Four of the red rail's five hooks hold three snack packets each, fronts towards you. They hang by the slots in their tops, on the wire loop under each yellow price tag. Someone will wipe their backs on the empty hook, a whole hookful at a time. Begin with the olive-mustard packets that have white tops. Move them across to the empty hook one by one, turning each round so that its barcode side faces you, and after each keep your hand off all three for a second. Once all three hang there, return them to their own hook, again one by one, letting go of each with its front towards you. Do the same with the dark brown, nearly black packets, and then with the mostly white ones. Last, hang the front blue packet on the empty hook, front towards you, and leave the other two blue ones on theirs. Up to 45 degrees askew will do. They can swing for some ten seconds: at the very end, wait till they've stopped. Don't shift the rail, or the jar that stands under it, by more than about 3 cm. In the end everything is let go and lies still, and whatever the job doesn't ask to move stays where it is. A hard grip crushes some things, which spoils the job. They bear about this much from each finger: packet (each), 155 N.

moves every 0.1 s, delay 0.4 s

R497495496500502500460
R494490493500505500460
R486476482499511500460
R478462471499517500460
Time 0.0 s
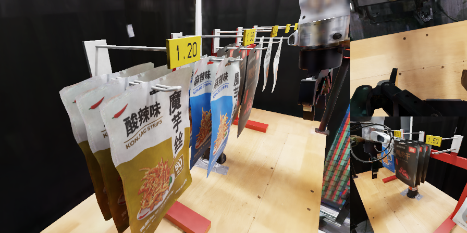C526 R582554356514599490425504434088e671447306

R469445458498524500468
R464433450498529500478
R461426446498532500488
R460425446498533500500
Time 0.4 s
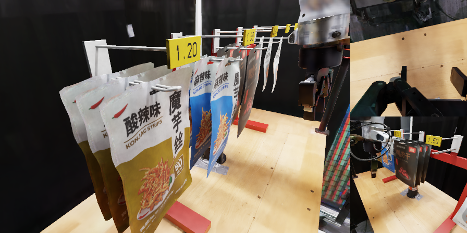C526 R580552354513599489422504438059e671447305

R460425446497533500500
R461427447496534500500
R460428447496534500500
R459428448496534499500
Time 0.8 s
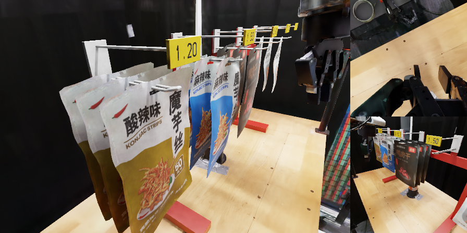C526 R570535341509598485408502461032e672447303

R450434455495534499500
R440440462495534499500
R428457478494531499500
R419472492493529498500
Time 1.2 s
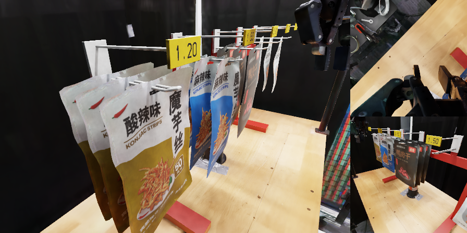C526 R558514325501598482400500494032e671447301

R412486506493525498500
R407494516494523499500
R405498519495521499500
R406498518496521500500
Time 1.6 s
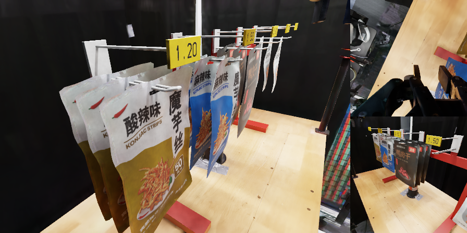C526 R542498314492598481403497525032e664447303

R417496514496518500500
R427495510496516500500
R444494506496512501500
R459494503497509500500
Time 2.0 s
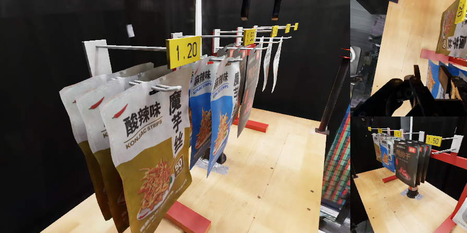C526 R519497317488597480411499546032e645448316

R474493502498506500500
R483492501499505499500
R491493500499504499500
R495494499500503499500
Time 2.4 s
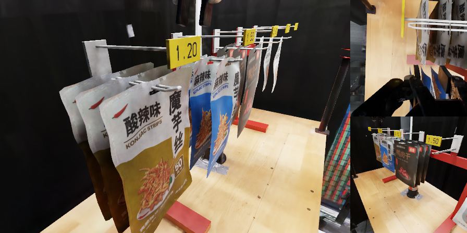C526 R501498321485597480418499558032e629455326

R498495500
R499496500
R499497500
R499497500
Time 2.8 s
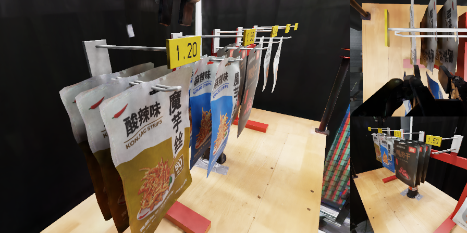C526 R495497322483596479421499561032e623458329

R499498500
hold
hold
hold
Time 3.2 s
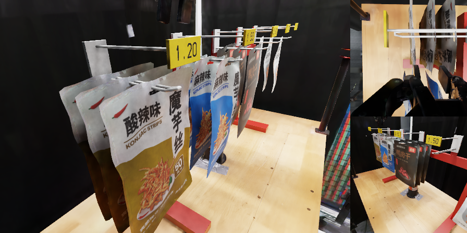C526 R494496322483596480421499562032e622459329

hold
hold
hold
hold
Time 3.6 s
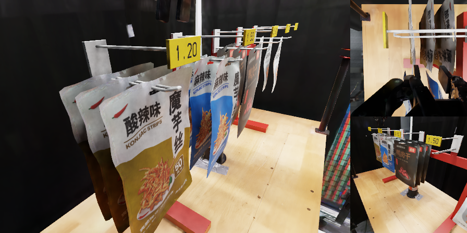C526 R494496322484597480422500563032e621459329

R502506497500498500506
R502512494500497500506
R503523489500495500505
R504533485500494500500
R503533486500493501500
R504529489500494501500
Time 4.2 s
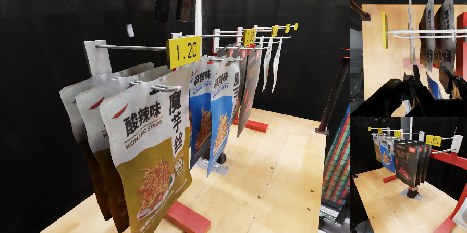C526 R494496322484597480422500563034e621460329

R505521494500495502500
R505515497500496503500
R505512498500497503500
R506511499499497503500
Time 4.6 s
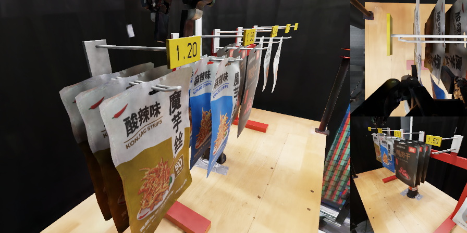C526 R494503318487597479420502560038e621460329

R506511500499498503500
R506512501499498502500
R506515503499498502500
R506518503499498502500
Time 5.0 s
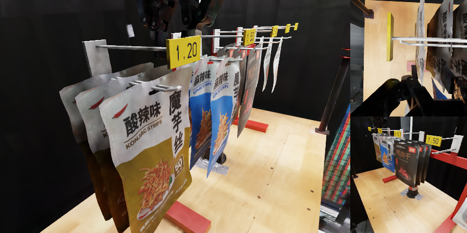C526 R494509316487597479419502558038e621459328

R506520504499498503500
R506520504499498503500
R507516504499499503500
R508512504
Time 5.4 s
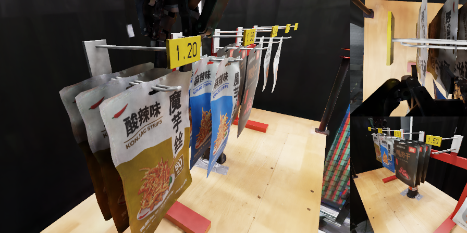C526 R494512316488597479418502558038e622459328

R508506505
R508503505
R508501505
R507501505499498502500
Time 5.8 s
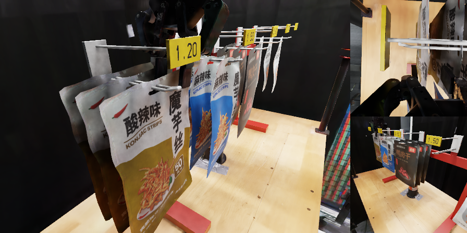C526 R493517315488597479418502558038e622459328

R507501504499498502500
R507501504499498502500
R507502504
R507503503
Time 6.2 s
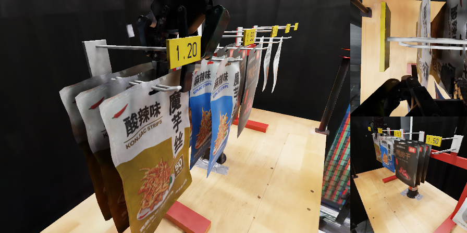C526 R494518315487597479419502558038e622459328

R505504501
R502504499
R500502498
R499501499
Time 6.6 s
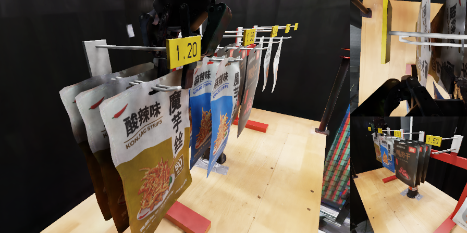C526 R494518317486596478418501557038e624458328

R498500499
R498499499
R498499499
R498499499
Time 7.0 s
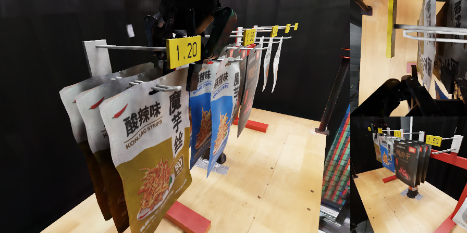C526 R496519317486597478418501557038e626457327

R498499499
R498499499
R498499499
R498499499
R498499499
R498499499
R498500499
R498500499
R498501499
R499501499
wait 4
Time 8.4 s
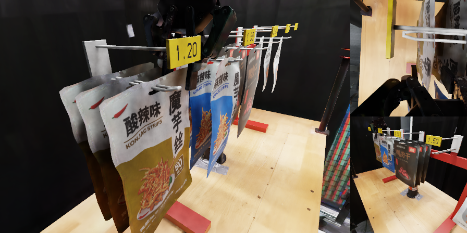C526 R495518317486597478418501557038e625457327

hold
hold
R501500500501500500461
R501500500501500500461
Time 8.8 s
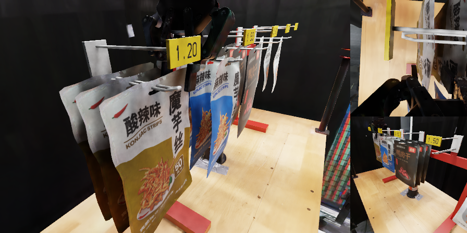C526 R495519316486596478417501556038e625457327

R501500500501500500465
R501500501501500500475
R501500501501501500485
R501500502501501500494
hold
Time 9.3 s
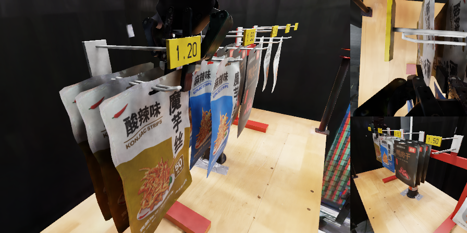C526 R495519316486596478417501556020e625457327

hold
hold
hold
hold
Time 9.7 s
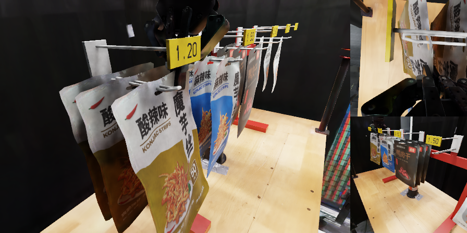C526 R495519316486596478417501556004e625457327

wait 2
R505499498
R509498494
R515497490
R520496486
R524495482
R525494479
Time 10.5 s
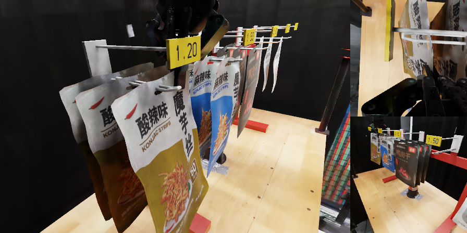C526 R495518316486597478418501557003e625457327

R531495477498499501497
R537497475498497501497
R550499481498488501497
R561501488498479502497
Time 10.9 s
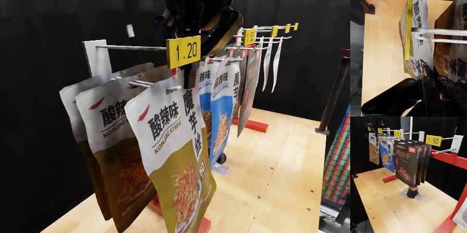C526 R499518314486597480418500557003e628455325

R573501509499464502497
R583502527499453501497
R582501547498444501497
R576500558497440501497
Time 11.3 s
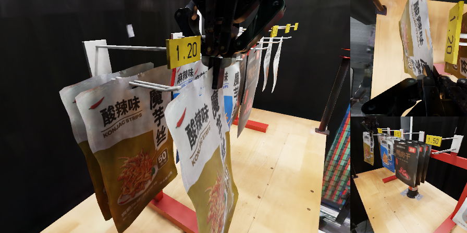C526 R509516307488597478415501552003e637451319

R568501564496437501497
R562501566495435501497
R559502568497434500497
R558502568497434500497
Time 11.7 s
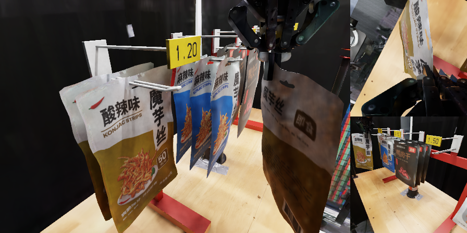C526 R531516316499597477401502511003e649447313

R558501568498434500497
R559500568498433500497
R560500569498433500497
R560500568498433499497
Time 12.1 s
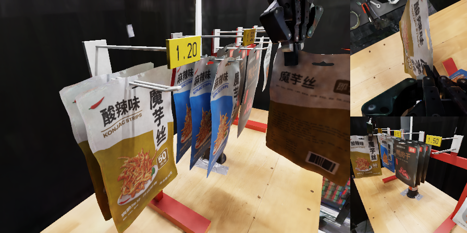C526 R550516338514597479413502450003e654447314

R561500568498433499497
R559501568498433499497
R554502571498433500497
R550502573499433501497
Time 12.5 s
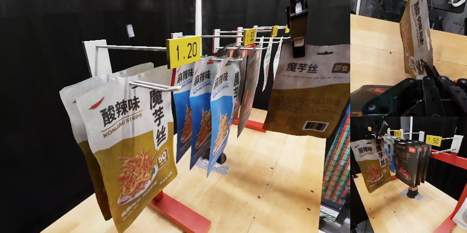C526 R566516360524597492460502408003e657446314

R534503570499439501497
R520503566499444501497
R505503554499455500497
R494503544500464500497
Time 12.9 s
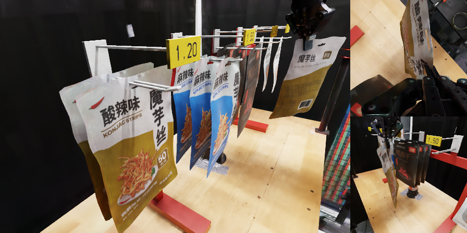C526 R582515380527596505515501401003e664446312

R487503531500475499497
R482503522500483499497
R481502515500489499497
R482500512500492499497
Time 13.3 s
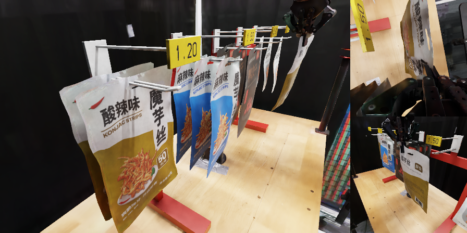C526 R593515403519597518567501425003e670446311

R485499510500494500497
R488498509500494500497
R489498508500495500497
R490498507500495500497
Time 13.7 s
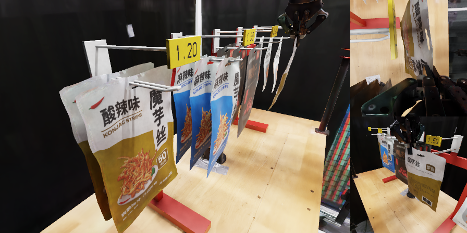C526 R591516408517597520576500435003e669446313

R490499506500495500497
R492500505500496500497
R494500504
R497500502
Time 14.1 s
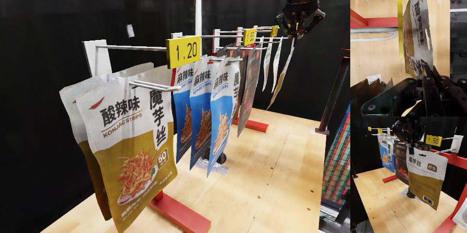C526 R590516409516597520577500436003e667446314

hold
hold
hold
hold
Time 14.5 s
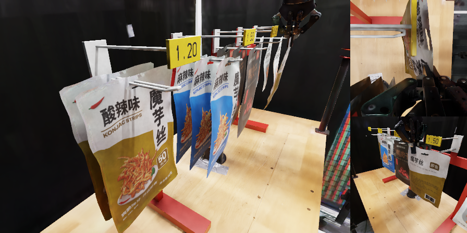C526 R588516410516597521579500439003e666446315

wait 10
R501501499
R501502499
R501502499
R500502501
R498501503
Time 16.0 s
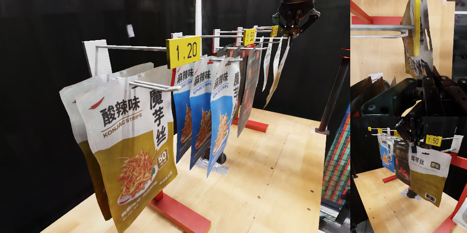C526 R587515411515597521579500439004e666446316

R496501506
R494501508
R490501511
R486501514500499500497
R481500517
R478500519
R476501520
R475503520499498500497
R472504521
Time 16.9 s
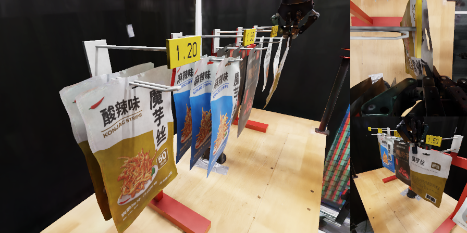C526 R587516412516597521579500439003e665446316

R470504523
R465502526
R462501528
R460501529
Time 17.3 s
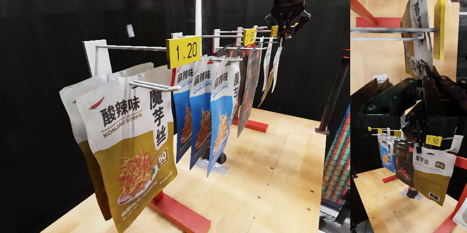C526 R584516415516596521579501439003e662446319

R459502529498498500497
R459502528
R460502527
R466503522
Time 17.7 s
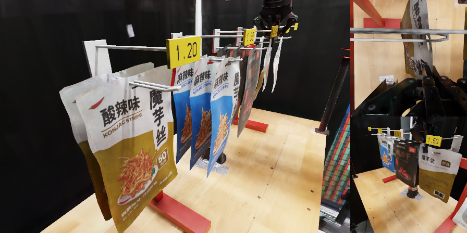C526 R578517420516596522580501440003e655447324

R471503518497499500497
R478504513497499500497
R483503509497500500497
R488503505497500500497
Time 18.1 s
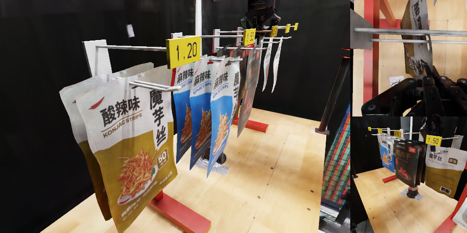C526 R567517428515596524581502441003e646449331

R491502503497500500497
R492502502497500500497
R493502501497500500497
R494502501497500500497
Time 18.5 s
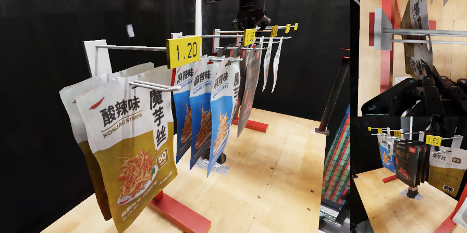C526 R563518432515596524581502441003e641452335

R494503500497500500497
R494503501497499500497
R496502502
R498501502
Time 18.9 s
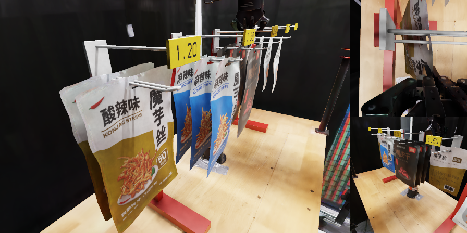C526 R562518432515596524581502441003e640452335

hold
hold
hold
hold
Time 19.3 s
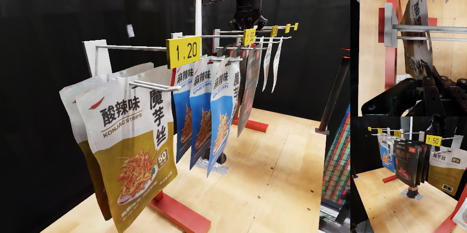C526 R561518432515596522581500442003e639453336

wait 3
R501493500500501500537
R501486500500500500537
R498469495500504500534
R494455489500508500525
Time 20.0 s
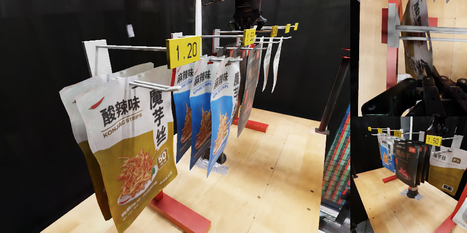C526 R560518432515597521581500442003e638453337

R480449470501523500515
R466449453501538501506
R452461438503551506500
R457477452504541506500
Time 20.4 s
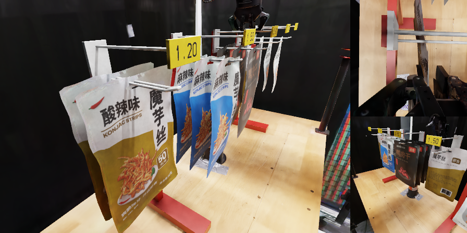C526 R561514432516597520581499441030e638453337

R457485452506545509500
R472492468505535507500
R469494457504543510500
R476496465503534508500
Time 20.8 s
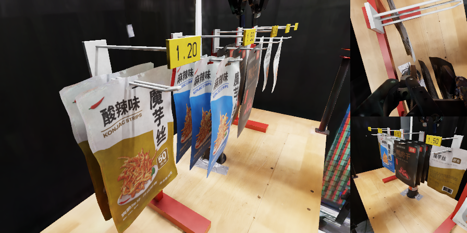C526 R556500421518597515561500421040e635455337

R470497452502543511500
R477497461502534508500
R470496449500543510500
R477496461500534508500
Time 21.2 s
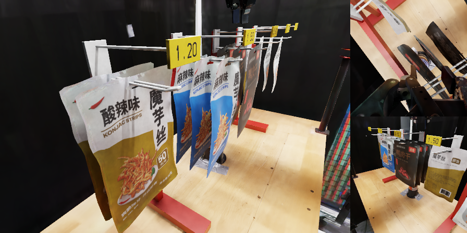C526 R544497407514598512524508403040e631456336

R470496450499542510500
R478497463500533508500
R470497449496543508500
R464498438493551508500
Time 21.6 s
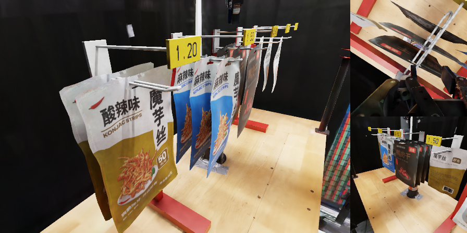C526 R537498397510599507492508401040e630456334

R471499448494543506500
R466499441492548504500
R462500437490553503500
R468501450492544502500
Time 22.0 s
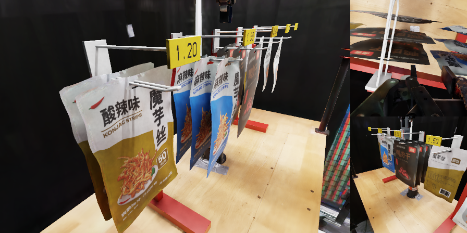C526 R527497382503600500452501412040e629456332

R464502445490547498500
R474502462493536497500
R466501452490544496500
R473501464493534497500
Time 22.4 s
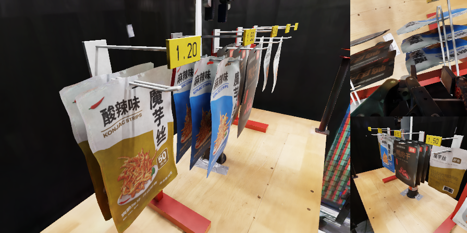C526 R517496364496599490418491443040e628456329

R465504453491542494500
R459507443490550490500
R453513439491554491500
R451519439494553493500
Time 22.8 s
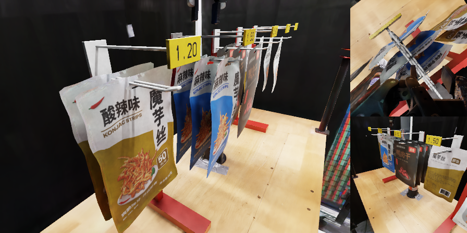C526 R509497351493598482403489479040e624457328

R459519451497544496500
R469515461498536497500
R481510476500527498500
R488508486501520498500
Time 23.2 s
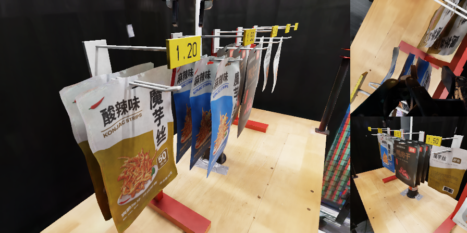C526 R499499336490597476403496524040e619461326

R494508494502514499500
R497509497502511499500
R498510498503508499500
R500511498503507499500
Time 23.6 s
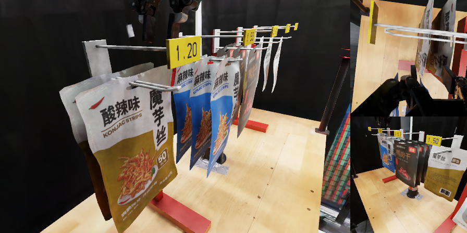C526 R489503324485596476416500554040e615463323

R501511498503506499500
R502512498503505499500
R502512498503505499500
R503511498503505499500
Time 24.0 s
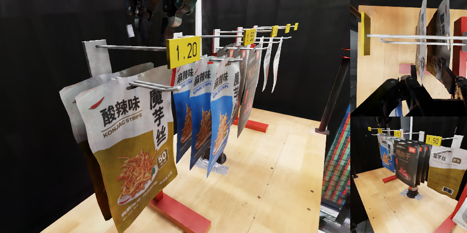C526 R487504323484596476420501559040e614463323

R504511498503504499500
R504510498503504499500
R505510498503504499500
R505510498503504499500
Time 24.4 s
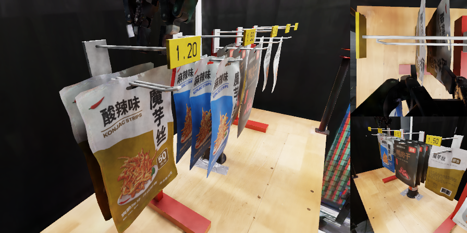C526 R486507323484596476420501560040e614463323

R505510498503504500500
R505511498503504500500
R506514498503503499500
R508517498503503499500
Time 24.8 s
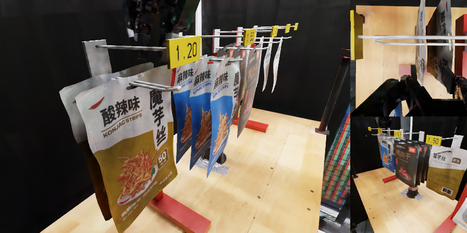C526 R486509323484596476421502561040e614463323

R508519497503503499500
R508519497503503500500
R508516497503502500500
R509512497503502500500
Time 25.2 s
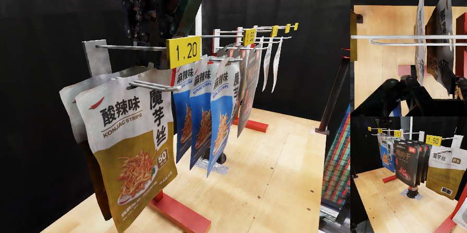C526 R485513323484596477421502561040e615463322

R509507497503502500500
R509503497503501500500
R509501497503501500500
R509500497503501500500
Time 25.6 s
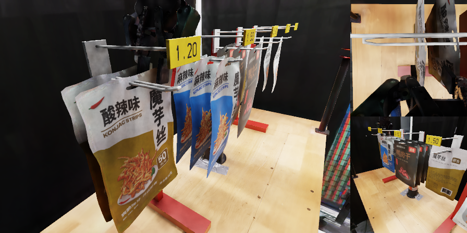C526 R485517323484596477422502562040e615463322

R508501497503501500500
R508501498503501500500
R508502498503501499500
R506502499502502499500
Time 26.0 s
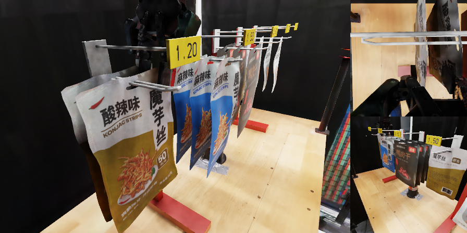C526 R485519323484596477422502562040e615463322

R504502501
R501501501
hold
hold
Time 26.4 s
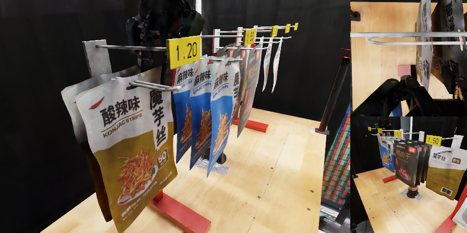C526 R486519322484596478421501562040e617461322

hold
hold
hold
hold
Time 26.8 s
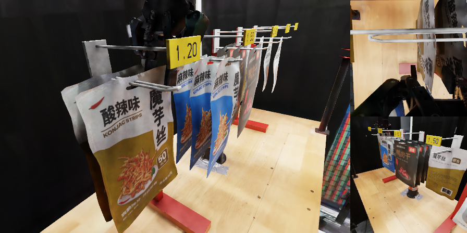C526 R488519322484597480423500563040e618460321

hold
hold
hold
hold
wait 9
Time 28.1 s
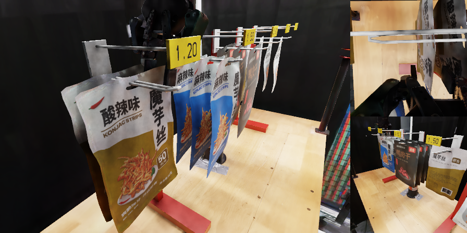C526 R488519322484597480423500564040e618461321

hold
hold
R502500500500499500460
R502500500500499500460
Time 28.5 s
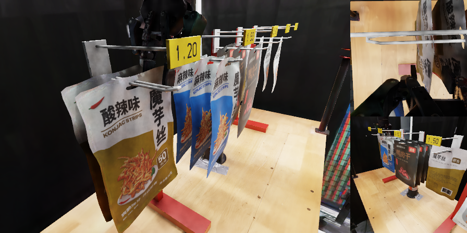C526 R487519322484597480423500564040e617461321

R502500500500499500463
R502500500500499500473
R502500500500499500483
R502500500500499500493
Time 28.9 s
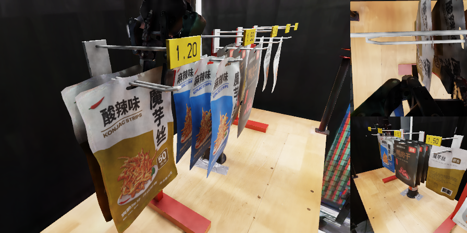C526 R487519322483597480423500564037e617461321

hold
hold
hold
hold
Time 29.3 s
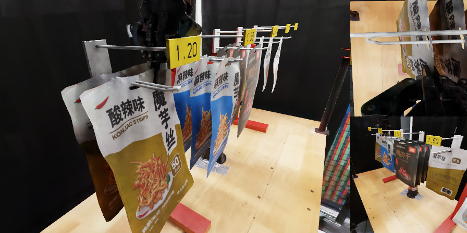C526 R487519322484597480423500564004e617461321

hold
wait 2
R506499497
R510498494
R516498489
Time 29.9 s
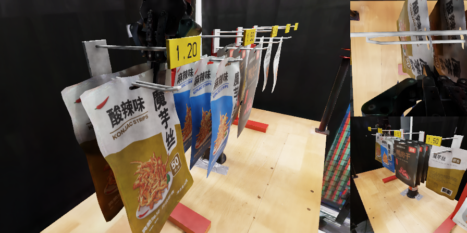C526 R487519322484597480423500563003e617461321

R521498485
R524498482
R525498481
R525498481
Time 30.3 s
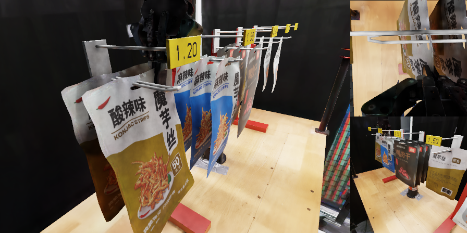C526 R488519322484597480422500563003e618460321

R525499482501503501497
R524496483501503501497
R523494484501504502497
R526493481500504502497
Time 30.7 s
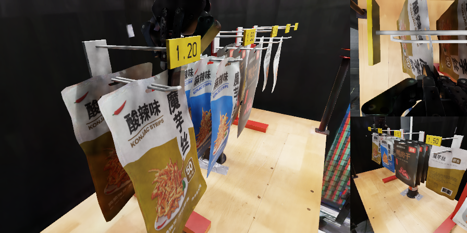C526 R494519317486597479421502561003e623457320

R529494479500504502497
R539496481500498502497
R546497484500493502497
R561498497500478502497
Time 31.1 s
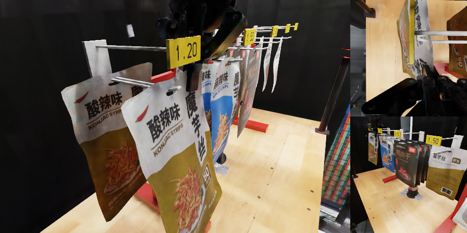C526 R500518312486597479420502560003e630453318

R573498509500465502497
R577498530499453502497
R558497529497463501497
R555496541496458501497
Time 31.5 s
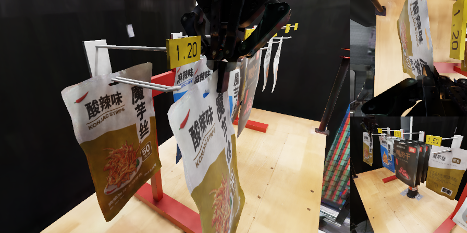C526 R509517308487597479419502558003e638450317

R552498549496452501497
R538499539496461501497
R540498549497457501497
R544498557499450501497
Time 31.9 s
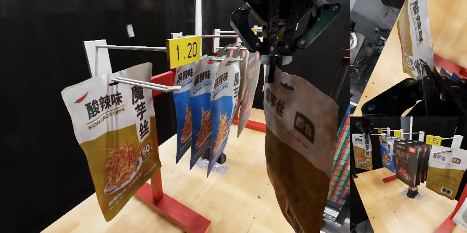C526 R530517315497597478402501518003e652447317

R552498568500441501497
R555496575499437501497
R556495578499436501497
R557494578499435500497
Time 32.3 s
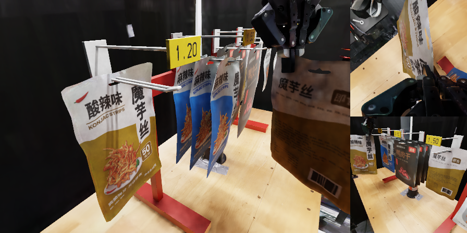C526 R544517329508597475404501473003e656446319

R557495577499434500497
R558496576499434500497
R558497575499434501497
R556498576499434501497
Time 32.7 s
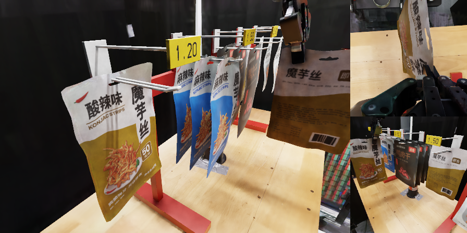C526 R561517351521597485439501421003e659446321

R552498578500433503497
R538499577500438504497
R524499575500442504497
R508499563500454503497
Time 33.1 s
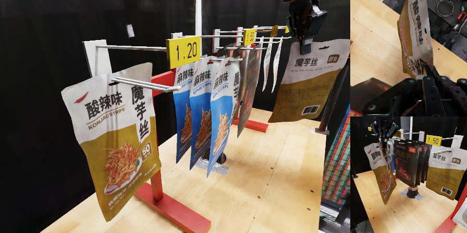C526 R576517372528596498494500400003e664446322

R495499553501463503497
R486499538502476502497
R481498529502485502497
R480497520503492501497
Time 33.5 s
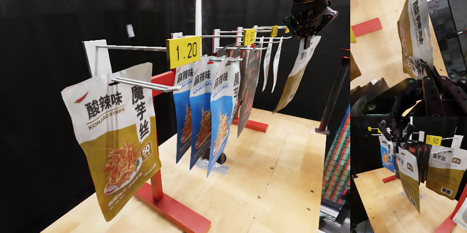C526 R592516398523596514560498420003e676447322

R481495517503495501497
R483494514503498501497
R486493513502499501497
R488493512
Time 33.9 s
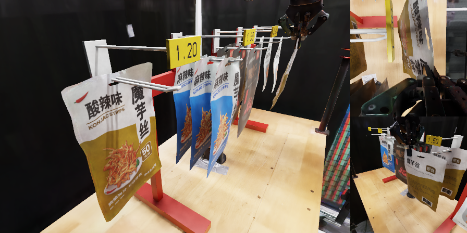C526 R592517408517597518578498437003e677447324

R489493511
R489493510502500502497
R489493509502500502497
R490494508
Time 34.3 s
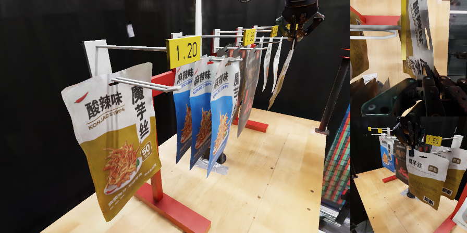C526 R591518409517597519579498439003e675447324

R493496506
R496498503
hold
hold
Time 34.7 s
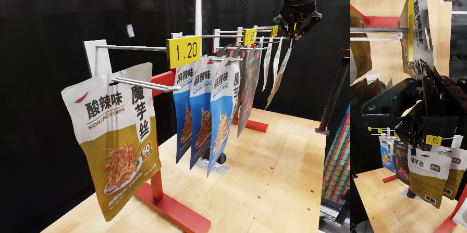C526 R589517411517597520579499439003e673447325

hold
hold
hold
hold
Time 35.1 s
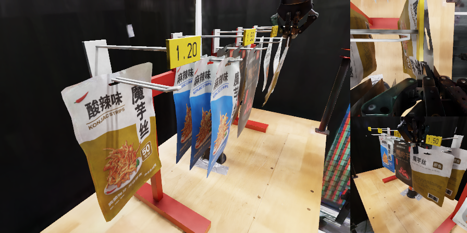C526 R588516412516596521579500439003e672447325

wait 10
R501501499
R501502499
R501502499
hold
hold
hold
hold
hold
R496500503
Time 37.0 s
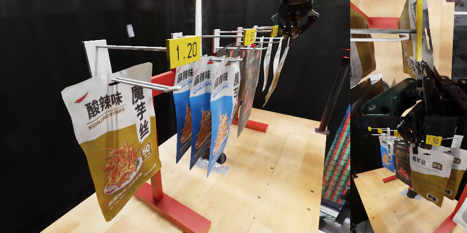C526 R588516412516597520579500439003e672447325

R492500506500499500497
R488500510
R485500513
R482500516
R480499517
R479500518501499498497
R478502518
R474501521
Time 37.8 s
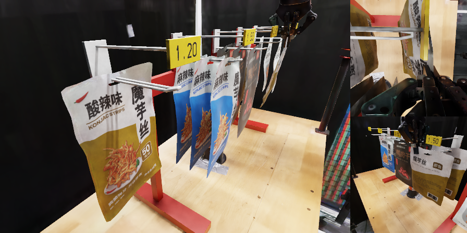C526 R586517412514597520580501440003e671447325

R471500524
R467499526
R465499528
R468500525501499497497
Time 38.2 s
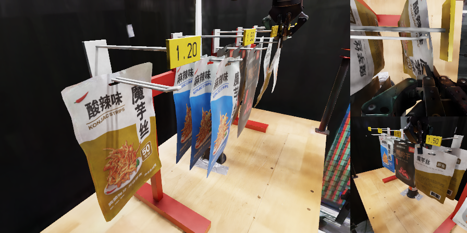C526 R582517416514597520581501441003e666447327

R473501523501499497497
R479501518501499497497
R485501515
R489500511
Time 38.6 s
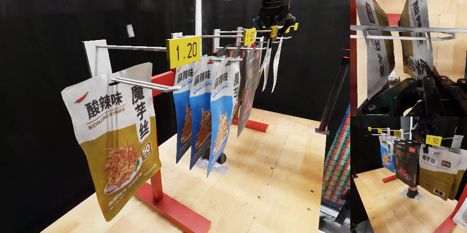C526 R575518421513597520581501441003e657447328

R493500508
R494500507
R495500506
R495500506
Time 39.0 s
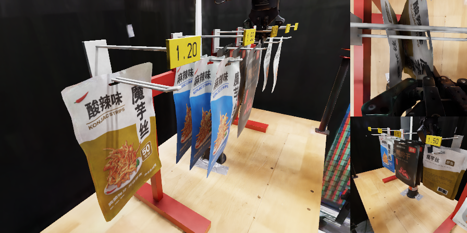C526 R570518425514597520581501442003e650448330

R496500505
R496500505
R498500503
hold
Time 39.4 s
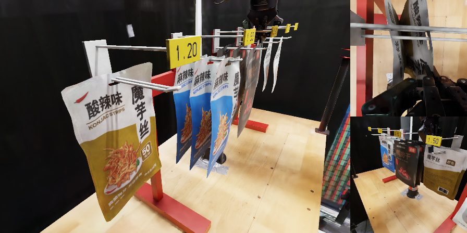C526 R570518425514597520582501442003e649449330

hold
R503499498
R503499498
R502499498
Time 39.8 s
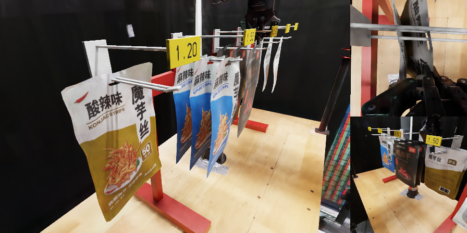C526 R568518427515597521582500442003e646449331

R501499498
R500499498
hold
hold
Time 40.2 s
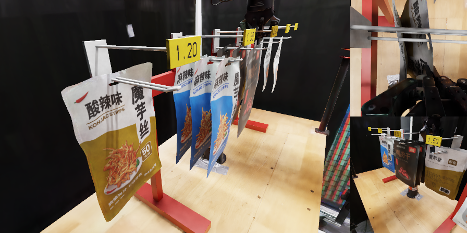C526 R568518427516597521581499442003e645450331

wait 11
R501495500500500500537
R501488500500500500537
R501471495501503500534
R500456490501506500525
R499451468501519501515
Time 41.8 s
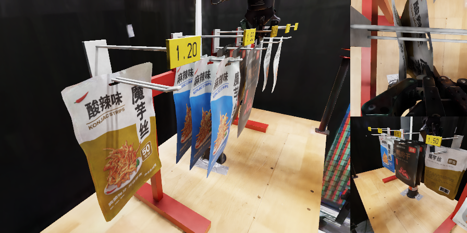C526 R568518426515597521581499442004e646449331

R498453448502532501506
R491461431504544506500
R490475447505536505500
R488480445507540509500
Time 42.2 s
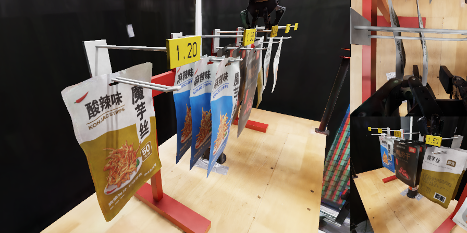C526 R569511424516597519580499440038e647449330

R494489465506530506500
R485496458506538511500
R487502468504531509500
R476505457504539513500
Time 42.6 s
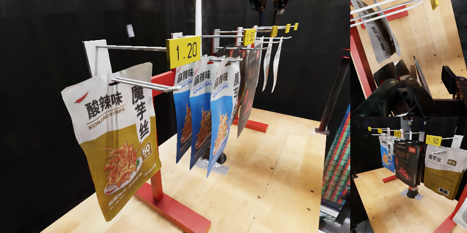C526 R566499406516598515555503417041e651448327

R478506466503532512500
R467507454501542515500
R460507445499550518500
R466507455499542515500
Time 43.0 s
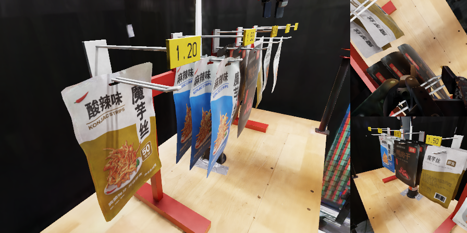C526 R562495394513598514525511404041e655447325

R459507451495546514500
R451507448491552515500
R437507445487560513500
R427508445484563510500
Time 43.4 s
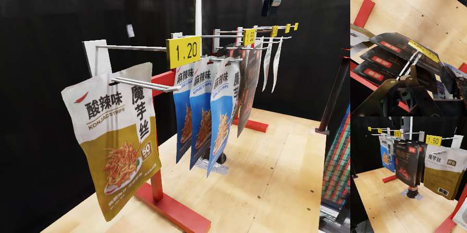C526 R553495379504599512485512402041e657447323

R418508450482564504500
R410507456481564500500
R405508461481564495500
R402509462481563491500
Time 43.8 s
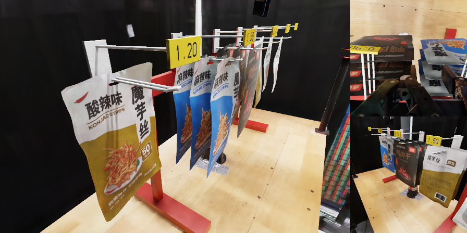C526 R539495362493600502439497421041e655447322

R406514465484560492500
R409519467488557493500
R419522471491551494500
R426522474493546496500
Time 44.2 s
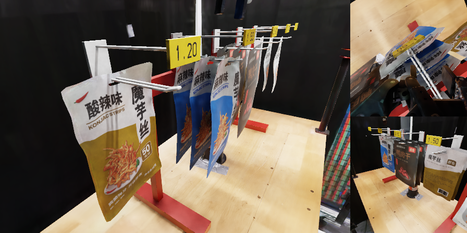C526 R520495347487598489407484466041e643449322

R439519481496537498500
R450516487497530498500
R463513493498522499500
R472512497499517499500
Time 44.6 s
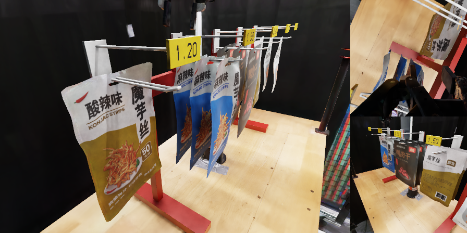C526 R497498335484597481403489523041e622458323

R479512500499512499500
R484512501499509499500
R487513501499507498500
R489514502499506498500
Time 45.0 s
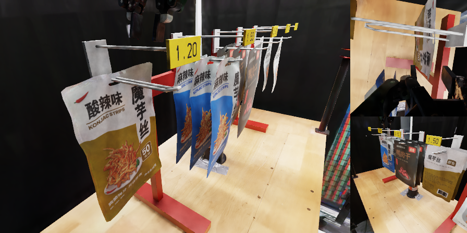C526 R483502329481596481414493551041e611466322

R491515503499505498500
R492516503499505497500
R493516504499505497500
R494516504499504497500
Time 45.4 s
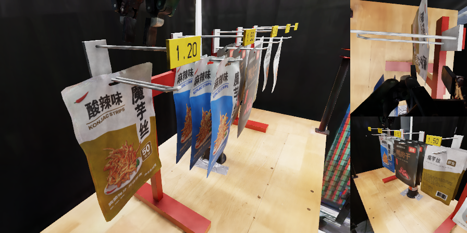C526 R480503328480596481418494556041e608468322

R495517504499504497500
R496516504499504497500
R496516504499504496500
R496517504499504496500
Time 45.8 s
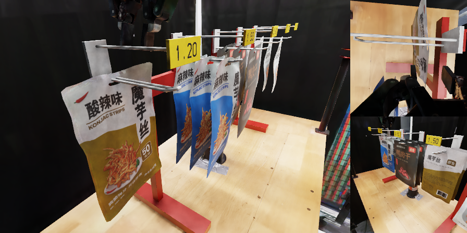C526 R479506328481596481418495557041e607470322

R496518504499504497500
R496519504499504497500
R496522504499504497500
R496526504499504497500
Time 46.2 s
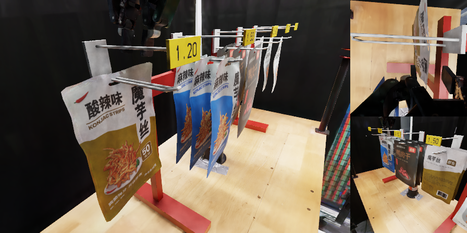C526 R479508328482596480418497558041e606470322

R496528504499504498500
R496529503499504498500
R496526503499503499500
R497522502499503499500
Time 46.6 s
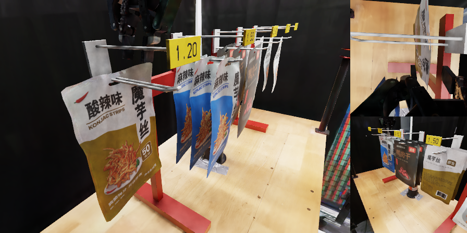C526 R479510328483596480418498558041e605471322

R497517502
R498514502
R498511502
R498511502
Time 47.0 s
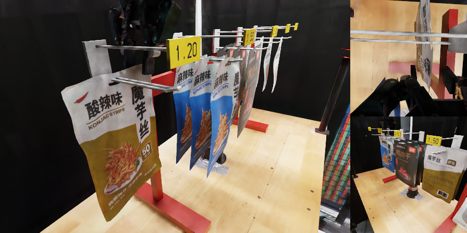C526 R479515329485597479419500559041e605472322

R498510501
R498510502
R499509501
R499506501
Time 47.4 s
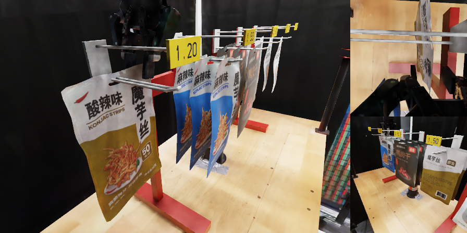C526 R479517329485597479419500559041e605472322

R500503501
hold
hold
hold
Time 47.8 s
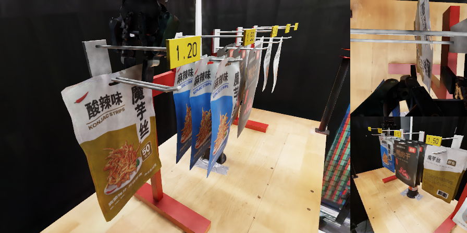C526 R478519329485597479420500559041e605472322

R500498499
R500498499
hold
hold
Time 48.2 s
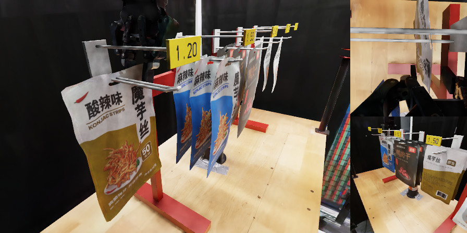C526 R478520329485597479420501560041e605472322

hold
hold
hold
hold
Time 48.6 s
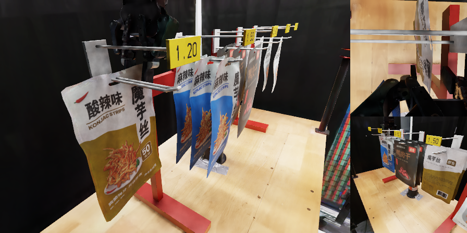C526 R478519329485597479420500560041e605471322

R500500500500500500460
R500500500500500500460
R500500500500500500463
R500500500500500500473
R500500500500500500483
R500500500500500500493
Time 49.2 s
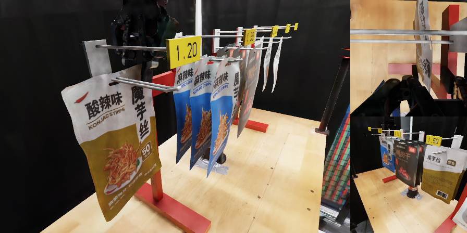C526 R478519329485597479420500560032e605471322

hold
hold
hold
hold
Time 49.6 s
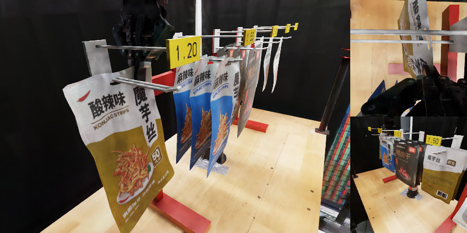C526 R478519329485597479420500560004e605471322

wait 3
R504499497
R507497495
R512498491
R517498488
R520500487
R522501487
R524502488
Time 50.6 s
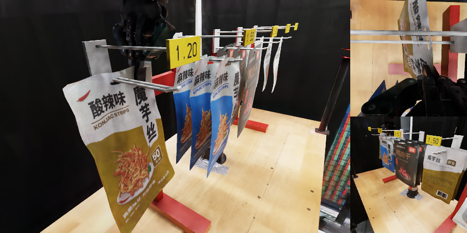C526 R478519329485597479420500560003e605471322

R524502489
R524502490
R524502490
R524503490
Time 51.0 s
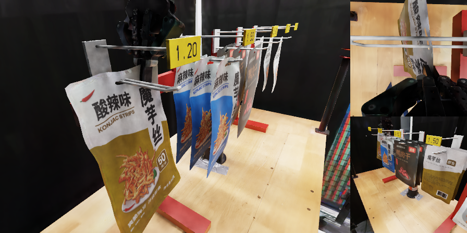C526 R482518324485596477420501560003e610466320

R524503489
R524503489
R523502488
R523502488
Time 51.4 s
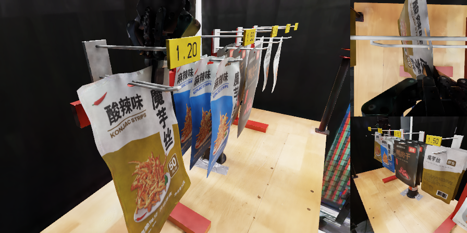C526 R487518320485596477420502560003e616462319

R523502488
R523500488503499501497
R523499487503499501497
R523497486
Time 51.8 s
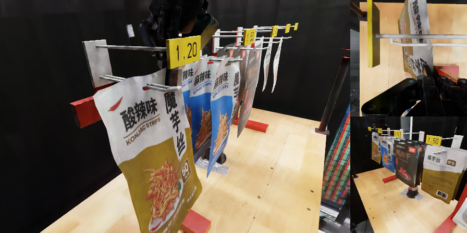C526 R493518317485596477421502561003e622458318

R524495486
R530496483503499501497
R536498481503498501497
R549499486503488501497
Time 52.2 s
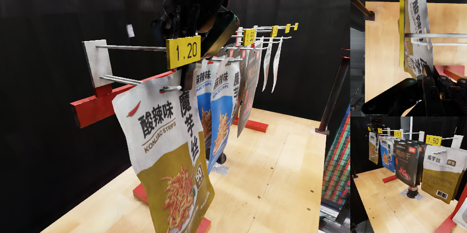C526 R497518314485596477420502560003e627455317

R559500491502480502497
R572500511502464502497
R581500528502452502497
R581500550502442502497
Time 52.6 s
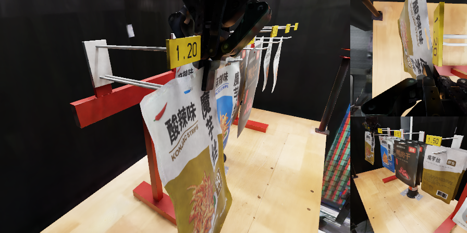C526 R504517309486596477420503560003e634452317

R577500565501437502497
R570500575501435502497
R565501577501434502497
R561501577501433501497
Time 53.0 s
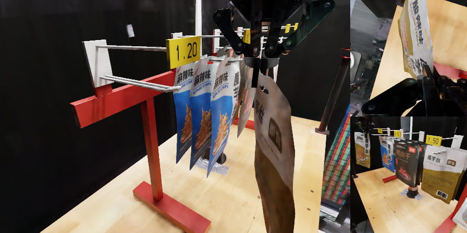C526 R524516309494596474405502530003e648448318

R559501576501433501497
R558500576501432501497
R558499577501433500497
R559498578501433500497
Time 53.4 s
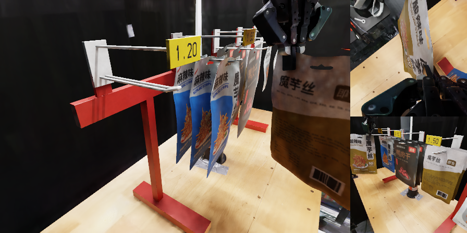C526 R545516330509596475405500469003e656446321

R559498578501433500497
R560497577501433500497
R560497577501433500497
R557497578500433501497
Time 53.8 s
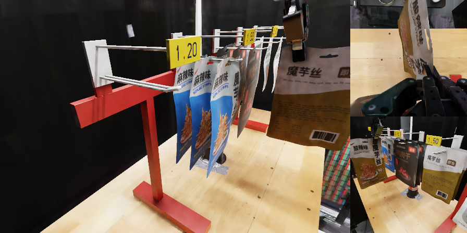C526 R562517353521597485444500417003e660446323

R552497580500432502497
R537498579501437502497
R523497576501442502497
R507497563502454502497
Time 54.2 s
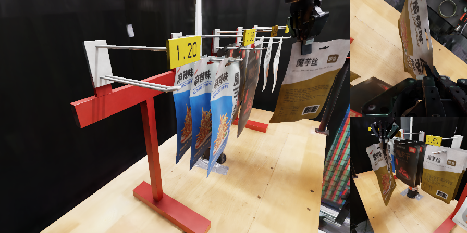C526 R580517376527596501505499400003e669447325

R496496553503463501497
R488496539504475500497
R484495530504482499497
R484494523504489498497
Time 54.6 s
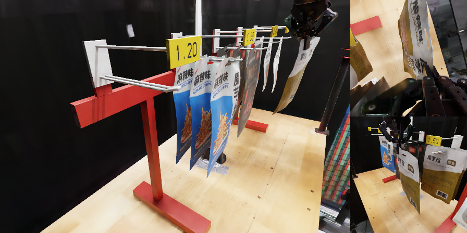C526 R592517398521597513559498420003e680448327

R485492520504492498497
R488490518504495498497
R490490516504495499497
R492490514504496499497
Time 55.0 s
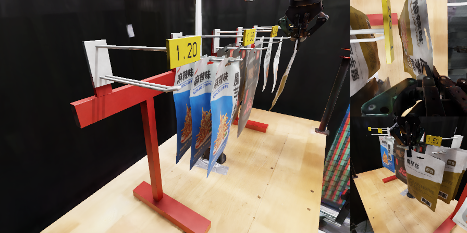C526 R592518407515598516576499435003e680449329

R493490513503496500497
R493490513503496500497
R493490513503496500497
R494491511503497500497
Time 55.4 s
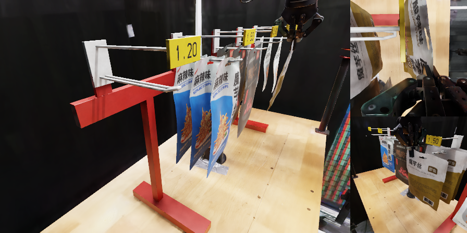C526 R590519409516597517577498437003e678448329

R496495508503498499497
R498498505
hold
hold
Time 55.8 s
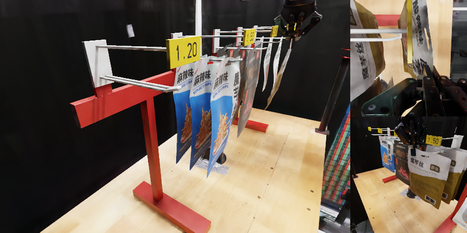C526 R589517410515597518579499438003e677448329

hold
hold
hold
hold
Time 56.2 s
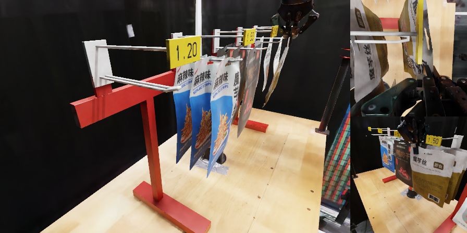C526 R588516412516597521580500440003e676448329

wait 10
R500501498
R496501501
R492501504
R488501507
R483501510
R480501513499499499497
R478500514
R476502514
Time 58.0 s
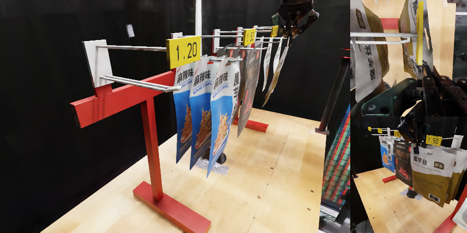C526 R588516413515597521580501440003e676448329

R476503514
R476504514
R477504514499499500497
R480503512
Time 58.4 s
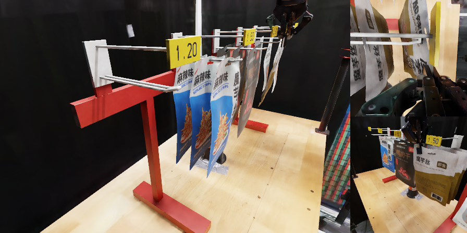C526 R585517415515596522580501440003e672447330

R483502509
R487500506
R490499504
R491499502
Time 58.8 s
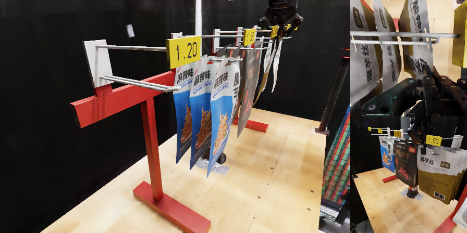C526 R580518419515596522581501441003e665447330

R492499501
R492499501
R493499501
R495500501
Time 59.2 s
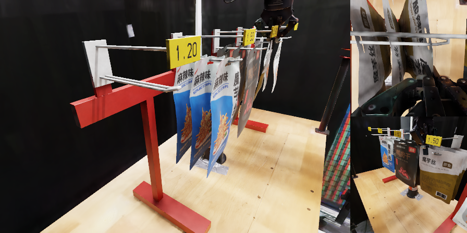C526 R579518421515596523581501441003e662447330

R498500501
hold
hold
R502500499
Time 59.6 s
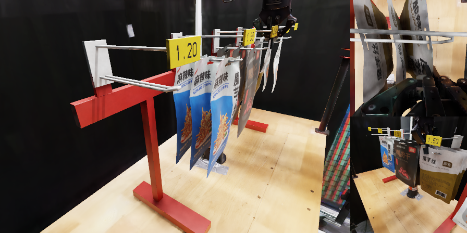C526 R577518421514597521581501441003e660447330

R502500498
R502500498
R502500498
R502500498
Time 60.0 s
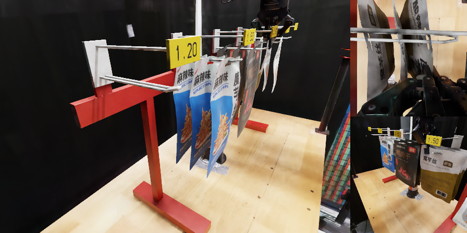C526 R576518421515597521581500441003e659447330

R502500498
R502500498
R501499498
R501499498
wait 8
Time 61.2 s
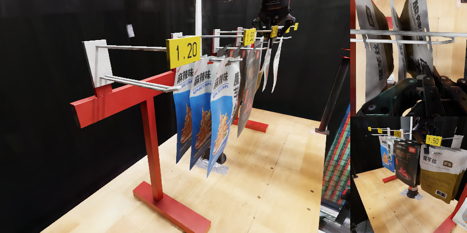C526 R577518421515597521581500441003e659447330

hold
R500496500500499499529
R500490500500499500529
R500475500500499500527
R500461501500500500517
R500456502500500500508
R499458503
R498467503
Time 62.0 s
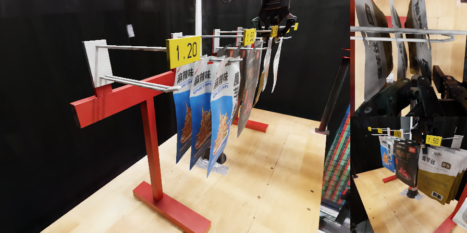C526 R577518420515597521581500442015e659447330

R497476503
R496484503
R496488503
R496493504
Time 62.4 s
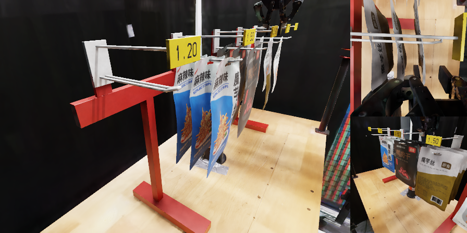C526 R578507420514597521581500442032e660447330

R496495504
R496497504
R496498504
R496498504
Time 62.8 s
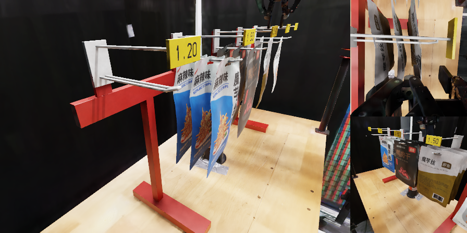C526 R578502420514597520581501442032e660447330

R496498504
R496498504
R497498504
R499499504
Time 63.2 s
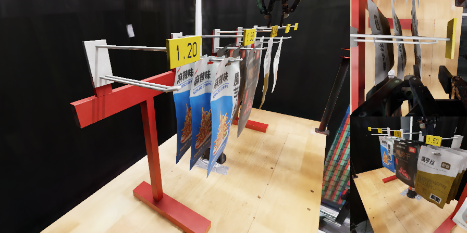C526 R578501420514597520581501442032e660447330

R501500504
R502500503
R502500501
hold
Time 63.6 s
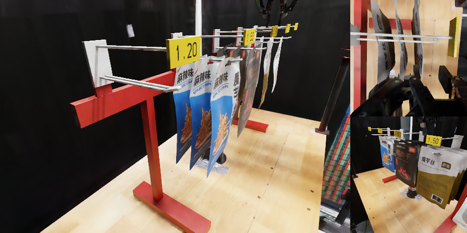C526 R576501420515597521581500442032e658447330

hold
hold
hold
hold
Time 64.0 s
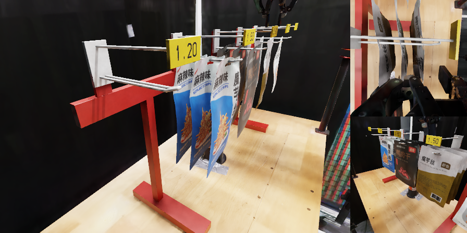C526 R577501421515597521581500442032e657447330

hold
hold
hold
hold
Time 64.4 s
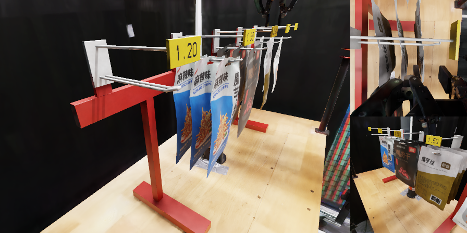C526 R577501421515597521581500442032e657447330

hold
hold
hold
hold
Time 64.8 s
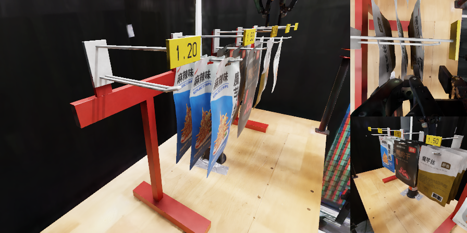C526 R577501421515597521581500442032e657447330

hold
R500501499
R500502499
hold
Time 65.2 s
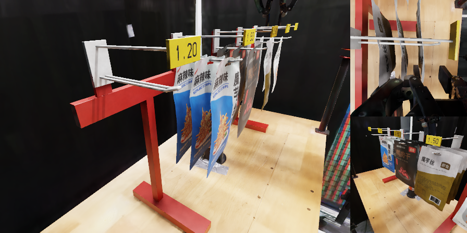C526 R577500421515597521581500442032e657447330

hold
hold
hold
hold
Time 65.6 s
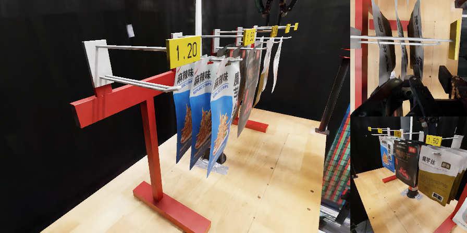C526 R577501421515597521581500442032e657447330

hold
hold
hold
hold
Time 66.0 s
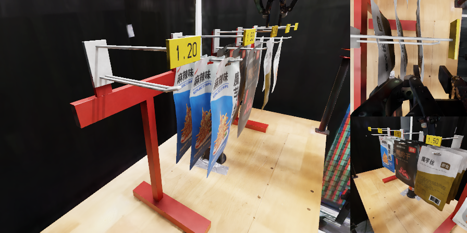C526 R577501421515597520581500442032e657447330

hold
hold
hold
hold
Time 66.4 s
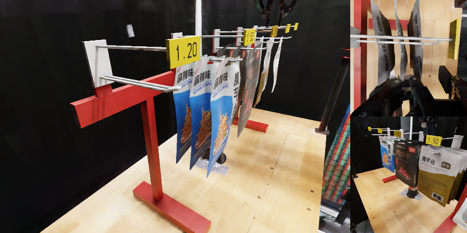C526 R577501421515597520581500442032e657447330

hold
hold
hold
hold
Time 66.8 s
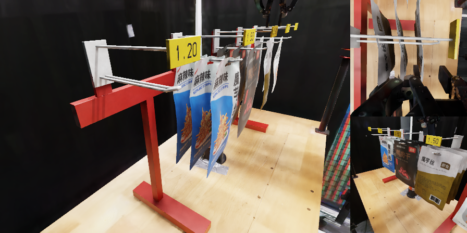C526 R577501421515597520581500442032e657447330

hold
hold
hold
hold
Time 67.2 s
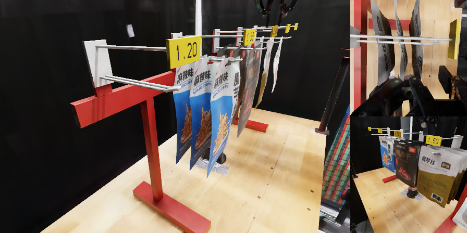C526 R577501421515597520581500442032e657447330

hold
hold
R501506499501499500507
R502513497501498500507
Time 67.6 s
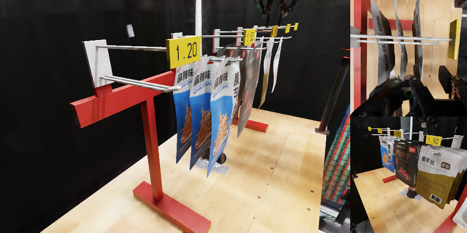C526 R577501421515597520581500442032e657447330

R503520495501497500505
R505524494501496499500
R505525495501497500500
R504524496
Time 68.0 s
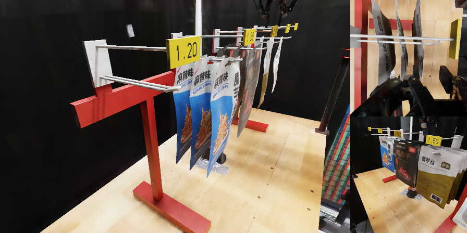C526 R577501421515597521581500442034e657447330

R504521497
R504520498
R504518499
R504517500
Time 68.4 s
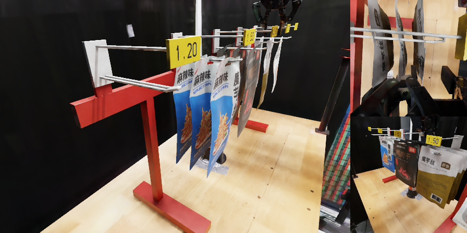C526 R577508420514597521583500445039e660447330

R504513501
R505509502
R505504503
R505501503
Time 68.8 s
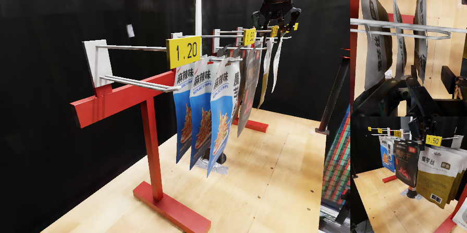C526 R576515419513597521584500446039e661447330

R505499504
R505498504
R505498504
R505498504
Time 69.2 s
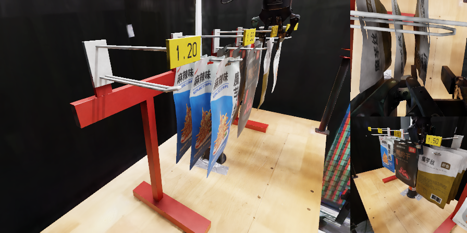C526 R576519418513597521584500446039e661447330

R505499503
R503499502
hold
hold
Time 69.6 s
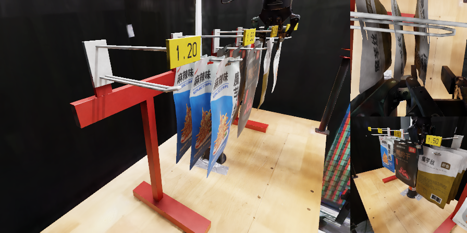C526 R577519418513597521584500446039e662447330

hold
hold
hold
hold
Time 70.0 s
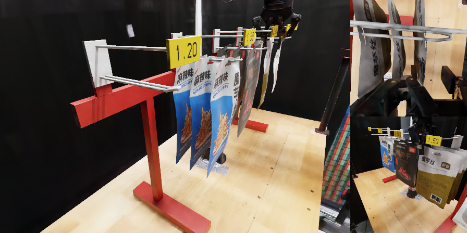C526 R578518419514597522584501445039e662447330

hold
R500501501500500499461
R500501500500500499461
R500500500500500499464
R500500500500500499475
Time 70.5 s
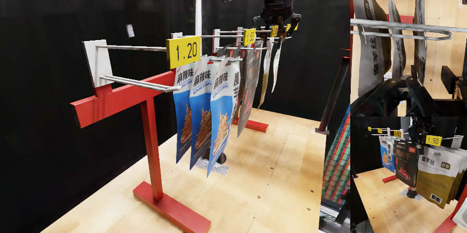C526 R578518419514597522584501445039e662447330

R500500500500500499485
R500500501500500499494
hold
hold
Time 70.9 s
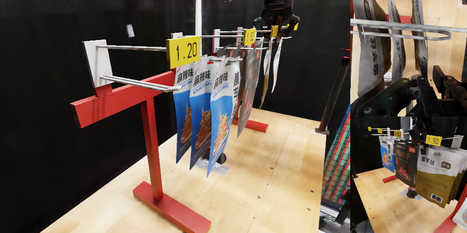C526 R578518419514597522584501445011e662447330

hold
hold
hold
hold
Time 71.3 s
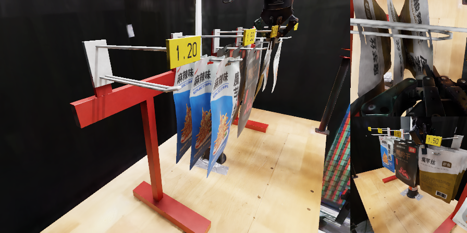C526 R578519419514596522584500445003e662447330

hold
R504498497
R509497494
R514494490
R518492486
R525491479
R531493472499501503497
R532496459499507504497
R531498449499514504497
R520499432500528504497
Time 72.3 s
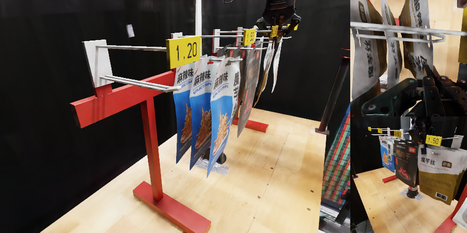C526 R580518418517596522584498445003e664447329

R510500419501540503497
R488502412501552503497
R471503410500559503497
R457504414499564502497
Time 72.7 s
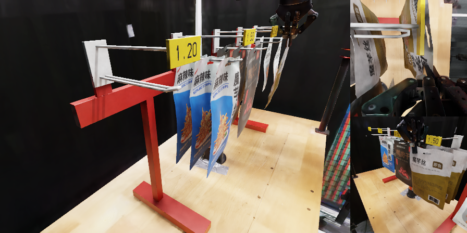C526 R588516409519596520578498437003e673447327

R450502420499566501497
R444500424499567500497
R441498426499568499497
R441497426499568499497
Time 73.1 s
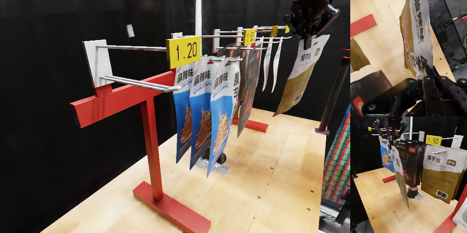C526 R584516383524597510537501407003e675447323

R441495425498568499497
R442494425498568500497
R440493425499568501497
R440494425499568501497
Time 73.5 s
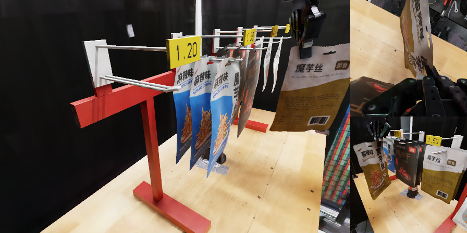C526 R570517362524597496479501402003e665446322

R440494424499568501497
R439495426498567501497
R456495447498549501497
R456496449498548501497
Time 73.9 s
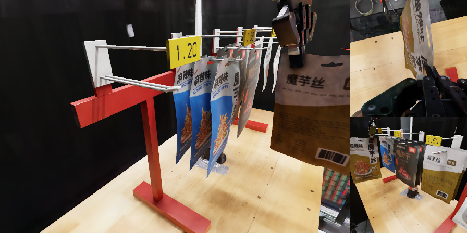C526 R553518339517597481422501438003e657446320

R469496467497534501497
R459495469497537502497
R449494470497540502497
R445494476497538502497
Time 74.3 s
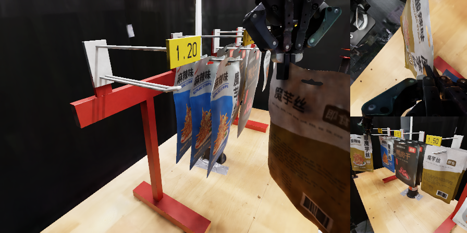C526 R534517317500597477400501501003e653447317

R447495481498532501497
R458496492499522501497
R466495500500514501497
R476494502500508501497
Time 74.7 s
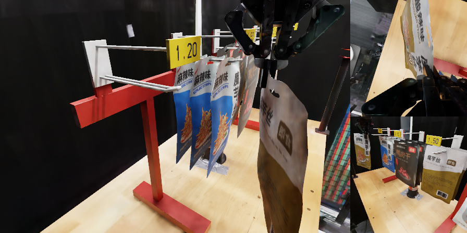C526 R523517309490597478408500539003e649447316

R483493503500505501497
R489493502500503501497
R493493501
R496493501
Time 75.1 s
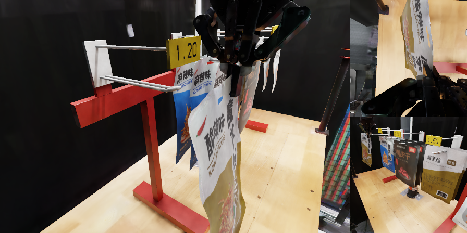C526 R512518306486597479418501558003e642449317

R498493500
R499493500
R499494500
R500495500
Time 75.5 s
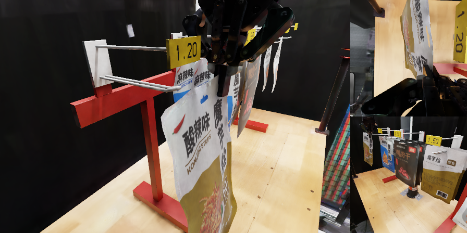C526 R509518307485597479420501559003e639450317

R501496500
R501498500
R502499499
R502500499
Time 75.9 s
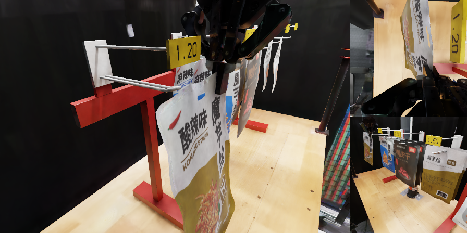C526 R508517307485597479420500560003e639450317

R502500499
hold
hold
hold
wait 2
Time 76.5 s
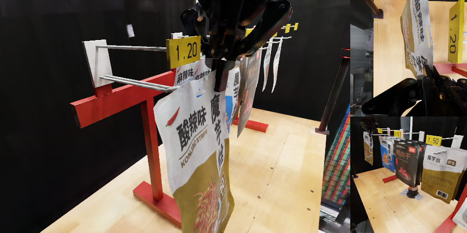C526 R508516307485597480420500560003e639450317

R498499504
R494499507
R490499510
R485500511500500500497
R482502511
R479504512499500500497
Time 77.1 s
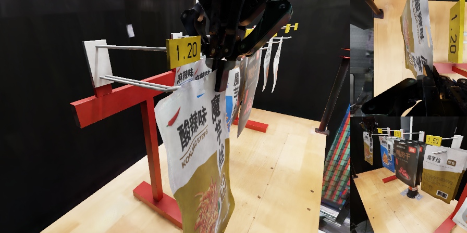C526 R508516307485597480420500561003e639450317

R478506512
R478508513
R476507514
R474506516
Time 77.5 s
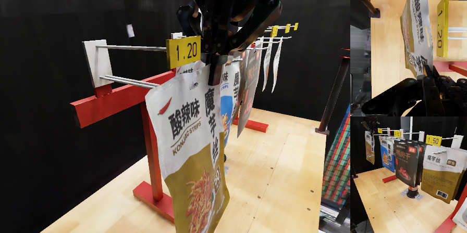C526 R506515310484597480421500562003e637451318

R473504517
R471503519500498500497
R470502520
R470502520
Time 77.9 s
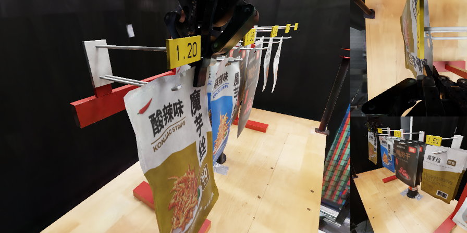C526 R501517313484597480422500563003e632453318

R470502519
R469503520499497501497
R469503520499497501497
R469503520499497501497
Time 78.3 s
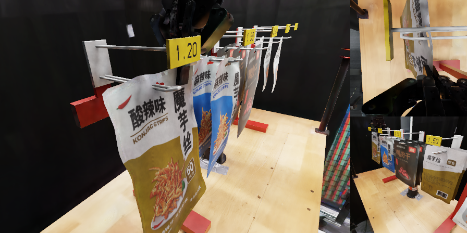C526 R495517318484597481423500564003e626456320

R472504518499497501497
R474505516499497501497
R479505513499497501497
R483505511499497501497
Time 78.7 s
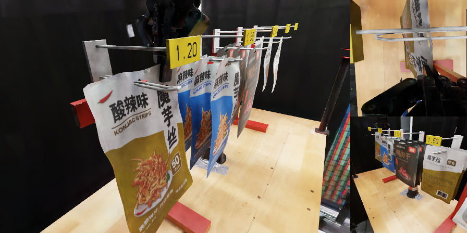C526 R489517322484597481424500565003e619460322

R488504508499496501497
R492503507499496501497
R494503506499496501497
R495502505499497501497
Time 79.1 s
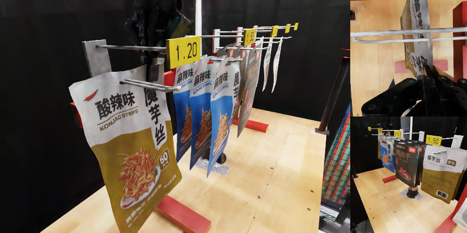C526 R484517326484597481424500565003e613464323

R495503505499497501497
R496503505499497501497
R496503504499497501497
R497502502
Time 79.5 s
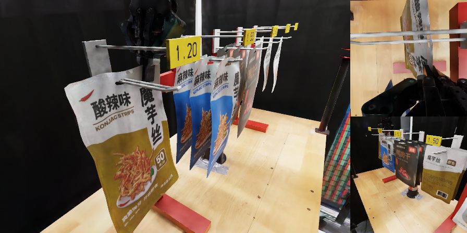C526 R482518326484597481424500565003e611466324

R498501499
R499499496
R500499496
R500499496
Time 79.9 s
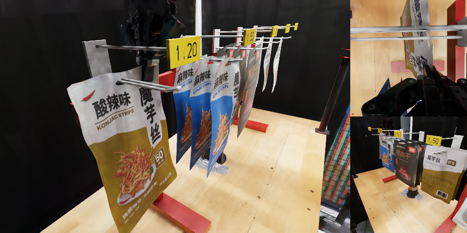C526 R482518328484597481423500563003e611466324

R501499498
hold
hold
hold
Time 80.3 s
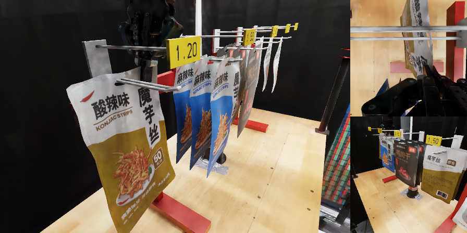C526 R481519328484597480422499562003e610467324

hold
hold
hold
R501493500500500500535
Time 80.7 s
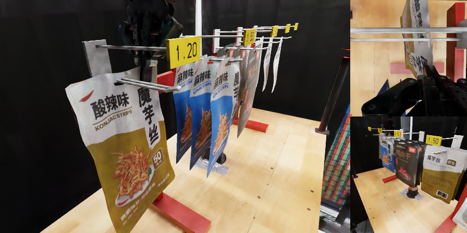C526 R481518328484597480422500562003e610467325

R501486500500500500535
R504469503501497500532
R506454507501494501523
R519449524503479503513
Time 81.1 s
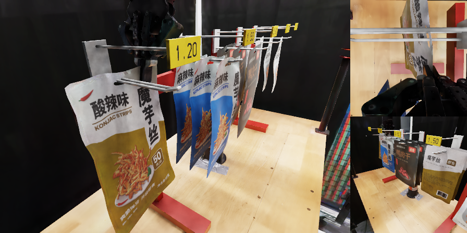C526 R481518328484597480422500562004e610467325

R530451540505465505500
R544462557507451505500
R552472565509444505500
R540483548507458504500
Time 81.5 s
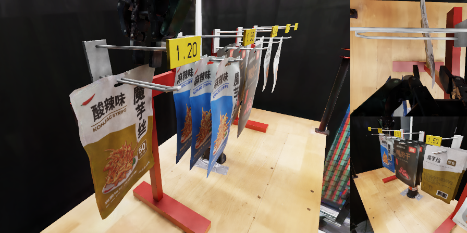C526 R483510328485597479419500558036e611467325

R542492547510456504500
R530499529509468503500
R540504538513460503500
R535505530512470502500
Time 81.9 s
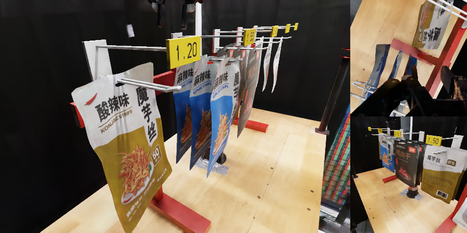C526 R494498342489597479403494522038e613466330

R547505543514460501500
R555504553517452500500
R547505545514461500500
R553505551514456497500
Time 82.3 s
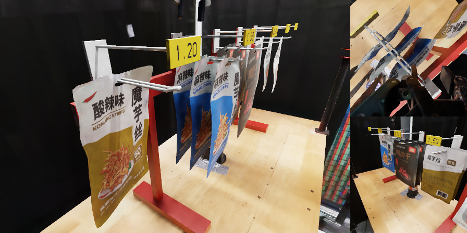C526 R504495355492598482403488478038e619462332

R557505556515450495500
R546505545513460496500
R551504551511455493500
R555503555511450490500
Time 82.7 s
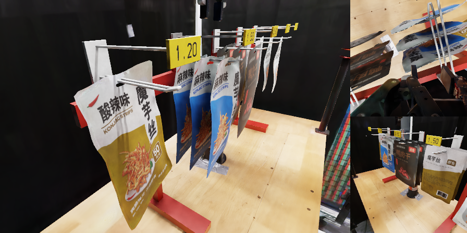C526 R515495366496599489418491443038e625458332

R546503547510459491500
R551503551507456489500
R539502537505468491500
R546502545504460488500
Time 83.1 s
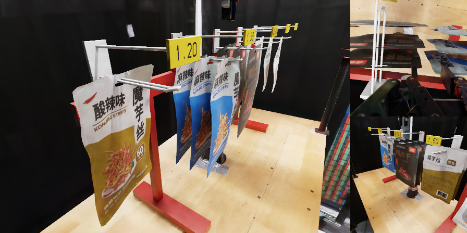C526 R530495382503600500456501410038e632454332

R537501535504470491500
R545504546501461488500
R551506553499454486500
R543506545500462488500
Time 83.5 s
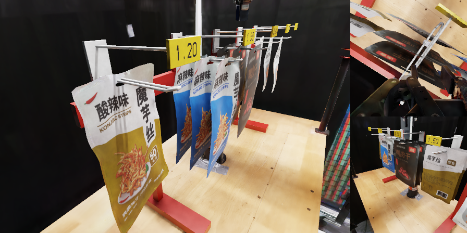C526 R542496394510599507496507400038e636453332

R541511547500462491500
R539515547501460493500
R534515544502463496500
R532514539503468497500
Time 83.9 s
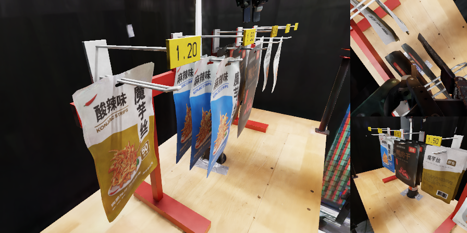C526 R552497404516598510530505405038e638452333

R525510528504477499500
R519508519505482500500
R513506512505488500500
R510506509505491500500
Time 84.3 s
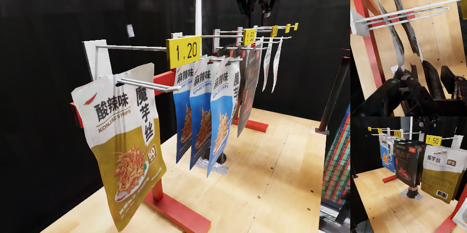C526 R563501419519597514567498425038e641452334

R508506508505494500500
R507506509505496500500
R507506509505497500500
R507506509505498500500
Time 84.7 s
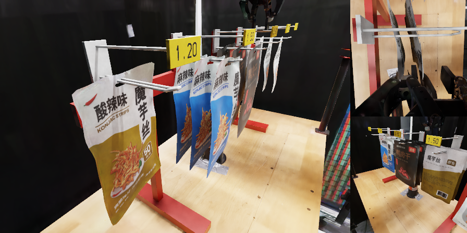C526 R567504424516597516577497437038e644450333

R506506508505498500500
R506506508504498500500
R506506508504498500500
R506506508505498500500
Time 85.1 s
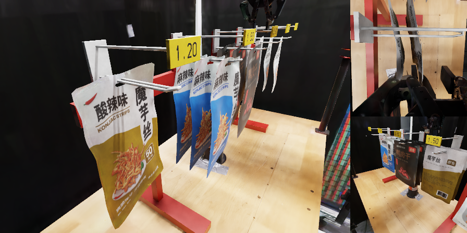C526 R568506424516597517580497440038e645450332

R505506508505498500500
R505506508505498500500
R505507508505499500500
R505507508505499500500
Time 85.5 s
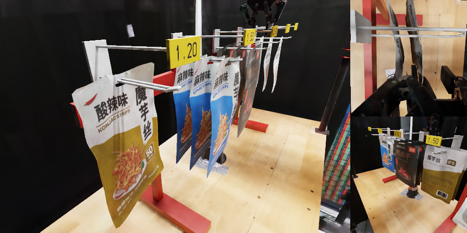C526 R568508424516597517580497440038e645450332

R505511507505499500500
R505514507505499500500
R505516507505499501500
R506517507505500501500
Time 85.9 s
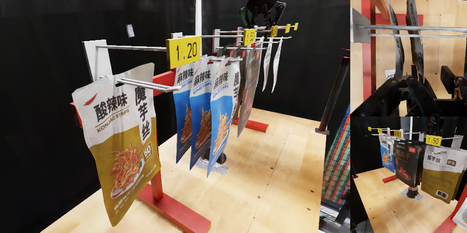C526 R568511424516597517580497440038e645450332

R506514507505500501500
R506510506505500501500
R505505506505500501500
R505501506505500501500
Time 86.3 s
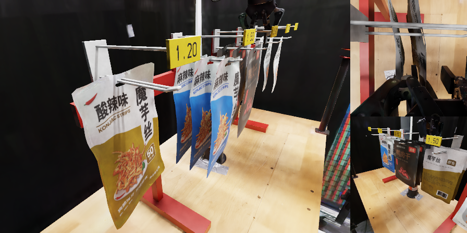C526 R568515424516597517581497441038e646450332

R505499506505500501500
R505498506505501501500
R505498506505501500500
R504498507505501500500
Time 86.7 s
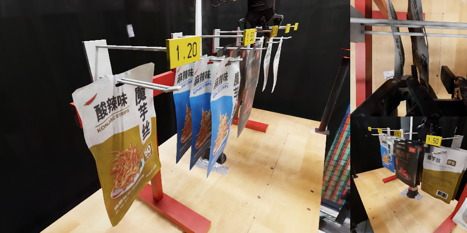C526 R568519424516597517581497441038e646450331

R504499505504501500500
R502500503
hold
hold
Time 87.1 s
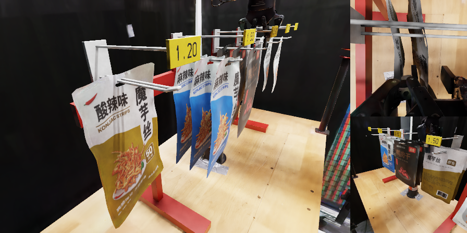C526 R569519425516597518581497441038e646450331

hold
R498500499
hold
hold
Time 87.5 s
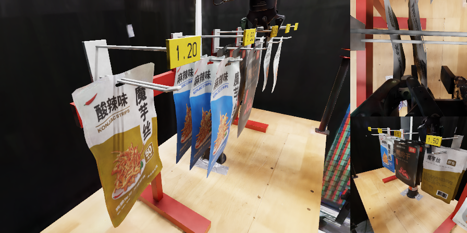C526 R570518426516597521581499441038e647449330

hold
hold
R500500501500500500462
R500500500500500500462
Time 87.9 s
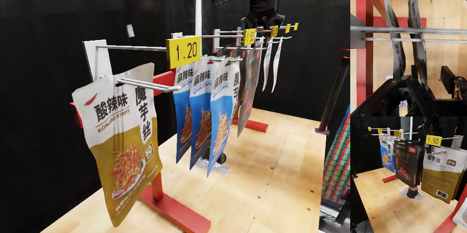C526 R570518426516596521581500441038e647449330

R500500500500500500465
R500500500500500500475
R499500500500500500486
R499500500500500500495
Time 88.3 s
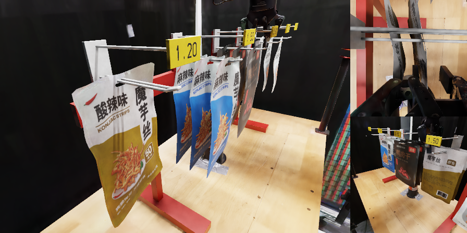C526 R570518426516596521580500441030e647449330

R500500500
hold
hold
hold
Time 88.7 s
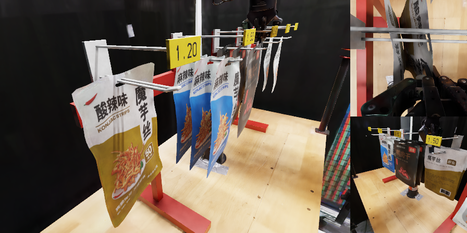C526 R570518426516596521580500441004e647449330

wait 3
R505498497
R509497493
R518497487
R527497480
R531496477
R532496476
R530494478
R528493480
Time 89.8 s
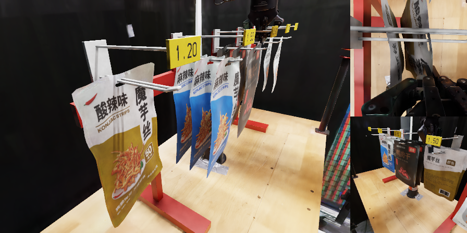C526 R571518425516596521580499441003e649449329

R530494477
R534496474501500501497
R533497461500508501497
R532498451501516501497
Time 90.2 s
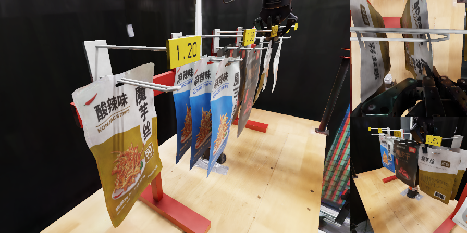C526 R578518419517597520580499440003e654447324

R520498432501531500497
R506499417500543500497
R483499409500553501497
R466499409500559501497
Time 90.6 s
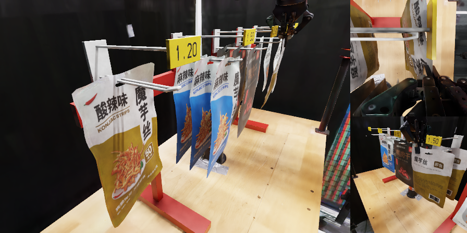C526 R586516412517597520578499437003e662446316

R455499414499563501497
R447498419498564500497
R442496423497565500497
R438496425497566500497
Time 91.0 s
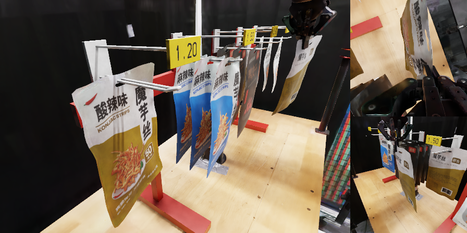C526 R587516390524596513544501410003e666446310

R437496425496566499497
R438495423496566499497
R438494422496566499497
R438494421496565499497
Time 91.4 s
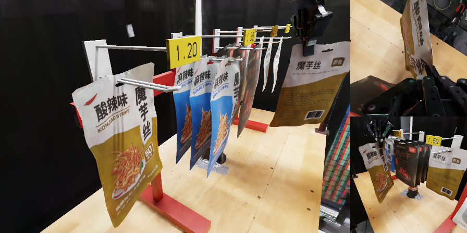C526 R575517367525597500489503401003e663446309

R436494421497565500497
R436495420497565501497
R435495422497565501497
R436495426496564501497
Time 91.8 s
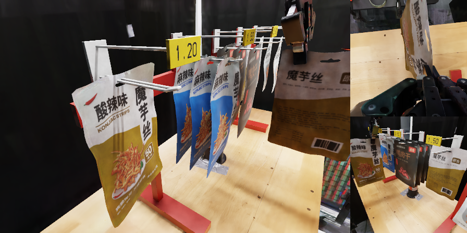C526 R556517343517597483424502435003e656446311

R453497447496547500497
R451498460495542500497
R444497470495541500497
R442497479495536500497
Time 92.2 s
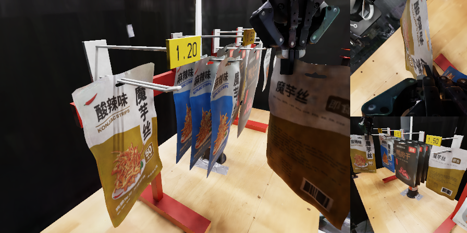C526 R537517320501598478400500495003e654447310

R444497486496530500497
R455497494496519500497
R463496499496512500497
R473496501496506500497
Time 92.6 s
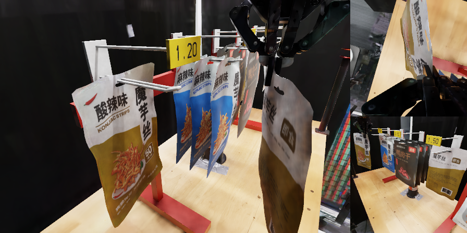C526 R524517308489597480409498541003e651447310

R479495501496503500497
R485495499497501500497
R489494497
R492494496
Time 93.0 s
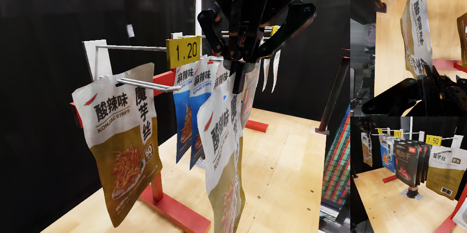C526 R513517307485597482419498559003e644449315

R494495495
R495495495
R495496496
R496496497
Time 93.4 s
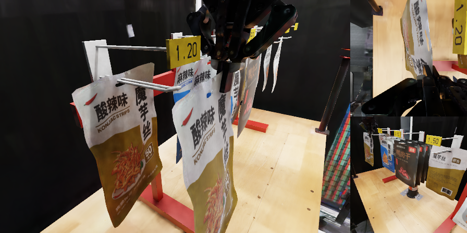C526 R510517308484597481420499560003e641449317

R497498499
hold
hold
R502500501
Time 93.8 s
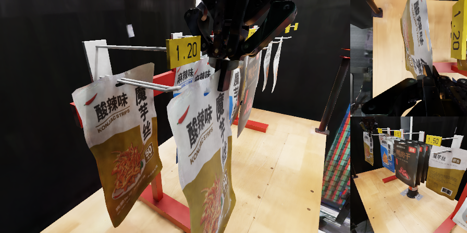C526 R509516307484597480420499560003e640450318

R502500500
R502499500
R502499501
R502500501
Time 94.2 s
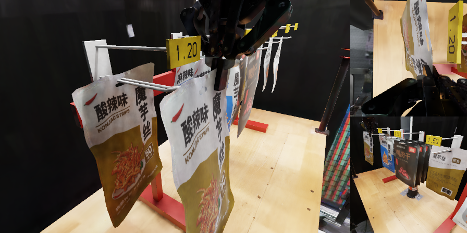C526 R508516307484596479420500560003e639450319

R502500502
R502500501
hold
hold
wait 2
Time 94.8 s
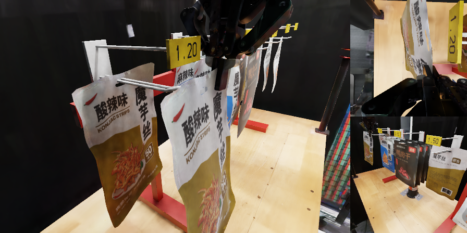C526 R508516307484597479420500560003e639450319

hold
hold
hold
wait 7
R495500503
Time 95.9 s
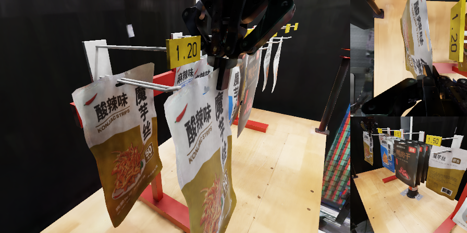C526 R509516307485597479420500560003e639450318

R491501507
R486501510500501500497
R482500512
R477501512
R475501512
R473503512
R473504511498501500497
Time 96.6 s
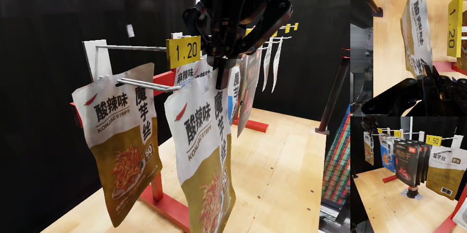C526 R508516308485597480421500561003e639450319

R470504513
R468503515
R500500500500500500497
R500500500500500500497
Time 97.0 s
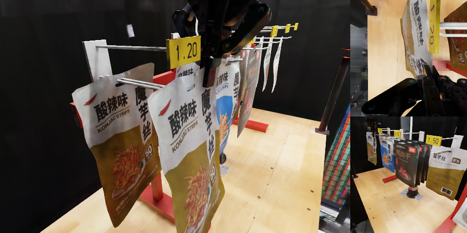C526 R504517312484597481421499561003e636451322

R504500498
R503500499
R502501500
R502502500
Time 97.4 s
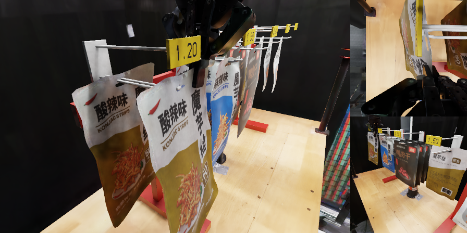C526 R502517313485597480420500560003e632453324

R501502500
R501502500
hold
hold
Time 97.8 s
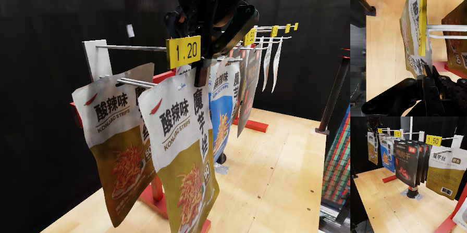C526 R502517313485597480420500560003e633453324

hold
hold
hold
hold
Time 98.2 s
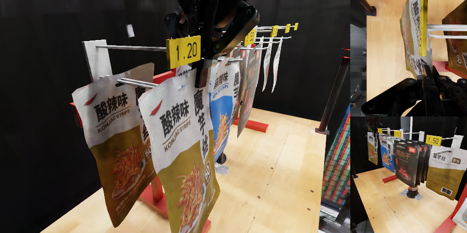C526 R503517313485597480420500560003e633453324

hold
hold
hold
R504499497
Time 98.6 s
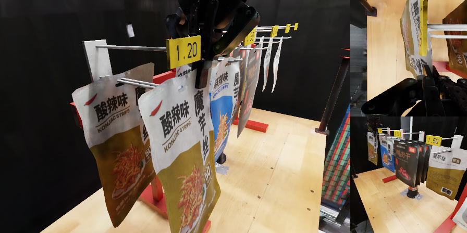C526 R503517313485597480420500560003e633453324

R509498494
R514497489
R517496485
R516496483
R514497483500499502497
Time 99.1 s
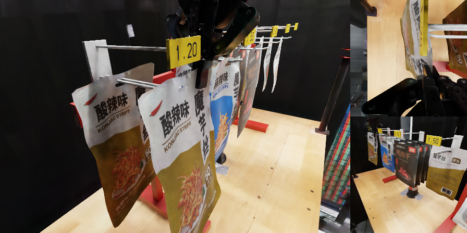C526 R503517313485597480420501561003e633452323

R510498486
R506499489
R501500493
R498500495
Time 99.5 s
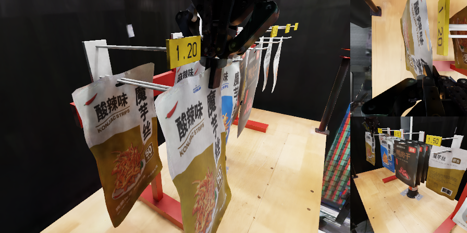C526 R507516310486597480420501561003e637451321

R496501496
R495500496
R495500496
R496500496
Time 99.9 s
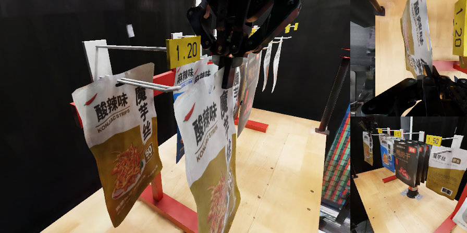C526 R510516307486597480420500560003e640449317

R497500496
R498500497
R499500497
R499500498
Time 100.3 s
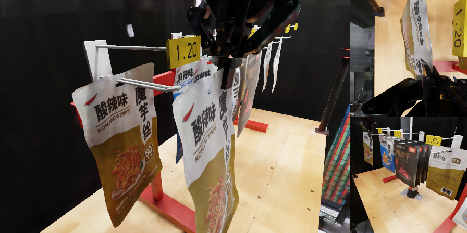C526 R510516307485597480420500560003e641449317

hold
hold
hold
hold
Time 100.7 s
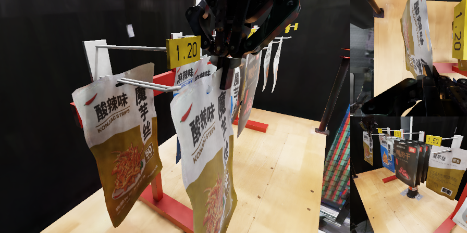C526 R509516306484597480420499560003e641449317

R497501502
R495501502
R492501503
R490501504
R488500505500501499497
R486499507
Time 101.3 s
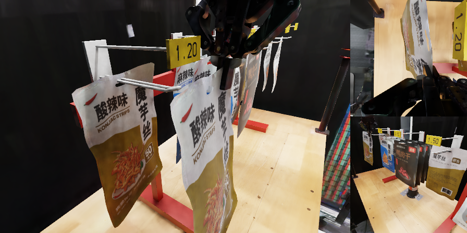C526 R509516306484597480420499560003e640449317

R483499510
R481499512
R480499513
R480500513
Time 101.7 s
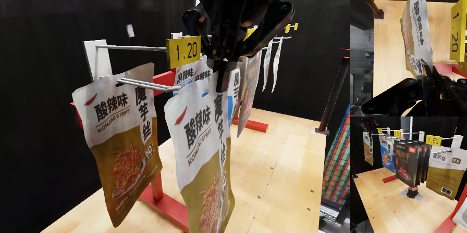C526 R508517307484596479420500560003e639450318

R480501513501502498497
R480502512501503498497
R478502514501503498497
R476501515501503498497
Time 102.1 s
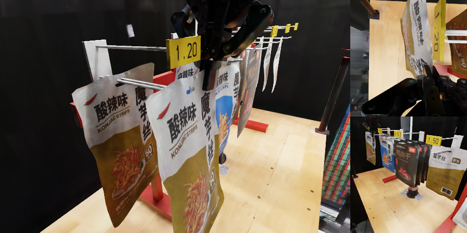C526 R504517310483596479420499560003e636451321

R473500517501503497497
R472500517501503497497
R475501515501503497497
R478503513501503497497
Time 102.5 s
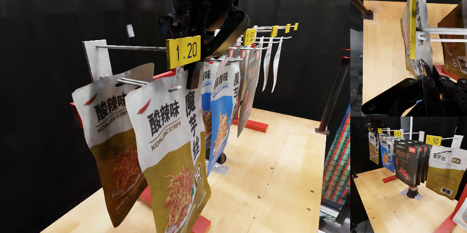C526 R499517314482596478420498560003e631454325

R484504510501502496497
R488503507502502496497
R492502505502502496497
R495501503502503497497
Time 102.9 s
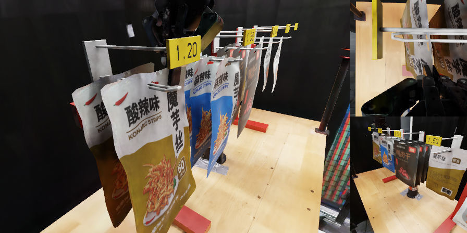C526 R492517319481596478420498561003e625457329

R498501503503503497497
R499501503503503497497
R500501503503503497497
R500502503503503497497
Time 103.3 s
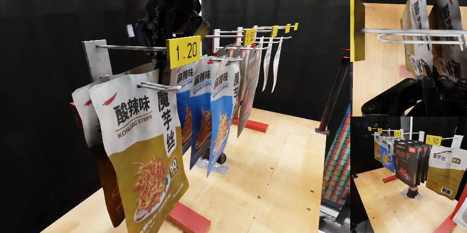C526 R489518320482596477420499560003e622460332

R499502502502502497497
R499501501
hold
hold
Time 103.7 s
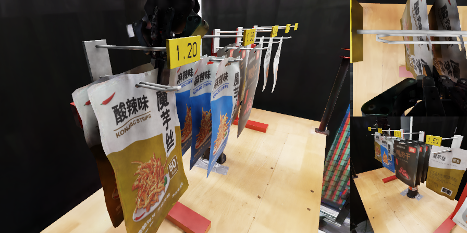C526 R489518321482596478421500561003e621460332

hold
hold
hold
hold
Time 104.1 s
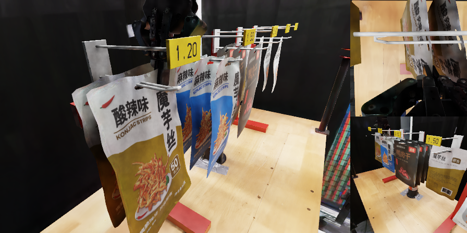C526 R489518321484597479422500562003e619461331

hold
R501493499501500500537
R501486499501500500537
R506469499500498500534
R512456500500496500525
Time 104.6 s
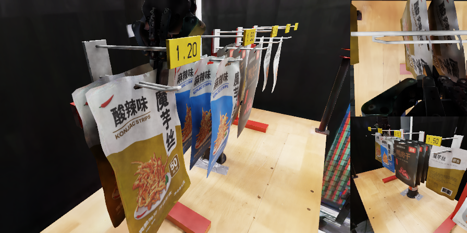C526 R488518321484597479422501563003e619461331

R537456499500486500515
R560460497500476501506
R582466495501467503500
R597472497504463505500
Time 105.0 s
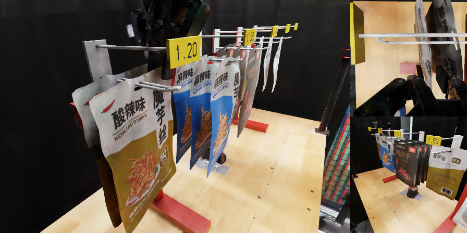C526 R489514321485597479421501562030e620461331

R601483510512458509500
R580496512512467508500
R578504522516465511500
R558511520513473509500
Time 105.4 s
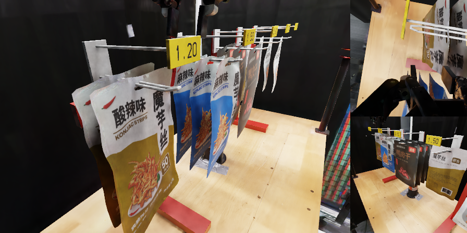C526 R499501320488596476412500547041e625457329

R560513533516465509500
R544514530513472508500
R550514539517463509500
R539513531513471507500
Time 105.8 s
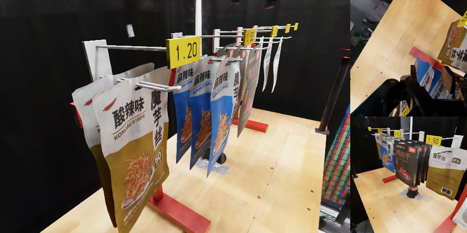C526 R523493322488598482401489506041e647448314

R548513543518460504500
R555512555522451502500
R557512571524441496500
R555511582524437492500
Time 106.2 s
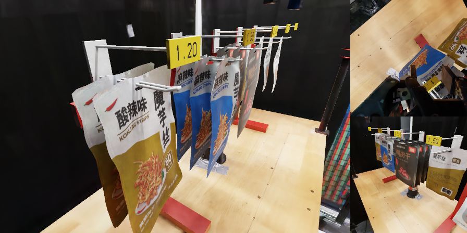C526 R537493331486599492405484473041e660447305

R543511588520436486500
R532512591516437482500
R519512592509438478500
R509511594504439474500
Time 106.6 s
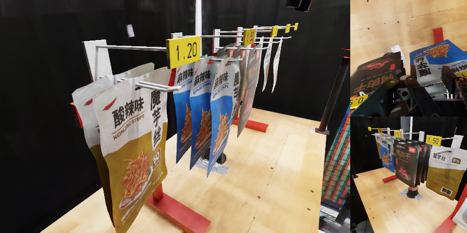C526 R552493347488599505428495431041e669447300

R500509595498440472500
R495508596494441471500
R489511593491444474500
R485515590490448478500
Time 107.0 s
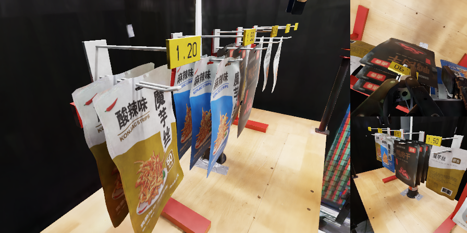C526 R563494371496598517474516405041e670447304

R483517583492453485500
R483517578495457491500
R487513564497465496500
R489509552499471499500
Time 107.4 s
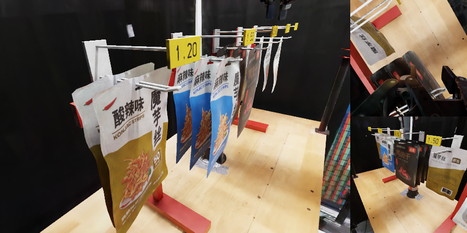C526 R566497402515597518540510409041e653447321

R492506537500478500500
R493505526501483501500
R494506518501488501500
R495507514501491501500
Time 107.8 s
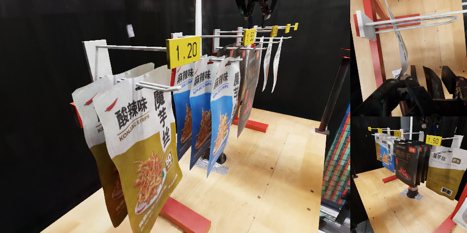C526 R563502421519596518570500428041e642451333

R497508512500493501500
R498510512500494501500
R498511511500495501500
R498512510501495501500
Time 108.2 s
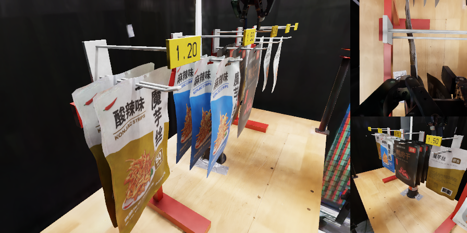C526 R562503429516597520581499441041e640453336

R498512508501495501500
R499513507501496501500
R501513506501496501500
R501514506500496501500
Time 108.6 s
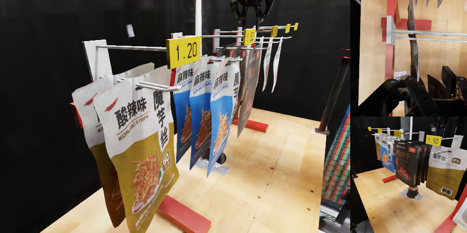C526 R561505430516597521582499442041e639453337

R502514505500496501500
R502514505501496501500
R501515505501496501500
R502516505501496501500
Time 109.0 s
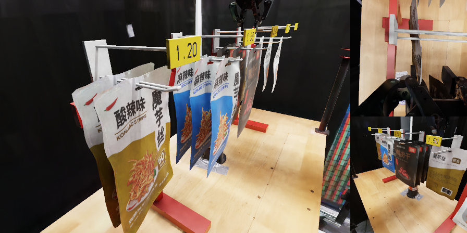C526 R561506431516597521582499443041e639453337

R502519505501497501500
R503522504501497501500
R503524504501497501500
R503525504501497501500
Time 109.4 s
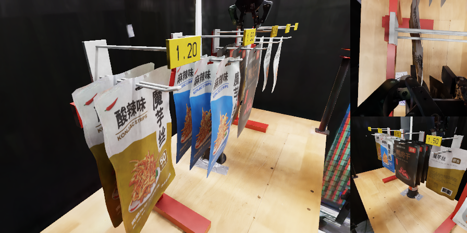C526 R561508431516597521582499443041e639453337

R503521504
R503517503
R503512503
R503509503
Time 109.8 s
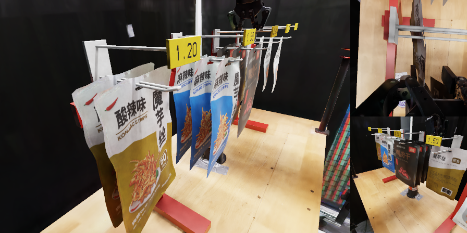C526 R560513431516597521583498444041e639453337

R503507503
R503506503
R504505502
R504502500
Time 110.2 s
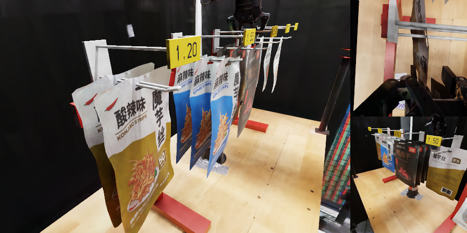C526 R560517431516597521583498445041e639453337

R503499498
R501498497
R500498498
hold
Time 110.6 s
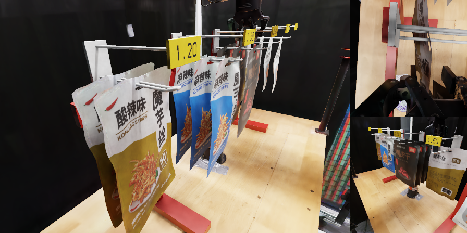C526 R561519432515596522583499445041e640453337

hold
R499501501
R499501501
R499501501
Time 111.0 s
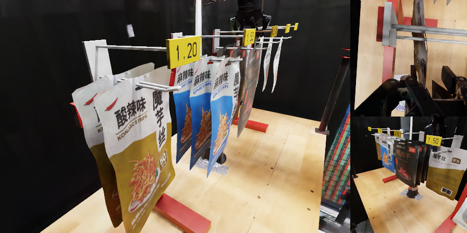C526 R561518432514596522584500445041e641452336

R499501501
R499501501
R499501501
R499501501
R499501501
R499501501
R499501501
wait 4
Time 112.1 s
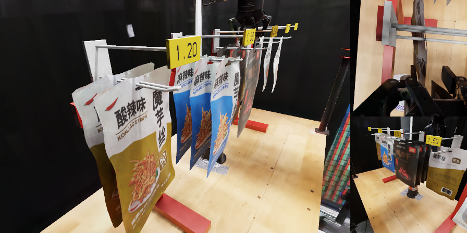C526 R562518432515596522584500446041e641452336

hold
R499499501500500500460
R499499501500500500460
R499499501500500500463
R499499501500500500473
R499499501500500500483
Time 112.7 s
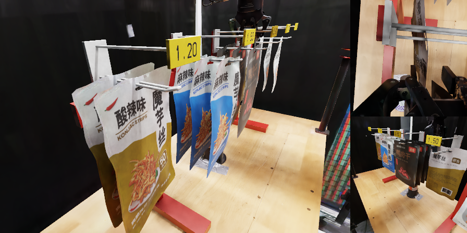C526 R561519432515596522584500446039e641452336

R499499501500500500493
hold
hold
hold
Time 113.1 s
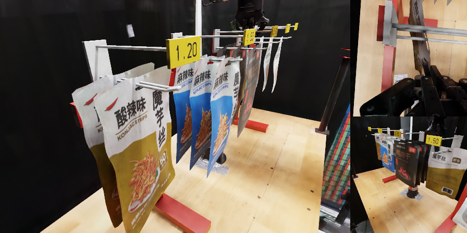C526 R561518432515596522584500446007e641452336

hold
hold
hold
hold
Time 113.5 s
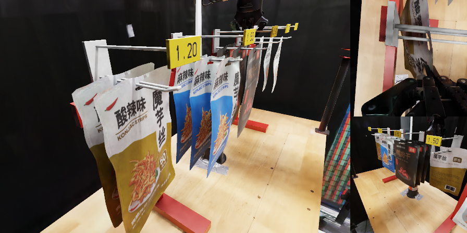C526 R561518432514596522584500446003e640452337

R506499495
R511497492
R519497486
R527498480
R533499474
R536499471
R537500470
R537501470
R536502471
R535503473
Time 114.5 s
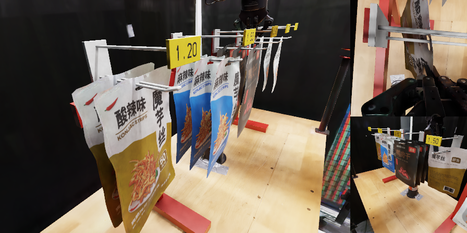C526 R565518429515596522584499446003e644451334

R532501475
R530499477
R532498476501500503497
R534498474501500503497
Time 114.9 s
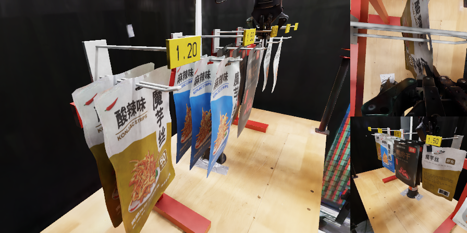C526 R574517423517596521584497445003e650448327

R535498464501506503497
R535499455501512503497
R526501435501528503497
R517503418501541503497
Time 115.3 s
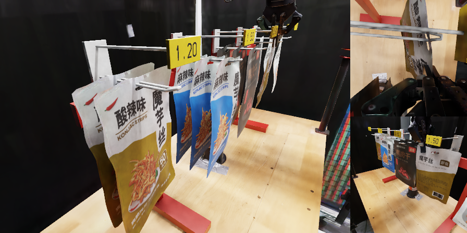C526 R580516418517596521584497445003e656447322

R494505407501554503497
R478505408501560502497
R479506433501547502497
R470505438500550501497
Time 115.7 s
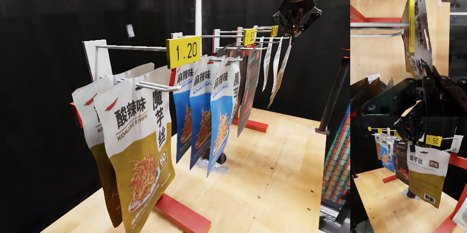C526 R588515406519596519575498434003e663446313

R463503440499555501497
R468502453498545501497
R460501447498549500497
R456501442499554500497
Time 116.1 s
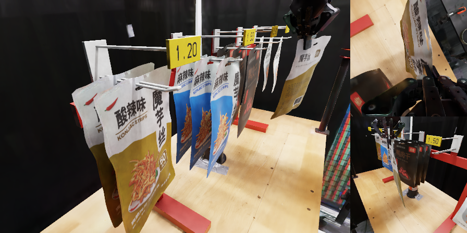C526 R583515382525596510535501406003e664446308

R465500452498545500497
R460499445498549499497
R457499439498555499497
R466499451498545499497
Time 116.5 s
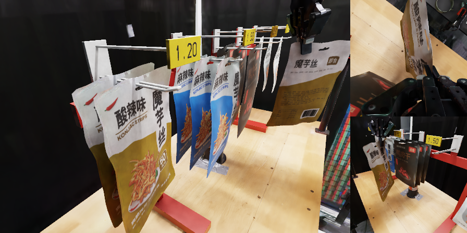C526 R572516366525597499489501401003e660446310

R461499444498549499497
R455499438499556499497
R447500429499563500497
R460500445499549499497
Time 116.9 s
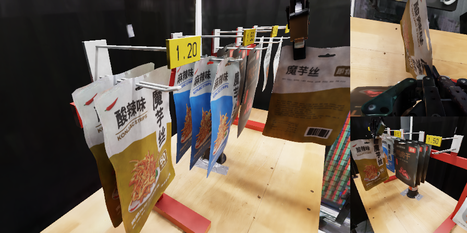C526 R561516352521597488450501413003e655446312

R458501442499551499497
R454501442498555500497
R462502452498546500497
R459503447498548500497
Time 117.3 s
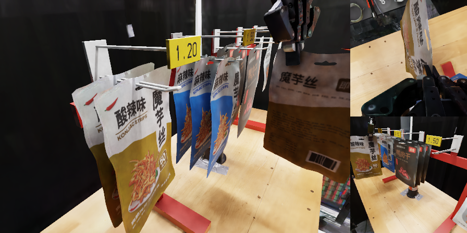C526 R547516333512597478411500454003e653447311

R472503462498536499497
R461504465497540499497
R451504467497544499497
R446503475497542500497
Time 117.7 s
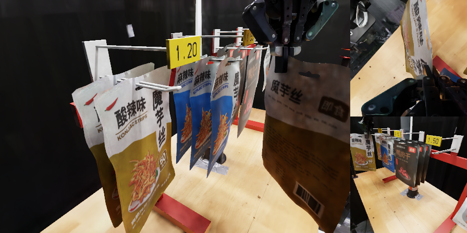C526 R534515318500597476400499498003e652447310

R448503483497536499497
R459503492497525499497
R468503499497517499497
R477503500497511499497
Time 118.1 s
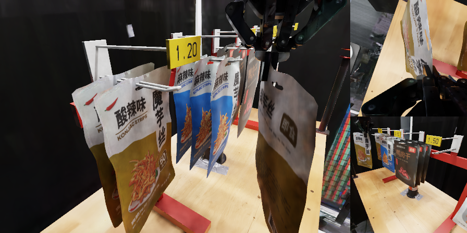C526 R523515309490597478407498536003e649447310

R484502500498507499497
R490502497499505499497
R494501495499504499497
R497502493499504499497
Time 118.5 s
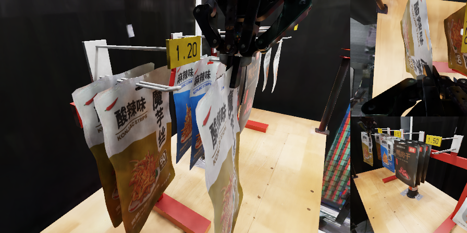C526 R512516307485597480417499556003e642449316

R499502493500504499497
R499502493500503499497
R499502494500503499497
R499502495
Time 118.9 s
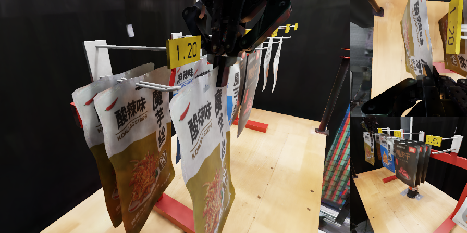C526 R509516309484597479419499558003e640450319

R499502497
hold
hold
hold
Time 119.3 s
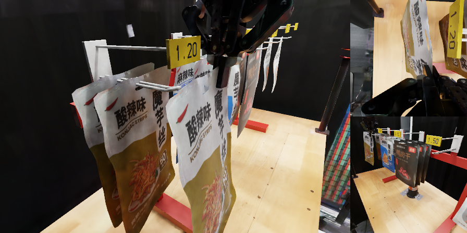C526 R509516308484597479419500559003e639450319

hold
hold
hold
hold
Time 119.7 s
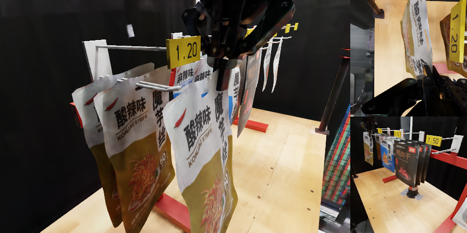C526 R508516307485597479420500560003e639450319

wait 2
R497500504
R493500507
R489500510
R486501510499501500497
R484502510
R483502510
R483503509
R483504509
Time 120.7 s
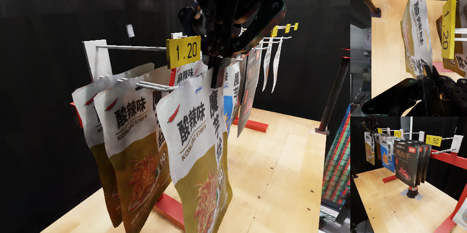C526 R507516309484597480420499560003e638450319

R484504508499501499497
R484504508
R487502506
R491501504499502499497
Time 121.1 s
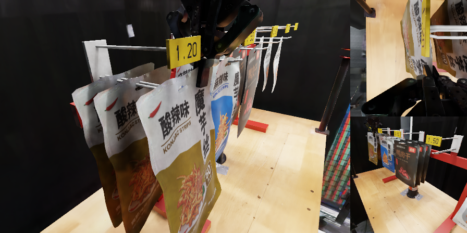C526 R502517313483597480421499561003e634452323

R495500502
hold
hold
R502499500
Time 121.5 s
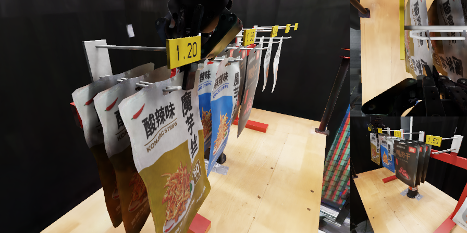C526 R498518315483597480421499562003e630454326

R502499500
R502499500
R502499500
hold
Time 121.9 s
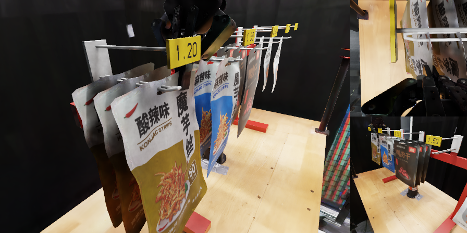C526 R497518316483596480422499563003e629455327

hold
hold
hold
hold
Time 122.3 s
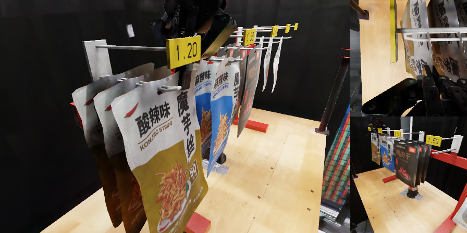C526 R497518316483597480422500563003e628455327

R500494500500499500529
R500488500500499500529
R502472503500500500527
R503459505500500500517
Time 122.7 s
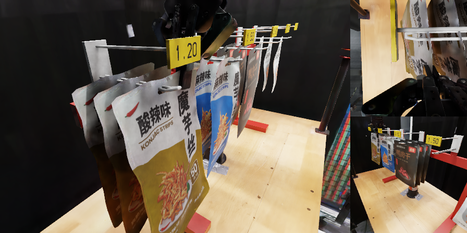C526 R497518316484597480422500563003e628455328

R515453522500500500508
R527452537
R540458553
R550464562
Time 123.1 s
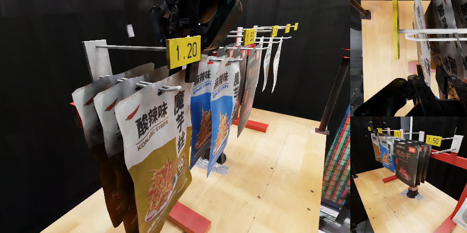C526 R497514316484597480422500563028e628455327

R556476567499497501500
R559488567499496501500
R561498566499496501500
R562504565499496501500
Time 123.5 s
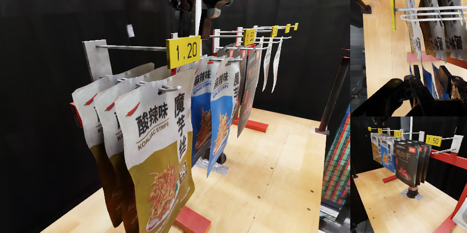C526 R502502325485597481423500564032e631454327

R563506565499497501500
R563506564499497502500
R562505563499497502500
R561505562499497502500
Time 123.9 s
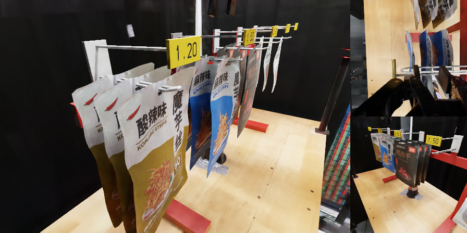C526 R516494347485597480423501564032e639450326

R559505562499497502500
R558504562499496502500
R553509557498496503500
R549513552498496503500
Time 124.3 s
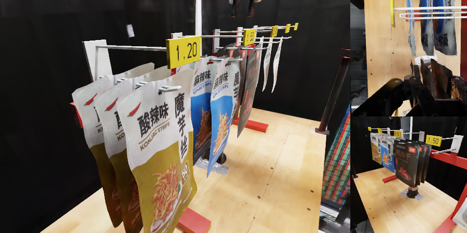C526 R536494372486597481422501563032e646448324

R533523533498497503500
R518532516498497502500
R506533502499497502500
R499530497500497503500
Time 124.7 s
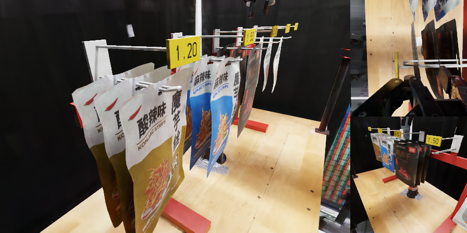C526 R553495393486597481422501563032e649448326

R498522496500497504500
R498516496500497504500
R499511496501498504500
R498507496501498504500
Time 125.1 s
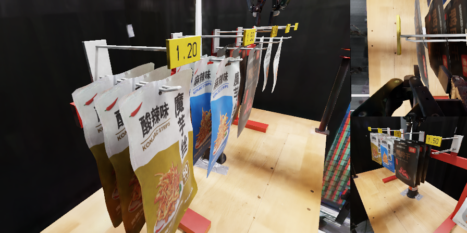C526 R560501400487597479422503562032e650448328

R499506496501498504500
R499505495501498504500
R499505495501498504500
R499505495501498504500
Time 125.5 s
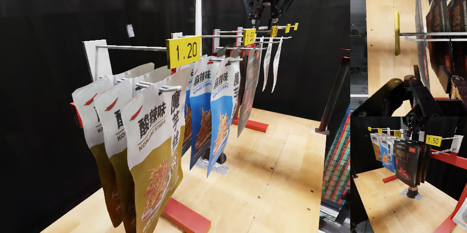C526 R560505400488597479422504562032e650448328

R501504495500498503500
R502503497
R503502499
R502501501
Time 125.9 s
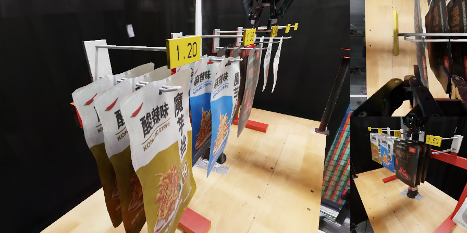C526 R559505400487597479421503562032e650448327

hold
hold
hold
hold
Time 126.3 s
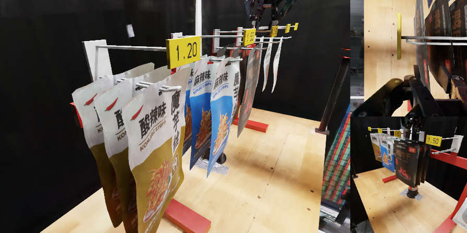C526 R559506399485597479420500560032e651448325

hold
hold
hold
hold
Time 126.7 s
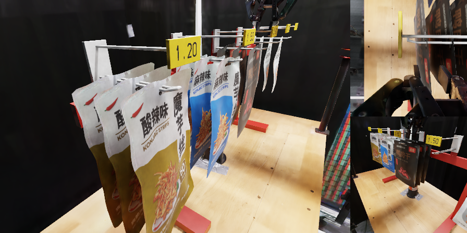C526 R560506399485597479420500560032e651447325

hold
hold
hold
hold
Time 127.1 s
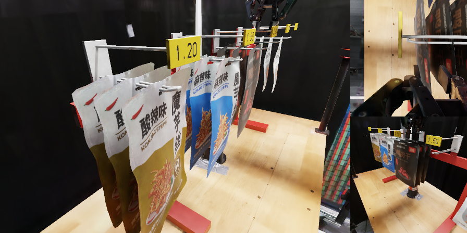C526 R560506399485597479420500560032e651447325

hold
hold
hold
hold
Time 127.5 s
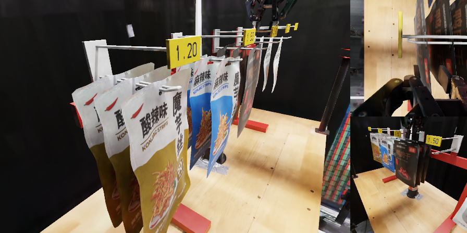C526 R560506399485597479420500560032e651447325

hold
hold
hold
hold
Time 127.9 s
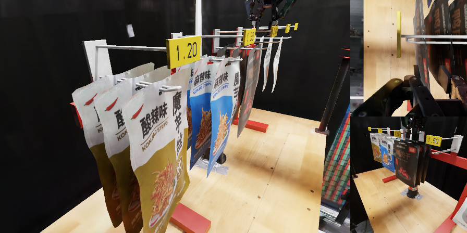C526 R559506399484597479420500560032e651448325

hold
hold
hold
hold
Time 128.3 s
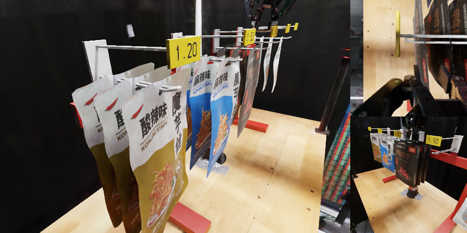C526 R559506399484597479420500560032e651448326

hold
hold
hold
hold
hold
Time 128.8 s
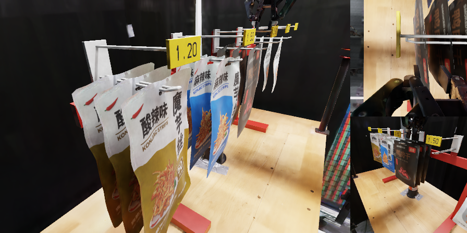C526 R559506399484596479420500560032e651448326

hold
R499502502500497500508
R498503504500493500508
R497510504500492500505
R497516505501492500500
R499521505501494500500
R499522505501495500500
R500523505502497500500
R501523505503497501500
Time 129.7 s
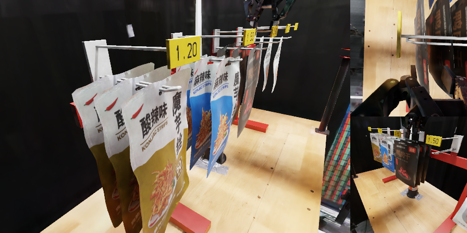C526 R559507399485596478418501558040e650448326

R501522504503498501500
R502521503503498501500
R502518503503498501500
R501515503503498501500
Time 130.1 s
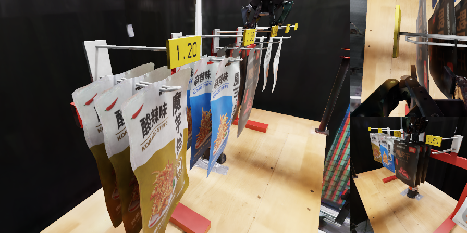C526 R558512399486596475417502556040e649448328

R501511503503498501500
R501509503503497501500
R501507503503497501500
R501507503503498501500
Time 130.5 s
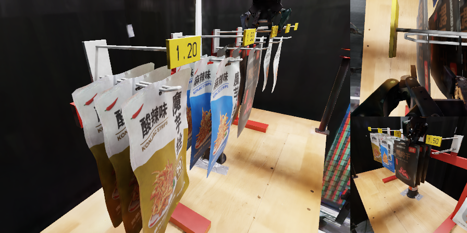C526 R558516399486596475417503556040e649448328

R501507503503498501500
R501507503503498501500
R502506502503498501500
R503503501
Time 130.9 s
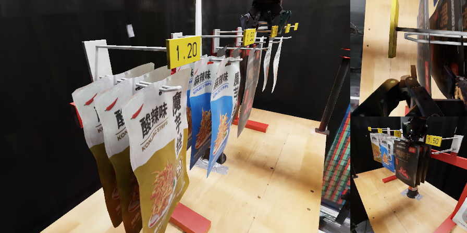C526 R558517399487596475417503555040e649448328

R503501501
R503498500
R503497499
R502498499
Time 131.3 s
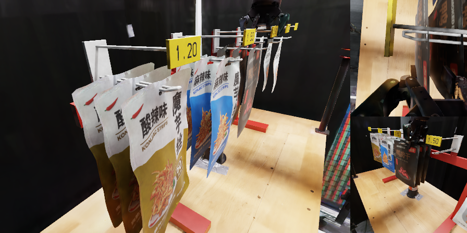C526 R558518400486596476416501554040e649448328

hold
hold
hold
hold
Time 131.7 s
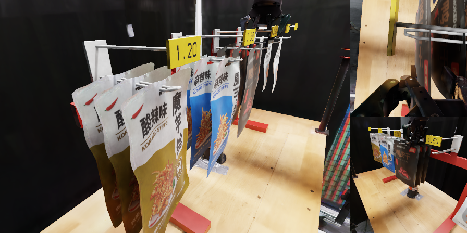C526 R558518400486596478416500554040e650448327

hold
hold
hold
hold
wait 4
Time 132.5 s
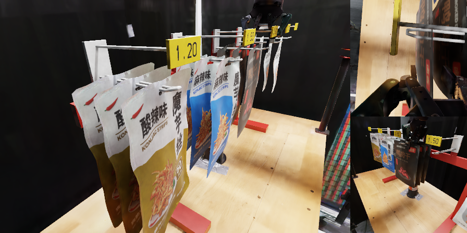C526 R559518400486597478416500554040e650448327

hold
R499500501500500500460
R499500501500500500460
R499500501500500500463
R499500501500500500474
R499499501500500500484
R499499501500500500493
hold
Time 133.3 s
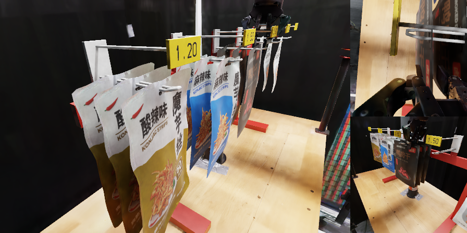C526 R559518400486597478416500554022e650448327

hold
hold
hold
hold
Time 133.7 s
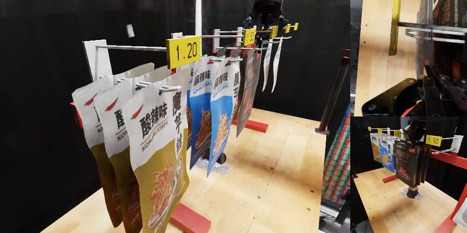C526 R559519400486597478416500554002e650448327

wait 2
R505498496
R509498493
R515496489
R520494485
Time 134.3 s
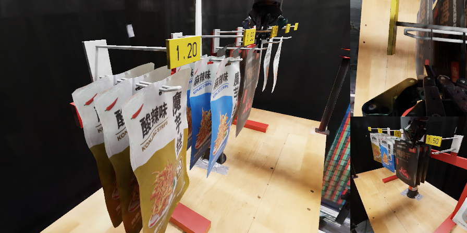C526 R558518400486597478416500554002e650448327

R527493479
R532494474
R538495470499494500498
R543497468499488500498
R545499472499470500498
R546501477499455501498
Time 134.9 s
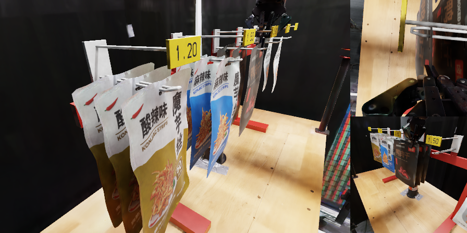C526 R561517399486597479416500554002e651447325

R542502486499443500498
R537503494499437500498
R529503500499435499498
R522501505498434499498
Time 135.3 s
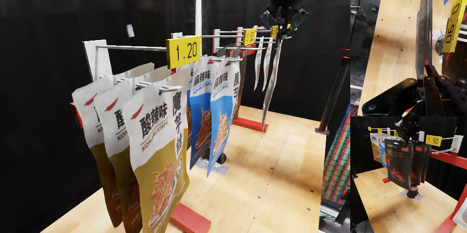C526 R571515394491597477407500537002e655446319

R517499509498433499498
R514499512498432499498
R514498513498432499498
R514498513498433498498
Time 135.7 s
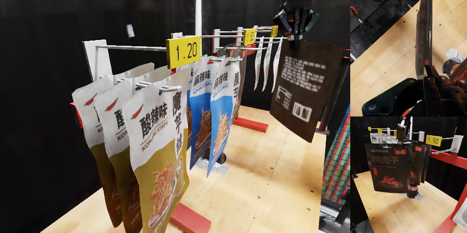C526 R581516392504597476401500484002e656446318

R514497513498433498498
R513498514499433499498
R511499516500432500498
R512500516500432501498
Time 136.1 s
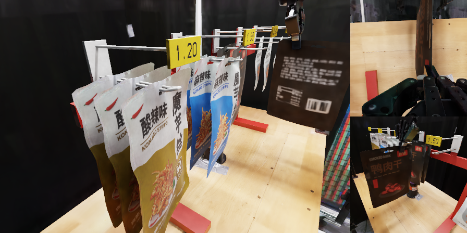C526 R585517396519597485434501425002e655447320

R511501516501433501498
R510501517501434501498
R508501514501444501498
R507502512501453500498
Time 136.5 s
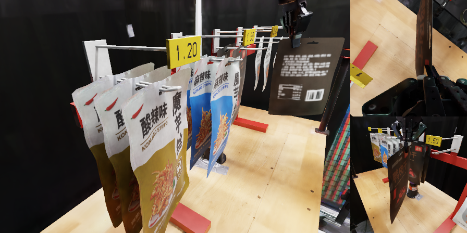C526 R588516402527596501506500400002e656446319

R503502508501468500498
R499503506501479501498
R497503503501488501498
R497502502501493501498
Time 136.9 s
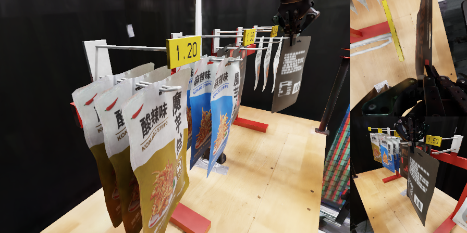C526 R588515409520597516563499422002e660446315

R499502501501496501498
R500503500
R501503500
R501503500
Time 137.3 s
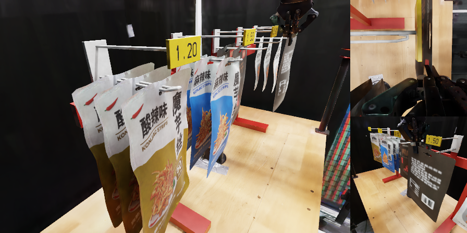C526 R588515412517597520578499437002e662446315

R501503500
R501503500
R502503499
R502502499
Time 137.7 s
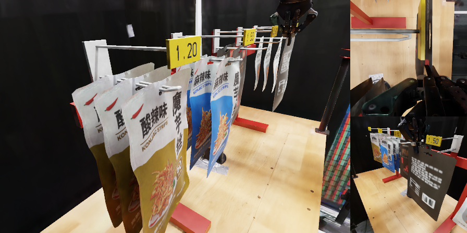C526 R587515412516597520579499439002e662446315

R502500498
R502498498
R502498498
R502498498
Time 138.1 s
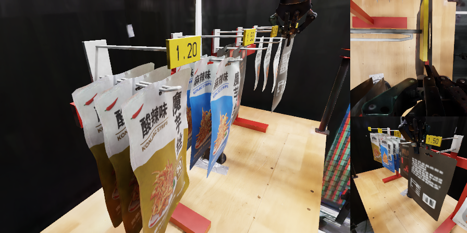C526 R587516412516597520580500439002e662446315

hold
hold
hold
hold
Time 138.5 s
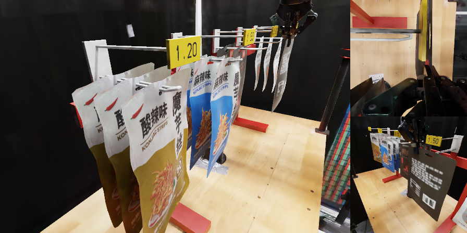C526 R587516412515597521580500440002e662446314

hold
R495500504
R491500507
R487500510
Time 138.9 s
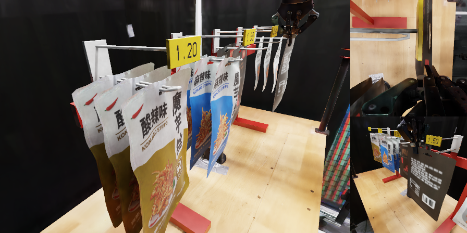C526 R588516412515597521580501440002e663446314

R483501513
R480500515500499499498
R479500517
R478501517
R478502518
R474502520
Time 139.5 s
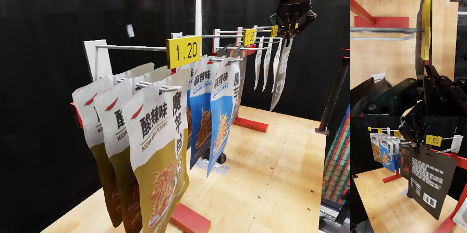C526 R586516413514597522580501440002e662446315

R471501522
R467500524
R465500526
R463500527499501499498
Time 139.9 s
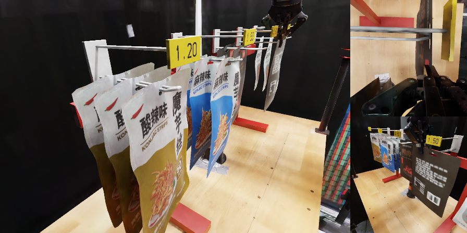C526 R582517416514596522581501441002e658446318

R463500527
R464500525
R465500524498501498498
R470500520498501497498
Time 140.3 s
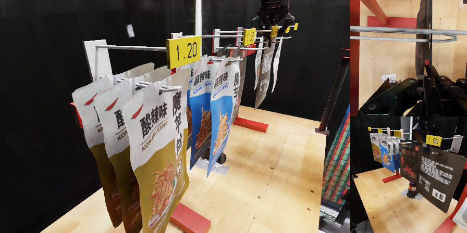C526 R575517422514596523582502442002e653447324

R475501517498502497498
R481502512498502498498
R486502509498502498498
R491501505498502498498
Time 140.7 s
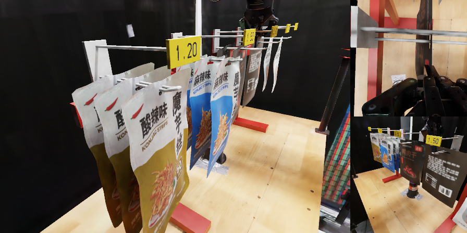C526 R566517429513596523582503443002e646450332

R494500502498502498498
R495499500498502498498
R496499500498502498498
R496500500
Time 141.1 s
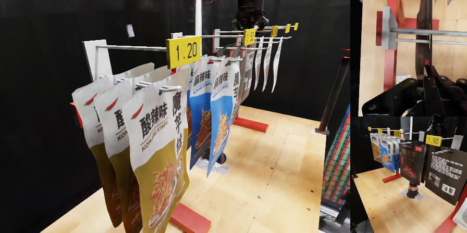C526 R561518433513596523582502443002e641452336

R497501502
R499501502
hold
hold
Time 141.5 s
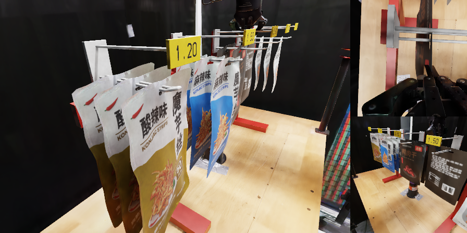C526 R560518432515596522582500443002e640453337

R502499500
R502499499
R501500498
R501500498
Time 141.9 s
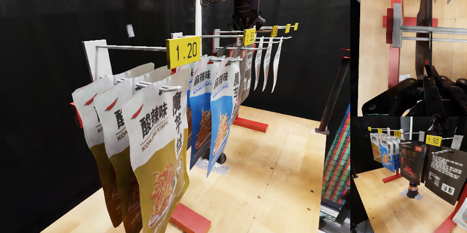C526 R559518433516596521582499442002e638454339

R501500498
R501500499
R502500499
R502500499
R502500499
R502500499
R502500499
R502500499
R502500499
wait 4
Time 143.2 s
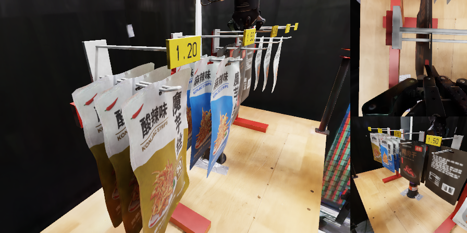C526 R560518433516597521581500442002e638454339

hold
hold
hold
R499493501500500501538
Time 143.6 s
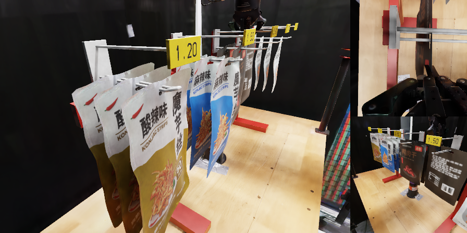C526 R560518433516596521581499442002e639453338

R499486501500500501538
R498471498500507500535
R498459495500515500526
R496464489501535503516
R491475483502551506507
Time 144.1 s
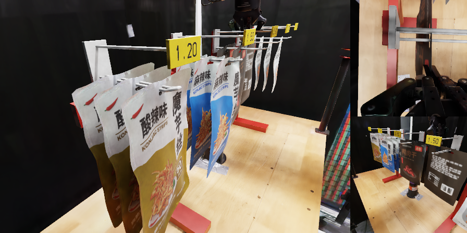C526 R560518433516596521581500441010e639453338

R487488480502562512500
R484497478502567517500
R484499478500569519500
R488498476497570520500
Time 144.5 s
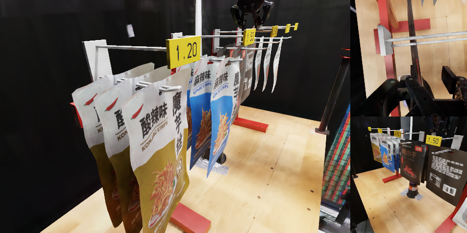C526 R562507431518596520567503426041e639453338

R490496474494569518500
R492495472491569517500
R492496472488569514500
R491498472485569511500
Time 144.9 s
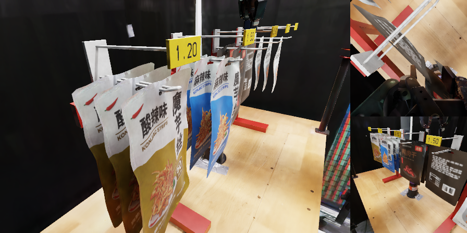C526 R560505426515598514515512402041e639453338

R490500474482569506500
R488502475480569502500
R487503477480570497500
R485503478479570493500
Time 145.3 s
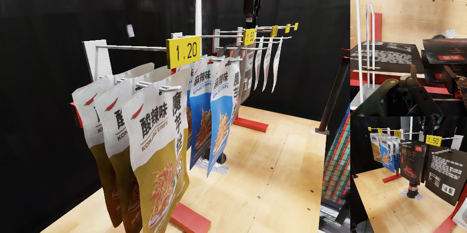C526 R558503419503600503446504416041e642452336

R484503482482564492500
R482502485484558492500
R484501489489545495500
R485500490492534497500
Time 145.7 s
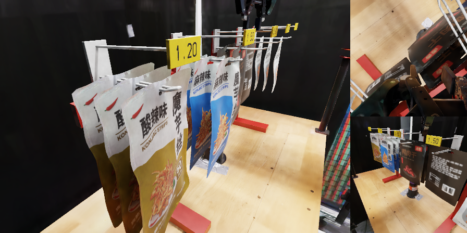C526 R556503412493599487402491482041e643451336

R488502492495522499500
R489505493496515501500
R491507494497509501500
R493508494497506502500
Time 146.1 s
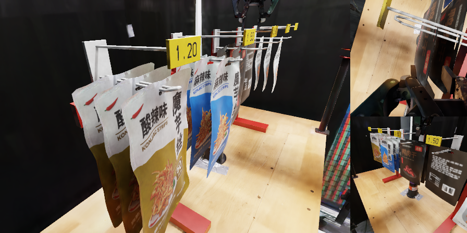C526 R553504408490597479407498538041e642452337

R493507494498504502500
R493507494498503502500
R494507493498502502500
R494507493498501502500
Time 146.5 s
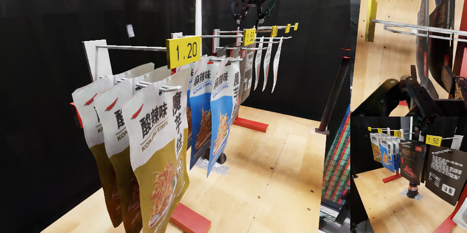C526 R552505408488597479414501551041e642452336

R494507494498501502500
R494508494498501502500
R494508494498501502500
R494508494498501502500
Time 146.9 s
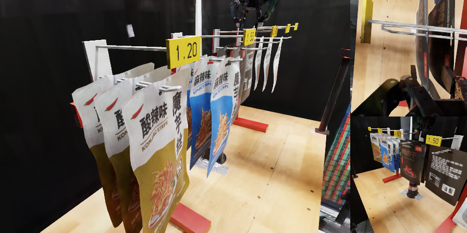C526 R552507408488597480415501553041e643451336

R494508494498500502500
R494508494498500502500
R494512494498500502500
R494516495498500502500
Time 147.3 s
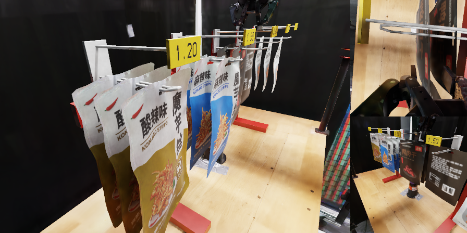C526 R552510408488597480416501554041e643451336

R495518495498500502500
R495518495498500502500
R495515494498500503500
R495511494498499503500
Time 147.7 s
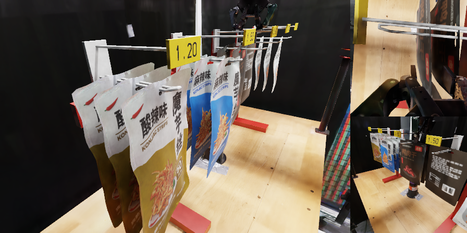C526 R552512408488597480416501554041e643451335

R495506494498499503500
R494502494498499503500
R494500494498498503500
R494499494498498503500
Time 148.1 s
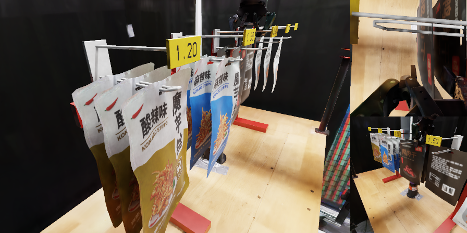C526 R552518408488597480416501555041e643451335

R494499494498498503500
R494499495498498503500
R495500496498499502500
R497500498
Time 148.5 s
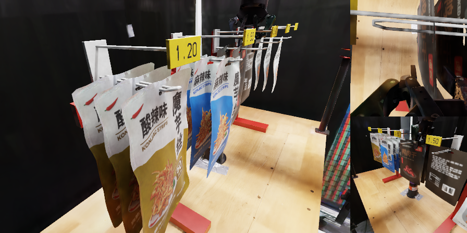C526 R552519408488597480416501555041e643451335

hold
hold
hold
hold
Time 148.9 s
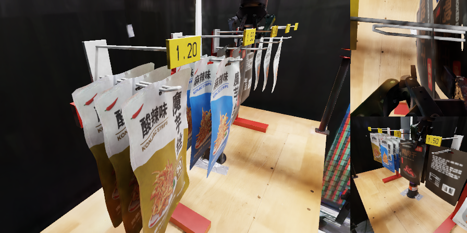C526 R551518406487597478416501554041e643451335

hold
R499501501500500500460
R499501501500500500460
R499501501500500500463
R499501501500500500473
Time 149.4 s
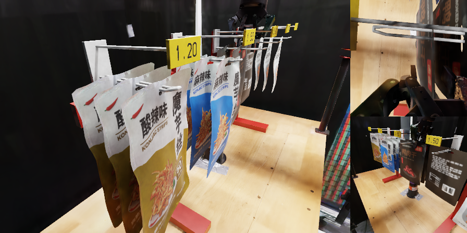C526 R551518406486596478416500554041e643451335

R499501501500500500483
R499501501500500500493
hold
hold
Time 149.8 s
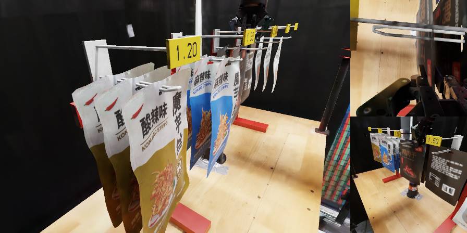C526 R551518406486596478416500554012e643451335

hold
hold
hold
hold
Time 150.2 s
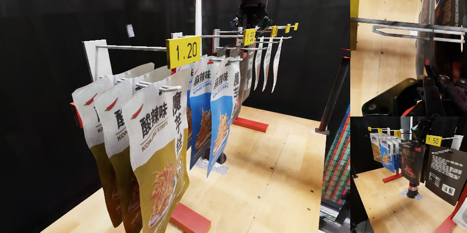C526 R550518406486596478416500554002e644451335

hold
R504499497
R509498494
R516498488
R524498482
R531498477
R536498475
R535496475
R534494477
R533492477
R532492478
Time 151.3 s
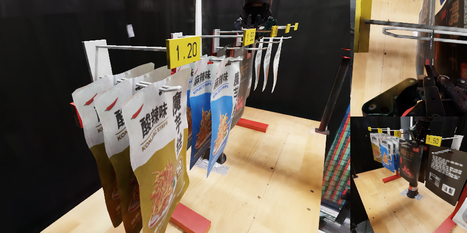C526 R554519403486596477416501554002e646450332

R537493477502495500498
R543495476502490500498
R548496480502472500498
R552497484502456499498
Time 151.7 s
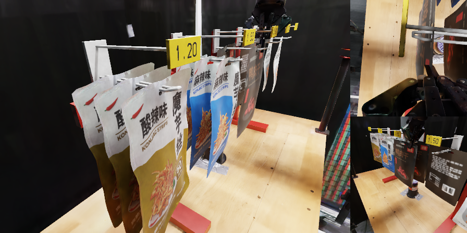C526 R561518398486596476416501554002e653447327

R549497492502444499498
R543497498502438498498
R535497503502434498498
R528495508502433497498
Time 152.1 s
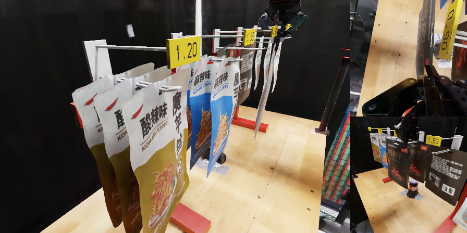C526 R568517393487596475411499545002e658446322

R522493513502432497498
R519493517501432497498
R518493519501432496498
R518492520501432496498
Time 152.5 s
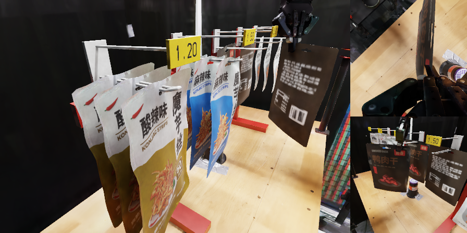C526 R581518391503597474402497479002e660446321

R517491520502432496498
R517491520502432497498
R515491522503432498498
R515492521503432499498
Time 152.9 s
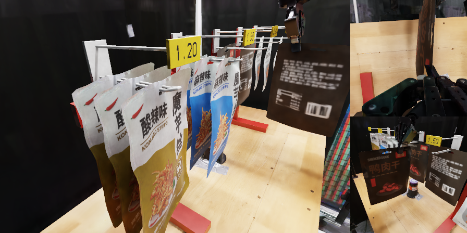C526 R584518394516597482432497426002e658446322

R514493522503433500498
R512493522503433500498
R510493520503443500498
R508493518503452500498
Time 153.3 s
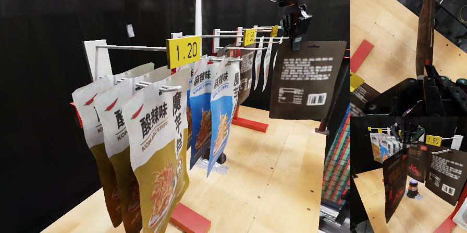C526 R587518401526597499504498400002e659446322

R504494514503467500498
R500494512503478500498
R499494509503488500498
R499494508503494500498
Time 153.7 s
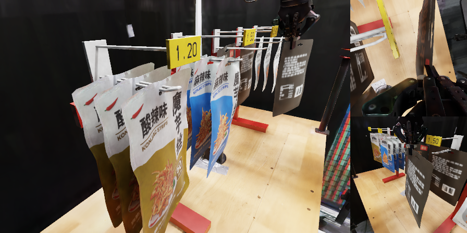C526 R588517408520597514563498422002e664446319

R500494506504497499498
R501494505503498499498
R502495505503499499498
R503495506503499499498
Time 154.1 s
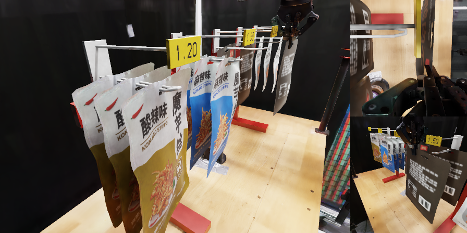C526 R587517410516597517578499438002e666446318

R503494506503499499498
R503494506503499499498
R502494504503499500498
R501495503
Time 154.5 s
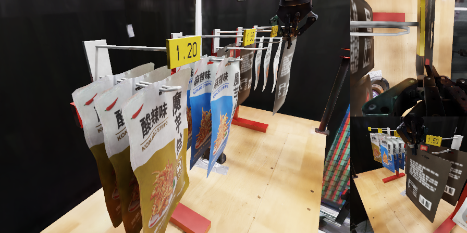C526 R587517410515597518579499439002e666446319

R501496501
R501497499
R501498499
R501499499
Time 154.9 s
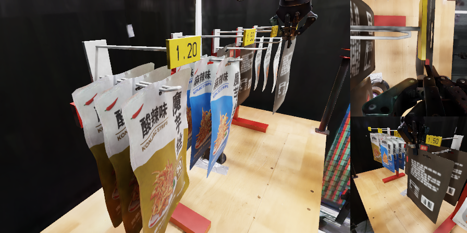C526 R587517412516597520580499440002e666446319

hold
hold
R501502499
R501502499
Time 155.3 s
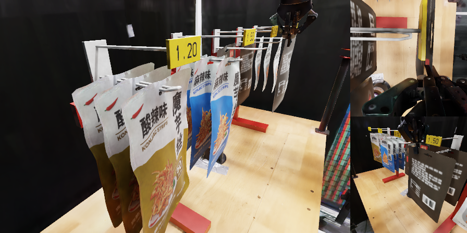C526 R587516412515597521580500440002e667446318

R501502499
hold
hold
hold
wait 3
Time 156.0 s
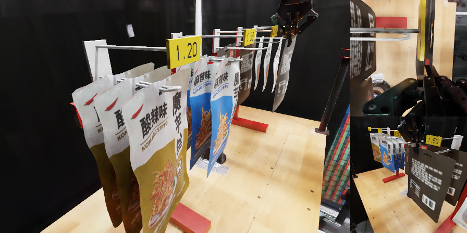C526 R587516412515597521580500440002e667446318

R496499502
R492499505
R488499508
R484500512
R480500515
R478500517
R476502517499500499498
R476504517
R472504520
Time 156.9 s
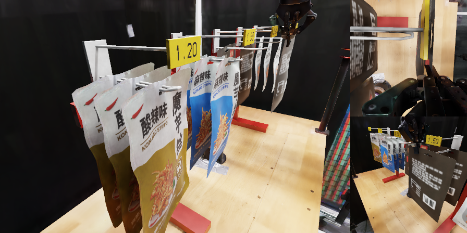C526 R587516412515597521580501440002e666446318

R468503522498499500498
R464501525
R461501525
R465502523
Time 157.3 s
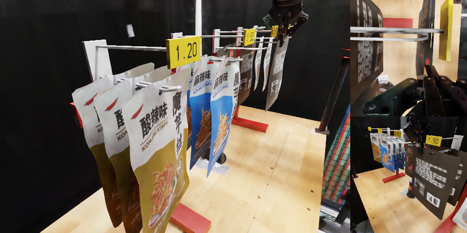C526 R582517416516596522580501441002e661446322

R469503519
R476504514
R481503510
R486502506497499500499
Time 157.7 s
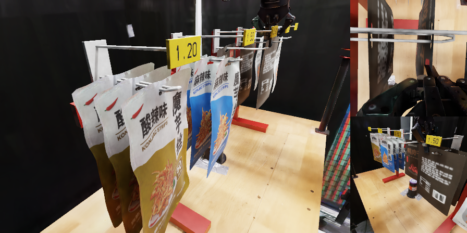C526 R575517422516596523581501441002e654447326

R490501504497499500498
R492501502497499500498
R493501501497500500499
R493502501497500500499
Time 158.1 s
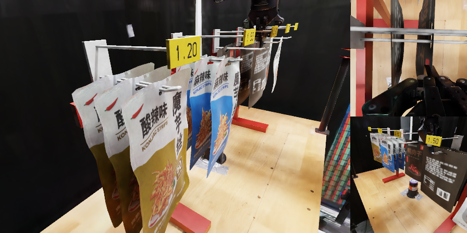C526 R570518425516596523581501441002e649449329

R495502501497500500498
R497502501
hold
hold
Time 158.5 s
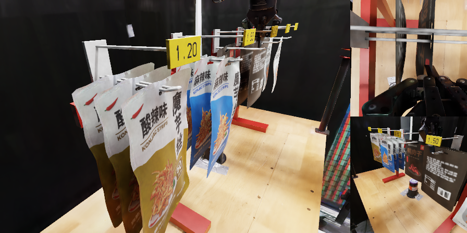C526 R569518426515596524581501442002e648449330

hold
hold
hold
hold
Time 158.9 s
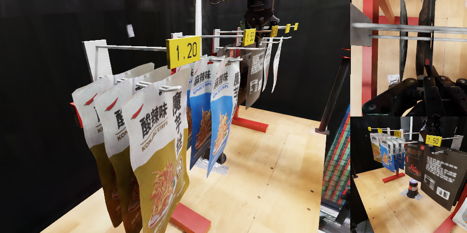C526 R568518427515596521581500442002e646450331

hold
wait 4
R500500498
R500500498
hold
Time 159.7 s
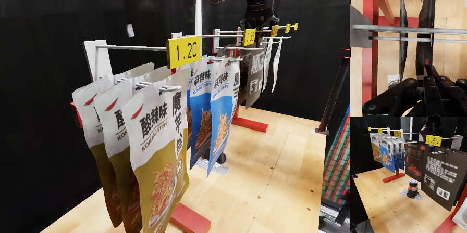C526 R568518427516597521581500442002e645450331

hold
hold
hold
hold
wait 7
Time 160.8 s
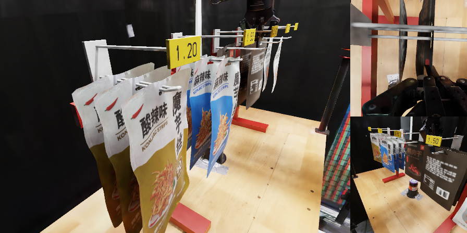C526 R568518426516597521581499442002e646450331

R499493501500500500539
R499486501500500500539
R497471500500508500535
R494457499500516500525
R485462498501536503516
R476473498503553506507
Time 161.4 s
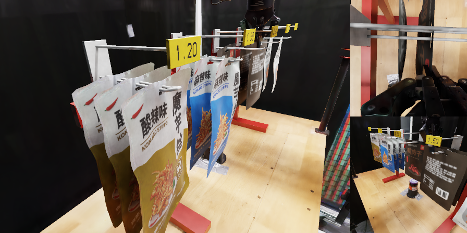C526 R568518426515597521581500442010e646449331

R469488499503564510500
R465497501504570514500
R464500502502572515500
R467498501499573516500
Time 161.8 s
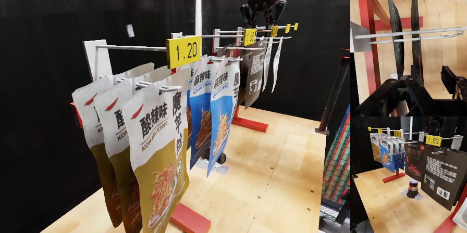C526 R568507424516597518569502428040e645450331

R469495501495572515500
R470493501492572513500
R472494499488572509500
R473496498486572506500
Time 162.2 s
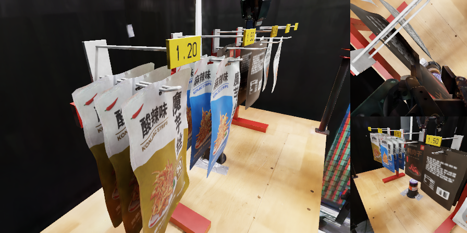C526 R559505422510599511508510401040e640452334

R475499496484572501500
R477502494482571497500
R480503491481571492500
R481504490481572488500
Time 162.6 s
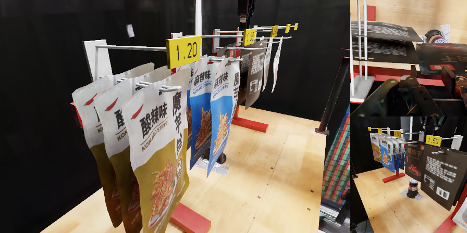C526 R552503420497600498440497420040e637454338

R483504491484567487500
R484504492488561488500
R487504493492548490500
R490503494495537493500
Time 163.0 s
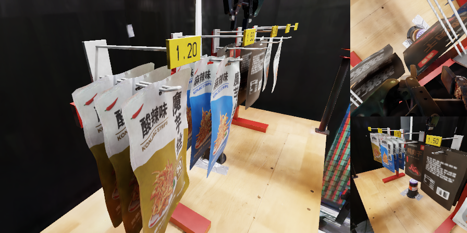C526 R547503416490598483403487481040e634456341

R492506495498526495500
R494508496499518497500
R497510496499512498500
R498511496500509498500
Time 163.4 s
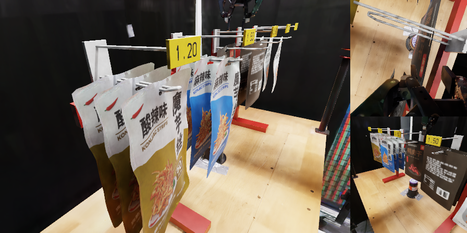C526 R543503414487596477407496537040e632458343

R499511496500507498500
R499511496500505498500
R500511496500504498500
R500511496500503498500
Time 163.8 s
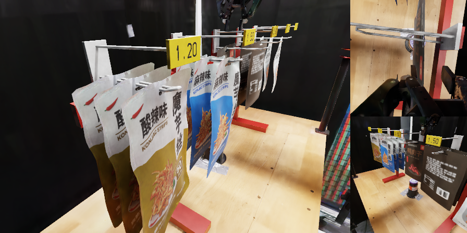C526 R542504413485596478414498551040e632458342

R500512497500503498500
R499512497500503498500
R499512497500503498500
R499511497501503498500
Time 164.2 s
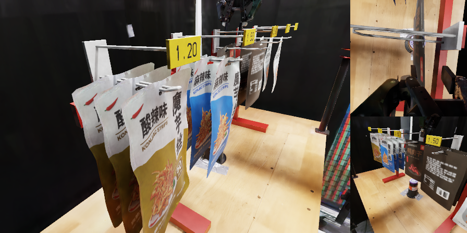C526 R542506413484596478416499554040e633457342

R499512497501503498500
R500512497501502498500
R501516497501502498500
R501519498
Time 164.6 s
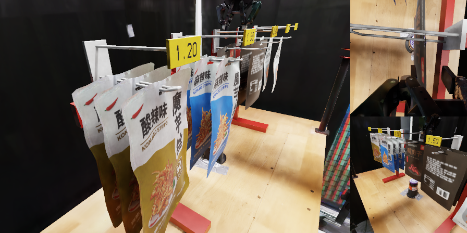C526 R542509413485596477416499554040e633457341

R501522498
R501522497
R501519497
R502515497
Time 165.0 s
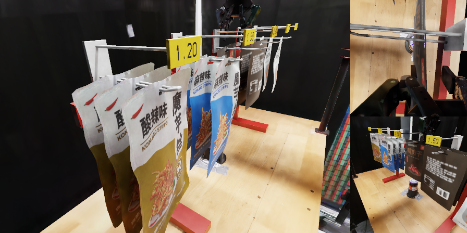C526 R541511413484596478416499555040e633457341

R502510498
R502506498
R502504498
R501504498
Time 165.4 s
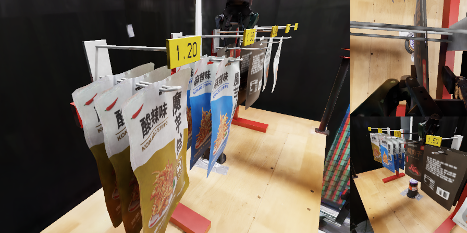C526 R541517413484596477417500556040e633456341

R501504498
R501504499
R502503501
R502502501
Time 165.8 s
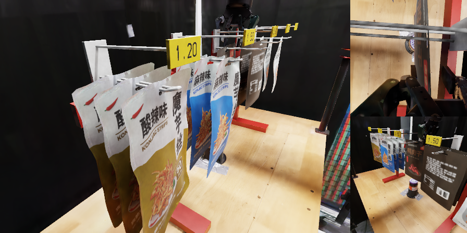C526 R541518413484596477417500556040e633456340

R502500502
hold
hold
hold
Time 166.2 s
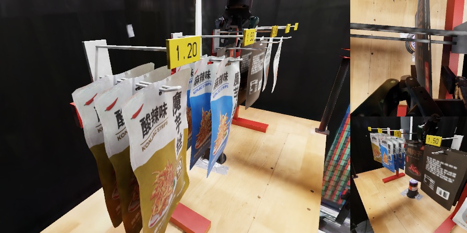C526 R541519412485596478417500555040e633456340

hold
hold
hold
R499500499499501500460
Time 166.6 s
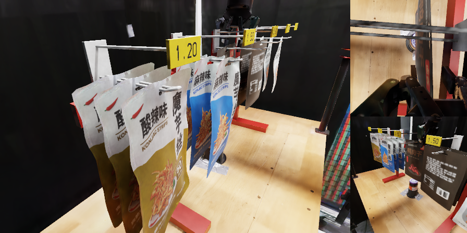C526 R542519413486597479417500556040e633456339

R499500499499501500460
R499500499499501500464
R499500499499501500474
R499500499499500500484
R499500499500500500494
hold
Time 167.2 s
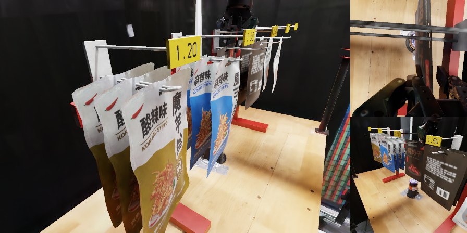C526 R542519413486597479417500556026e633456339

hold
hold
hold
hold
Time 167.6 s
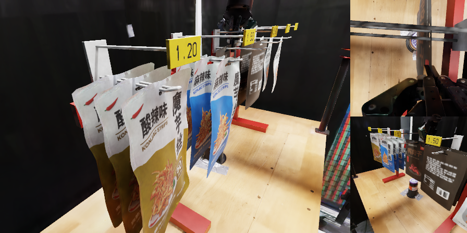C526 R542519413486597479417500556002e634456339

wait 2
R503499497
R508497494
R515497489
R521497485
R526497482
R528498481
R528498480
R528499480
R528499480
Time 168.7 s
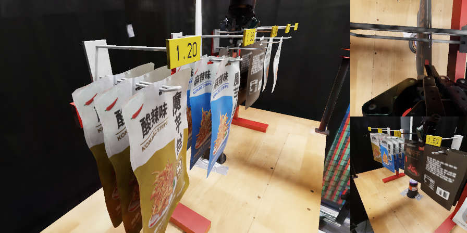C526 R543519411486597478417501556002e635455338

R528499481
R528499481
R528499482
R526498483
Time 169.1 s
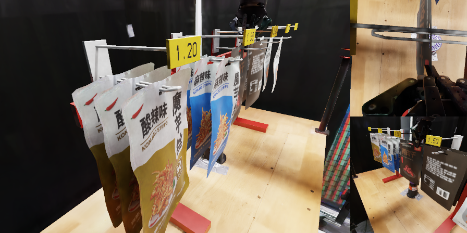C526 R551518405487597477417502556002e643451334

R525496484
R525495483
R526494483
R531495482501496502498
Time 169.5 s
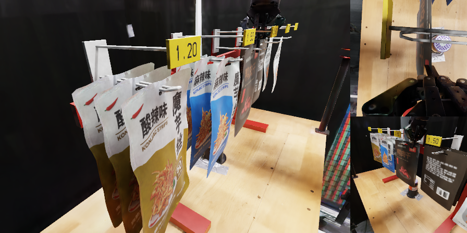C526 R558518400487596477417502556002e651448329

R536496481501491502498
R540497485501472502498
R544498490501454501498
R541498498501441501498
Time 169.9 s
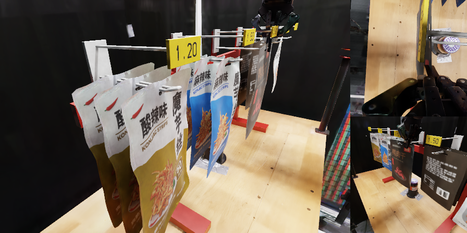C526 R565517394487596477417502556002e658447325

R535499505500435501498
R528498511499431501498
R521496516499430500498
R516496521499429499498
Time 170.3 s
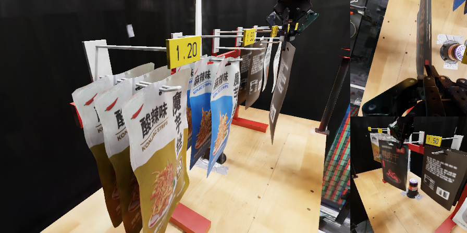C526 R575516389493597475405501531002e665446322

R513496524499429499498
R511496525499429499498
R512495525499429499498
R512494525499429498498
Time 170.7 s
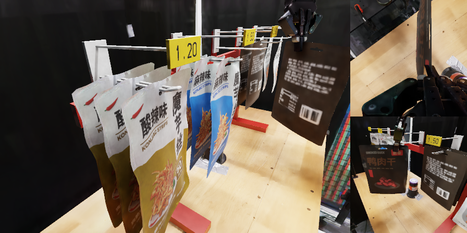C526 R584517390508597476406500466002e664446323

R512494525499429499498
R510494526500429500498
R509496526500429501498
R508497526500430501498
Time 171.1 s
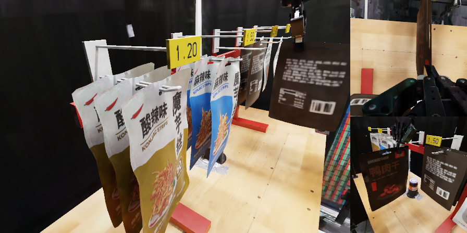C526 R587518394522597488451500413002e662446324

R506498526499430501498
R504498524499440501498
R502499522499448501498
R499499519500464501498
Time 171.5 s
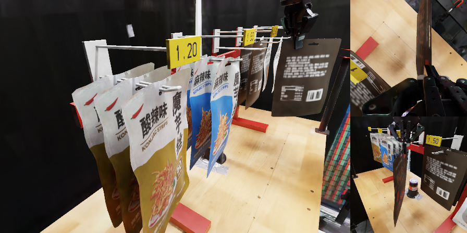C526 R589517401527596505518500402002e664446323

R496499517500475501498
R494499514501485501498
R494498512501490501498
R496498511501493500498
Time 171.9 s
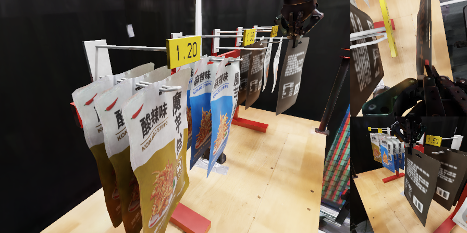C526 R589516407520596517568499426002e670446322

R498498510501495500498
R499498511501496500498
R499498511501496500498
R499498511501496500498
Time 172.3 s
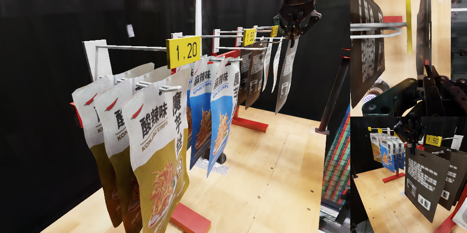C526 R588517409517597519577499436002e671446322

R499498509501497500498
R498498506
R498498504
R498498502
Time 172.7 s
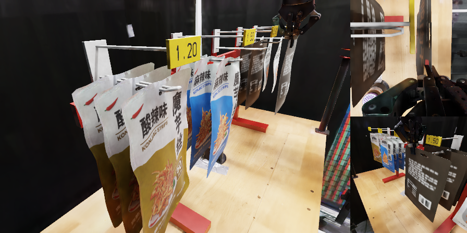C526 R588517410516597520578500438002e671446322

R499498501
hold
hold
hold
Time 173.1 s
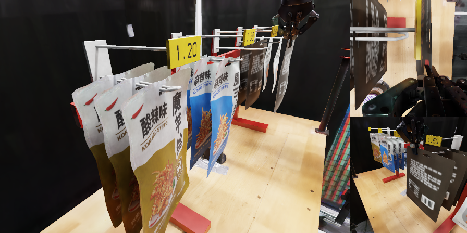C526 R588516411516596521580500440002e671446323

hold
hold
R497500502
R493500505
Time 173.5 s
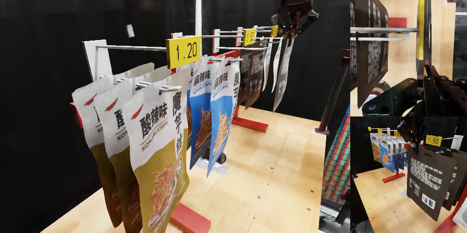C526 R587516412516596521580500440002e671446323

R489500508
R485501510499499500498
R482502511
R481502511
R479504511
R479505510
R479506510498499502498
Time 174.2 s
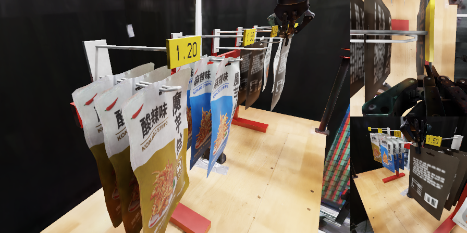C526 R586516414517596522580500440002e668446324

R480506509498499502498
R483505507498499502498
R486504505498499502498
R489503502497499502498
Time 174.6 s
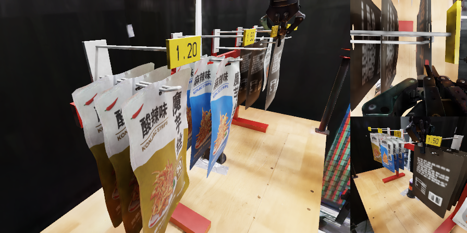C526 R581516418517596523580500440002e662447326

R492502500497500502498
R494502499498500503498
R496502498498500503498
R496502497498500503498
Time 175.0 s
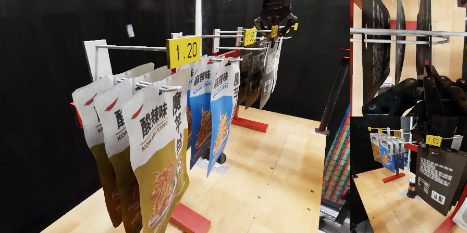C526 R578517420517596523581499441002e657447327

R496502496498500503498
R497502497
R498501498
hold
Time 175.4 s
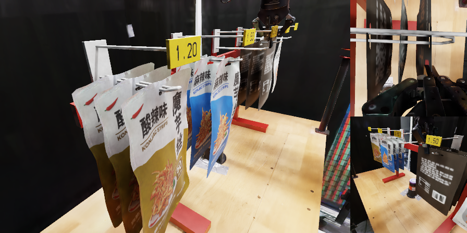C526 R577518421517596523581499442002e656447327

hold
hold
hold
hold
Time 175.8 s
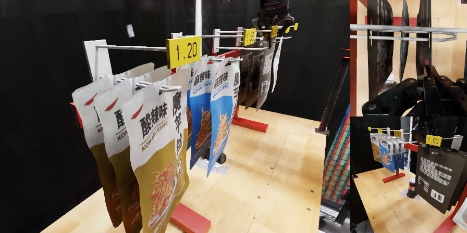C526 R576518421515596522581500442002e656447327

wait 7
R501495499500500500530
R501489499500500500530
R501475499500500500527
R501462499500500499517
R501458499499501498508
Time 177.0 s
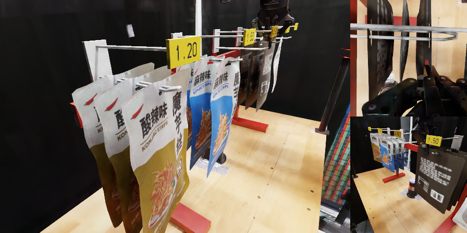C526 R576518421515597521581500442003e656447327

R500459498
R499468497
R498477497
R498485497499501497500
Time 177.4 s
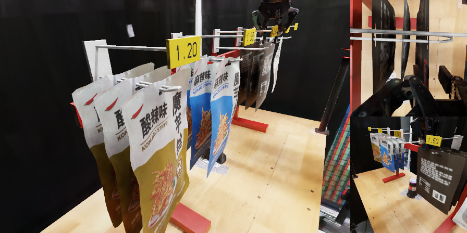C526 R576512421513597522582502442032e657447327

R498490498499501497500
R497494498499501497500
R497497498499501497500
R497498498499501497500
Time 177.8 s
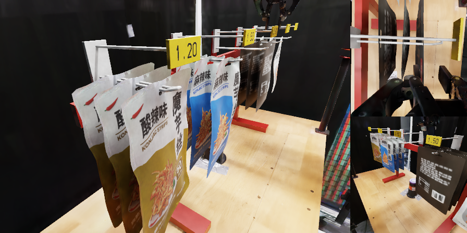C526 R577503421513597522581503442032e658447327

R498499498499501497500
R498499498499501497500
R497499499499501497500
R497499500
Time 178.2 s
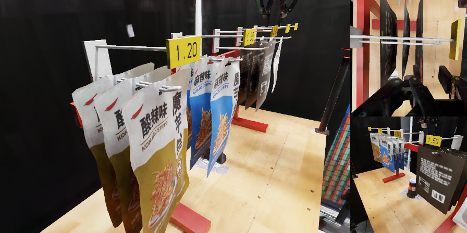C526 R577501421512597522581503442032e658447327

R498500501
hold
hold
R502499501
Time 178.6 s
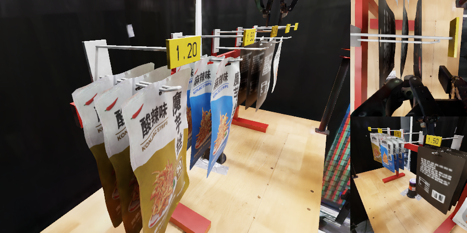C526 R576501420515597521581501442032e656447327

R503499500
R502499500
hold
hold
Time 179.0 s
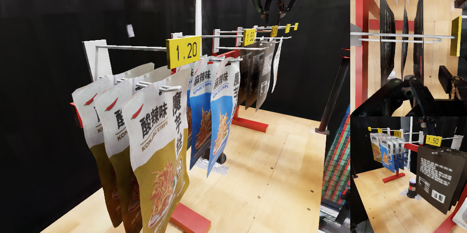C526 R575501420516596521581499441032e654447328

hold
hold
hold
hold
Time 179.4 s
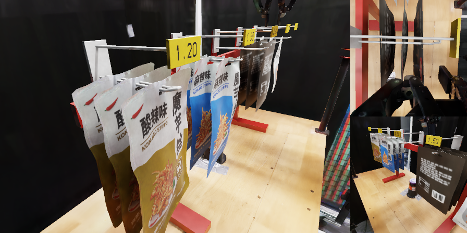C526 R576501421516596521581500441032e654447328

hold
hold
hold
R501502499
R501502499
R501502499
R501502499
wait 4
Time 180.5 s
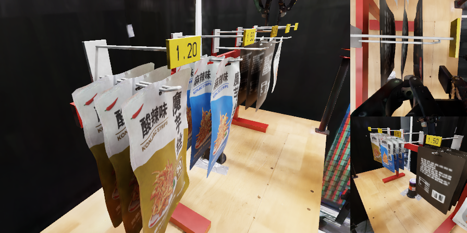C526 R576500421516596521581500441032e655447328

hold
hold
hold
hold
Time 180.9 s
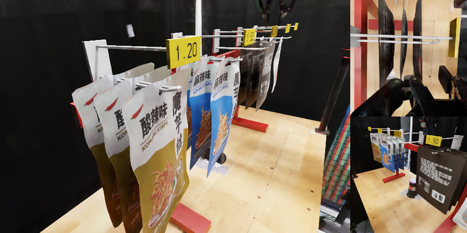C526 R576501420516597521581499441032e655447327

hold
R500506501
R501513501
R501521501
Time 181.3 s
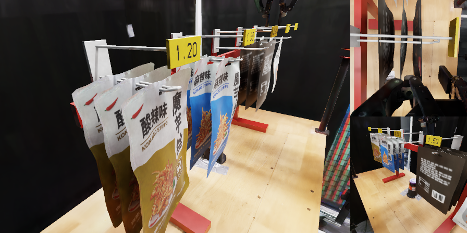C526 R576501420516597521581500441032e655447327

R502527501
R502528501
R502527501
R501523501
R501520501502503501500
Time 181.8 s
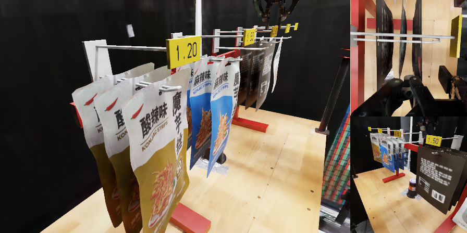C526 R577504420516597520581499442032e655447327

R500518502502503501500
R500516502502503501500
R500513503502502501500
R500509503502502501500
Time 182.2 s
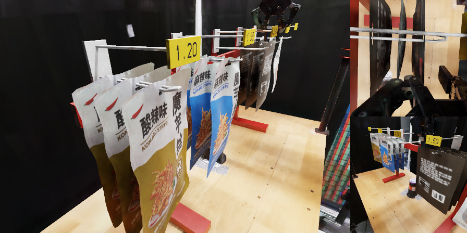C526 R577512420516597519582498443032e656447327

R500505503502502501500
R500502503502502501500
R500500503502502501500
R500499503502502501500
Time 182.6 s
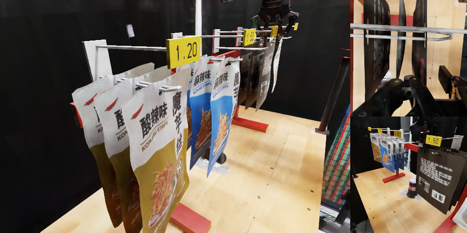C526 R577517420516597519582498442032e656447327

R500499503502502501500
R500499503502502501500
R500499502502502500500
R501500502
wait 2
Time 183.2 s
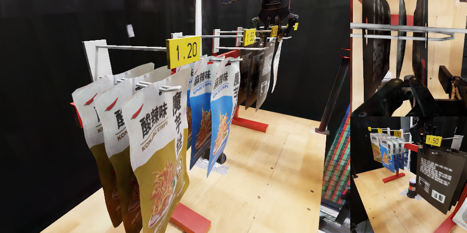C526 R577518420515597519582499442032e656447327

hold
hold
hold
hold
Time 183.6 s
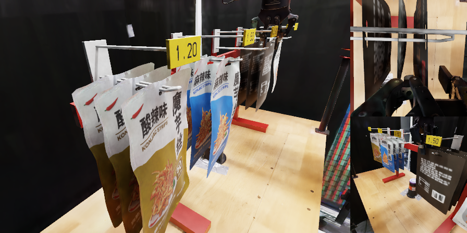C526 R577518420515597520581499441032e657447327

R499500499500500500468
R499500499500500500468
R500500500500500500471
R500500500500500500481
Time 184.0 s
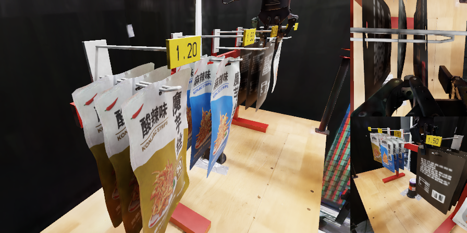C526 R577518420516597521581499441032e656447327

R500500500500500500492
hold
hold
hold
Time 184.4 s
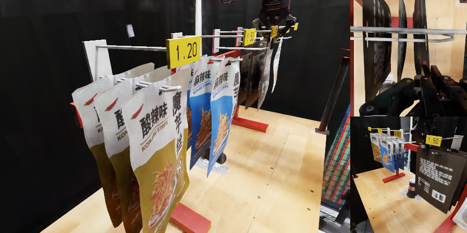C526 R577518420516597521581500441009e656447327

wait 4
R504498497
R508497494
R514495490
R518492486
R523492481
R527491478
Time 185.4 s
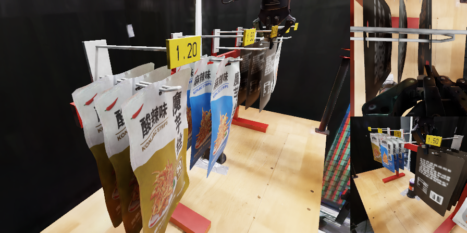C526 R577518420516597521581500441002e657447327

R529493472500511500498
R529495468500521501498
R524496467500539500498
R518497468501552500498
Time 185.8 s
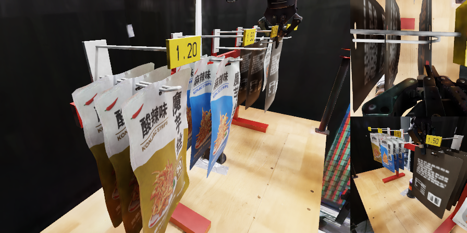C526 R581518418516596521581499441002e662447325

R509497471500561500498
R501498474499565500498
R494497479499566500498
R488496484498567500498
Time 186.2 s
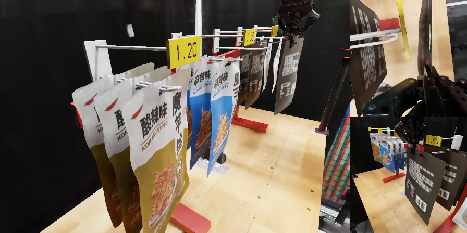C526 R589516408520597517564500423002e669446322

R484496486498568499498
R481496487498568499498
R480495488497568499498
R480495487497568500498
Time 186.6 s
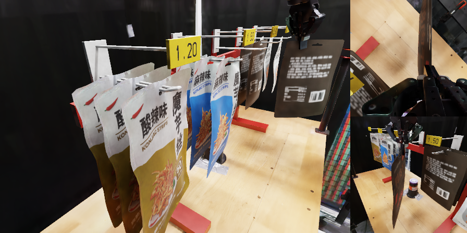C526 R592517399525597503504502400002e667446322

R480494487497568500498
R481494487497568500498
R479494487497568500498
R477495488498568501498
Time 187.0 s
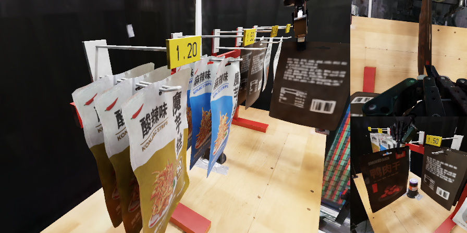C526 R588517394520597487439502421002e662446323

R475496489499567502498
R474497489499566503498
R477497491499556503498
R480497492498547503498
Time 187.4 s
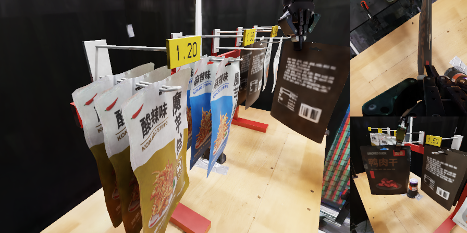C526 R584517391510597477405502470002e662446323

R483498497498532503498
R483498501498521503498
R486498503498512503498
R487498504498507503498
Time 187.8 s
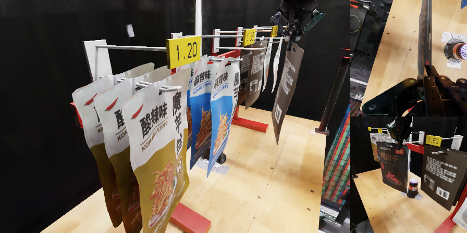C526 R577517389494597477406502535002e666446320

R489498504498504503498
R491499504498502503498
R491499503498502502498
R492499503498501502498
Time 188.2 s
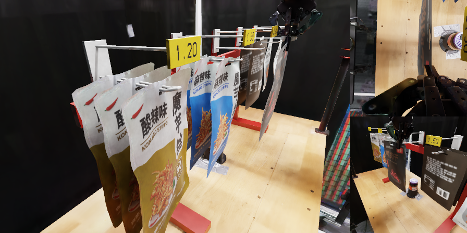C526 R573516389487597480419501558002e668446317

R492499502498501502498
R492499503498501502498
R493499503
R494499503
R496498503
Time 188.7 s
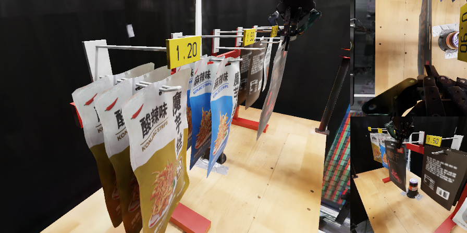C526 R573516389487597481420501560002e668446317

R497497502
R499497501
hold
hold
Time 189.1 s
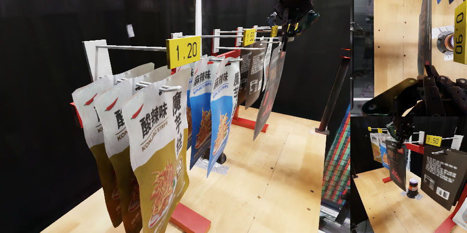C526 R571517389485597479421501561002e666446318

R502500499
R502500499
R502501499
R502501499
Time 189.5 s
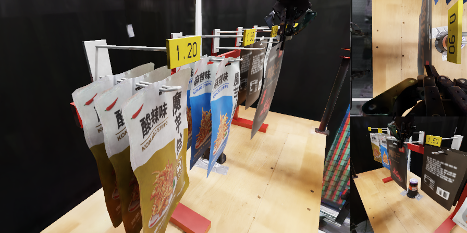C526 R570516390484597480421500561002e666446318

R502500499
R502500499
hold
hold
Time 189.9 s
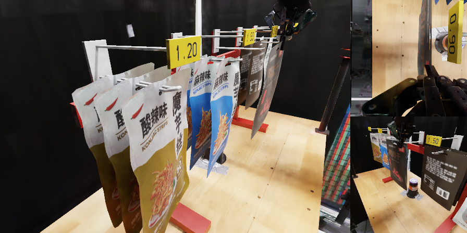C526 R570516390484597480420500561002e666446318

hold
hold
R497500503
R493500506
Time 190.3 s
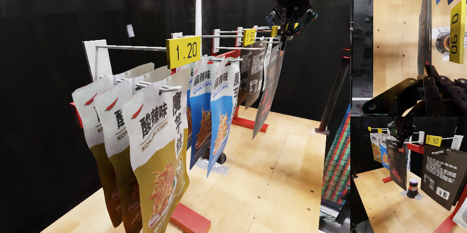C526 R571516390485597479420500560002e665446318

R489500509
R485500512
R482501513499501500498
R481502514
R481503514
R481504515
R479503517
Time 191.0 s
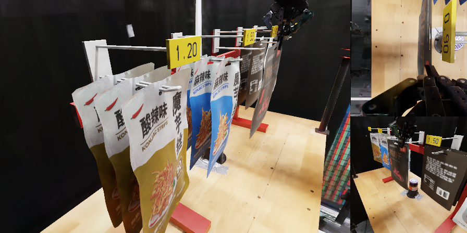C526 R569516391485597479420500561002e664446320

R476502519500501500498
R472501522
R470501523
R468500524
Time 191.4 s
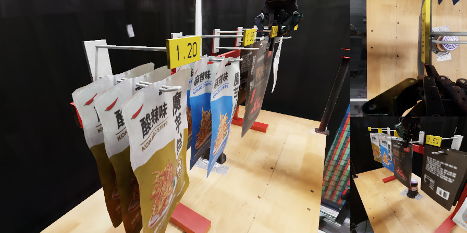C526 R564517395484596479421501561002e659446323

R468500525
R468500525
R469500524
R473501521500501500498
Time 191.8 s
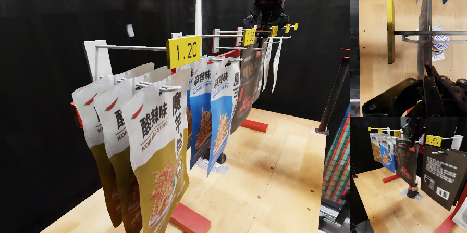C526 R557517400484596479421500561002e652448328

R477501518
R483501513
R487500509
R492499506
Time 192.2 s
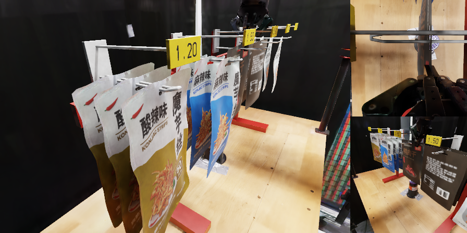C526 R550517405484596479421500561002e645450333

R495499503
R496499502
R497499501
R497500501
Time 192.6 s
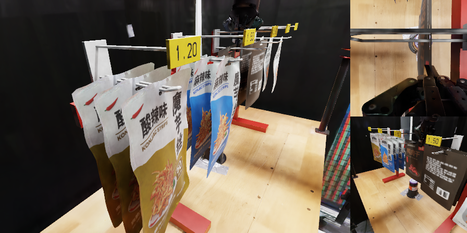C526 R545518410484596479421500562002e639453337

R498500500
hold
hold
hold
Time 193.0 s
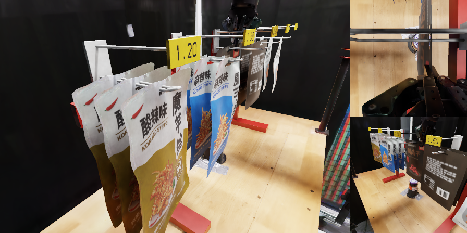C526 R544518410484596479421500562002e639453338

hold
R500493500500501499537
R500486500500501499537
R502471501500494499533
R505460502500486499524
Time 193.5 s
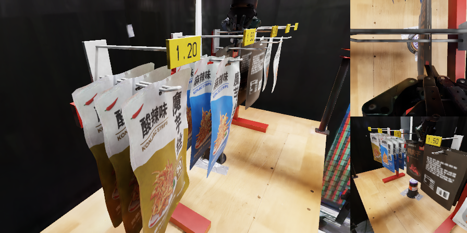C526 R544518410484596479421500562002e638454338

R512467506503465502514
R517480511506448505505
R521493516512436507500
R524501518516431508500
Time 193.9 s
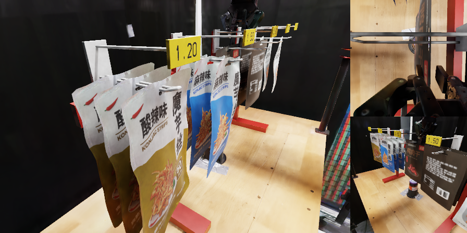C526 R544514410484596479421500561024e638454338

R526502516519429506500
R527499513520428504500
R528497510521428501500
R530497508520427498500
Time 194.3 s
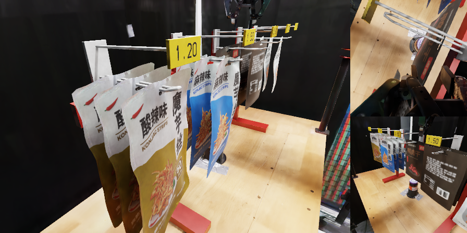C526 R549504411489597478402492516039e637455340

R530499508518427494500
R529501508516427490500
R526503511512427487500
R522504513509426484500
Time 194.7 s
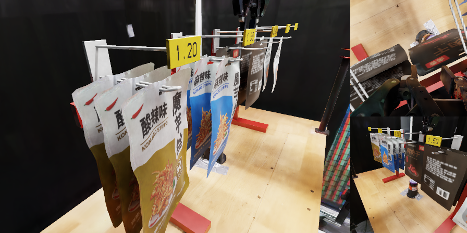C526 R554504415496599488411490455039e639454339

R519505516504425483500
R517505517501425481500
R515505517499429483500
R513505516498434485500
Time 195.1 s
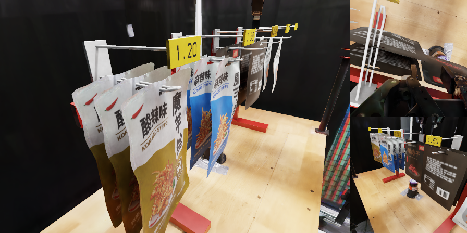C526 R562502418508600503471506404039e642451335

R510505513500447490500
R508504512501458495500
R507505509503471498500
R507506506503479499500
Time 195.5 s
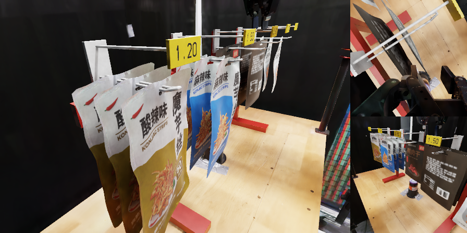C526 R567503422518598512541504409039e642451334

R507507503504485499500
R506508502504488499500
R505509502504491499500
R505509502504493500500
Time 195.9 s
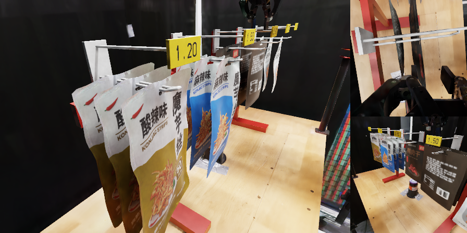C526 R568504425517597516572498430039e643451334

R504509502504494500500
R505508502504494500500
R505508502504495500500
R505508502504495500500
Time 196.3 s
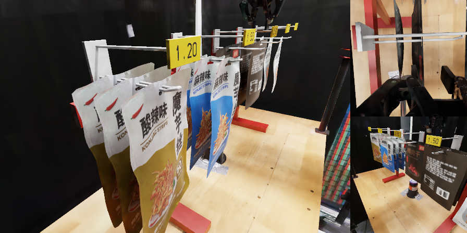C526 R568506426517597517577498436039e644450333

R504508502504495500500
R504508502505495500500
R504509502505495500500
R504509501504495500500
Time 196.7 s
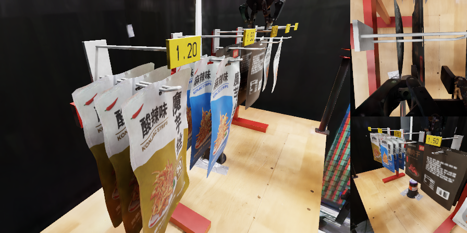C526 R568508426516597517577498436039e644450333

R504513501504495500500
R504516501504496500500
R504519501504496500500
R505519501504496500500
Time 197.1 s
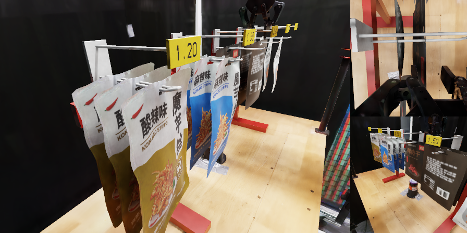C526 R568510426516597517577498437039e644450333

R505516501505496500500
R504512501505496500500
R504507500505497500500
R504503500505497500500
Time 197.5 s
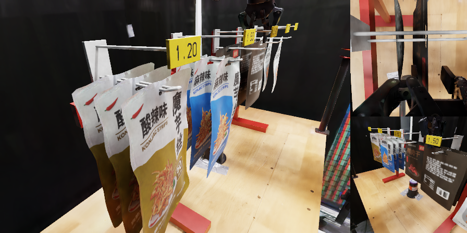C526 R568514426516597517578498437039e644450333

R504501500505497501500
R503501500505497501500
R504501500504497501500
R504501500504497500500
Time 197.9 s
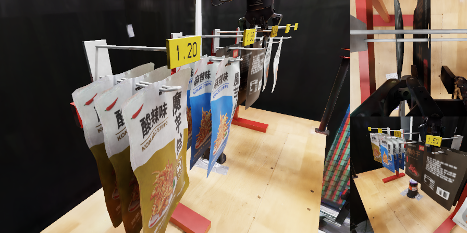C526 R569518426517597517578497438039e645450332

R504502499503498500500
R503502498
R502503498
R501502499
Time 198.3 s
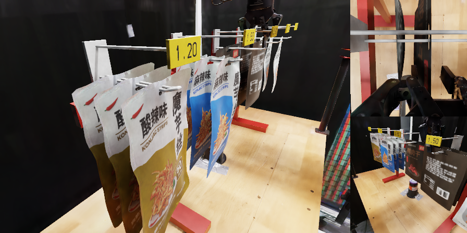C526 R569518427516597518579499438039e645450332

hold
hold
R499500502
R498500502
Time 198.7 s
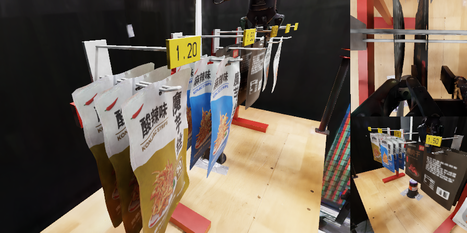C526 R570518426516597521580500440039e647449330

R498500501
R498500501
R498500501
R498500501
R498500501
R498500501
R498500501
R498500501
R498500501
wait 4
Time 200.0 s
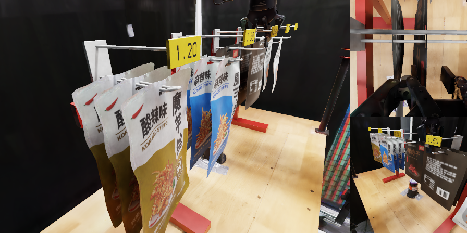C526 R570518426516597521580500439039e647449330

hold
hold
R501500499500500500462
R501500499500500500462
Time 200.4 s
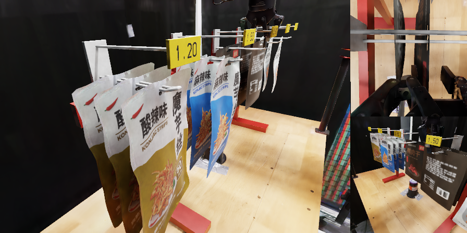C526 R569518426516597521580500439039e647449331

R501500499500500500465
R501500499500500500475
R501500499500500500485
R501500499500500500495
hold
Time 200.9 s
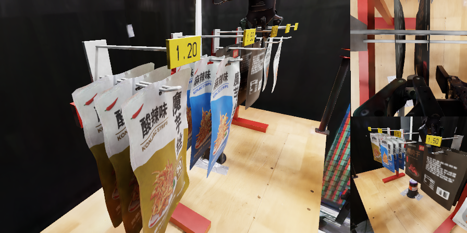C526 R569518426516597521580500439020e647449331

hold
hold
hold
hold
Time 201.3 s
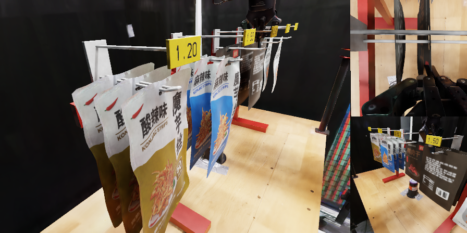C526 R569518426516597521580500439002e647449331

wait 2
R506498495
R511497492
R519497485
R527498480
R531498477
R533497477
R532496479
R530494482
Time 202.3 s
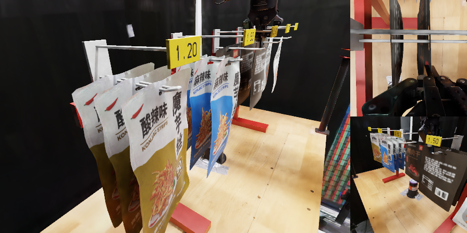C526 R571518425516597521580500439002e649449329

R533496480501502500498
R537497477501504500498
R535499471501521500498
R532500467501538500498
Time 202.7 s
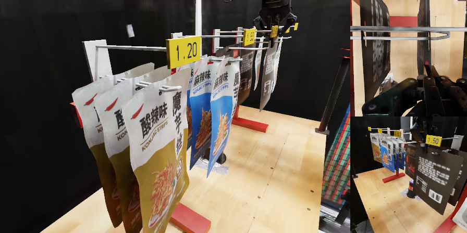C526 R578517419516597520579500439002e655447323

R522500467501553499498
R512501468501562499498
R502501472500567500498
R494500478499569501498
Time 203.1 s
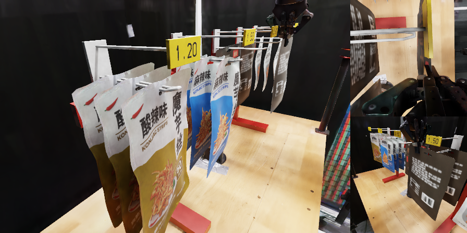C526 R586516412518597518572500430002e662446318

R488499483499570501498
R485499487499571501498
R482498488498571500498
R481498487498571500498
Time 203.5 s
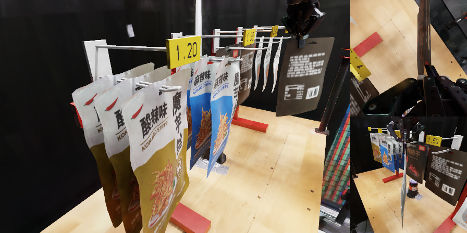C526 R591516401526596506518501402002e662446316

R481497487498570500498
R481497486498570500498
R481496486498570500498
R480497487499571501498
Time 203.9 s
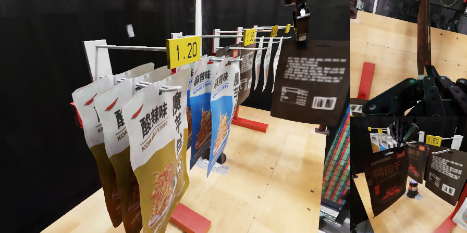C526 R589517395522597488448502414002e658446319

R477498489500570501498
R477499489500570502498
R479500491500561502498
R481501493500553502498
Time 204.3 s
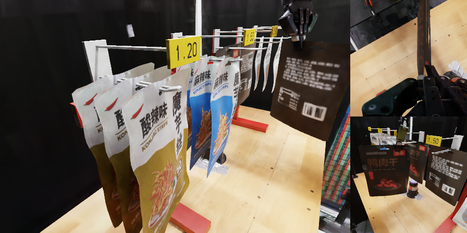C526 R583516391509596475405502470002e658446320

R484501497500537502498
R486501501500525502498
R489501503500514502498
R490501505500508502498
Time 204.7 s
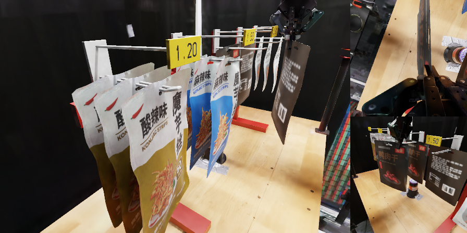C526 R576516389492597475407502536002e660446316

R493501504500504502498
R494502504499503502498
R495502503499502502498
R495502504
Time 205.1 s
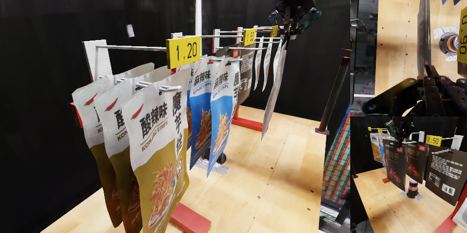C526 R573516389487597479418502558002e662446314

R495502503
R495502503
R496502503
R497501502
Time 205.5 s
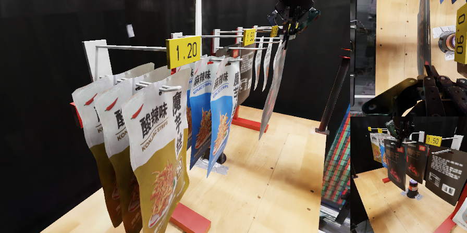C526 R572515389487597479420502559002e662446314

R498500501
hold
hold
hold
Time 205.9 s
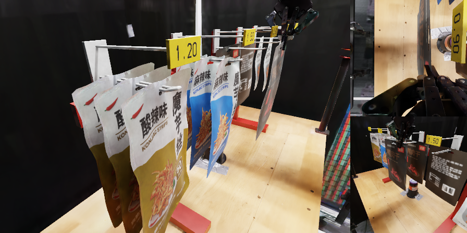C526 R571516389485597479420501561002e661446314

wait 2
R497499503
R493499506
R488499509
R485499512
R483500514500500500498
R482501515
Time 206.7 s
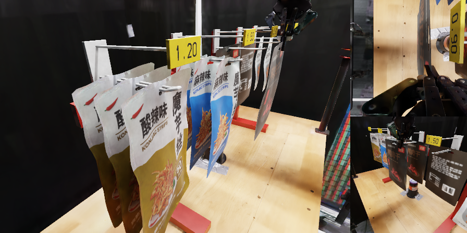C526 R571516390485596479421501561002e661446314

R482502515
R481503514
R478503516500502499498
R474502519
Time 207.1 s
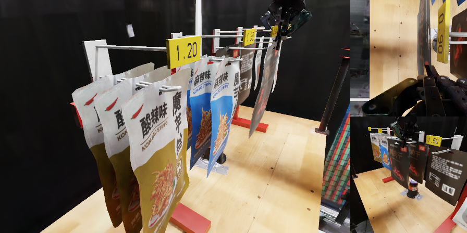C526 R568516392484596479420500560002e659446317

R471501522
R469501524
R473502522
R477503519
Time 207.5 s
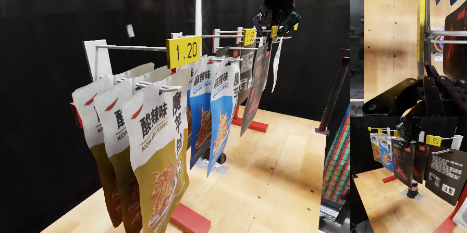C526 R563517396483596479420499560002e655447321

R484503514500502497498
R489502510500502497498
R494501506501501497498
R497500503501501497498
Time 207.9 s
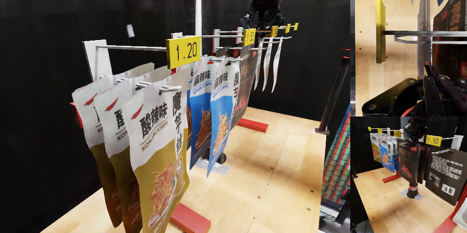C526 R555517401482596479421498561002e650448328

R499500501501501497498
R500500501501501497498
R500500501501501497498
R500500501501501497498
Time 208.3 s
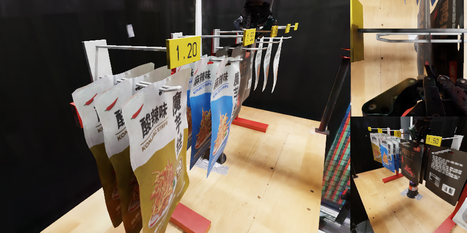C526 R552518404481596479421498562002e647449331

R500501501501500497498
hold
hold
hold
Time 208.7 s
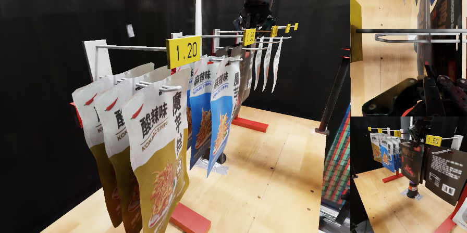C526 R551518404481596479422498562002e647449332

R502499500
R502499500
R502499500
hold
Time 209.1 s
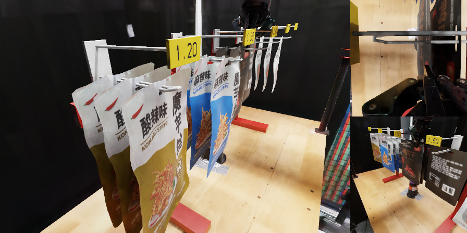C526 R551518405483597480422499562002e647450332

hold
hold
hold
R500493499500500500538
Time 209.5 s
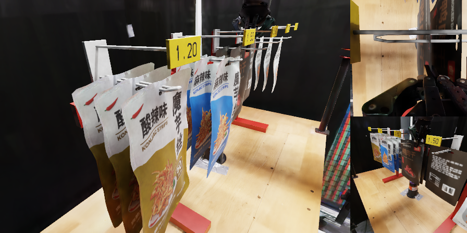C526 R551518405484597480422500562002e646450332

R500486499500500500538
R501471502500492500535
R501459505500485500526
R501465514503465503516
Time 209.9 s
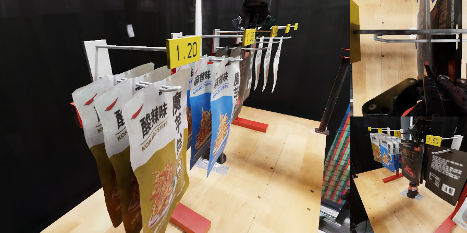C526 R551518405484597480422500562003e646450333

R500477522506447505507
R499491529510435507500
R498498532513430509500
R498499531515428507500
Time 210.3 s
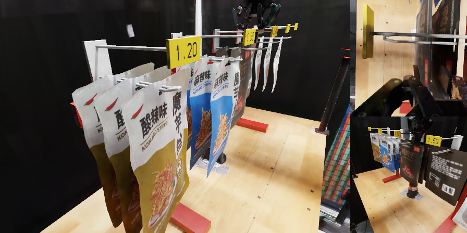C526 R552511404485597478419501558033e646450333

R499497529517427506500
R498495527517427502500
R497494527517427499500
R497495527515427495500
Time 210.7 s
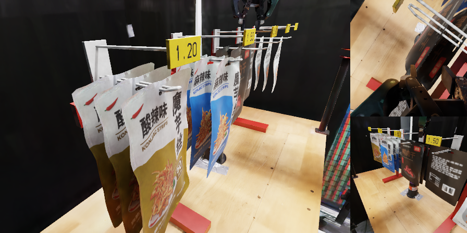C526 R554505411492598482400492498041e642452338

R497497527513427492500
R499499526509427488500
R501501525506427485500
R504501524500426483500
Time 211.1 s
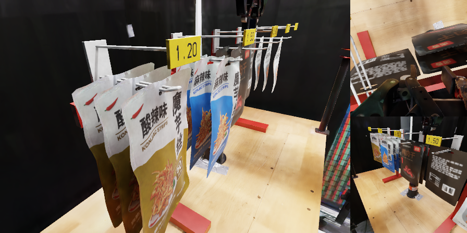C526 R556504418501600495427497432041e640453339

R506502521496426481500
R506501520494430484500
R505501519494435487500
R503501515496448492500
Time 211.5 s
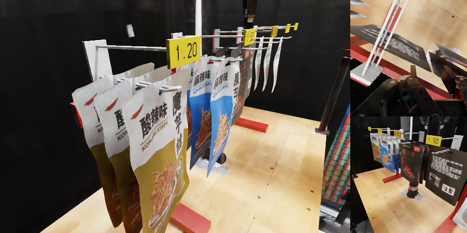C526 R557503424511599508482510402041e638454340

R502500512497458497500
R500503509499470500500
R502506505500479501500
R502508501501486501500
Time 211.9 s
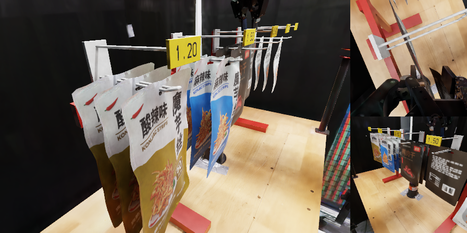C526 R561504430521597516555502417041e636456342

R502508499501489501500
R501509498501492501500
R501509498501493502500
R501509499501494502500
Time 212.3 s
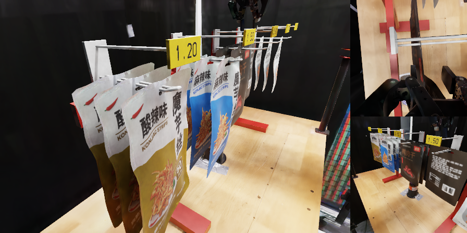C526 R561504433519596518574498433041e637456342

R501509499501495502500
R501509499501495502500
R501509498501495502500
R501509498501495502500
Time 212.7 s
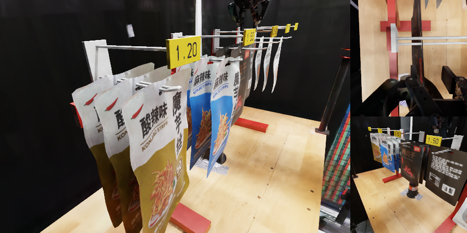C526 R561506433518596519578498437041e638455342

R501508498501496502500
R501509498501496502500
R501509499501496502500
R501513499501496502500
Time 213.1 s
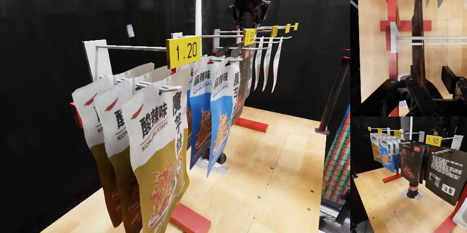C526 R561508433518596520578498438041e638455341

R501517499501496502500
R501519498501496502500
R501520498501497502500
R501516498501497502500
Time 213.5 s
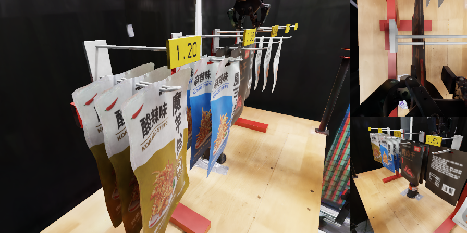C526 R561511433518596520579498438041e638454341

R502512498501497503500
R501507498501498503500
R501504498501498503500
R501502497501498503500
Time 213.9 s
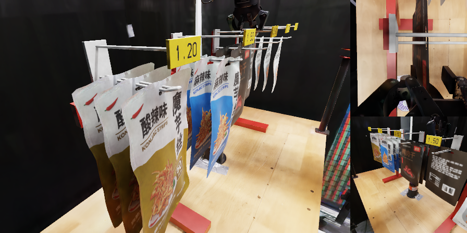C526 R561515433518596519579497439041e638454341

R500502497502498503500
R500502497501498503500
R501502497501498503500
R501502497
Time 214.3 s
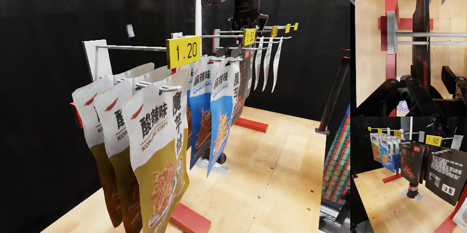C526 R561518433518596519579497439041e639454341

R501501497
R500501497
R499501498
hold
hold
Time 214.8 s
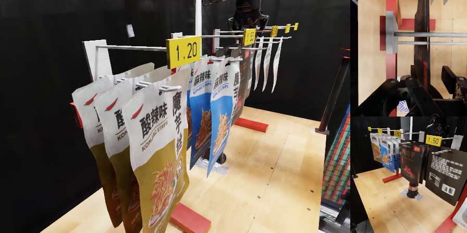C526 R561518433516596521580499440041e640453340

hold
hold
hold
hold
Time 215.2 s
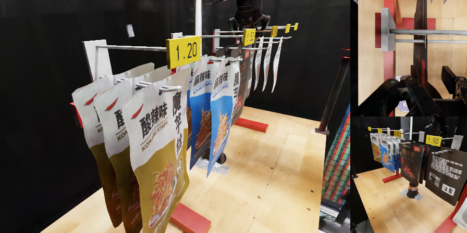C526 R561518432516597521580500440041e641453339

hold
hold
hold
hold
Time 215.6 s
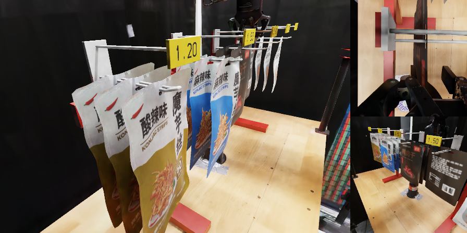C526 R561518432515597521580500441041e641453339

hold
hold
hold
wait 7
R501500499500500499460
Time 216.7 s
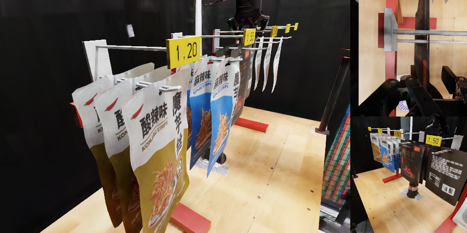C526 R561518433515597521580500441041e641453339

R501500499500500499460
R501500499500500499463
R501500499500500499473
R501500499500500499483
R501500499500500499493
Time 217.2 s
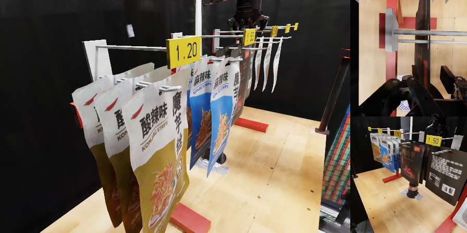C526 R561518433515597521580500441032e640453339

hold
hold
hold
hold
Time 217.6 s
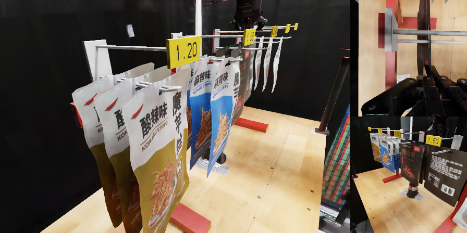C526 R561518433515597520580500441003e640453339

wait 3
R505498498
R509497495
R517497489
R524497484
R531497479
R534498475
R535499473
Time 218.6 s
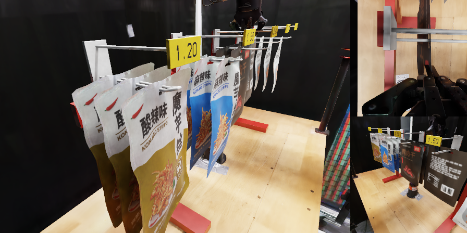C526 R561518432516597520580499441002e641453339

R534500472
R534501473501500503498
R533502474501500504498
R531501476501500504498
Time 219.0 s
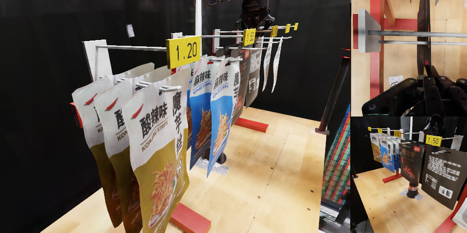C526 R567517429518596520580497440002e644451335

R529499478501499504498
R529498478501499504498
R530498477501500504498
R533498472501508503498
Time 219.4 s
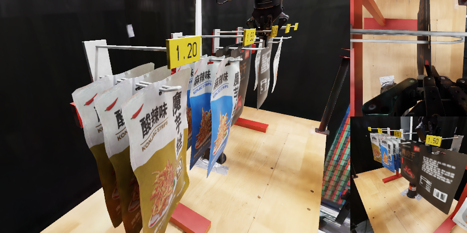C526 R575517422519596520580497440002e649448327

R535498468502515503498
R530501463502534503498
R525503460502551503498
R516504462502562502498
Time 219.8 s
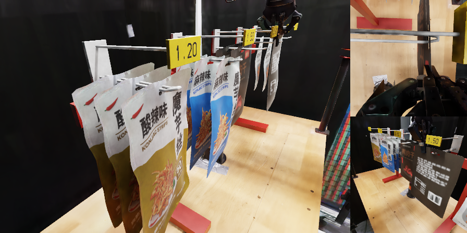C526 R581516417519596520580497440002e654447320

R508504466502567502498
R500503472501570501498
R494501477501571501498
R489501481500572501498
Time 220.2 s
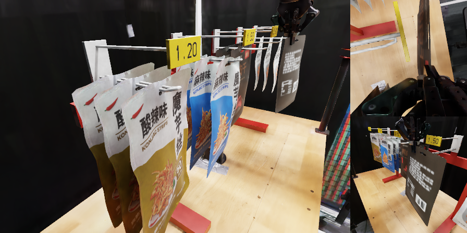C526 R589515409523596514558498418002e658446315

R486501483500572501498
R485501484500572500498
R484500483500572500498
R484500483500572500498
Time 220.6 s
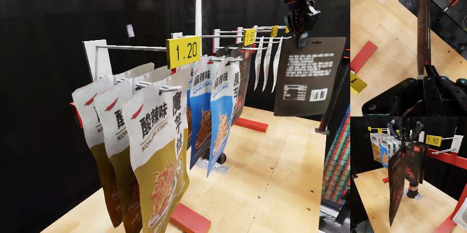C526 R590515399527596498494500400002e656446316

R484499482499572500498
R484499483499572500498
R484499483500572499498
R483501486501572499498
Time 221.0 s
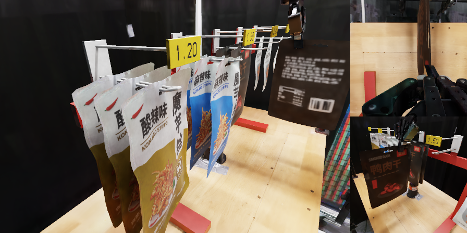C526 R586516395518597482431500428002e654447319

R481503486501571500498
R483504488502562500498
R486505490502553500498
R489506494501538500498
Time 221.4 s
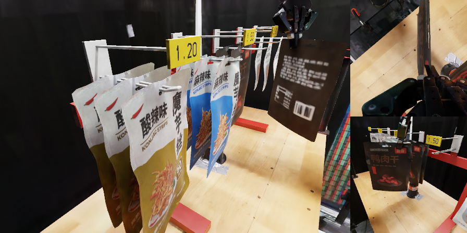C526 R581515392505596473402500480002e654447319

R491506498501527500498
R493507501501518500498
R495507503501512501498
R497506501500509501498
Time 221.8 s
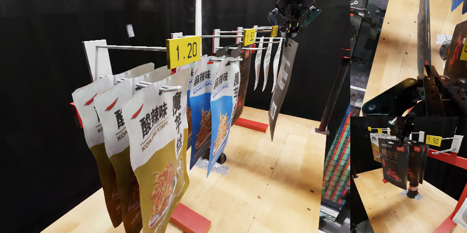C526 R573514390489596476410501544002e657446313

R498506500500507501498
R499506500500506501498
R499506500500506501498
R499506500500506501498
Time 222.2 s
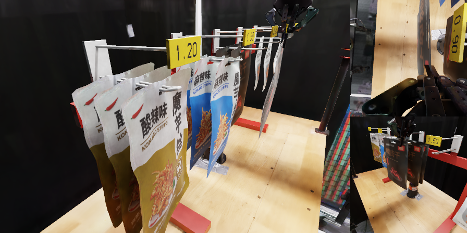C526 R571514390486597478417501555002e657446312

R500505499500505501498
R501503498500503500498
R501501498
R501499498
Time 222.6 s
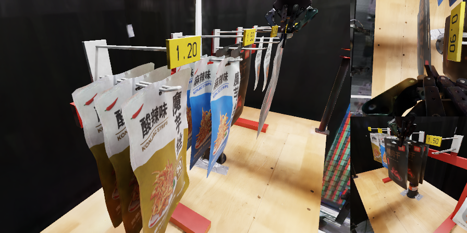C526 R571514390486597478418500557002e657446312

R501498498
R501498499
hold
hold
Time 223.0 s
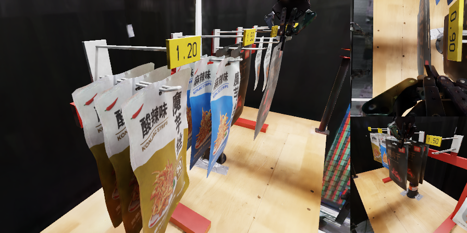C526 R571516390484596478420501560002e656446311

hold
hold
R496501504
R492501507
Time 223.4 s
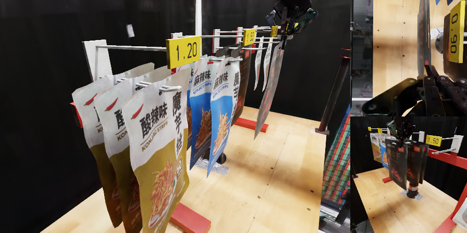C526 R571515390484597479420500560002e657446310

R487501510
R483501513
R480500515499501500498
R479499517
R479501518
R479502518
R479503518
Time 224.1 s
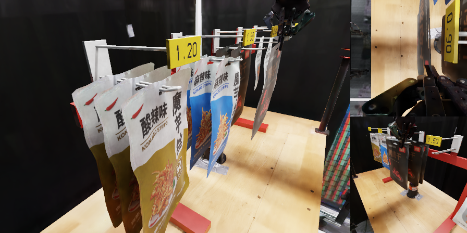C526 R569516391484596479421499561002e656446312

R480504518501500498498
R484503516
R487502514
R491501511
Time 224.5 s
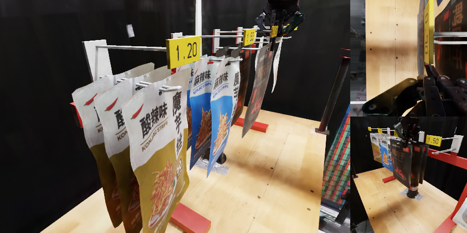C526 R565517394482596479421499562002e654446316

R494500509
R496499508
R496499507
R497499506
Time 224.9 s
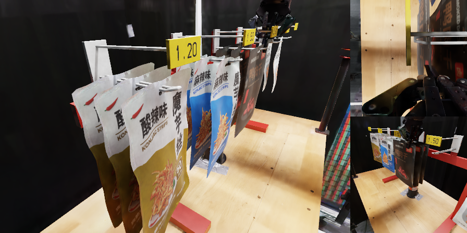C526 R561518396482596479422499562002e652447320

R496500505
R497501502
hold
hold
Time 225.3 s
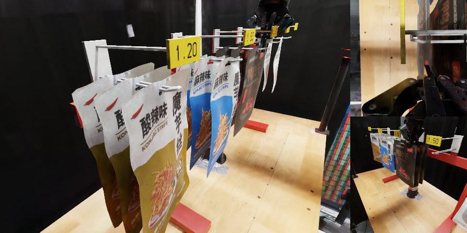C526 R560518398482596479422499562002e652447322

R502499499
R503498498
R503499498
R503499498
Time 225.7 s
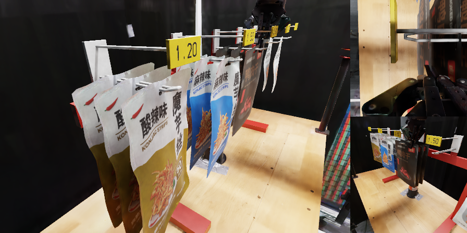C526 R559518399484597480421499562002e651447323

R502499499
R502499499
R502499500
hold
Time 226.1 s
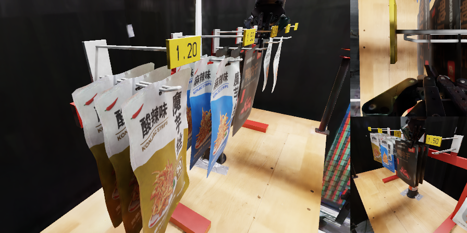C526 R559518399484597480421500562002e651447324

hold
hold
hold
hold
hold
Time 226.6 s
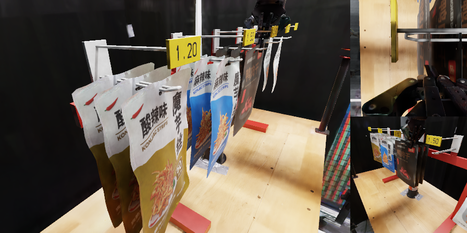C526 R559518399484597479421500562002e651447324

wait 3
R500494499499501500530
R500488499499501500530
R502471503500496500527
R504456507500491500518
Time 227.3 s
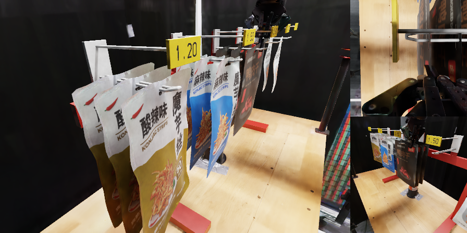C526 R559517399484597480421500562002e651447324

R513453522502471502508
R522457536503452504500
R526467549508439507500
R526475556510434509500
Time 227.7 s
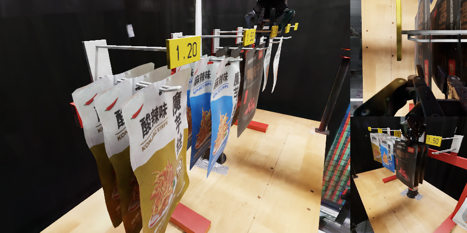C526 R560513398485597479421501561028e651447324

R516486545508450507500
R518492544510449505500
R521495545513443504500
R527498551515435502500
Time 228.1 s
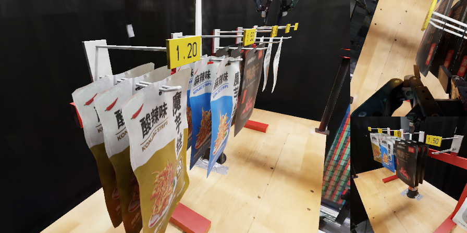C526 R569500406490598480403495523032e651448328

R530499555516431500500
R531501559515430496500
R530502559514429493500
R529504559510428489500
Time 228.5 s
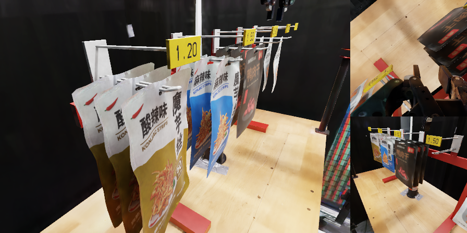C526 R576496417495599487406491468032e650449332

R528505560508428486500
R529511560503428484500
R529516561499428483500
R528522560496430484500
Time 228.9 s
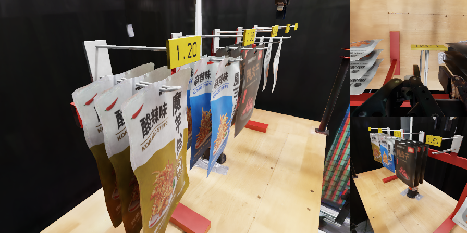C526 R586496430503600500440501420032e650449333

R526525559494432485500
R520523550495442490500
R515519542498452495500
R510513532499464498500
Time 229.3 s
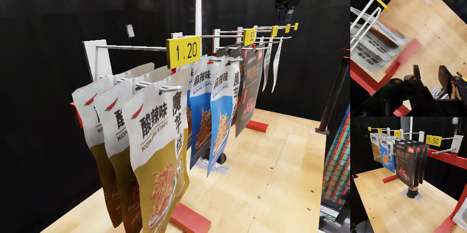C526 R597497443516598511507510401032e650450337

R508510523501473500500
R504508515501481500500
R501508510501486501500
R499506506501490501500
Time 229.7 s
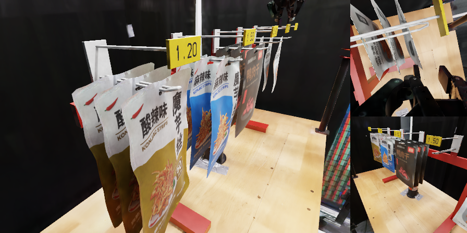C526 R606504458520597516565499424032e649452343

R499505505501493502500
R499504504501494502500
R499503503501495502500
R499503503501496502500
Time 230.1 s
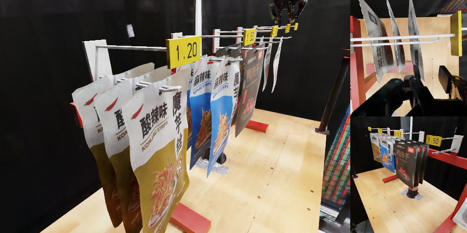C526 R608506462519596519576498435032e650452343

R499504503501496502500
R499504502500497502500
R498503500
R498501499
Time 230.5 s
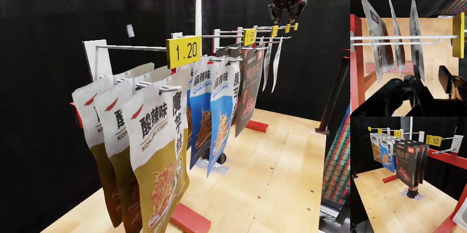C526 R608506462518596520578498437032e650452343

R497500499
R497500499
R498500499
hold
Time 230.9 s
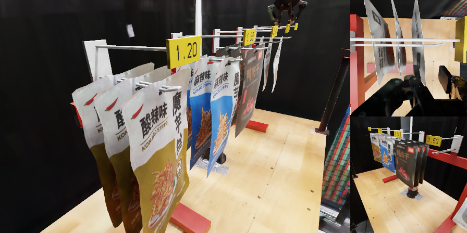C526 R608507463517596521580499439032e651452343

hold
hold
hold
hold
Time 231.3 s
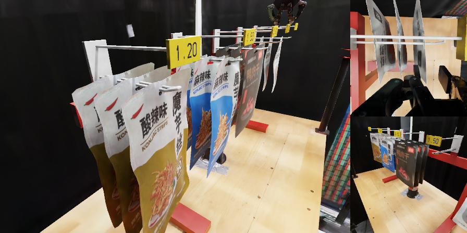C526 R607507463516597521580500440032e651452342

hold
R502503498500498500506
R504506496500495500506
R504513496501495500505
R504518496501496500500
R503520497
R502521497
R502519498
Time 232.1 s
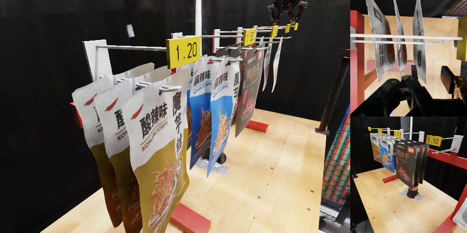C526 R608508463515597521581500441038e651451342

R502518499
R502513499
R502509499
R502504500
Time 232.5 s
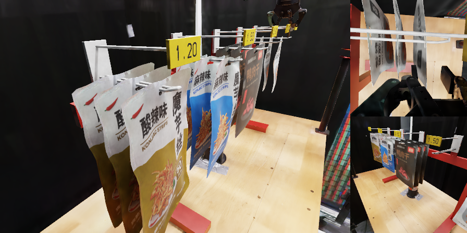C526 R608514462515597521582500443038e652451340

hold
hold
R501498500
hold
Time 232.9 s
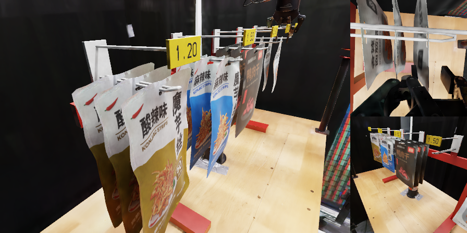C526 R608518462515597521583500444038e652451340

hold
hold
hold
hold
hold
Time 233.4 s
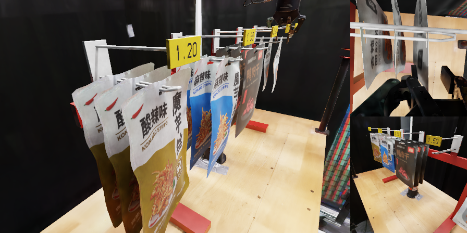C526 R608518462514597522583500444038e652451340

hold
hold
hold
R499500500500500500461
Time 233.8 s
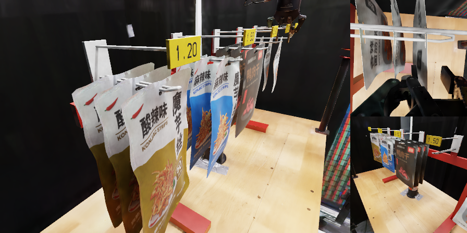C526 R609518462514597522583500444038e652450339

R499500500500500500461
R500500501500500500465
R500500501500500500475
R500500501500500500485
R500500500500500500495
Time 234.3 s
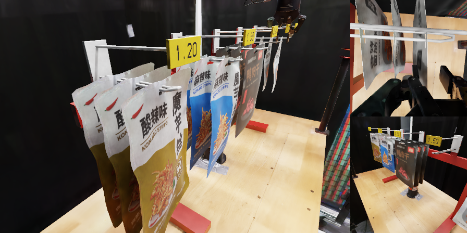C526 R608518462514597522583500444035e652450339

hold
hold
hold
hold
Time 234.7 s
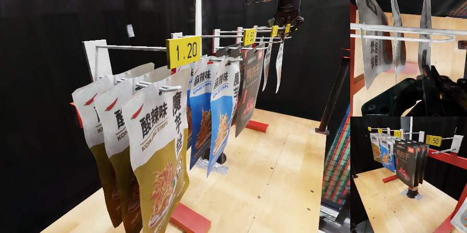C526 R608518462514596522583501444003e652450339

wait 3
R504499497
R508498494
R514496490
R518493486
R523492481
R526492477
R524494469500507501498
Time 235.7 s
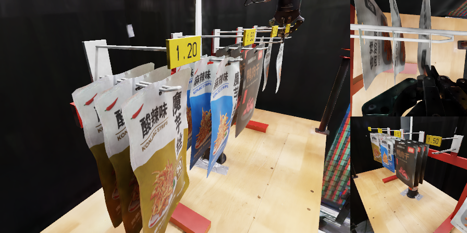C526 R609518462515596522583500444002e652450339

R521495462500516501498
R509497452500534501498
R500498443500549501498
R493498447500559500498
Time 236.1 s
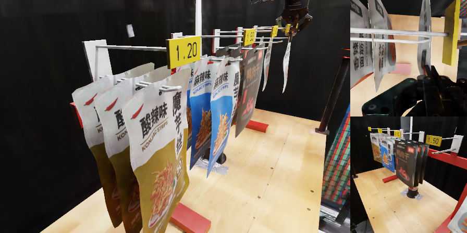C526 R615517457516596521582499442002e654449334

R489498454501565500498
R491497468501568499498
R492496479500569500498
R492495490500570500498
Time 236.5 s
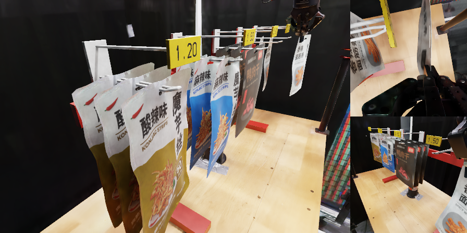C526 R619517445521597515558500419002e655447327

R491496498499570501498
R491497502498571501498
R493497504498571501498
R493496504498571500498
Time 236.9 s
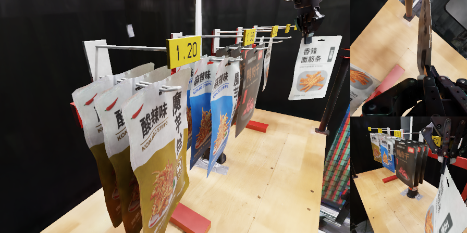C526 R617517433526596502503501400002e655447326

R492495503498570500498
R489494501498570500498
R488493500498570500498
R484493498497570500498
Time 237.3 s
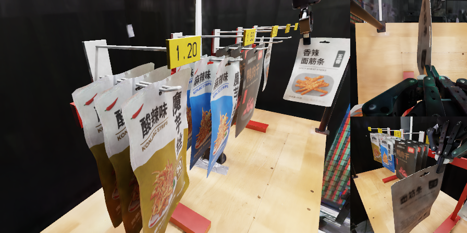C526 R615517431520597485437501422002e653449333

R480494498498569500498
R479495499499560500498
R481496497500551500498
R484497497500535500498
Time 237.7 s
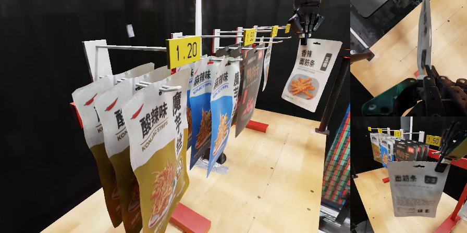C526 R613518431505597476402500482002e654449337

R486497499500524501498
R489498500500514501498
R490499501499508501498
R492499501499504500498
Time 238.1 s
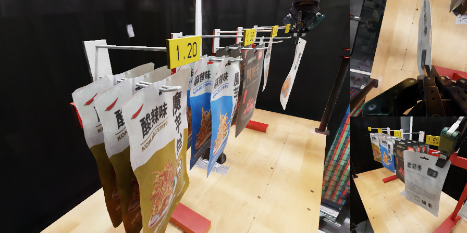C526 R607517431489597476410501543002e655449335

R493499500
R493499500
R494499500
R494499501
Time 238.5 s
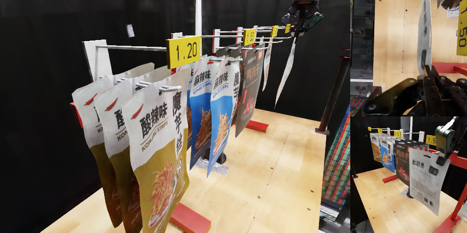C526 R605516432485597479419500559002e655448333

R495499501
R495499501
R496499502
R498499502
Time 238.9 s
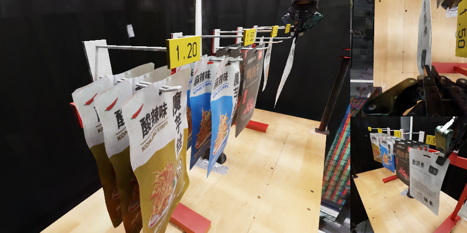C526 R604516432485597479419501559002e655448333

R499499503
R500499503
R501499503
hold
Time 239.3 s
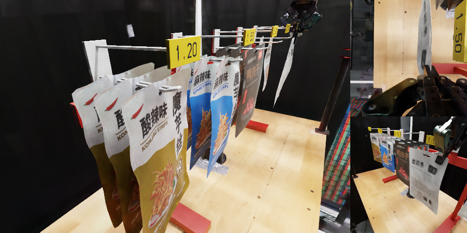C526 R603516431485597479420501560002e655448333

hold
hold
R500500498
R500500498
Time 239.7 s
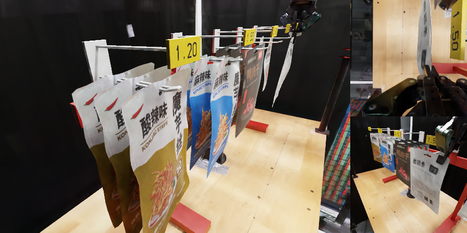C526 R603516432485597479420501560002e655449334

R501500498
R501500498
R501500498
R501500498
R501500498
R501500498
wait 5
R497500502
R493500505501501501498
R488500508
R484500512
R481500515
R479501517
R478504519
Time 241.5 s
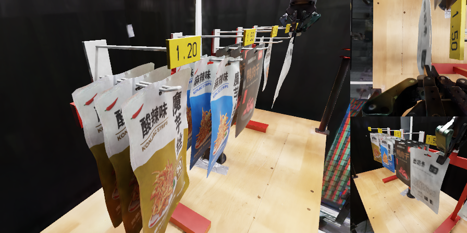C526 R602516432484596478420501560002e655449335

R478506519500502499498
R476506521
R475505522
R474503523
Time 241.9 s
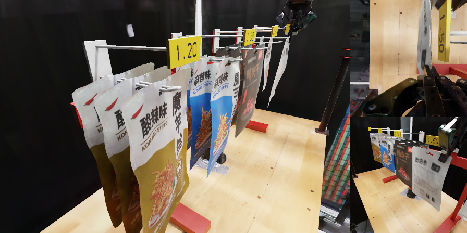C526 R599516434484596479420500560002e654449337

R473502524501502499498
R474501524501502498498
R474501524501502498498
R475502524501502497498
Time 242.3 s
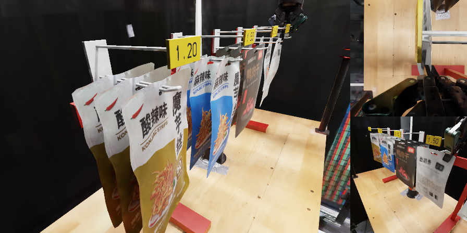C526 R594517437483596478420500560002e652451342

R475502524501501497498
R476502524501501496498
R476502524500501496498
R478503522500501497498
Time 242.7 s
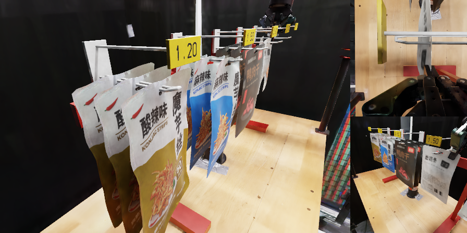C526 R587517443481596479421498561002e650454349

R480505521501501497498
R485506518501501497498
R489505514501502496498
R493504510501502496498
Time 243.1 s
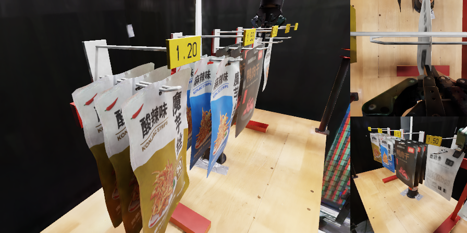C526 R580517447481596478421499562002e647458355

R495503507501501497498
R497502505502501497498
R497502504502501497498
R498502504502501497498
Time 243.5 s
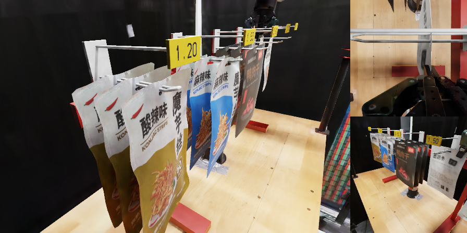C526 R576518451481596478421499562002e645462360

R498502504501501497498
R497502503501501497498
R498502503
R499502502
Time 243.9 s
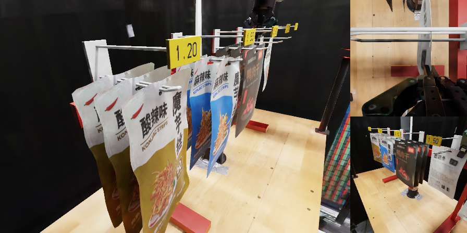C526 R576518451481596478422499562002e644463361

hold
hold
hold
hold
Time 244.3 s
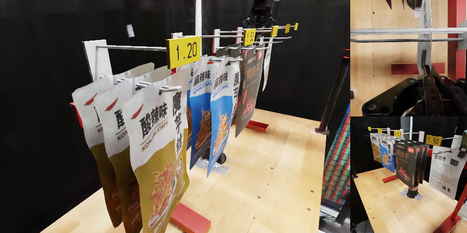C526 R575518452483596479422500563002e643464362

hold
hold
hold
R501493500500500500535
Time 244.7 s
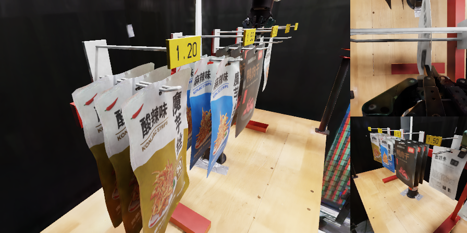C526 R575518452484596479422500563002e643464362

R501486500500500500535
R503471501501492501531
R505459502501485501522
R510465506505465504512
R513477510508447508500
R516490514511435509500
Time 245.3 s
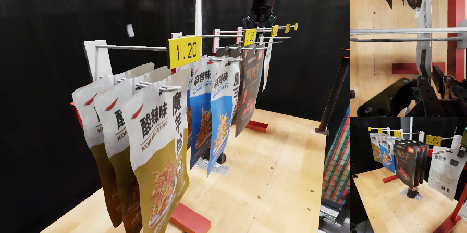C526 R576516452484596479422501562019e643465363

R518497514512430509500
R520498513514428507500
R521496511516427506500
R521494509517427502500
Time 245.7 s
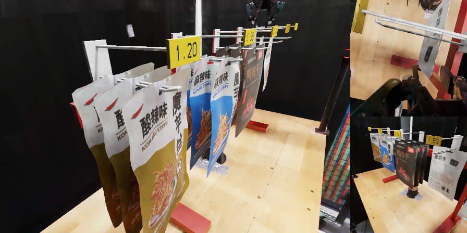C526 R580506452489597480406496534036e642467365

R523493505518426499500
R524494502516426494500
R524496501514426490500
R522500503510426486500
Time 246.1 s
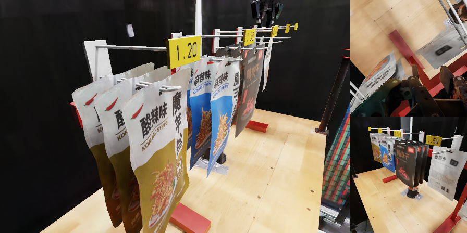C526 R586505458495599487407491465036e643467365

R520503505507426484500
R517505508502426482500
R515505511498425481500
R512505512498429484500
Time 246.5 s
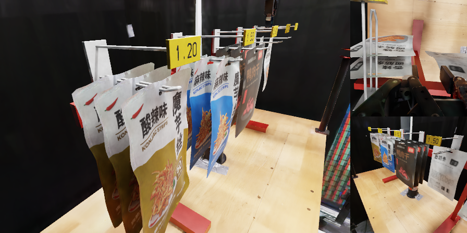C526 R592502461504600502453504412036e645461359

R509504514498432489500
R507504511498445493500
R508503506499456495500
R506503501500469497500
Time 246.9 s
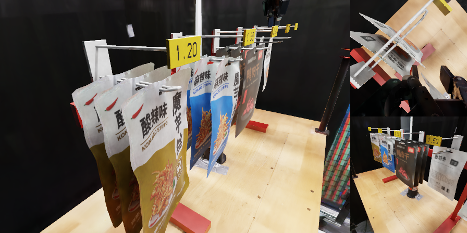C526 R597502463517598510515508401036e646459356

R503505498501478498500
R500507496501485499500
R499508495501488500500
R498509495501491500500
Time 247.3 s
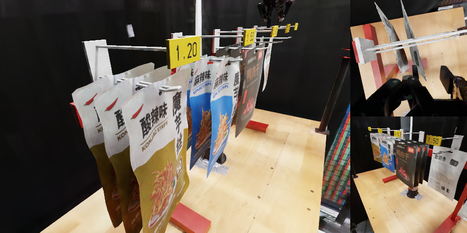C526 R600504469518597517568500427036e647458355

R499509495501493501500
R498509495501494501500
R498508495501494501500
R498508495501495501500
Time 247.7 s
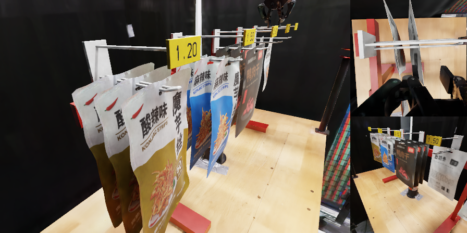C526 R601505469518597519577499436036e648457354

R498508495501495501500
R499508495501495501500
R499508495502495502500
R499509495502495502500
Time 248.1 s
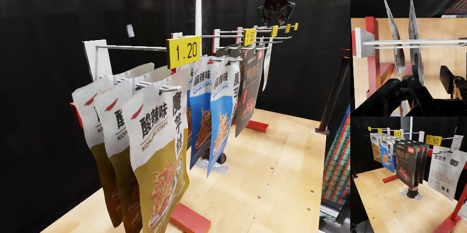C526 R601507469518597519577498437036e648457353

R499509495501496502500
R498513494501496501500
R498517494501496502500
R497519495501496502500
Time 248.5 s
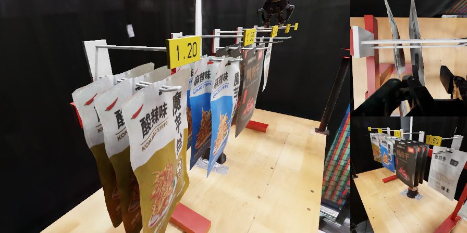C526 R601509469518597519578498437036e648457353

R498520494501496502500
R499516494501497502500
R499512494502497502500
R499507494502497502500
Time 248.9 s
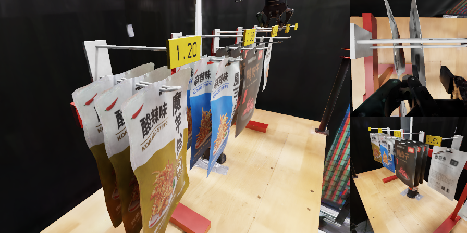C526 R601513470518597519578498438036e649457353

R499504493502498502500
R499501493502498502500
R499501494502498502500
R499501494502498502500
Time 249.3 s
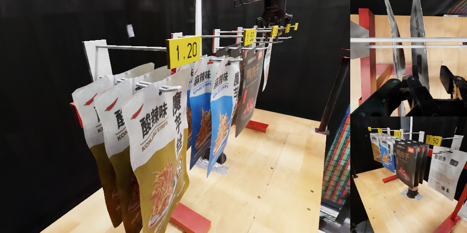C526 R601517470518597519579498439036e649457353

R498501495501498502500
R499502493
R499503493
R499504495
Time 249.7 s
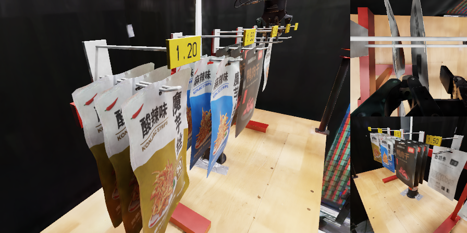C526 R601518469518597519579498439036e649456352

R499504497
R499502500
hold
R499500502
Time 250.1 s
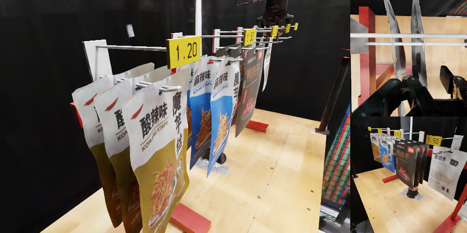C526 R601517469516596521579500439036e650455350

R499499502
R499499502
R499499502
R499499502
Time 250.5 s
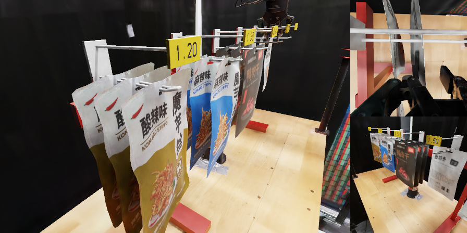C526 R601518468516597521580500440036e650455349

R499499502
R499499502
R499500502
R499500502
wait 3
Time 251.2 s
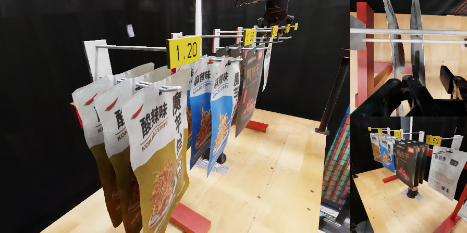C526 R601518468516597521580500440036e650455349

hold
hold
hold
hold
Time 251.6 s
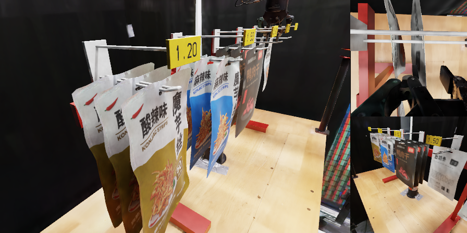C526 R601518468515597521580500440036e650455350

hold
R500499498500500499464
R500500498500500499464
R500500498500500499468
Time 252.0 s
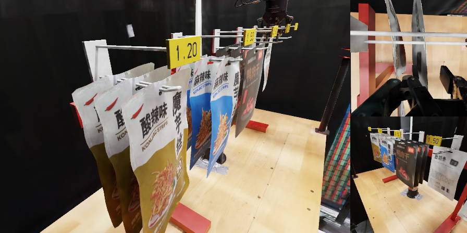C526 R601518469515597521580500440036e650455350

R500500498500500499478
R501500499500500499488
hold
hold
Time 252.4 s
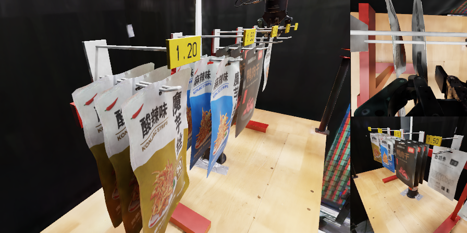C526 R601518468515597521580500440018e650455350

hold
hold
hold
hold
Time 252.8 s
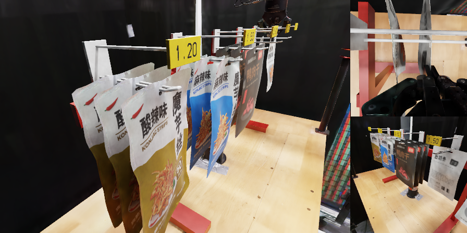C526 R600518468515597520580500440002e650455350

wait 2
R505498497
R510497494
R517497489
R524497484
R529497479
R530497476
R528495476
R525493478502500503498
R526493477502500503498
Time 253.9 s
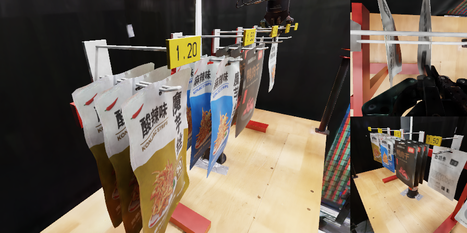C526 R603518467517596520580498440002e650454348

R528494476502499504498
R526495469502506503498
R524497462502514503498
R513498451503531503498
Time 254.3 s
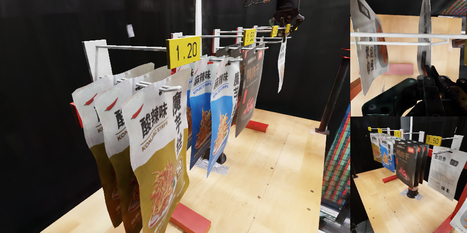C526 R611517461519596519580496440002e652451341

R503499441503547503498
R496499442502559502498
R491499447502565501498
R491499461502569501498
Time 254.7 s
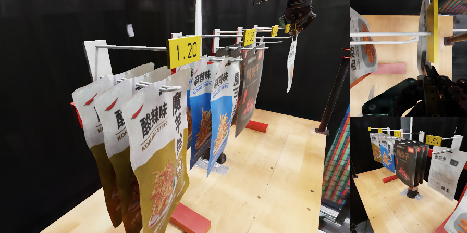C526 R617516456519596518578497437002e654449334

R492499473502571502498
R491498485502571502498
R490499493501571502498
R490499498501572502498
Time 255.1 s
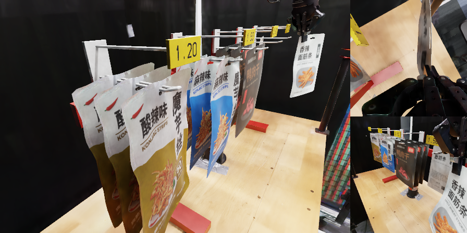C526 R617516438527596506530498405002e653448328

R490499500500572503498
R491498500500572503498
R490497499500572502498
R488496498499572502498
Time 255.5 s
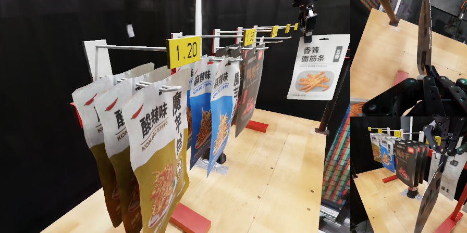C526 R616516431526596490461501408002e653448332

R486495496499572502498
R482495495499572502498
R479495496500571501498
R478496496501562501498
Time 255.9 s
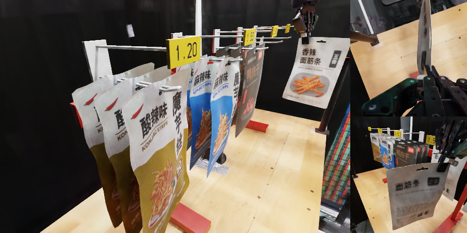C526 R614517431513597477411501455002e653450337

R480498494501553501498
R483498495501538501498
R486499498501526502498
R489499500501516502498
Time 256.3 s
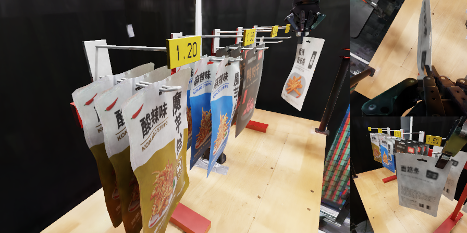C526 R609516431495596474402501522002e655450338

R490500501501511502498
R492500500501507502498
R493500499500506502498
R493500498500505502498
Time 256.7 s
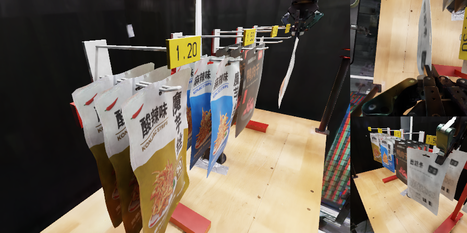C526 R605516431488597477415502553002e655449335

R494500498500505502498
R494500498500504502498
R495500499501503502498
R497500499
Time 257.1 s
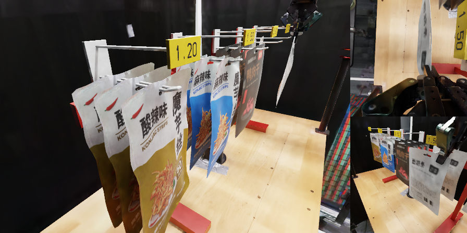C526 R604516432487597478418502557002e655449334

R499500498
R501499498
R502499498
R502499499
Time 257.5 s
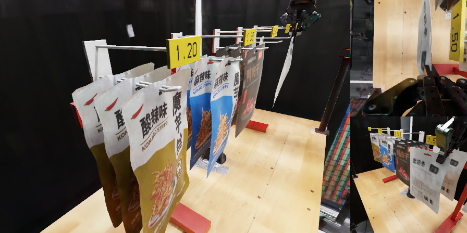C526 R602516432485596478420501559002e655449334

hold
hold
hold
hold
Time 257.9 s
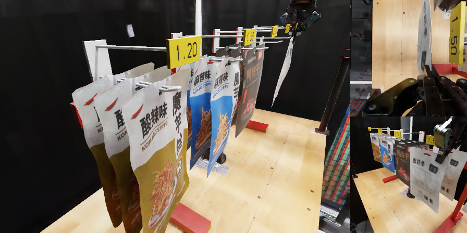C526 R602516431484597479420500560002e655448333

hold
hold
hold
R495500504
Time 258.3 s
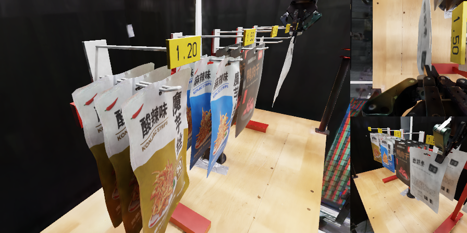C526 R602516431484597479420500560002e655448333

R492500508499500500498
R487500511
R484500515
R482500518
R481500519499502500498
R480502520
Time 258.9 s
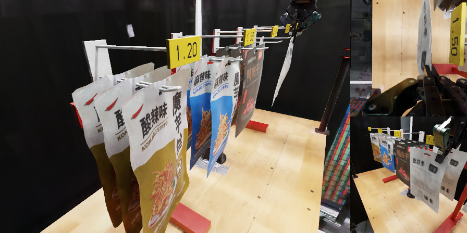C526 R602516431484597480420500560002e655448333

R479503520
R476503521
R473502523
R472501526
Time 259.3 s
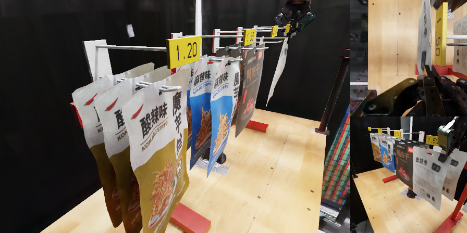C526 R598516433483596479420499560002e654449336

R471501528500501497498
R475502526500501497498
R479503523500501496498
R485503518499501496498
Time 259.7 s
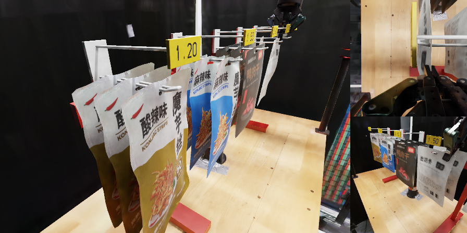C526 R592517437481596479421498561002e653451342

R490503515499501496498
R495502510499501496498
R498501507499500496498
R500500504499500496498
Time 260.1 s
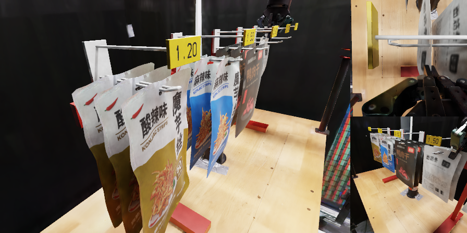C526 R585517443481596480422497562002e651454349

R501500502499500496498
R501501502499500495498
R501501502499500495498
R500501502499500496498
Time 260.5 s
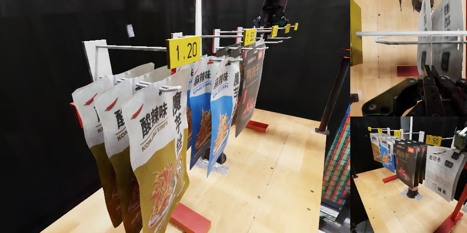C526 R583518446480596480422497563002e650456352

R499501502
R500501502
R502501502
R502500501
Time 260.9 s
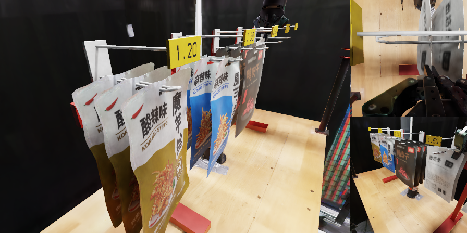C526 R583517446482596480422499563002e650457353

R502499500
hold
hold
hold
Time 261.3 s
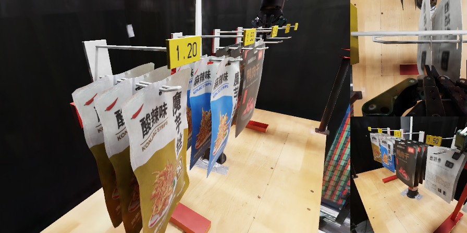C526 R582518446484596479422501563002e649458355

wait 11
R501501499
R501502499
hold
hold
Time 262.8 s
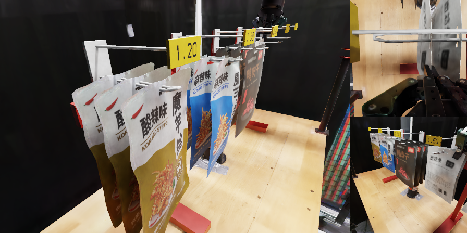C526 R583517446484596479422501563002e649458355

hold
hold
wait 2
R499493501501499501538
R499487501501499501538
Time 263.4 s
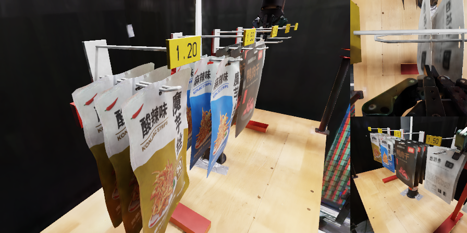C526 R583518446484596479422501563002e649457354

R499472503501493501535
R500459505500486501525
R500465512501467502516
R500477522503451503507
R498493531508440505500
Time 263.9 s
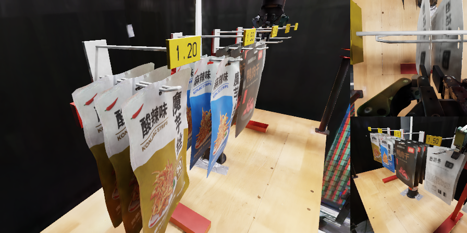C526 R583516446484597480422500562019e649457354

R496503536511435508500
R497505536514433507500
R500501534516433506500
R500497533517433502500
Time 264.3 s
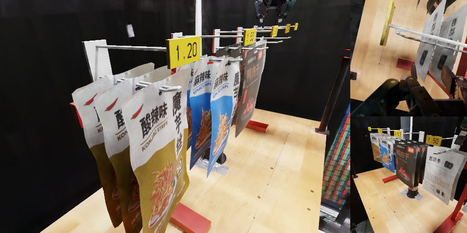C526 R585504446489597479406496533040e648459357

R500495532517433499500
R502496532515433495500
R502497531513434492500
R504498530510433488500
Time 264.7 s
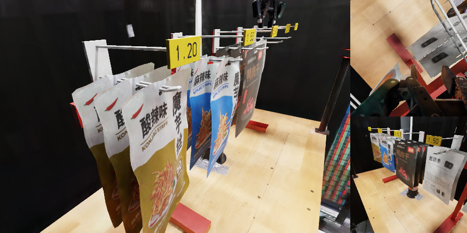C526 R585505453494599485404490473040e645463362

R504500530508433486500
R505502529504433484500
R505504529501433483500
R506505528499433485500
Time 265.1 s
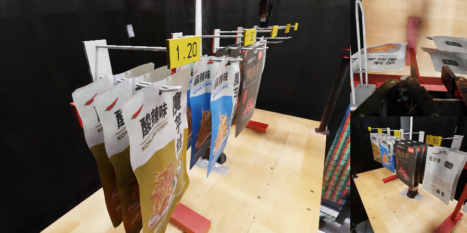C526 R586503460502600499443501418040e644463361

R505505529498433487500
R505505526498441491500
R507505522499449493500
R507505517499462496500
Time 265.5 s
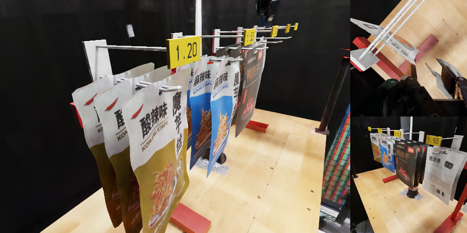C526 R590502465517598512519509402040e643463361

R507504511500472497500
R505505507500482498500
R502507504501488499500
R500508503501493500500
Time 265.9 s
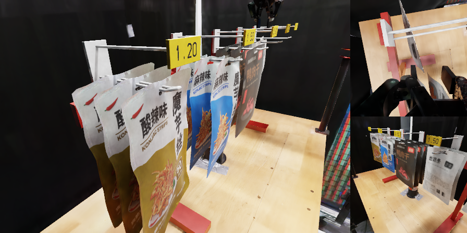C526 R590503471517597518567502426040e644463362

R500509503501495500500
R500509503
R500509503
R500509504
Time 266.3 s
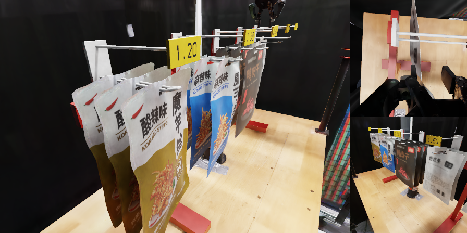C526 R592504473515597521582499443040e646462360

R500509504
R500509504
R500508504
R499508503
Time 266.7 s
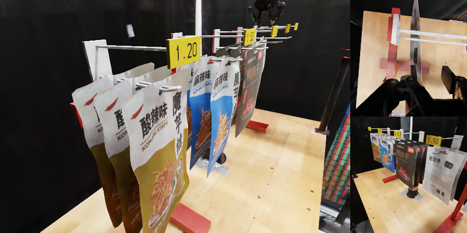C526 R592506473516596522584498447040e646461359

R499508503
R499509503
R499510503
R499514503
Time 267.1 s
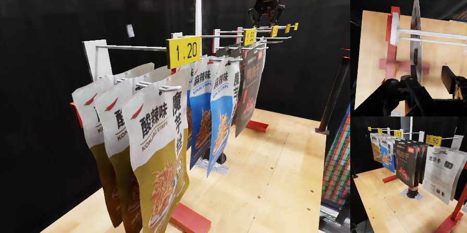C526 R592509473516596522585498447040e647461359

R499517503
R499518502
R499519502
R498515502501502503500
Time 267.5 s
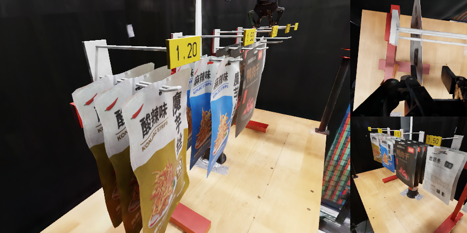C526 R593511473516596522585498447040e647461359

R498511502501502503500
R498507501501502503500
R498503501501502503500
R497502501501503503500
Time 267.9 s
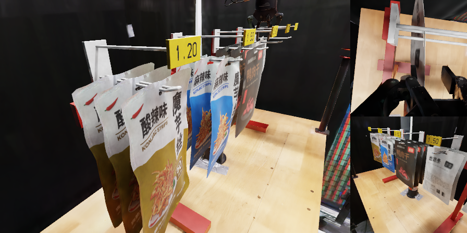C526 R593516473516596522586497448040e648460359

R497501501501503503500
R496501502501503503500
R496501502501503503500
R497502502500502503500
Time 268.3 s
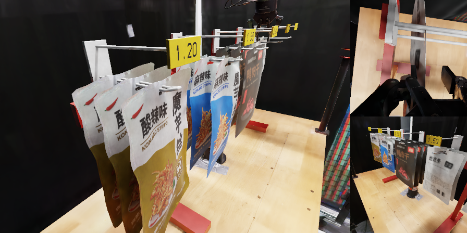C526 R593518473516596522586497449040e648460358

R498501501
R498501500
hold
hold
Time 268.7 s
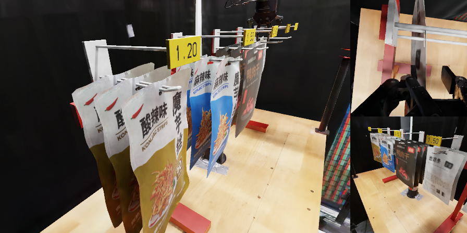C526 R593518473516596522585498448040e648460358

hold
hold
hold
hold
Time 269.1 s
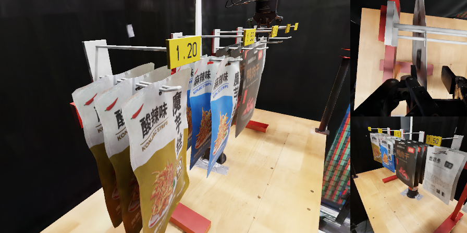C526 R592518473514597522585500447040e649460358

R500500501500500500460
R500500501500500500460
R500500501500500500464
R500500501500500500474
R500500501500500500484
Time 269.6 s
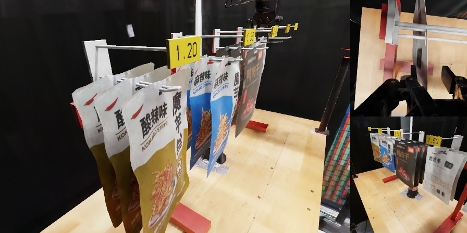C526 R592518473514597522585500447038e649460358

R500500501500500500494
hold
hold
hold
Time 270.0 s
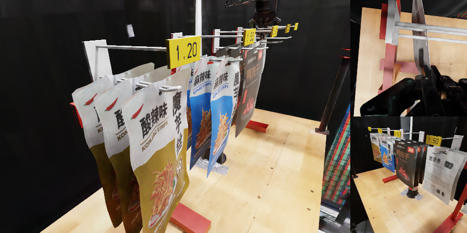C526 R592518473514597522585500447005e649460358

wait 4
R504499498
R508498495
R515498490
R521498485
R526498481
R529498477
R529498475501498498498
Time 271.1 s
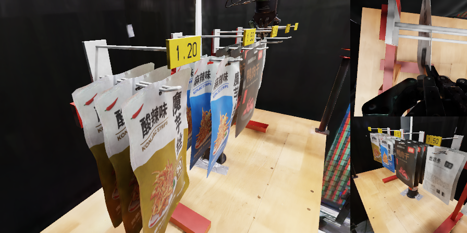C526 R592518473513597522584500446002e649459358

R529498474501497498498
R529498474501497498498
R530498474501497498498
R530498475501498498498
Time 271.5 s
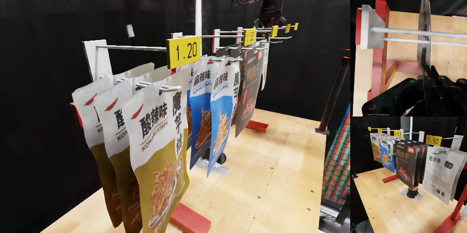C526 R597518471513597521583501445002e651457354

R530498475501498498498
R529495476501497499498
R527493477501497499498
R530492476502497499498
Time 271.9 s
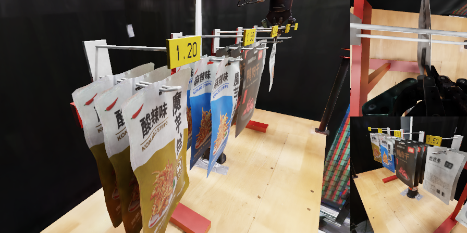C526 R604518465513597521583501445002e653453346

R532492474502497499498
R529494466502506499498
R524495458501515499498
R512497448501533498498
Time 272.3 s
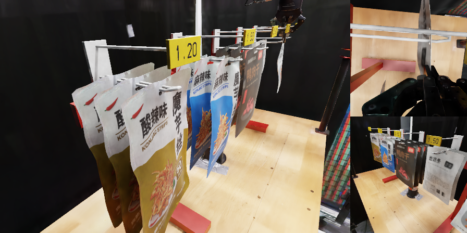C526 R610518460513597521583500445002e653450338

R502498439501549498498
R496498443501560498498
R494497451501565498498
R496497465501567498498
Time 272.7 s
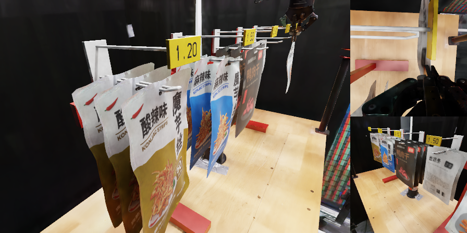C526 R617516455514597520581500441002e654448330

R497495477500568498498
R496495488500569499498
R494496495499569500498
R493497499499570501498
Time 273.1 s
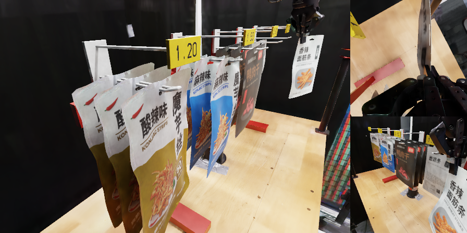C526 R616517438524597508530500405002e652447325

R494497500498570501498
R495496500498570501498
R495494499498570500498
R493493497498570500498
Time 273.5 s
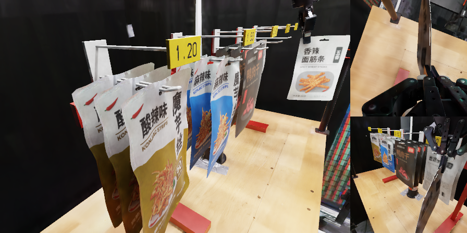C526 R615517432525597492461502408002e652448331

R491493495498569499498
R486493493498569499498
R482494493498568499498
R482495493499559499498
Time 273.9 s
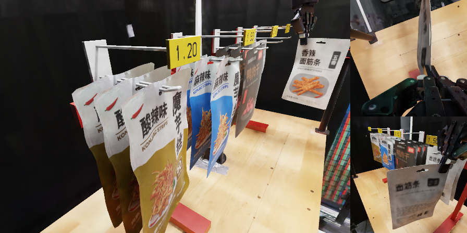C526 R614518433511597478410500456002e654450338

R485497492500550499498
R488498493500535498498
R490498495501523498498
R493499496501513498498
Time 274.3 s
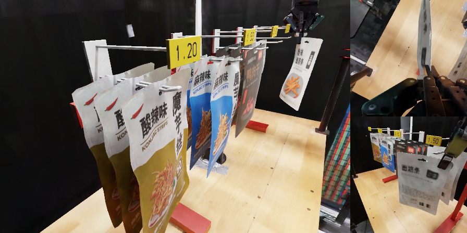C526 R609517432495596474401499517002e655450339

R494499497501507499498
R495500496500504499498
R497500495
R497500495
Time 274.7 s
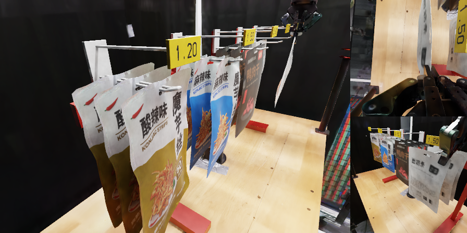C526 R604516433485596477417500555002e655449336

R497500495
R497500495
R497500495
R498500495
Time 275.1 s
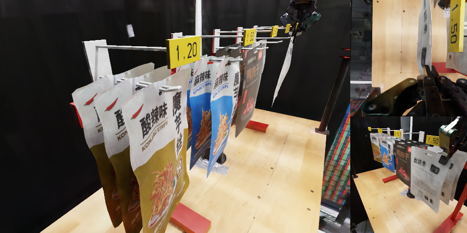C526 R603516433484596479420500560002e655449335

R500500496
R501499497
R502499498
R502499499
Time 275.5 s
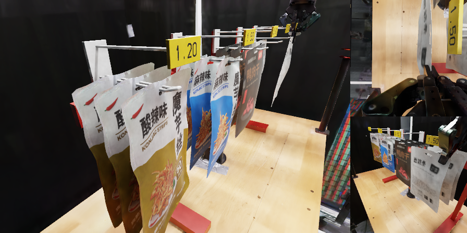C526 R603516433484596478420500560002e655449335

hold
hold
hold
hold
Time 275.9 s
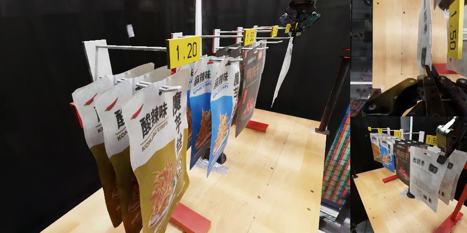C526 R602516432484596478420501560002e655449335

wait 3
R495500504
R492500507
R488500510
R485500513
R482500516
R481500519500501500498
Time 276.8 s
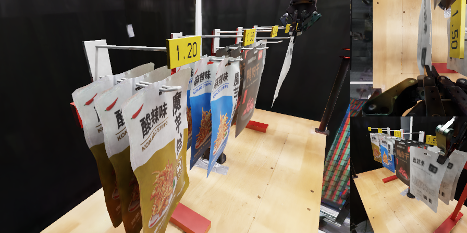C526 R603516432484596479421500561002e655449334

R481502520
R482504521
R484504520499501498498
R485505520
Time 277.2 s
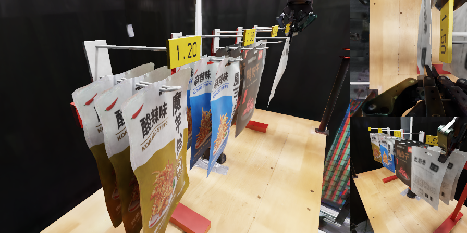C526 R599516433483596479420499561002e654449336

R488504518
R490502516500501498498
R494501513
R497499511
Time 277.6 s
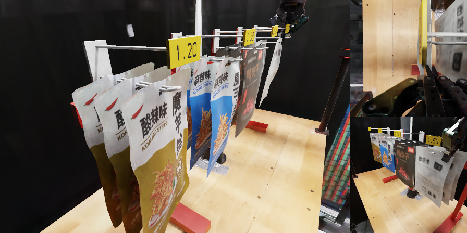C526 R594517437482596479421498562002e654450340

R498499509
R499499509
R499500508
R499500508
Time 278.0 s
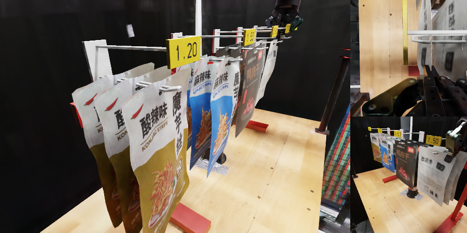C526 R592518439481596479422499562002e654452344

R499500506
R499500504
hold
R502499500
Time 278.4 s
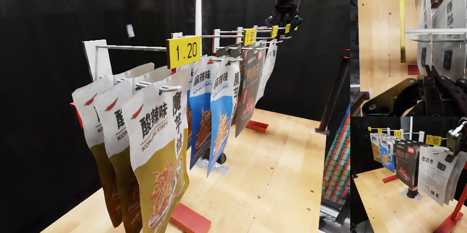C526 R592518439482596480422498563002e654452344

R503499498
R502499497
R502499497
R502499498
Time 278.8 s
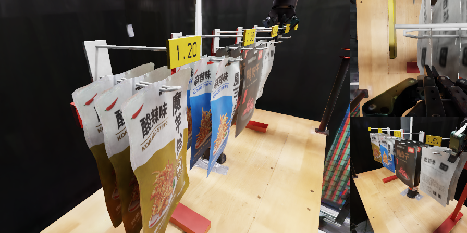C526 R591518442483597480422499563002e653453346

R502500498
R501500499
hold
hold
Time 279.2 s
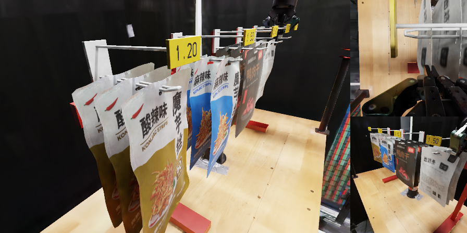C526 R591518441483596479422500562002e653453347

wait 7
R501495499500500500530
R501490499500500500530
R501476499500500500527
R500463499500500500518
R499459501500500500508
R498460503
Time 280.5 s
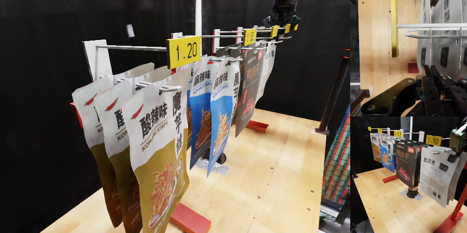C526 R591517441484596479422500562010e653453347

R498470504
R497479505
R497488506
R496493507
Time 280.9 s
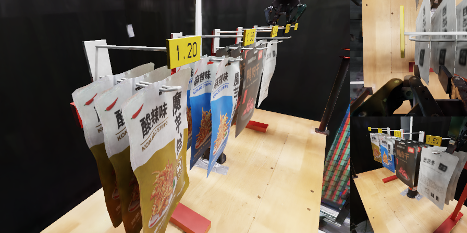C526 R592508440484597480422500562033e653453346

R496498507
R496500508
R495502507
R495502507
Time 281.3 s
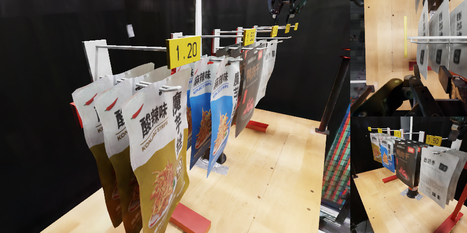C526 R593501439484597480422499562033e653453346

R495502507
R496501507
R496501506
R497501505
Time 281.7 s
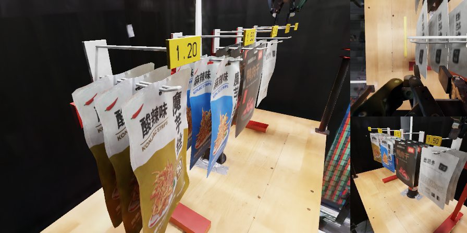C526 R593500439484597480422499562033e653453347

R498501503
hold
hold
R502499499
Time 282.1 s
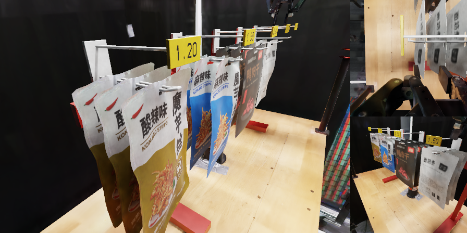C526 R592500440484597480422500562033e653454348

R502499498
R502499498
R501500498
R501500498
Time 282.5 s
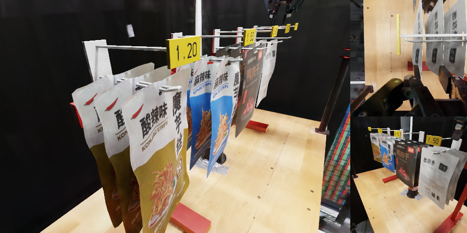C526 R591501441484596479422500562032e653454350

R501500498
R501500498
R501500498
R501500498
R501501498
R501501498
R501502499
hold
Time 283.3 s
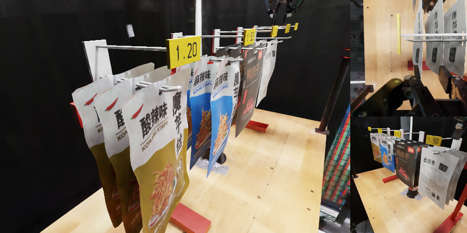C526 R591500441484597480422500562032e653454350

hold
hold
hold
hold
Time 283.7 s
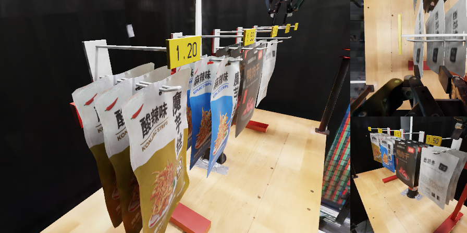C526 R591500441484597479422500562032e653454349

hold
hold
hold
hold
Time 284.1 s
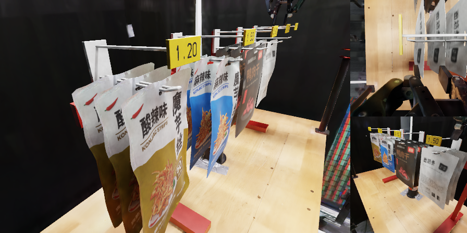C526 R592501441484597479422501562032e653454349

hold
hold
hold
hold
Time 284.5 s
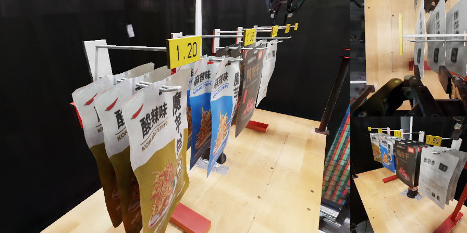C526 R592501441484597479422501562032e653454349

hold
R499506499500499501508
R499513498500499501508
R500521496500498501506
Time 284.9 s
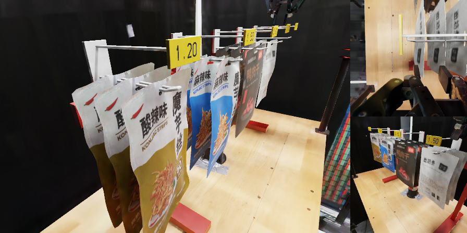C526 R592501441484597479422501562032e653454349

R500527495
R501527495
R501526495
R501523495
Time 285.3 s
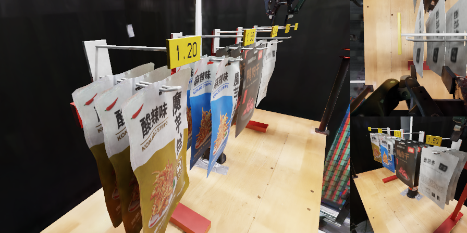C526 R591503441484597480421500562041e653454349

R501520495
R500518496
R500516496
R499512497
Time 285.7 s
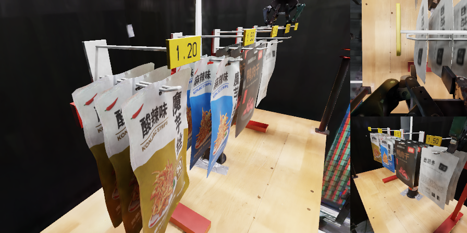C526 R591510441484597479421500561041e653453347

R499509497
R499504497
R498501497
R498499497
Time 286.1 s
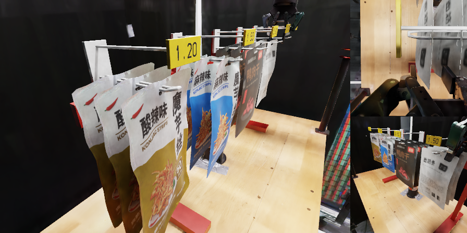C526 R592517441484597479421500561041e653453346

R498498497
R498498498
R498499498
R498499499
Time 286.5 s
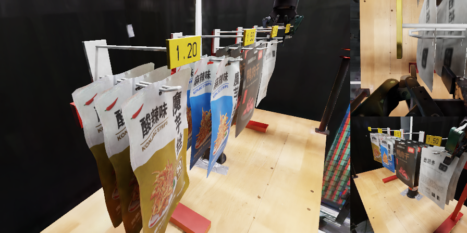C526 R592519440484597479421500561041e653453346

hold
hold
hold
hold
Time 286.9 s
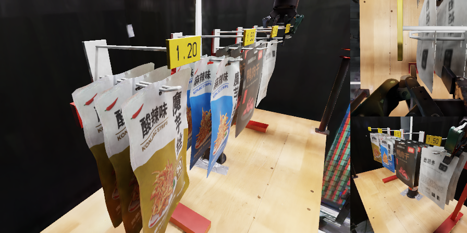C526 R592518440484597479421500561041e653452345

R500500500500500500460
R500500500500500500460
R500500500500500500463
R500500500500500500473
R500500500500500500483
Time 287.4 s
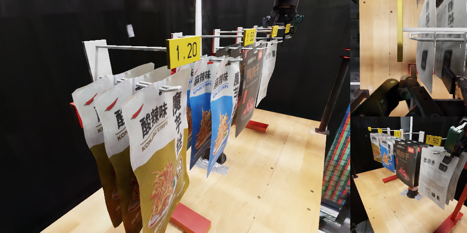C526 R591518440484596479421500561039e653452345

R500500500500500499493
hold
hold
hold
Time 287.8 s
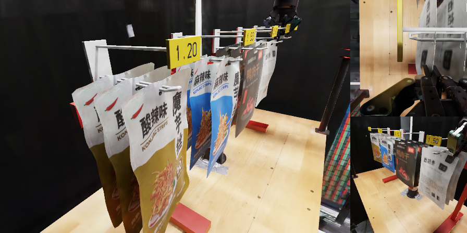C526 R591518440484596479421500561005e653452345

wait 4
R504499497
R508498494
R513495490
R519493486
R527493481
R532493477
R537495476499487501498
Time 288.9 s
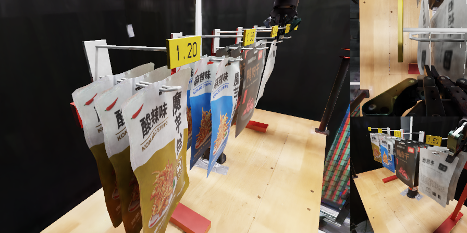C526 R592518440484596479421500561002e653452345

R539497477498476502498
R538498483498458502498
R536499489498446501498
R530500496499438500498
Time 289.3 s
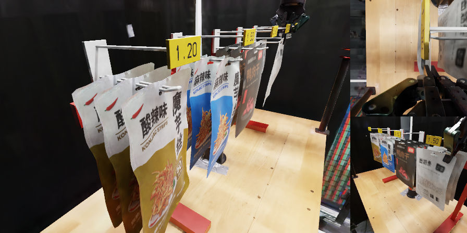C526 R598517436486597480420501560002e654450340

R524499501499434500498
R515497505499432500498
R508497507498431499498
R504497508498430499498
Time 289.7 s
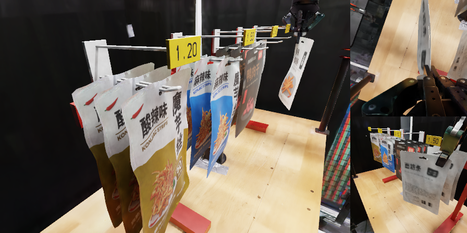C526 R609516431494597475403500524002e655449336

R503497509498430499498
R503497510498430499498
R503498511499431500498
R505498512500431500498
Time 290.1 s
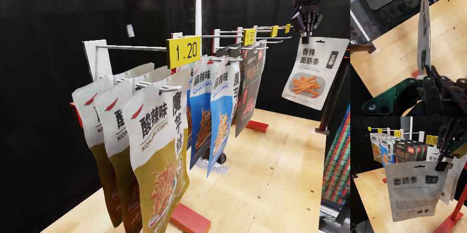C526 R614517431511597478410501457002e654449336

R507499512501431500498
R510498517502430499498
R513498521502430499498
R517498530502433499498
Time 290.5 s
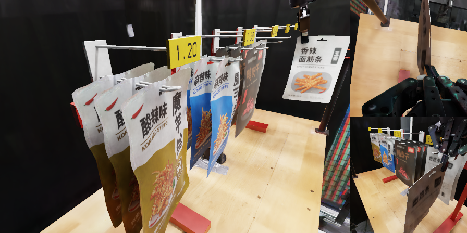C526 R614516433523597488459499409002e653449335

R519499538502437499498
R518500539502448499498
R514500536502457499498
R505501527501471499498
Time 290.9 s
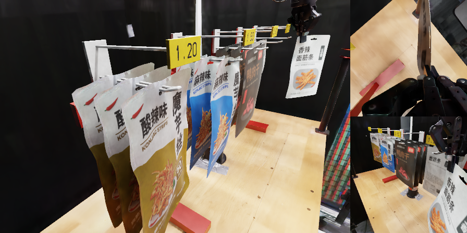C526 R615516438525597504519499402002e653448328

R496500521501481500498
R491500515500489501498
R489501513500493501498
R491500511500496501498
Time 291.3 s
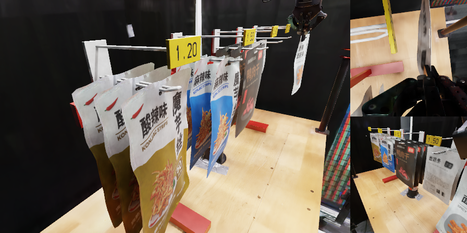C526 R621516448519597517569500427002e655447326

R492499511
R494498511
R495498511
R495498511
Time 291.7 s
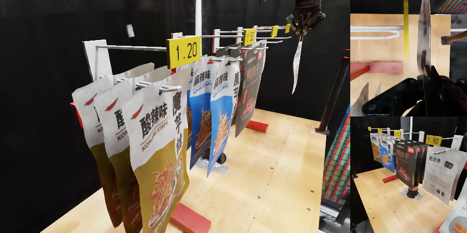C526 R621516451517596520578499438002e655447326

R495498511
R496499510
R497500507
R499500504
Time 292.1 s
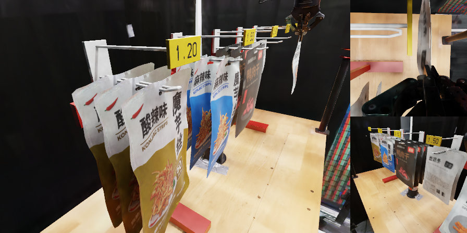C526 R620516451517597520579499439002e655447327

hold
hold
R500499498
R500499498
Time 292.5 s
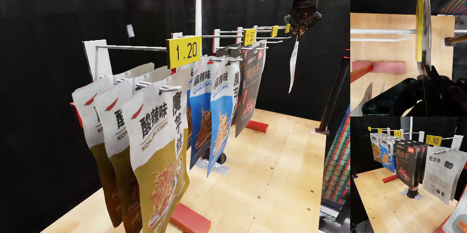C526 R619516454516597521580500440002e655448329

R501500498
R501500498
R502500498
R502500498
R502500498
R501500498
R501500498
R501500498
R501500498
R501500498
R501500498
R501501498
R501501498
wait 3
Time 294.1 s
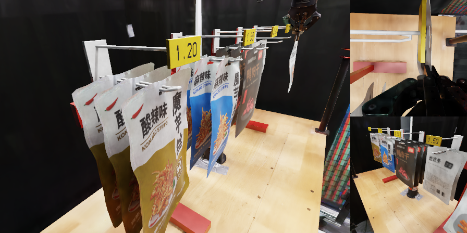C526 R619516454515597521580500440002e655448329

hold
hold
R496500504
R492500506
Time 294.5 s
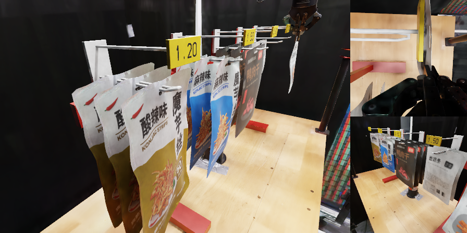C526 R619516454516597521580500440002e655448329

R487500510
R483500513
R479501517
R477502520
R476504521500500500498
R476505521
R473504523
R470502525
R468501527
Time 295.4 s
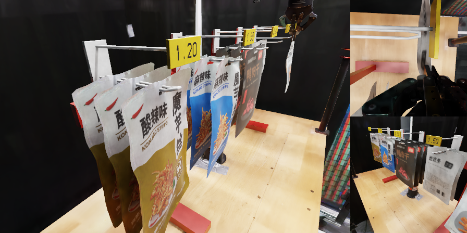C526 R615516456516596522581500441002e654448332

R467501527
R467501527
R467501527
R467501528
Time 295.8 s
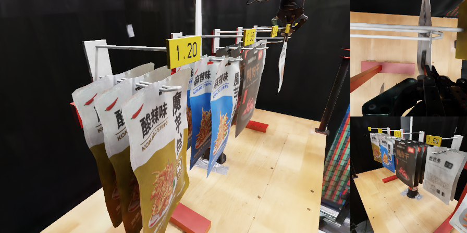C526 R610517460516596523582500442002e653450337

R467501528
R471502525
R474504523
R480504518
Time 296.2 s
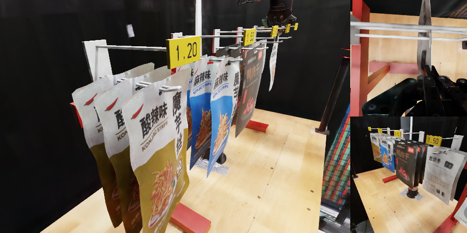C526 R602517466516596523582500443002e650453345

R484504515498502501498
R489503511
R492502508
R493502506
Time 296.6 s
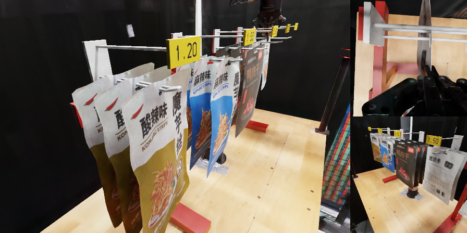C526 R595517471516596523582500443002e647457353

R494502504
R494502504
R495502504
R496501504
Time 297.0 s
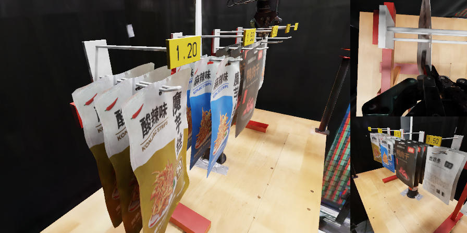C526 R593518473515596522582500443002e645459356

R498500503
hold
hold
hold
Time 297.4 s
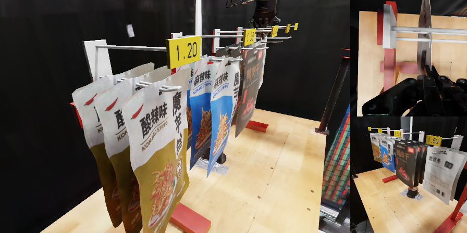C526 R592518474515597521581500442002e645460357

R501500498
R501500498
R501500498
R501500498
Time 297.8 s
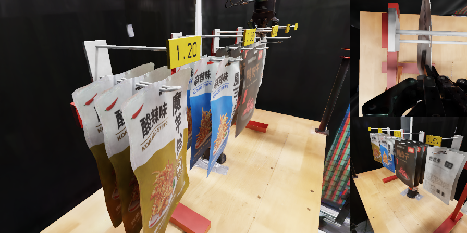C526 R592518475515597521581500441002e644461359

R501500498
R501500498
R501500498
R501500498
R501500498
R501500498
R501500498
R501500498
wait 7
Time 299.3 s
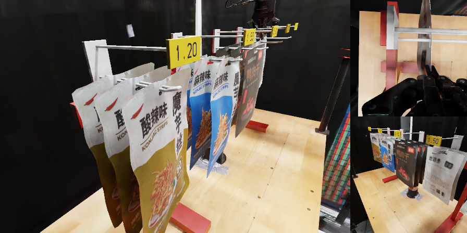C526 R592518474515597521581500441002e644461358

R500493502501500500538
R500486502501500500538
R500471499501508501535
R500458496501516502525
R499463489501535504516
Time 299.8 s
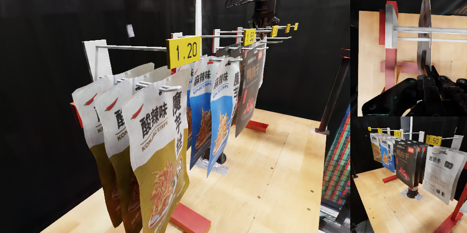C526 R592518474516597521581499441003e644461358

R497473484502551506506
R495487481502562511500
R493495481502567517500
R493499480500569520500
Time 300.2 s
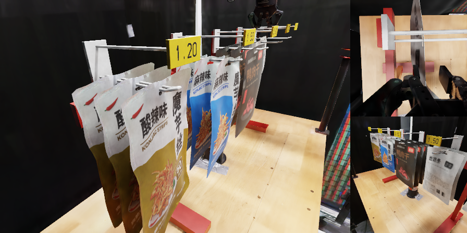C526 R593511472516596521574502433037e644460357

R496497478498569520500
R498495473494569518500
R498495470490569516500
R497495469487569513500
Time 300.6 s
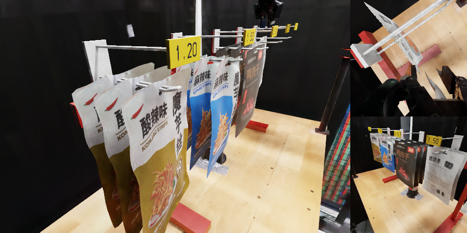C526 R592505467517597516531510405040e643460357

R495496471484569510500
R492499474483569505500
R488499477481569502500
R484499481481569498500
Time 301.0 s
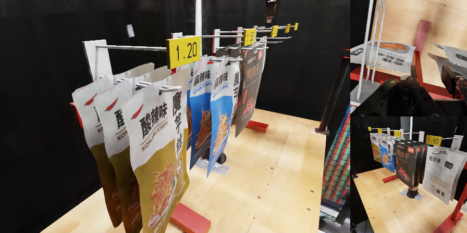C526 R591504461505600505459507409040e645459355

R481500484481569495500
R480501488484564495500
R480502490487559495500
R484502491491547496500
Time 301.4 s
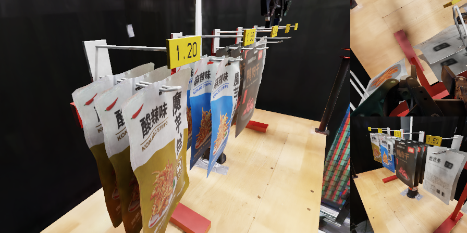C526 R591503452495599488406491468040e646459355

R487501492493536498500
R490503493496524499500
R492505494497516500500
R494506495498510501500
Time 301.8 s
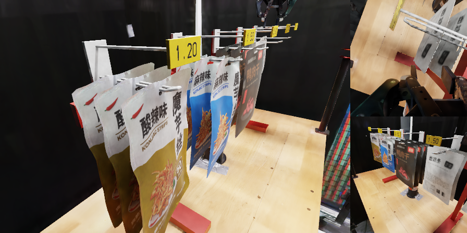C526 R587504448489597480406496534040e645460357

R494507495498506502500
R495508496499503502500
R495508496
R495508497
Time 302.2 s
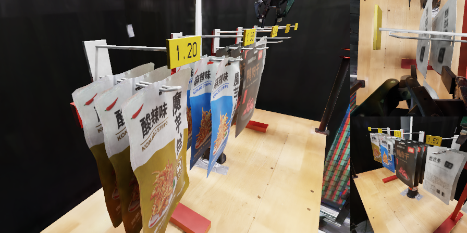C526 R585504447487597479417501556040e645459356

R495507497
R495507497
R495507497
R494507497
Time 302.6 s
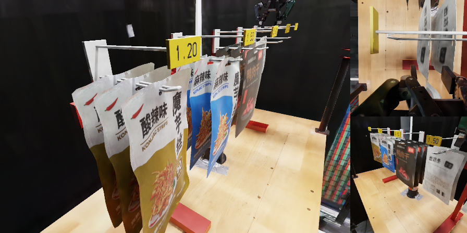C526 R585506446486597480420501560040e645458354

R494507497
R494508497
R495509498
R495512498
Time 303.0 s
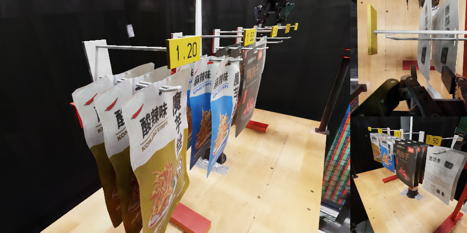C526 R585509446486597480421502561040e645458354

R495516498
R495517497
R496518497
R496514497
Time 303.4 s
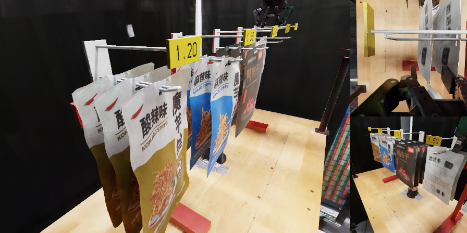C526 R585511446486597480421502561040e646458353

R496511497499498503500
R496506497500498503500
R496502498500498503500
R496500498500498503500
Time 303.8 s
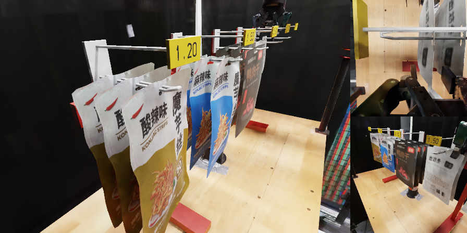C526 R585516446486597480421502562040e646457353

R495499498500498503500
R495499498500498503500
R495499498499497503500
R496500498499497502500
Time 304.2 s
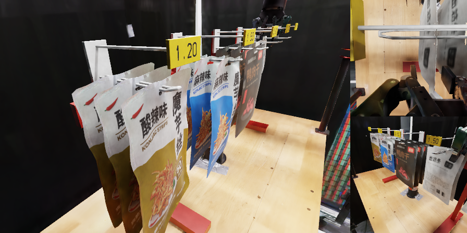C526 R585519446486597479422502562040e646457352

R497500499
hold
hold
hold
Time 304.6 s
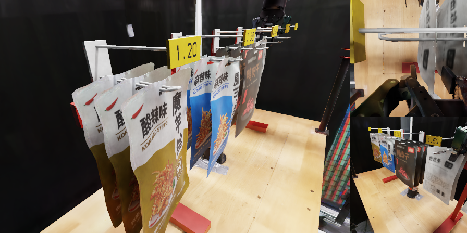C526 R584518445485597479421501562040e646457352

hold
hold
R500500501500500500460
R500500501500500500460
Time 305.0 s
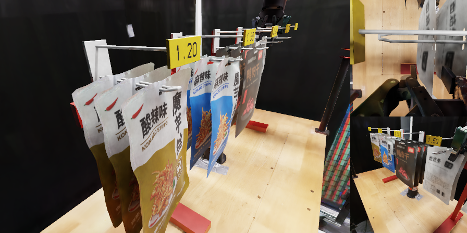C526 R584518445484597479420500560040e646457352

R500500501500500500464
R500500501500500500474
R500500501500500500484
R500500501500500500494
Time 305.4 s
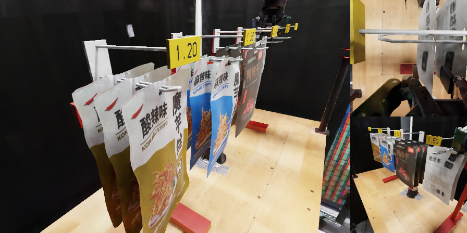C526 R584518445484597479420500560031e646457352

hold
hold
hold
hold
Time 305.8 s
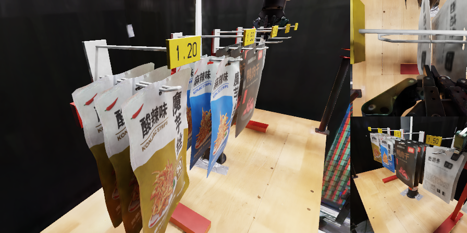C526 R584518445484597479420500560003e646457352

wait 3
R504499497
R509497494
R515498489
R521498484
R526498479
R529498475
R528496474
R527494474
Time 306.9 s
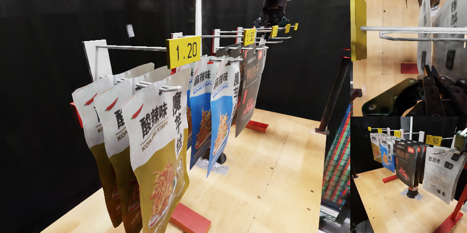C526 R585518445484597479420500560002e646456351

R527493473
R528493473
R533495472502493501498
R538496472502486501498
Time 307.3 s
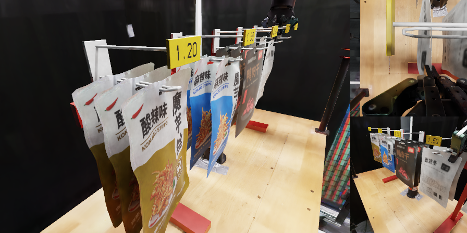C526 R591518441485596478420502560002e649454347

R541498477502468500498
R543499482502452499498
R537500488502440499498
R531500494501434498498
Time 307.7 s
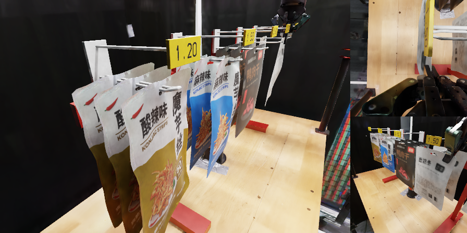C526 R597517437485596477419501559002e652451341

R523498498501432498498
R515496502501430498498
R508496505502430498498
R506496506502429498498
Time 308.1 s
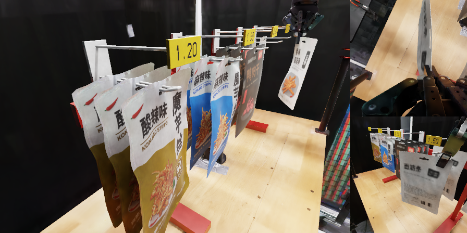C526 R609517431495596473401498514002e654450338

R506495507502429498498
R506495509503429498498
R507496510504429499498
R509496509504429499498
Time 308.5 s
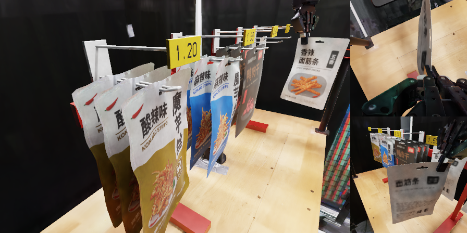C526 R614517431512596476415497447002e653450338

R512496512504429499498
R514495516505429499498
R517496526505431499498
R519496534505434499498
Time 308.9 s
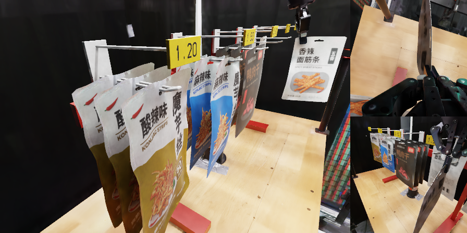C526 R614517435523597489471496404002e652449336

R519497534504445499498
R516497532504454499498
R508497524504469499498
R499496517504479500498
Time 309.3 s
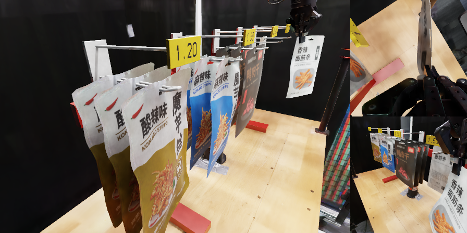C526 R617517442523597507540498408002e655448330

R493496511504488500498
R490497508503493500498
R491497506503496500498
R492497505503497501498
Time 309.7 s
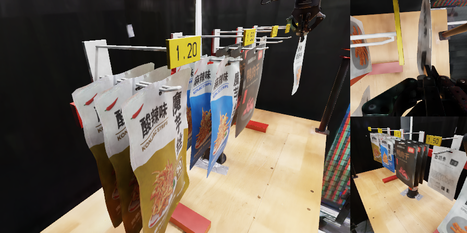C526 R622517451517597517574498433002e657447329

R493495506503497501498
R493494505503497501498
R494494505503498501498
R494494505503498501498
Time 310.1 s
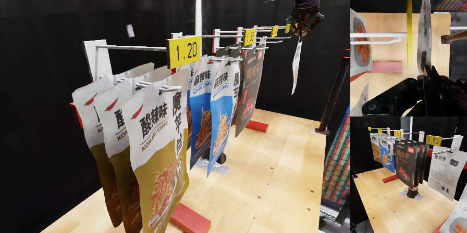C526 R621517452517597518578498438002e657447330

R494495504503498501498
R496497502
R498498500
hold
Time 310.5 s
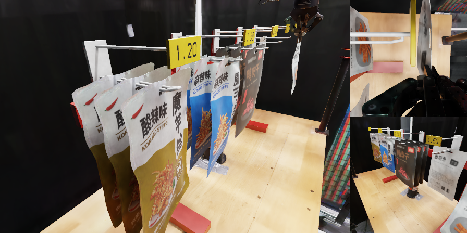C526 R621517453516597519579499439002e657448330

R501499498
R501499498
R501499498
R501500498
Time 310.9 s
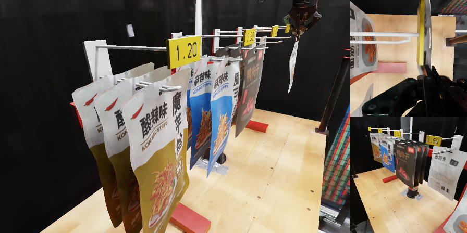C526 R619516454515597521580500440002e657448330

R502500498
R502501499
R502501499
R502501499
R502501499
R502501499
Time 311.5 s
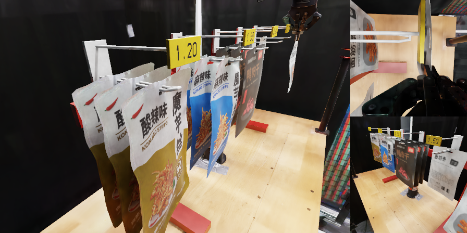C526 R619516454515597521580501440002e657447330

R502501499
R502500499
hold
hold
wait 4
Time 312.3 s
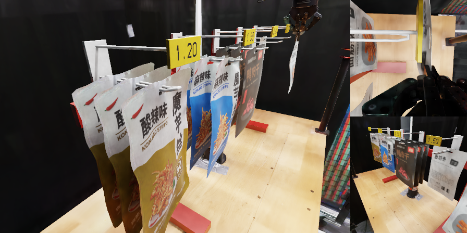C526 R619516454515597521580500440002e657447329

hold
R496500504
R492500507
R488500511
R484500515
R482501518
R480501521
R479503521500501499498
R478504521
R474504523
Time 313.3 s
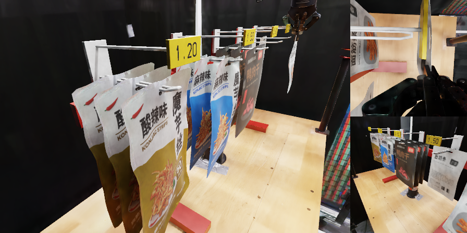C526 R618516454515596521581500441002e656448330

R471502525499501500498
R469501527
R467501527
R469502524
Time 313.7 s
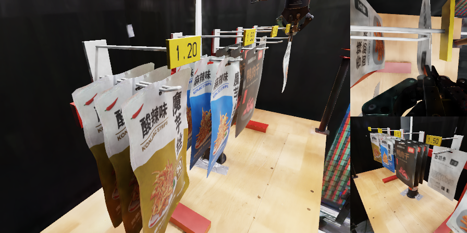C526 R613517458515596522582500442002e654449334

R472503520498503500498
R478503515498503500498
R482503511498503500498
R487502507498503500498
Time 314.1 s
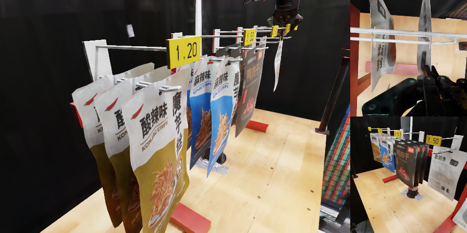C526 R608517463515596523582501443002e651451340

R490501504498503500498
R491500502498503500498
R492500501498503500498
R492500501
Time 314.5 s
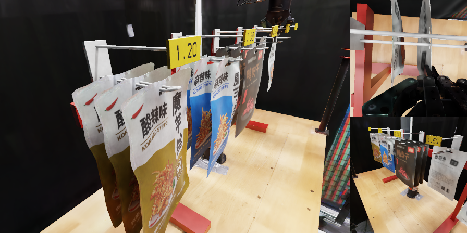C526 R603518468515596523583501444002e647453345

R494501502
R497501502
hold
hold
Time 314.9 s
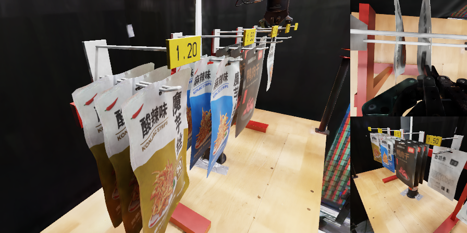C526 R602518468515596522582500443002e646454346

hold
R501499498
R500500498
R500500498
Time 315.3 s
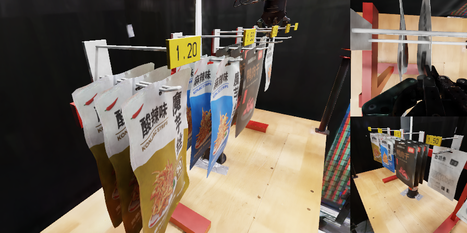C526 R600518469516596521581500442002e645455348

R501500498
R501500498
R501500498
R501500498
R501500498
R501500498
R501500498
R501500498
R501500498
R501500498
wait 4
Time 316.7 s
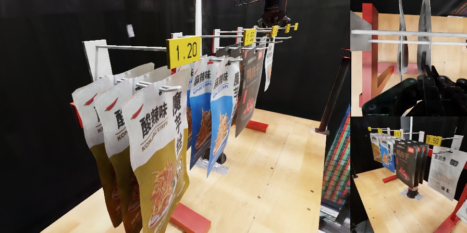C526 R600518469515597521581500441002e645455348

hold
hold
R500494502500500500538
R500487502500500500538
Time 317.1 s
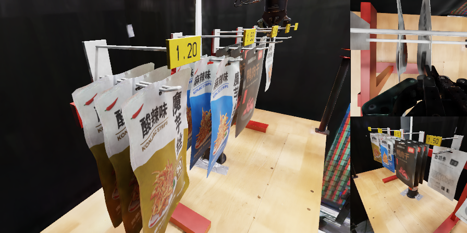C526 R600518468515597521581500441002e645455348

R498472501501506501535
R496459500501513501525
R489465497501533503516
R482476496501550505506
R475490497502562510500
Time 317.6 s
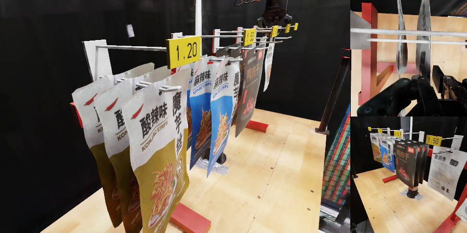C526 R600516468515596522581500441019e645455347

R471500502503567514500
R472503504501570516500
R474502503499571517500
R475499502496571515500
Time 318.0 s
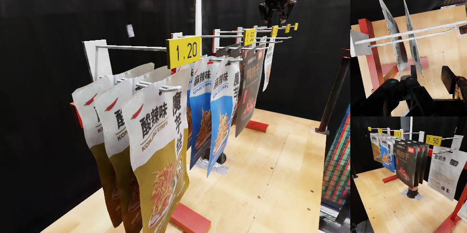C526 R599505465517597518560504420040e644455348

R475498501493570514500
R475499499490570511500
R475500499487569509500
R477502498485569506500
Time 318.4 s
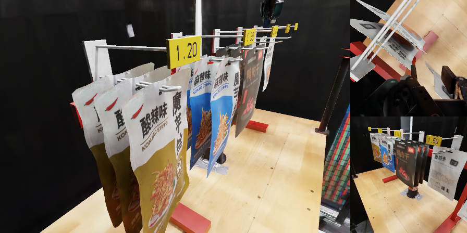C526 R592504463510599511505510401040e641458352

R479504498484569505500
R483506497483569502500
R486507495482570499500
R488506493482569495500
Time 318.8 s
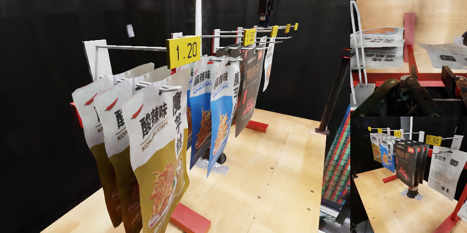C526 R584502459497600497434495425040e639463358

R489506491481568492500
R491506492484559491500
R492507494487550490500
R494509496490538491500
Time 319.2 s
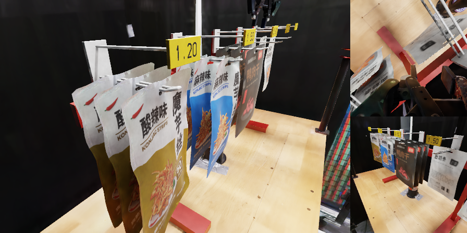C526 R579502456486598487402484485040e637466362

R495511497492529492500
R497513498494520494500
R498515499495514495500
R499516500496510496500
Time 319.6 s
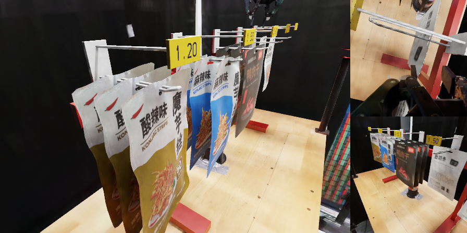C526 R576502453482597481409491541040e637467363

R500516500497508497500
R500516501498506497500
R499516502498505498500
R500515501498505498500
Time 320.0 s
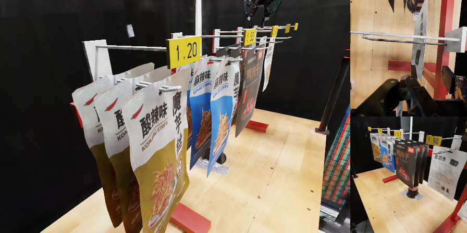C526 R575503452482597481417496556040e636467362

R500515501498505498500
R500515501499504498500
R500514500499504498500
R500514499499504498500
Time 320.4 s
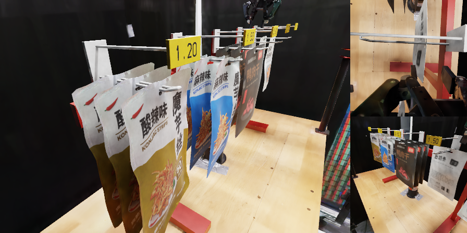C526 R575505452483596480419498558040e636467362

R501514499499504498500
R502515499499504498500
R502516499499504498500
R503519499499503497500
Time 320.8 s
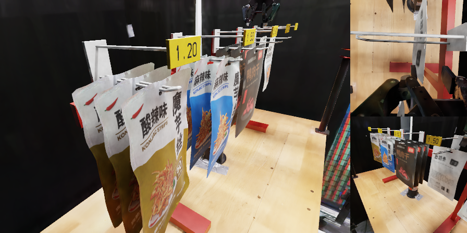C526 R575508453483596480419498559040e636467362

R503522499499503497500
R503524499499503497500
R503525499499503497500
R504521499500502497500
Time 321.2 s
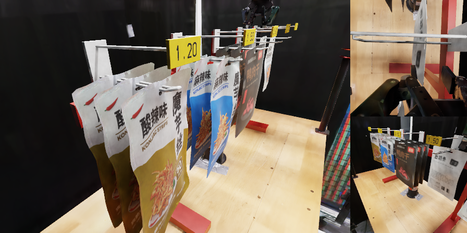C526 R574510452482596479419498559040e636466361

R505517499500502497500
R505512499
R506509499
R505508500
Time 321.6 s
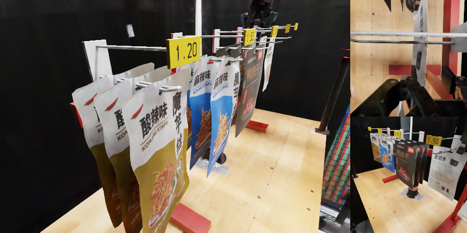C526 R574515452482596479420498560040e636465360

R505507500
R505508501
R505508501
R504507501
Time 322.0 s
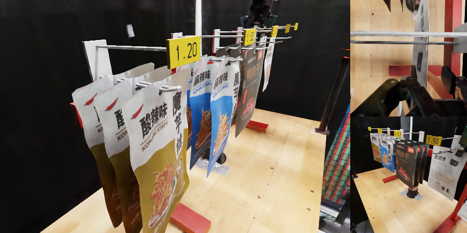C526 R574517452482596479420499561040e636465360

R503505500
R501502500
hold
hold
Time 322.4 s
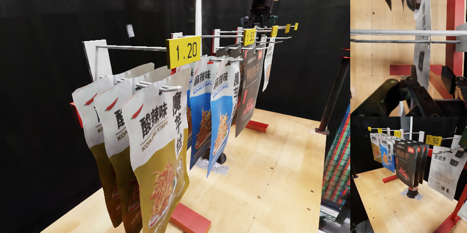C526 R575518452483596479421499561040e636465359

hold
hold
hold
hold
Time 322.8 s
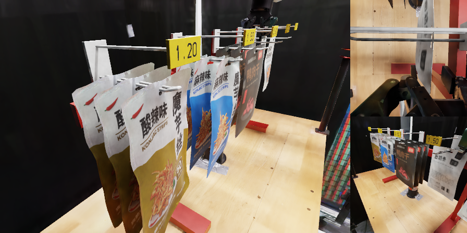C526 R575519452485597479420500561040e636465359

hold
R500500500500500500460
R500500500500500500460
R500500500500500501464
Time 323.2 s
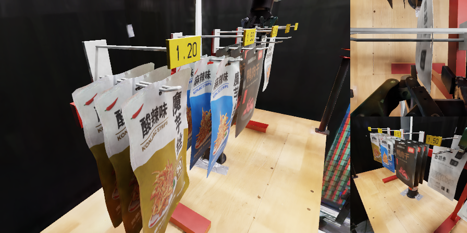C526 R575518452484597479421500561040e636464359

R500500500500500501474
R500500500500500501484
R500500500500500500494
hold
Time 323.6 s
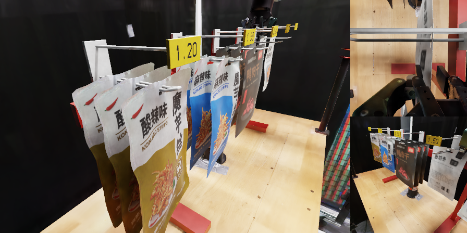C526 R575518452484597479421500561021e636464359

hold
hold
hold
hold
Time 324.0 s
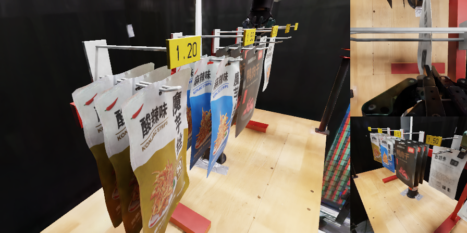C526 R575519452484597479421500562002e636464359

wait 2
R503498497
R507497494
R512497490
R517497487
R519498486
R521498484
R521499484
R521500483
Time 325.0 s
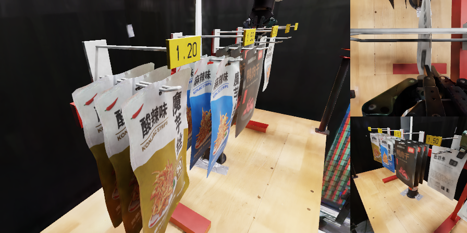C526 R577518451484596479421501562002e637463358

R521500483501497501498
R521500484501497501498
R521500484501497501498
R521500485501497501498
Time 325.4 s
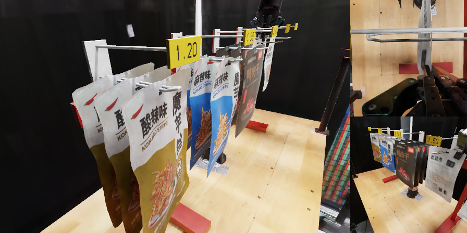C526 R582518447485596479423502563002e641459353

R520499485501497501498
R520499485501497501498
R520496485502497501498
R520494486502497501498
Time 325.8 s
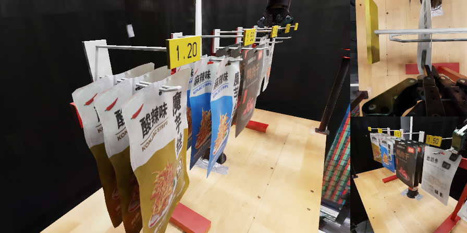C526 R588518443485596478423502563002e645455347

R523493484502497501498
R526494482502497502498
R532495482502486502498
R536497483502475502498
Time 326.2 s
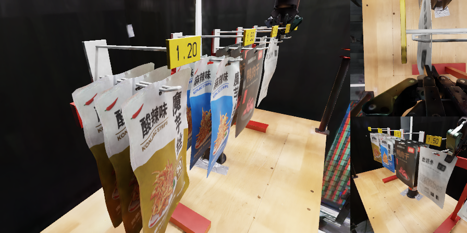C526 R593518438485596478422502563002e649452342

R537497489501457501498
R536498493500444501498
R529498499499436500498
R522497504499432500498
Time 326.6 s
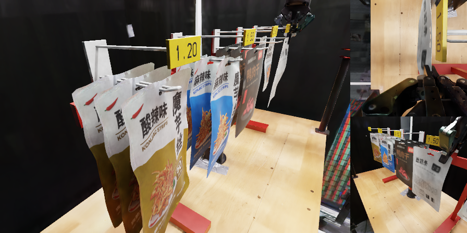C526 R601517433486596478419501559002e653450337

R514495508499431500498
R508494511499430499498
R504494512499429499498
R503494512499429498498
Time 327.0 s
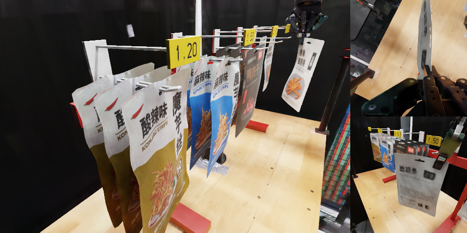C526 R611517429497597474401500510002e655449335

R502494513499429499498
R502494514500429499498
R503495515500429500498
R505495514500429500498
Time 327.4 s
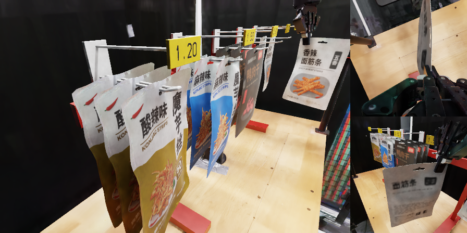C526 R615517430512597478413500452002e654449336

R508495517500429500498
R510495522501429500498
R513495531501431501498
R515496539501434500498
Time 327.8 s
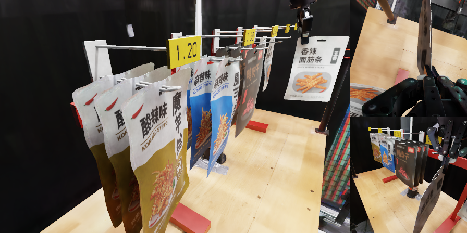C526 R615517434526596492473500404002e653449333

R516496540500446500498
R515496538501456499498
R506496531501470499498
R498495525501480500498
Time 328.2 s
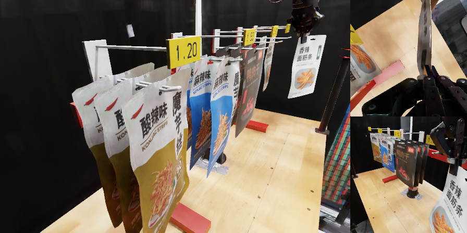C526 R617517440524597510541500409002e658447328

R494495519501488500498
R492496517500493500498
R493496515500496501498
R493496514500497501498
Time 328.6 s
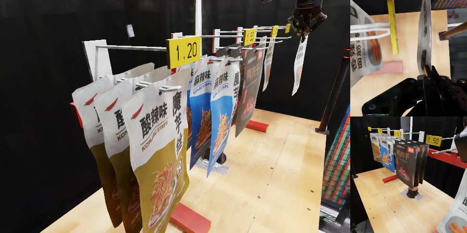C526 R621517449518597519574499433002e660447327

R494494514
R494494514
R494493513
R494493513
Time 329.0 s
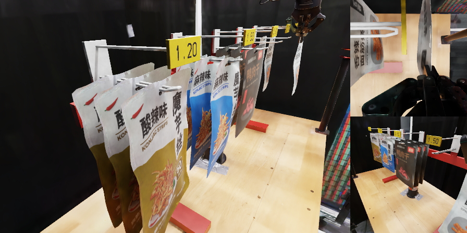C526 R621517450517596520578499437002e660447328

R495494512
R498497510
R500499506
R501500502
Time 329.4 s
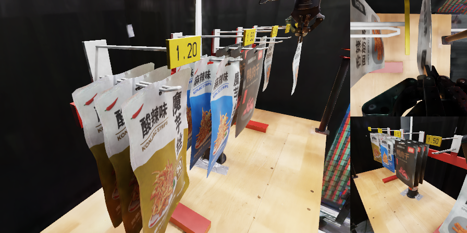C526 R620517451517596520579499438002e659447328

hold
R501499498
R501499497
R501499497
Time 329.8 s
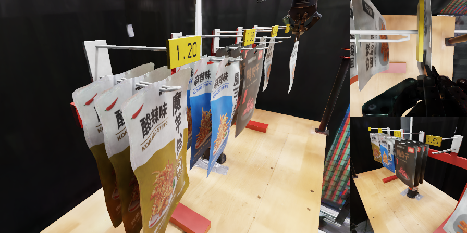C526 R619516454516596521579500439002e658447330

R501500497
R501500497
R501500497
R501500497
R501500497
R501500497
R501500497
R500500497
R500500497
R500501498
R500501498
R500501498
R499501499
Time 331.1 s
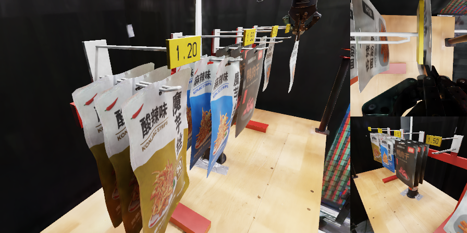C526 R619516454516597521579500439002e658448331

hold
hold
hold
hold
hold
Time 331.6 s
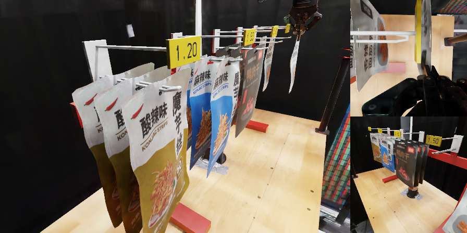C526 R619516453516597520579500439002e658447330

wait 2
R496500503
R492501506
R487501509501499500498
R484501513
R481501517
R480501521
R479503523
R478504524500500500498
R479505523500499499498
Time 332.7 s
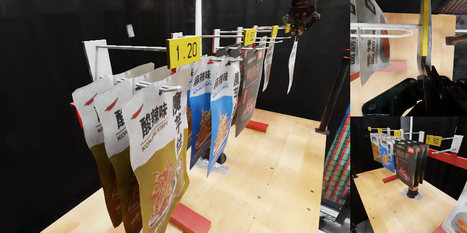C526 R617516453516597521580500440002e657448331

R479505523
R483504520
R485502517
R490501514
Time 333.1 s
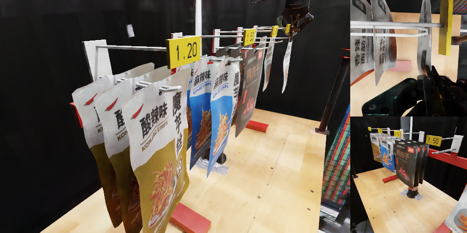C526 R613517456515597521580500440002e655448333

R492500511
R494499509
R495499508
R495500507
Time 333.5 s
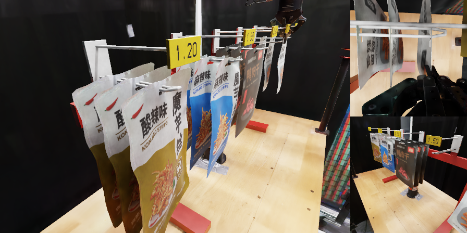C526 R609518460515597521581500441002e651450337

R495500507
R496501506
R498501505
R500500503
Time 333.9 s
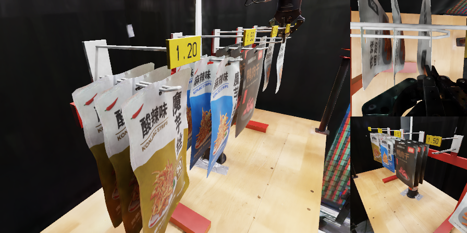C526 R609518460515596521581500441002e651450338

hold
R502499499
R502499499
R501500498
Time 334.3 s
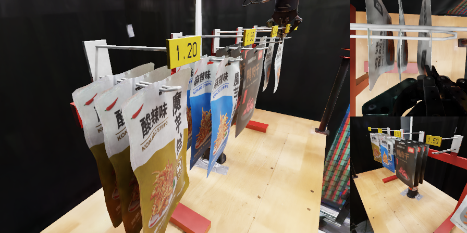C526 R607518462516596521581500441002e649451339

hold
hold
hold
hold
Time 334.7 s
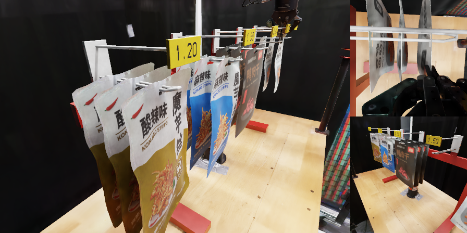C526 R607518463516596521581499441002e649451340

hold
hold
hold
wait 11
R500493501501500500530
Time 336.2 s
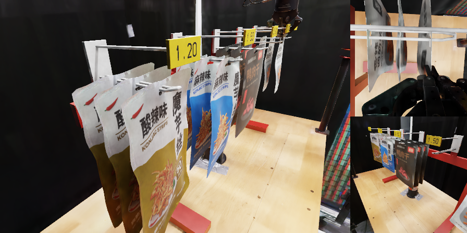C526 R608518462516597521581499441002e649451340

R500486501501500500530
R497469498501500500527
R494455494500500500517
R481448476500500500508
R468447460
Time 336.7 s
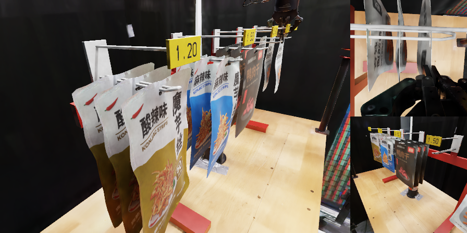C526 R608518462516597521581500441010e649451339

R455458443
R448467433
R447480429500503497500
R449490429501503496500
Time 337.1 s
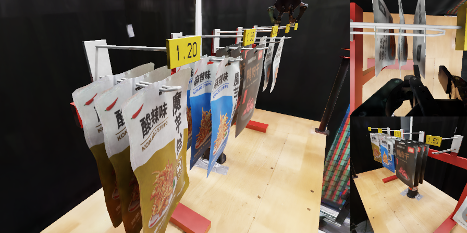C526 R605506458514597522581501442032e651450337

R451498430501504496500
R452502430502504497500
R453502430502504497500
R454501430502504497500
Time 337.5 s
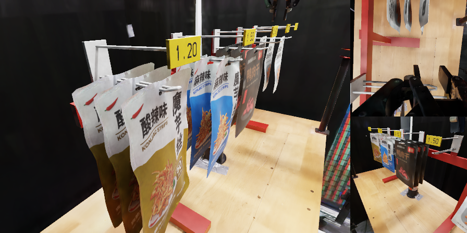C526 R590496440512597521582502443032e652448331

R454500430502504497500
R453500431503504497500
R451499432503504497500
R449498434503504498500
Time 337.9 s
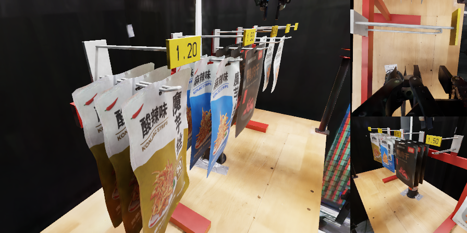C526 R572496417513597520582501443032e652447326

R447497436502504498500
R444497438502504498500
R441498438502504498500
R438499438502504498500
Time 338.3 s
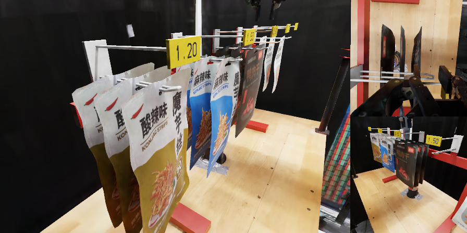C526 R557496393513597520582500443032e651447322

R437499438502504497500
R435499438502504498500
R436502441501505498500
R437505444501505498500
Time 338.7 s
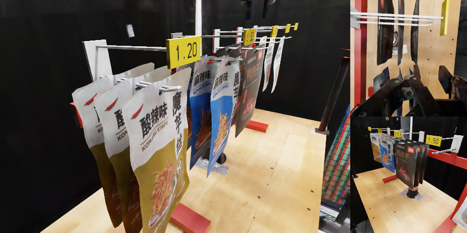C526 R540495367513597520582501443032e643449321

R451518465501505498500
R464530483501505499500
R478531500500505499500
R487526509501505500500
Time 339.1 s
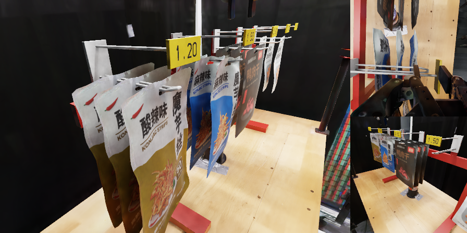C526 R526495347514597521582501443032e631453321

R491517510501504501500
R495512509501503501500
R496509508501503501500
R497507508501503501500
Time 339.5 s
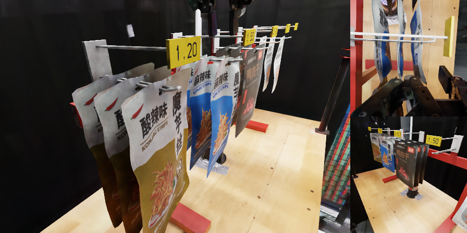C526 R515503336516596521581498442032e619460321

R497505508501503501500
R497504508501503501500
R497504508501503501500
R497504508501503501500
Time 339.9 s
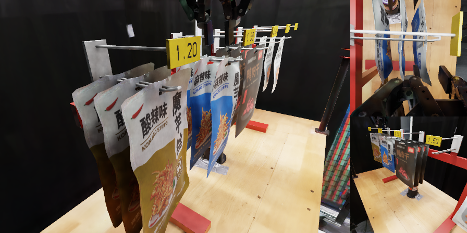C526 R514505336517596520581498442032e619460321

R497504507501503501500
R498503505
R498502503
hold
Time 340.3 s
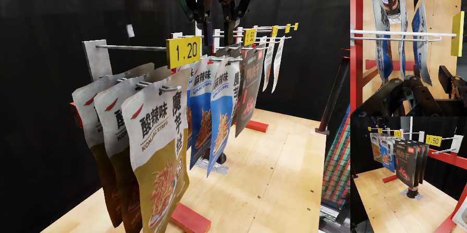C526 R514506336517596520581499441032e619460321

hold
hold
hold
hold
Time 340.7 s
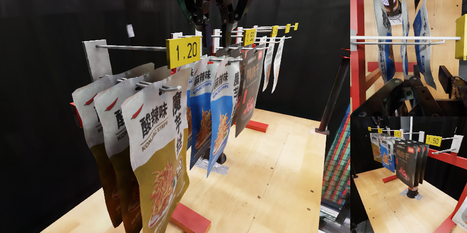C526 R513506338516597520579500439032e619460322

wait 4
R503500497
R507502494500498500500
R507507494
R509511494
R510514496
R510516497
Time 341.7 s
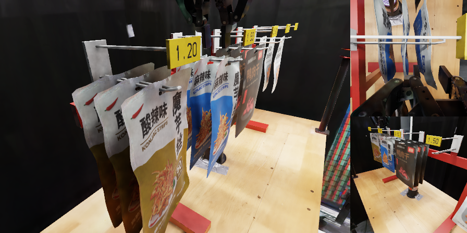C526 R513507338516596521579500439032e619460322

R510517498
R510518499
R510517499
R510516498
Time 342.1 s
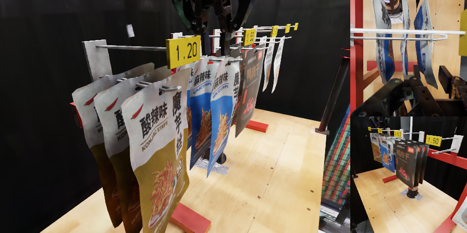C526 R513510337516596521580500441032e619460322

R510512498
R510509498
R510504498
R510501498
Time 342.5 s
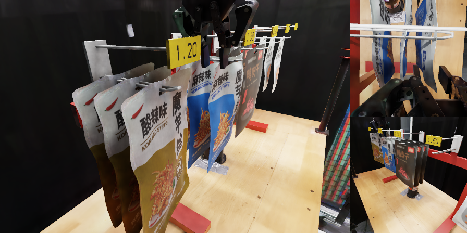C526 R513516337516596522581500441032e620459322

R510499497
R509498497
R509498497
R508499497
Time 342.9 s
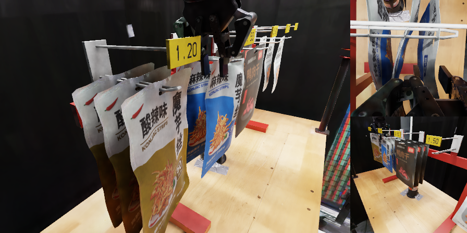C526 R513519337516596522581500441032e621459322

R508499497
R506499498
R504500499
R501500499
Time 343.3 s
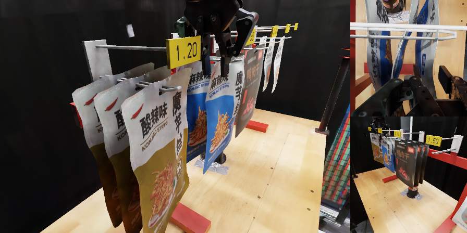C526 R514519337516596523581500441032e622458322

hold
R498501500
R498501500
R498500500
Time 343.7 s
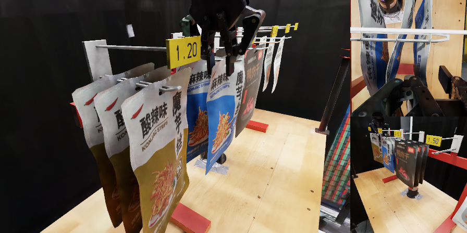C526 R516518336516596522580500441032e624457321

R498500500
R498500500
R498500500
R498500500
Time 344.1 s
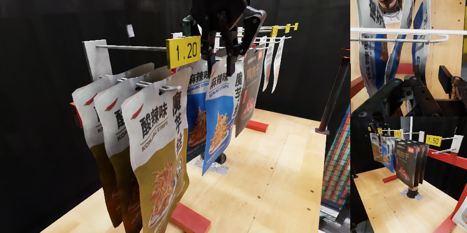C526 R516518336516596521580500441032e624457321

R498500500
R498500500
R498500500
R498500500
R498500500
R498500500
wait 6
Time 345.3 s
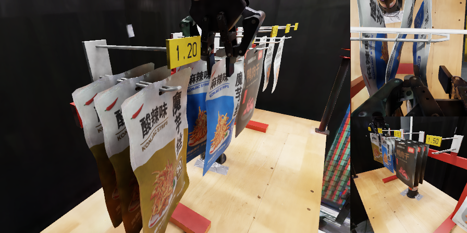C526 R515519336516596521580500440032e624457321

R501500500500500500468
R501500500500500500468
R501500500500500500471
R501500500500500500481
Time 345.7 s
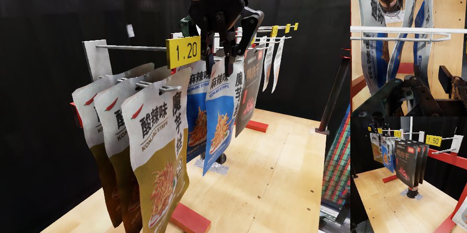C526 R515519336516596521580500440032e623457321

R501500500500500500492
hold
hold
hold
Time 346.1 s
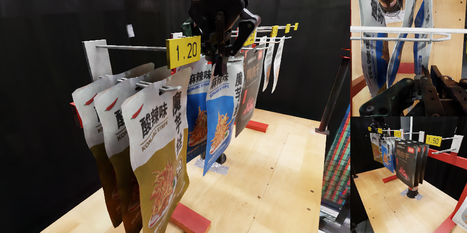C526 R515519336516597521580500440006e623457321

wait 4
R505497497
R508495495
R515493490
R521491487
R531492482
R539493478
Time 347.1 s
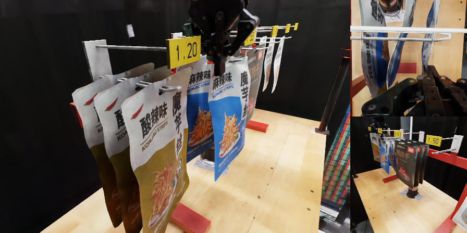C526 R515519336516597521580500440002e623457321

R550495471
R558497466
R569498486
R577500509502501502498
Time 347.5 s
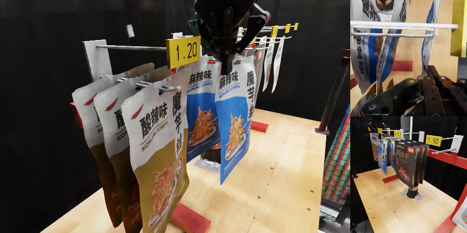C526 R518517332516597520581499441002e627455320

R577501541502501503498
R574502563502500503498
R570503576
R567504577
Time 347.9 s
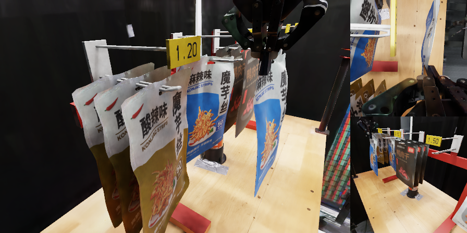C526 R530516324518597519581497441002e637450316

R564505575500497502498
R562504573501497502498
R561503573502497502498
R560501574503496501498
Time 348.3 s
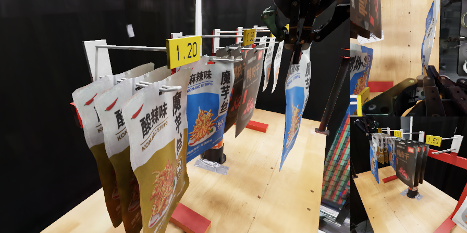C526 R550515338518596521579499438002e657446313

R560501575503496501498
R559500575504496501498
R558500576504496500498
R558499576504496500498
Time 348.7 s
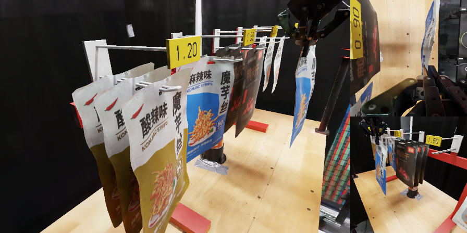C526 R568516360517597518578498437002e670446311

R540499574504496500498
R522499574503496499498
R497498559503496499498
R478498549503496497498
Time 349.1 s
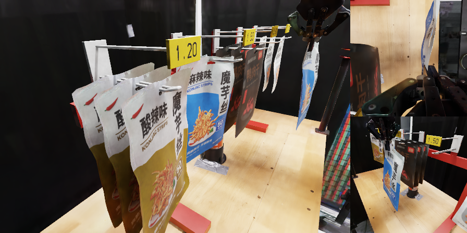C526 R588516385516597518578499437002e678447310

R472497537503496497498
R472496529503496497498
R479496522503497497498
R484494517502497498498
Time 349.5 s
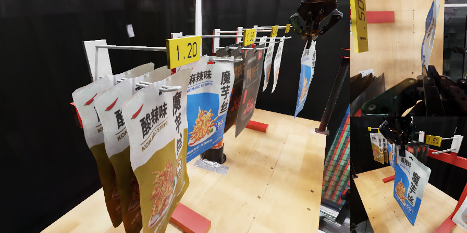C526 R596517403513598518578501437002e678447312

R489493512502497498498
R492493508502497499498
R495494506502497499498
R496494505501497499498
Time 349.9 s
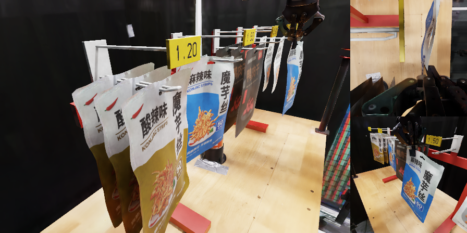C526 R590518409515597519578500437002e670446317

R496495505501497499498
R496495505501497499498
R497496504501497499498
R498497503
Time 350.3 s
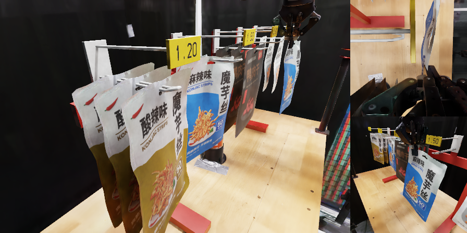C526 R589517411515597519578500437002e668446318

R499499503
R501500502
R502500502
R503500501
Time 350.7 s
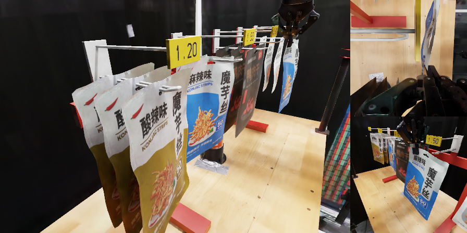C526 R588516411515597520579501439002e668446318

R502499501
hold
hold
hold
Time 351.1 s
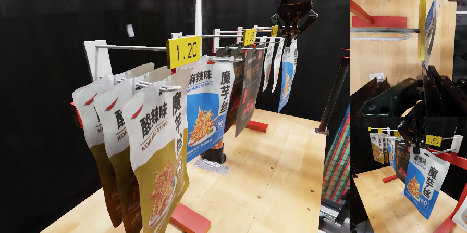C526 R587516412515597520580500440002e667446318

hold
R498500502
R494500505
R490500508
R486500511
R484501512500499499498
R482502512
R482503512
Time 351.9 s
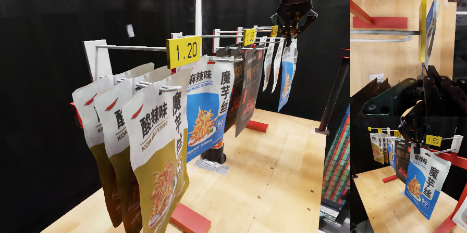C526 R587516413515597521580501440002e666446319

R481505512
R481505512
R479505512
R479505512499499501498
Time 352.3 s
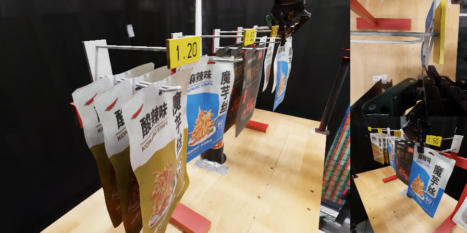C526 R584516416516596522580500440002e662446321

R480504511
R482504508
R485503506499499503498
R488502503499499503498
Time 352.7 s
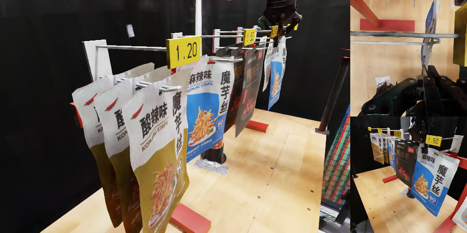C526 R580517419517596522580499441002e657447324

R491501500498500503498
R492501499498500503498
R493501498498500503498
R494502498498500503498
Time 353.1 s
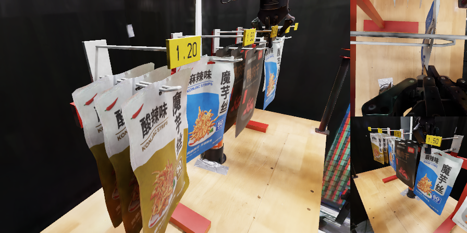C526 R577518422518596523581499441002e654447326

R495502499
R496502500
R498501501
hold
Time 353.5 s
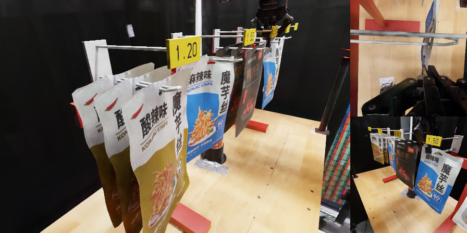C526 R576518422517596522581499442002e653447326

hold
hold
hold
hold
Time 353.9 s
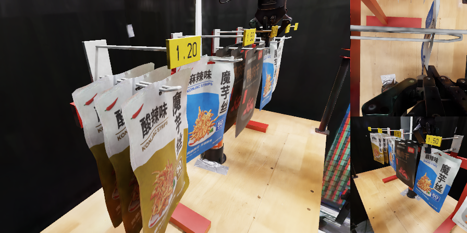C526 R575518422515596521581500442002e653447327

hold
R500494499500500500540
R500489499500500500540
R500474499500500500540
R502461498500500499530
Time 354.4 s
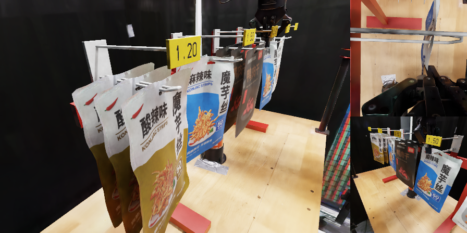C526 R575518422515597521581500442002e653447327

R507451494499500499520
R511445490499501499511
R524450480
R535457471
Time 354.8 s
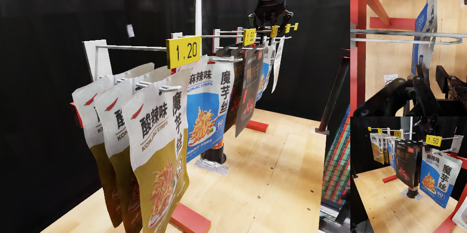C526 R574514423514596523581502442029e653447327

R538469469
R537477470
R531487474
R525495478
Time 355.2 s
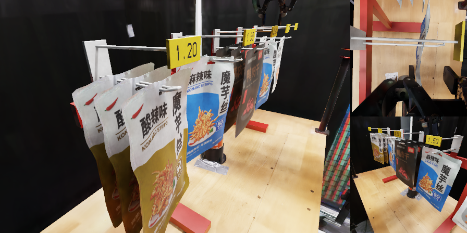C526 R576499422514596523581502442045e655447326

R520500483500500497500
R516502486500500496500
R513503489501500496500
R511503491501500496500
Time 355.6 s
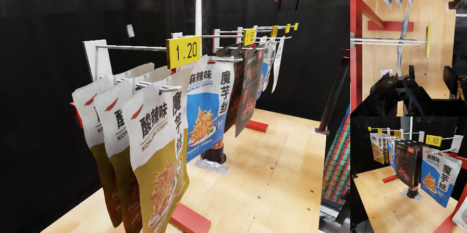C526 R584490416512597521581503441045e662446321

R511503492501500497500
R511503493501500497500
R511502493501500497500
R511502493501500497500
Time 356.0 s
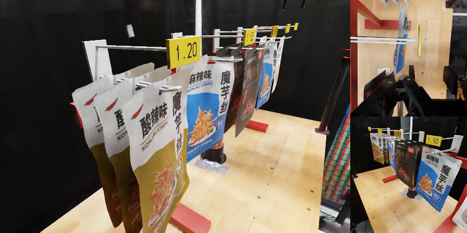C526 R586490413512597521581502442045e664446320

R510502495501500497500
R507501496
R505501498
R502500500
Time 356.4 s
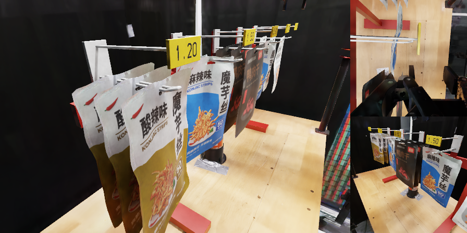C526 R587490413513597520581501442045e664446320

hold
R500500502
R499500502
R499500502
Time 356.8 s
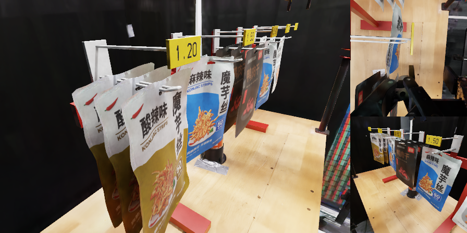C526 R589490411515597521582500443045e666446318

R499500502
R498500501
R498500501
R498500501
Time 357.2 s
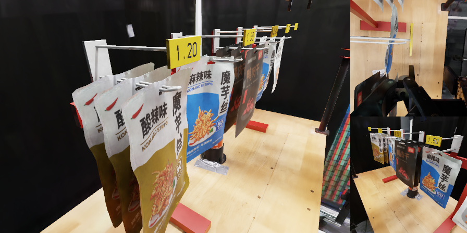C526 R589490411515597521582500442045e666446318

R498500501
R498500501
R498500501
R498499501
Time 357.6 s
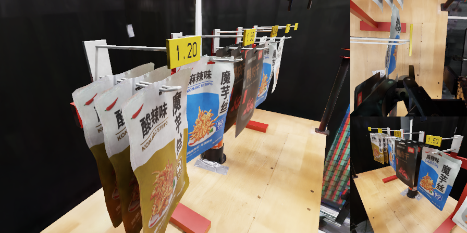C526 R589490411515596521582500442045e666446318

R499499501
R499498501
R499498501
hold
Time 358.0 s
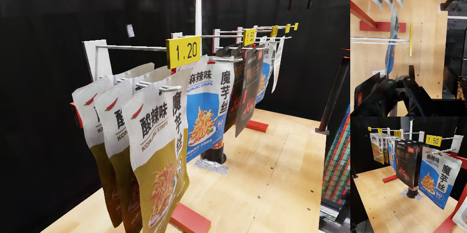C526 R589491411515596521581500442045e666446318

hold
hold
hold
hold
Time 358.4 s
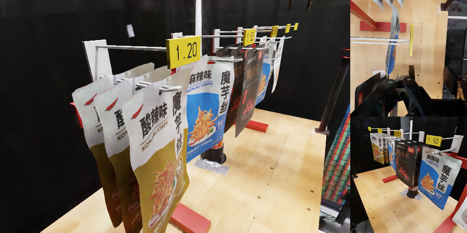C526 R589490411515596521581500442045e666446318

hold
hold
hold
hold
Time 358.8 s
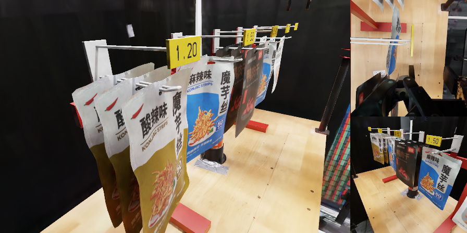C526 R589490412515596522581500442045e666446318

hold
hold
hold
hold
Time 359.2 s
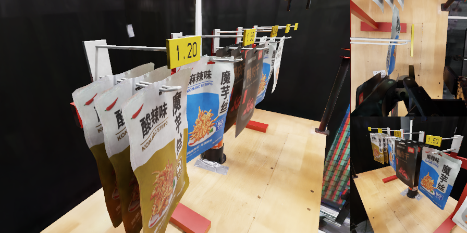C526 R589490412515596522581500442045e666446318

hold
hold
hold
hold
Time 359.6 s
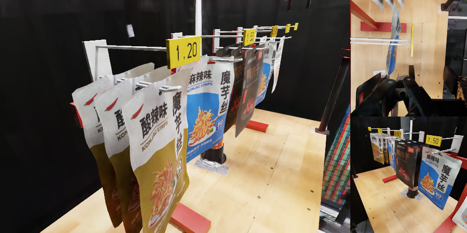C526 R589490412515596522581500442045e666446318

hold
hold
hold
hold
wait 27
done
